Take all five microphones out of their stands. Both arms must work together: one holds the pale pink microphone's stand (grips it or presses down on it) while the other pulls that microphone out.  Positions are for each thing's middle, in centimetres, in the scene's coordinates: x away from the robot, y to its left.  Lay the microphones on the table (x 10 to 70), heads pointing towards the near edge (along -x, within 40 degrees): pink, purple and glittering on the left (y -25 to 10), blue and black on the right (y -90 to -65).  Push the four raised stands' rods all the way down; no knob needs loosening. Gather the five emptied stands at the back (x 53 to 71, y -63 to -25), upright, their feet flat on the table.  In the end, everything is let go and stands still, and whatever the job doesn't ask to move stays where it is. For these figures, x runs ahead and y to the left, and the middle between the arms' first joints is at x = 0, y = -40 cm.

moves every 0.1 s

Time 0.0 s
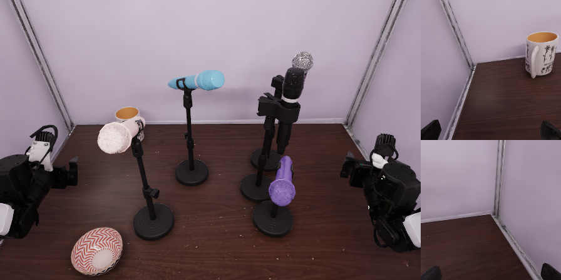C539 R611621380524509597597491477094 L399627384490523597597524504095

R493501501499495499500 L507500494496499498500
R486502502498491499500 L513499488492498495500
R476503503496484498484 L522497479487496492500
R467504503495479497484 L528496473483495489500
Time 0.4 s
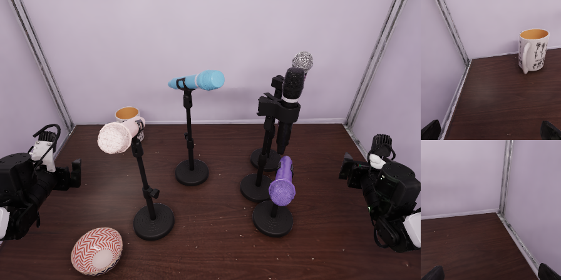C539 R608622380517511598598491484084 L405625379492529595598520502095

R472501502496482497490 L518502479484494491500
R470501501496480497478 L516508478481491490481
R467502500496479497478 L517515475478490489481
R470500499497481497486 L516512476481490490488
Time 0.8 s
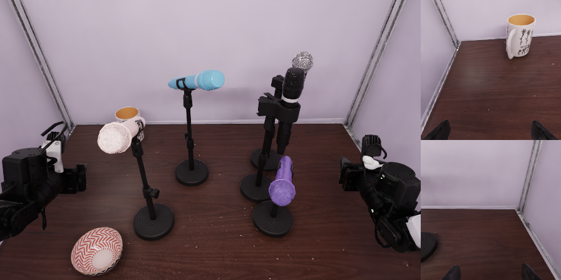C539 R600623381500516599599490502058 L414626373494545589599511500076

R469499497497480497500 L520504474484491489488
R467498496498479497500 L518504472484489488488
R468497496498480498500 L518504474485489489493
R468497494498479498500 L522503472486490488500
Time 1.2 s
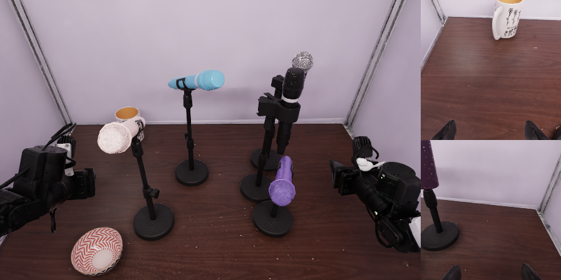C539 R593625379483520597598489519057 L424627365498558581600501502065

R467497492498478498500 L521504471487488487500
R468495492499479498500 L522503471488488487500
R468494490500479498500 L524501472489488487500
R469495489500479499500 L524501473490488486500
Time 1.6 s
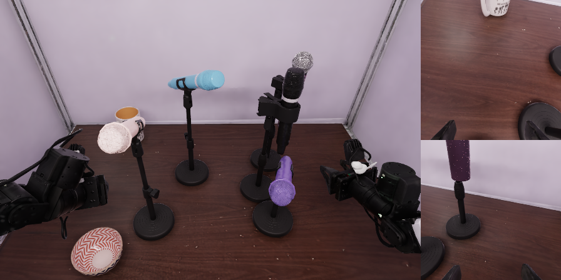C539 R585626377467524591593490537057 L434628356503568573599488506065

R468494488500478499500 L525503473490488486500
R469493486500478500500 L527504473491489486500
R469492484500478500500 L528502474492489485500
R470491483500478500500 L530501476493489485500
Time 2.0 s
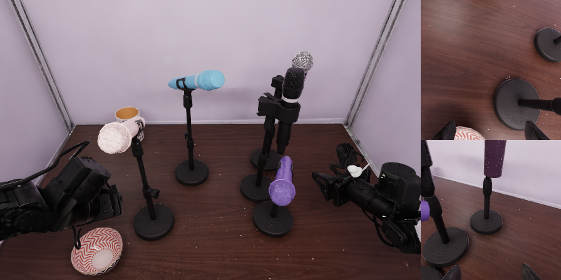C539 R578627373450526583584492553057 L445630347511575565596476512065

R477491488501483500500 L519498485496489489500
R477491487501483500500 L521498487496490488500
R477490486501482500500 L524497487497490487500
R475488483502480501500 L532497483497492485500
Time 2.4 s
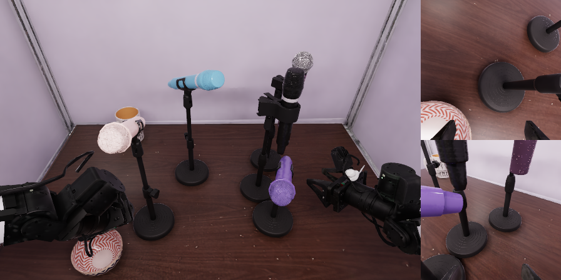C539 R572628368439528574576495565057 L454632341517578561592465518065

R473486480502479502500 L539497481497494483500
R473485478502478502500 L540496483497493481500
R474486477502478502500 L541494487497493480500
R476485476502478502500 L546492488498494478500
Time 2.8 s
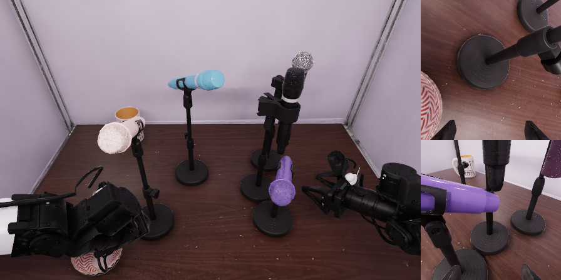C539 R566627362426528561563498577057 L464634334527578557586454522065

R477486476502479503500 L549490489498495476500
R480486477502480503500 L548489490498497477500
R482486480502483503500 L550487491497498476500
R485487482502485502500 L552486492497499475500
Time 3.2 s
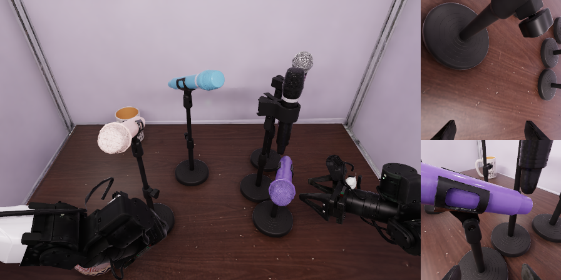C539 R562626356417526549551501586057 L476633330540573555577440524065

R488487486503487502500 L548485494498500477500
R490488491503490501500 L550482495498501476500
R493489495503493501500 L553479496497502474500
R495489498503495500500 L546480497498502477500
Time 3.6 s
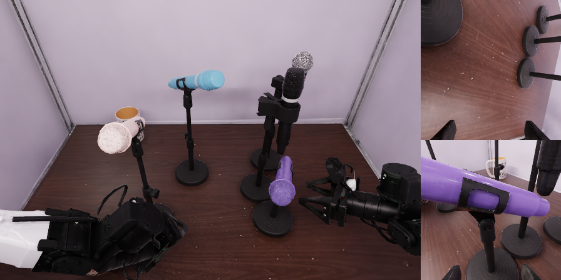C539 R560626354414526543545502589057 L487632328553567552565428525065

R496489499504496500500 L549476499497503476500
R496489500504497500500 L551471500497504475500
R496489500504497500500 L546472501497504478500
R496490501504497501500 L547468504497505476500
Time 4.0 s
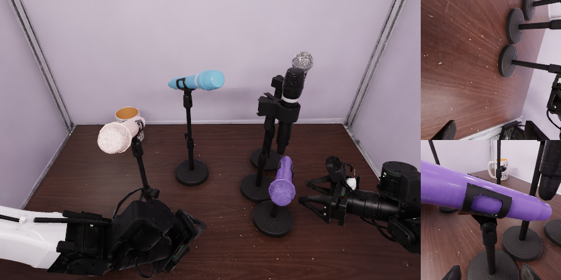C539 R559624354413525542544500590057 L498629327566558548553419526065

R498494500502498500500 L548463507496506475500
R499498500 L543465507497506477500
L543461512496506477500
L542458514496506476500
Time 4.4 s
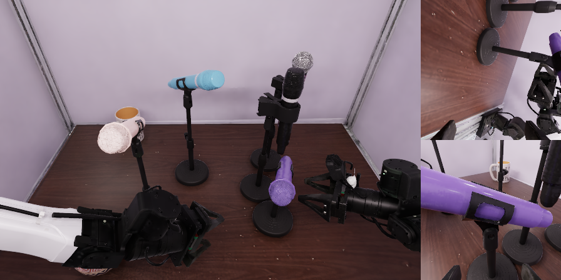C539 R559623354412524541542499591057 L508624329577548541540413527065

L539459514496506478500
L538456516495506477500
L537454517495507478500
L535454517495507478500
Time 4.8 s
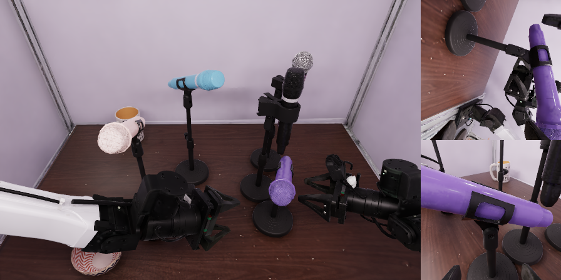C539 R559623354412524541542499591057 L517616333586537535526409531065

L532455517495507480500
L527459513495507482500
L524463512496506484500
L520467510497505486500
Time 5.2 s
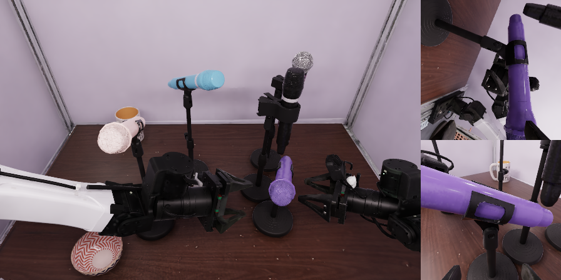C539 R559623354412525541542499591057 L523608338592527529516408535065

L517471509498504488500
L514474508498503489500
L512475508499502490500
L511476509499502491500
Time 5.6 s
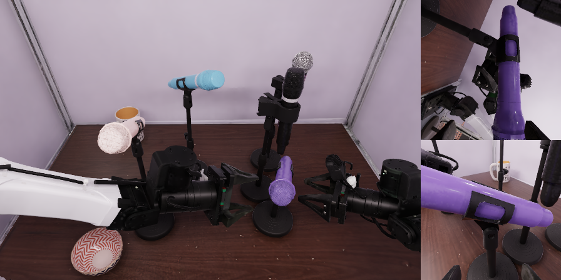C539 R559623354412525541542499591057 L526605339594522525512408538065

L511476509500502491500
L511476510500502491500
L510477509500501492500
L508480507500501493500
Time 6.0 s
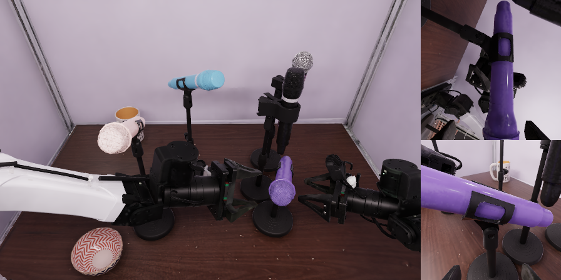C539 R559623354412525541542499591057 L528603340595520523509408539065

L506481506501500494500
L505483506501500494500
L504484506502500495500
L504484506502500495500
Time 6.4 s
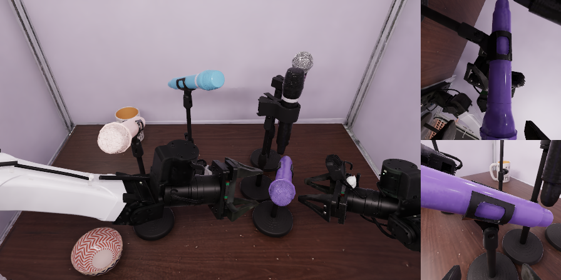C539 R559623354412525541542499591057 L528602340596519523509408539065

L504484506502500495500
L504486506501500495500
L503490504501500496500
L501496501
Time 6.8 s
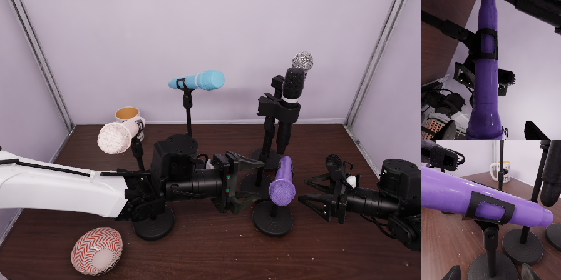C539 R559623354412525541542499591057 L529599342596514523504408538065

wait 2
L500502499
L500502499
L500502499
L500502499
L499502500
L499502500
L500502499
L500502499
L499502500
L499502500
L500502500
L500502499
L500502500
L499502500
R492503504 L500502499
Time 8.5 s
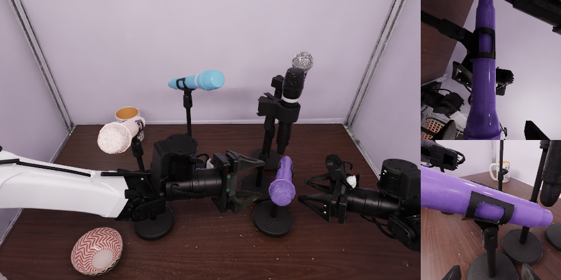C539 R559623354412525541542499591057 L529598342596513523504407538065

R484506508 L500502500
R478508512 L508507502
R478508516 L516511504
R481502518503503502500 L524513506500499501500
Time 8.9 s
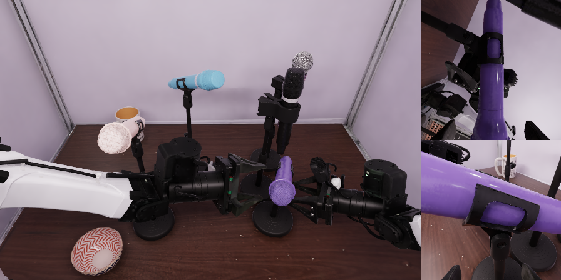C539 R552627355411527537539502592057 L531603343596516523506408539065

R482498519504503502500 L528507507
R484496518504503502500 L527496507502499497500
R484496517504503502500 L526491505502499496500
R490497512503503502500 L524489505502499496500
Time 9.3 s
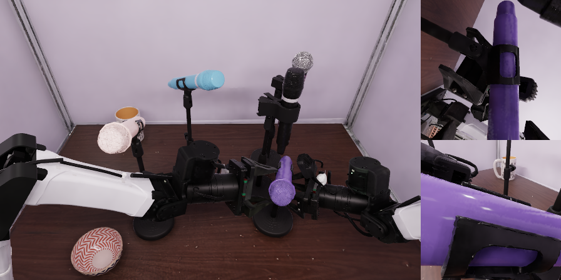C539 R546628359412527538540500592057 L538607345596517523507408540065

R496498508503503502500 L523490505502498496500
R500498505502502502460 L516491504502498497500
R501498504502502502460 L511492501502498498500
R501500502501501501460 L506491500502499498460
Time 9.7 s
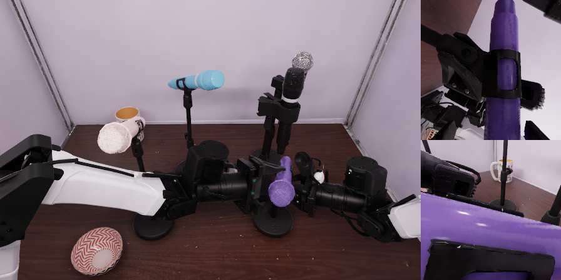C539 R545627360412525541542499591023 L542607346596516523506408539057

R501501501501500501478 L505490500502499498460
R500501501501500501478 L505491500501499498460
R500501500501500500478 L503497498500500500467
L503497497500500500468
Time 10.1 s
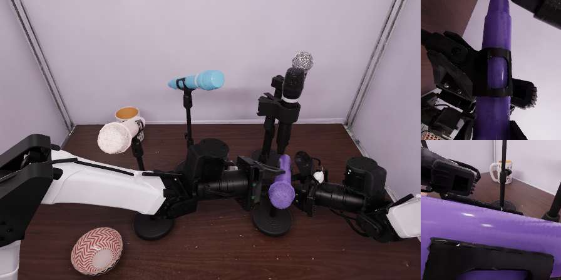C539 R545627361412524541542499591023 L542605348596515525504408539034

L503498496500500500468
R501501499 L500494487
R501501499 L496489478
R501501499 L491484467
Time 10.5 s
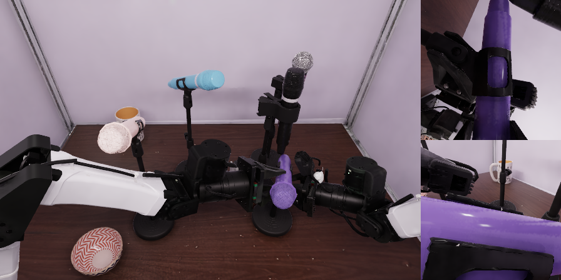C539 R545627361412524540541499591023 L542605347595515528504408539034

R501502499 L487479457
R502502500 L484474448500504499490
R505502504499503500490 L483470444500506498490
R504502503499503500490 L483471448500505497490
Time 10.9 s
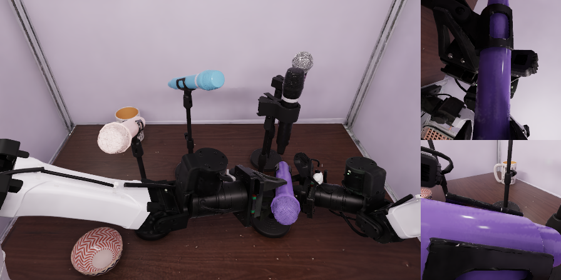C539 R544627360411524539540499592023 L539600334595516527505408538034

R503502502 L483474455500503497490
R502502501 L485480469500502498490
R502502501 L485483476
L485486482
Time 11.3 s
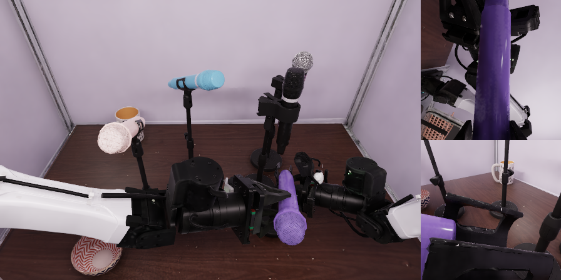C539 R545627360411524540541499591023 L538595323596516524506407537034

L484487484
L485487486
L486488492
L486490497500497498490
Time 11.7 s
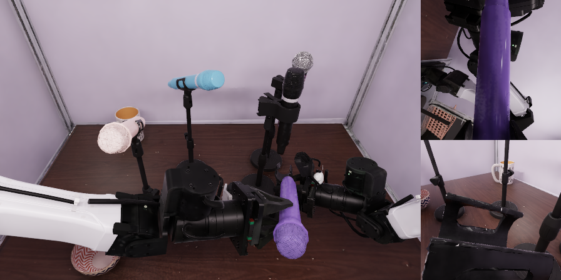C539 R545627360411524540541499591023 L536593317596516521507408538034

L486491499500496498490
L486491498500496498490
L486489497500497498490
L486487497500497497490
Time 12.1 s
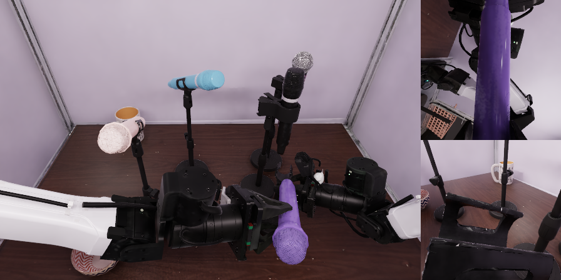C539 R545627360412524540541499591023 L536592315596516522507408538034

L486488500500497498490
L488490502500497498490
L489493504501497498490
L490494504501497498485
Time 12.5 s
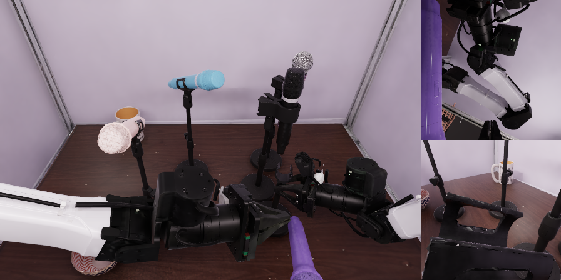C539 R545627360412524540541499591023 L535591314596516522506408538000

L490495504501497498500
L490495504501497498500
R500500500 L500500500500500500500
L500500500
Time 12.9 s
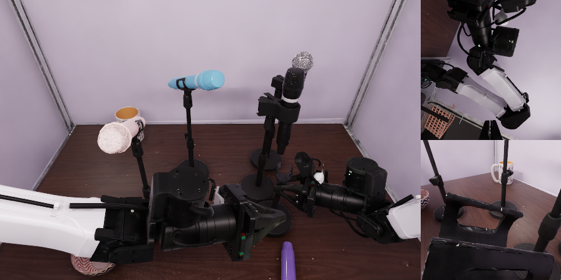C539 R545627360412524540541499591023 L533591314596516524506408538000

L502502500
L502502500
R499486500502500501490 L503509498502502505500
R498472500504499503490 L504515496503503509500
R496457500505499505490 L506522494505505513525
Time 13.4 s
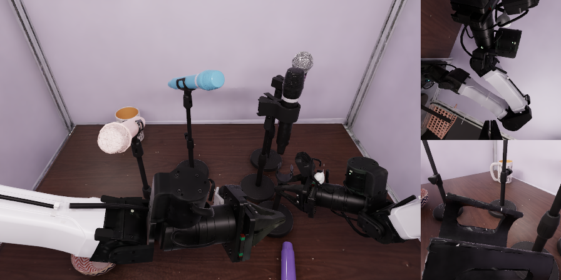C539 R546627360412525541542499591023 L533592314595518523509408537003

R492443502507498507490 L507526492507506516525
R488429504510498510490 L509527491508507517520
R486429505512497511490 L508525492507506515500
R476428509513500512490 L507528492507506516531
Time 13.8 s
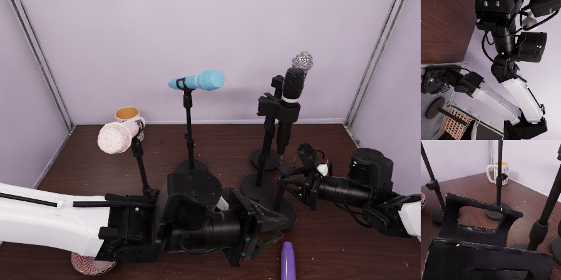C539 R546621361414526544545498589023 L534597312594528521521407532031

R467430512511504513490 L507530492507507517531
R458429515509506514490 L508531492507508518519
R467435514508505514490 L507526493506507515500
R479443513507505514490 L505522494504505511500
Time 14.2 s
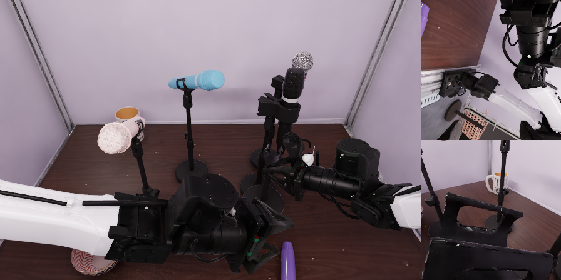C539 R537613363415523547548495588023 L535602311590538519533409526056

R477445514506508514490 L504522493505505512500
R466441517505512515490 L506525492506506515500
R454433519506514517490 L508529492507507518500
R463432515508510518490 L506526495506506515500
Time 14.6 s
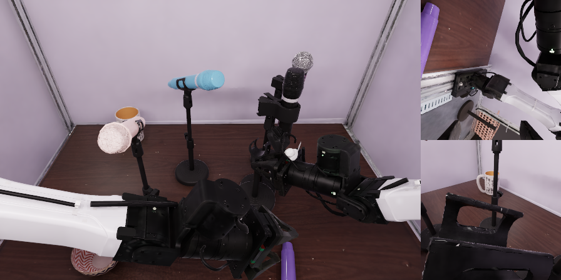C539 R529612367421526555556496583023 L537606308587546517543412521056

R479436512508508518490 L502522497504504512500
R479437515507513518490 L501526496506505514500
R469434519506518519490 L504531494508506518500
R468433515506514519490 L506528494507505516500
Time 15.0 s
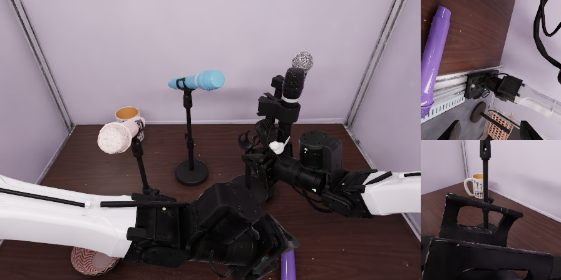C539 R524610371429526565566494575023 L538611307583554515552416515056

R472434509507510521490 L503527496506504514500
R480439516506515521490 L500531497507505518500
R479442526505522520490 L502535496510506522500
R477446537505526520490 L505541494512508525500
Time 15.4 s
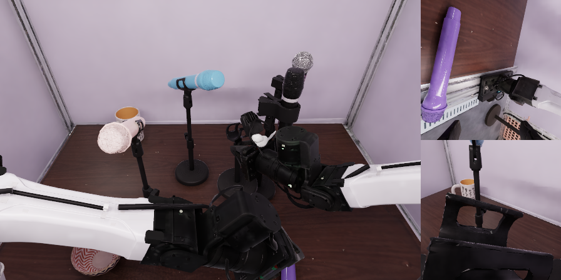C539 R518608377440526575577494564023 L541616305576563515563423508056

R479448540506527521490 L502549491512508529500
R489449531506521522490 L496542495510506524500
R496452534507520521490 L494538497509505523500
R499454536507519521490 L492534499510505522500
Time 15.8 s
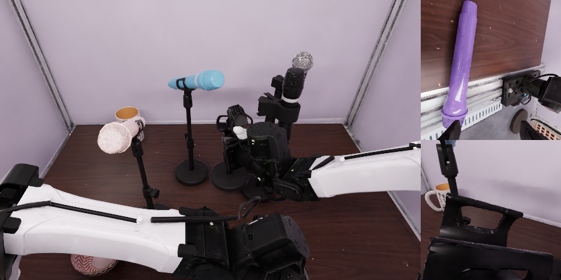C539 R515609386456526586588494547023 L542626301564575516577436498056

R496453541508519521490 L496531499510506521500
R498456545508519521490 L496535497510506522500
R501459546508519520490 L493538497509506523500
R502460547508519519490 L493537498509506523500
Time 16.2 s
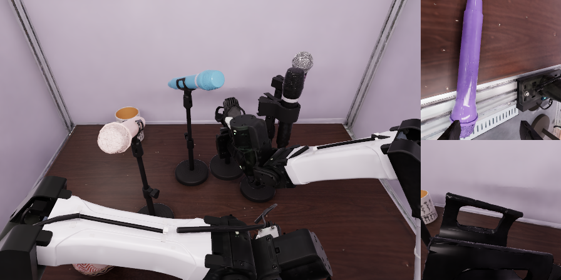C539 R515611399471525592595494531023 L545632299553583518585448490056

R500458536509515519490 L491531500508504519500
R500459536509514518490 L490528500508504518500
R501460537509514518490 L489528500508504518500
R500461544509516518490 L493527500508505519500
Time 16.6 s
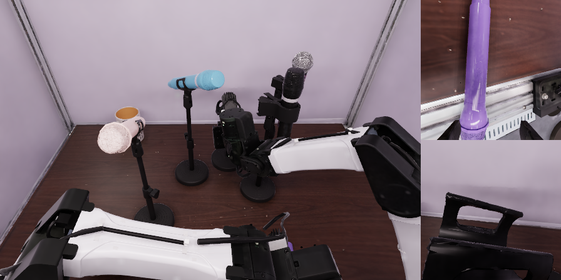C539 R516614411484525595598493518023 L545638298545587520589458484056

R500460536510513518490 L492526500507504517500
R502465535509514517490 L489526501507503516500
R502468534509514516490 L486524502507503516500
R499468541509516516490 L489521502507503515500
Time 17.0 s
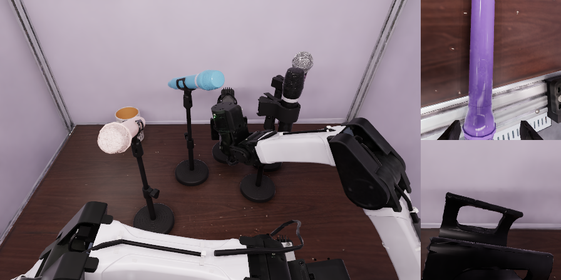C539 R518617423496525597600493506023 L546642297537590522592467480056

R499465530510512516490 L491517503505502512500
R501477520509510515490 L489517503504502511500
R501487510508507514490 L487515504504501509500
R497486508509505514490 L489512504504501508500
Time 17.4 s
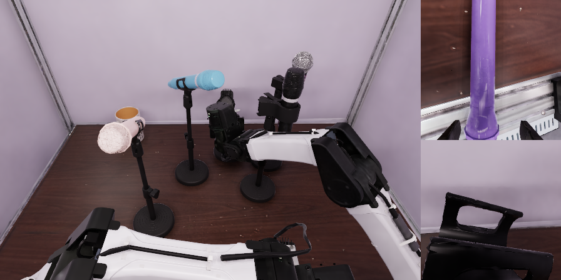C539 R519624429504527596600491498023 L546643296534591523593470479056

R493487506509504514490 L491512504503501507500
R493481505510503515490 L491512504503501507500
R493485504508502513490 L492511503503501506500
R492485504507501512490 L495508503502500505500
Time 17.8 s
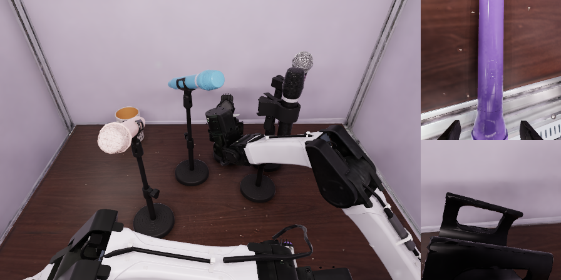C539 R519626429506525597600493496023 L544646297530592525594476477056

R493490503506501511490 L497503502
R493493502504500509490
R493497501503500508490 L500498500
R493499501502500508490 L501498499
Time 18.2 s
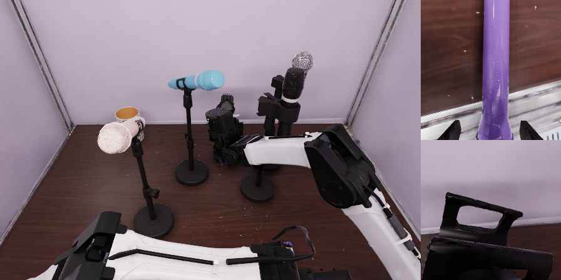C539 R519626430506525597600494496023 L543647297527593526595478477056

R493502501501500507490 L501498499
R493504501501500507490 L501498499
R493503501501500506490 L501498499
R493503501501499506490 L501498500
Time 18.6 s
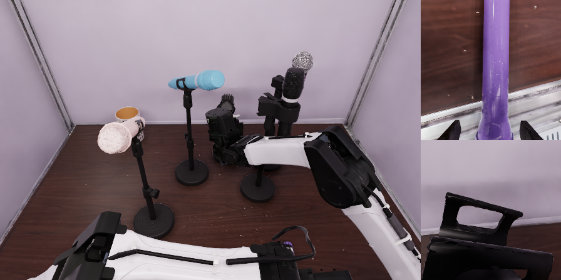C539 R519626430506524597600495495023 L543647297527593526595478477056

R492503501501499506490
R493503500501499506490 L501498500
R492503500501499506490 L501498500
R493503500501499506490 L501498500
R493502500500499505490
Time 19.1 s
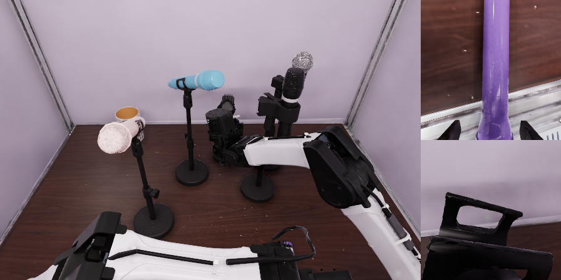C539 R519627430506524597600497494023 L543647297527593526595478477056

R493502500500499504536
R493502500500499503536
R494502499499498502532
R495494499
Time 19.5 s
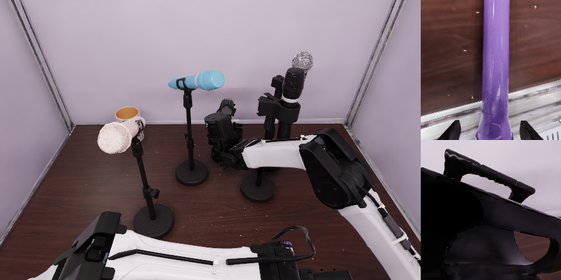C539 R519631430506526596600498495057 L543647297527593526595478477056

R498486499502500500500
R502485500502501498500
R503486500502501498500
R504487500502501498500
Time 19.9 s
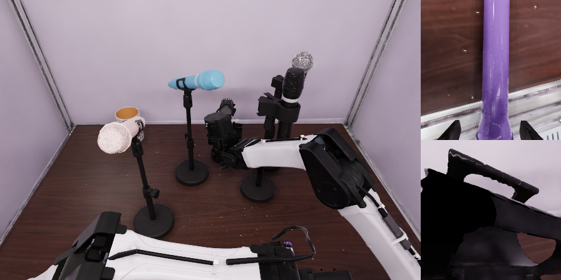C539 R518631430505526596600498495057 L543647297528593526595478477056

R503487500502501498500
R503487499502501498500
R503487499502501498500
R502487499502501498500
R503487500502501498500
R503488500
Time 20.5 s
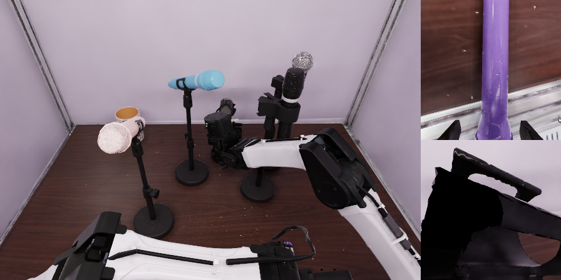C539 R518631430505526596600496496057 L543647297528593526595478477056

R503488500
R502488499
R502489499
R501489500
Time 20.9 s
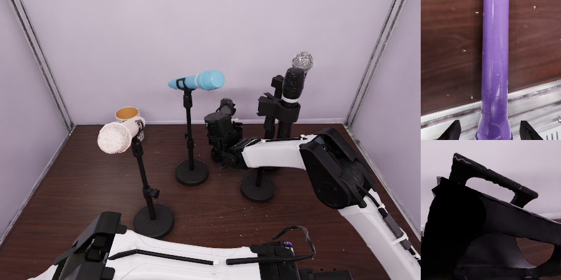C539 R519630430507525596600495495057 L543647297528593526595478477056

R501491500
R500495500
hold
R499502500
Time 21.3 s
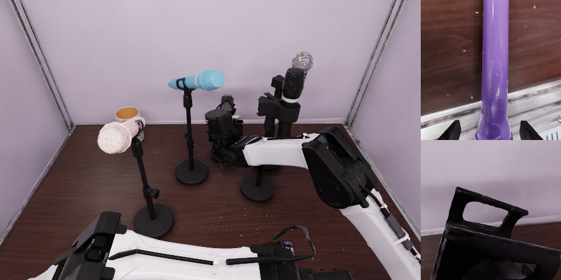C539 R519627430507524597600496494057 L543647297528593526595478477056

R499503500
R500503500
R500503500
R500503500
R500503500
R500503500
R500503500
R499503500
R500503500
R499503500 L505509503
R500503500 L509519507501500499500
R500503500 L512527510
R500503500 L511537510
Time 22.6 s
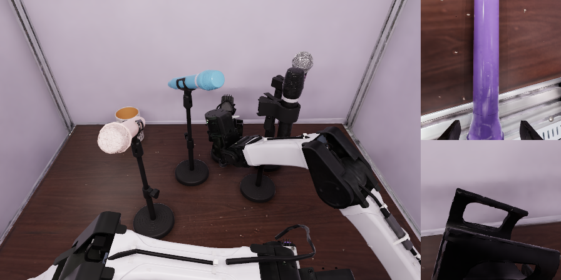C539 R519627430507524597600496494057 L546646297532591526594473477056

R500503500 L509545511501500503500
R500503500 L507549513501500505500
R499503500 L503540512501500505500
R499503499 L501530510501500504500
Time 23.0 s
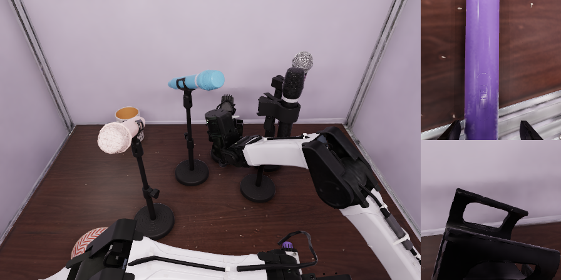C539 R519627430507524597600496494057 L549654299531591526594474478056

R499503500 L499521507501501504500
R500503500 L498519506501501503500
R500503500 L497520506501501504500
R500502500 L496521506501501504460
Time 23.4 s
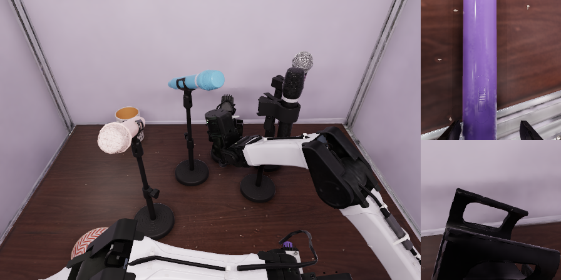C539 R519627430507524597600496494057 L550654299533591526594473477048

R500502500 L495522505500500505460
R500502500 L495520504500500505460
R500502500 L494518504500500505470
R500502500 L493508504500500505470
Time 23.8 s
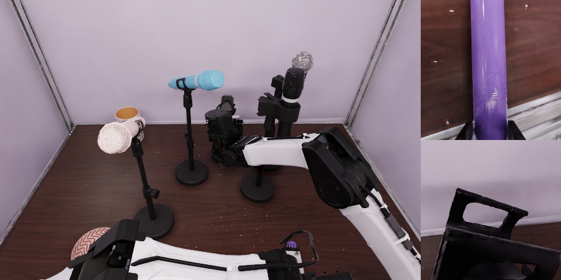C539 R519627430507524597600496494057 L550654299533591526593473476032

R500502500 L492497504500499505470
R499502499 L492485504500499505490
R499502499 L491472504500499505490
R500502500 L491466503500499504490
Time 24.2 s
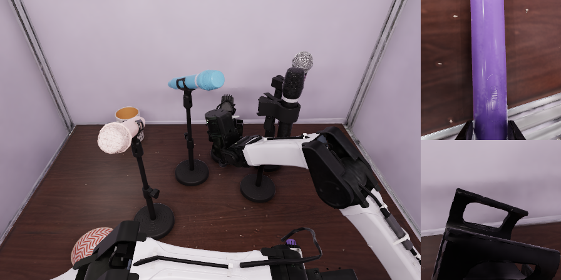C539 R519627430507524597600496494057 L550651300531592526594475477032

R501502500 L492463501
R500502500 L491475498
R500502500 L490488498500500504490
L490498498500500504490
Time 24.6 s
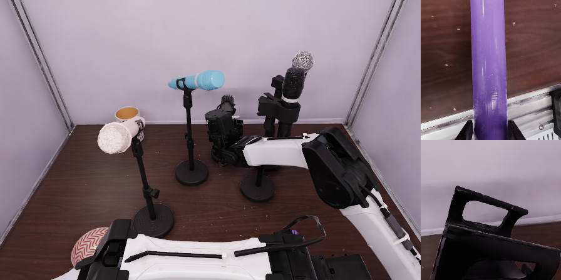C539 R519627430507524597600496494057 L550644301530592526594475477032

L492499498500500503490
L495496498
L495496498
L496496498
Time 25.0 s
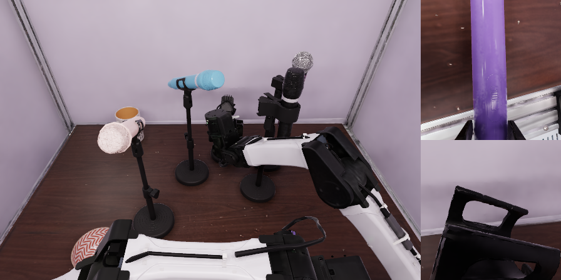C539 R519627430507524597600496494057 L549645301529592526595477477032

L497496498
L498495498
L499495498
L500495498
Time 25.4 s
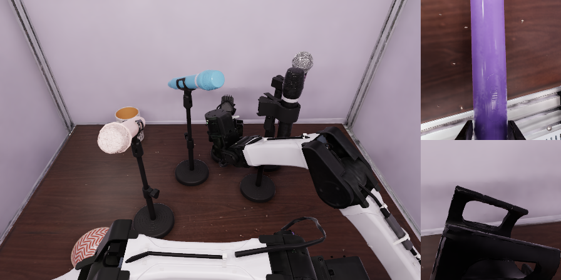C539 R519627430507524597600496494057 L548645301527593526595478477032

L501495499
L502493500
L502493500
L502493500
L502493500
L502493500
L502494500
L502494500
L502494500
L502494500
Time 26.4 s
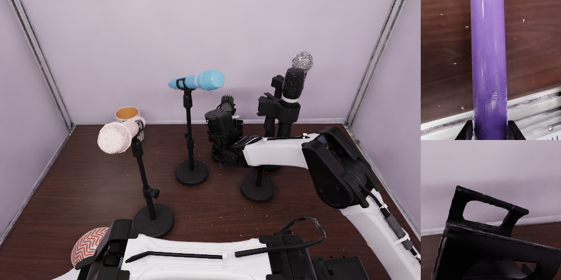C539 R519627430506524597600496494057 L548645301527593526595478477032

L501495500
L501496501
L501498501
hold
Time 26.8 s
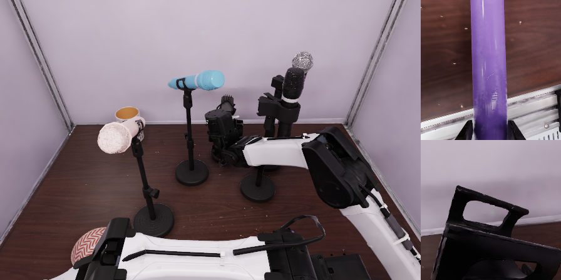C539 R519627430506524597600496494057 L548643301528592526595477477032

hold
hold
L490505506500500503490
L480508513501500506490
L468512519501500509490
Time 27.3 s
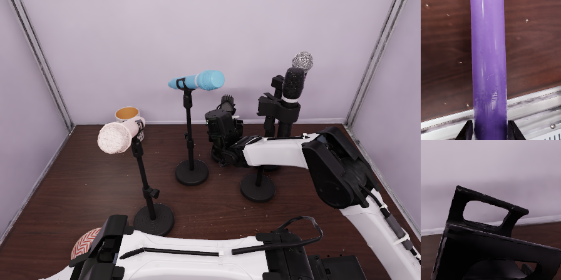C539 R519627430506524597600496494057 L545644301525593526595480477032

L463513526501499510490
L474511523501499507490
L474513524501500508490
L471516522501501509490
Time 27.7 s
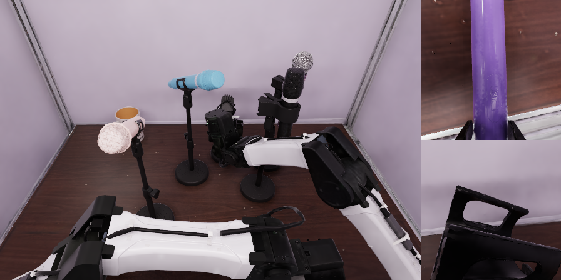C539 R519627430506524597600496494057 L536646308518595527597487480032

L473517516501502509490
L469516520501501510490
L468514523501501510490
L465518522501501510490
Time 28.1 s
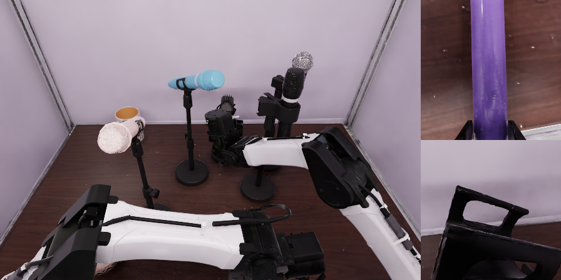C539 R519627430506524597600496494057 L528649312511596527598495480032

L466521520501501509490
L473523515501501506490
L478523511502501504490
L486518508502502503490
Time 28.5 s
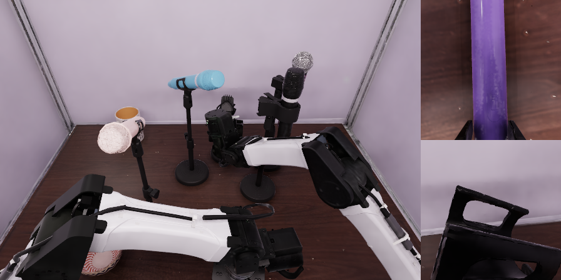C539 R519627430506524597600496494057 L520653316506596527598499480032

L491513507
L494511506501501502518
L493511505500501503518
L491514506500500504517
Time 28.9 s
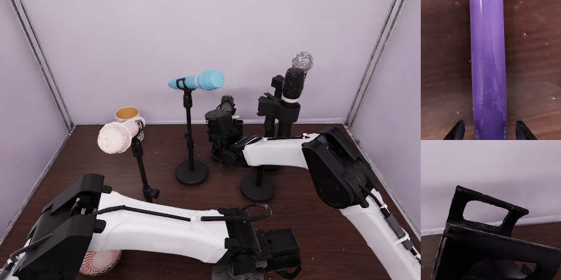C539 R519627430506524597600496494057 L521654317508596528598498479048

L491517507500500504500
L491519507500500504500
L493521506500501504500
L493519504500501504500
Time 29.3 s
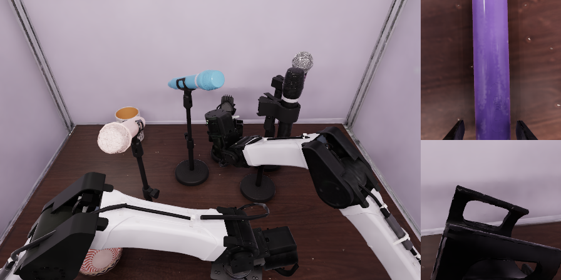C539 R519627430506524597600496494057 L520655318509596528598497480048

L493518503500501504500
L492517503500500505500
L491516502500500505500
L491516502500500505500
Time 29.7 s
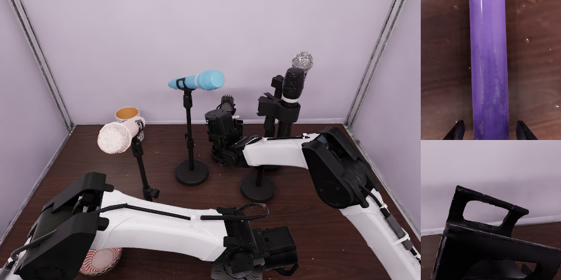C539 R519627430506524597600496494057 L521656318509596528598497479048

L491516502500500505500
L492515502500500505500
L494513501500500504460
L496512501500500504460
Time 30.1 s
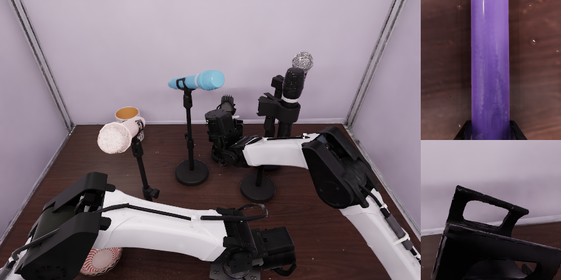C539 R519628430506524597600496494057 L520657319508596528598498479034

L496511500499500503467
L496510499499500503468
L496510499499500503468
L496510499499500503490
L496501499499500503490
L497493499499500503490
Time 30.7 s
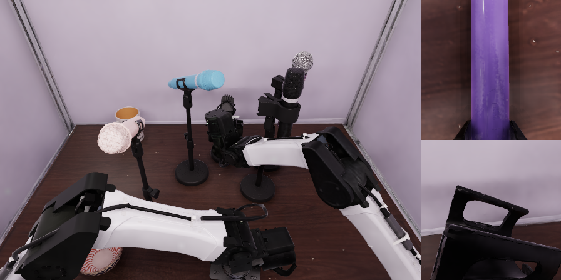C539 R519628430506524597600496494057 L520657319508596529598498479034

L497483499
L497473499
L497467499
L501463499
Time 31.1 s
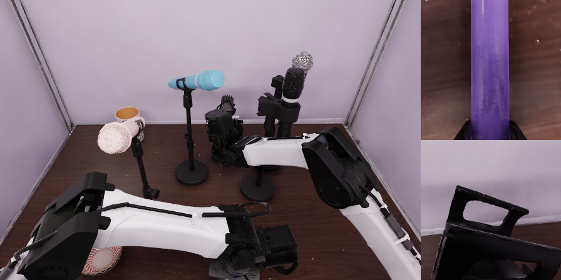C539 R519628430506524597600496494057 L518654319503596528598503479034

L502468499
L502474499
L502478499500500497490
L504479500500500496490
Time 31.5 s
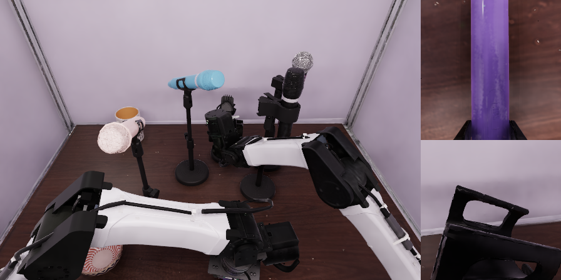C539 R519628430506524597600496494057 L518653319502596528598504479034

L505479500500500496490
L506479500500500495490
L506480500500500495490
L504483499500500496490
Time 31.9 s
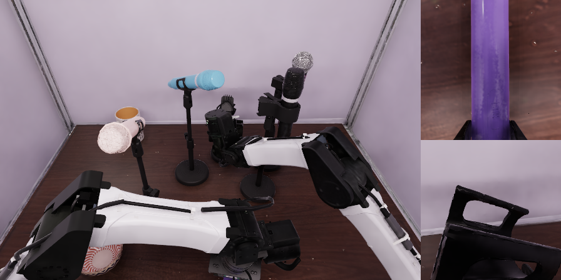C539 R519628430506524597600496494057 L518651319502596528598504479034

L503484499500500496490
L503488499500500497490
L502493499
hold
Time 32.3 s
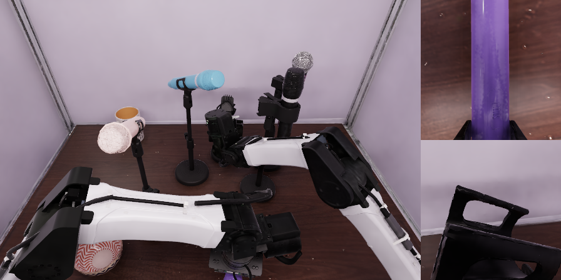C539 R519628430506524597600496494057 L519646319506596529598500479034

L500504499
L500505499
L500505499
L500504499
L500504499
L500504499
L500504499
L500504499
L500504499
L500504499
L500503500
L500503500
L500503500
L491499491500501503490
L482495482500503506490
L472491472501504508490
L463486466501504510490
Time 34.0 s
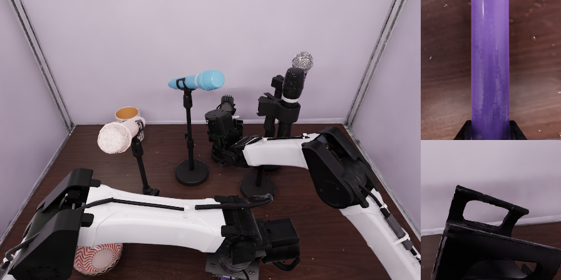C539 R519628430506524597600496494057 L515648316500596527597506477034

L460477462502505510490
L471474475502503505490
L467475481503501505490
L460479484503500507490
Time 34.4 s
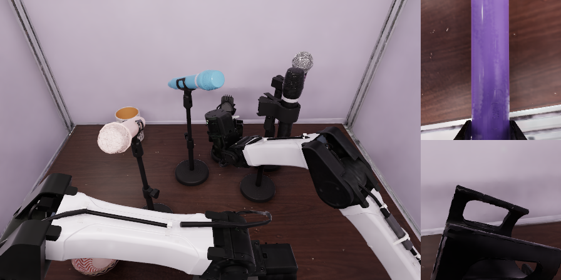C539 R519628430506524597600496494057 L508643306496596526595512472034

L452480480503500509490
L461482485504501507490
L460480486504501505490
L456481491504500505490
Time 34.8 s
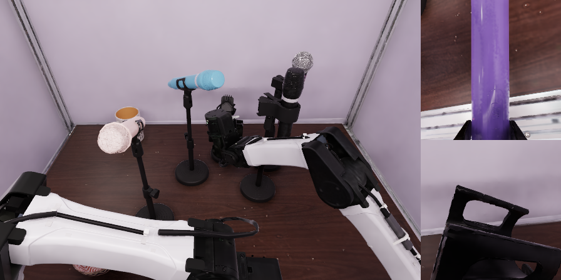C539 R519628430506524597600496494057 L498640300490596526594518471034

L447482492504499507490
L458483494504499505490
L457484497504499504490
L454487501503498504490
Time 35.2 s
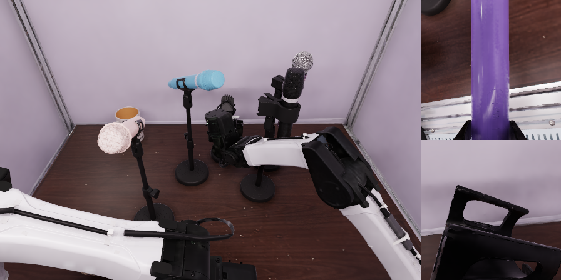C539 R519628430506524597600496494057 L487637298487595527593521471034

L445488503503498505490
L457488502503498503490
L457489506503497502490
L455492510503497503490
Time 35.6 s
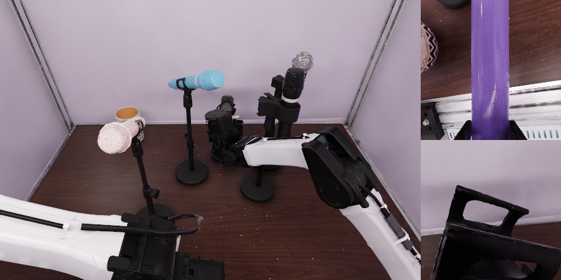C539 R519628430506524597600496494057 L476634298485595527593523472034

L446494513503496504490
L458493511503497502490
L459493516503496501490
L457496519502496502490
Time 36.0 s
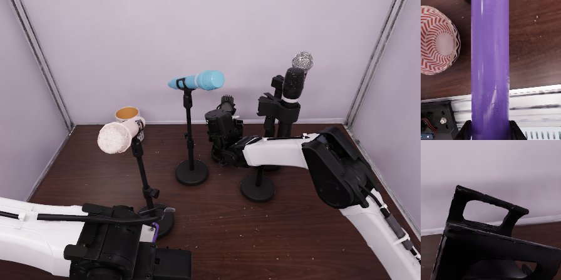C539 R519628430506524597600496494057 L465632301485595526595522476034

L450499524502496503490
L461498519502498502490
L463498520502499501490
L463500523503500501490
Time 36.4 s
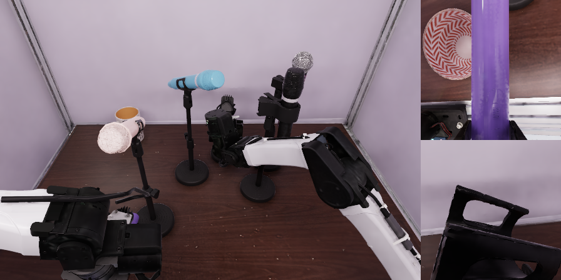C539 R519628430506524597600496494057 L454631307485596524596520481034

L455503529502498502490
L466501523503500501490
L470502525503501500490
L471504527503502501490
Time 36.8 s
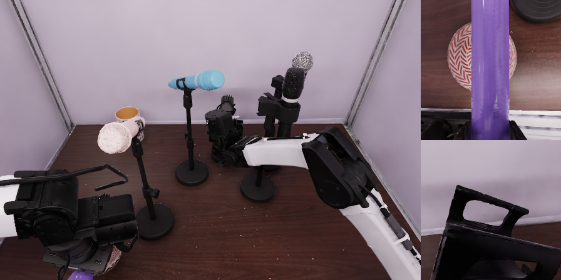C539 R519628430506524597600496494057 L444630314485596524597518486034

L465507533502500500490
L472505526
L476505527503503500490
L478507530502504499490
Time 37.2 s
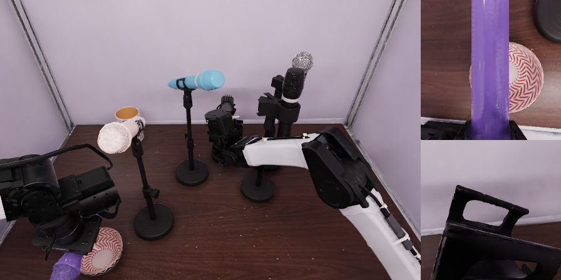C539 R519628430506524597600496494057 L436631323486596524598516491034

L474509537502502499490
L480508529501503499490
L487508529501505497490
L490510532501506496490
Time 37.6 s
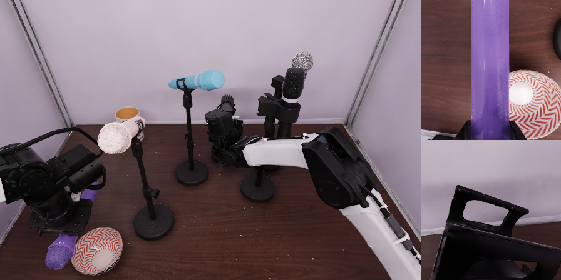C539 R519628430506524597600496494057 L428631333487596524599515495034

L487512539501504495490
L491512530501504496490
L498512533501506495490
L501511537502506494490
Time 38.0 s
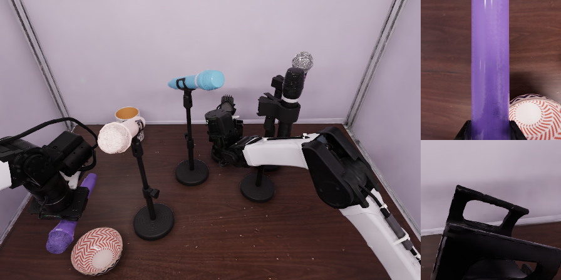C539 R519628430506524597600496494057 L424634342490597522599512495034

L500512546502505494490
L501506540504504495490
L509502543507505494490
L513502545507506493490
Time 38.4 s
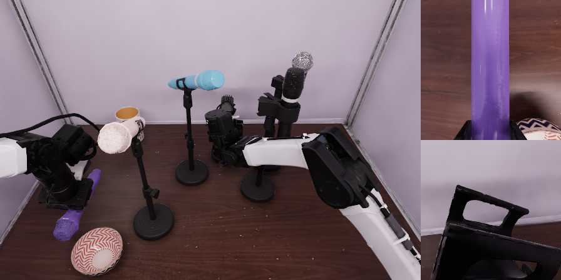C539 R519628430506524597600496494057 L422638352493598521599509494034

L514505552507505493490
L511505542506504494490
L515505541507505495490
L520504541507506495490
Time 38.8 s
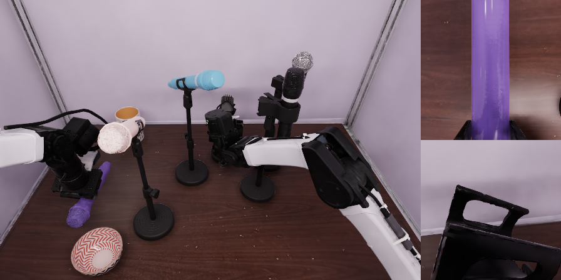C539 R519628430506524597600496494057 L425641362497597522599505491034

L524505549507506494490
L519504538506505495490
L518513531506505495490
L516521526506505496490
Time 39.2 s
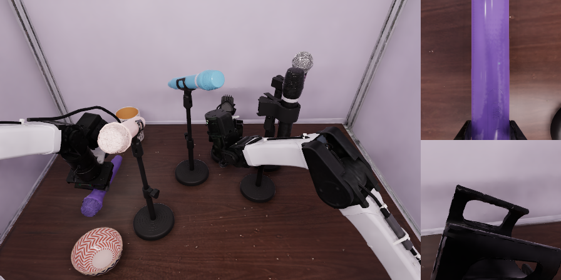C539 R519628430506524597600496494057 L429645372500597524599503488034

L514520523506504496490
L511527517505503497490
L508529511505503497490
L507530505504502498490
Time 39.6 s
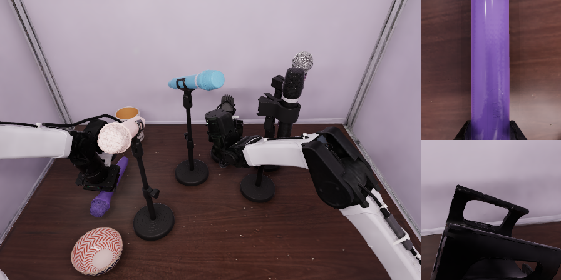C539 R519628430506524597600496494057 L431653376502597526599502487034

L505533500501502499490
L505521501
L503514500
L502511495
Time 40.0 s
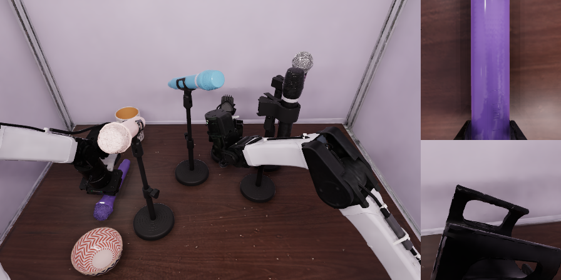C539 R519628430506524597600496494057 L431657378502596527599501487034

L502511495
L502511495
L502511495
L502511495
L502511495499502499524
L501511495499502499524
L501511495499501499522
L502507497
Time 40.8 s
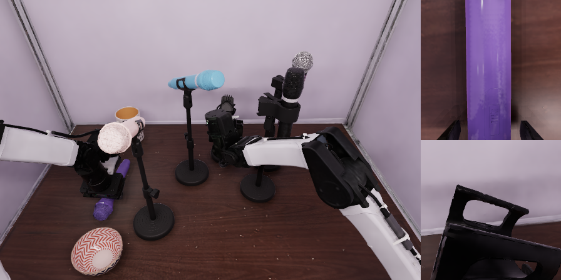C539 R519628430506524597600496494057 L431660376503597526599501486056

L503493499502501499500
L502482500503501499500
L501469497
L501456494
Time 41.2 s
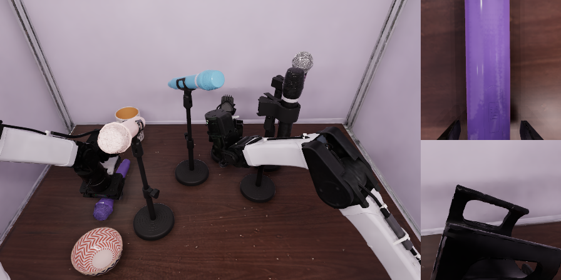C539 R519628430506524597600496494057 L431658376503596526599501486056

L501447492
L502443493
L502450493
L501459491
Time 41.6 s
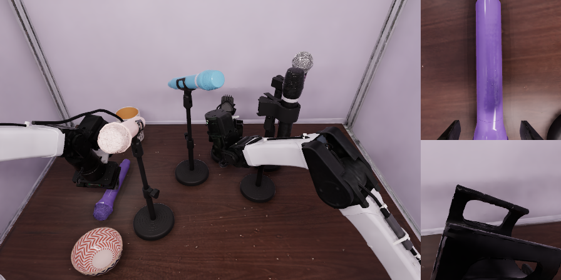C539 R519628430506524597600496494057 L431645375504596529599500485056

L500473492
L500481494
L501485497
L501485499
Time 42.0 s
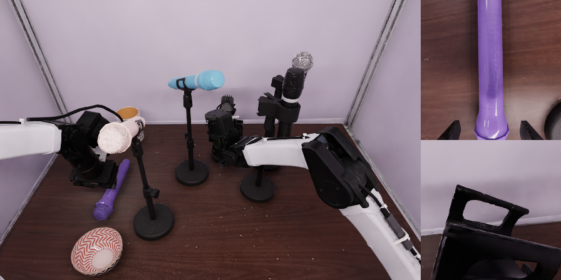C539 R519628430506524597600496494057 L431643373503597526599501485056

L502484501
L502485502
L502488502
L500495500
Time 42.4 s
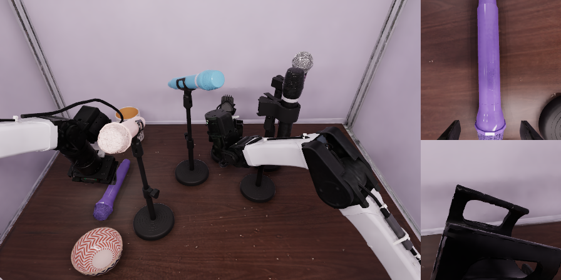C539 R519628430506524597600496494057 L431639373504596528599500485056

hold
L499503499
L499502500
L499502500
L499502500
L499502500
L499502500
L500502500
L499502500
L499502500
L500502500
L500502500
L499502500
L499502500
L500502500
hold
L500502500
R498500487 L499502500
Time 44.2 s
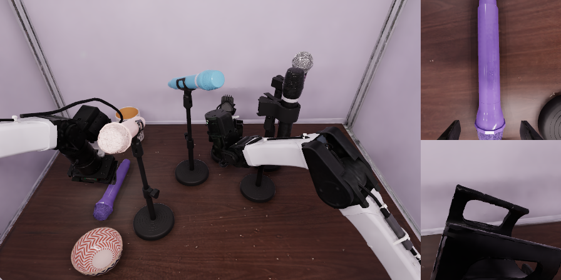C539 R519628430506524597600496494057 L431639373504596528599500485056

R496500475
R496499462
R493484454503501502500
R493463463507502506500
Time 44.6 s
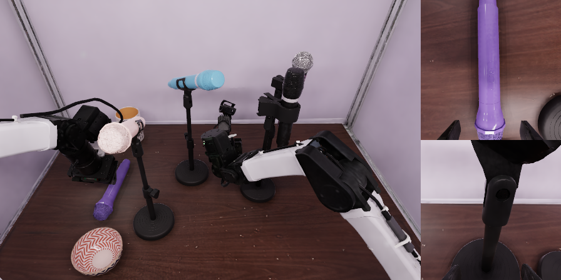C539 R518640419506531595599487498057 L431639373504596528599500485056

R491446466510499509500
R492445468510497510500
R495453469508496508500
R490453469507491508500
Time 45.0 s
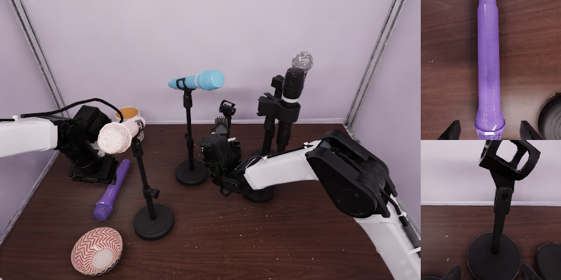C539 R514633409499528596600492503057 L431639373504596528599500485056

R482453467507487507500
R481456471506486506500
R477452470506483506500
R475452469506481506500
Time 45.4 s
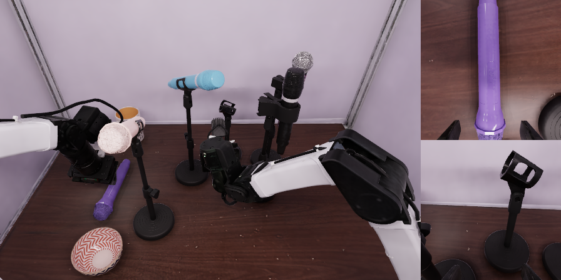C539 R509627400486525596599495516057 L431639373504596528599500485056

R479457471505482505500
R476456469506480505500
R475456467506479505500
R478460470505481504500
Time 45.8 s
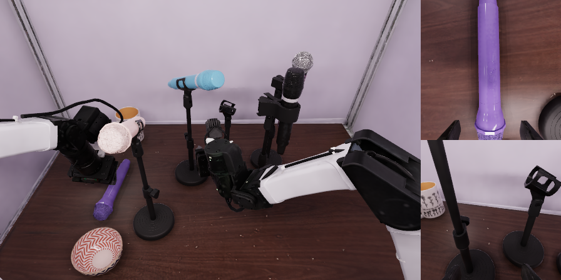C539 R503621391469524592595496532057 L431639373504596528599500485056

R476458467506480504500
R475456465506479505500
R479460468506481504500
R477458466505480505500
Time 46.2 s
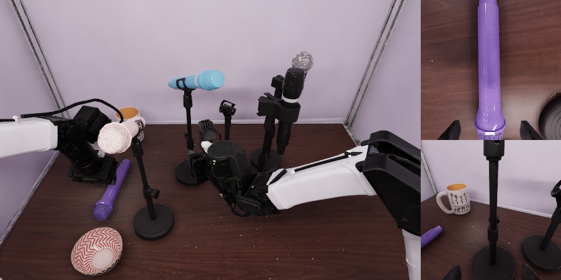C539 R496616382453522586587497549057 L431639373504596528599500485056

R476456464506479505500
R480460467505481505500
R479459464505480504500
R478459462505479504500
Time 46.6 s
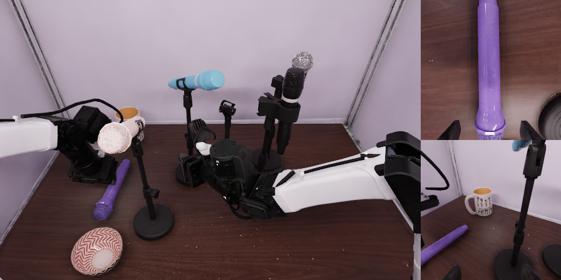C539 R490609374439519577578499563057 L431639373504596528599500485056

R481462466505481504500
R480463462505479503500
R481465462505479503500
R483468464505480502500
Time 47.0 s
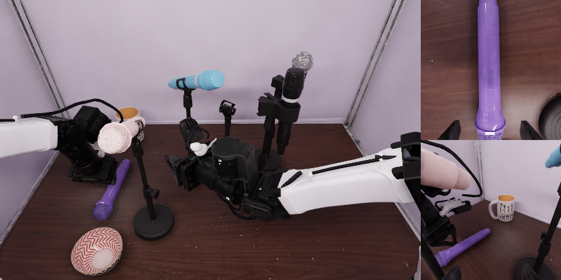C539 R483603365426516565566499575057 L431639373504596528599500485056

R484469466504482502500
R487471470504484502500
R489472474504486502500
R491470477504488502500
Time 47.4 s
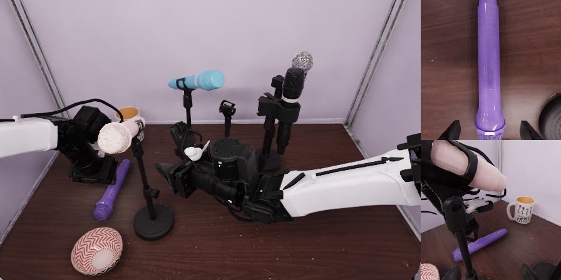C539 R479602358418516555555499583057 L431639373504596528599500485056

R494468480504490503500
R495466483504491504500
R495464485505492505500
R495463486505493505500
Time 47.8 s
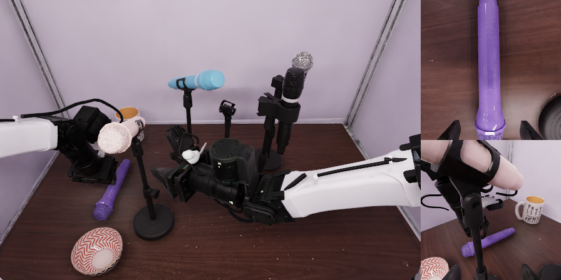C539 R477602355415517549550498587057 L431639373504596528599500485056

R495463485505493505500
R495461485505493505500
R497462488505494506500
R499463491504496506500
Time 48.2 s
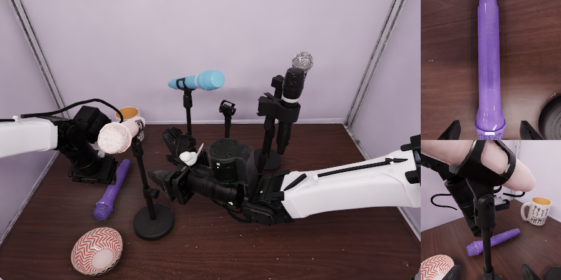C539 R476601353413517546546498589057 L431639373504596528599500485056

R500463493504497506500
R500464494504497506500
R500464494504497506500
R500464494504497506500
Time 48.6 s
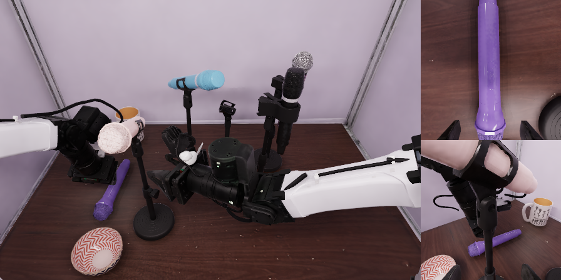C539 R475599352412516545545498589057 L431639373504596528599500485056

R501466495504498506500
R501477496503499504500
R500493498
R498505500
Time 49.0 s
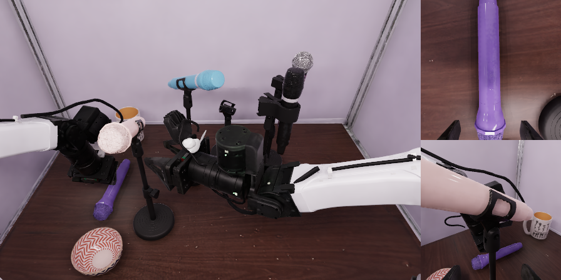C539 R476590351411509544544497590057 L431639373504596528599500485056

R498509501
R498509501
R498509501
R499509501
R499509502
R499508501
R499508501
R499508501
R499506501
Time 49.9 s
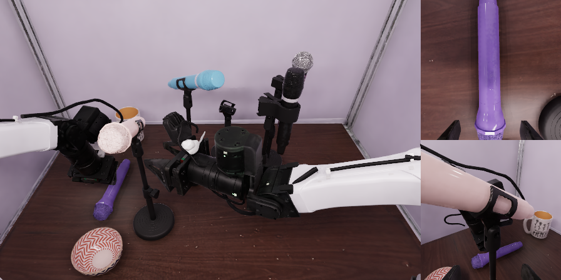C539 R475591351411510544544497590057 L431639373504596528599500485056

R500504501
hold
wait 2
R493500505
R485500509
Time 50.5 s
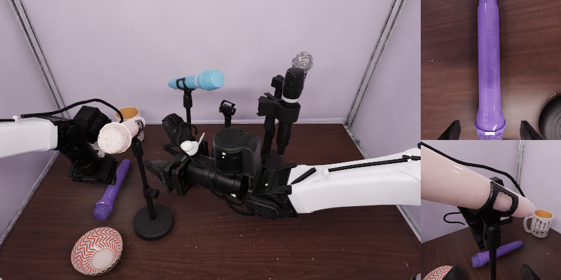C539 R474592351411511544544497590057 L431639373504596528599500485056

R478499514
R476497516
R479495514
R481494513
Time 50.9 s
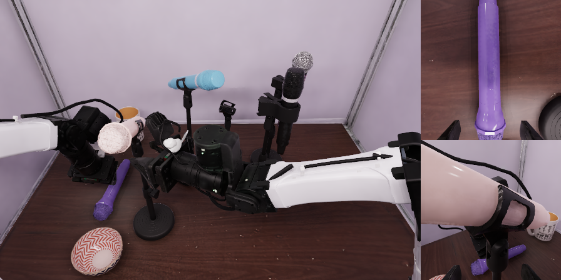C539 R467593354411512544544497590057 L431639373504596528599500485056

R483495512
R484496513
R490497510
R496497508
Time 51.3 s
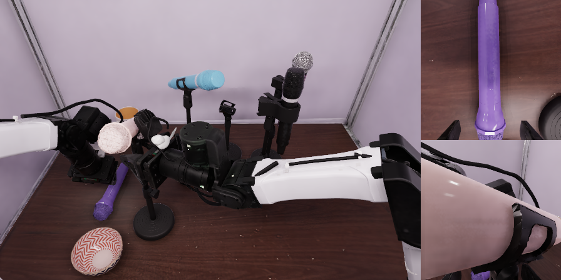C539 R462593356411512543543497590057 L431639373504596528599500485056

R501496506
R501493506
R501493506
R501493506501500501460
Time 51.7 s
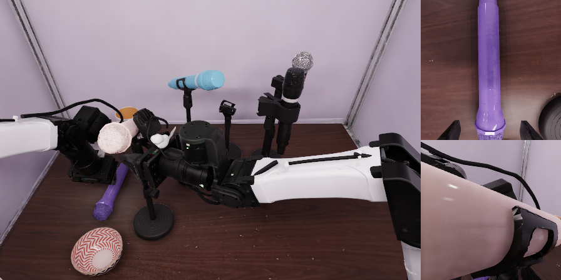C539 R461593357411512543543497590050 L431639373504596528599500485056

R502496505501500501460
R501499503501500500460
R500501499501500500474
R500501499501500500474
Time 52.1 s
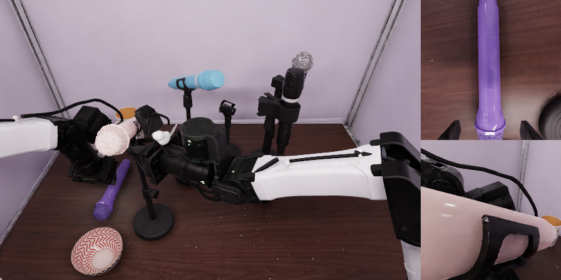C539 R462592358410511543543498590027 L431639373504596528599500485056

R500501499501500500474
R502487499502500502490
R503475498503500505490
R506453497505500509490
R508431495507500513490
R512409494508501517490
R512411494508501517490
R513412494508501519490
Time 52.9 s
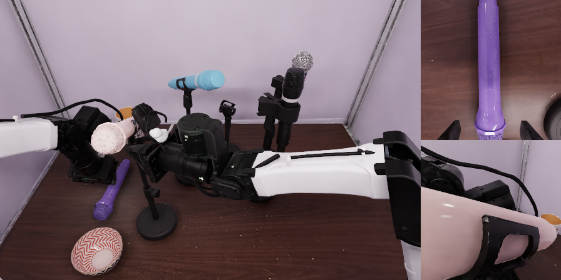C539 R462592358411515543543496590027 L431639373504596528599500485056

R513414493509501520490
R513413493509501521490
R513413493509501521490
R513413493509501521490
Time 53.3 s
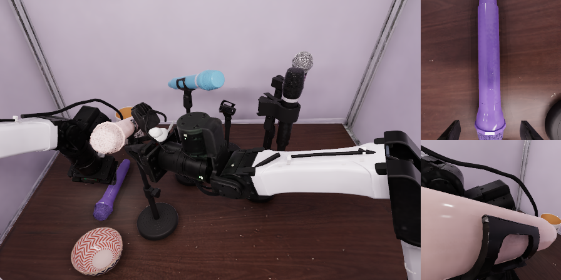C539 R461591358411515543543496590027 L431639373504596528599500485056

R513415493509501521490
R513421493508501520490
R517410493509501522490
R514427495508501519490
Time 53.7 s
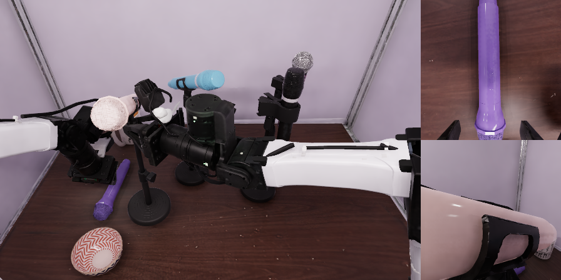C539 R464574357410503544544496590027 L431639373504596528599500485056

R523446497505508516490
R533467498501514512490
R527489500499514507490
R532508499496517504490
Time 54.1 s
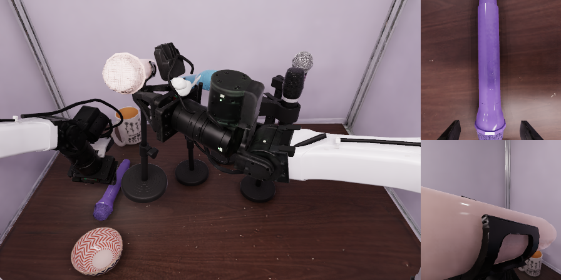C539 R473557356416490553554498584027 L431639373504596528599500485056

R534520501494520502490
R525527502493516500490
R529529503493517500490
R533527503493519501490
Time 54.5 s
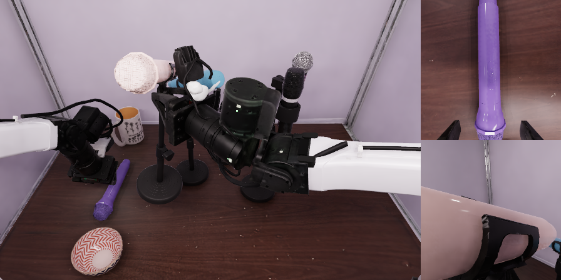C539 R483559356426492567567501574027 L431639373504596528599500485056

R530527501493516501490
R534528500493517501490
R536529500493517502490
R535534500493517501490
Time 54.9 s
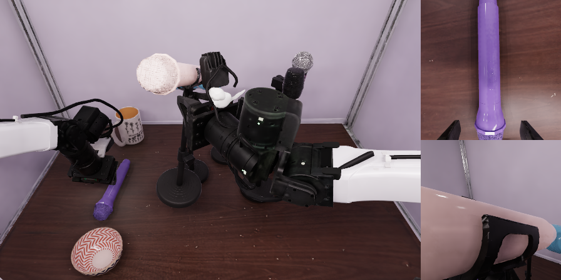C539 R495561355439494579579503562027 L431639373504596528599500485056

R536538500493518499490
R536540501493518499490
R536542500493517498490
R535547500493517498490
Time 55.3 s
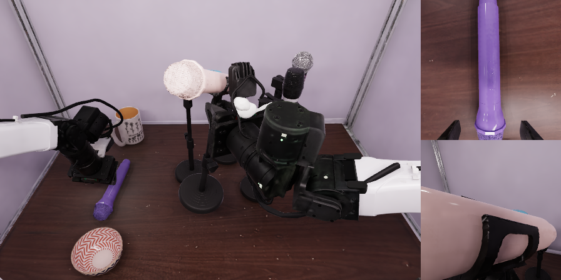C539 R508564354453497588588505547027 L431639373504596528599500485056

R534552500493517497490
R527553500493514496490
R513561501494509495490
R502564501495505494490
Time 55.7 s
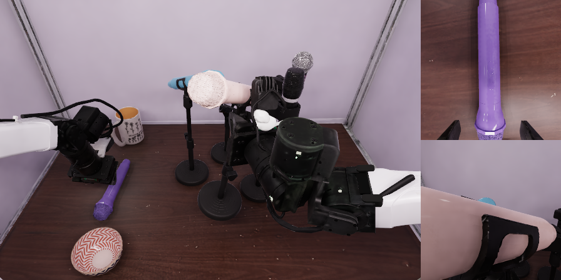C539 R518570354466499594594506534027 L431639373504596528599500485056

R495564501495502494490
R491562501495500493490
R488559501495499492490
R487559501495499491490
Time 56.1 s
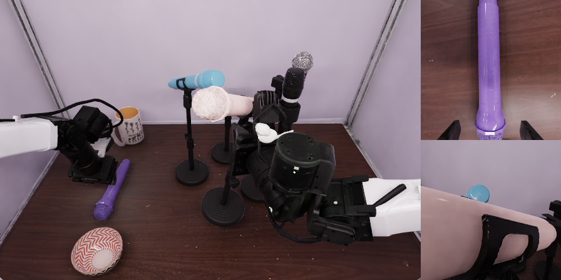C539 R519575354467500595594506533027 L431639373504596528599500485056

R486561501495499490490
R486560501494499489490
R487559501494499488490
R488558501494499487490
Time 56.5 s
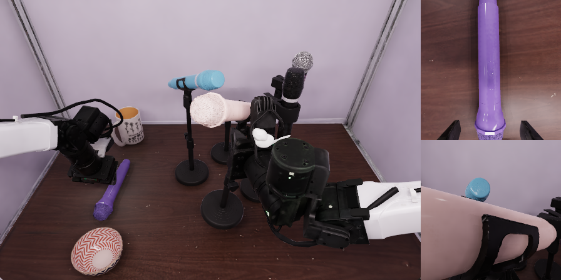C539 R518578354467500595594506533027 L431639373504596528599500485056

R489559500494499486490
R488562500494498485490
R488564500493498484490
R488562500493498485490
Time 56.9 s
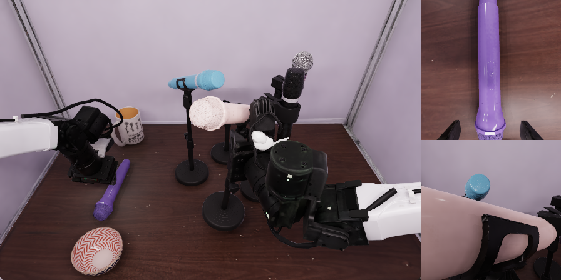C539 R518580354467501595594505533027 L431639373504596528599500485056

R488559500494498486490
R489558500494498486490
R489558500494498486490
R489557500494498486490
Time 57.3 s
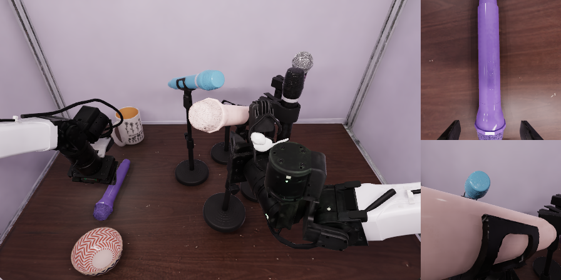C539 R518581354467502594594504533027 L431639373504596528599500485056

R489556500494498487490
R489552500495498487490
R491538500496499490490
R495519500498499494490
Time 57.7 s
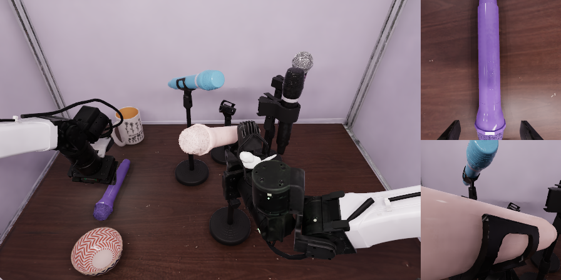C539 R516592354467508594594497533027 L431639373504596528599500485056

R498508500499500497490
R498508500499500497490
R498508500499500497490
R498507500499500497490
R498507500499500497490
R498507500499500497490
R499507500499500497490
R499518500498499495490 L507496497497500496500
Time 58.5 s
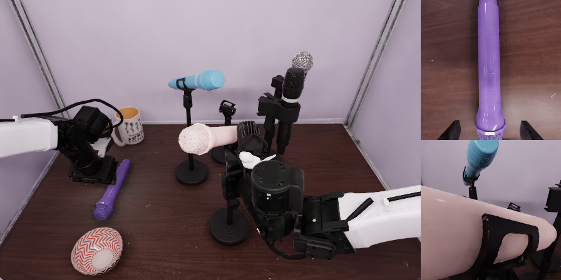C539 R516592354467508594594498533027 L431639373504596528599500485056

R500529500497499492490 L513493494495500493500
R501544499497499491490 L523487490491500487500
R502558499497499490490 L531481489490499483500
R503561498497499489490 L530481490491499483500
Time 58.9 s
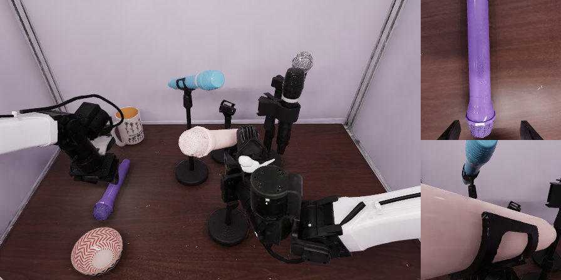C539 R516596354468507594595499533027 L435636371511597522599492486056

R504569498496499488490 L533482486489499482508
R505572498495499487490 L534482483487499480508
R506567497495498487490 L532483486488500482506
R506570497495498486490 L534481485487500480500
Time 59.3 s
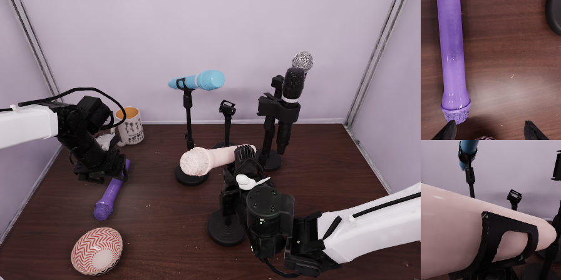C539 R516607354468507594595499532027 L442632368525596514596476489064

R507573496495498486490 L536480483487500480500
R507569496495498485490 L533481484488500481500
R509573496494498483490 L536478483487500479500
R511574495494498482490 L539475482486500477500
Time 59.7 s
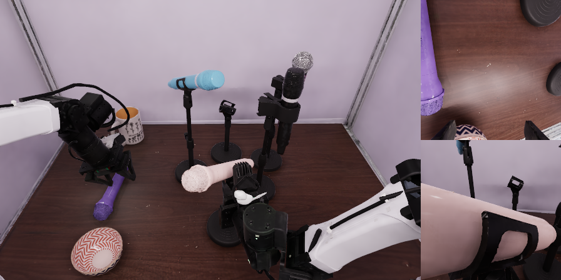C539 R515618354468507594595499532027 L449628365539592504592461492064

R511565495494498481490 L533478486488500481500
R513562494493497479490 L536476483487500479500
R515561493492497475490 L539474482485500478500
R515561493492497474490 L544471480483500474500
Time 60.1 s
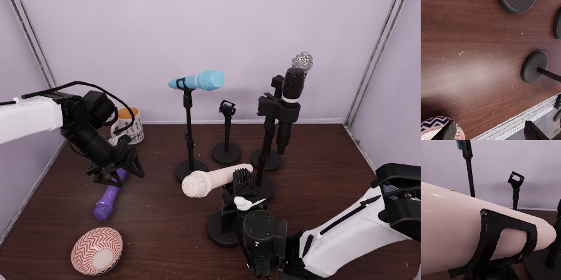C539 R515621354468506594595500532027 L457623361553584495584447498064

R515561493491497474490 L547468479482500472500
R515560493491497474490 L547466478482500471500
R515560493491497474490 L547464478482500471500
R513549494492498478490 L548463480482500471500
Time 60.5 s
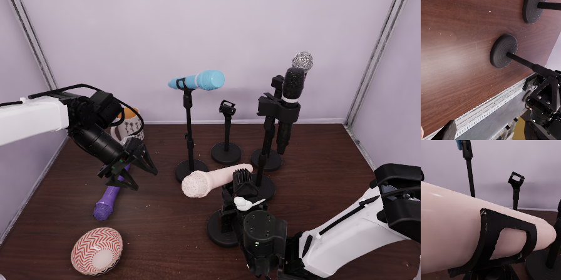C539 R515621354468506594595500532027 L467617356570570484571430508064

R511538495493498481490 L547463480482500470500
R508524496495498486490 L546463480482500470500
R506511498496499490490 L545464479481500470500
R505504498497499492490 L543462480482500470500
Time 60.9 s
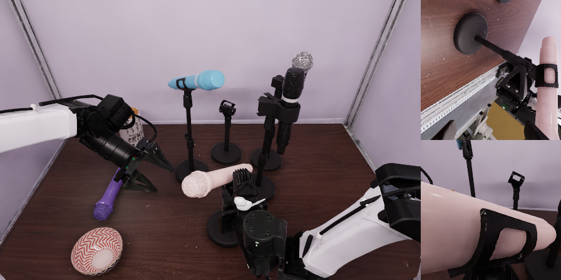C539 R515621354467506594595500533027 L479612352583550476555420523064

R504499499497499493490 L539458482485500471500
R503497499498499494490 L531457485490501474500
R503498499499499494490 L526456488493501476500
R503498499499500494490 L522459490495502478500
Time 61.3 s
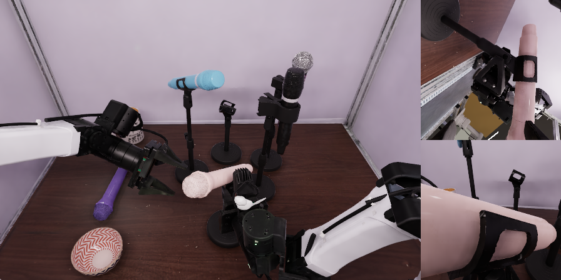C539 R515621354467508594594500533027 L487607349592531475539415535064

R503498499499500494490 L519464490495503481500
R503498500499500494490 L516467490496504483500
R503498499500500494490 L512468490498504485500
R503498499500499494490 L510471489499504487500
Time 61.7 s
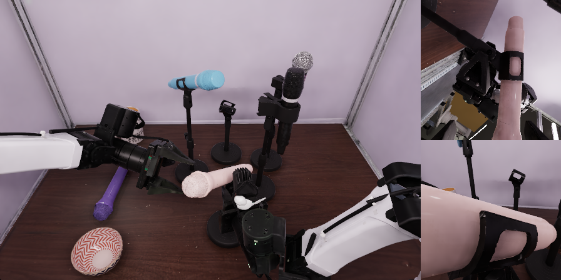C539 R515621354467508594594500533027 L491604349595520475529414541064

R503498500500500494490 L509471488499504488500
R503498500500500495490 L508472488500505488500
R503499500500500496490 L507473487500505489500
R502499501501500497490 L504476489501505490500
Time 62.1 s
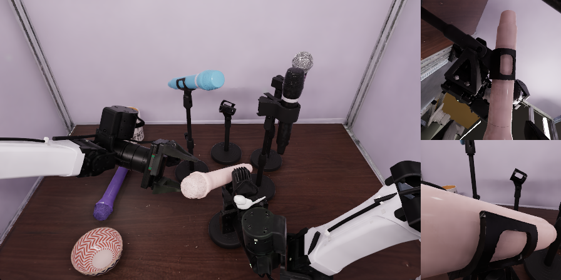C539 R515621354466510593594498534027 L494602348596514475524413544064

R502499501 L502479489502505492500
R502500501 L500482490503505494500
R502500501 L499484490503505495500
R503500501 L499486489503505496500
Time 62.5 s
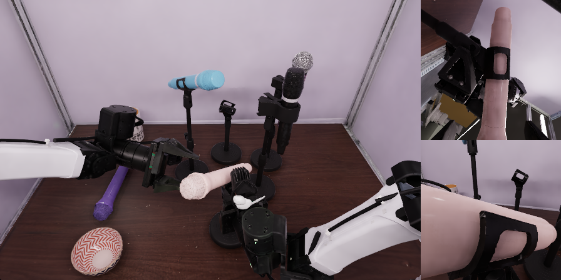C539 R515621353465510593594496535027 L494600348596511475522413544064

R503500501 L499486489502505496500
R503500501 L499487490502504496500
R503500501 L499490493502503497500
R502500501 L499496496
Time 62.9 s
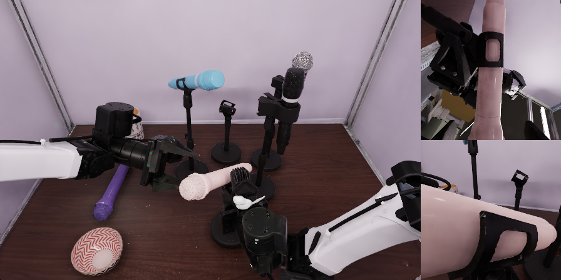C539 R515621353465510593593495535027 L494596346595508471520411541064

L500501499
L500503501
L501503501
L501503501
L501503502
L500503502
L500503502
L500503502
L500503502
L500502502
L500502502
L500503502
L500502502
L500502502
L500502502
L500502501
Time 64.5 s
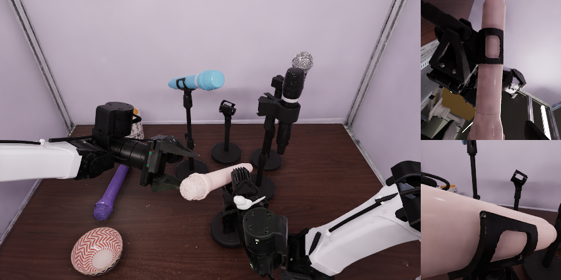C539 R515621353466510593594495535027 L494596345595508471520411541064

L501502501
hold
hold
hold
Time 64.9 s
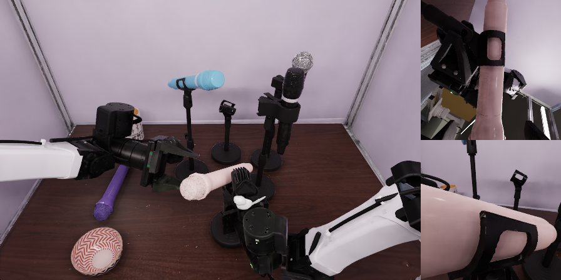C539 R515621353466510593594495535027 L494597346595508471520411542064

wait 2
L508501496500502500500
L516504492500503500500
L524506489500504500500
L528503488501504499500
L527497491503503497500
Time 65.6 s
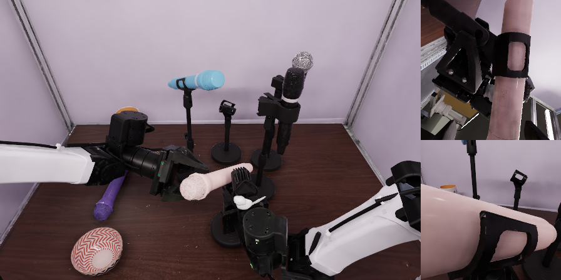C539 R515621353466510593594495535027 L500602341594510467525413543064

L525492495504501496500
L524488498504500496500
L524490496503500497500
L518491497
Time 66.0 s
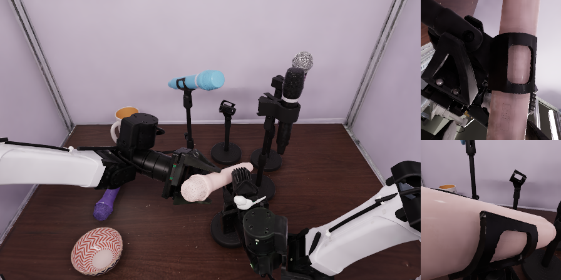C539 R516621353466510594594495534027 L506602340594510466524412541064

L511492499
L506492501
L505492502
L505492501
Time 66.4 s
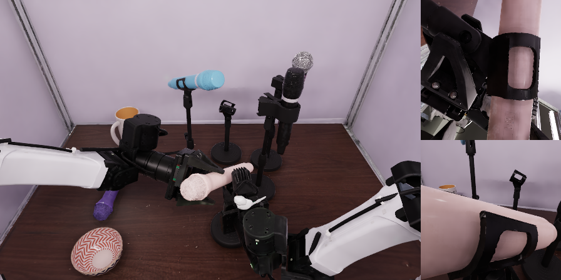C539 R516621353466510594594495534027 L507602340594510466524412541064

L505492501501500498460
L504493501501500498460
L502496500500500499460
L499506496497501502468
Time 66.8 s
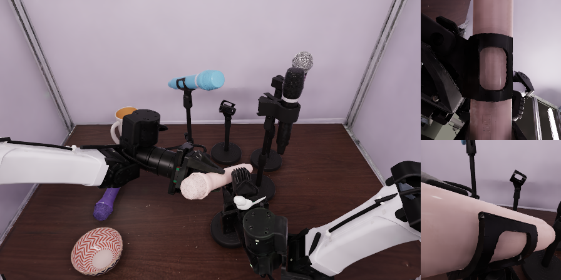C539 R516621353466510594594495534027 L508598341594508468520410538034

L499506496497501502468
L499506496497501502468
L493501489497501502490
L486496482498501502490
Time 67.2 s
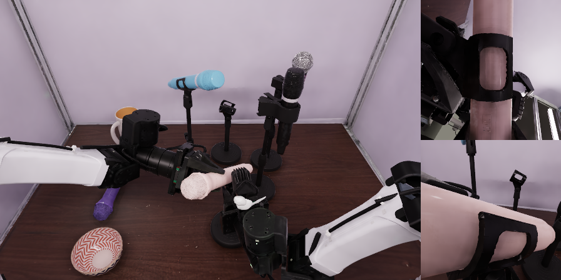C539 R515621353466510593594495535027 L508598341595508468520410538034

L478490474498501502490
L471483466497502502490
R505500504 L468478462497504501490
R508500506500505500490 L468475462498504501490
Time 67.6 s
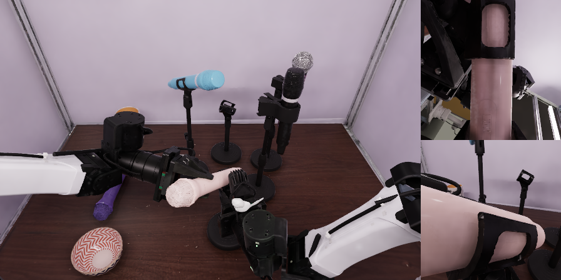C539 R514621352462510592592496538027 L501594333595508470521410539034

R507500505500504500490 L469476464498504501490
R505500503500503500490 L471479467498503501490
R503500502 L477485474498503500490
L480488478
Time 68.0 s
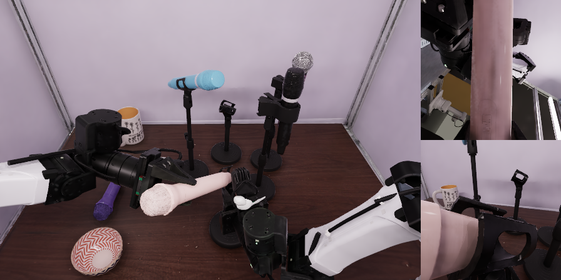C539 R515621353465510593594496535027 L494588325594508468522411540034

L483489482
L484489483
L484489484
L488489488
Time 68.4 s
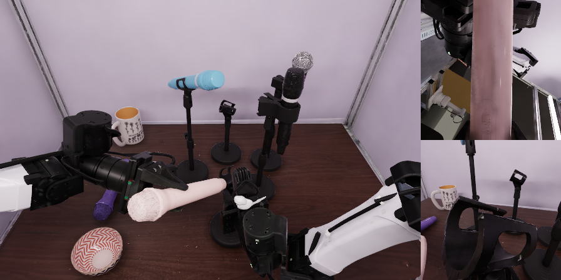C539 R516621354466510594594496534027 L491587321594509467524413543034

R498500499 L489488490503501498490
R498500499 L490489491503501498490
L489488491504501497490
L489487490504501497490
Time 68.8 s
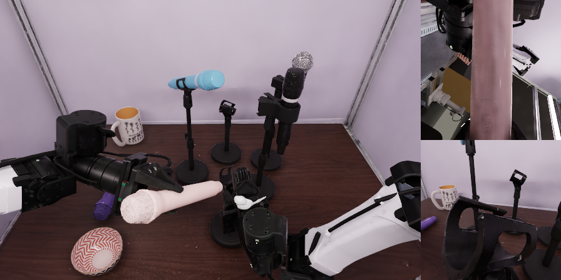C539 R516621354466510594594496534027 L489586319594510467525414544033

L489487490504501497490
L491488492504501497490
L493490494504501496490
L495491496505501496490
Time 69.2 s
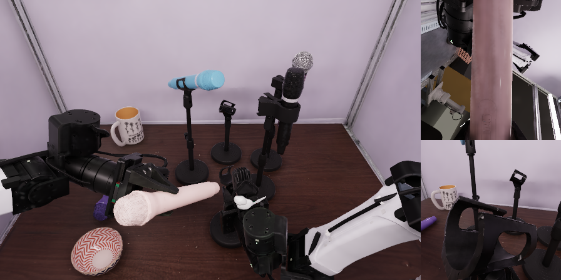C539 R516621354466510594594496534027 L488585317594510467525414544033

L495492497505501496490
L496490497505501496490
L496490498505501496490
L496490498505501496490
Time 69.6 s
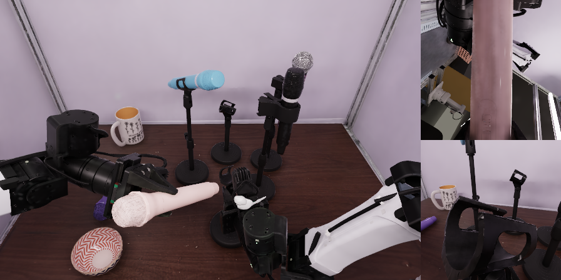C539 R516621354466510594594496534027 L487584316594509466524413543033

L497493499504500497490
L499495500503500498490
L500498501
L501499502
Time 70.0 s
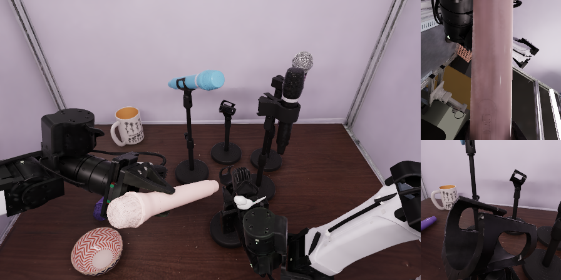C539 R516621354466510594594496534027 L486583315594509466523412541033

L501499502
hold
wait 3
R500486499501500502490 L492506503503499503490
R501472499502500506490 L484513506506499507490
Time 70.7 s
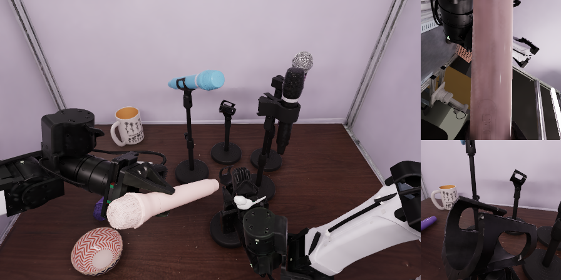C539 R516621354466510594594496535027 L486584316593510466524411539033

R503458500502501509490 L475520507508499511490
R506444500503501513490 L469521507509499513490
R507431501504502518490 L465524504509500514490
R505434501505502520490 L473520498506502511490
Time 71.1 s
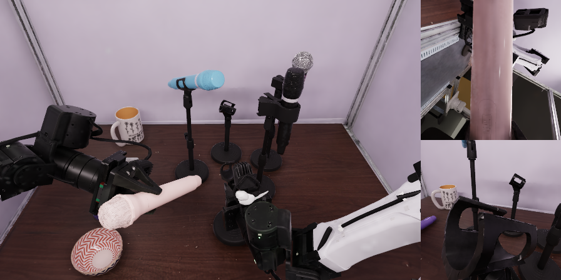C539 R516615353466511593593494535027 L479589320593523471531410531033

R517438503505502520490 L472522496505502512490
R531447505505502517490 L471523497506502513490
R544452506505502515490 L466526502507500515490
R538461505504502514490 L473521501505500513490
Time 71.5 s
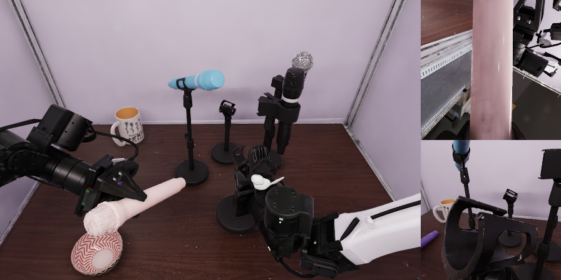C539 R523605355466506594594500534027 L472594321590534473540411523033

R539467504504502512490 L472523499505500514490
R538472503504500511490 L471523498505501514490
R546475503504499510490 L466525502507500515490
R539474503504500510490 L473520501505500513490
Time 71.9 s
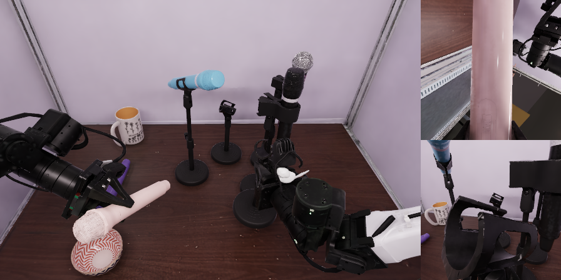C539 R535603356467506594594500533027 L464600322586545477549415517033

R537469506505499511490 L472521500505500514490
R535469509506498511490 L471521500506500514490
R540470511507497510490 L466524503507499516490
R533472508507498510490 L472519500504500513490
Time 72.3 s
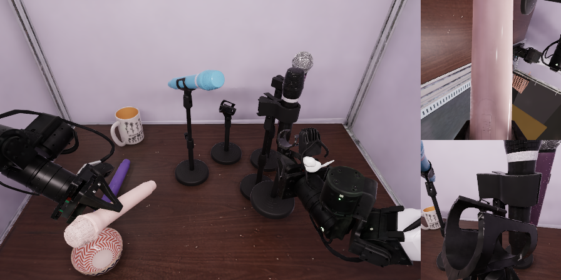C539 R547599361468504595595500532027 L457606325581556483558419510033

R530470508508496509490 L472520498504501513490
R527469510508494509490 L470522497504501514490
R533468514509494509490 L465526499505499516490
R527468509509495509490 L471523496503499513490
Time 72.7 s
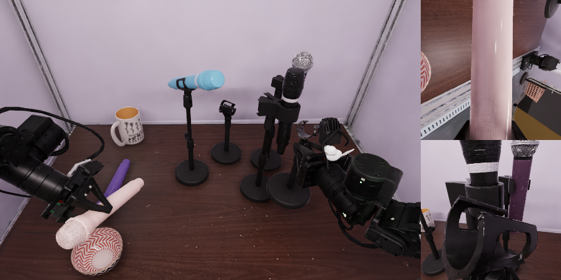C539 R558597366469504595595499531027 L450611328575566490566425503033

R522467510510494508490 L470525494502500514490
R519467514511491507490 L469525494503500514490
R523465520512491506490 L464528496504499516490
R520463515512493507490 L471523493502499513490
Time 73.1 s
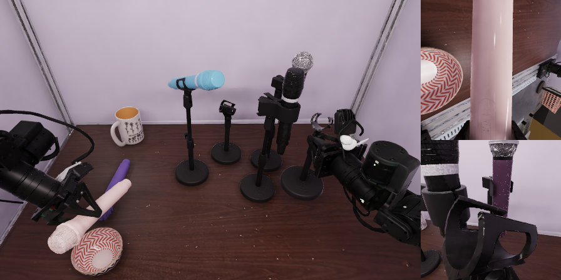C539 R568598373468506594595498532027 L443617329567574496574433498033

R513459516514492506490 L471522494503500513490
R509456520515489506490 L470523495503500514490
R511452528516488506490 L465528496504499516490
R511444522518492507490 L472523495503500513490
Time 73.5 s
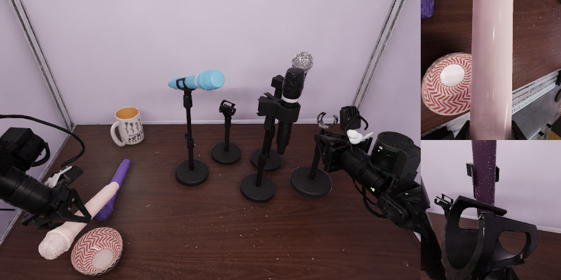C539 R575603381464513593593498536027 L435623330558581502581442495033

R506435524522491506490 L472522497504500513490
R502431526524490506490 L470522499505500513490
R504432535524489505490 L466526501506499515490
R507435528523493505490 L472522498504499512490
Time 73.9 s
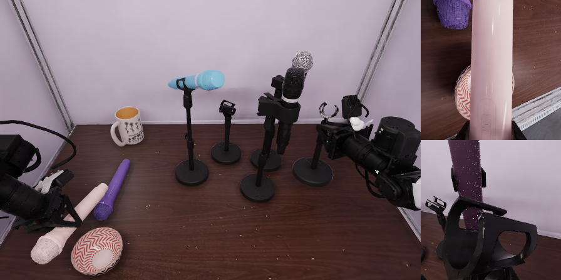C539 R579602391459513590591499541027 L428629332549586509587451492033

R505435528524492504490 L472521499505500513490
R500434529524491504490 L470522500505499513490
R501435538523490503490 L465526501506499515490
R502436529523493503490 L472521499504499512490
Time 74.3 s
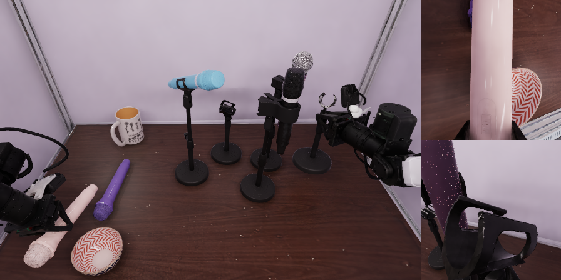C539 R581601402454513588589499546027 L420634333540590516592461489033

R500437529523492502490 L472521501505500513490
R497439531523491502490 L470521502506500513490
R496440540522490502490 L465525503507499515490
R498443530521493502490 L472520501505499512490
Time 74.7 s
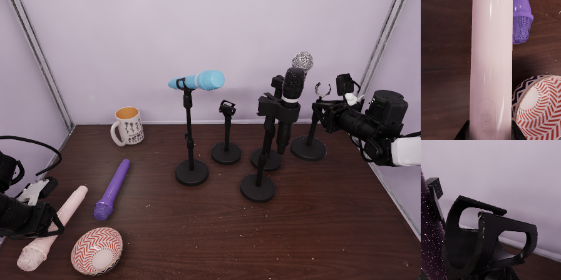C539 R581600414448511585585499552027 L413640335530592524595472488033

R496444528521493501490 L478522500504500510490
R492444529521492501490 L482525500503500508490
R488444539520490501490 L481532499502499508490
R492448530519493501490 L485526498501498507490
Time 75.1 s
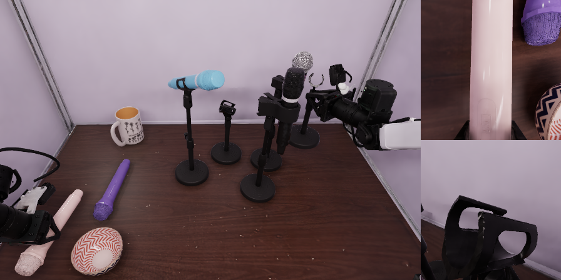C539 R579598426443508582582496558027 L408648336524593528597479486033

R489452527517492501490 L489525499500499505490
R486455526515492502490 L493524499500499504490
R480455534515490502490 L495529497499499502490
R484455525516493502490 L495524495498498502490
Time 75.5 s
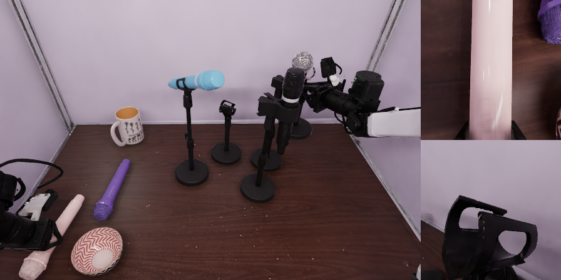C539 R576598437438507578578496563027 L407654336522593529597482485033

R477458521515492502490 L495520495498498502490
R472459519514490501490 L495516496498498502490
R463457525514488502490 L496519494497498502490
R468456517515490502490 L496517492496497501490
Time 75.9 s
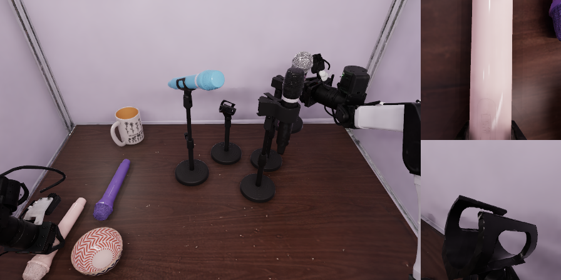C539 R570600447433507573573495568027 L407658337522593530597482484033

R465460511514490502490 L496512492496497501490
R462463508512490502490 L496509492497497501490
R457462513513489502490 L496509492497498501490
R464460509513491502490 L496509492496498501490
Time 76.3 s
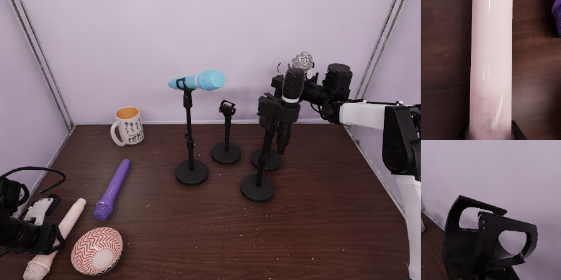C539 R560603452427507568567496574027 L407659337522593530597482485033

R462462507513491503490 L497509492496498501490
R462464507512490503490 L497509492496498502490
R458464512512490503490 L497509492497498502490
R464476510511491503490 L497510492496498502524
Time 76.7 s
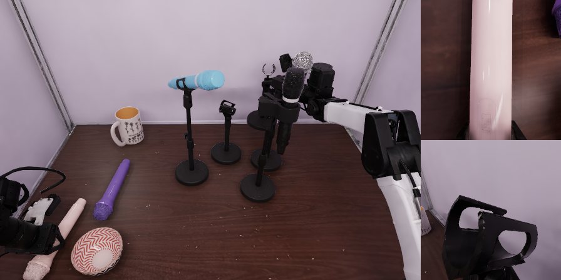C539 R550606458422507562561496579027 L407659337522593530597482485034

R471488504509493503490 L497510492496498502524
R480489499508494503490 L497510492496498502523
R488491499508496503490 L498509490496498501500
R492487499509497503490 L499508489496498500500
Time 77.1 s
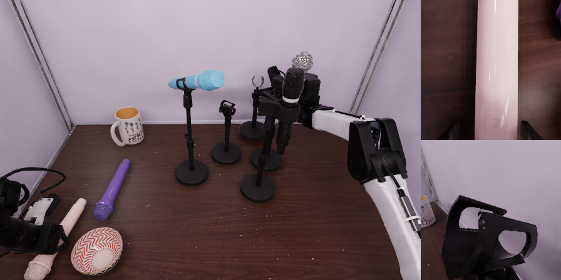C539 R544619459419513557558501582027 L406659338521593531597483485056

R494483499509498503490 L501499490496498500500
R495483499508498503490 L502490490497499500500
R495490499505499503490 L501478488496499500500
R494498499503499502490 L499468488497498499500
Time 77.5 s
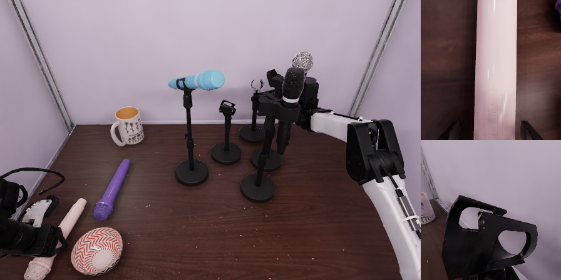C539 R544621459419513557557501582027 L406657335519593531598484485056

R495499499502499502490 L498468493
R495499500 L498470493
R496499500 L499476490496500498500
R495498499 L500477490496500498500
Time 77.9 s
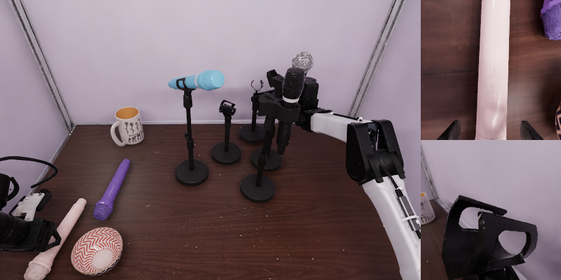C539 R544621459419512557557500582027 L405650334519593530598484487056

R496499500 L500476493
R496498500 L501480495
R496498500 L501483496
R497498500 L501484496
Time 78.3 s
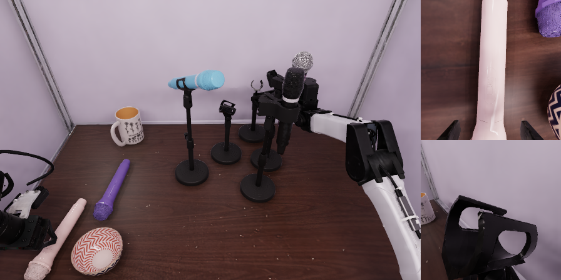C539 R544621459418512557557500582027 L405647333519594528598484487056

R498498500 L500482497
R499498500 L500480499
R499498500 L500481499
R499498500500500501532 L501485500
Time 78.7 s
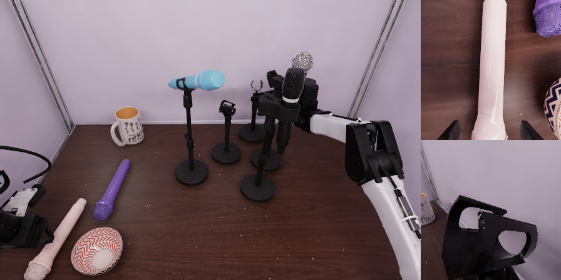C539 R544621459418511557557499582028 L405644332519594528598484488056

R499499500500500501532 L502488499
R499499500500500501529 L502489500
L502489501
R500503499 L501489502
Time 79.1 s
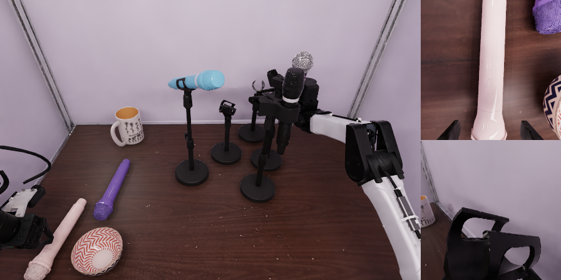C539 R544620459418509557557499582058 L405644331519594527598484488056

R500503499499499499500 L501489502
R500503499 L501490502
R500503499 L502494501
R500503499 L503498500
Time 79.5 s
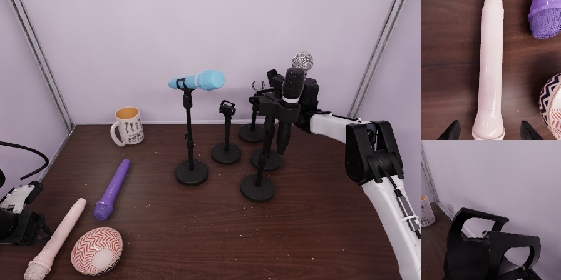C539 R544620459418509557557499582058 L405641332520594529598483487056

R500503499
R500503499
R500503500
R501502500
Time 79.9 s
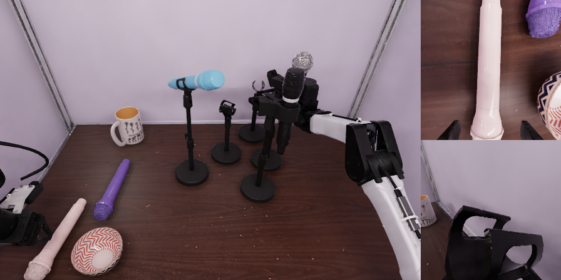C539 R543620459418510556556500583058 L405641332520594529598483487056

hold
R501503500
R501503500
R501502500
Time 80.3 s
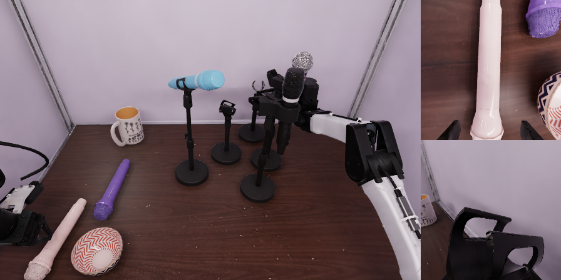C539 R543620459418510556556499583058 L405641332520594529598483487056

R501502500
R500502500
R500502500
R500502500
R500502500
R500502500
R500502500
R501502500
R500502500
hold
R500502500
hold
R500502500
R510502492 L508494507504502499500
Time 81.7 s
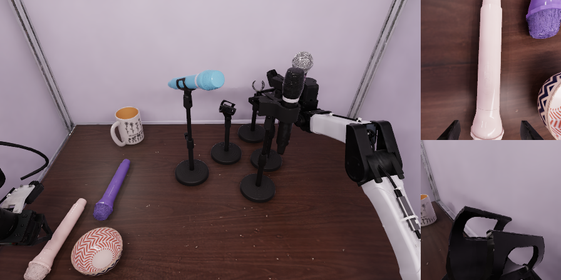C539 R543621459418510556556499583058 L405641332520594529598483487056

R520502485 L517488514508505497500
R527498478 L527481523512507496500
R533471478506500501500 L532476529515508494500
R535441482514501502500 L533474531516508493500
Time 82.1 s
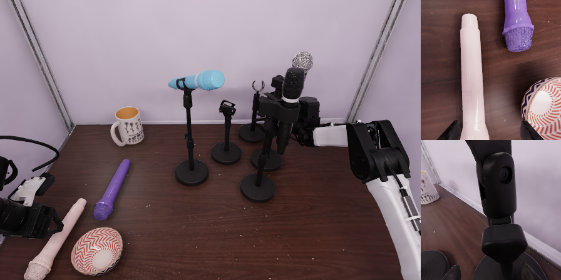C539 R549639451418521554556511582058 L412637337525590535596482477056

R525428490517500502500 L522480523512504494495
R518433491517499502500 L522479524512504494495
R513447490514499501500 L525477526513505493500
R515462487510499501500 L532474530515508493500
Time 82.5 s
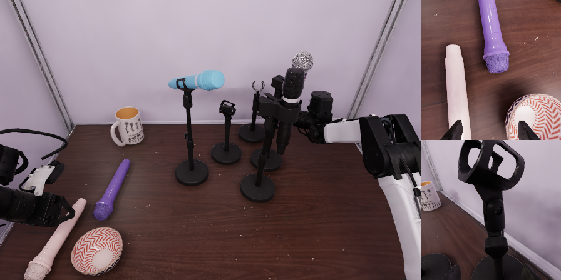C539 R554630449418515555556505583058 L419633343532585542593480470052

R514466490508499501500 L535472533516509492500
R512461496509500501500 L535471534517508492500
R509457498510500501500 L534470535518508491500
R505456498510500501500 L534468536518508491500
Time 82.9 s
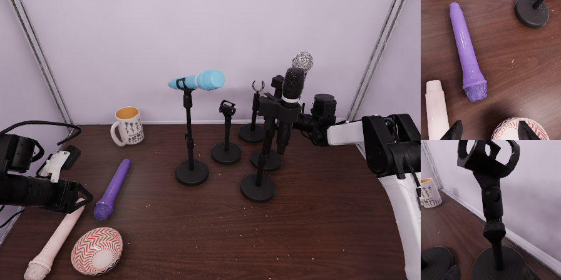C539 R556632448418516555556506582058 L428627351541577549589479459052

R504457498510500501500 L535467536519509491500
R504458498510500501500 L535466536519509492500
R504462498509500501500 L536465535520509492500
R504471499507500501500 L536464535520509491500
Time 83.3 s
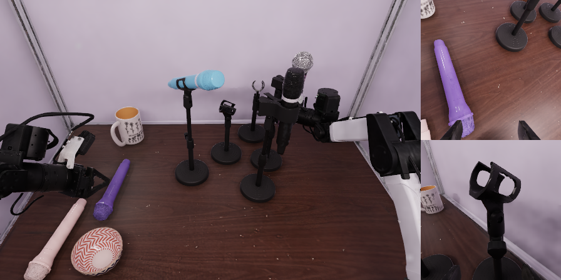C539 R557623447418511555556500583058 L438622360550567555583480449052

R503486500503500500500 L536463535520509491500
R502502501 L536462535520510491500
R500511501 L537461535521510491500
R500511501497500500500 L536461533521510491500
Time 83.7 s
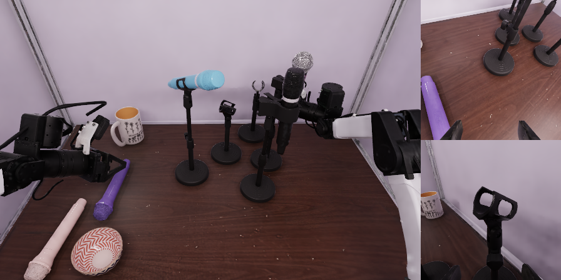C539 R557618447417509556556497583058 L447616369559555558577482439052

R500511501497500500500 L537460532521510491500
R500511501497500500500 L537459532521510491500
R500511501497500500500 L537458531521510491500
R500510501 L537459531522510491500
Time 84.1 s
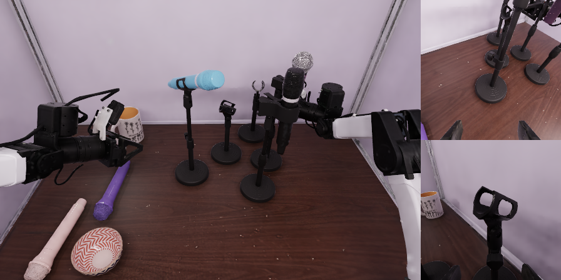C539 R557618447417509556556497583058 L457609378568543560570486430052

R500510501 L537459529522511491500
R500509501 L536460528521511491500
R500508501 L526466519517508493500
R500507501 L523467516517507493500
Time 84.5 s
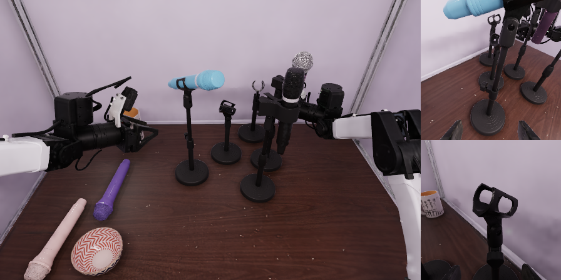C539 R557619447417510556556498583058 L466604386575531559564492423052

R500506501 L521469513515507494500
R500503501 L522470514515507494500
L520474513513506495500
R500497500 L516478509512505496500
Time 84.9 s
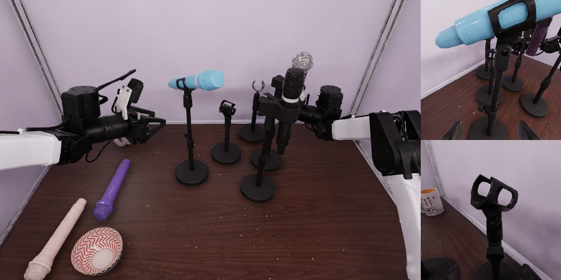C539 R557622447417510555556500583058 L471599391579522557560496420052

R500496500 L514479506511505497500
R500497500 L512481505510504497500
R500496500 L511482505509504497500
R500497500 L511484505509503497500
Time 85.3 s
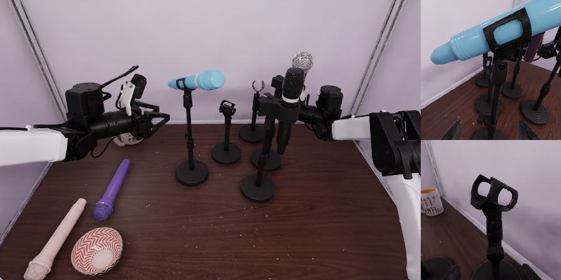C539 R557622447417510555556500583058 L473597393581517556557498418052

R500497500 L511485505508503498500
R500497500 L510485504508503498500
R500497500 L508486502507503498500
R500497500 L506487501506502499500
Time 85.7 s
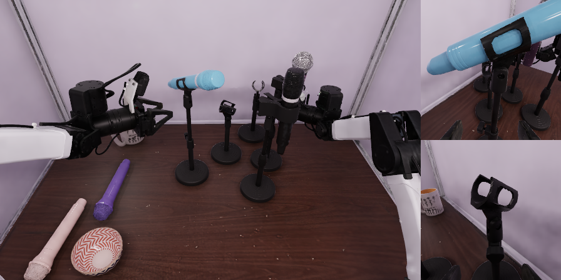C539 R557622447417510555556500583058 L475595395582515555556500417052

R500497500 L504489499505502499500
R500497500 L504490499505501499500
R500497500 L504492499505501499500
R500497500 L503492499505501499500
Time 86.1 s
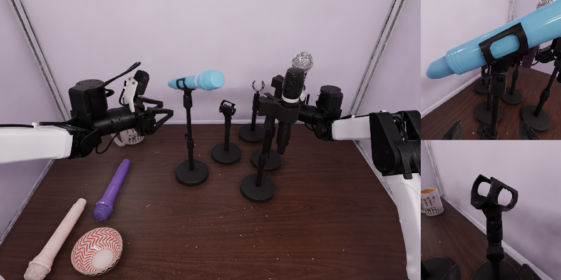C539 R557622447417510555556500583058 L476594395583514555555501417052

R500497500 L503493500504501500500
R500497500 L502496500
R500497500 L501498500
R500497500
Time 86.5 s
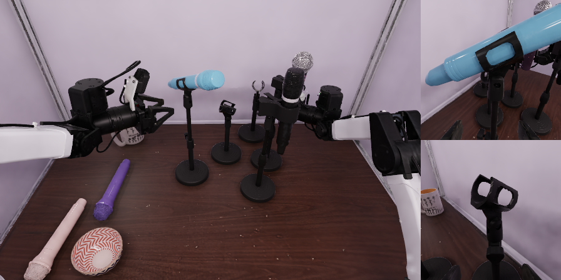C539 R557622447417510555556500583058 L476593395583512554555503416052

R500497500
R500498500
R500498500
R500498500
R500498500
R500498500
R500498500
R500498500
R500498500
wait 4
L508499505
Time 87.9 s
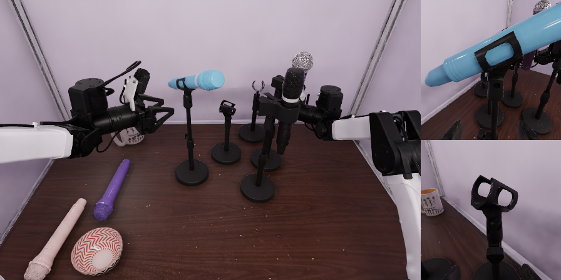C539 R557621447417510555556499583058 L476593395583512554554504416052

L517498509
L524497513
L527499514
L522502515498497500500
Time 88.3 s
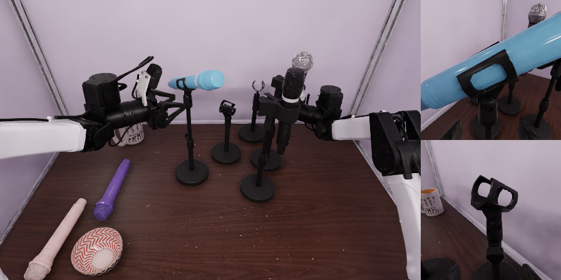C539 R557621447417510555556499583058 L485591397585510551551505414052

L517504516498496500500
L513505516497496501500
L512505516497496501500
L507503512497496500500
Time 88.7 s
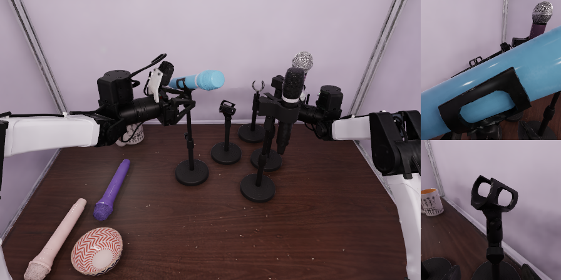C539 R557621447417510555556499583058 L490591401585511552551505414052

L503504507498496500500
L499503504498496500500
L498501504498497500500
L497501504498497500500
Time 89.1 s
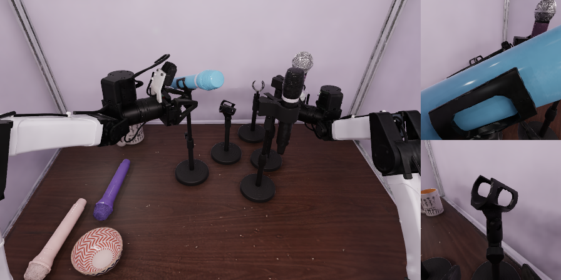C539 R557621447417510555556499583058 L491592402585511552552505415052

L498501503498497500460
L498502503498497500460
L498501502499498500464
L499501500499499500477
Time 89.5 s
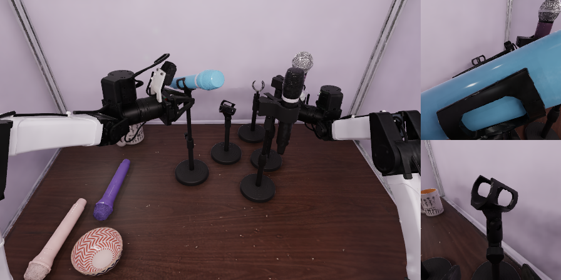C539 R557621447417510555556499583058 L491592403583512554554504416025

L499501500499499500477
L500501500499499500477
L499488499502500498490
L498476497504500497490
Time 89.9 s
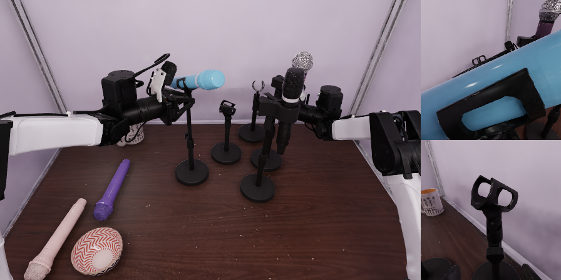C539 R557621447417510555556499583058 L491592403583512554554504416025

L497455495508500495490
L495434493512500493490
L494413489516501491490
L494414488517502491490
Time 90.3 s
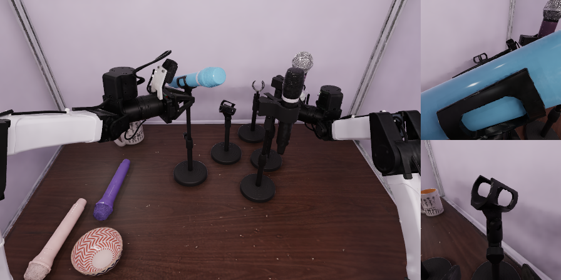C539 R557621447417510555556499583058 L491591404582516555555502417025

L494416487519502490490
L494418486521502489490
L493419485521502489490
L493418486522502489490
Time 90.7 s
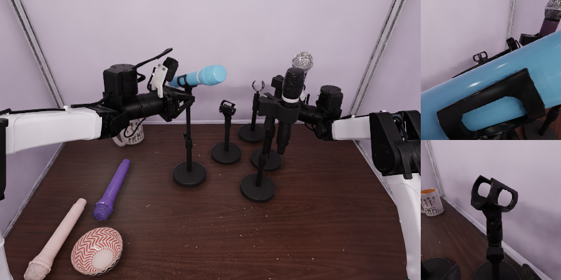C539 R557621447417510555556499583058 L491591404582517554555501417025

L494418486522502489490
L494419487522502489490
L495428488520502490490
L494423487521502490490
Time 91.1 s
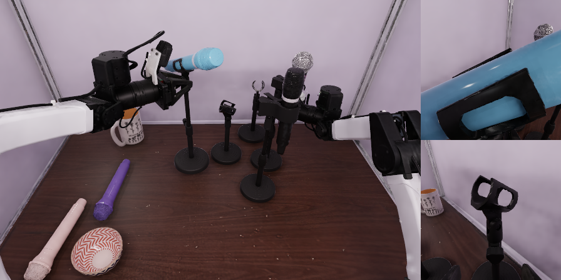C539 R557621447417510555556499583058 L490576401583507555555507417025

L487447479516508493490
L480472473511512498490
L475494470506514501490
L471518471502515504490
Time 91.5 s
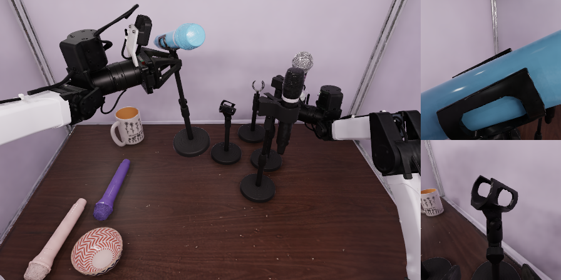C539 R557621447417510555556499583058 L484561392589496546546514412025

L473536474499516507490
L476546476497517508490
L479554478496517508490
L480558479496516507490
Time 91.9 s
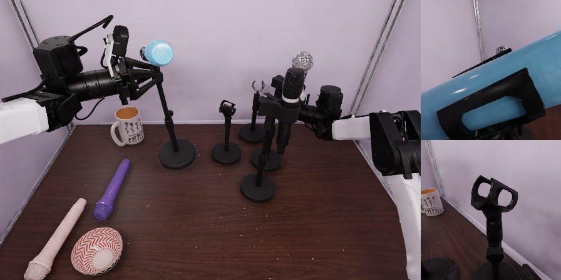C539 R557621447417510555556499583058 L474566384595500532532514406025

L483555482496513506490
L490556490496509505490
L496555497497506504490
L499551501498503503490
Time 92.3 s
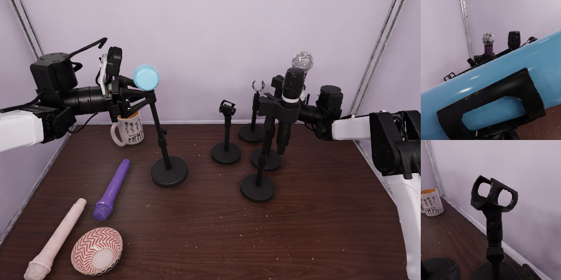C539 R557621447417510555556499583058 L471576379597504523523512403025

L499551505496501503490
L499551508494500503490
L499551510493499504490
L499552511492499504490
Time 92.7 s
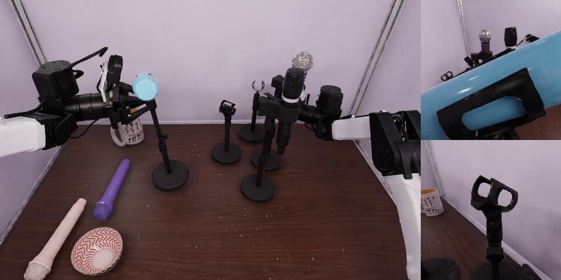C539 R557621447417510555556499583058 L471579378597504522521513403025

L499551512492499504490
L499552512490499504490
L499553512489498505490
L498554512488498505490
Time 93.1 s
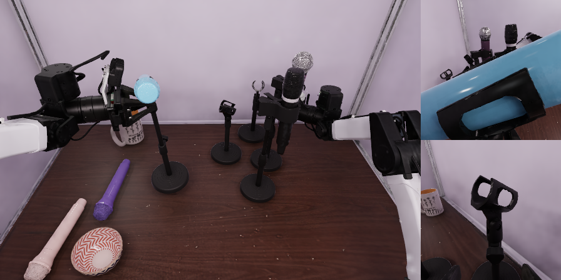C539 R557621447417510555556499583058 L471580378597504522521513403025

L498555512487498505490
L498557512487498505490
L498556512487498505490
L498554511487498505490
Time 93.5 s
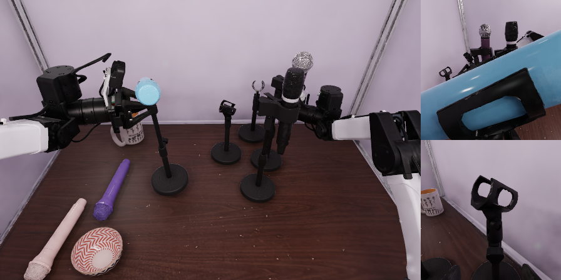C539 R557621447417510555556499583058 L471582379597505522521511403025

L498551511488498505490
L498549510489498505490
L498549510489498505490
L498549510489498505490
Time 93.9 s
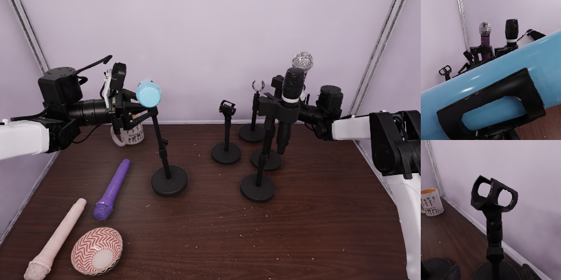C539 R557621447417510555556499583058 L471585379597506522521510403025

L498545510489498504490
L498533508491499503490
L499516504495499501490
L499508502497500501490
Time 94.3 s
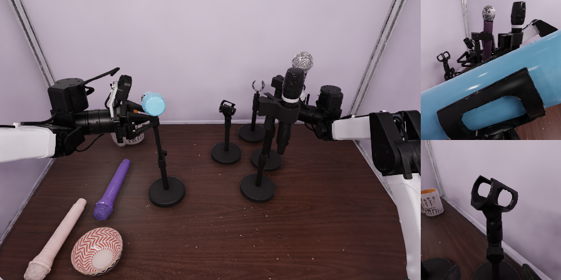C539 R557621447417510555556499583058 L471592381597510522522505403025

L499508501497500501490
L499508501
L499508501
L500508501
L500508501
L500508501
L500508502
L500508501
R511498492496501501500 L501520501495499502490
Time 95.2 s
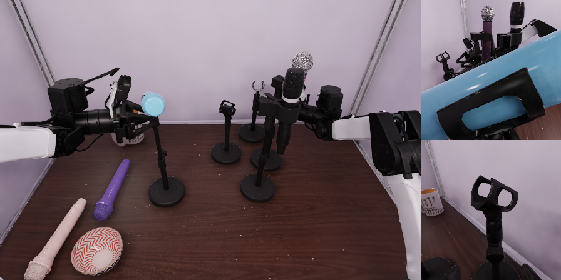C539 R557621447417510555556499583058 L471592380597510522521505402025

R522496483493501503500 L501532500493499502490
R531495473489502504500 L501543500492499502490
R536495468487502505500 L501554499491498503490
R535498466485501505500 L500561499490498504490
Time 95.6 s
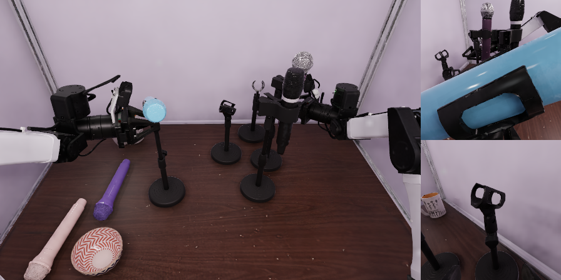C539 R568616441419511558558506581058 L471597381597508521521505402025

R521505473487500504500 L500552498490498504490
R516511469485500504505 L500552498490498504490
R513514463483500504505 L500554497490498504490
R515516456480500505500 L500561497489498504490
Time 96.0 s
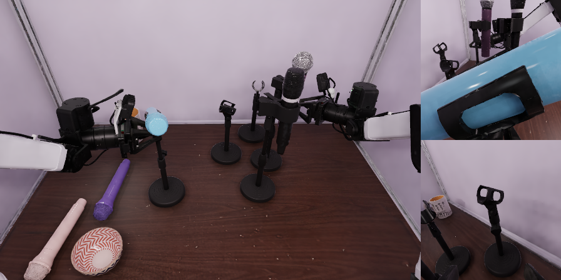C539 R574613432419513558559515579062 L471605381597508521521506402025

R513512465483500504500 L499556497488498504490
R511508464484500503500 L499556496488498504490
R506511460483500503500 L499556495488498505490
R504517451479501503500 L499561495487498505490
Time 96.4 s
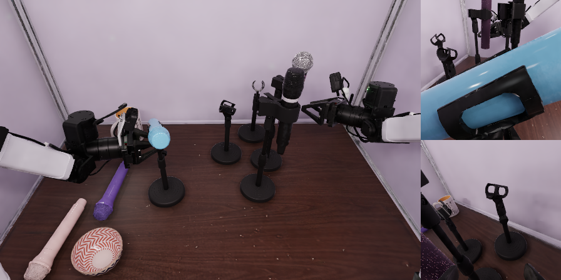C539 R578609422420516558560524576062 L471614381597509521521505402025

R503517460482501503500 L499555495487498505490
R501515461483501502500 L498556493486498505490
R498517459482501502500 L498556492485498505490
R496521452479501502500 L498559491483498505490
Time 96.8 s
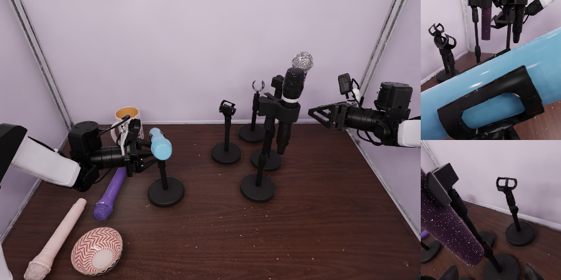C539 R579605410421520557561531573062 L471622381597509522521505402025

R497520461481501502500 L498555491483498505490
R494518462482502502500 L497554489481498506490
R491521461481503501500 L497558488479498507490
R488525454478503501500 L496563487476498509490
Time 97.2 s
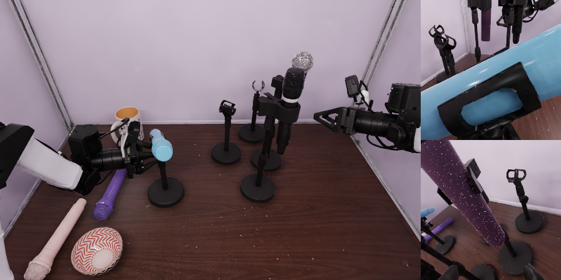C539 R578601398421523557561538570062 L471622381597507522521506403025

R489523463480503500500 L496563487476498509490
R485521464481503500500 L496563487476498509490
R482525463479503500500 L496563487476498509490
R479529458476504500500 L496563487476498509490
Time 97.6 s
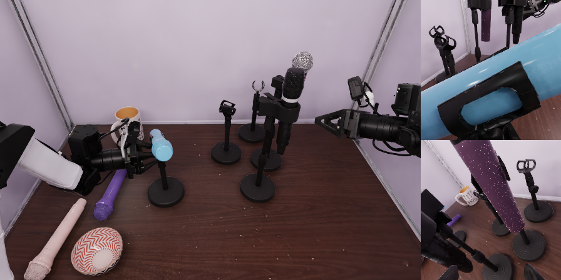C539 R574597387422527556562543565062 L471622381597507522521506403025

R484528466479503500500 L496563487476498509490
R483526468480504499500 L496563487476498509490
R482529468478504499500 L496563487476497509490
R476530463476504499500 L496563487476498509490
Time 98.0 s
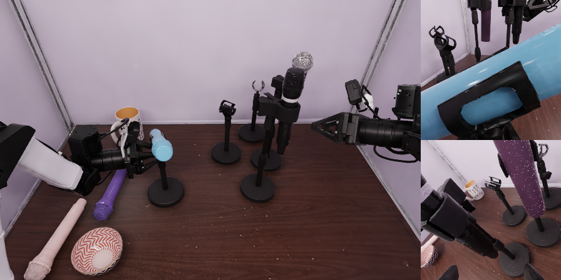C539 R567595376422531555562549561062 L471622381597506522521507403025

R481529470479504499500 L497562488476498509490
R481528472479505498500 L497554489478498509490
R480530474478506497500 L497549490480498508490
R474530470476506497500 L498543491482498508490
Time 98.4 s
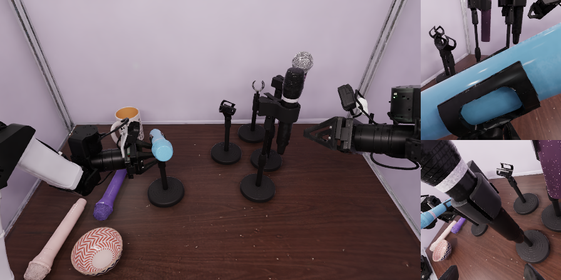C539 R559593366422535551562556555062 L471622381597506522521507403025

R479527476479505497500 L498542491482498508490
R480522480480506497500 L499533492485498507490
R477519483480507497500 L499524494488499506490
R470514480480506497500 L500515496490499505490
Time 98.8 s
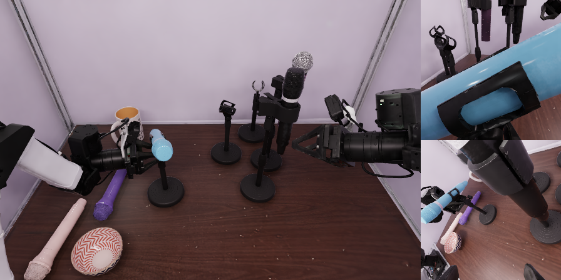C539 R551594357422542546562564546062 L471622381597507522522507403025

R475512484484505497500 L500514496491499505490
R476513489484506497500 L501510497492499504490
R472515492482507497500 L501505498494499503490
R464515490480506497500 L502500498496500502490
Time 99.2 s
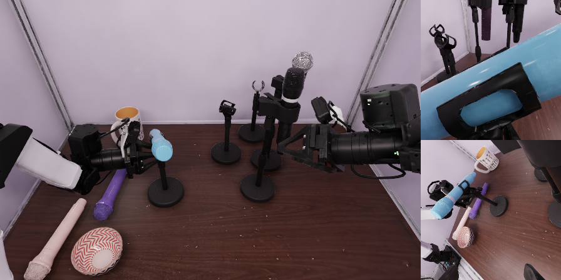C539 R541591351421544542560570539062 L471622381597508522522507403025

R469517493483505496500 L502499499496500502490
R469519498482506496500 L502500499496500502490
R467519501481506496500 L502500499496500502490
R458517501480504497500 L502500498496499502490
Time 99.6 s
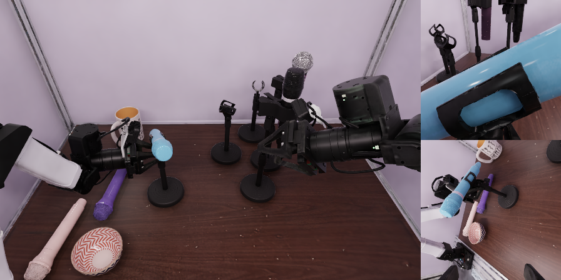C539 R530590348420548536559576528062 L471622381597508522522507403025

R465518499483503497500 L502500498496499502490
R465520503482502497500 L502500498496499502490
R464520506481502498500 L502500499496500502490
R455518509480501499500 L502501499496500501490
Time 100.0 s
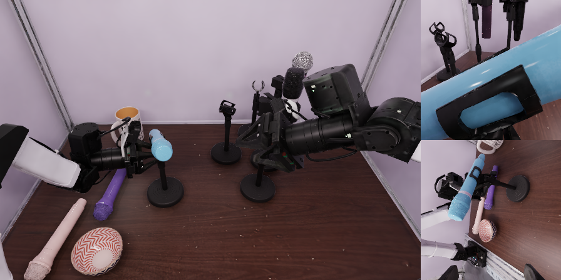C539 R520588349419550531556581517062 L471622381597510523522506403025

R451522511478498500500 L502500499496500500490
R451524512477496501500 L502500499497500500490
R454523513477495501500
R457524516477494502500
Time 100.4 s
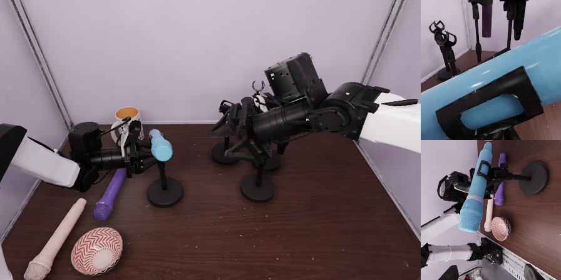C539 R506588354416550521552586505062 L470622381597511523522506403025

R459525520477494502500
R463526523477494502500
R467528523478494501500
R472528517480494500500
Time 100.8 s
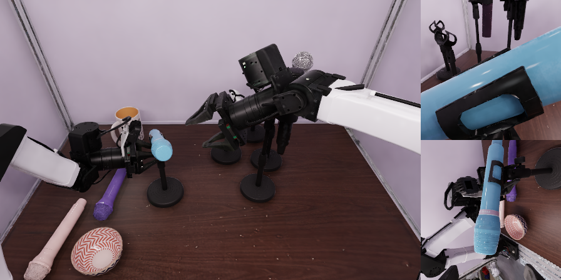C539 R495588363412546510546589493062 L470622381597511523522506403025

R476528512482494500500
R480527509484495499500
R484527507485496498500
R486528507487497497500
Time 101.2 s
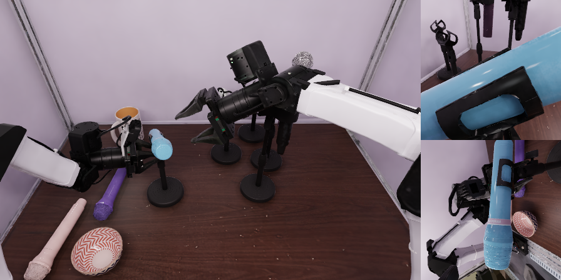C539 R489588366410543503542590487062 L470622381597511523523505403025

R489529506488497497500
R489530505489497496500
R490531506489497496500
R489531506489497496500
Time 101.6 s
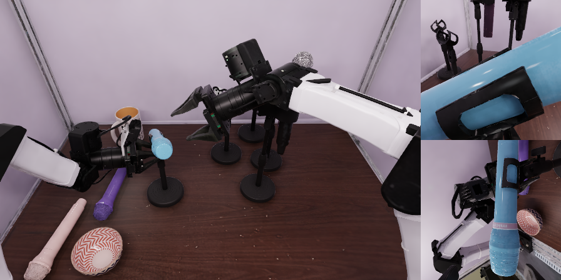C539 R486587368409541499541590483062 L470622382597511524523504403025

R490532506489498496500
R493532504490498495500
R495531502491498495500
R496530501493498495500
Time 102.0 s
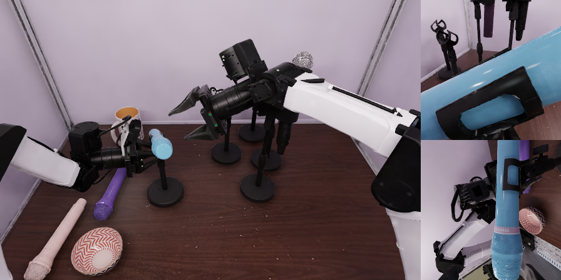C539 R485588369409540497540590481062 L470622382597511524523504403025

R496530502493499495500
R496530502493499495500
R496530502493499495500
R497528502494499495500
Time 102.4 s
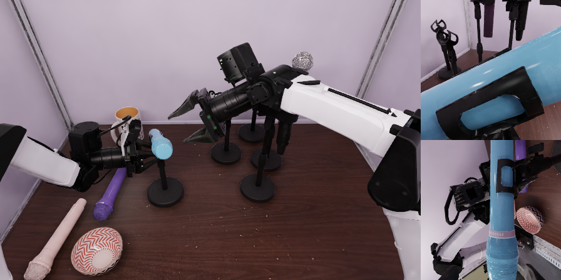C539 R485592369409542495542588478062 L470622382597511524523504403025

R498520501496499496500
R500508500
R501497499
R500493499
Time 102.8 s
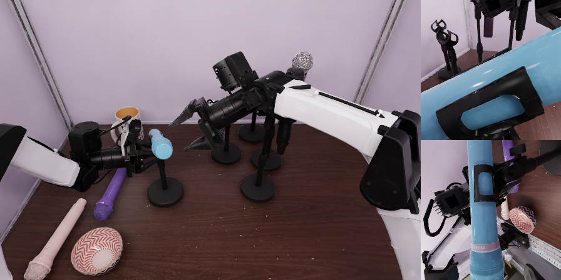C539 R484597369411545493545586475062 L470622382597511524523504403025

R500494500
R500496500
R500497500
R501498499
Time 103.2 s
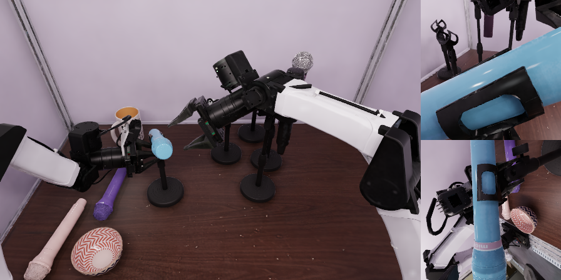C539 R484596369411545493545586475062 L470622382597511524523504403025

R501498499
R501498500
R501498500
R501498499
R500498499
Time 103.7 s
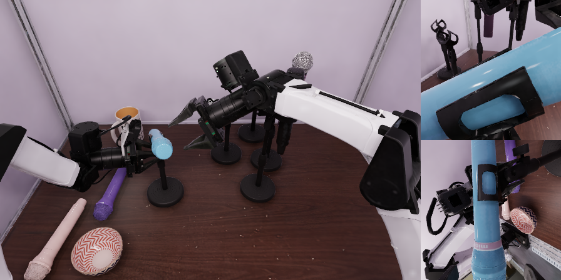C539 R484596369411545493545586476062 L470622382597511524523504403025

hold
hold
R500498500
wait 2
R492503500 L501500500
R483508500500499501500 L502500500501499500490
R474512500500498501500
R467517502
R464525501499498499500
R466531499497499498500
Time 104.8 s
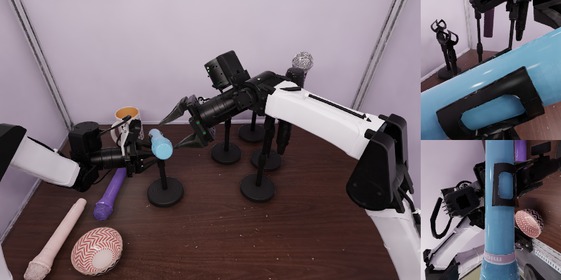C539 R478596370410542492543588480062 L470622382597511524523504403025

R470529499497500497500
R474526500497501497500
R480520502498502498500
R487519501497503497500
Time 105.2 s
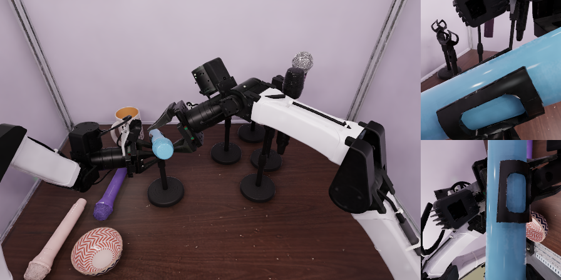C539 R472599369410542490543588481062 L471622382596511524524504403025

R492519501497503496500
R493518502497503497500
R493518501497503497500
R492518501497503497460
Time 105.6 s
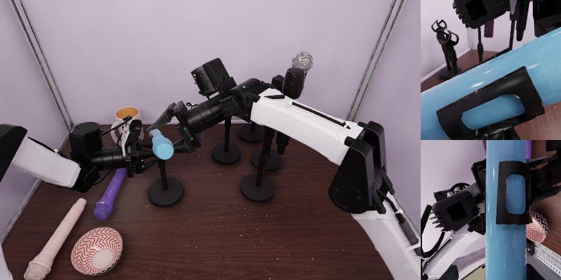C539 R472600369410543491543588479056 L471622382596511524524504403025

R493518501498502497460
R493515501498501498460
R492510500500500500463
R492510500500500500463
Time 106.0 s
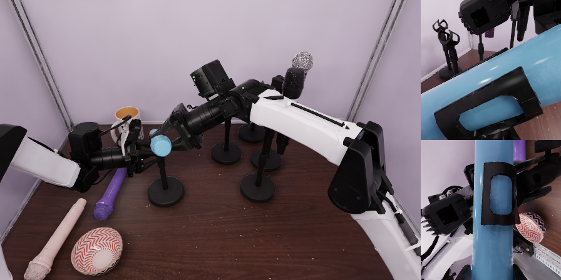C539 R472601369411544492545587478038 L471622382596511525525503403025

R492510500500500500463
R496506491
R499501482
R504496470 L501501499
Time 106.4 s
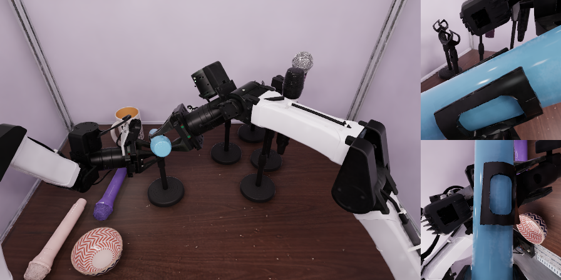C539 R472601369410543493543588478038 L470622382596511525524503403025

R508490460 L501501499
R512484452498499498490
R515477445496498498490 L499500503
R516472439496496499490 L495500508500496500490
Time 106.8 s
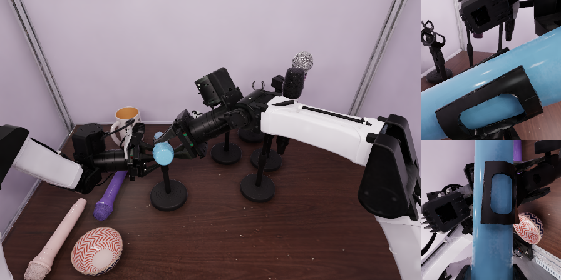C539 R475602364411545499544587479038 L474622377598510517516504401025

R515467436495494500490 L492500512500494500490
R513467441495493501490 L489500517501492501490
R512471449495493501490 L489500517501492501490
R513474458496494501490 L489500517501492501490
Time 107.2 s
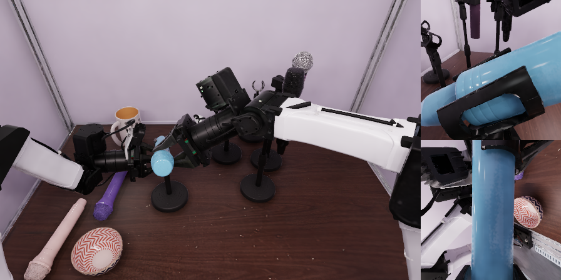C539 R476597352411545497545587478038 L474622377598510516516504401025

R514475463497495501490 L489500516501492501490
R514476466497495501490 L491500515501493501490
R514481473497496501490 L493500511501495501490
R514484478497497500490 L496500507502497501490
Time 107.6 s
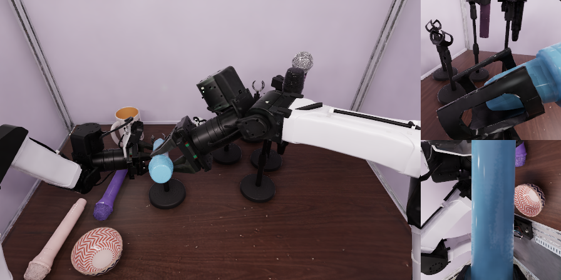C539 R477593345411545494545587478038 L472622380597511522522504402025

R515484481498498500490 L498499504
R515483481 L499499503
R515483480 L499499503
R515483481 L499499502
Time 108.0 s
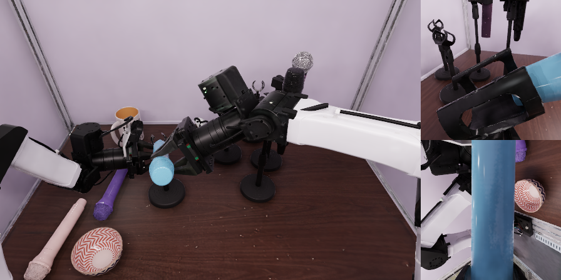C539 R478592342411544493545587478038 L472622381597511523523504403025

R515485484
R514486488
R513487490 L501499499
R513487491 L502499498
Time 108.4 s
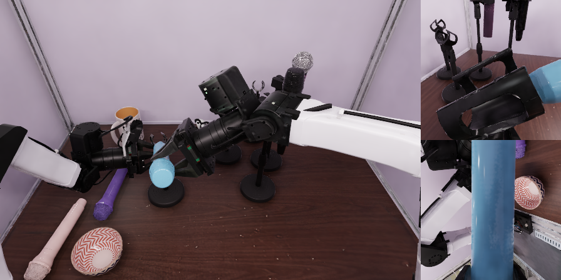C539 R478592341411545493545586478038 L471622381596511524524504403025

R513487491 L501499498
R513487491 L501500498
R511486493 L501500498
R506487496 L501500498
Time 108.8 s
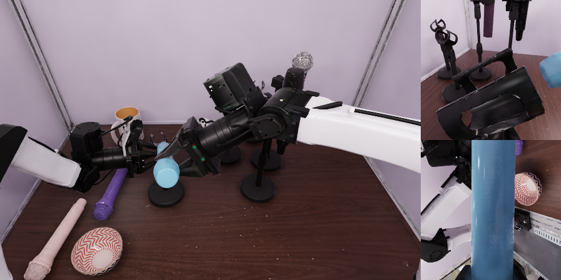C539 R481589339411545493545586477038 L471622381596511524524504403025

R503494498 L501500498
L501500498
R498505501 L501500498
R498504501 L501500498
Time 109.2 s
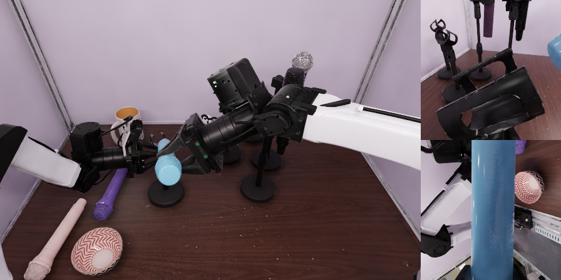C539 R482587338411544493545587478038 L471622381596511524524504403025

R498504501 L501500498
R498504501 L501500498
R498504501 L501500498
R498504502 L501500498
R498504502 L501500498
R498504502 L501500498
R498504501 L501500498
R498504501 L501500498
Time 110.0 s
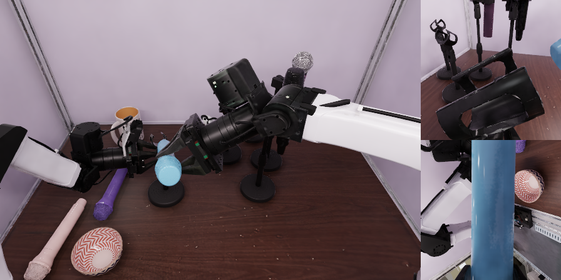C539 R482587338411544492545586477038 L471622381596511524524504403025

R498503501 L501500498
R499502501 L501500498
L501500498
L501500498
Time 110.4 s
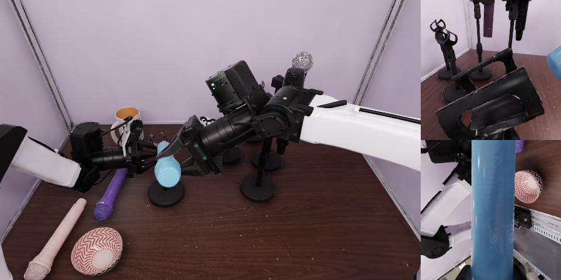C539 R481588338411545492545586477038 L471622381596511524524504403025

L501500498
L501500498
R512505500502500497490 L502487497503502499490
R524511499503500494490 L502474495506503498490
R537517497504501491490 L503460493509504497490
R548513497506502490490 L503446491513505495490
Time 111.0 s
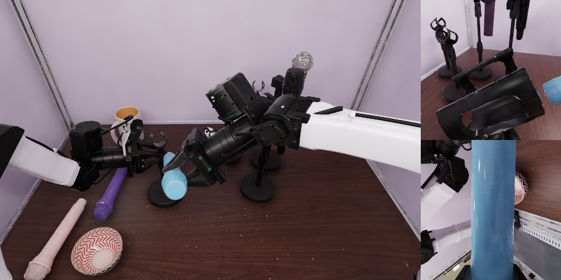C539 R486597336415552490553582478038 L471622381596513524524503403025

R554504499508503490490 L504432489516507494490
R542494502508503494490 L505432490518507493490
R541500502508503493490 L506423499522505491490
R529503502506503494490 L507427500523505491490
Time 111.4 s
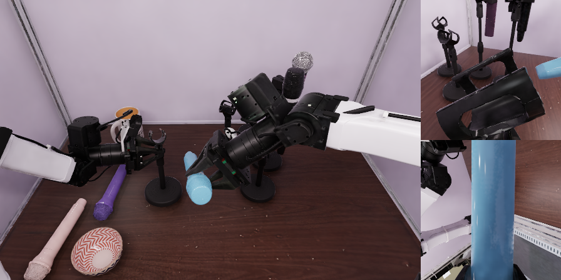C539 R497598336418557493557580482038 L471618382596514525525501403025

R537512501505503490490 L507422507524503490490
R528505502505503493490 L506429503523503491490
R537507502506503491490 L506424507523502490490
R532502502505503493490 L506428504522502491490
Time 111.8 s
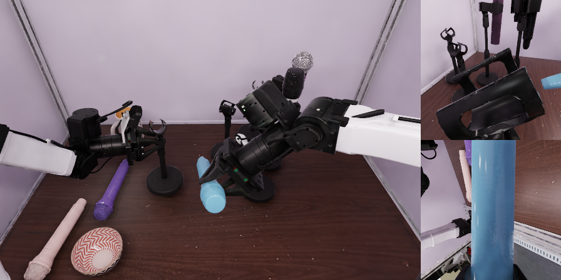C539 R503602335422563495563576484038 L471613386595512528528506404025

R540507501506504491490 L506429515521499490490
R545510501506504490490 L506432525521495490490
R552516500507504488490 L507435535520492490490
R543510501506504490490 L506443528519494491490
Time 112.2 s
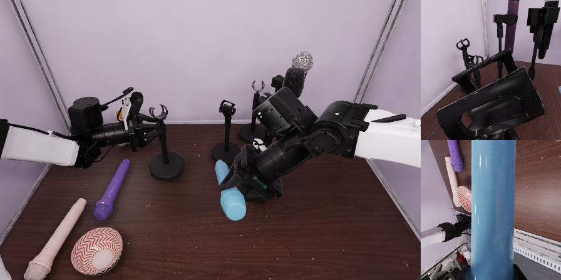C539 R514607335427569499568572486038 L472608395593509537536510407025

R543511501507503489490 L507446529517493490490
R544513500507503488490 L507444530517492490490
R551519500507503486490 L509438536518491489490
R544514500505503488490 L509435527520493490490
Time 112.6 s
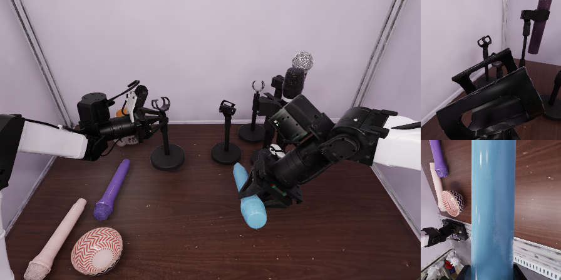C539 R524611334434575502574566489038 L471609407587510548548508413025

R544513500506503488490 L509431527520493489490
R546515500506503487490 L508430528520493489490
R539514499505503489490 L510431519520496489490
R543515499505503488490 L510430522521495489490
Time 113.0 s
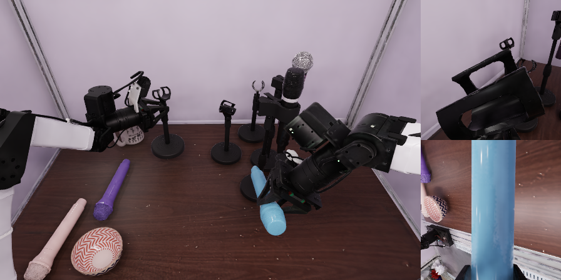C539 R534615334440580506579560491038 L470608418580510559558509419025

R533509500504503491490 L511431511520498489490
R540514499505503488490 L514427519521496488490
R532509500504503490490 L514426510521498488490
R525507499503503492490 L514426502522501489490
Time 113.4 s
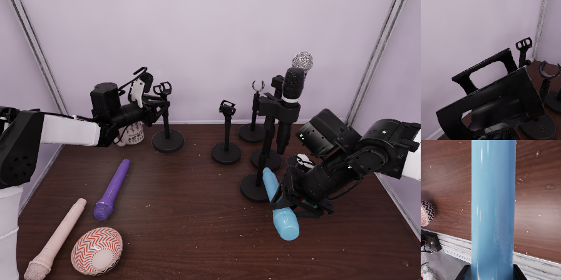C539 R541618334445583509583556493038 L470609426575510565565508424025

R518503500502503494490 L514426492522504489490
R514502500501503495490 L515426489522506489490
R513501500501503496490 L515425488522506489490
R513501500501503496490 L516424488523506489490
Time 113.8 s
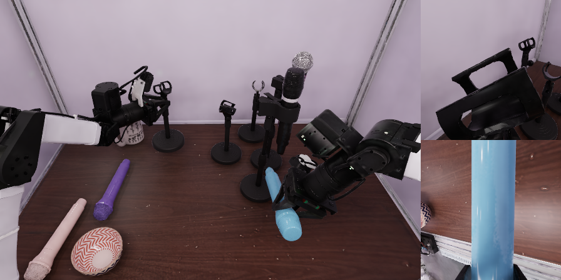C539 R542619334447584510584554493038 L470608427574510566566507425025

R511501500500502497490 L514427488523506490490
R522508499502502494490 L510431503522500490490
R532515498503501491490 L504438519520495491490
R529515497503501492490 L499447522518493492490
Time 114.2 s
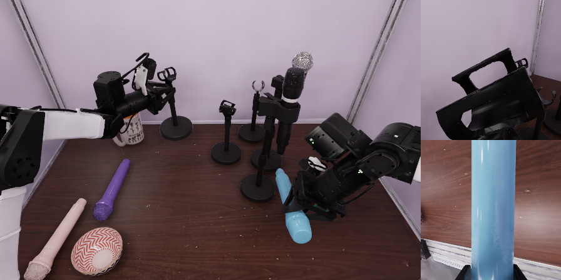C539 R549621333452587513587549492038 L475594429576499565564510424025

R532515498503500491490 L495465533514488493490
R532516499504500490490 L493488540508485495490
R539521499505500488490 L494498549504483495490
R531516499504500490490 L493501540503485496490
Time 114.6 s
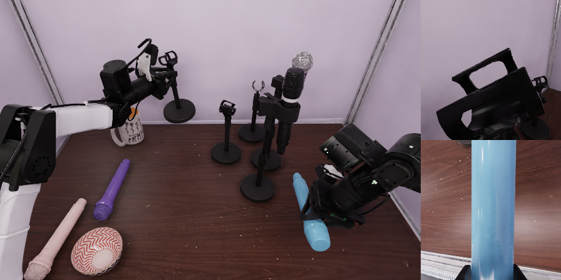C539 R560626332460590517591541492038 L476590440569494572572511431025

R532515500504500491490 L492501535503485496490
R533516501505500490490 L492499533504486496490
R540521500505500488490 L493495537506485496490
R531516499504499490490 L493493529507488496490
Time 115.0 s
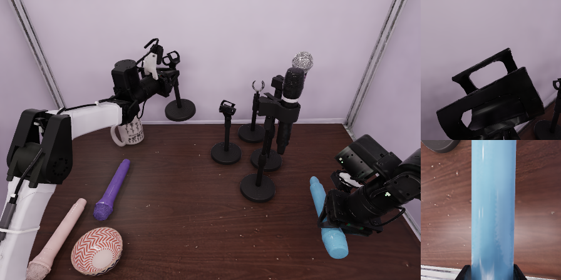C539 R571631332469593521594533492038 L476594451561497579579507439025

R531515500504499490490 L493503519506491497490
R533516501504499489490 L493511511505493498490
R540521500505500488490 L495515508506495498490
R532515501504499490490 L495509506507496498490
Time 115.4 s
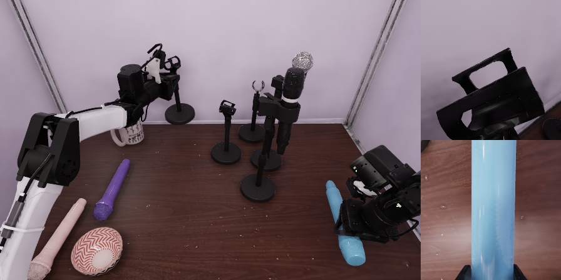C539 R582637331478594525597524492038 L476601454557501582582506443025

R531514501505499490490 L496507504507497498490
R532514503505498489490 L496504503508497497490
R540519502505499488490 L496504502508497498490
R531514504505499490490 L496503502508498498490
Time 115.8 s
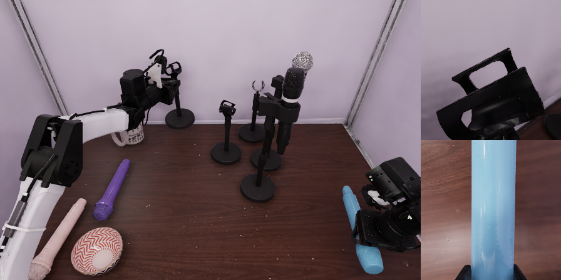C539 R593642329488595528598515491038 L476606455557503582582505443025

R525518506505498492490 L497512503505498499490
R521525508505497492490 L497521503503498499490
R519526508504498494490 L497520503503498499490
R512529509504498495490 L497524503501498500490
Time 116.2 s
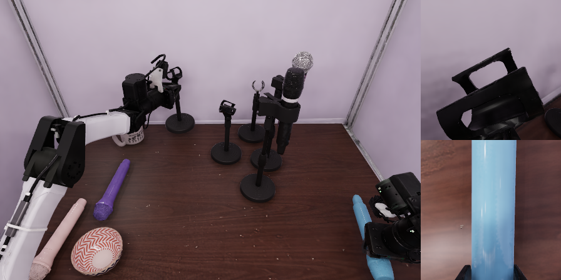C539 R600650328495596528599508491038 L476611456557506582582504443025

R503527513506497498490 L496526502500498501490
R499522514506497499490 L496521502
R499520512504499500490 L496514501503498500490
R498516513504500500490 L496508501504498499490
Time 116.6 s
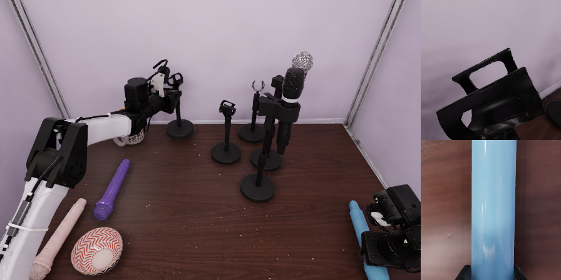C539 R601658328495595530600507494038 L476616456556511582582503443025

R499512511504500500490 L496504501505498499490
R499507509503500500490 L496502501506498499490
R499504508503500500490 L496502501506498499490
R499505507 L497500501506498499490
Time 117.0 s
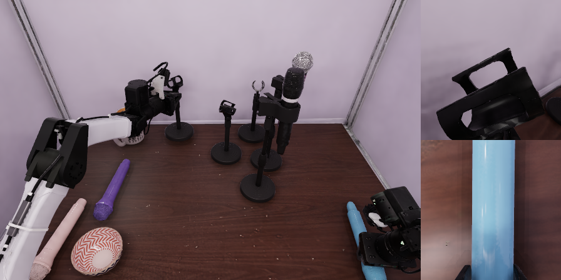C539 R601659329495595531600507494038 L476619455556513582583502444025

R499504506 L498494501507499498490
R499504505 L498487502508499498490
R500504505 L499481501509500497535
R500504504 L499482501508500498535
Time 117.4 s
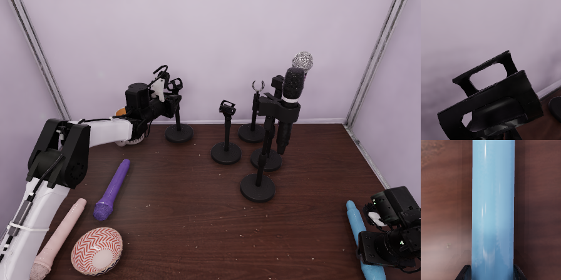C539 R601659330495595532600507494038 L475618456555508583583504445042

R500504503501501500519 L499486500506500498531
R500504502500501500519 L499505500
R500504502500501500518 L498514501495499502500
R500500502 L496518502494497503500
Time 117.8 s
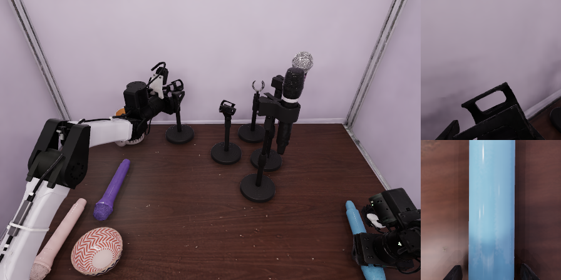C539 R601661330496595531600507494055 L475615456555503583583505445058

R499498502 L495521503493496504500
R499497502 L494522503493496504500
R499495502 L494525503492496504500
R498492502501500501500 L493527504491496504500
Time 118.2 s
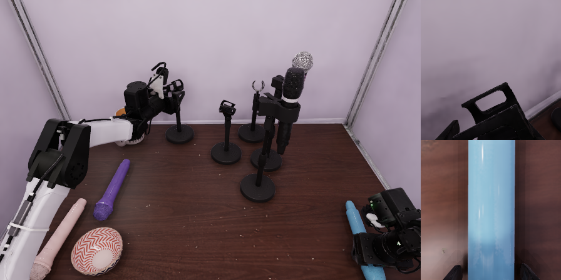C539 R601661330496595531600506494055 L475615456554503584584506446058

R497489503 L493530504491495505500
R496487503502500501500 L492532504490495505500
R496487503 L492534504490495505500
R497489502 L493534504490495505500
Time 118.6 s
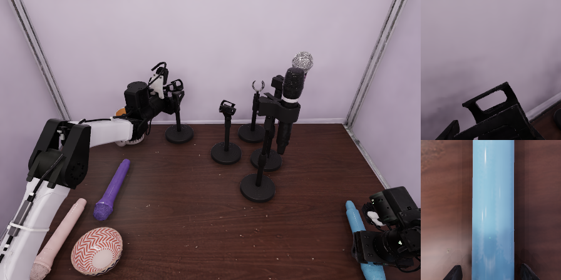C539 R601660331495594533600507494055 L475615457553503585585506447058

R497492501 L494534503490496505500
R498493500 L495533503490497505500
R498494500 L494533503490497505500
R498493501 L495533502490497504500
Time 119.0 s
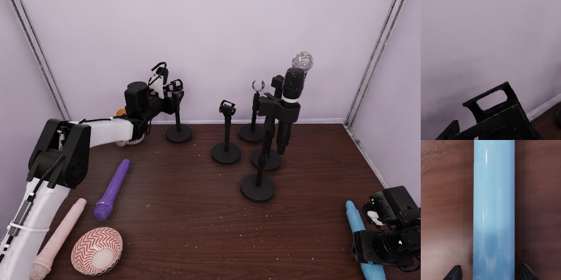C539 R600659331495594533600507494055 L475615457552503586585507448058

R498493501 L496533502489498504500
R498494501 L496533502490498504500
R499497500 L497531501490499504500
L500528500491500503500
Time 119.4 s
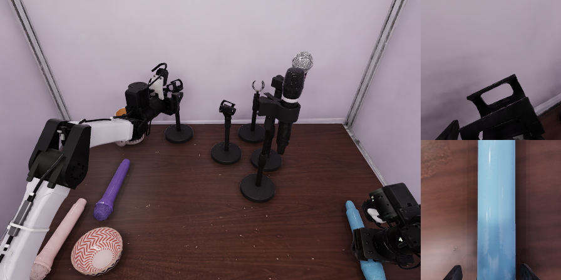C539 R600658331495594533600507494055 L474618457549507587587506450058

L501525499493501503500
L502520499495501502500
L501515499497501501500
L502508499
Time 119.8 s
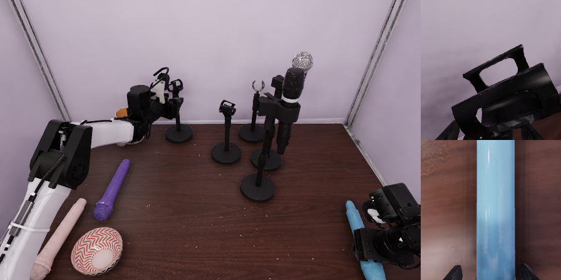C539 R600658331495594532600507494055 L473623457549513586587505450058

L501502499
L501497499
L501496499
L501496499
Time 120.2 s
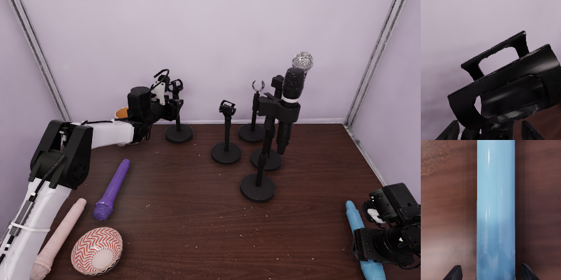C539 R600658331495594533600507494055 L473624457549514586587505450058

L501494500
L501494500
L501494500
L501494500
L500494500
L501495500
L501496500
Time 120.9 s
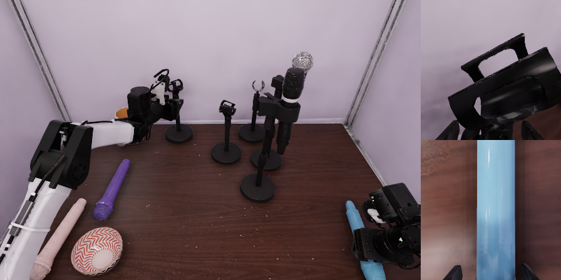C539 R600658331495594533600507494055 L473624457549513586586505450058

L500496500
L500497500
L500497500
R500489498 L494498489
R500477495 L488498478
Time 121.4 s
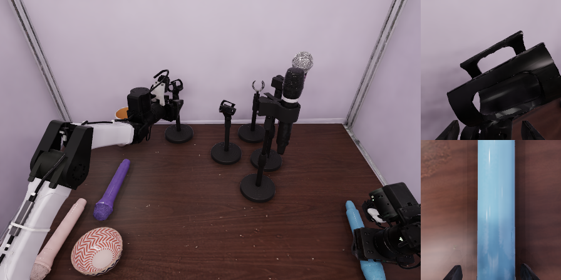C539 R600656332495594533600508494055 L473627456549514586586505450058

R500466492 L482497466
R501463486 L479479461503501499500
R503476481495501499500 L482460471508500498500
R504485479493501498500 L492448472510503497500
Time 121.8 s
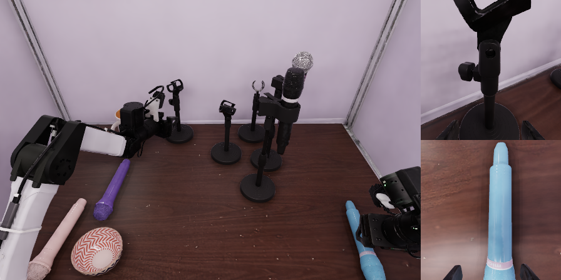C539 R599643332493592539599509495055 L469632444550520584586503448058

R505491479492501498500 L503449471510506496500
R504491483493501498500 L509462468507508497500
R503494487495501499500 L520467468505511498500
R503499489496501499500 L527468469505513498500
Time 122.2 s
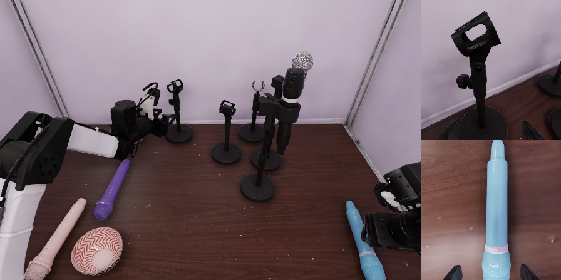C539 R599640330494593536600508495055 L470626436555516582582503443058

R503503490496501499500 L536468466504515498500
R502503492497501499500 L530471473504512499500
R502503494497501500500 L530471473504512499500
R502503494 L529472472503512499500
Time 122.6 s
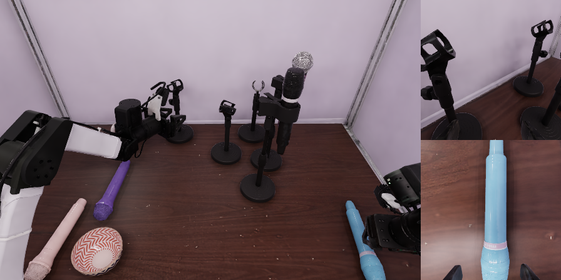C539 R599640329495594534600507495055 L479621428565514574575503434058

R502502495 L532474467502513499500
R501502496 L526477473502511499500
R500502498 L528476472502512499500
L528478471501512500500
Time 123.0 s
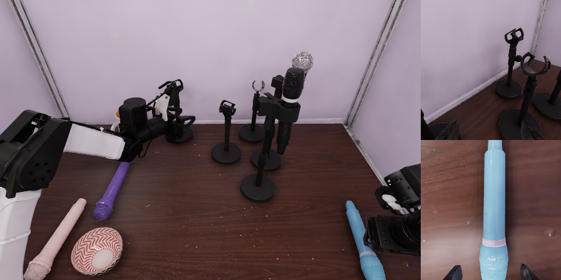C539 R600640328495594533600507495055 L487617421574512567567503426058

L531478467500513500500
L525481472500511500500
L527480470500512500500
L526482470500512501500
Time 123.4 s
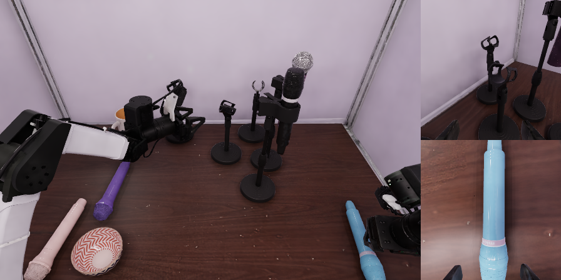C539 R600640328495594533600507494055 L495613414581510558558504418058

L530482467499513501500
L524483472500511501500
L527479471500512500500
L527477471501512500500
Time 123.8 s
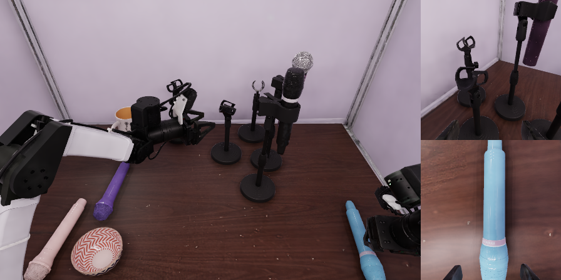C539 R600640328495594533600507494055 L503612406587512548548503412058

L531473468501513500500
L525472474502511499500
L527467473502512499500
L527466473503512498500
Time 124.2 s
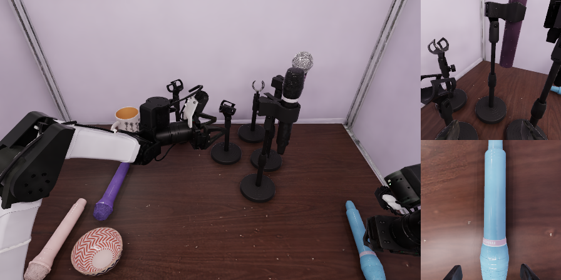C539 R599640328495594533600508494055 L511610398592512537538502407058

L531466470502513499500
L525470474502510499500
L523473474501510499500
L519476478501509499500
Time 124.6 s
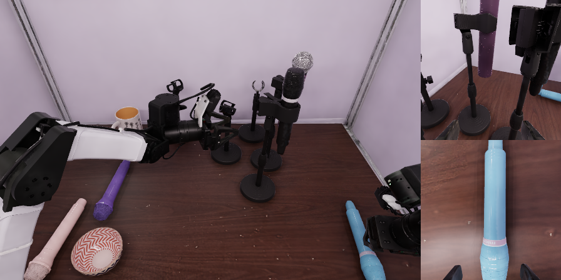C539 R599640328495594533600508494055 L519606391595511528528502404058

L517476481501508499500
L517475482502508499500
L515480483501507500500
L513484486500506500500
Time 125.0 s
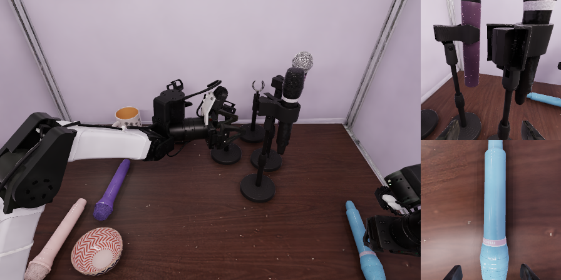C539 R599640328495594533600508494055 L523602387597509521521503402058

L510487489500505500500
L509488490500504500500
L509489491500504501500
L510491490499504501500
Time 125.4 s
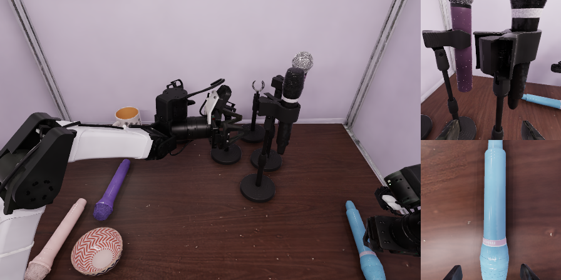C539 R599641328495594533600508494055 L525600385598509518517503402058

L510491491500504501500
L507493493
L505496495
L504497497
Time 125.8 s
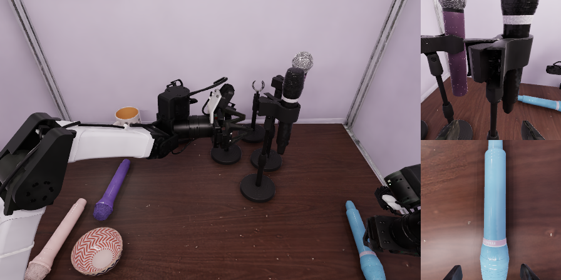C539 R599640328495594533600508494055 L527599383598509515515504401058

L503497498
L503497498
L503497498
L503497498
L502499498
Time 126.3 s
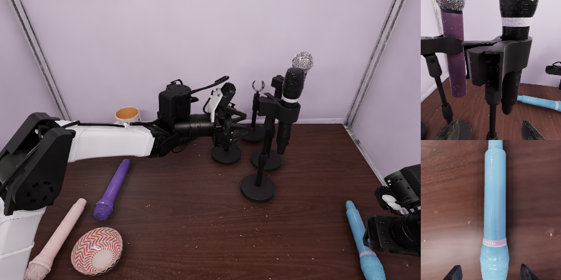C539 R599641328495594533600508494055 L527598383598509515514503401058

hold
hold
hold
hold
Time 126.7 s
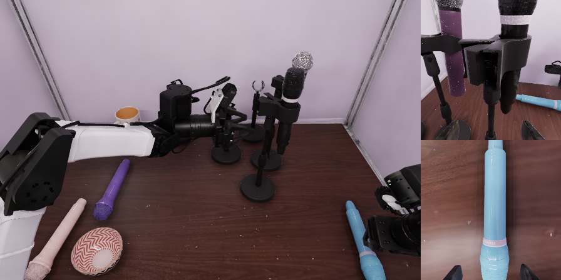C539 R599641328495594533600508494055 L527599383598510514514503401058

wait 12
L509499502
L518500503
L526502505
L531514505497499502500
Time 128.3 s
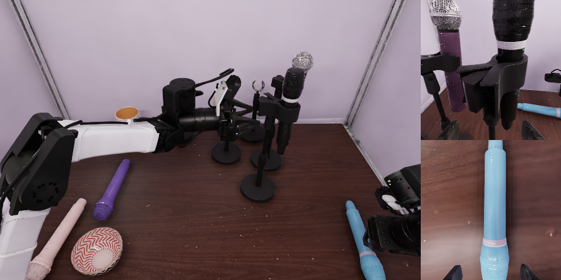C539 R599641328495594533600508494055 L532593383599505513512507401058

L529525505495499504500
L526527508494497505500
L522525508494497505500
L522521506495497504500
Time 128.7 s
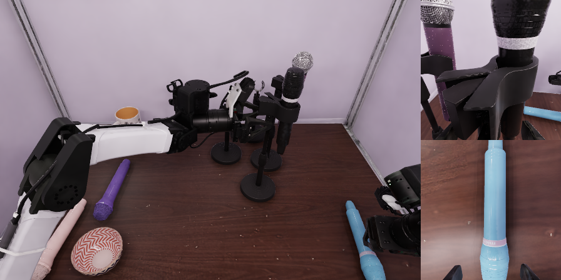C539 R599641328495594533600508494055 L539595384599507513512506401058

L516518504495498503500
L511516503496498503500
L506514503496498503500
L504513503496498503500
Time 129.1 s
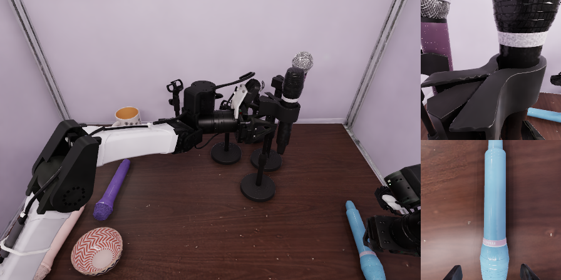C539 R599641328495594533600508494055 L541596385599508513512506401058

L504513502497498502500
L504514502497498502460
L504513502497498502460
L503512501497499502460
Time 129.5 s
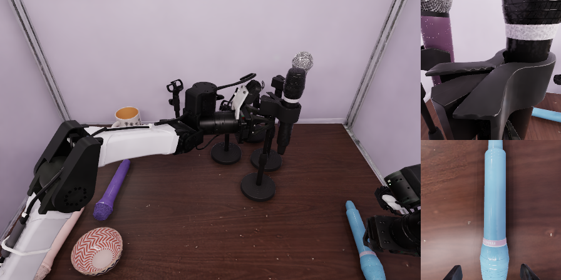C539 R599641328495594533600508494055 L542598385599508514514505401024

L502508499498500501477
L502508499498500501477
L502508499498500501477
L501494498500500499490
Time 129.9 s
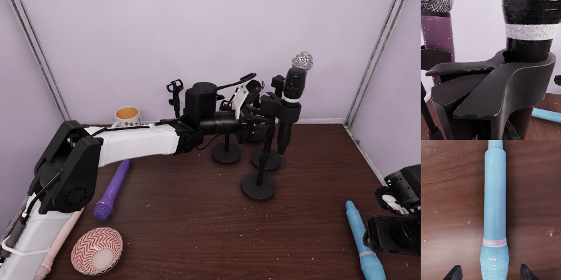C539 R599641328495594533600508494055 L542598386599508515515504401024

L499481496502501498490
L497458494506501494490
L494436492509501491490
L488415490512502488490
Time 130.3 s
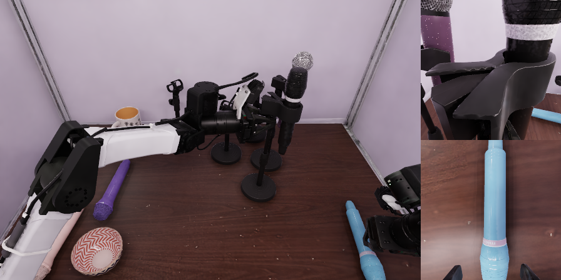C539 R599641328495594533600508494055 L543597385598510516515504401024

L488416490512502488490
L487418491513502487490
L487419491514502486490
L487419491515502485490
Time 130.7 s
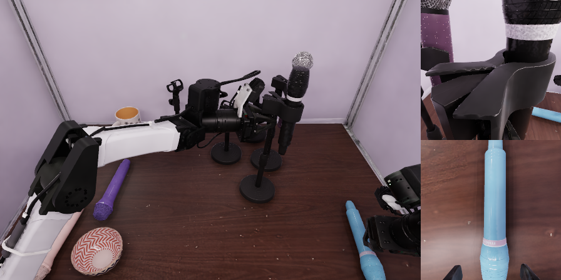C539 R599641328495594533600508494055 L543597385598512515515502401024

L487419491515502485490
L487419491515502485490
L487420491515502485490
L487422491515502485490
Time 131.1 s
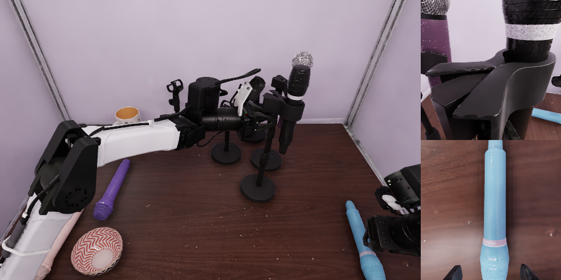C539 R599641328495594533600508494055 L543595384598511514514502401024

L488426491514501486490
L485412488516502484490
L487425492515501486490
L476448491512505490490
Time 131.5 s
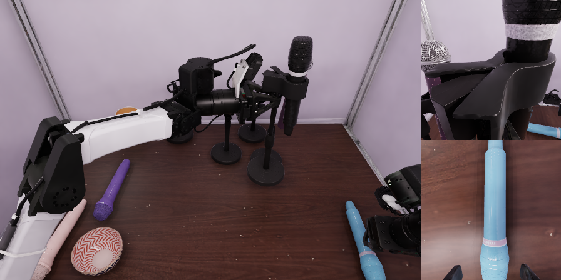C539 R599641328495594533600508494055 L541576381599500510510511401024

L465479491508508496490
L456507493504511502490
L466524499501508504490
L469535500499508506490
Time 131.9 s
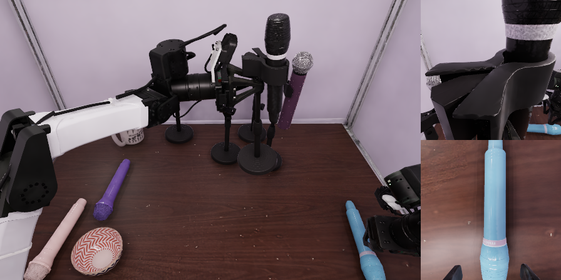C539 R599641328495594533600508494055 L528568377600496500501516401024

L471539497500510506490
L465542492500512507490
L472533493500509505490
L470533494500508504490
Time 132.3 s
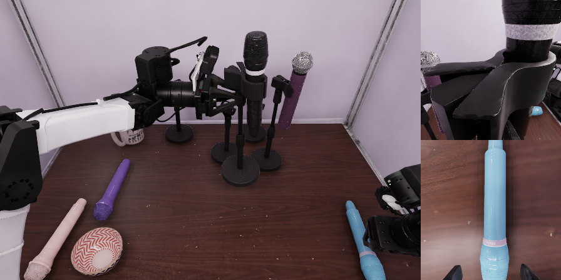C539 R599641328495594533600508494055 L518574375599501489489514402024

L470536494501508504490
L469544493500509505490
L477556498497507506490
L487563503495504506490
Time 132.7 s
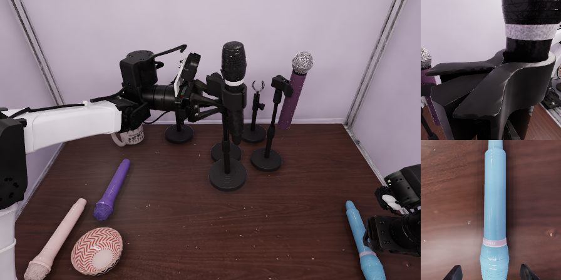C539 R599641328495594533600508494055 L509578372598502480480516403024

L496564505495502506490
L501563507494500506490
L502562509493499506490
L503564512491497507490
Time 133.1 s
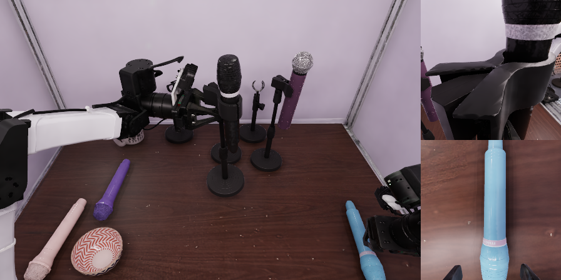C539 R599641328495594533600508494055 L508582370597502477477518404024

L503565513490497508490
L504567514488497509490
L504567514487497509490
L504569515487496510490
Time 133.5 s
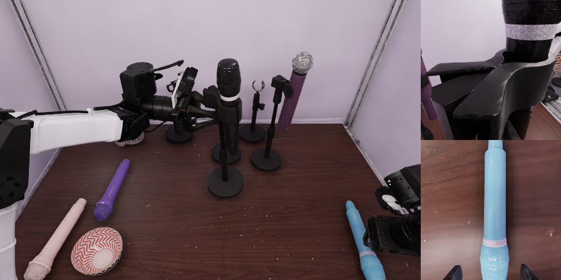C539 R599641328495594533600508494055 L508584370597502477477517404024

L504570515486496510490
L504570514485496511490
L503569514485497511490
L503567513486496510490
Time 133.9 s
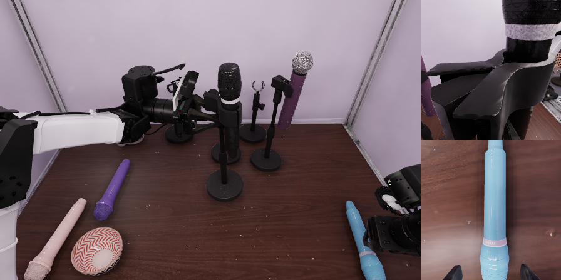C539 R599641328495594533600508494055 L508586371597503477477515404024

L503565513486497510490
L503564513487496510490
L503562513487497510490
L503561513487497510490
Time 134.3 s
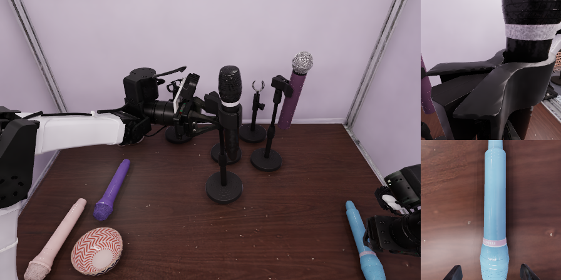C539 R599641328495594533600508494055 L509589371597504477477514404024

L502558512487497509490
L501547510489497508490
L500527506493498505490
L499515503496499503490
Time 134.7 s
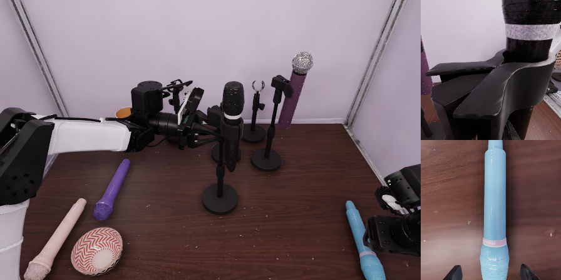C539 R599641328495594533600508494055 L509598373597507479478507403024

L499514502496499503490
L499514502496499503490
L500514502496499503490
L499514502496499503490
L500513502496499503490
L499513502496499503490
R494495504502496501500 L501524501494499504490
R487491508504492503500 L502535500492499505490
R478486513507487505500 L502549500492499506490
R470480518510483508500 L502563500491499506490
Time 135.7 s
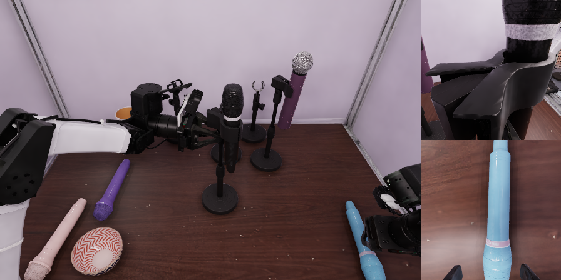C539 R598640328492594534600509498055 L509600373598507479479507403024

R470478519510482508500 L502566500490499507490
R468473522512481509508 L502572499490499507490
R465470523513479510508 L501573498490499507490
R466472521512480509506 L500567496490500507490
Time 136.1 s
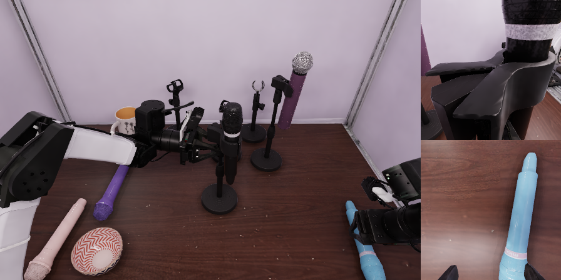C539 R591636333481590539598515513063 L509613374598507481481505402024

R464471522512478509500 L500570495489501507490
R462470523513477510500 L499572493489501507490
R466471521513479509500 L499566492489502507490
R462468523514477511500 L498564491487501509490
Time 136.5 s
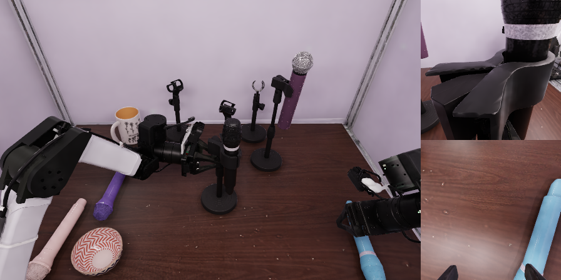C539 R584633337469586540594520529064 L509622374598507481481505402024

R458465524515475512500 L497566490484501511490
R452461527517473513500 L497565490484501512490
R450458528519471514500 L497565490484501512490
R449457527520470514500 L497565490483501512490
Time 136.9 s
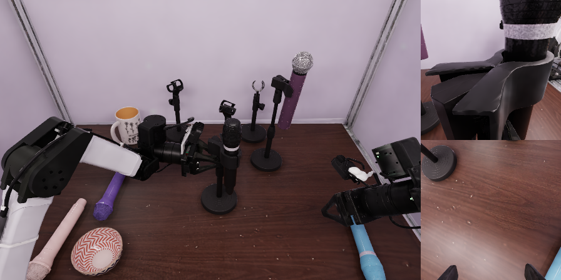C539 R574628343453579539584525548064 L509622374598506481481506402024

R449456527520470515500 L497565490483501512490
R448454526520469515500 L498554490486501511490
R448454525520469515500 L498543491488501509490
R448453524521469516500 L500529493491501507490
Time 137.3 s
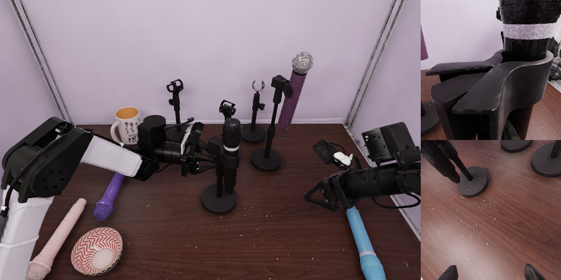C539 R563622351437570535568528568064 L509622374598506481481506402024

R448452522521469516500 L501515494494502505490
R448452521521468516500 L501508495496502504490
R448451520521468516500 L502501495498502503490
R449452519521468516500 L502501495498502503490
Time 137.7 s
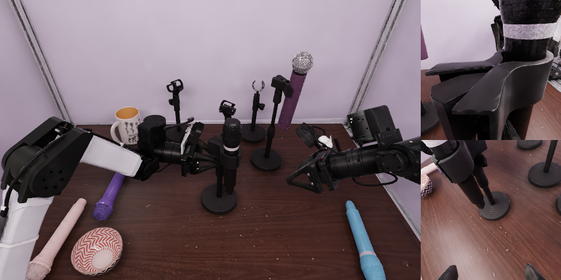C539 R551614359423558525547525585064 L509622374598506481481506402024

R450453516521468517500 L502502495498502503490
R451454514521469516500 L502502495497502503490
R455456511520471516500 L502502495497502503490
R463460506517475514500 L502502495497502503490
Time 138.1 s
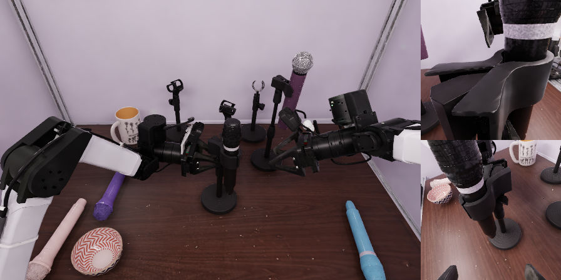C539 R540607366413547513524518595064 L509622374598507481481506402024

R469464503515478512500 L502502495497502502490
R473467501513480511500 L502502495497502502490
R475470500512482510500 L502502495497502502490
R477474498511484509500 L502502495497502502490
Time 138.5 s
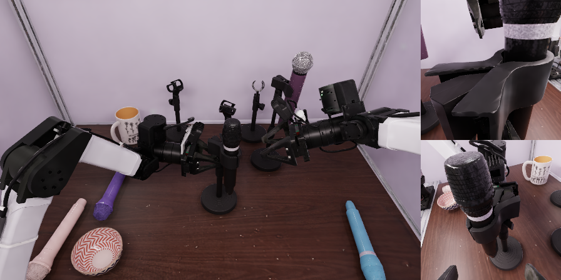C539 R534603369409540505511512599064 L509622374598507481481506402024

R481477497510486508500 L502502495497502502490
R482478497509487507500 L502502495497502502490
R483478497509488507500 L502502495497502502490
R483478497508488507500 L502501495497502502490
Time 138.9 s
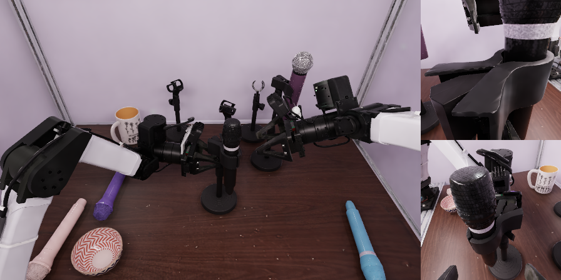C539 R531601370407537501504509600064 L509622374598507481481506402024

R483480496507488507500 L502502495497502502490
R486481496507489506500 L502501495497502502490
R489483495506491505500 L502501495497502502490
R491484493505492505500 L502501495497502502490
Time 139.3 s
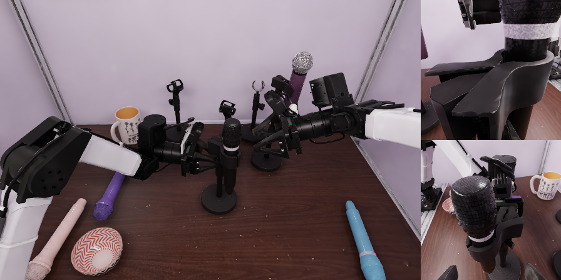C539 R529599371407535498500506600064 L509622374598507481481506402024

R491485492504493504500 L502502495497502502490
R492486492504493504500 L502502495497502502490
R492486493504493504500 L502501495497502502490
R493488494503494503500 L502502495497502502490
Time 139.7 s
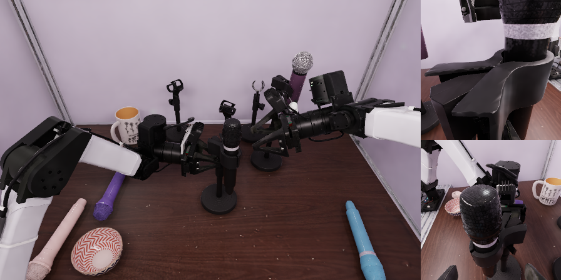C539 R528597370406533496496503600064 L509622374598507481481506402024

R495493495502496502500 L502502495497502502490
R498499497 L502502495497502502490
R500503498 L502502495497502502490
R501503500 L502502495497502502490
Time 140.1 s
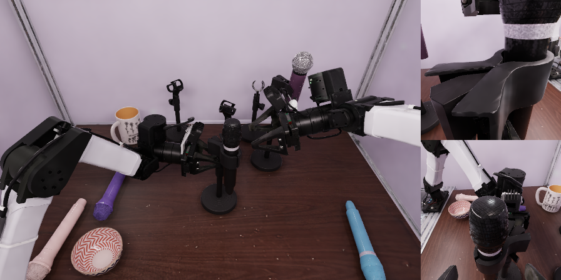C539 R527595369405532493493501600064 L509622374598507481481506402024

R501503500 L502502495497502502490
R501503501 L502502495497502502490
R501503501 L502502495497502502490
R501502501 L502502495497502502490
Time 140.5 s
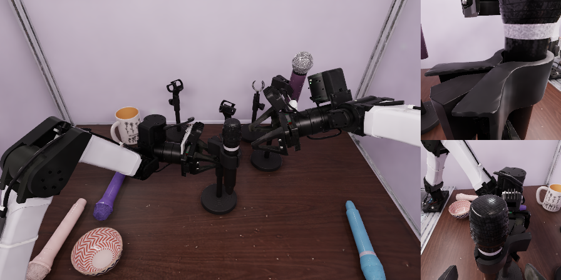C539 R527595369405532493493502600064 L509622374598507481481506402024

R501502501 L502502495497502502490
L502502495497502502490
L502502495497502502490
L502501495497502502490
R492504500 L502501496498501502490
R483506499 L502501498499501501490
R476508500 L502500499500500500490
R472509502 L502500500
R475508505500504500500 L502501499
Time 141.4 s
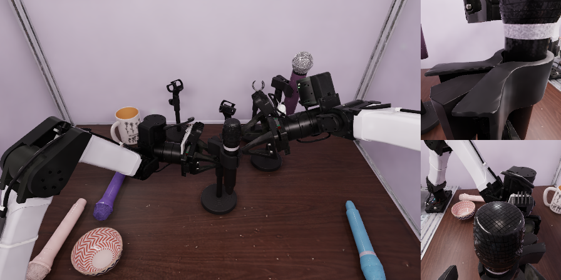C539 R520598367406532490490503599064 L509622374598507481481506402024

R477507507500505500500 L502501499
R480505508501505501500 L502501499
R481505507501504501500 L502501499
R487504508501504500500
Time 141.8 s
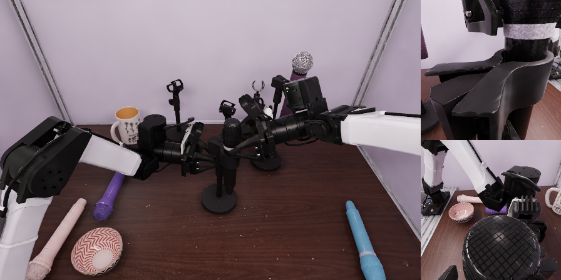C539 R514600367406532490491503600064 L509622374598507481481506402024

R492502507501504500500 L502501499
R497498507501504500500
R498496506502504501500
R498496505502503501500
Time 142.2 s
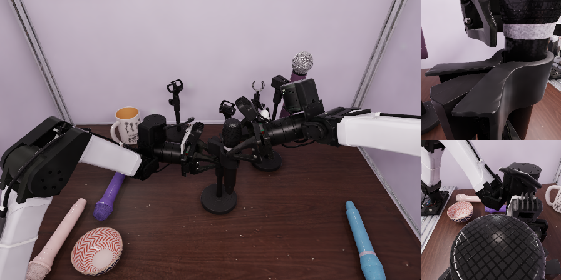C539 R513601368406533491492504600064 L509622374598507481481506402024

R498496505502503501460
R498497504501502501460
R499498502501502501460
R499498502501501501460
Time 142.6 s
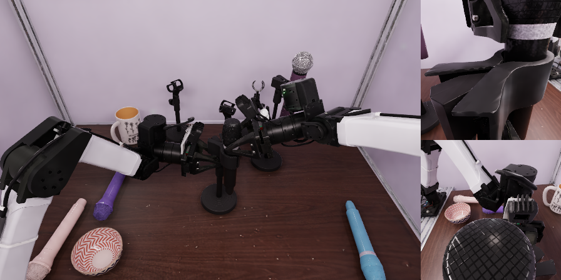C539 R513601369406533493493504600042 L509622374598507481481506402024

R499498501501501501460
R499498501501501501460
R499487501
R499476500
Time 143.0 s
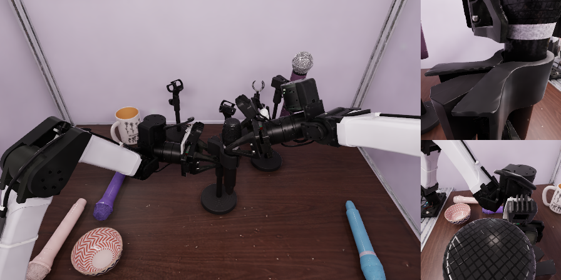C539 R513601369406532493494504600042 L509622374598507481481506402024

R499461500
R499448500
R500435500503499502490
R501423498505497505490
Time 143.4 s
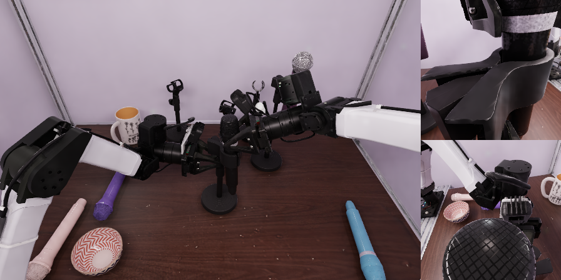C539 R512596370407538495498509600042 L509622374598507482481506402024

R501427496508496507490
R503437492506496506490
R504444491504496504490
R504436491504496504490
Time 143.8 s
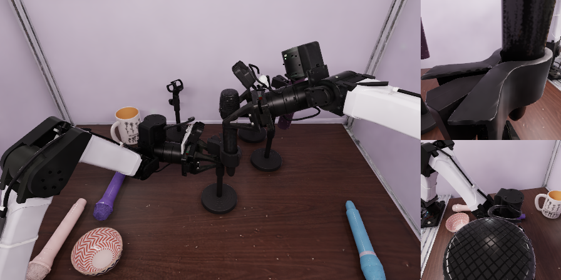C539 R511581371406535496498506600042 L509622374598507482482506402024

R504434491504495504490
R504454491503495503490
R504472493500496500490
R504487493496496498490
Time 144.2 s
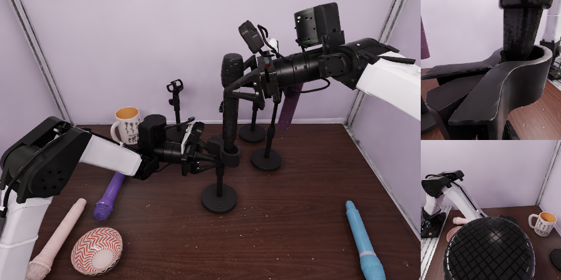C539 R511563371405530498497499600042 L509622375598507482482506402024

R503488494496496497490
R504485493497496498490
R505487492498496499490
R505490492498496499490
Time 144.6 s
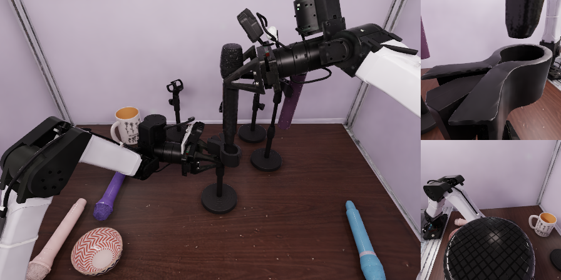C539 R511559371405531497497501600042 L509622375598507482482506402024

R505493492498496499490
R504492493498496499490
R504491493499496499490
R504490493499496499490
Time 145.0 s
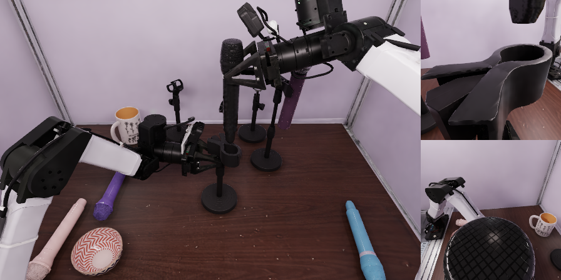C539 R511556371405532497497501600042 L509622375598507482482506402024

R504492493499496499490
R505496493499496499490
R505499493499496499490
R504500493499496499490
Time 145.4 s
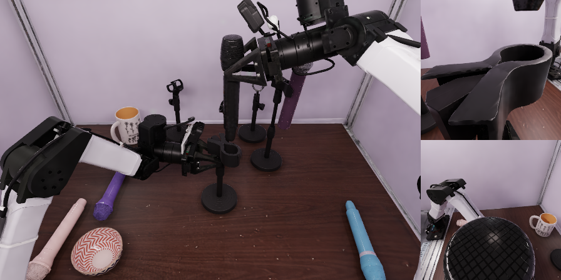C539 R511555371405532497497502600042 L509622375598507482482506402024

R504499494500496500490
R504498494500496500490
R504498494500496500490
R504498494500496500490
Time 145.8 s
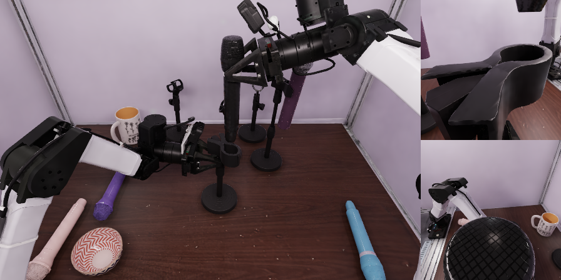C539 R511555370406533495495502600042 L509622375598507482482506402024

R503498496
R503500499
R502501501
R501501502
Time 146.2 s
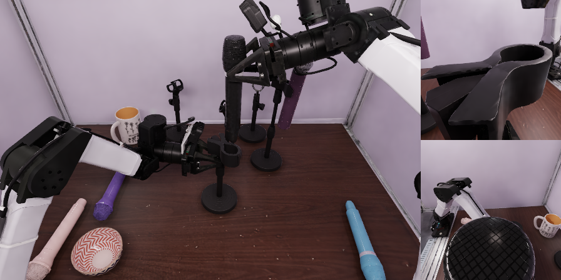C539 R512555369406533493493502600042 L509622375598507482482506402024

hold
hold
hold
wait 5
R505501490503498498490
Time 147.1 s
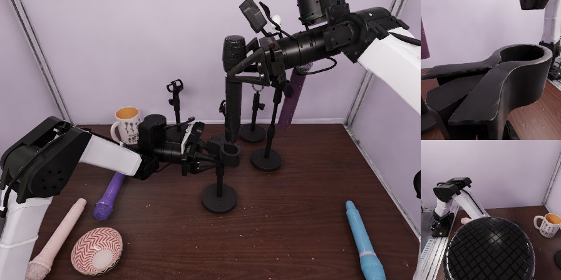C539 R512555369406533493493502600042 L509622375598507482482506402024

R511501479506496495490
R518505467510493491490
R524506456513491488490
R524500456514491489490
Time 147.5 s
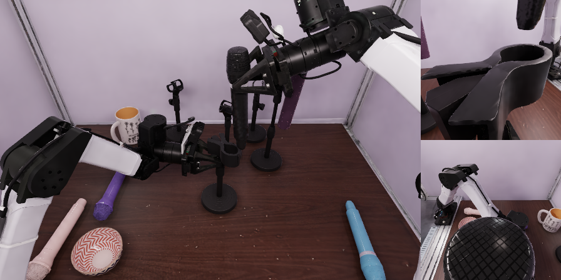C539 R515559364409540489487499599042 L509622375598507482482506402024

R526503453516490488490 L499488500503500498490
R527509453518489486490 L499475500505500497490
R521512461514491487490 L499474499505500497490
R519519465513491487490 L499460498508500495490
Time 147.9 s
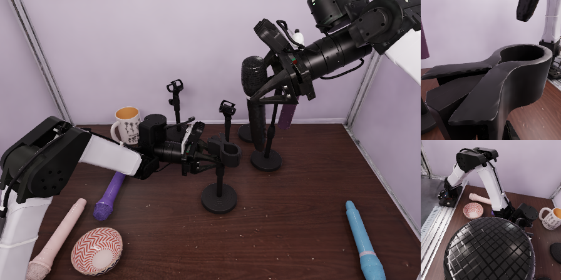C539 R521559354414550487477486596042 L510622375598507482481506402024

R518526471511491486490 L498445498510500493490
R519533473511491485490 L497430498513499491490
R515524478509493488490 L497431498513499491490
R516526477510492488490 L494419506515496489490
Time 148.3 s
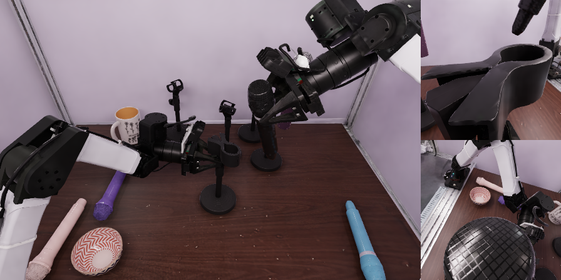C539 R525566350421560486468481593042 L509622374598509482481504402024

R513516482509494491490 L494420506516496488490
R511513484506495493490 L494421506517497487490
R507506488504497496490 L494421505519497487490
R506504489502498497490 L495421504519497486490
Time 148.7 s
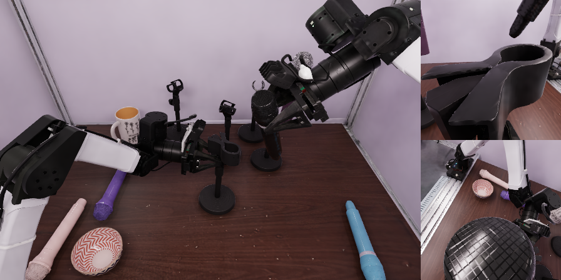C539 R526569348425564486464478591042 L509621375598510482482502402024

R506504489501499497490 L495422504519497486490
R505503489501499497490 L495422504519498486490
R505501490 L495423503519498486490
R503500494 L496428501519499487490
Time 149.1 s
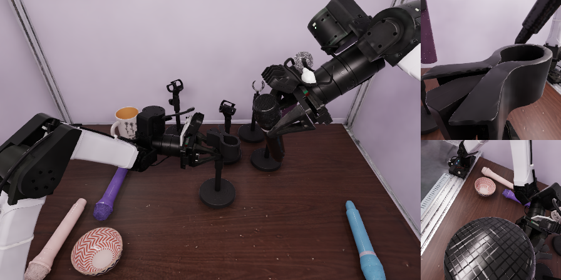C539 R528569345426566486463477590042 L509615377599508485484505401024

R507513493504497495490 L492428504519496487490
R508521492505495493490 L492439507517495489490
R512532490508492490490 L486456520513489491490
R513534491512491489490 L481473533509484493490
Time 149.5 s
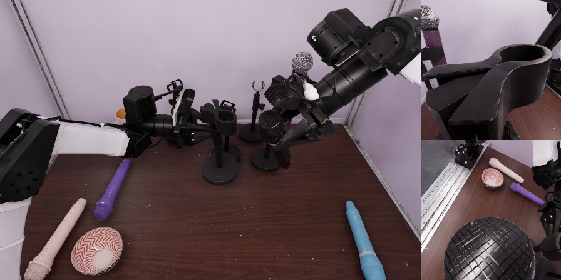C539 R531576342432572484456477587042 L506598379599501489489518402024

R512533493512491489490 L481486536505482495490
R513534495514490489490 L479488541504479495490
R512535499515489490490 L479485541505478494490
R511535501514490490490 L482483536506480494490
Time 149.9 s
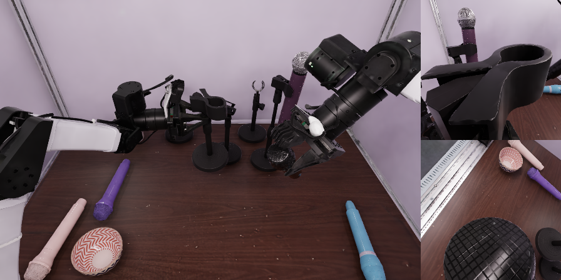C539 R536588337444581485444477580042 L500597390600500507507516402024

R511536502514490490490 L482482538506480494490
R511537503515490490490 L482481540507479494490
R511535503515491491490 L483480539508480494490
R513536503515490490490 L483483543507478494490
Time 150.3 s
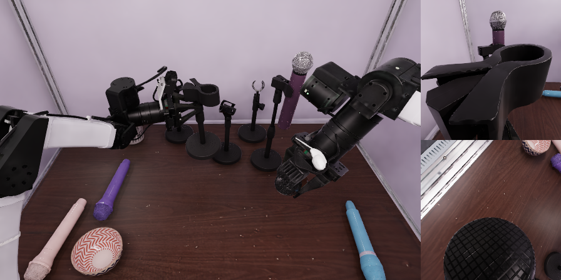C539 R541600334456589488434477571042 L495594400597497523523517404024

R513536505516490490490 L483488546506478494490
R512535505514490491490 L485494545505478495490
R514537505514490490490 L484500549504478495490
R515537505515490490490 L484509552502477495490
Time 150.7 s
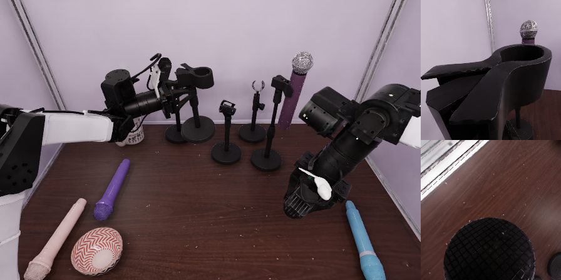C539 R547611332467594493424478561042 L491588411591493540541518410024

R514535505514490490490 L484514551501478496490
R516534504515490489490 L487526544500481497490
R517534504515490489490 L490534535500485498490
R517533504514491489490 L493535527501489498490
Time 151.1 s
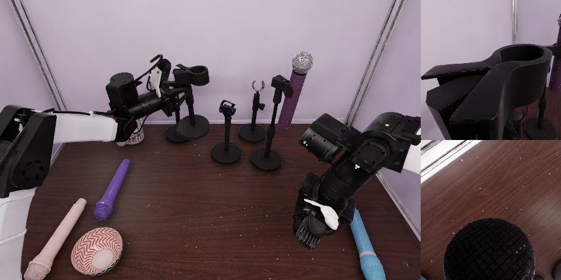C539 R553623330479598500415481550042 L488595421584495554554514417024

R520533503514491489490 L497535519501492499490
R521532503514490489490 L498531514503495499490
R521531502513491489490 L499523509505496498490
R523529500513491488490 L499522507504497499490
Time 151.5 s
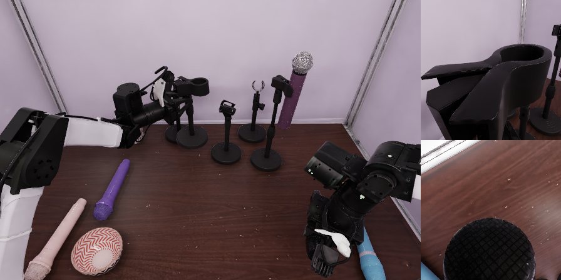C539 R560633326489599508409487539042 L488605425582500557556510418024

R524529499514491488490 L499524506503497499490
R525528499514491488490 L500526505503497499490
R524531500512492489490 L499529505501498500490
R521534502511494490490 L500533504499498501490
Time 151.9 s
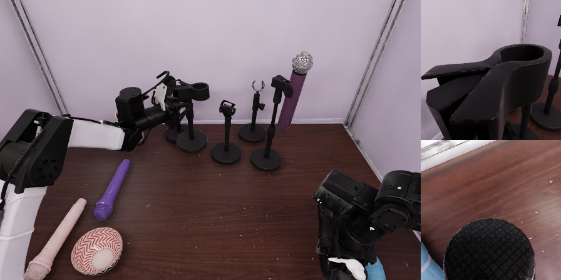C539 R569642323498598517404494528042 L488610425582503557557508418024

R515531504509496492490 L500531503
R507533506507497495490 L499525503
R500534510506499498490 L499521502
R496526511505500500490 L499518502
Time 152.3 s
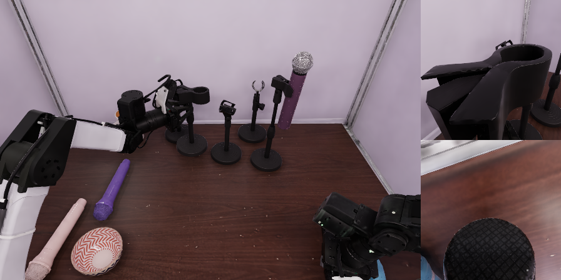C539 R573653321503598521403498524042 L488613426582505557557507418024

R496524509504501499490 L499517501
R495521509504501500490 L499516502
R497517508503501499490 L499517502502498500535
R499512506 L499515501502498500535
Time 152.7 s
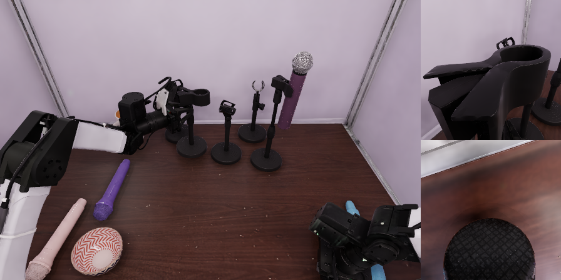C539 R572659322503597522403497523042 L488615426581505558558507419041

R498504507 L499509500503499499532
R499502506 L500508499
R501503505 L502519497497501502500
R501503504 L505526496493502504500
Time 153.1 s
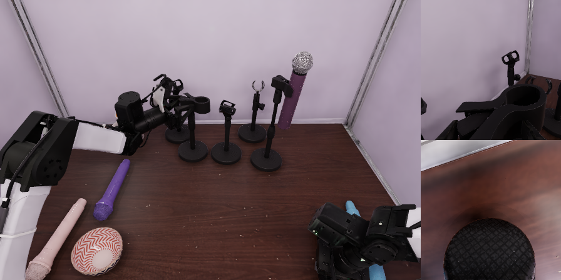C539 R571659323502597523403497523042 L486610428580496560560512421058

R501503504 L505529496492502504500
R501502503501501499515 L505536497490502505500
R500500502501501500515 L505541497489502506500
R500500501500501501515 L505536498490502506500
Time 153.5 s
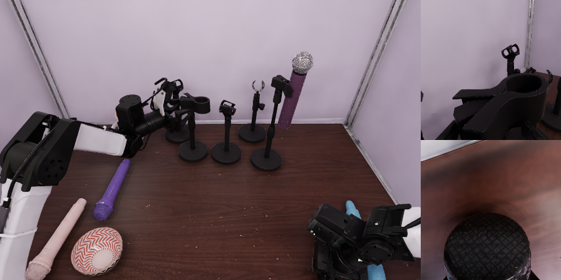C539 R572660324504597524403498524055 L486615427580500560560510421058

L506532497491501505500
L506525497492501505500
L507523496493501504500
R499497499 L506520497494501504500
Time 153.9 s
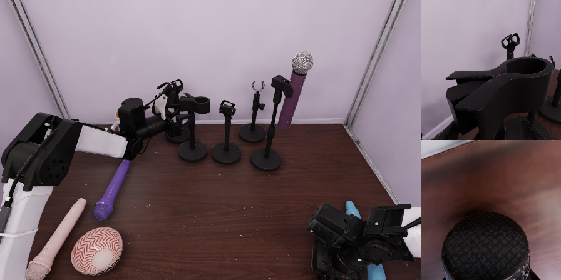C539 R572660324504597525403498524056 L486618427580504560560508420058

R498495500 L506518497495502503500
R497492500 L506518496495502503500
R495489501500500501500 L506518497495502503500
R494488502 L506516497495501503500
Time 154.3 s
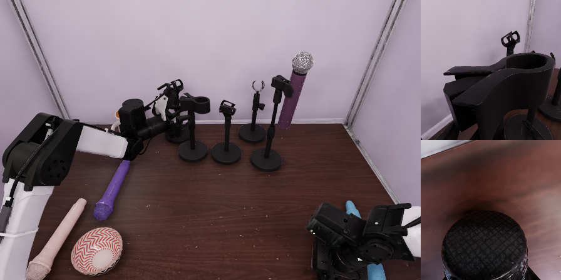C539 R571659324504597525403498524056 L487620427580505560560508420058

R495489502 L506514497496501503500
R497492501 L505511497496501502500
R498493500 L503507499
R498493500 L500504500
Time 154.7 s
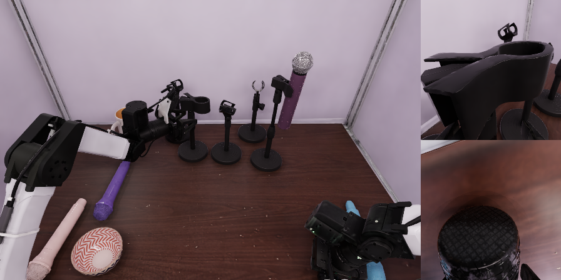C539 R571658324504597525403498524056 L488623426580509559559506419058

R497493501
R497494501 L499498501
R498497500 L499497501
L499497501
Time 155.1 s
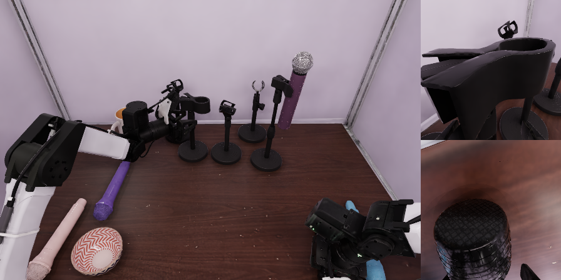C539 R570657325503597525403497524056 L488623426580509559559506419058

L499497501
L499497501
L499497501
L499498501
L499498501
L499498501
L500498500
L500498500
L500498500
L500498500
L500498500
L500498500
L500498500
L500498500
L500498500
L500498500
L500498500
R501487498 L490498493
R502474496 L480499485
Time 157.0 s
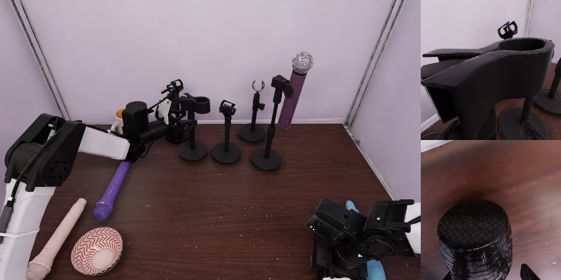C539 R570655324503597525403497524056 L488625425580510559558505419058

R501460495501501501500 L471499477
R502454494 L465487475
R507464492499502498500 L468469482507500497500
R503475503500508498500 L472463484509501497500
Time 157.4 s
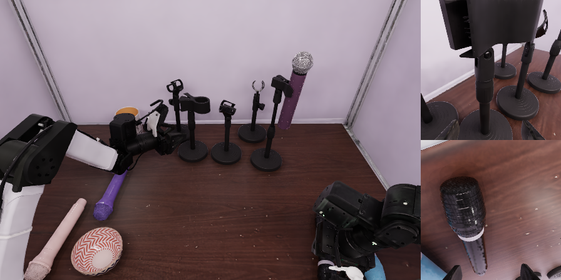C539 R568642324497596528403490524056 L479630418580514559559502419058

R497484514503514500500 L477467484508501497500
R488489527507520504500 L485477486506502498500
R482491536511523506500 L491482492504501499500
R479492542513524509500 L496482497504501499500
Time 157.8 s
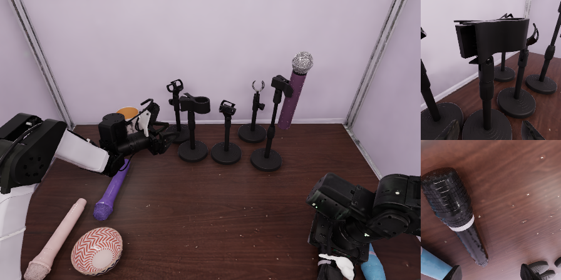C539 R565639328500595531408488537056 L475627415580511559559504419058

R475490547515525511500 L497484497504501499500
R474489549516525514500 L497484497503501499500
R474488551517526515500 L496484498503501499500
R476487551517527516500 L496486498
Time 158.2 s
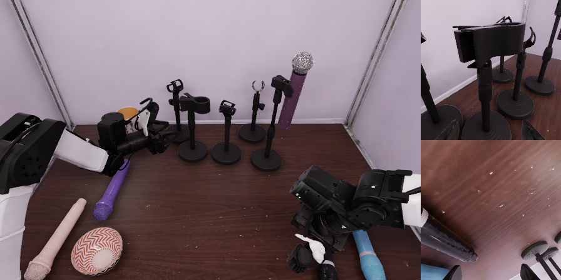C539 R558638338498591540419475553056 L475625414581509558558505419058

R476486551517527516500 L496489499
R477485551517526517500 L498496500
R479485551517526517500 L500502500
R481485551517526518500 L501505500
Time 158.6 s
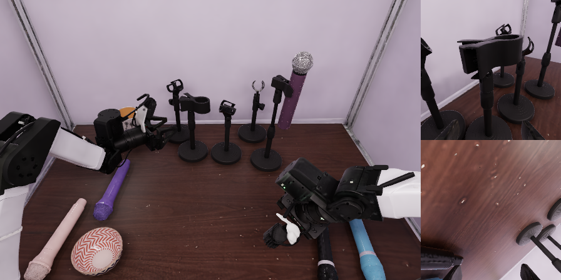C539 R552637349497586551436459565056 L474622414581507558558506419058

R481484551517526519500 L500505500
R482484550517526519500 L500505500
R483484549517526520500 L500505500
R485484548517526520500 L500504500
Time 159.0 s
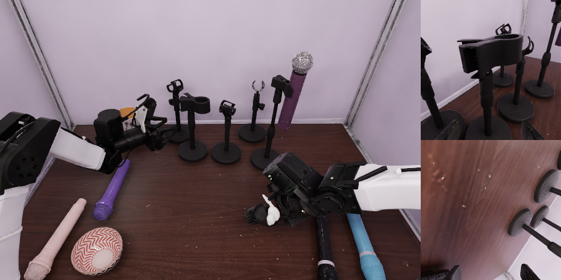C539 R547636359497580560457445571056 L474622414581508558558506419058

R487483548517525521500 L500504500
R488483547518525521500 L500504500
R489482547518525522500 L500504500
R490483546518525522500 L500503501
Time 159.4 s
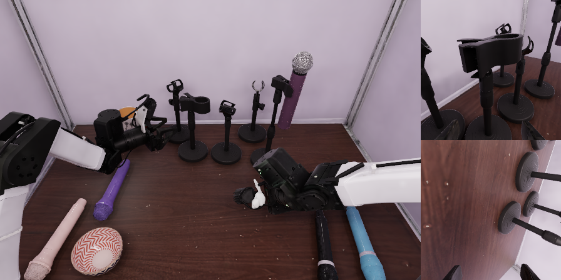C539 R543635368497573568480432571056 L474622414581508558558506419058

R492483545518525523500 L500503501
R494482544518524523500 L500503501
R495482543518524524500 L501503501
R496482542518524524500 L500503501
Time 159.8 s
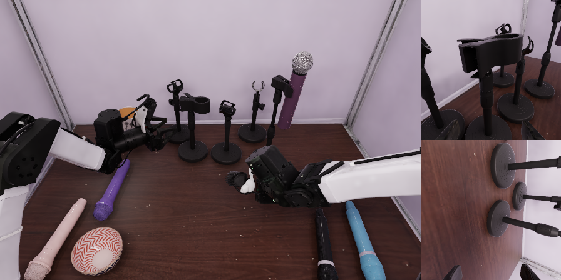C539 R541635377498565576505424565056 L474622414581508558558506419058

R497482541519524525500 L500503501
R499484540519524525500 L500503501
R501484538519523525500 L500503501
R502484537519523525500 L501503501
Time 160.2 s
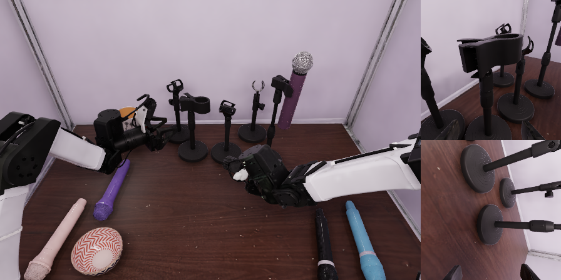C539 R539635385501556583530421553056 L474622414581508558558506419058

R503484536519523525500 L500503501
R505484535519523526500 L500502501
R506485534519522526500 L501502500
R509486532519522526500
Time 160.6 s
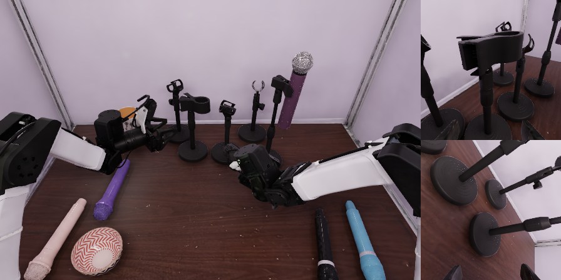C539 R538635392505547588553424538056 L474623414581508558558505419058

R510487530519522526500
R511488528519521527500
R512489527520521527500
R513490526520521527500
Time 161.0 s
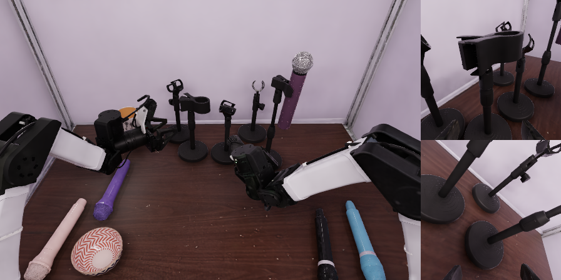C539 R539636397510538592572433520056 L474623414581508558558505419058

R514491525520521527500
R515492522520520527500
R517492521520520527500
R518494519520520527500
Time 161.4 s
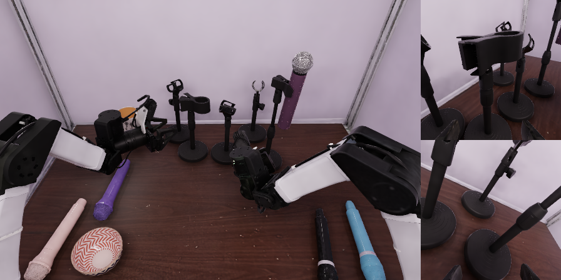C539 R540637402516529594586448501056 L474623414581508558558505419058

R519495518521519527500
R520496515520519526500
R521497513519517524500
R519495511517515521500
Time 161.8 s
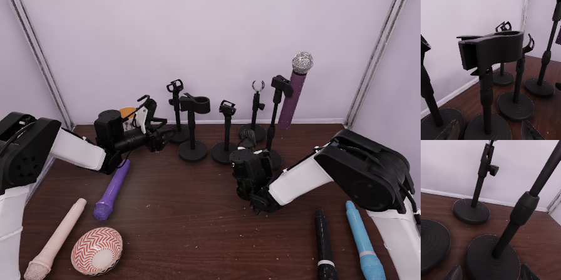C539 R542639405523520595593467485056 L474623414581508558558505419058

R518495510516514519500
R518496509515514518500
R517497509513513517500
R517499508512512515500
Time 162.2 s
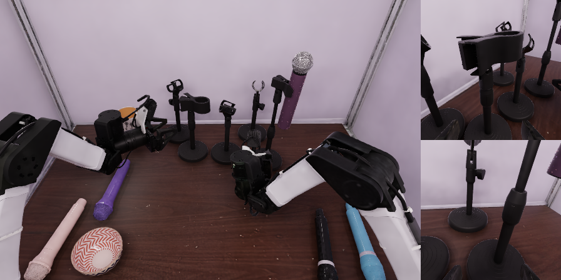C539 R544640407527514595595482475056 L474623414581508558558505419058

R517499507511511514500
R515499506509510510500
R514499505507508507500
R513498504505507505500
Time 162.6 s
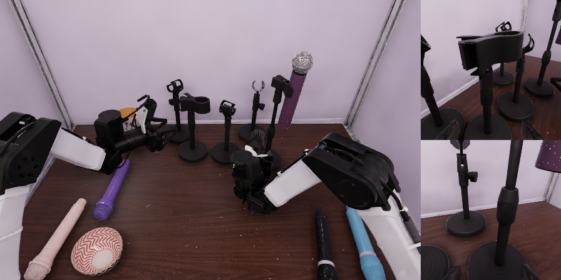C539 R544640408530512595595491471056 L474623414581508558558505419058

R512498503505506504500
R512499503504506503500
R512499504504506503500
R511500503503505502500
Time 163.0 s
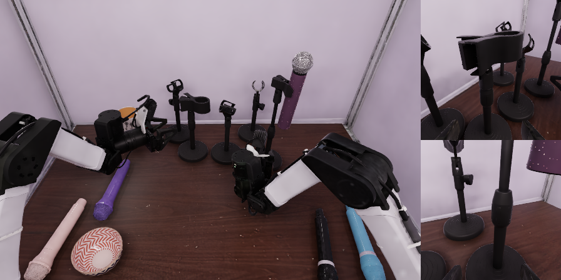C539 R546640408533510594594494468056 L474623414581508558558505419058

R507500502502503501500
R503499500
hold
hold
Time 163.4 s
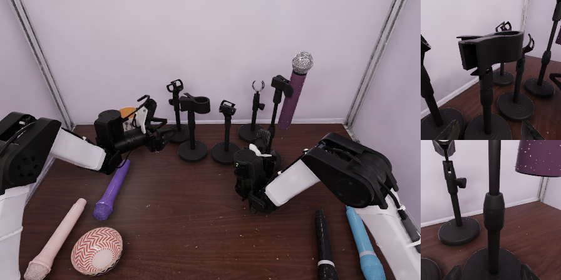C539 R548639409535509593594496465056 L474623414581508558558505419058

R498501500
R498501500
R498501500
R498501500
R498501500
R499502500
R499502500
R498501500
R499501500
R499501500
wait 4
R503501507
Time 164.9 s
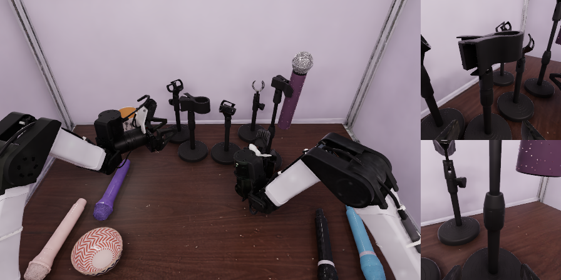C539 R548639409535509593594495465056 L474623414581508558558505419059

R508502515
R512502522
R517502527
R516501526
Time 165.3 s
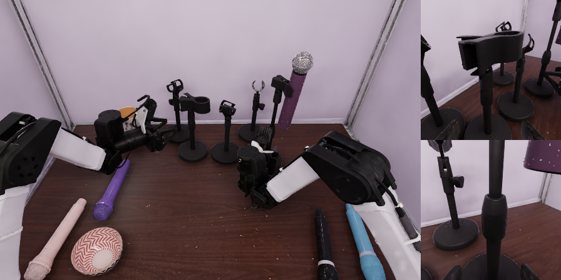C539 R551640414535509593594494465056 L474623414581508558558505419059

R513499524
R509499521
R508499520
R506500514
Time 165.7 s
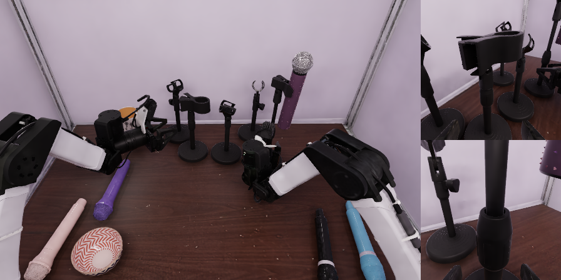C539 R554640420535509593594495465056 L474623414581508558558505419059

R504500509
R503500505
R501499503
R502498503
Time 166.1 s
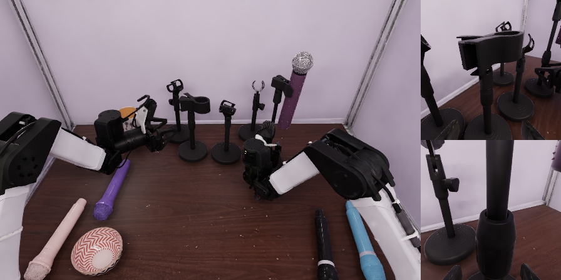C539 R554641421535510593594494466056 L474623414581508558558505419059

R502499503501501501460
R502499503500501501460
R502500502500501501460
R502500501500500501483
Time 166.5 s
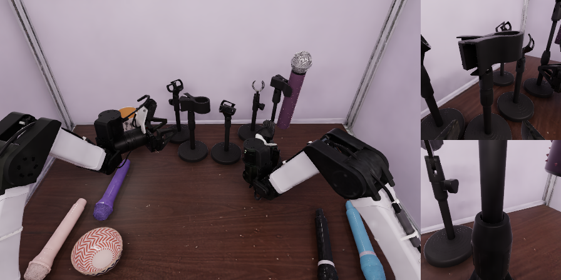C539 R554641422535509593594495465017 L474623414581508558558505419059

R501500501500500500484
R502500500500500500484
R501487500502500501484
R501473500504501503490
R501459499506501504490
R501444499509501506490
R501430498511501508490
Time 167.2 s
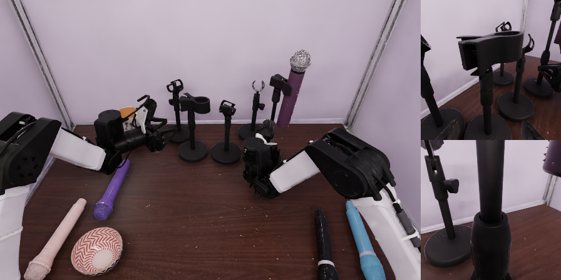C539 R554640422535511593594494466017 L474623414581508558558506419059

R501431498512501508490
R494428486514498510490
R494429486516499512490
R488426475517496513490
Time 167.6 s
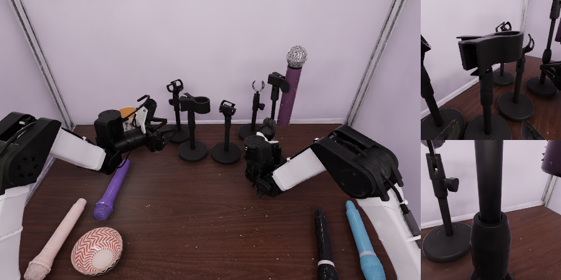C539 R555639420534513593594490467017 L474623414581508558558506419059

R488426480518497514490
R488430483518498514490
R484428481519496515490
R489431484519498515490
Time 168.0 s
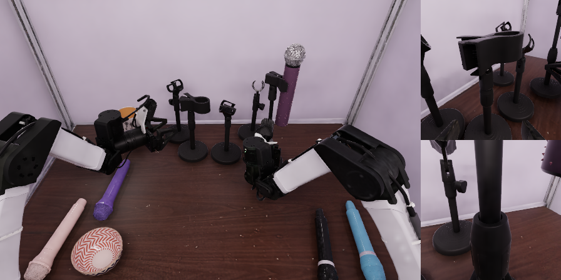C539 R552637416530514594595490471017 L474623414581508558558506419059

R485433473519495515490
R486432478519496516490
R489432483520497516490
R484431478520495517490
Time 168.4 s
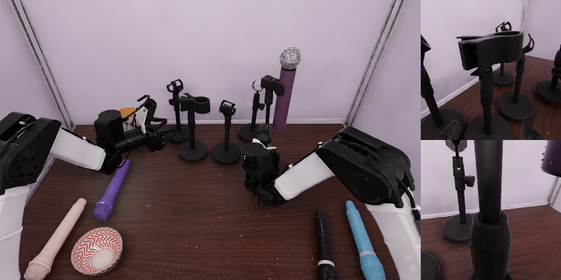C539 R549637411525515596597489476017 L474623414581508558558506419059

R488432482520497517490
R485434471519495517490
R486433478519496517490
R489433481519497518490
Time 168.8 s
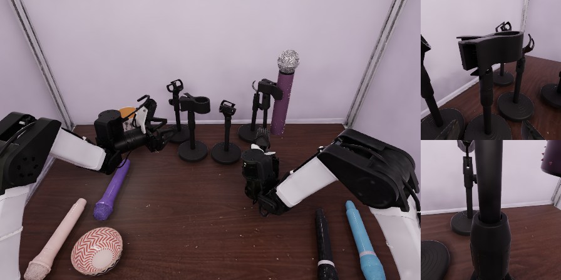C539 R546637405520515597598489482017 L474623414581508558558506419059

R485434476518495518490
R481435467518492518490
R485437470518494518490
R479437466518492519490
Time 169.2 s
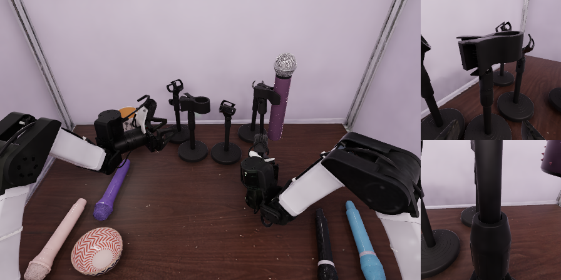C539 R542636398513515598599489489017 L474623414581508558558506419059

R483436476518494520490
R483438470517493520490
R481438465516491520490
R477439458516489520490
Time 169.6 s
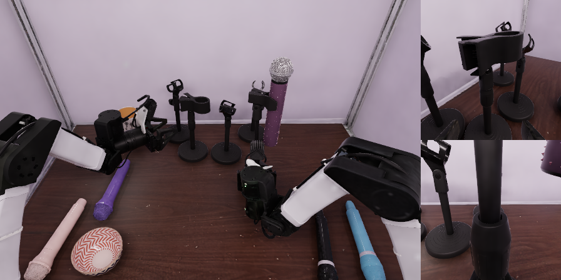C539 R537636390504515599599489497017 L474623414581508558558506419059

R480439467515491520490
R486439479515495521490
R487440478514495521490 L502496494
R486443470514493521490 L504492487500501501500
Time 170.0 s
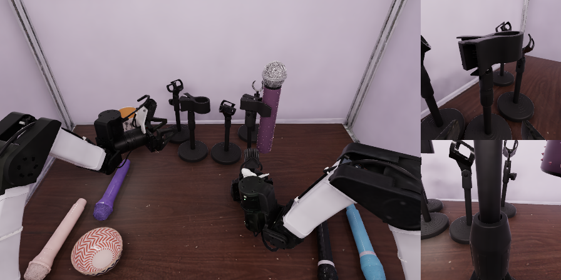C539 R532635383495515599599490506017 L474623414581508558558506419059

R481444459513490521490 L506489481500502501500
R481444464513491521490 L504488482
R479443464513490522490 L508481473500503501500
R481442464512491523490 L510475467500504501500
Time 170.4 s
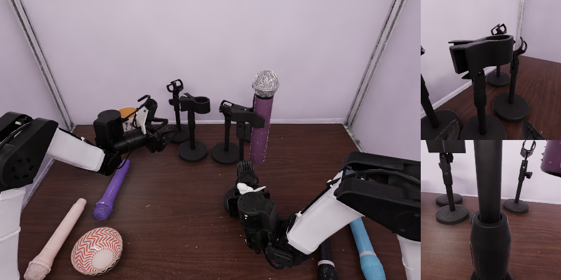C539 R525635372483515598598490518017 L475621410582508557556506418059

R481444460511490522490 L511475459499505502500
R485444467511492522490 L509479467499504502500
R483444465510491523490 L509481467498504502500
R483445464509491523490 L508485465497504502500
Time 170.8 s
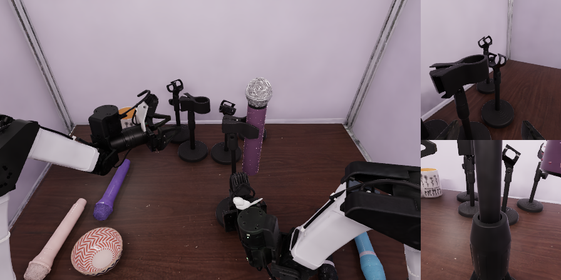C539 R519635362472514595595490529017 L478612402584507553553508415059

R482446459508490523490 L509487459495505503500
R486446467508493523490 L508488466496504503500
R484447465507492523490 L508484466497504503506
R484447465506492523490 L507486465496504503506
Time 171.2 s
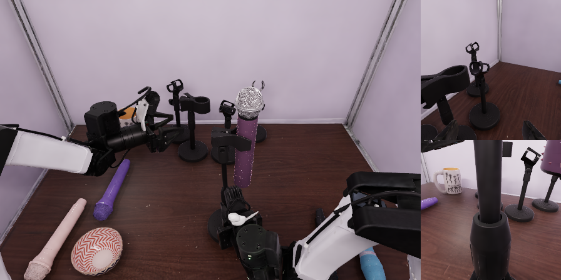C539 R513635352462514591591490540017 L482606393587508549548508413062

R483448460506491523490 L508488460494504504500
R487448468505493523490 L506491467495503503500
R486451465505493523490 L505489467495503503500
R486455466504493522490 L504491466494503504500
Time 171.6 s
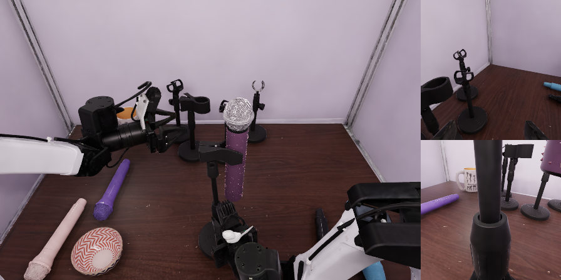C539 R507634342452514587587491549017 L485598384589508544544508410064

R485457462503492521490 L506492461493504505500
R488469469502494520490 L508486456493505504500
R492481478502497518490 L508485456494505504500
R497491489502500518490 L507489458493505505500
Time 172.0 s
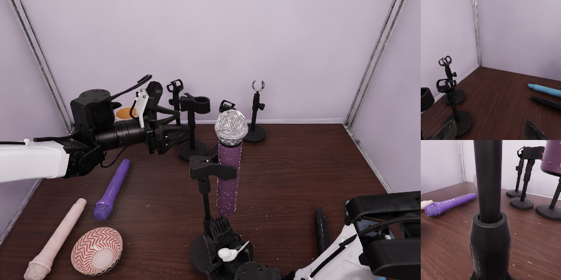C539 R503636333445513582582492557017 L488590372592510538537507408064

R501497496501502515490 L507492459492505506500
R502494497501502514490 L507492459492505506500
R502492497501502512490 L507488460493505505500
R503496497501501509490 L508482459495505504500
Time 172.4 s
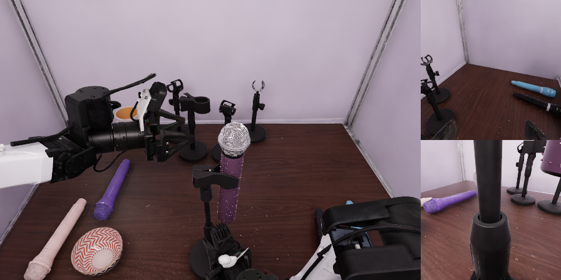C539 R502640333444511582582494556017 L492585359594514530530504405064

R503500496501501505490 L508479459496505504500
R504503496501501501490 L508481460496505504500
R504503496 L509485459496505504500
R504502496 L509488458496506504500
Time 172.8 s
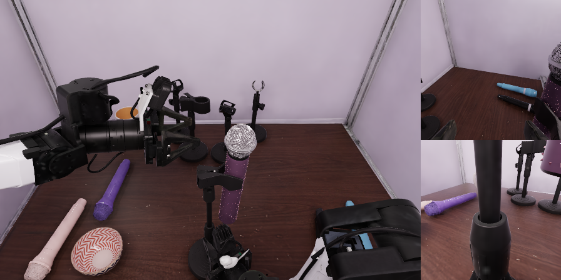C539 R502640333444509583583496556017 L496578347596516523522504403064

R504502496 L509491459496506505500
R504502496 L505495472496503504500
R504502496 L503497476497502503500
R504502497 L503501479498502503500
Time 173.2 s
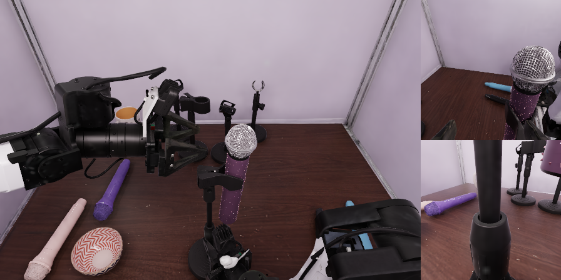C539 R502640333444509583583497556017 L499575337597518516516503401064

R504502498 L504502477499503503500
R504502498 L504501478499503503500
R504502498 L501499482
R504502498 L500498485500501502500
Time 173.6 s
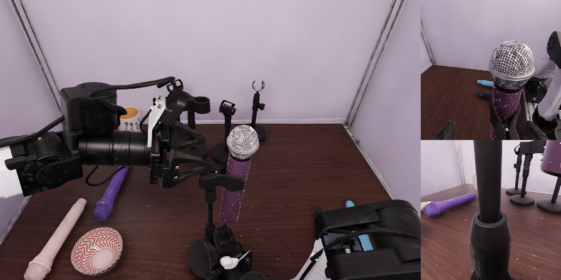C539 R503640332445509583583497555017 L502577331597521512512502401064

R503502499 L499497488
R502502499 L499497489501501501500
R501502500 L499498489
R501502500 L500498488
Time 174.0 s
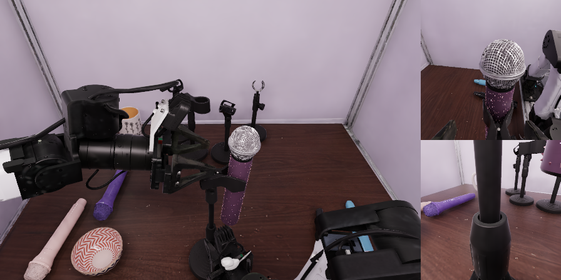C539 R503640332445509583583497555017 L503577329597522510510502401064

R501502500 L499498489502501500500
L498498492
L496498496
L496498497
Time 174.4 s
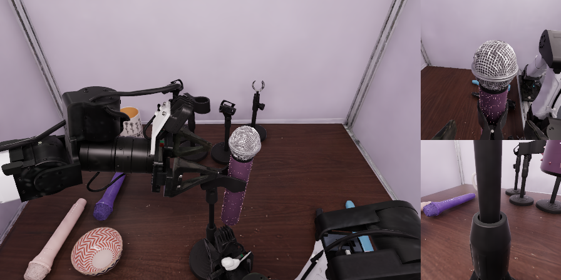C539 R503640332445508583583497555017 L503577327597522509509503400064

L496499497
L496498497
L496499497
L497502498
L499505499
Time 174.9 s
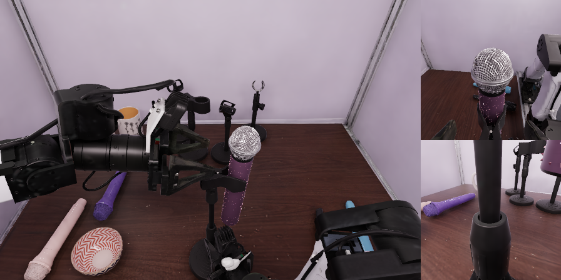C539 R503640332445508583583497555017 L502574326598520510509505401064

L500508500498500502500
L501509500498500503500
L501508500498500502500
L501507500
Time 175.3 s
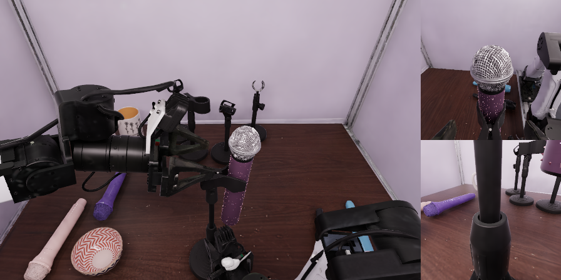C539 R503640332445508583583497555017 L502575326597521510509504401064

L501505500
L501503501
hold
hold
R500500500500500500490 L511501502
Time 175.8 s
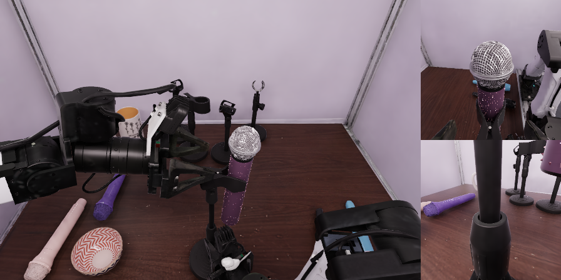C539 R503640332445508583583497555017 L502576326597522510509504400064

R499498500500500502490 L521503504
R499498500 L530502506
L534494508
L531481509503498494500
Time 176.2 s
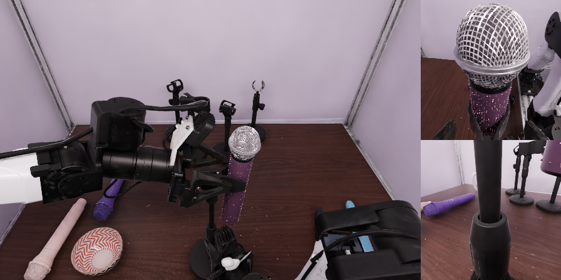C539 R503640332445508583583497555017 L510584327596529508508501400064

L528475508503498493500
L525475506503498493500
L524478506503498493500
L517480505502499493500
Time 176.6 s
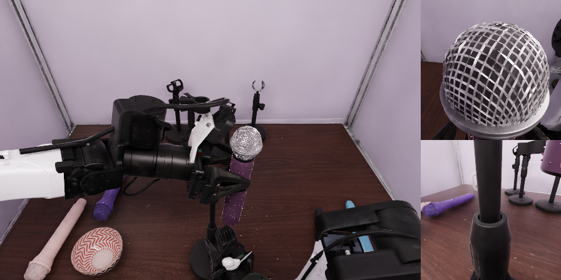C539 R504640332446508584584497554017 L517584328596528509509502400064

R498498500 L511481504502499494500
R496498499 L507481502502500494500
R495498499 L506481502502500494500
R495499499 L506481502502500494500
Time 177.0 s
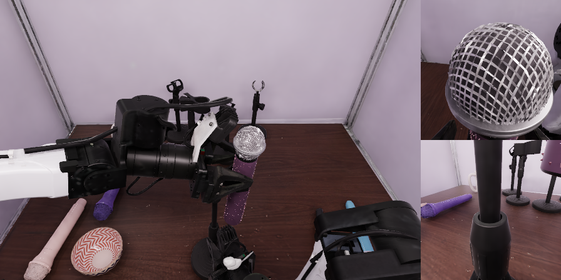C539 R505640333448508585585497553017 L518583329596527510509502400064

R495498499 L506481502502500494460
R495499498 L506482501502500494460
R495499498 L504485501502500495460
R494499497500497500490 L503486501501500495460
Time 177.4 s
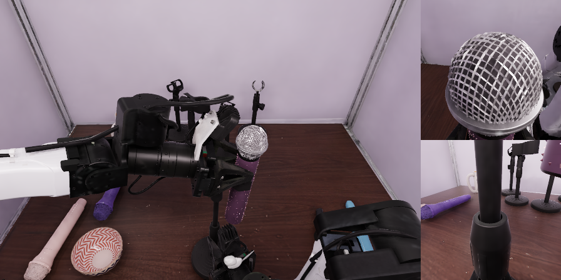C539 R505640333448508585585498552017 L519582329596526510509502400044

R494499496500497499490 L503486501501500495460
R494499497500497499490 L503486501501500495460
R494499496500497499490 L504475501502500495490
R494499497500497499490 L504464501502500495490
R494499497500497499490 L505450501502500495490
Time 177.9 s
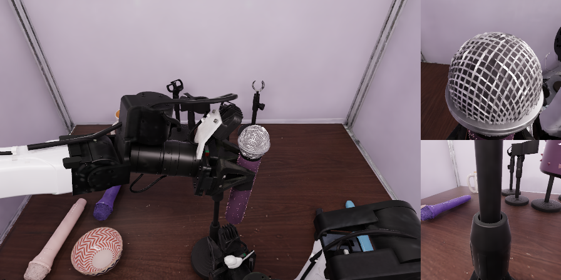C539 R505640333448507585585500552017 L520582329595529509509502400044

R494499497500497498490 L503436501502500494490
R494499497501497498490 L501423500503500491490
R494500497501497497490 L499423500504500487490
R494500497501497497490 L498424500505499483490
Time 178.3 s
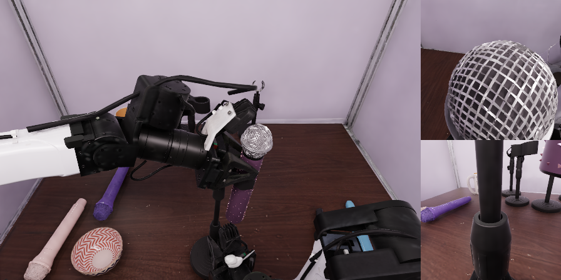C539 R505639333448507585585500552017 L520582329591541508510498401043

R495501496500497497490 L498425499507500479490
R496501497500497498490 L500425499508500478490
R497501497500498497490 L500425499508501477490
R497501497500498497490 L500425499508501477490
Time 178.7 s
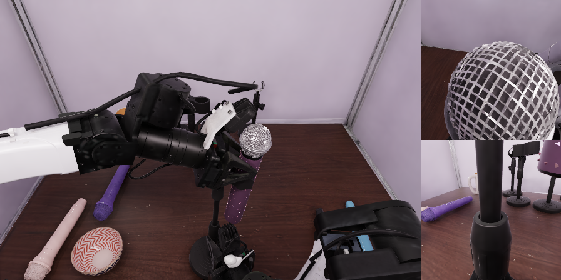C539 R504639333447507585585500553017 L520582329590543509511498401043

R497501497500498497490 L501425499508501477490
R497502497500498497490 L501426499508501477490
R498503498500498497490 L502414499508501477490
R498504498500498497490 L502419500508501477490
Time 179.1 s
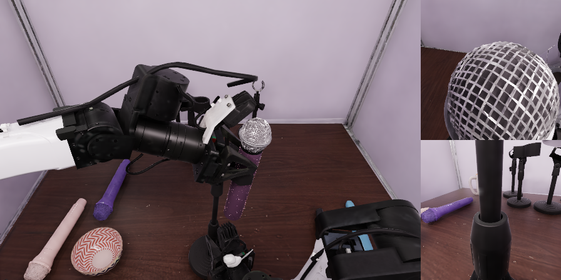C539 R504638333447506585585500553017 L519577329590542509511498401043

R498505498500498497490 L503426499508501478490
R499505498 L505427500508501479490
R499506498499498497490 L505423500508501482490
R499507498499499497490 L505426501508501482490
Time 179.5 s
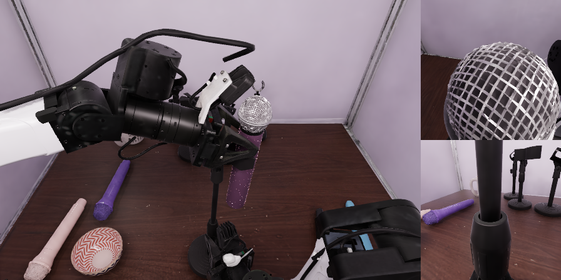C539 R503636333446504584584501554017 L519567329591540509511498401043

R500509498499499497490 L508423502507501482490
R504519498498500494490 L508420501508501481490
R506524499498500493490 L508425501508502480490
R508529499497501491490 L507428499509502478490
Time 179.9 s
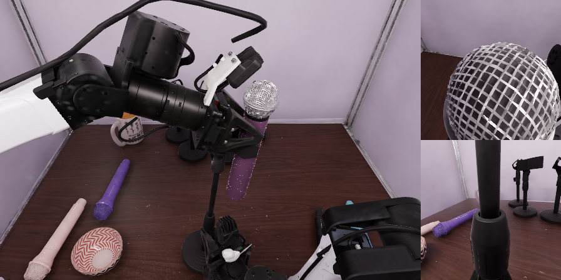C539 R501631333445499583583505555017 L520563330589544509512496401043

R509534499497501489490 L505422498510502476490
R509535500496501488490 L505424498510502476490
R510535500496502489490 L506426497510503476460
R511528501496503493490 L507450498509503484463
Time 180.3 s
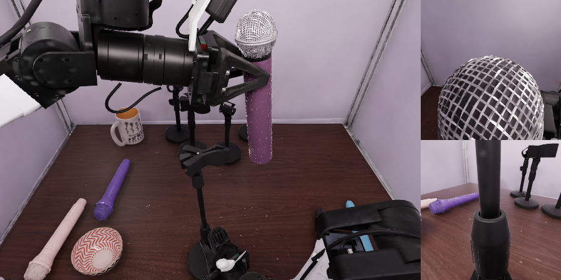C539 R501639331442509581581492558017 L518534328598515511511504401039

R511500505497506507490 L510505502501501503463
R510500504497505507490 L520539509496500514463
R509500504497505506490 L526558513494500519490
R508500504498504505490 L529573515493500523490
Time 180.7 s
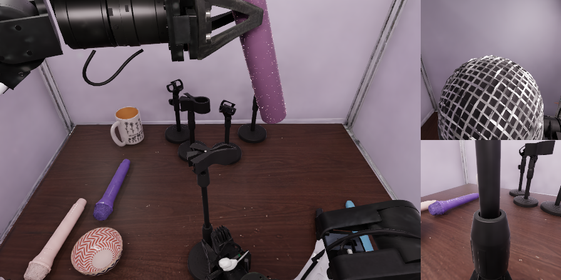C539 R502640331443509582582496558017 L515519326599501511511508401039

R506499503499504503490 L529578515492499524490
R505499503500503502490 L527576515493499523490
R504499503500503501490 L525572514494499521490
R503500503 L524569513494499521490
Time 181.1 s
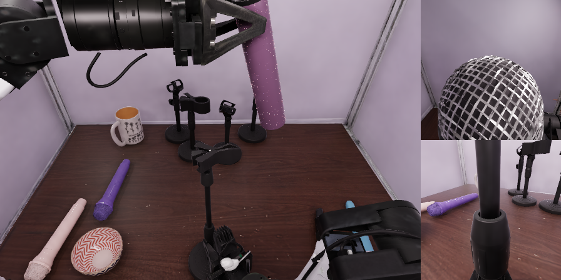C539 R502640331444508582582497557017 L516521326599504510510506401039

R503500503 L524569513494499520490
R502500502 L523567513494499520490
L518554510496499517490
L510532506498499512490
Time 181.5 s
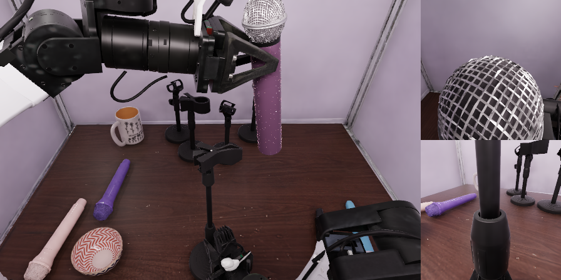C539 R503640331445508583583497556017 L522536329598519509509502400039

L501509502500499506490
L495490499
L493480498
L493481498
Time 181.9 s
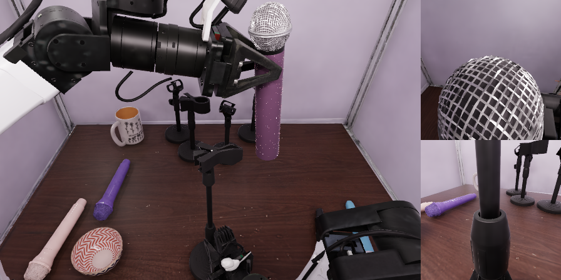C539 R503640331445508583583497555017 L523536330597522509509502400039

L495489499
L497497500
L497499500
L497498500
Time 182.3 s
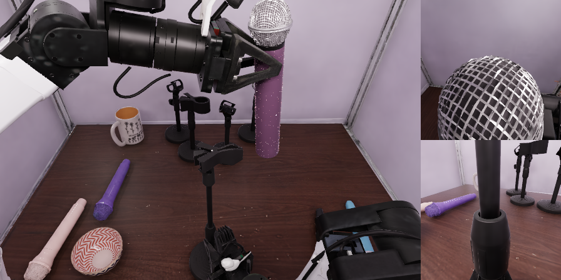C539 R503640331445508583583497555017 L523535330597523509509502400039

L496495500
L496493500
L496493499
L497494499
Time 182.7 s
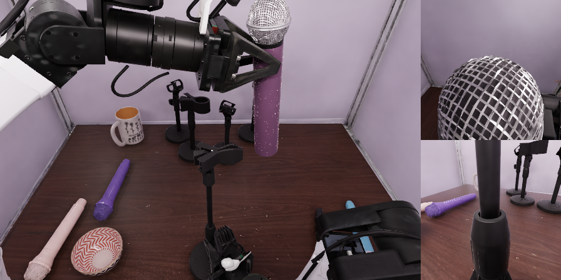C539 R503640331445508583583497555017 L522534330597523510510503401039

L498497500
L499499500
hold
hold
L499498500
L499499500
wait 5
R499499500500500501540 L500504508504502500490
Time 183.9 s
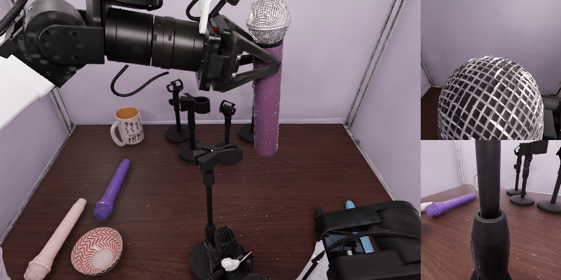C539 R503640332445508583583497555019 L522534330597523510510504401039

R499498500500500501540 L501509516508504500490
R499498500500500501534 L499519525513506502490
R497489500500499505500 L496526532516508503490
R496484500500499507500 L494520526516509502490
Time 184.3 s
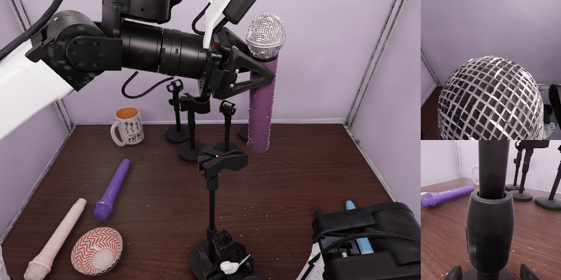C539 R504644332446512583583492555055 L522543338596527510507512401039

R496483500500499508500 L488518519516511503490
R496483500500499508500 L484517513516513504490
R496484500500499508500 L483521511515513506490
R496475499501500507500 L478527511513513509490
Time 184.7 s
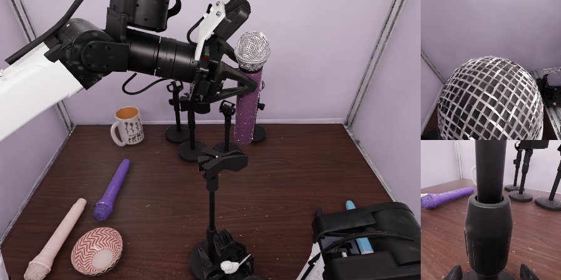C539 R504643332446511583583493555055 L518549346595531507498527404039

R497467499501500506500 L474533508512513512490
R497463500501501505500 L474537504509513513490
R499459499501502502500 L473542503507512515490
R501459499501503499500 L472543501506512516490
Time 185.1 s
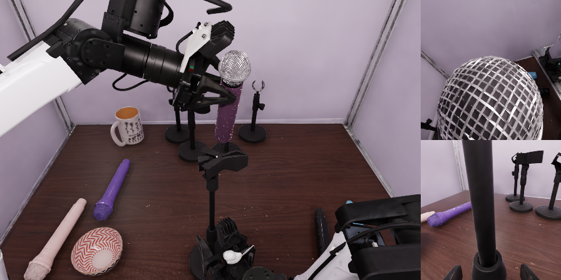C539 R504631332446506584584500554055 L511558350591541504488537408039

R501459499502503496500 L471542499505513516490
R500455499502503496500 L471543498504513516490
R498455498502503495500 L471545498503513517490
R497455497502503494500 L471547498502513517490
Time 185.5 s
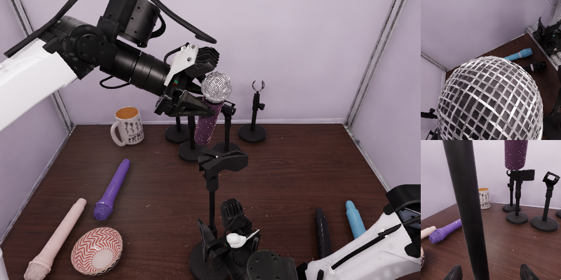C539 R505617333449504586586502551055 L502566352585553502475543413039

R497470497502502493500 L479539496499510513490
R498470497502503492500 L479541496499510514490
R499469497502503491500 L478546496498511515490
R498463497502503492500 L475550497498510517490
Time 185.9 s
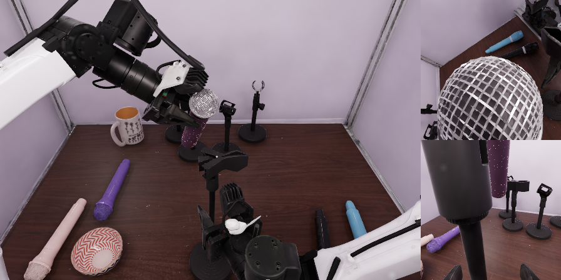C539 R505607333452504588588500548055 L496573352579562499463546419039

R499458496502502495500 L471556499499510519490
R499462495502501495500 L469560499499510521490
R498473495502501493500 L472555497499509520490
R497478494502500493500 L470554496500510520490
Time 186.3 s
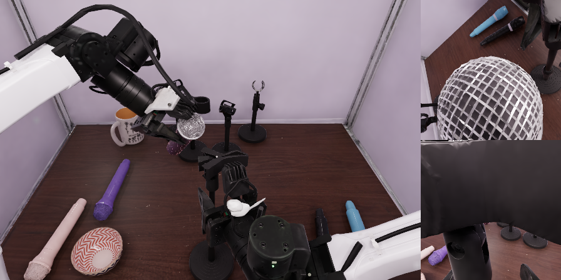C539 R505596334454503589589501546055 L489584353568573497450543425039

R497479494502500494500 L469556495501510520490
R497480494502499495500 L470551495500509519490
R498476494501499497500 L468549493501509519490
R498474494 L468544492503509518490
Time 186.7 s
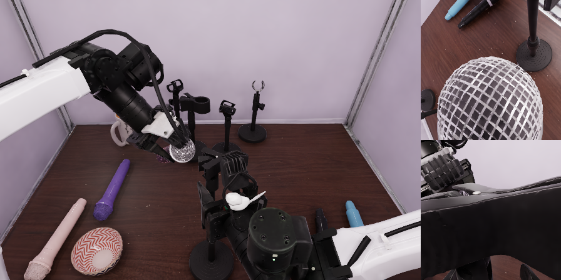C539 R505592334454503589589499546055 L483598354554584496437537432039

R497477494 L470540490502508517490
R497483494 L469539490504509517490
R497490494501499497500 L470536490507509516490
R497495494501499497500 L473532489506508514490
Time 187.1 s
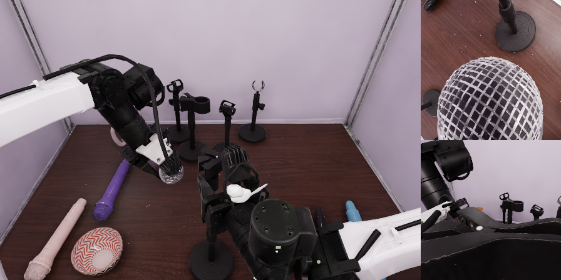C539 R505588334454503589589500546055 L475609353540592497427530439039

R496497494501499496460 L474534489507509515490
R496500494501499495460 L476536490508510516490
R496501494501499495460 L480534489506509515490
R496501495501499495476 L480537487507509516490
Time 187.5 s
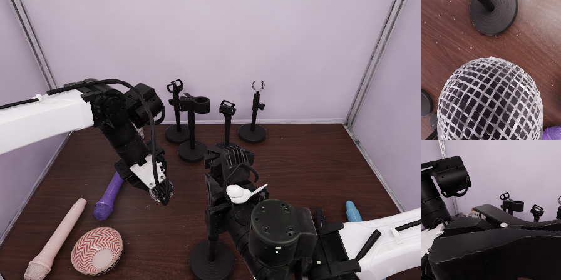C539 R505588334454503589589499546025 L469619352527596503418525448039

R496500495501499495476 L480538487508509517490
R496500495501499495476 L481532488507508514490
R496508495501499493490 L481534487508508515490
R495516495501499490490 L481536488511508516490
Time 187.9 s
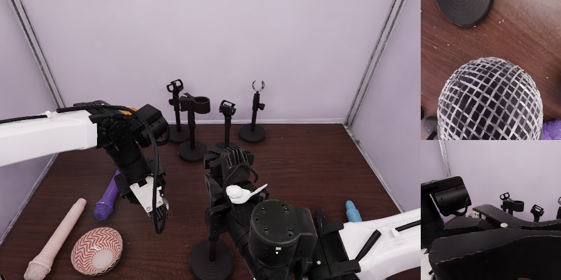C539 R505588333454503589589499546025 L466629349516598510412518457039

R496516496501499491490 L482531488509507514490
R496516496501499491490 L483534487510507516490
R496515497500499492490 L483535489512507516490
R496515497500499492490 L483530490510505514490
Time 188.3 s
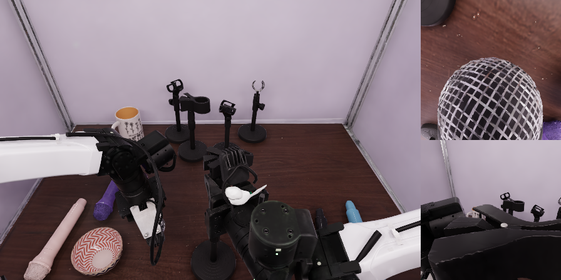C539 R505588333454503589589498546025 L463639345505598520407511466039

R496515497500499492490 L485534490507505512490
R496515497500499492490 L487536496506503510490
R497515497500500492490 L487534497505502508490
R497515498500500493490 L487539495502501508490
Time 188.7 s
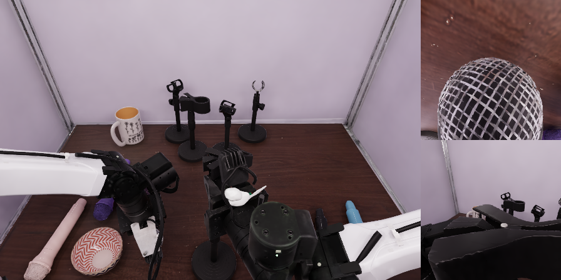C539 R505588332453503588588497547025 L462647344501596527405510470039

R497514499500500494490 L489542496500500507490
R498527500500500494490 L488543495498500508490
R499540500500500493490 L486542492496500508490
R500555500500500492490 L487529492496500507490
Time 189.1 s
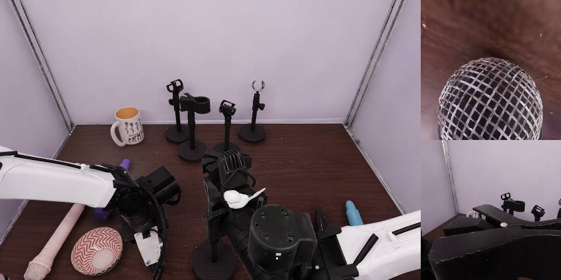C539 R505590332453503588588497547025 L462656345500596529405509470039

R500567500499500491490 L488520492497500506490
R501565500499500490490 L486517489495500507490
R501566500499500490490 L485516487494500507490
R502568500499499489490 L484516486494500508490
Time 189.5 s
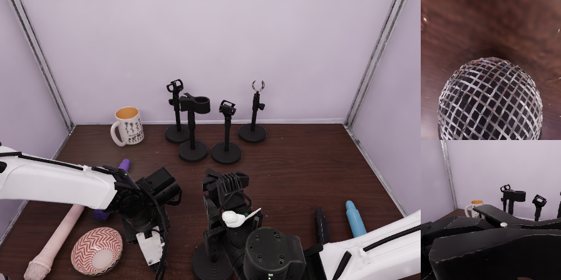C539 R505602332454503589589497546025 L463656346501595531405511471039

R503565500499499488490 L484516486493500508490
R503568500499499488490 L484516486493500508519
R504569500499499487490 L486513487493500506519
R504566500499499487490 L487512487493500505518
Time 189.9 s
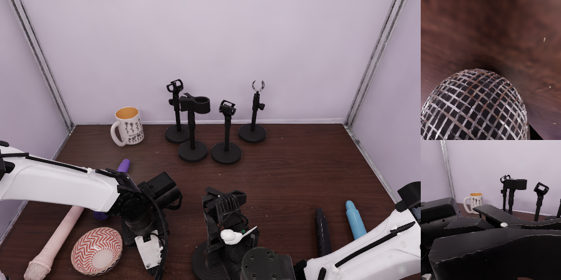C539 R504615332454503589589496546025 L461659345497596529404506471056

R506568500499498485490 L492506492496500503500
R507569499499498483490 L496501496
R507559499499498483490 L496501495
R509554499499498480490 L500494498499499500500
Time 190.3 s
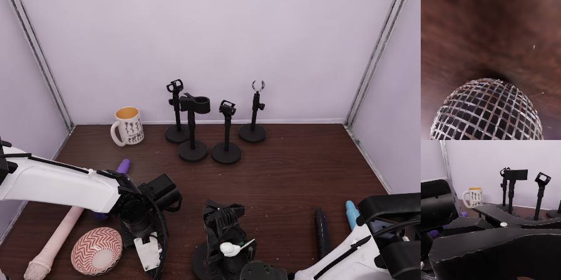C539 R505623332455502589589497545025 L461660344496596528404505471056

R511557500498498475490 L504487501500499499500
R511557500498498475490 L505473500500499498500
R510556499498498475490 L507459500501499497500
R510556499498498476490 L511445502503499495500
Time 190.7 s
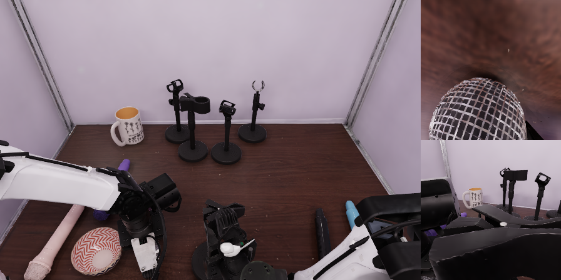C539 R504623332455502589589497545025 L459657342493597524404500471056

R510556499498498475490 L512436502505499494500
R508545500498498479490 L511441501505499494500
R506534500498498483490 L507451500504499496500
R505525500498498486490 L504466501503499497500
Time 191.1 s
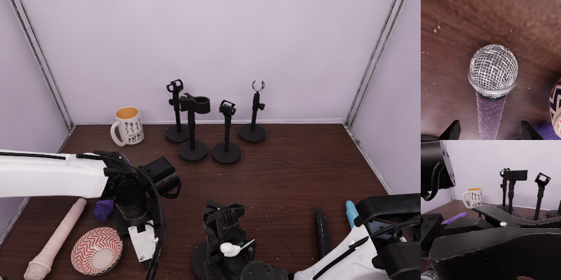C539 R504623332455502589589497545025 L460644341495597525404502471056

R504519500498498488490 L504476503504499497500
R503516500498498490490 L506480505504499495500
R503511500499499492490 L509480507505499494500
R502509500499499493490 L511480508506499493500
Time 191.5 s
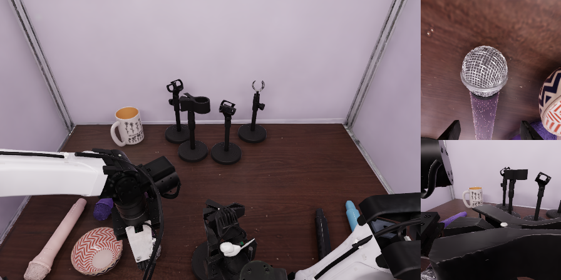C539 R505623332455503589589496545025 L459644340492597523404499471056

R501506500499498494490 L511480509506499493500
R500503500499498495490 L511481508506499493500
R500500500499498497490 L509487506504499495500
R499497499 L505495504502500498500
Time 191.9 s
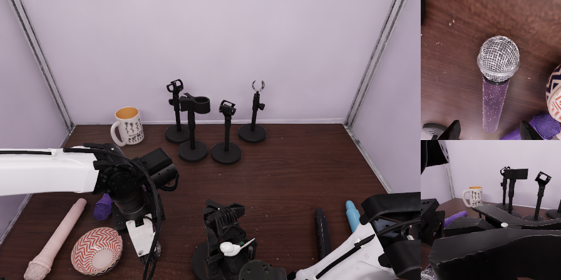C539 R505623332455504589589496545025 L461639341498596527405506471056

R498494500500498499490 L502501502
R498494500 L501502502
R498494500 L501502501
R498494500 L500503501
R498494500 L500503501
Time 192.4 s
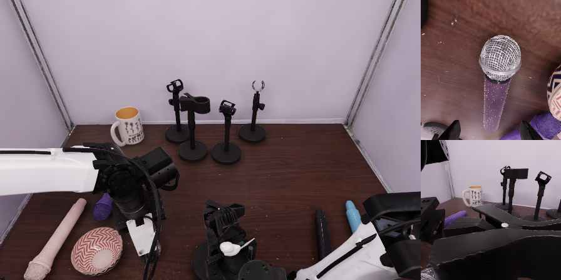C539 R505623332455504589589496546025 L462638341498596528405507471056

R498494500 L500503501
R499494499 L500503501
R499495499 L500502501
R499495500
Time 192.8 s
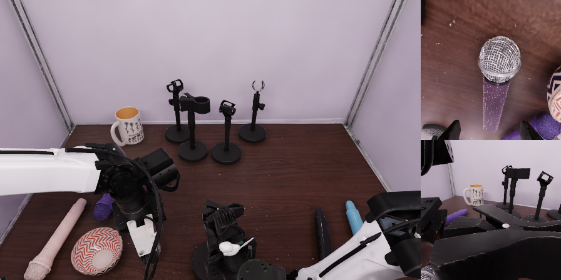C539 R504623332454505588588494547025 L462639341498596527405506471056

R500495500
R500496500
R500496500
R500496500
R500496500
R500496500
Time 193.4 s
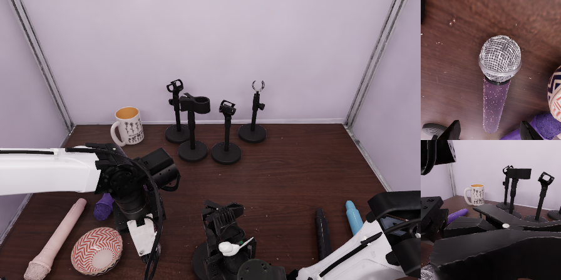C539 R504623332453505588588493547025 L462639342497596527405506471056

R500496500
R500496500
R500496500
R500497500
R500496500
R500497500
R500497501
R500497501
R500497500
R500497500
R500497500
R500497500
R500484500500501504490
R501471500499501506490
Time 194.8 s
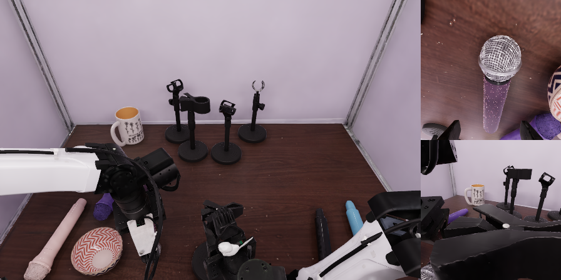C539 R504622332453506588588492548025 L462639342497596527405506471056

R506455510500501508490
R511440520500500512490
R515447532500500512490
R518464541501499510490
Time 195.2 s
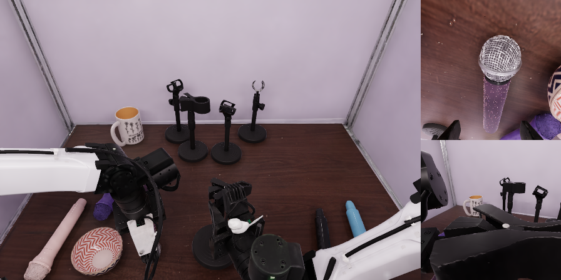C539 R508608337454501589589499546025 L462639342497596527405506471056

R519484544501498505490
R511498528500497501490
R509495526501495503490
R509486526502494506490
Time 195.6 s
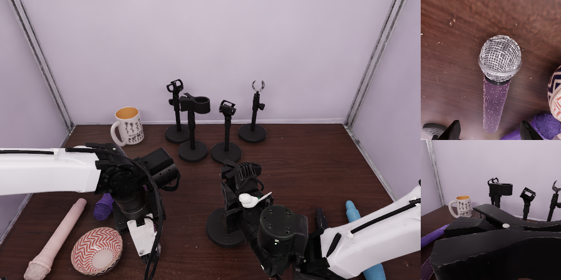C539 R514611349455504589589495545025 L462639342497596527405506471056

R513480533503494509490
R513478528503496510490
R513475528503497510490
R511474527504495510490
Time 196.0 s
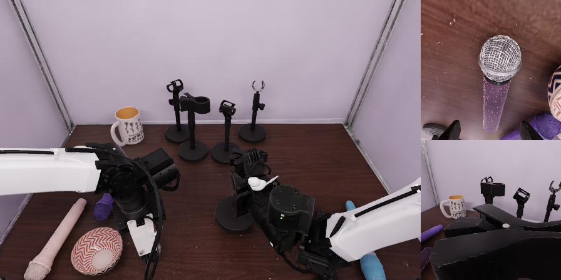C539 R519611359454505589589494546025 L462639342497596527405506471056

R513472533505494511490
R512474526505496510490
R513475527505496510490
R512473526506495510490
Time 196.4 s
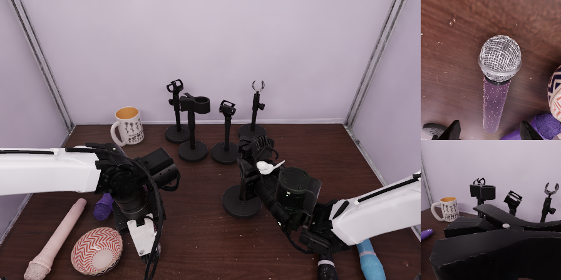C539 R524611369454505589588494546025 L462639342497596527405506471056

R513471532507494511490
R512471526507496511490
R512469528507496510490
R508468529508494510490
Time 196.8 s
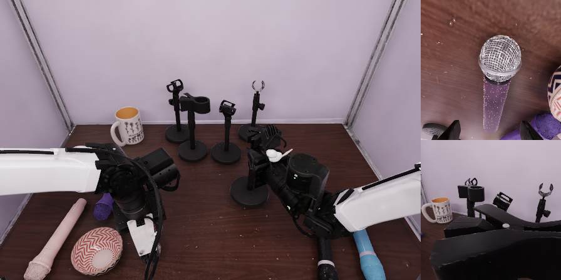C539 R531611378453505588588494547025 L462639342497596527405506471056

R510467535509493510490
R507467530509495510490
R506466533509496510490
R503466533509494509490
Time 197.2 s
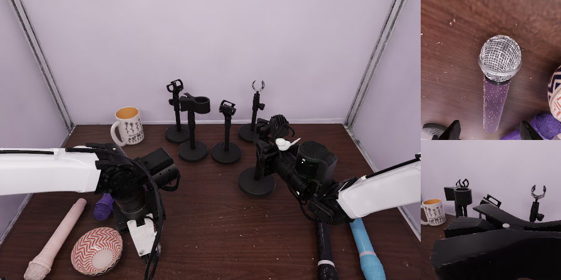C539 R537610387452505588588494548025 L462639342497596527405506471056

R506465540510494509490
R505466532509495509490
R508468534509496508490
R507469534509495507490
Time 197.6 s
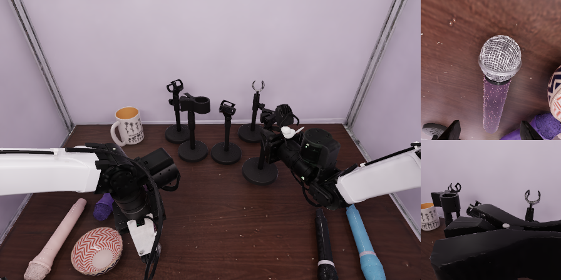C539 R541609397451504587587495549025 L462639342497596527405506471056

R508469541509494507490
R507469533509496507490
R510470534509496506490
R509471534509495506490
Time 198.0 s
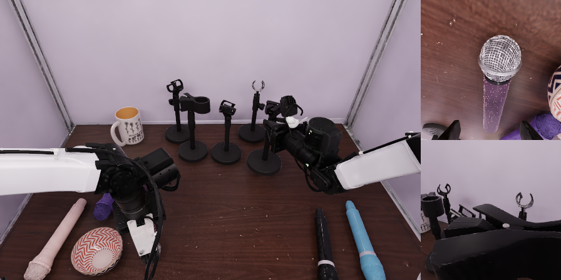C539 R546609407450504586586495550025 L462639342497596527405506471056

R509472541509494505490
R509471533509496506490
R512473534508497505490
R511474534508496504490
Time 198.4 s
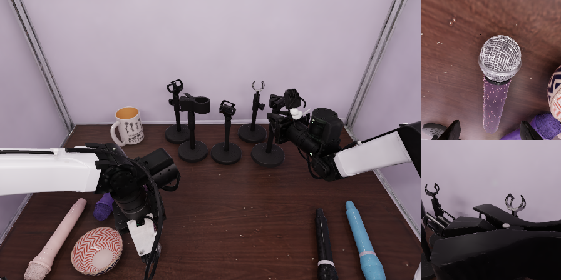C539 R551610417449505586586495551025 L462639342497596527405506471056

R510475540508494504490
R511488537508496504490
R509502528506497503490
R503503517506497503490
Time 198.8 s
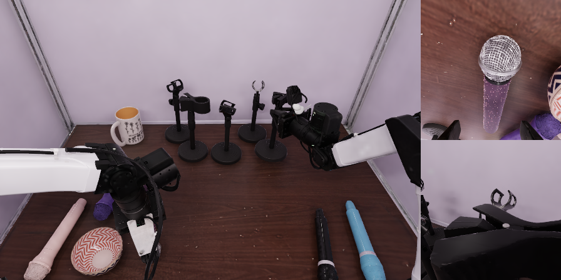C539 R555616426448509585585496552025 L462639342497596527405506471056

R497504510506496504490
R495499508508496505490
R497497507507498504490
R499506507504498503490
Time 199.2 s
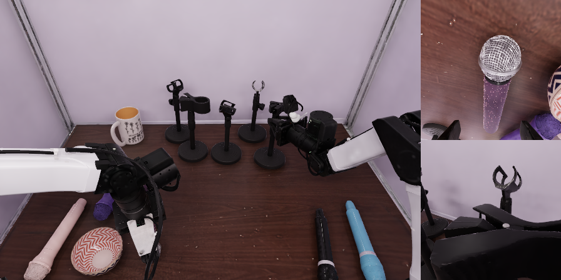C539 R554623427446510584584496554025 L462639342497596527405506471056

R500515506499499502490
R500524505495499501490
R501523504494499501490
R501522504494499501490
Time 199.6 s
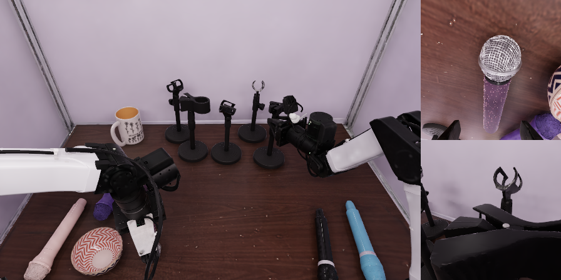C539 R554623427446509584584496554025 L462639342497596527405506471056

R501522504494499501490
R501522504494499501490
R501522504494499501490
R501522504494499501490
R501521504494500501490
R501521502493500500534
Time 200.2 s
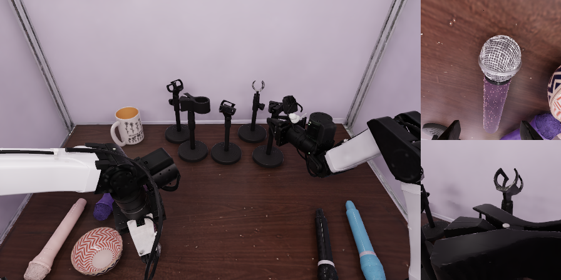C539 R554623428445507583583495555026 L462639342497596527405506471056

R502521501493501500534
R502520500493501499531
R502508499496501500500
R501486499503500501500
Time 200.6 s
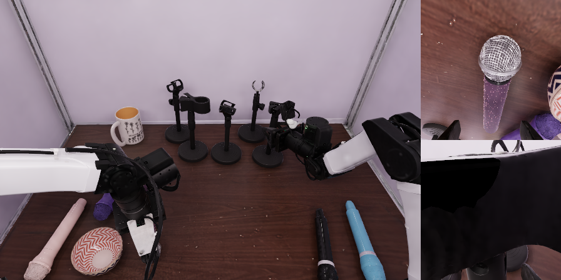C539 R554631428445515582583499555057 L462639342497596527405506471056

R501472500509500501500
R507468488510500501500
R513466478511500501500
R512466477511500501500
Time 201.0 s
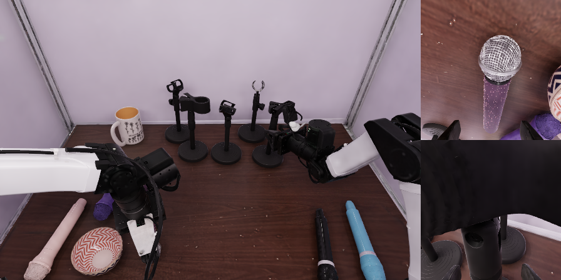C539 R557633425446517583584500555057 L462639342497596527405506471056

R512461477512499501500
R509460479513499502500
R509465477512499501500
R508468479511499501500
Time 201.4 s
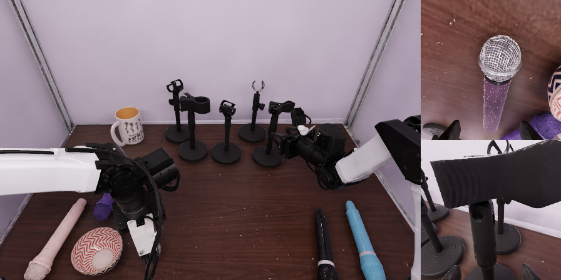C539 R560631419446515583584500554057 L462639342497596527405506471056

R506469484511499501500
R505469486511499501500
R504469487511499501500
R504470487510499501500
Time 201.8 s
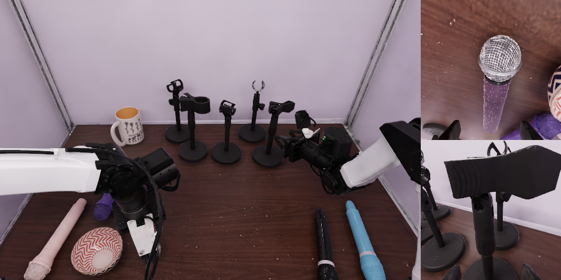C539 R562630416446514583584499554057 L462639342497596527405506471056

R504470487510499501500
R504470487510499501500
R503471488510499501500
R502472491510499500500
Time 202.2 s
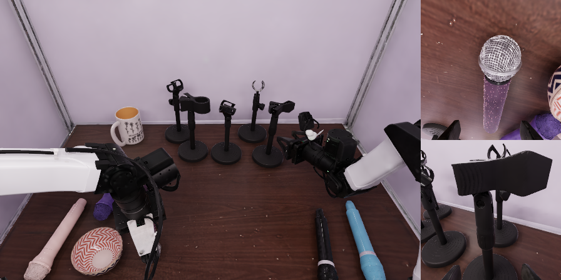C539 R563630413446513583584499554057 L462639342497596527405506471056

R500472493510499500500
R500473495509499500500
R500473495509499500500
R500473495509499500500
R500474495509499500500
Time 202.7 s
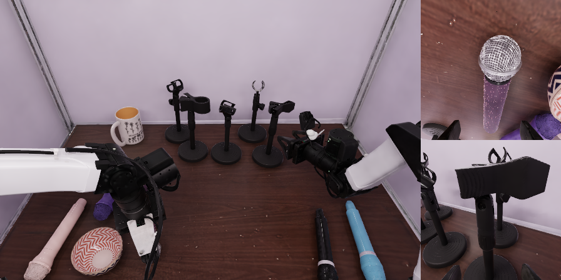C539 R564628413446512583584499555057 L462639342497596527405506471056

R500476496508499500500
R500484497506499500500
R500495499503500499500
R500503499
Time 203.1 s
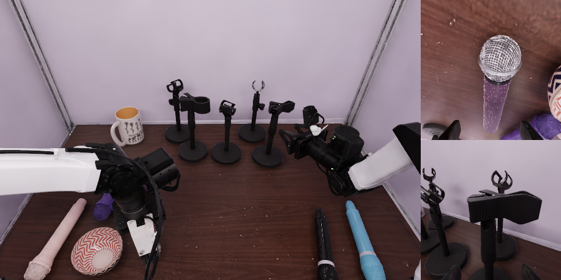C539 R564621412445505583583495555057 L462639342497596527405506471056

R500505500
R500505500
R500505501
R500504501
R500504501
R499504501
R499504500
R499504500
R499504500
R499504500
R499504500
R499504500
R499504500
R499503500
R500503501
R500503501
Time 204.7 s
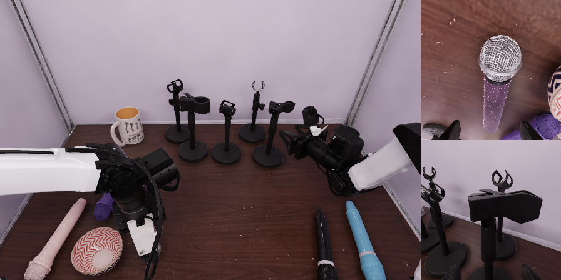C539 R564622412445506583583495555057 L462639342497596527405506471056

R501503501
R500502501
R500502501
hold
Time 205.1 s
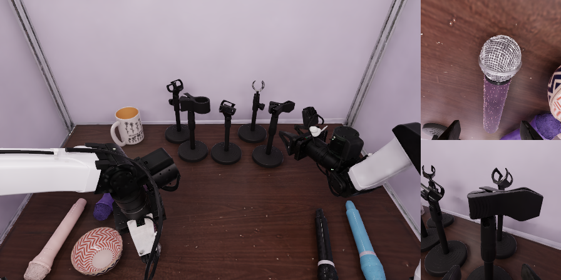C539 R564622412445506583583495555057 L462639342497596527405506471056

hold
hold
hold
hold
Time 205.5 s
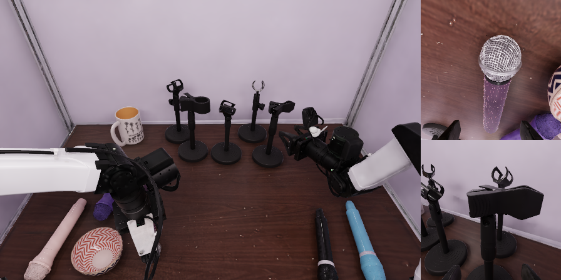C539 R564623412445507583583495555057 L462639342497596527405506471056

R501498500
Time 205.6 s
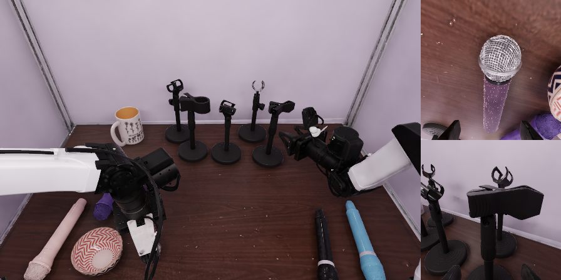C539 R564623412445507583583495555057 L462639342497596527405506471056

done
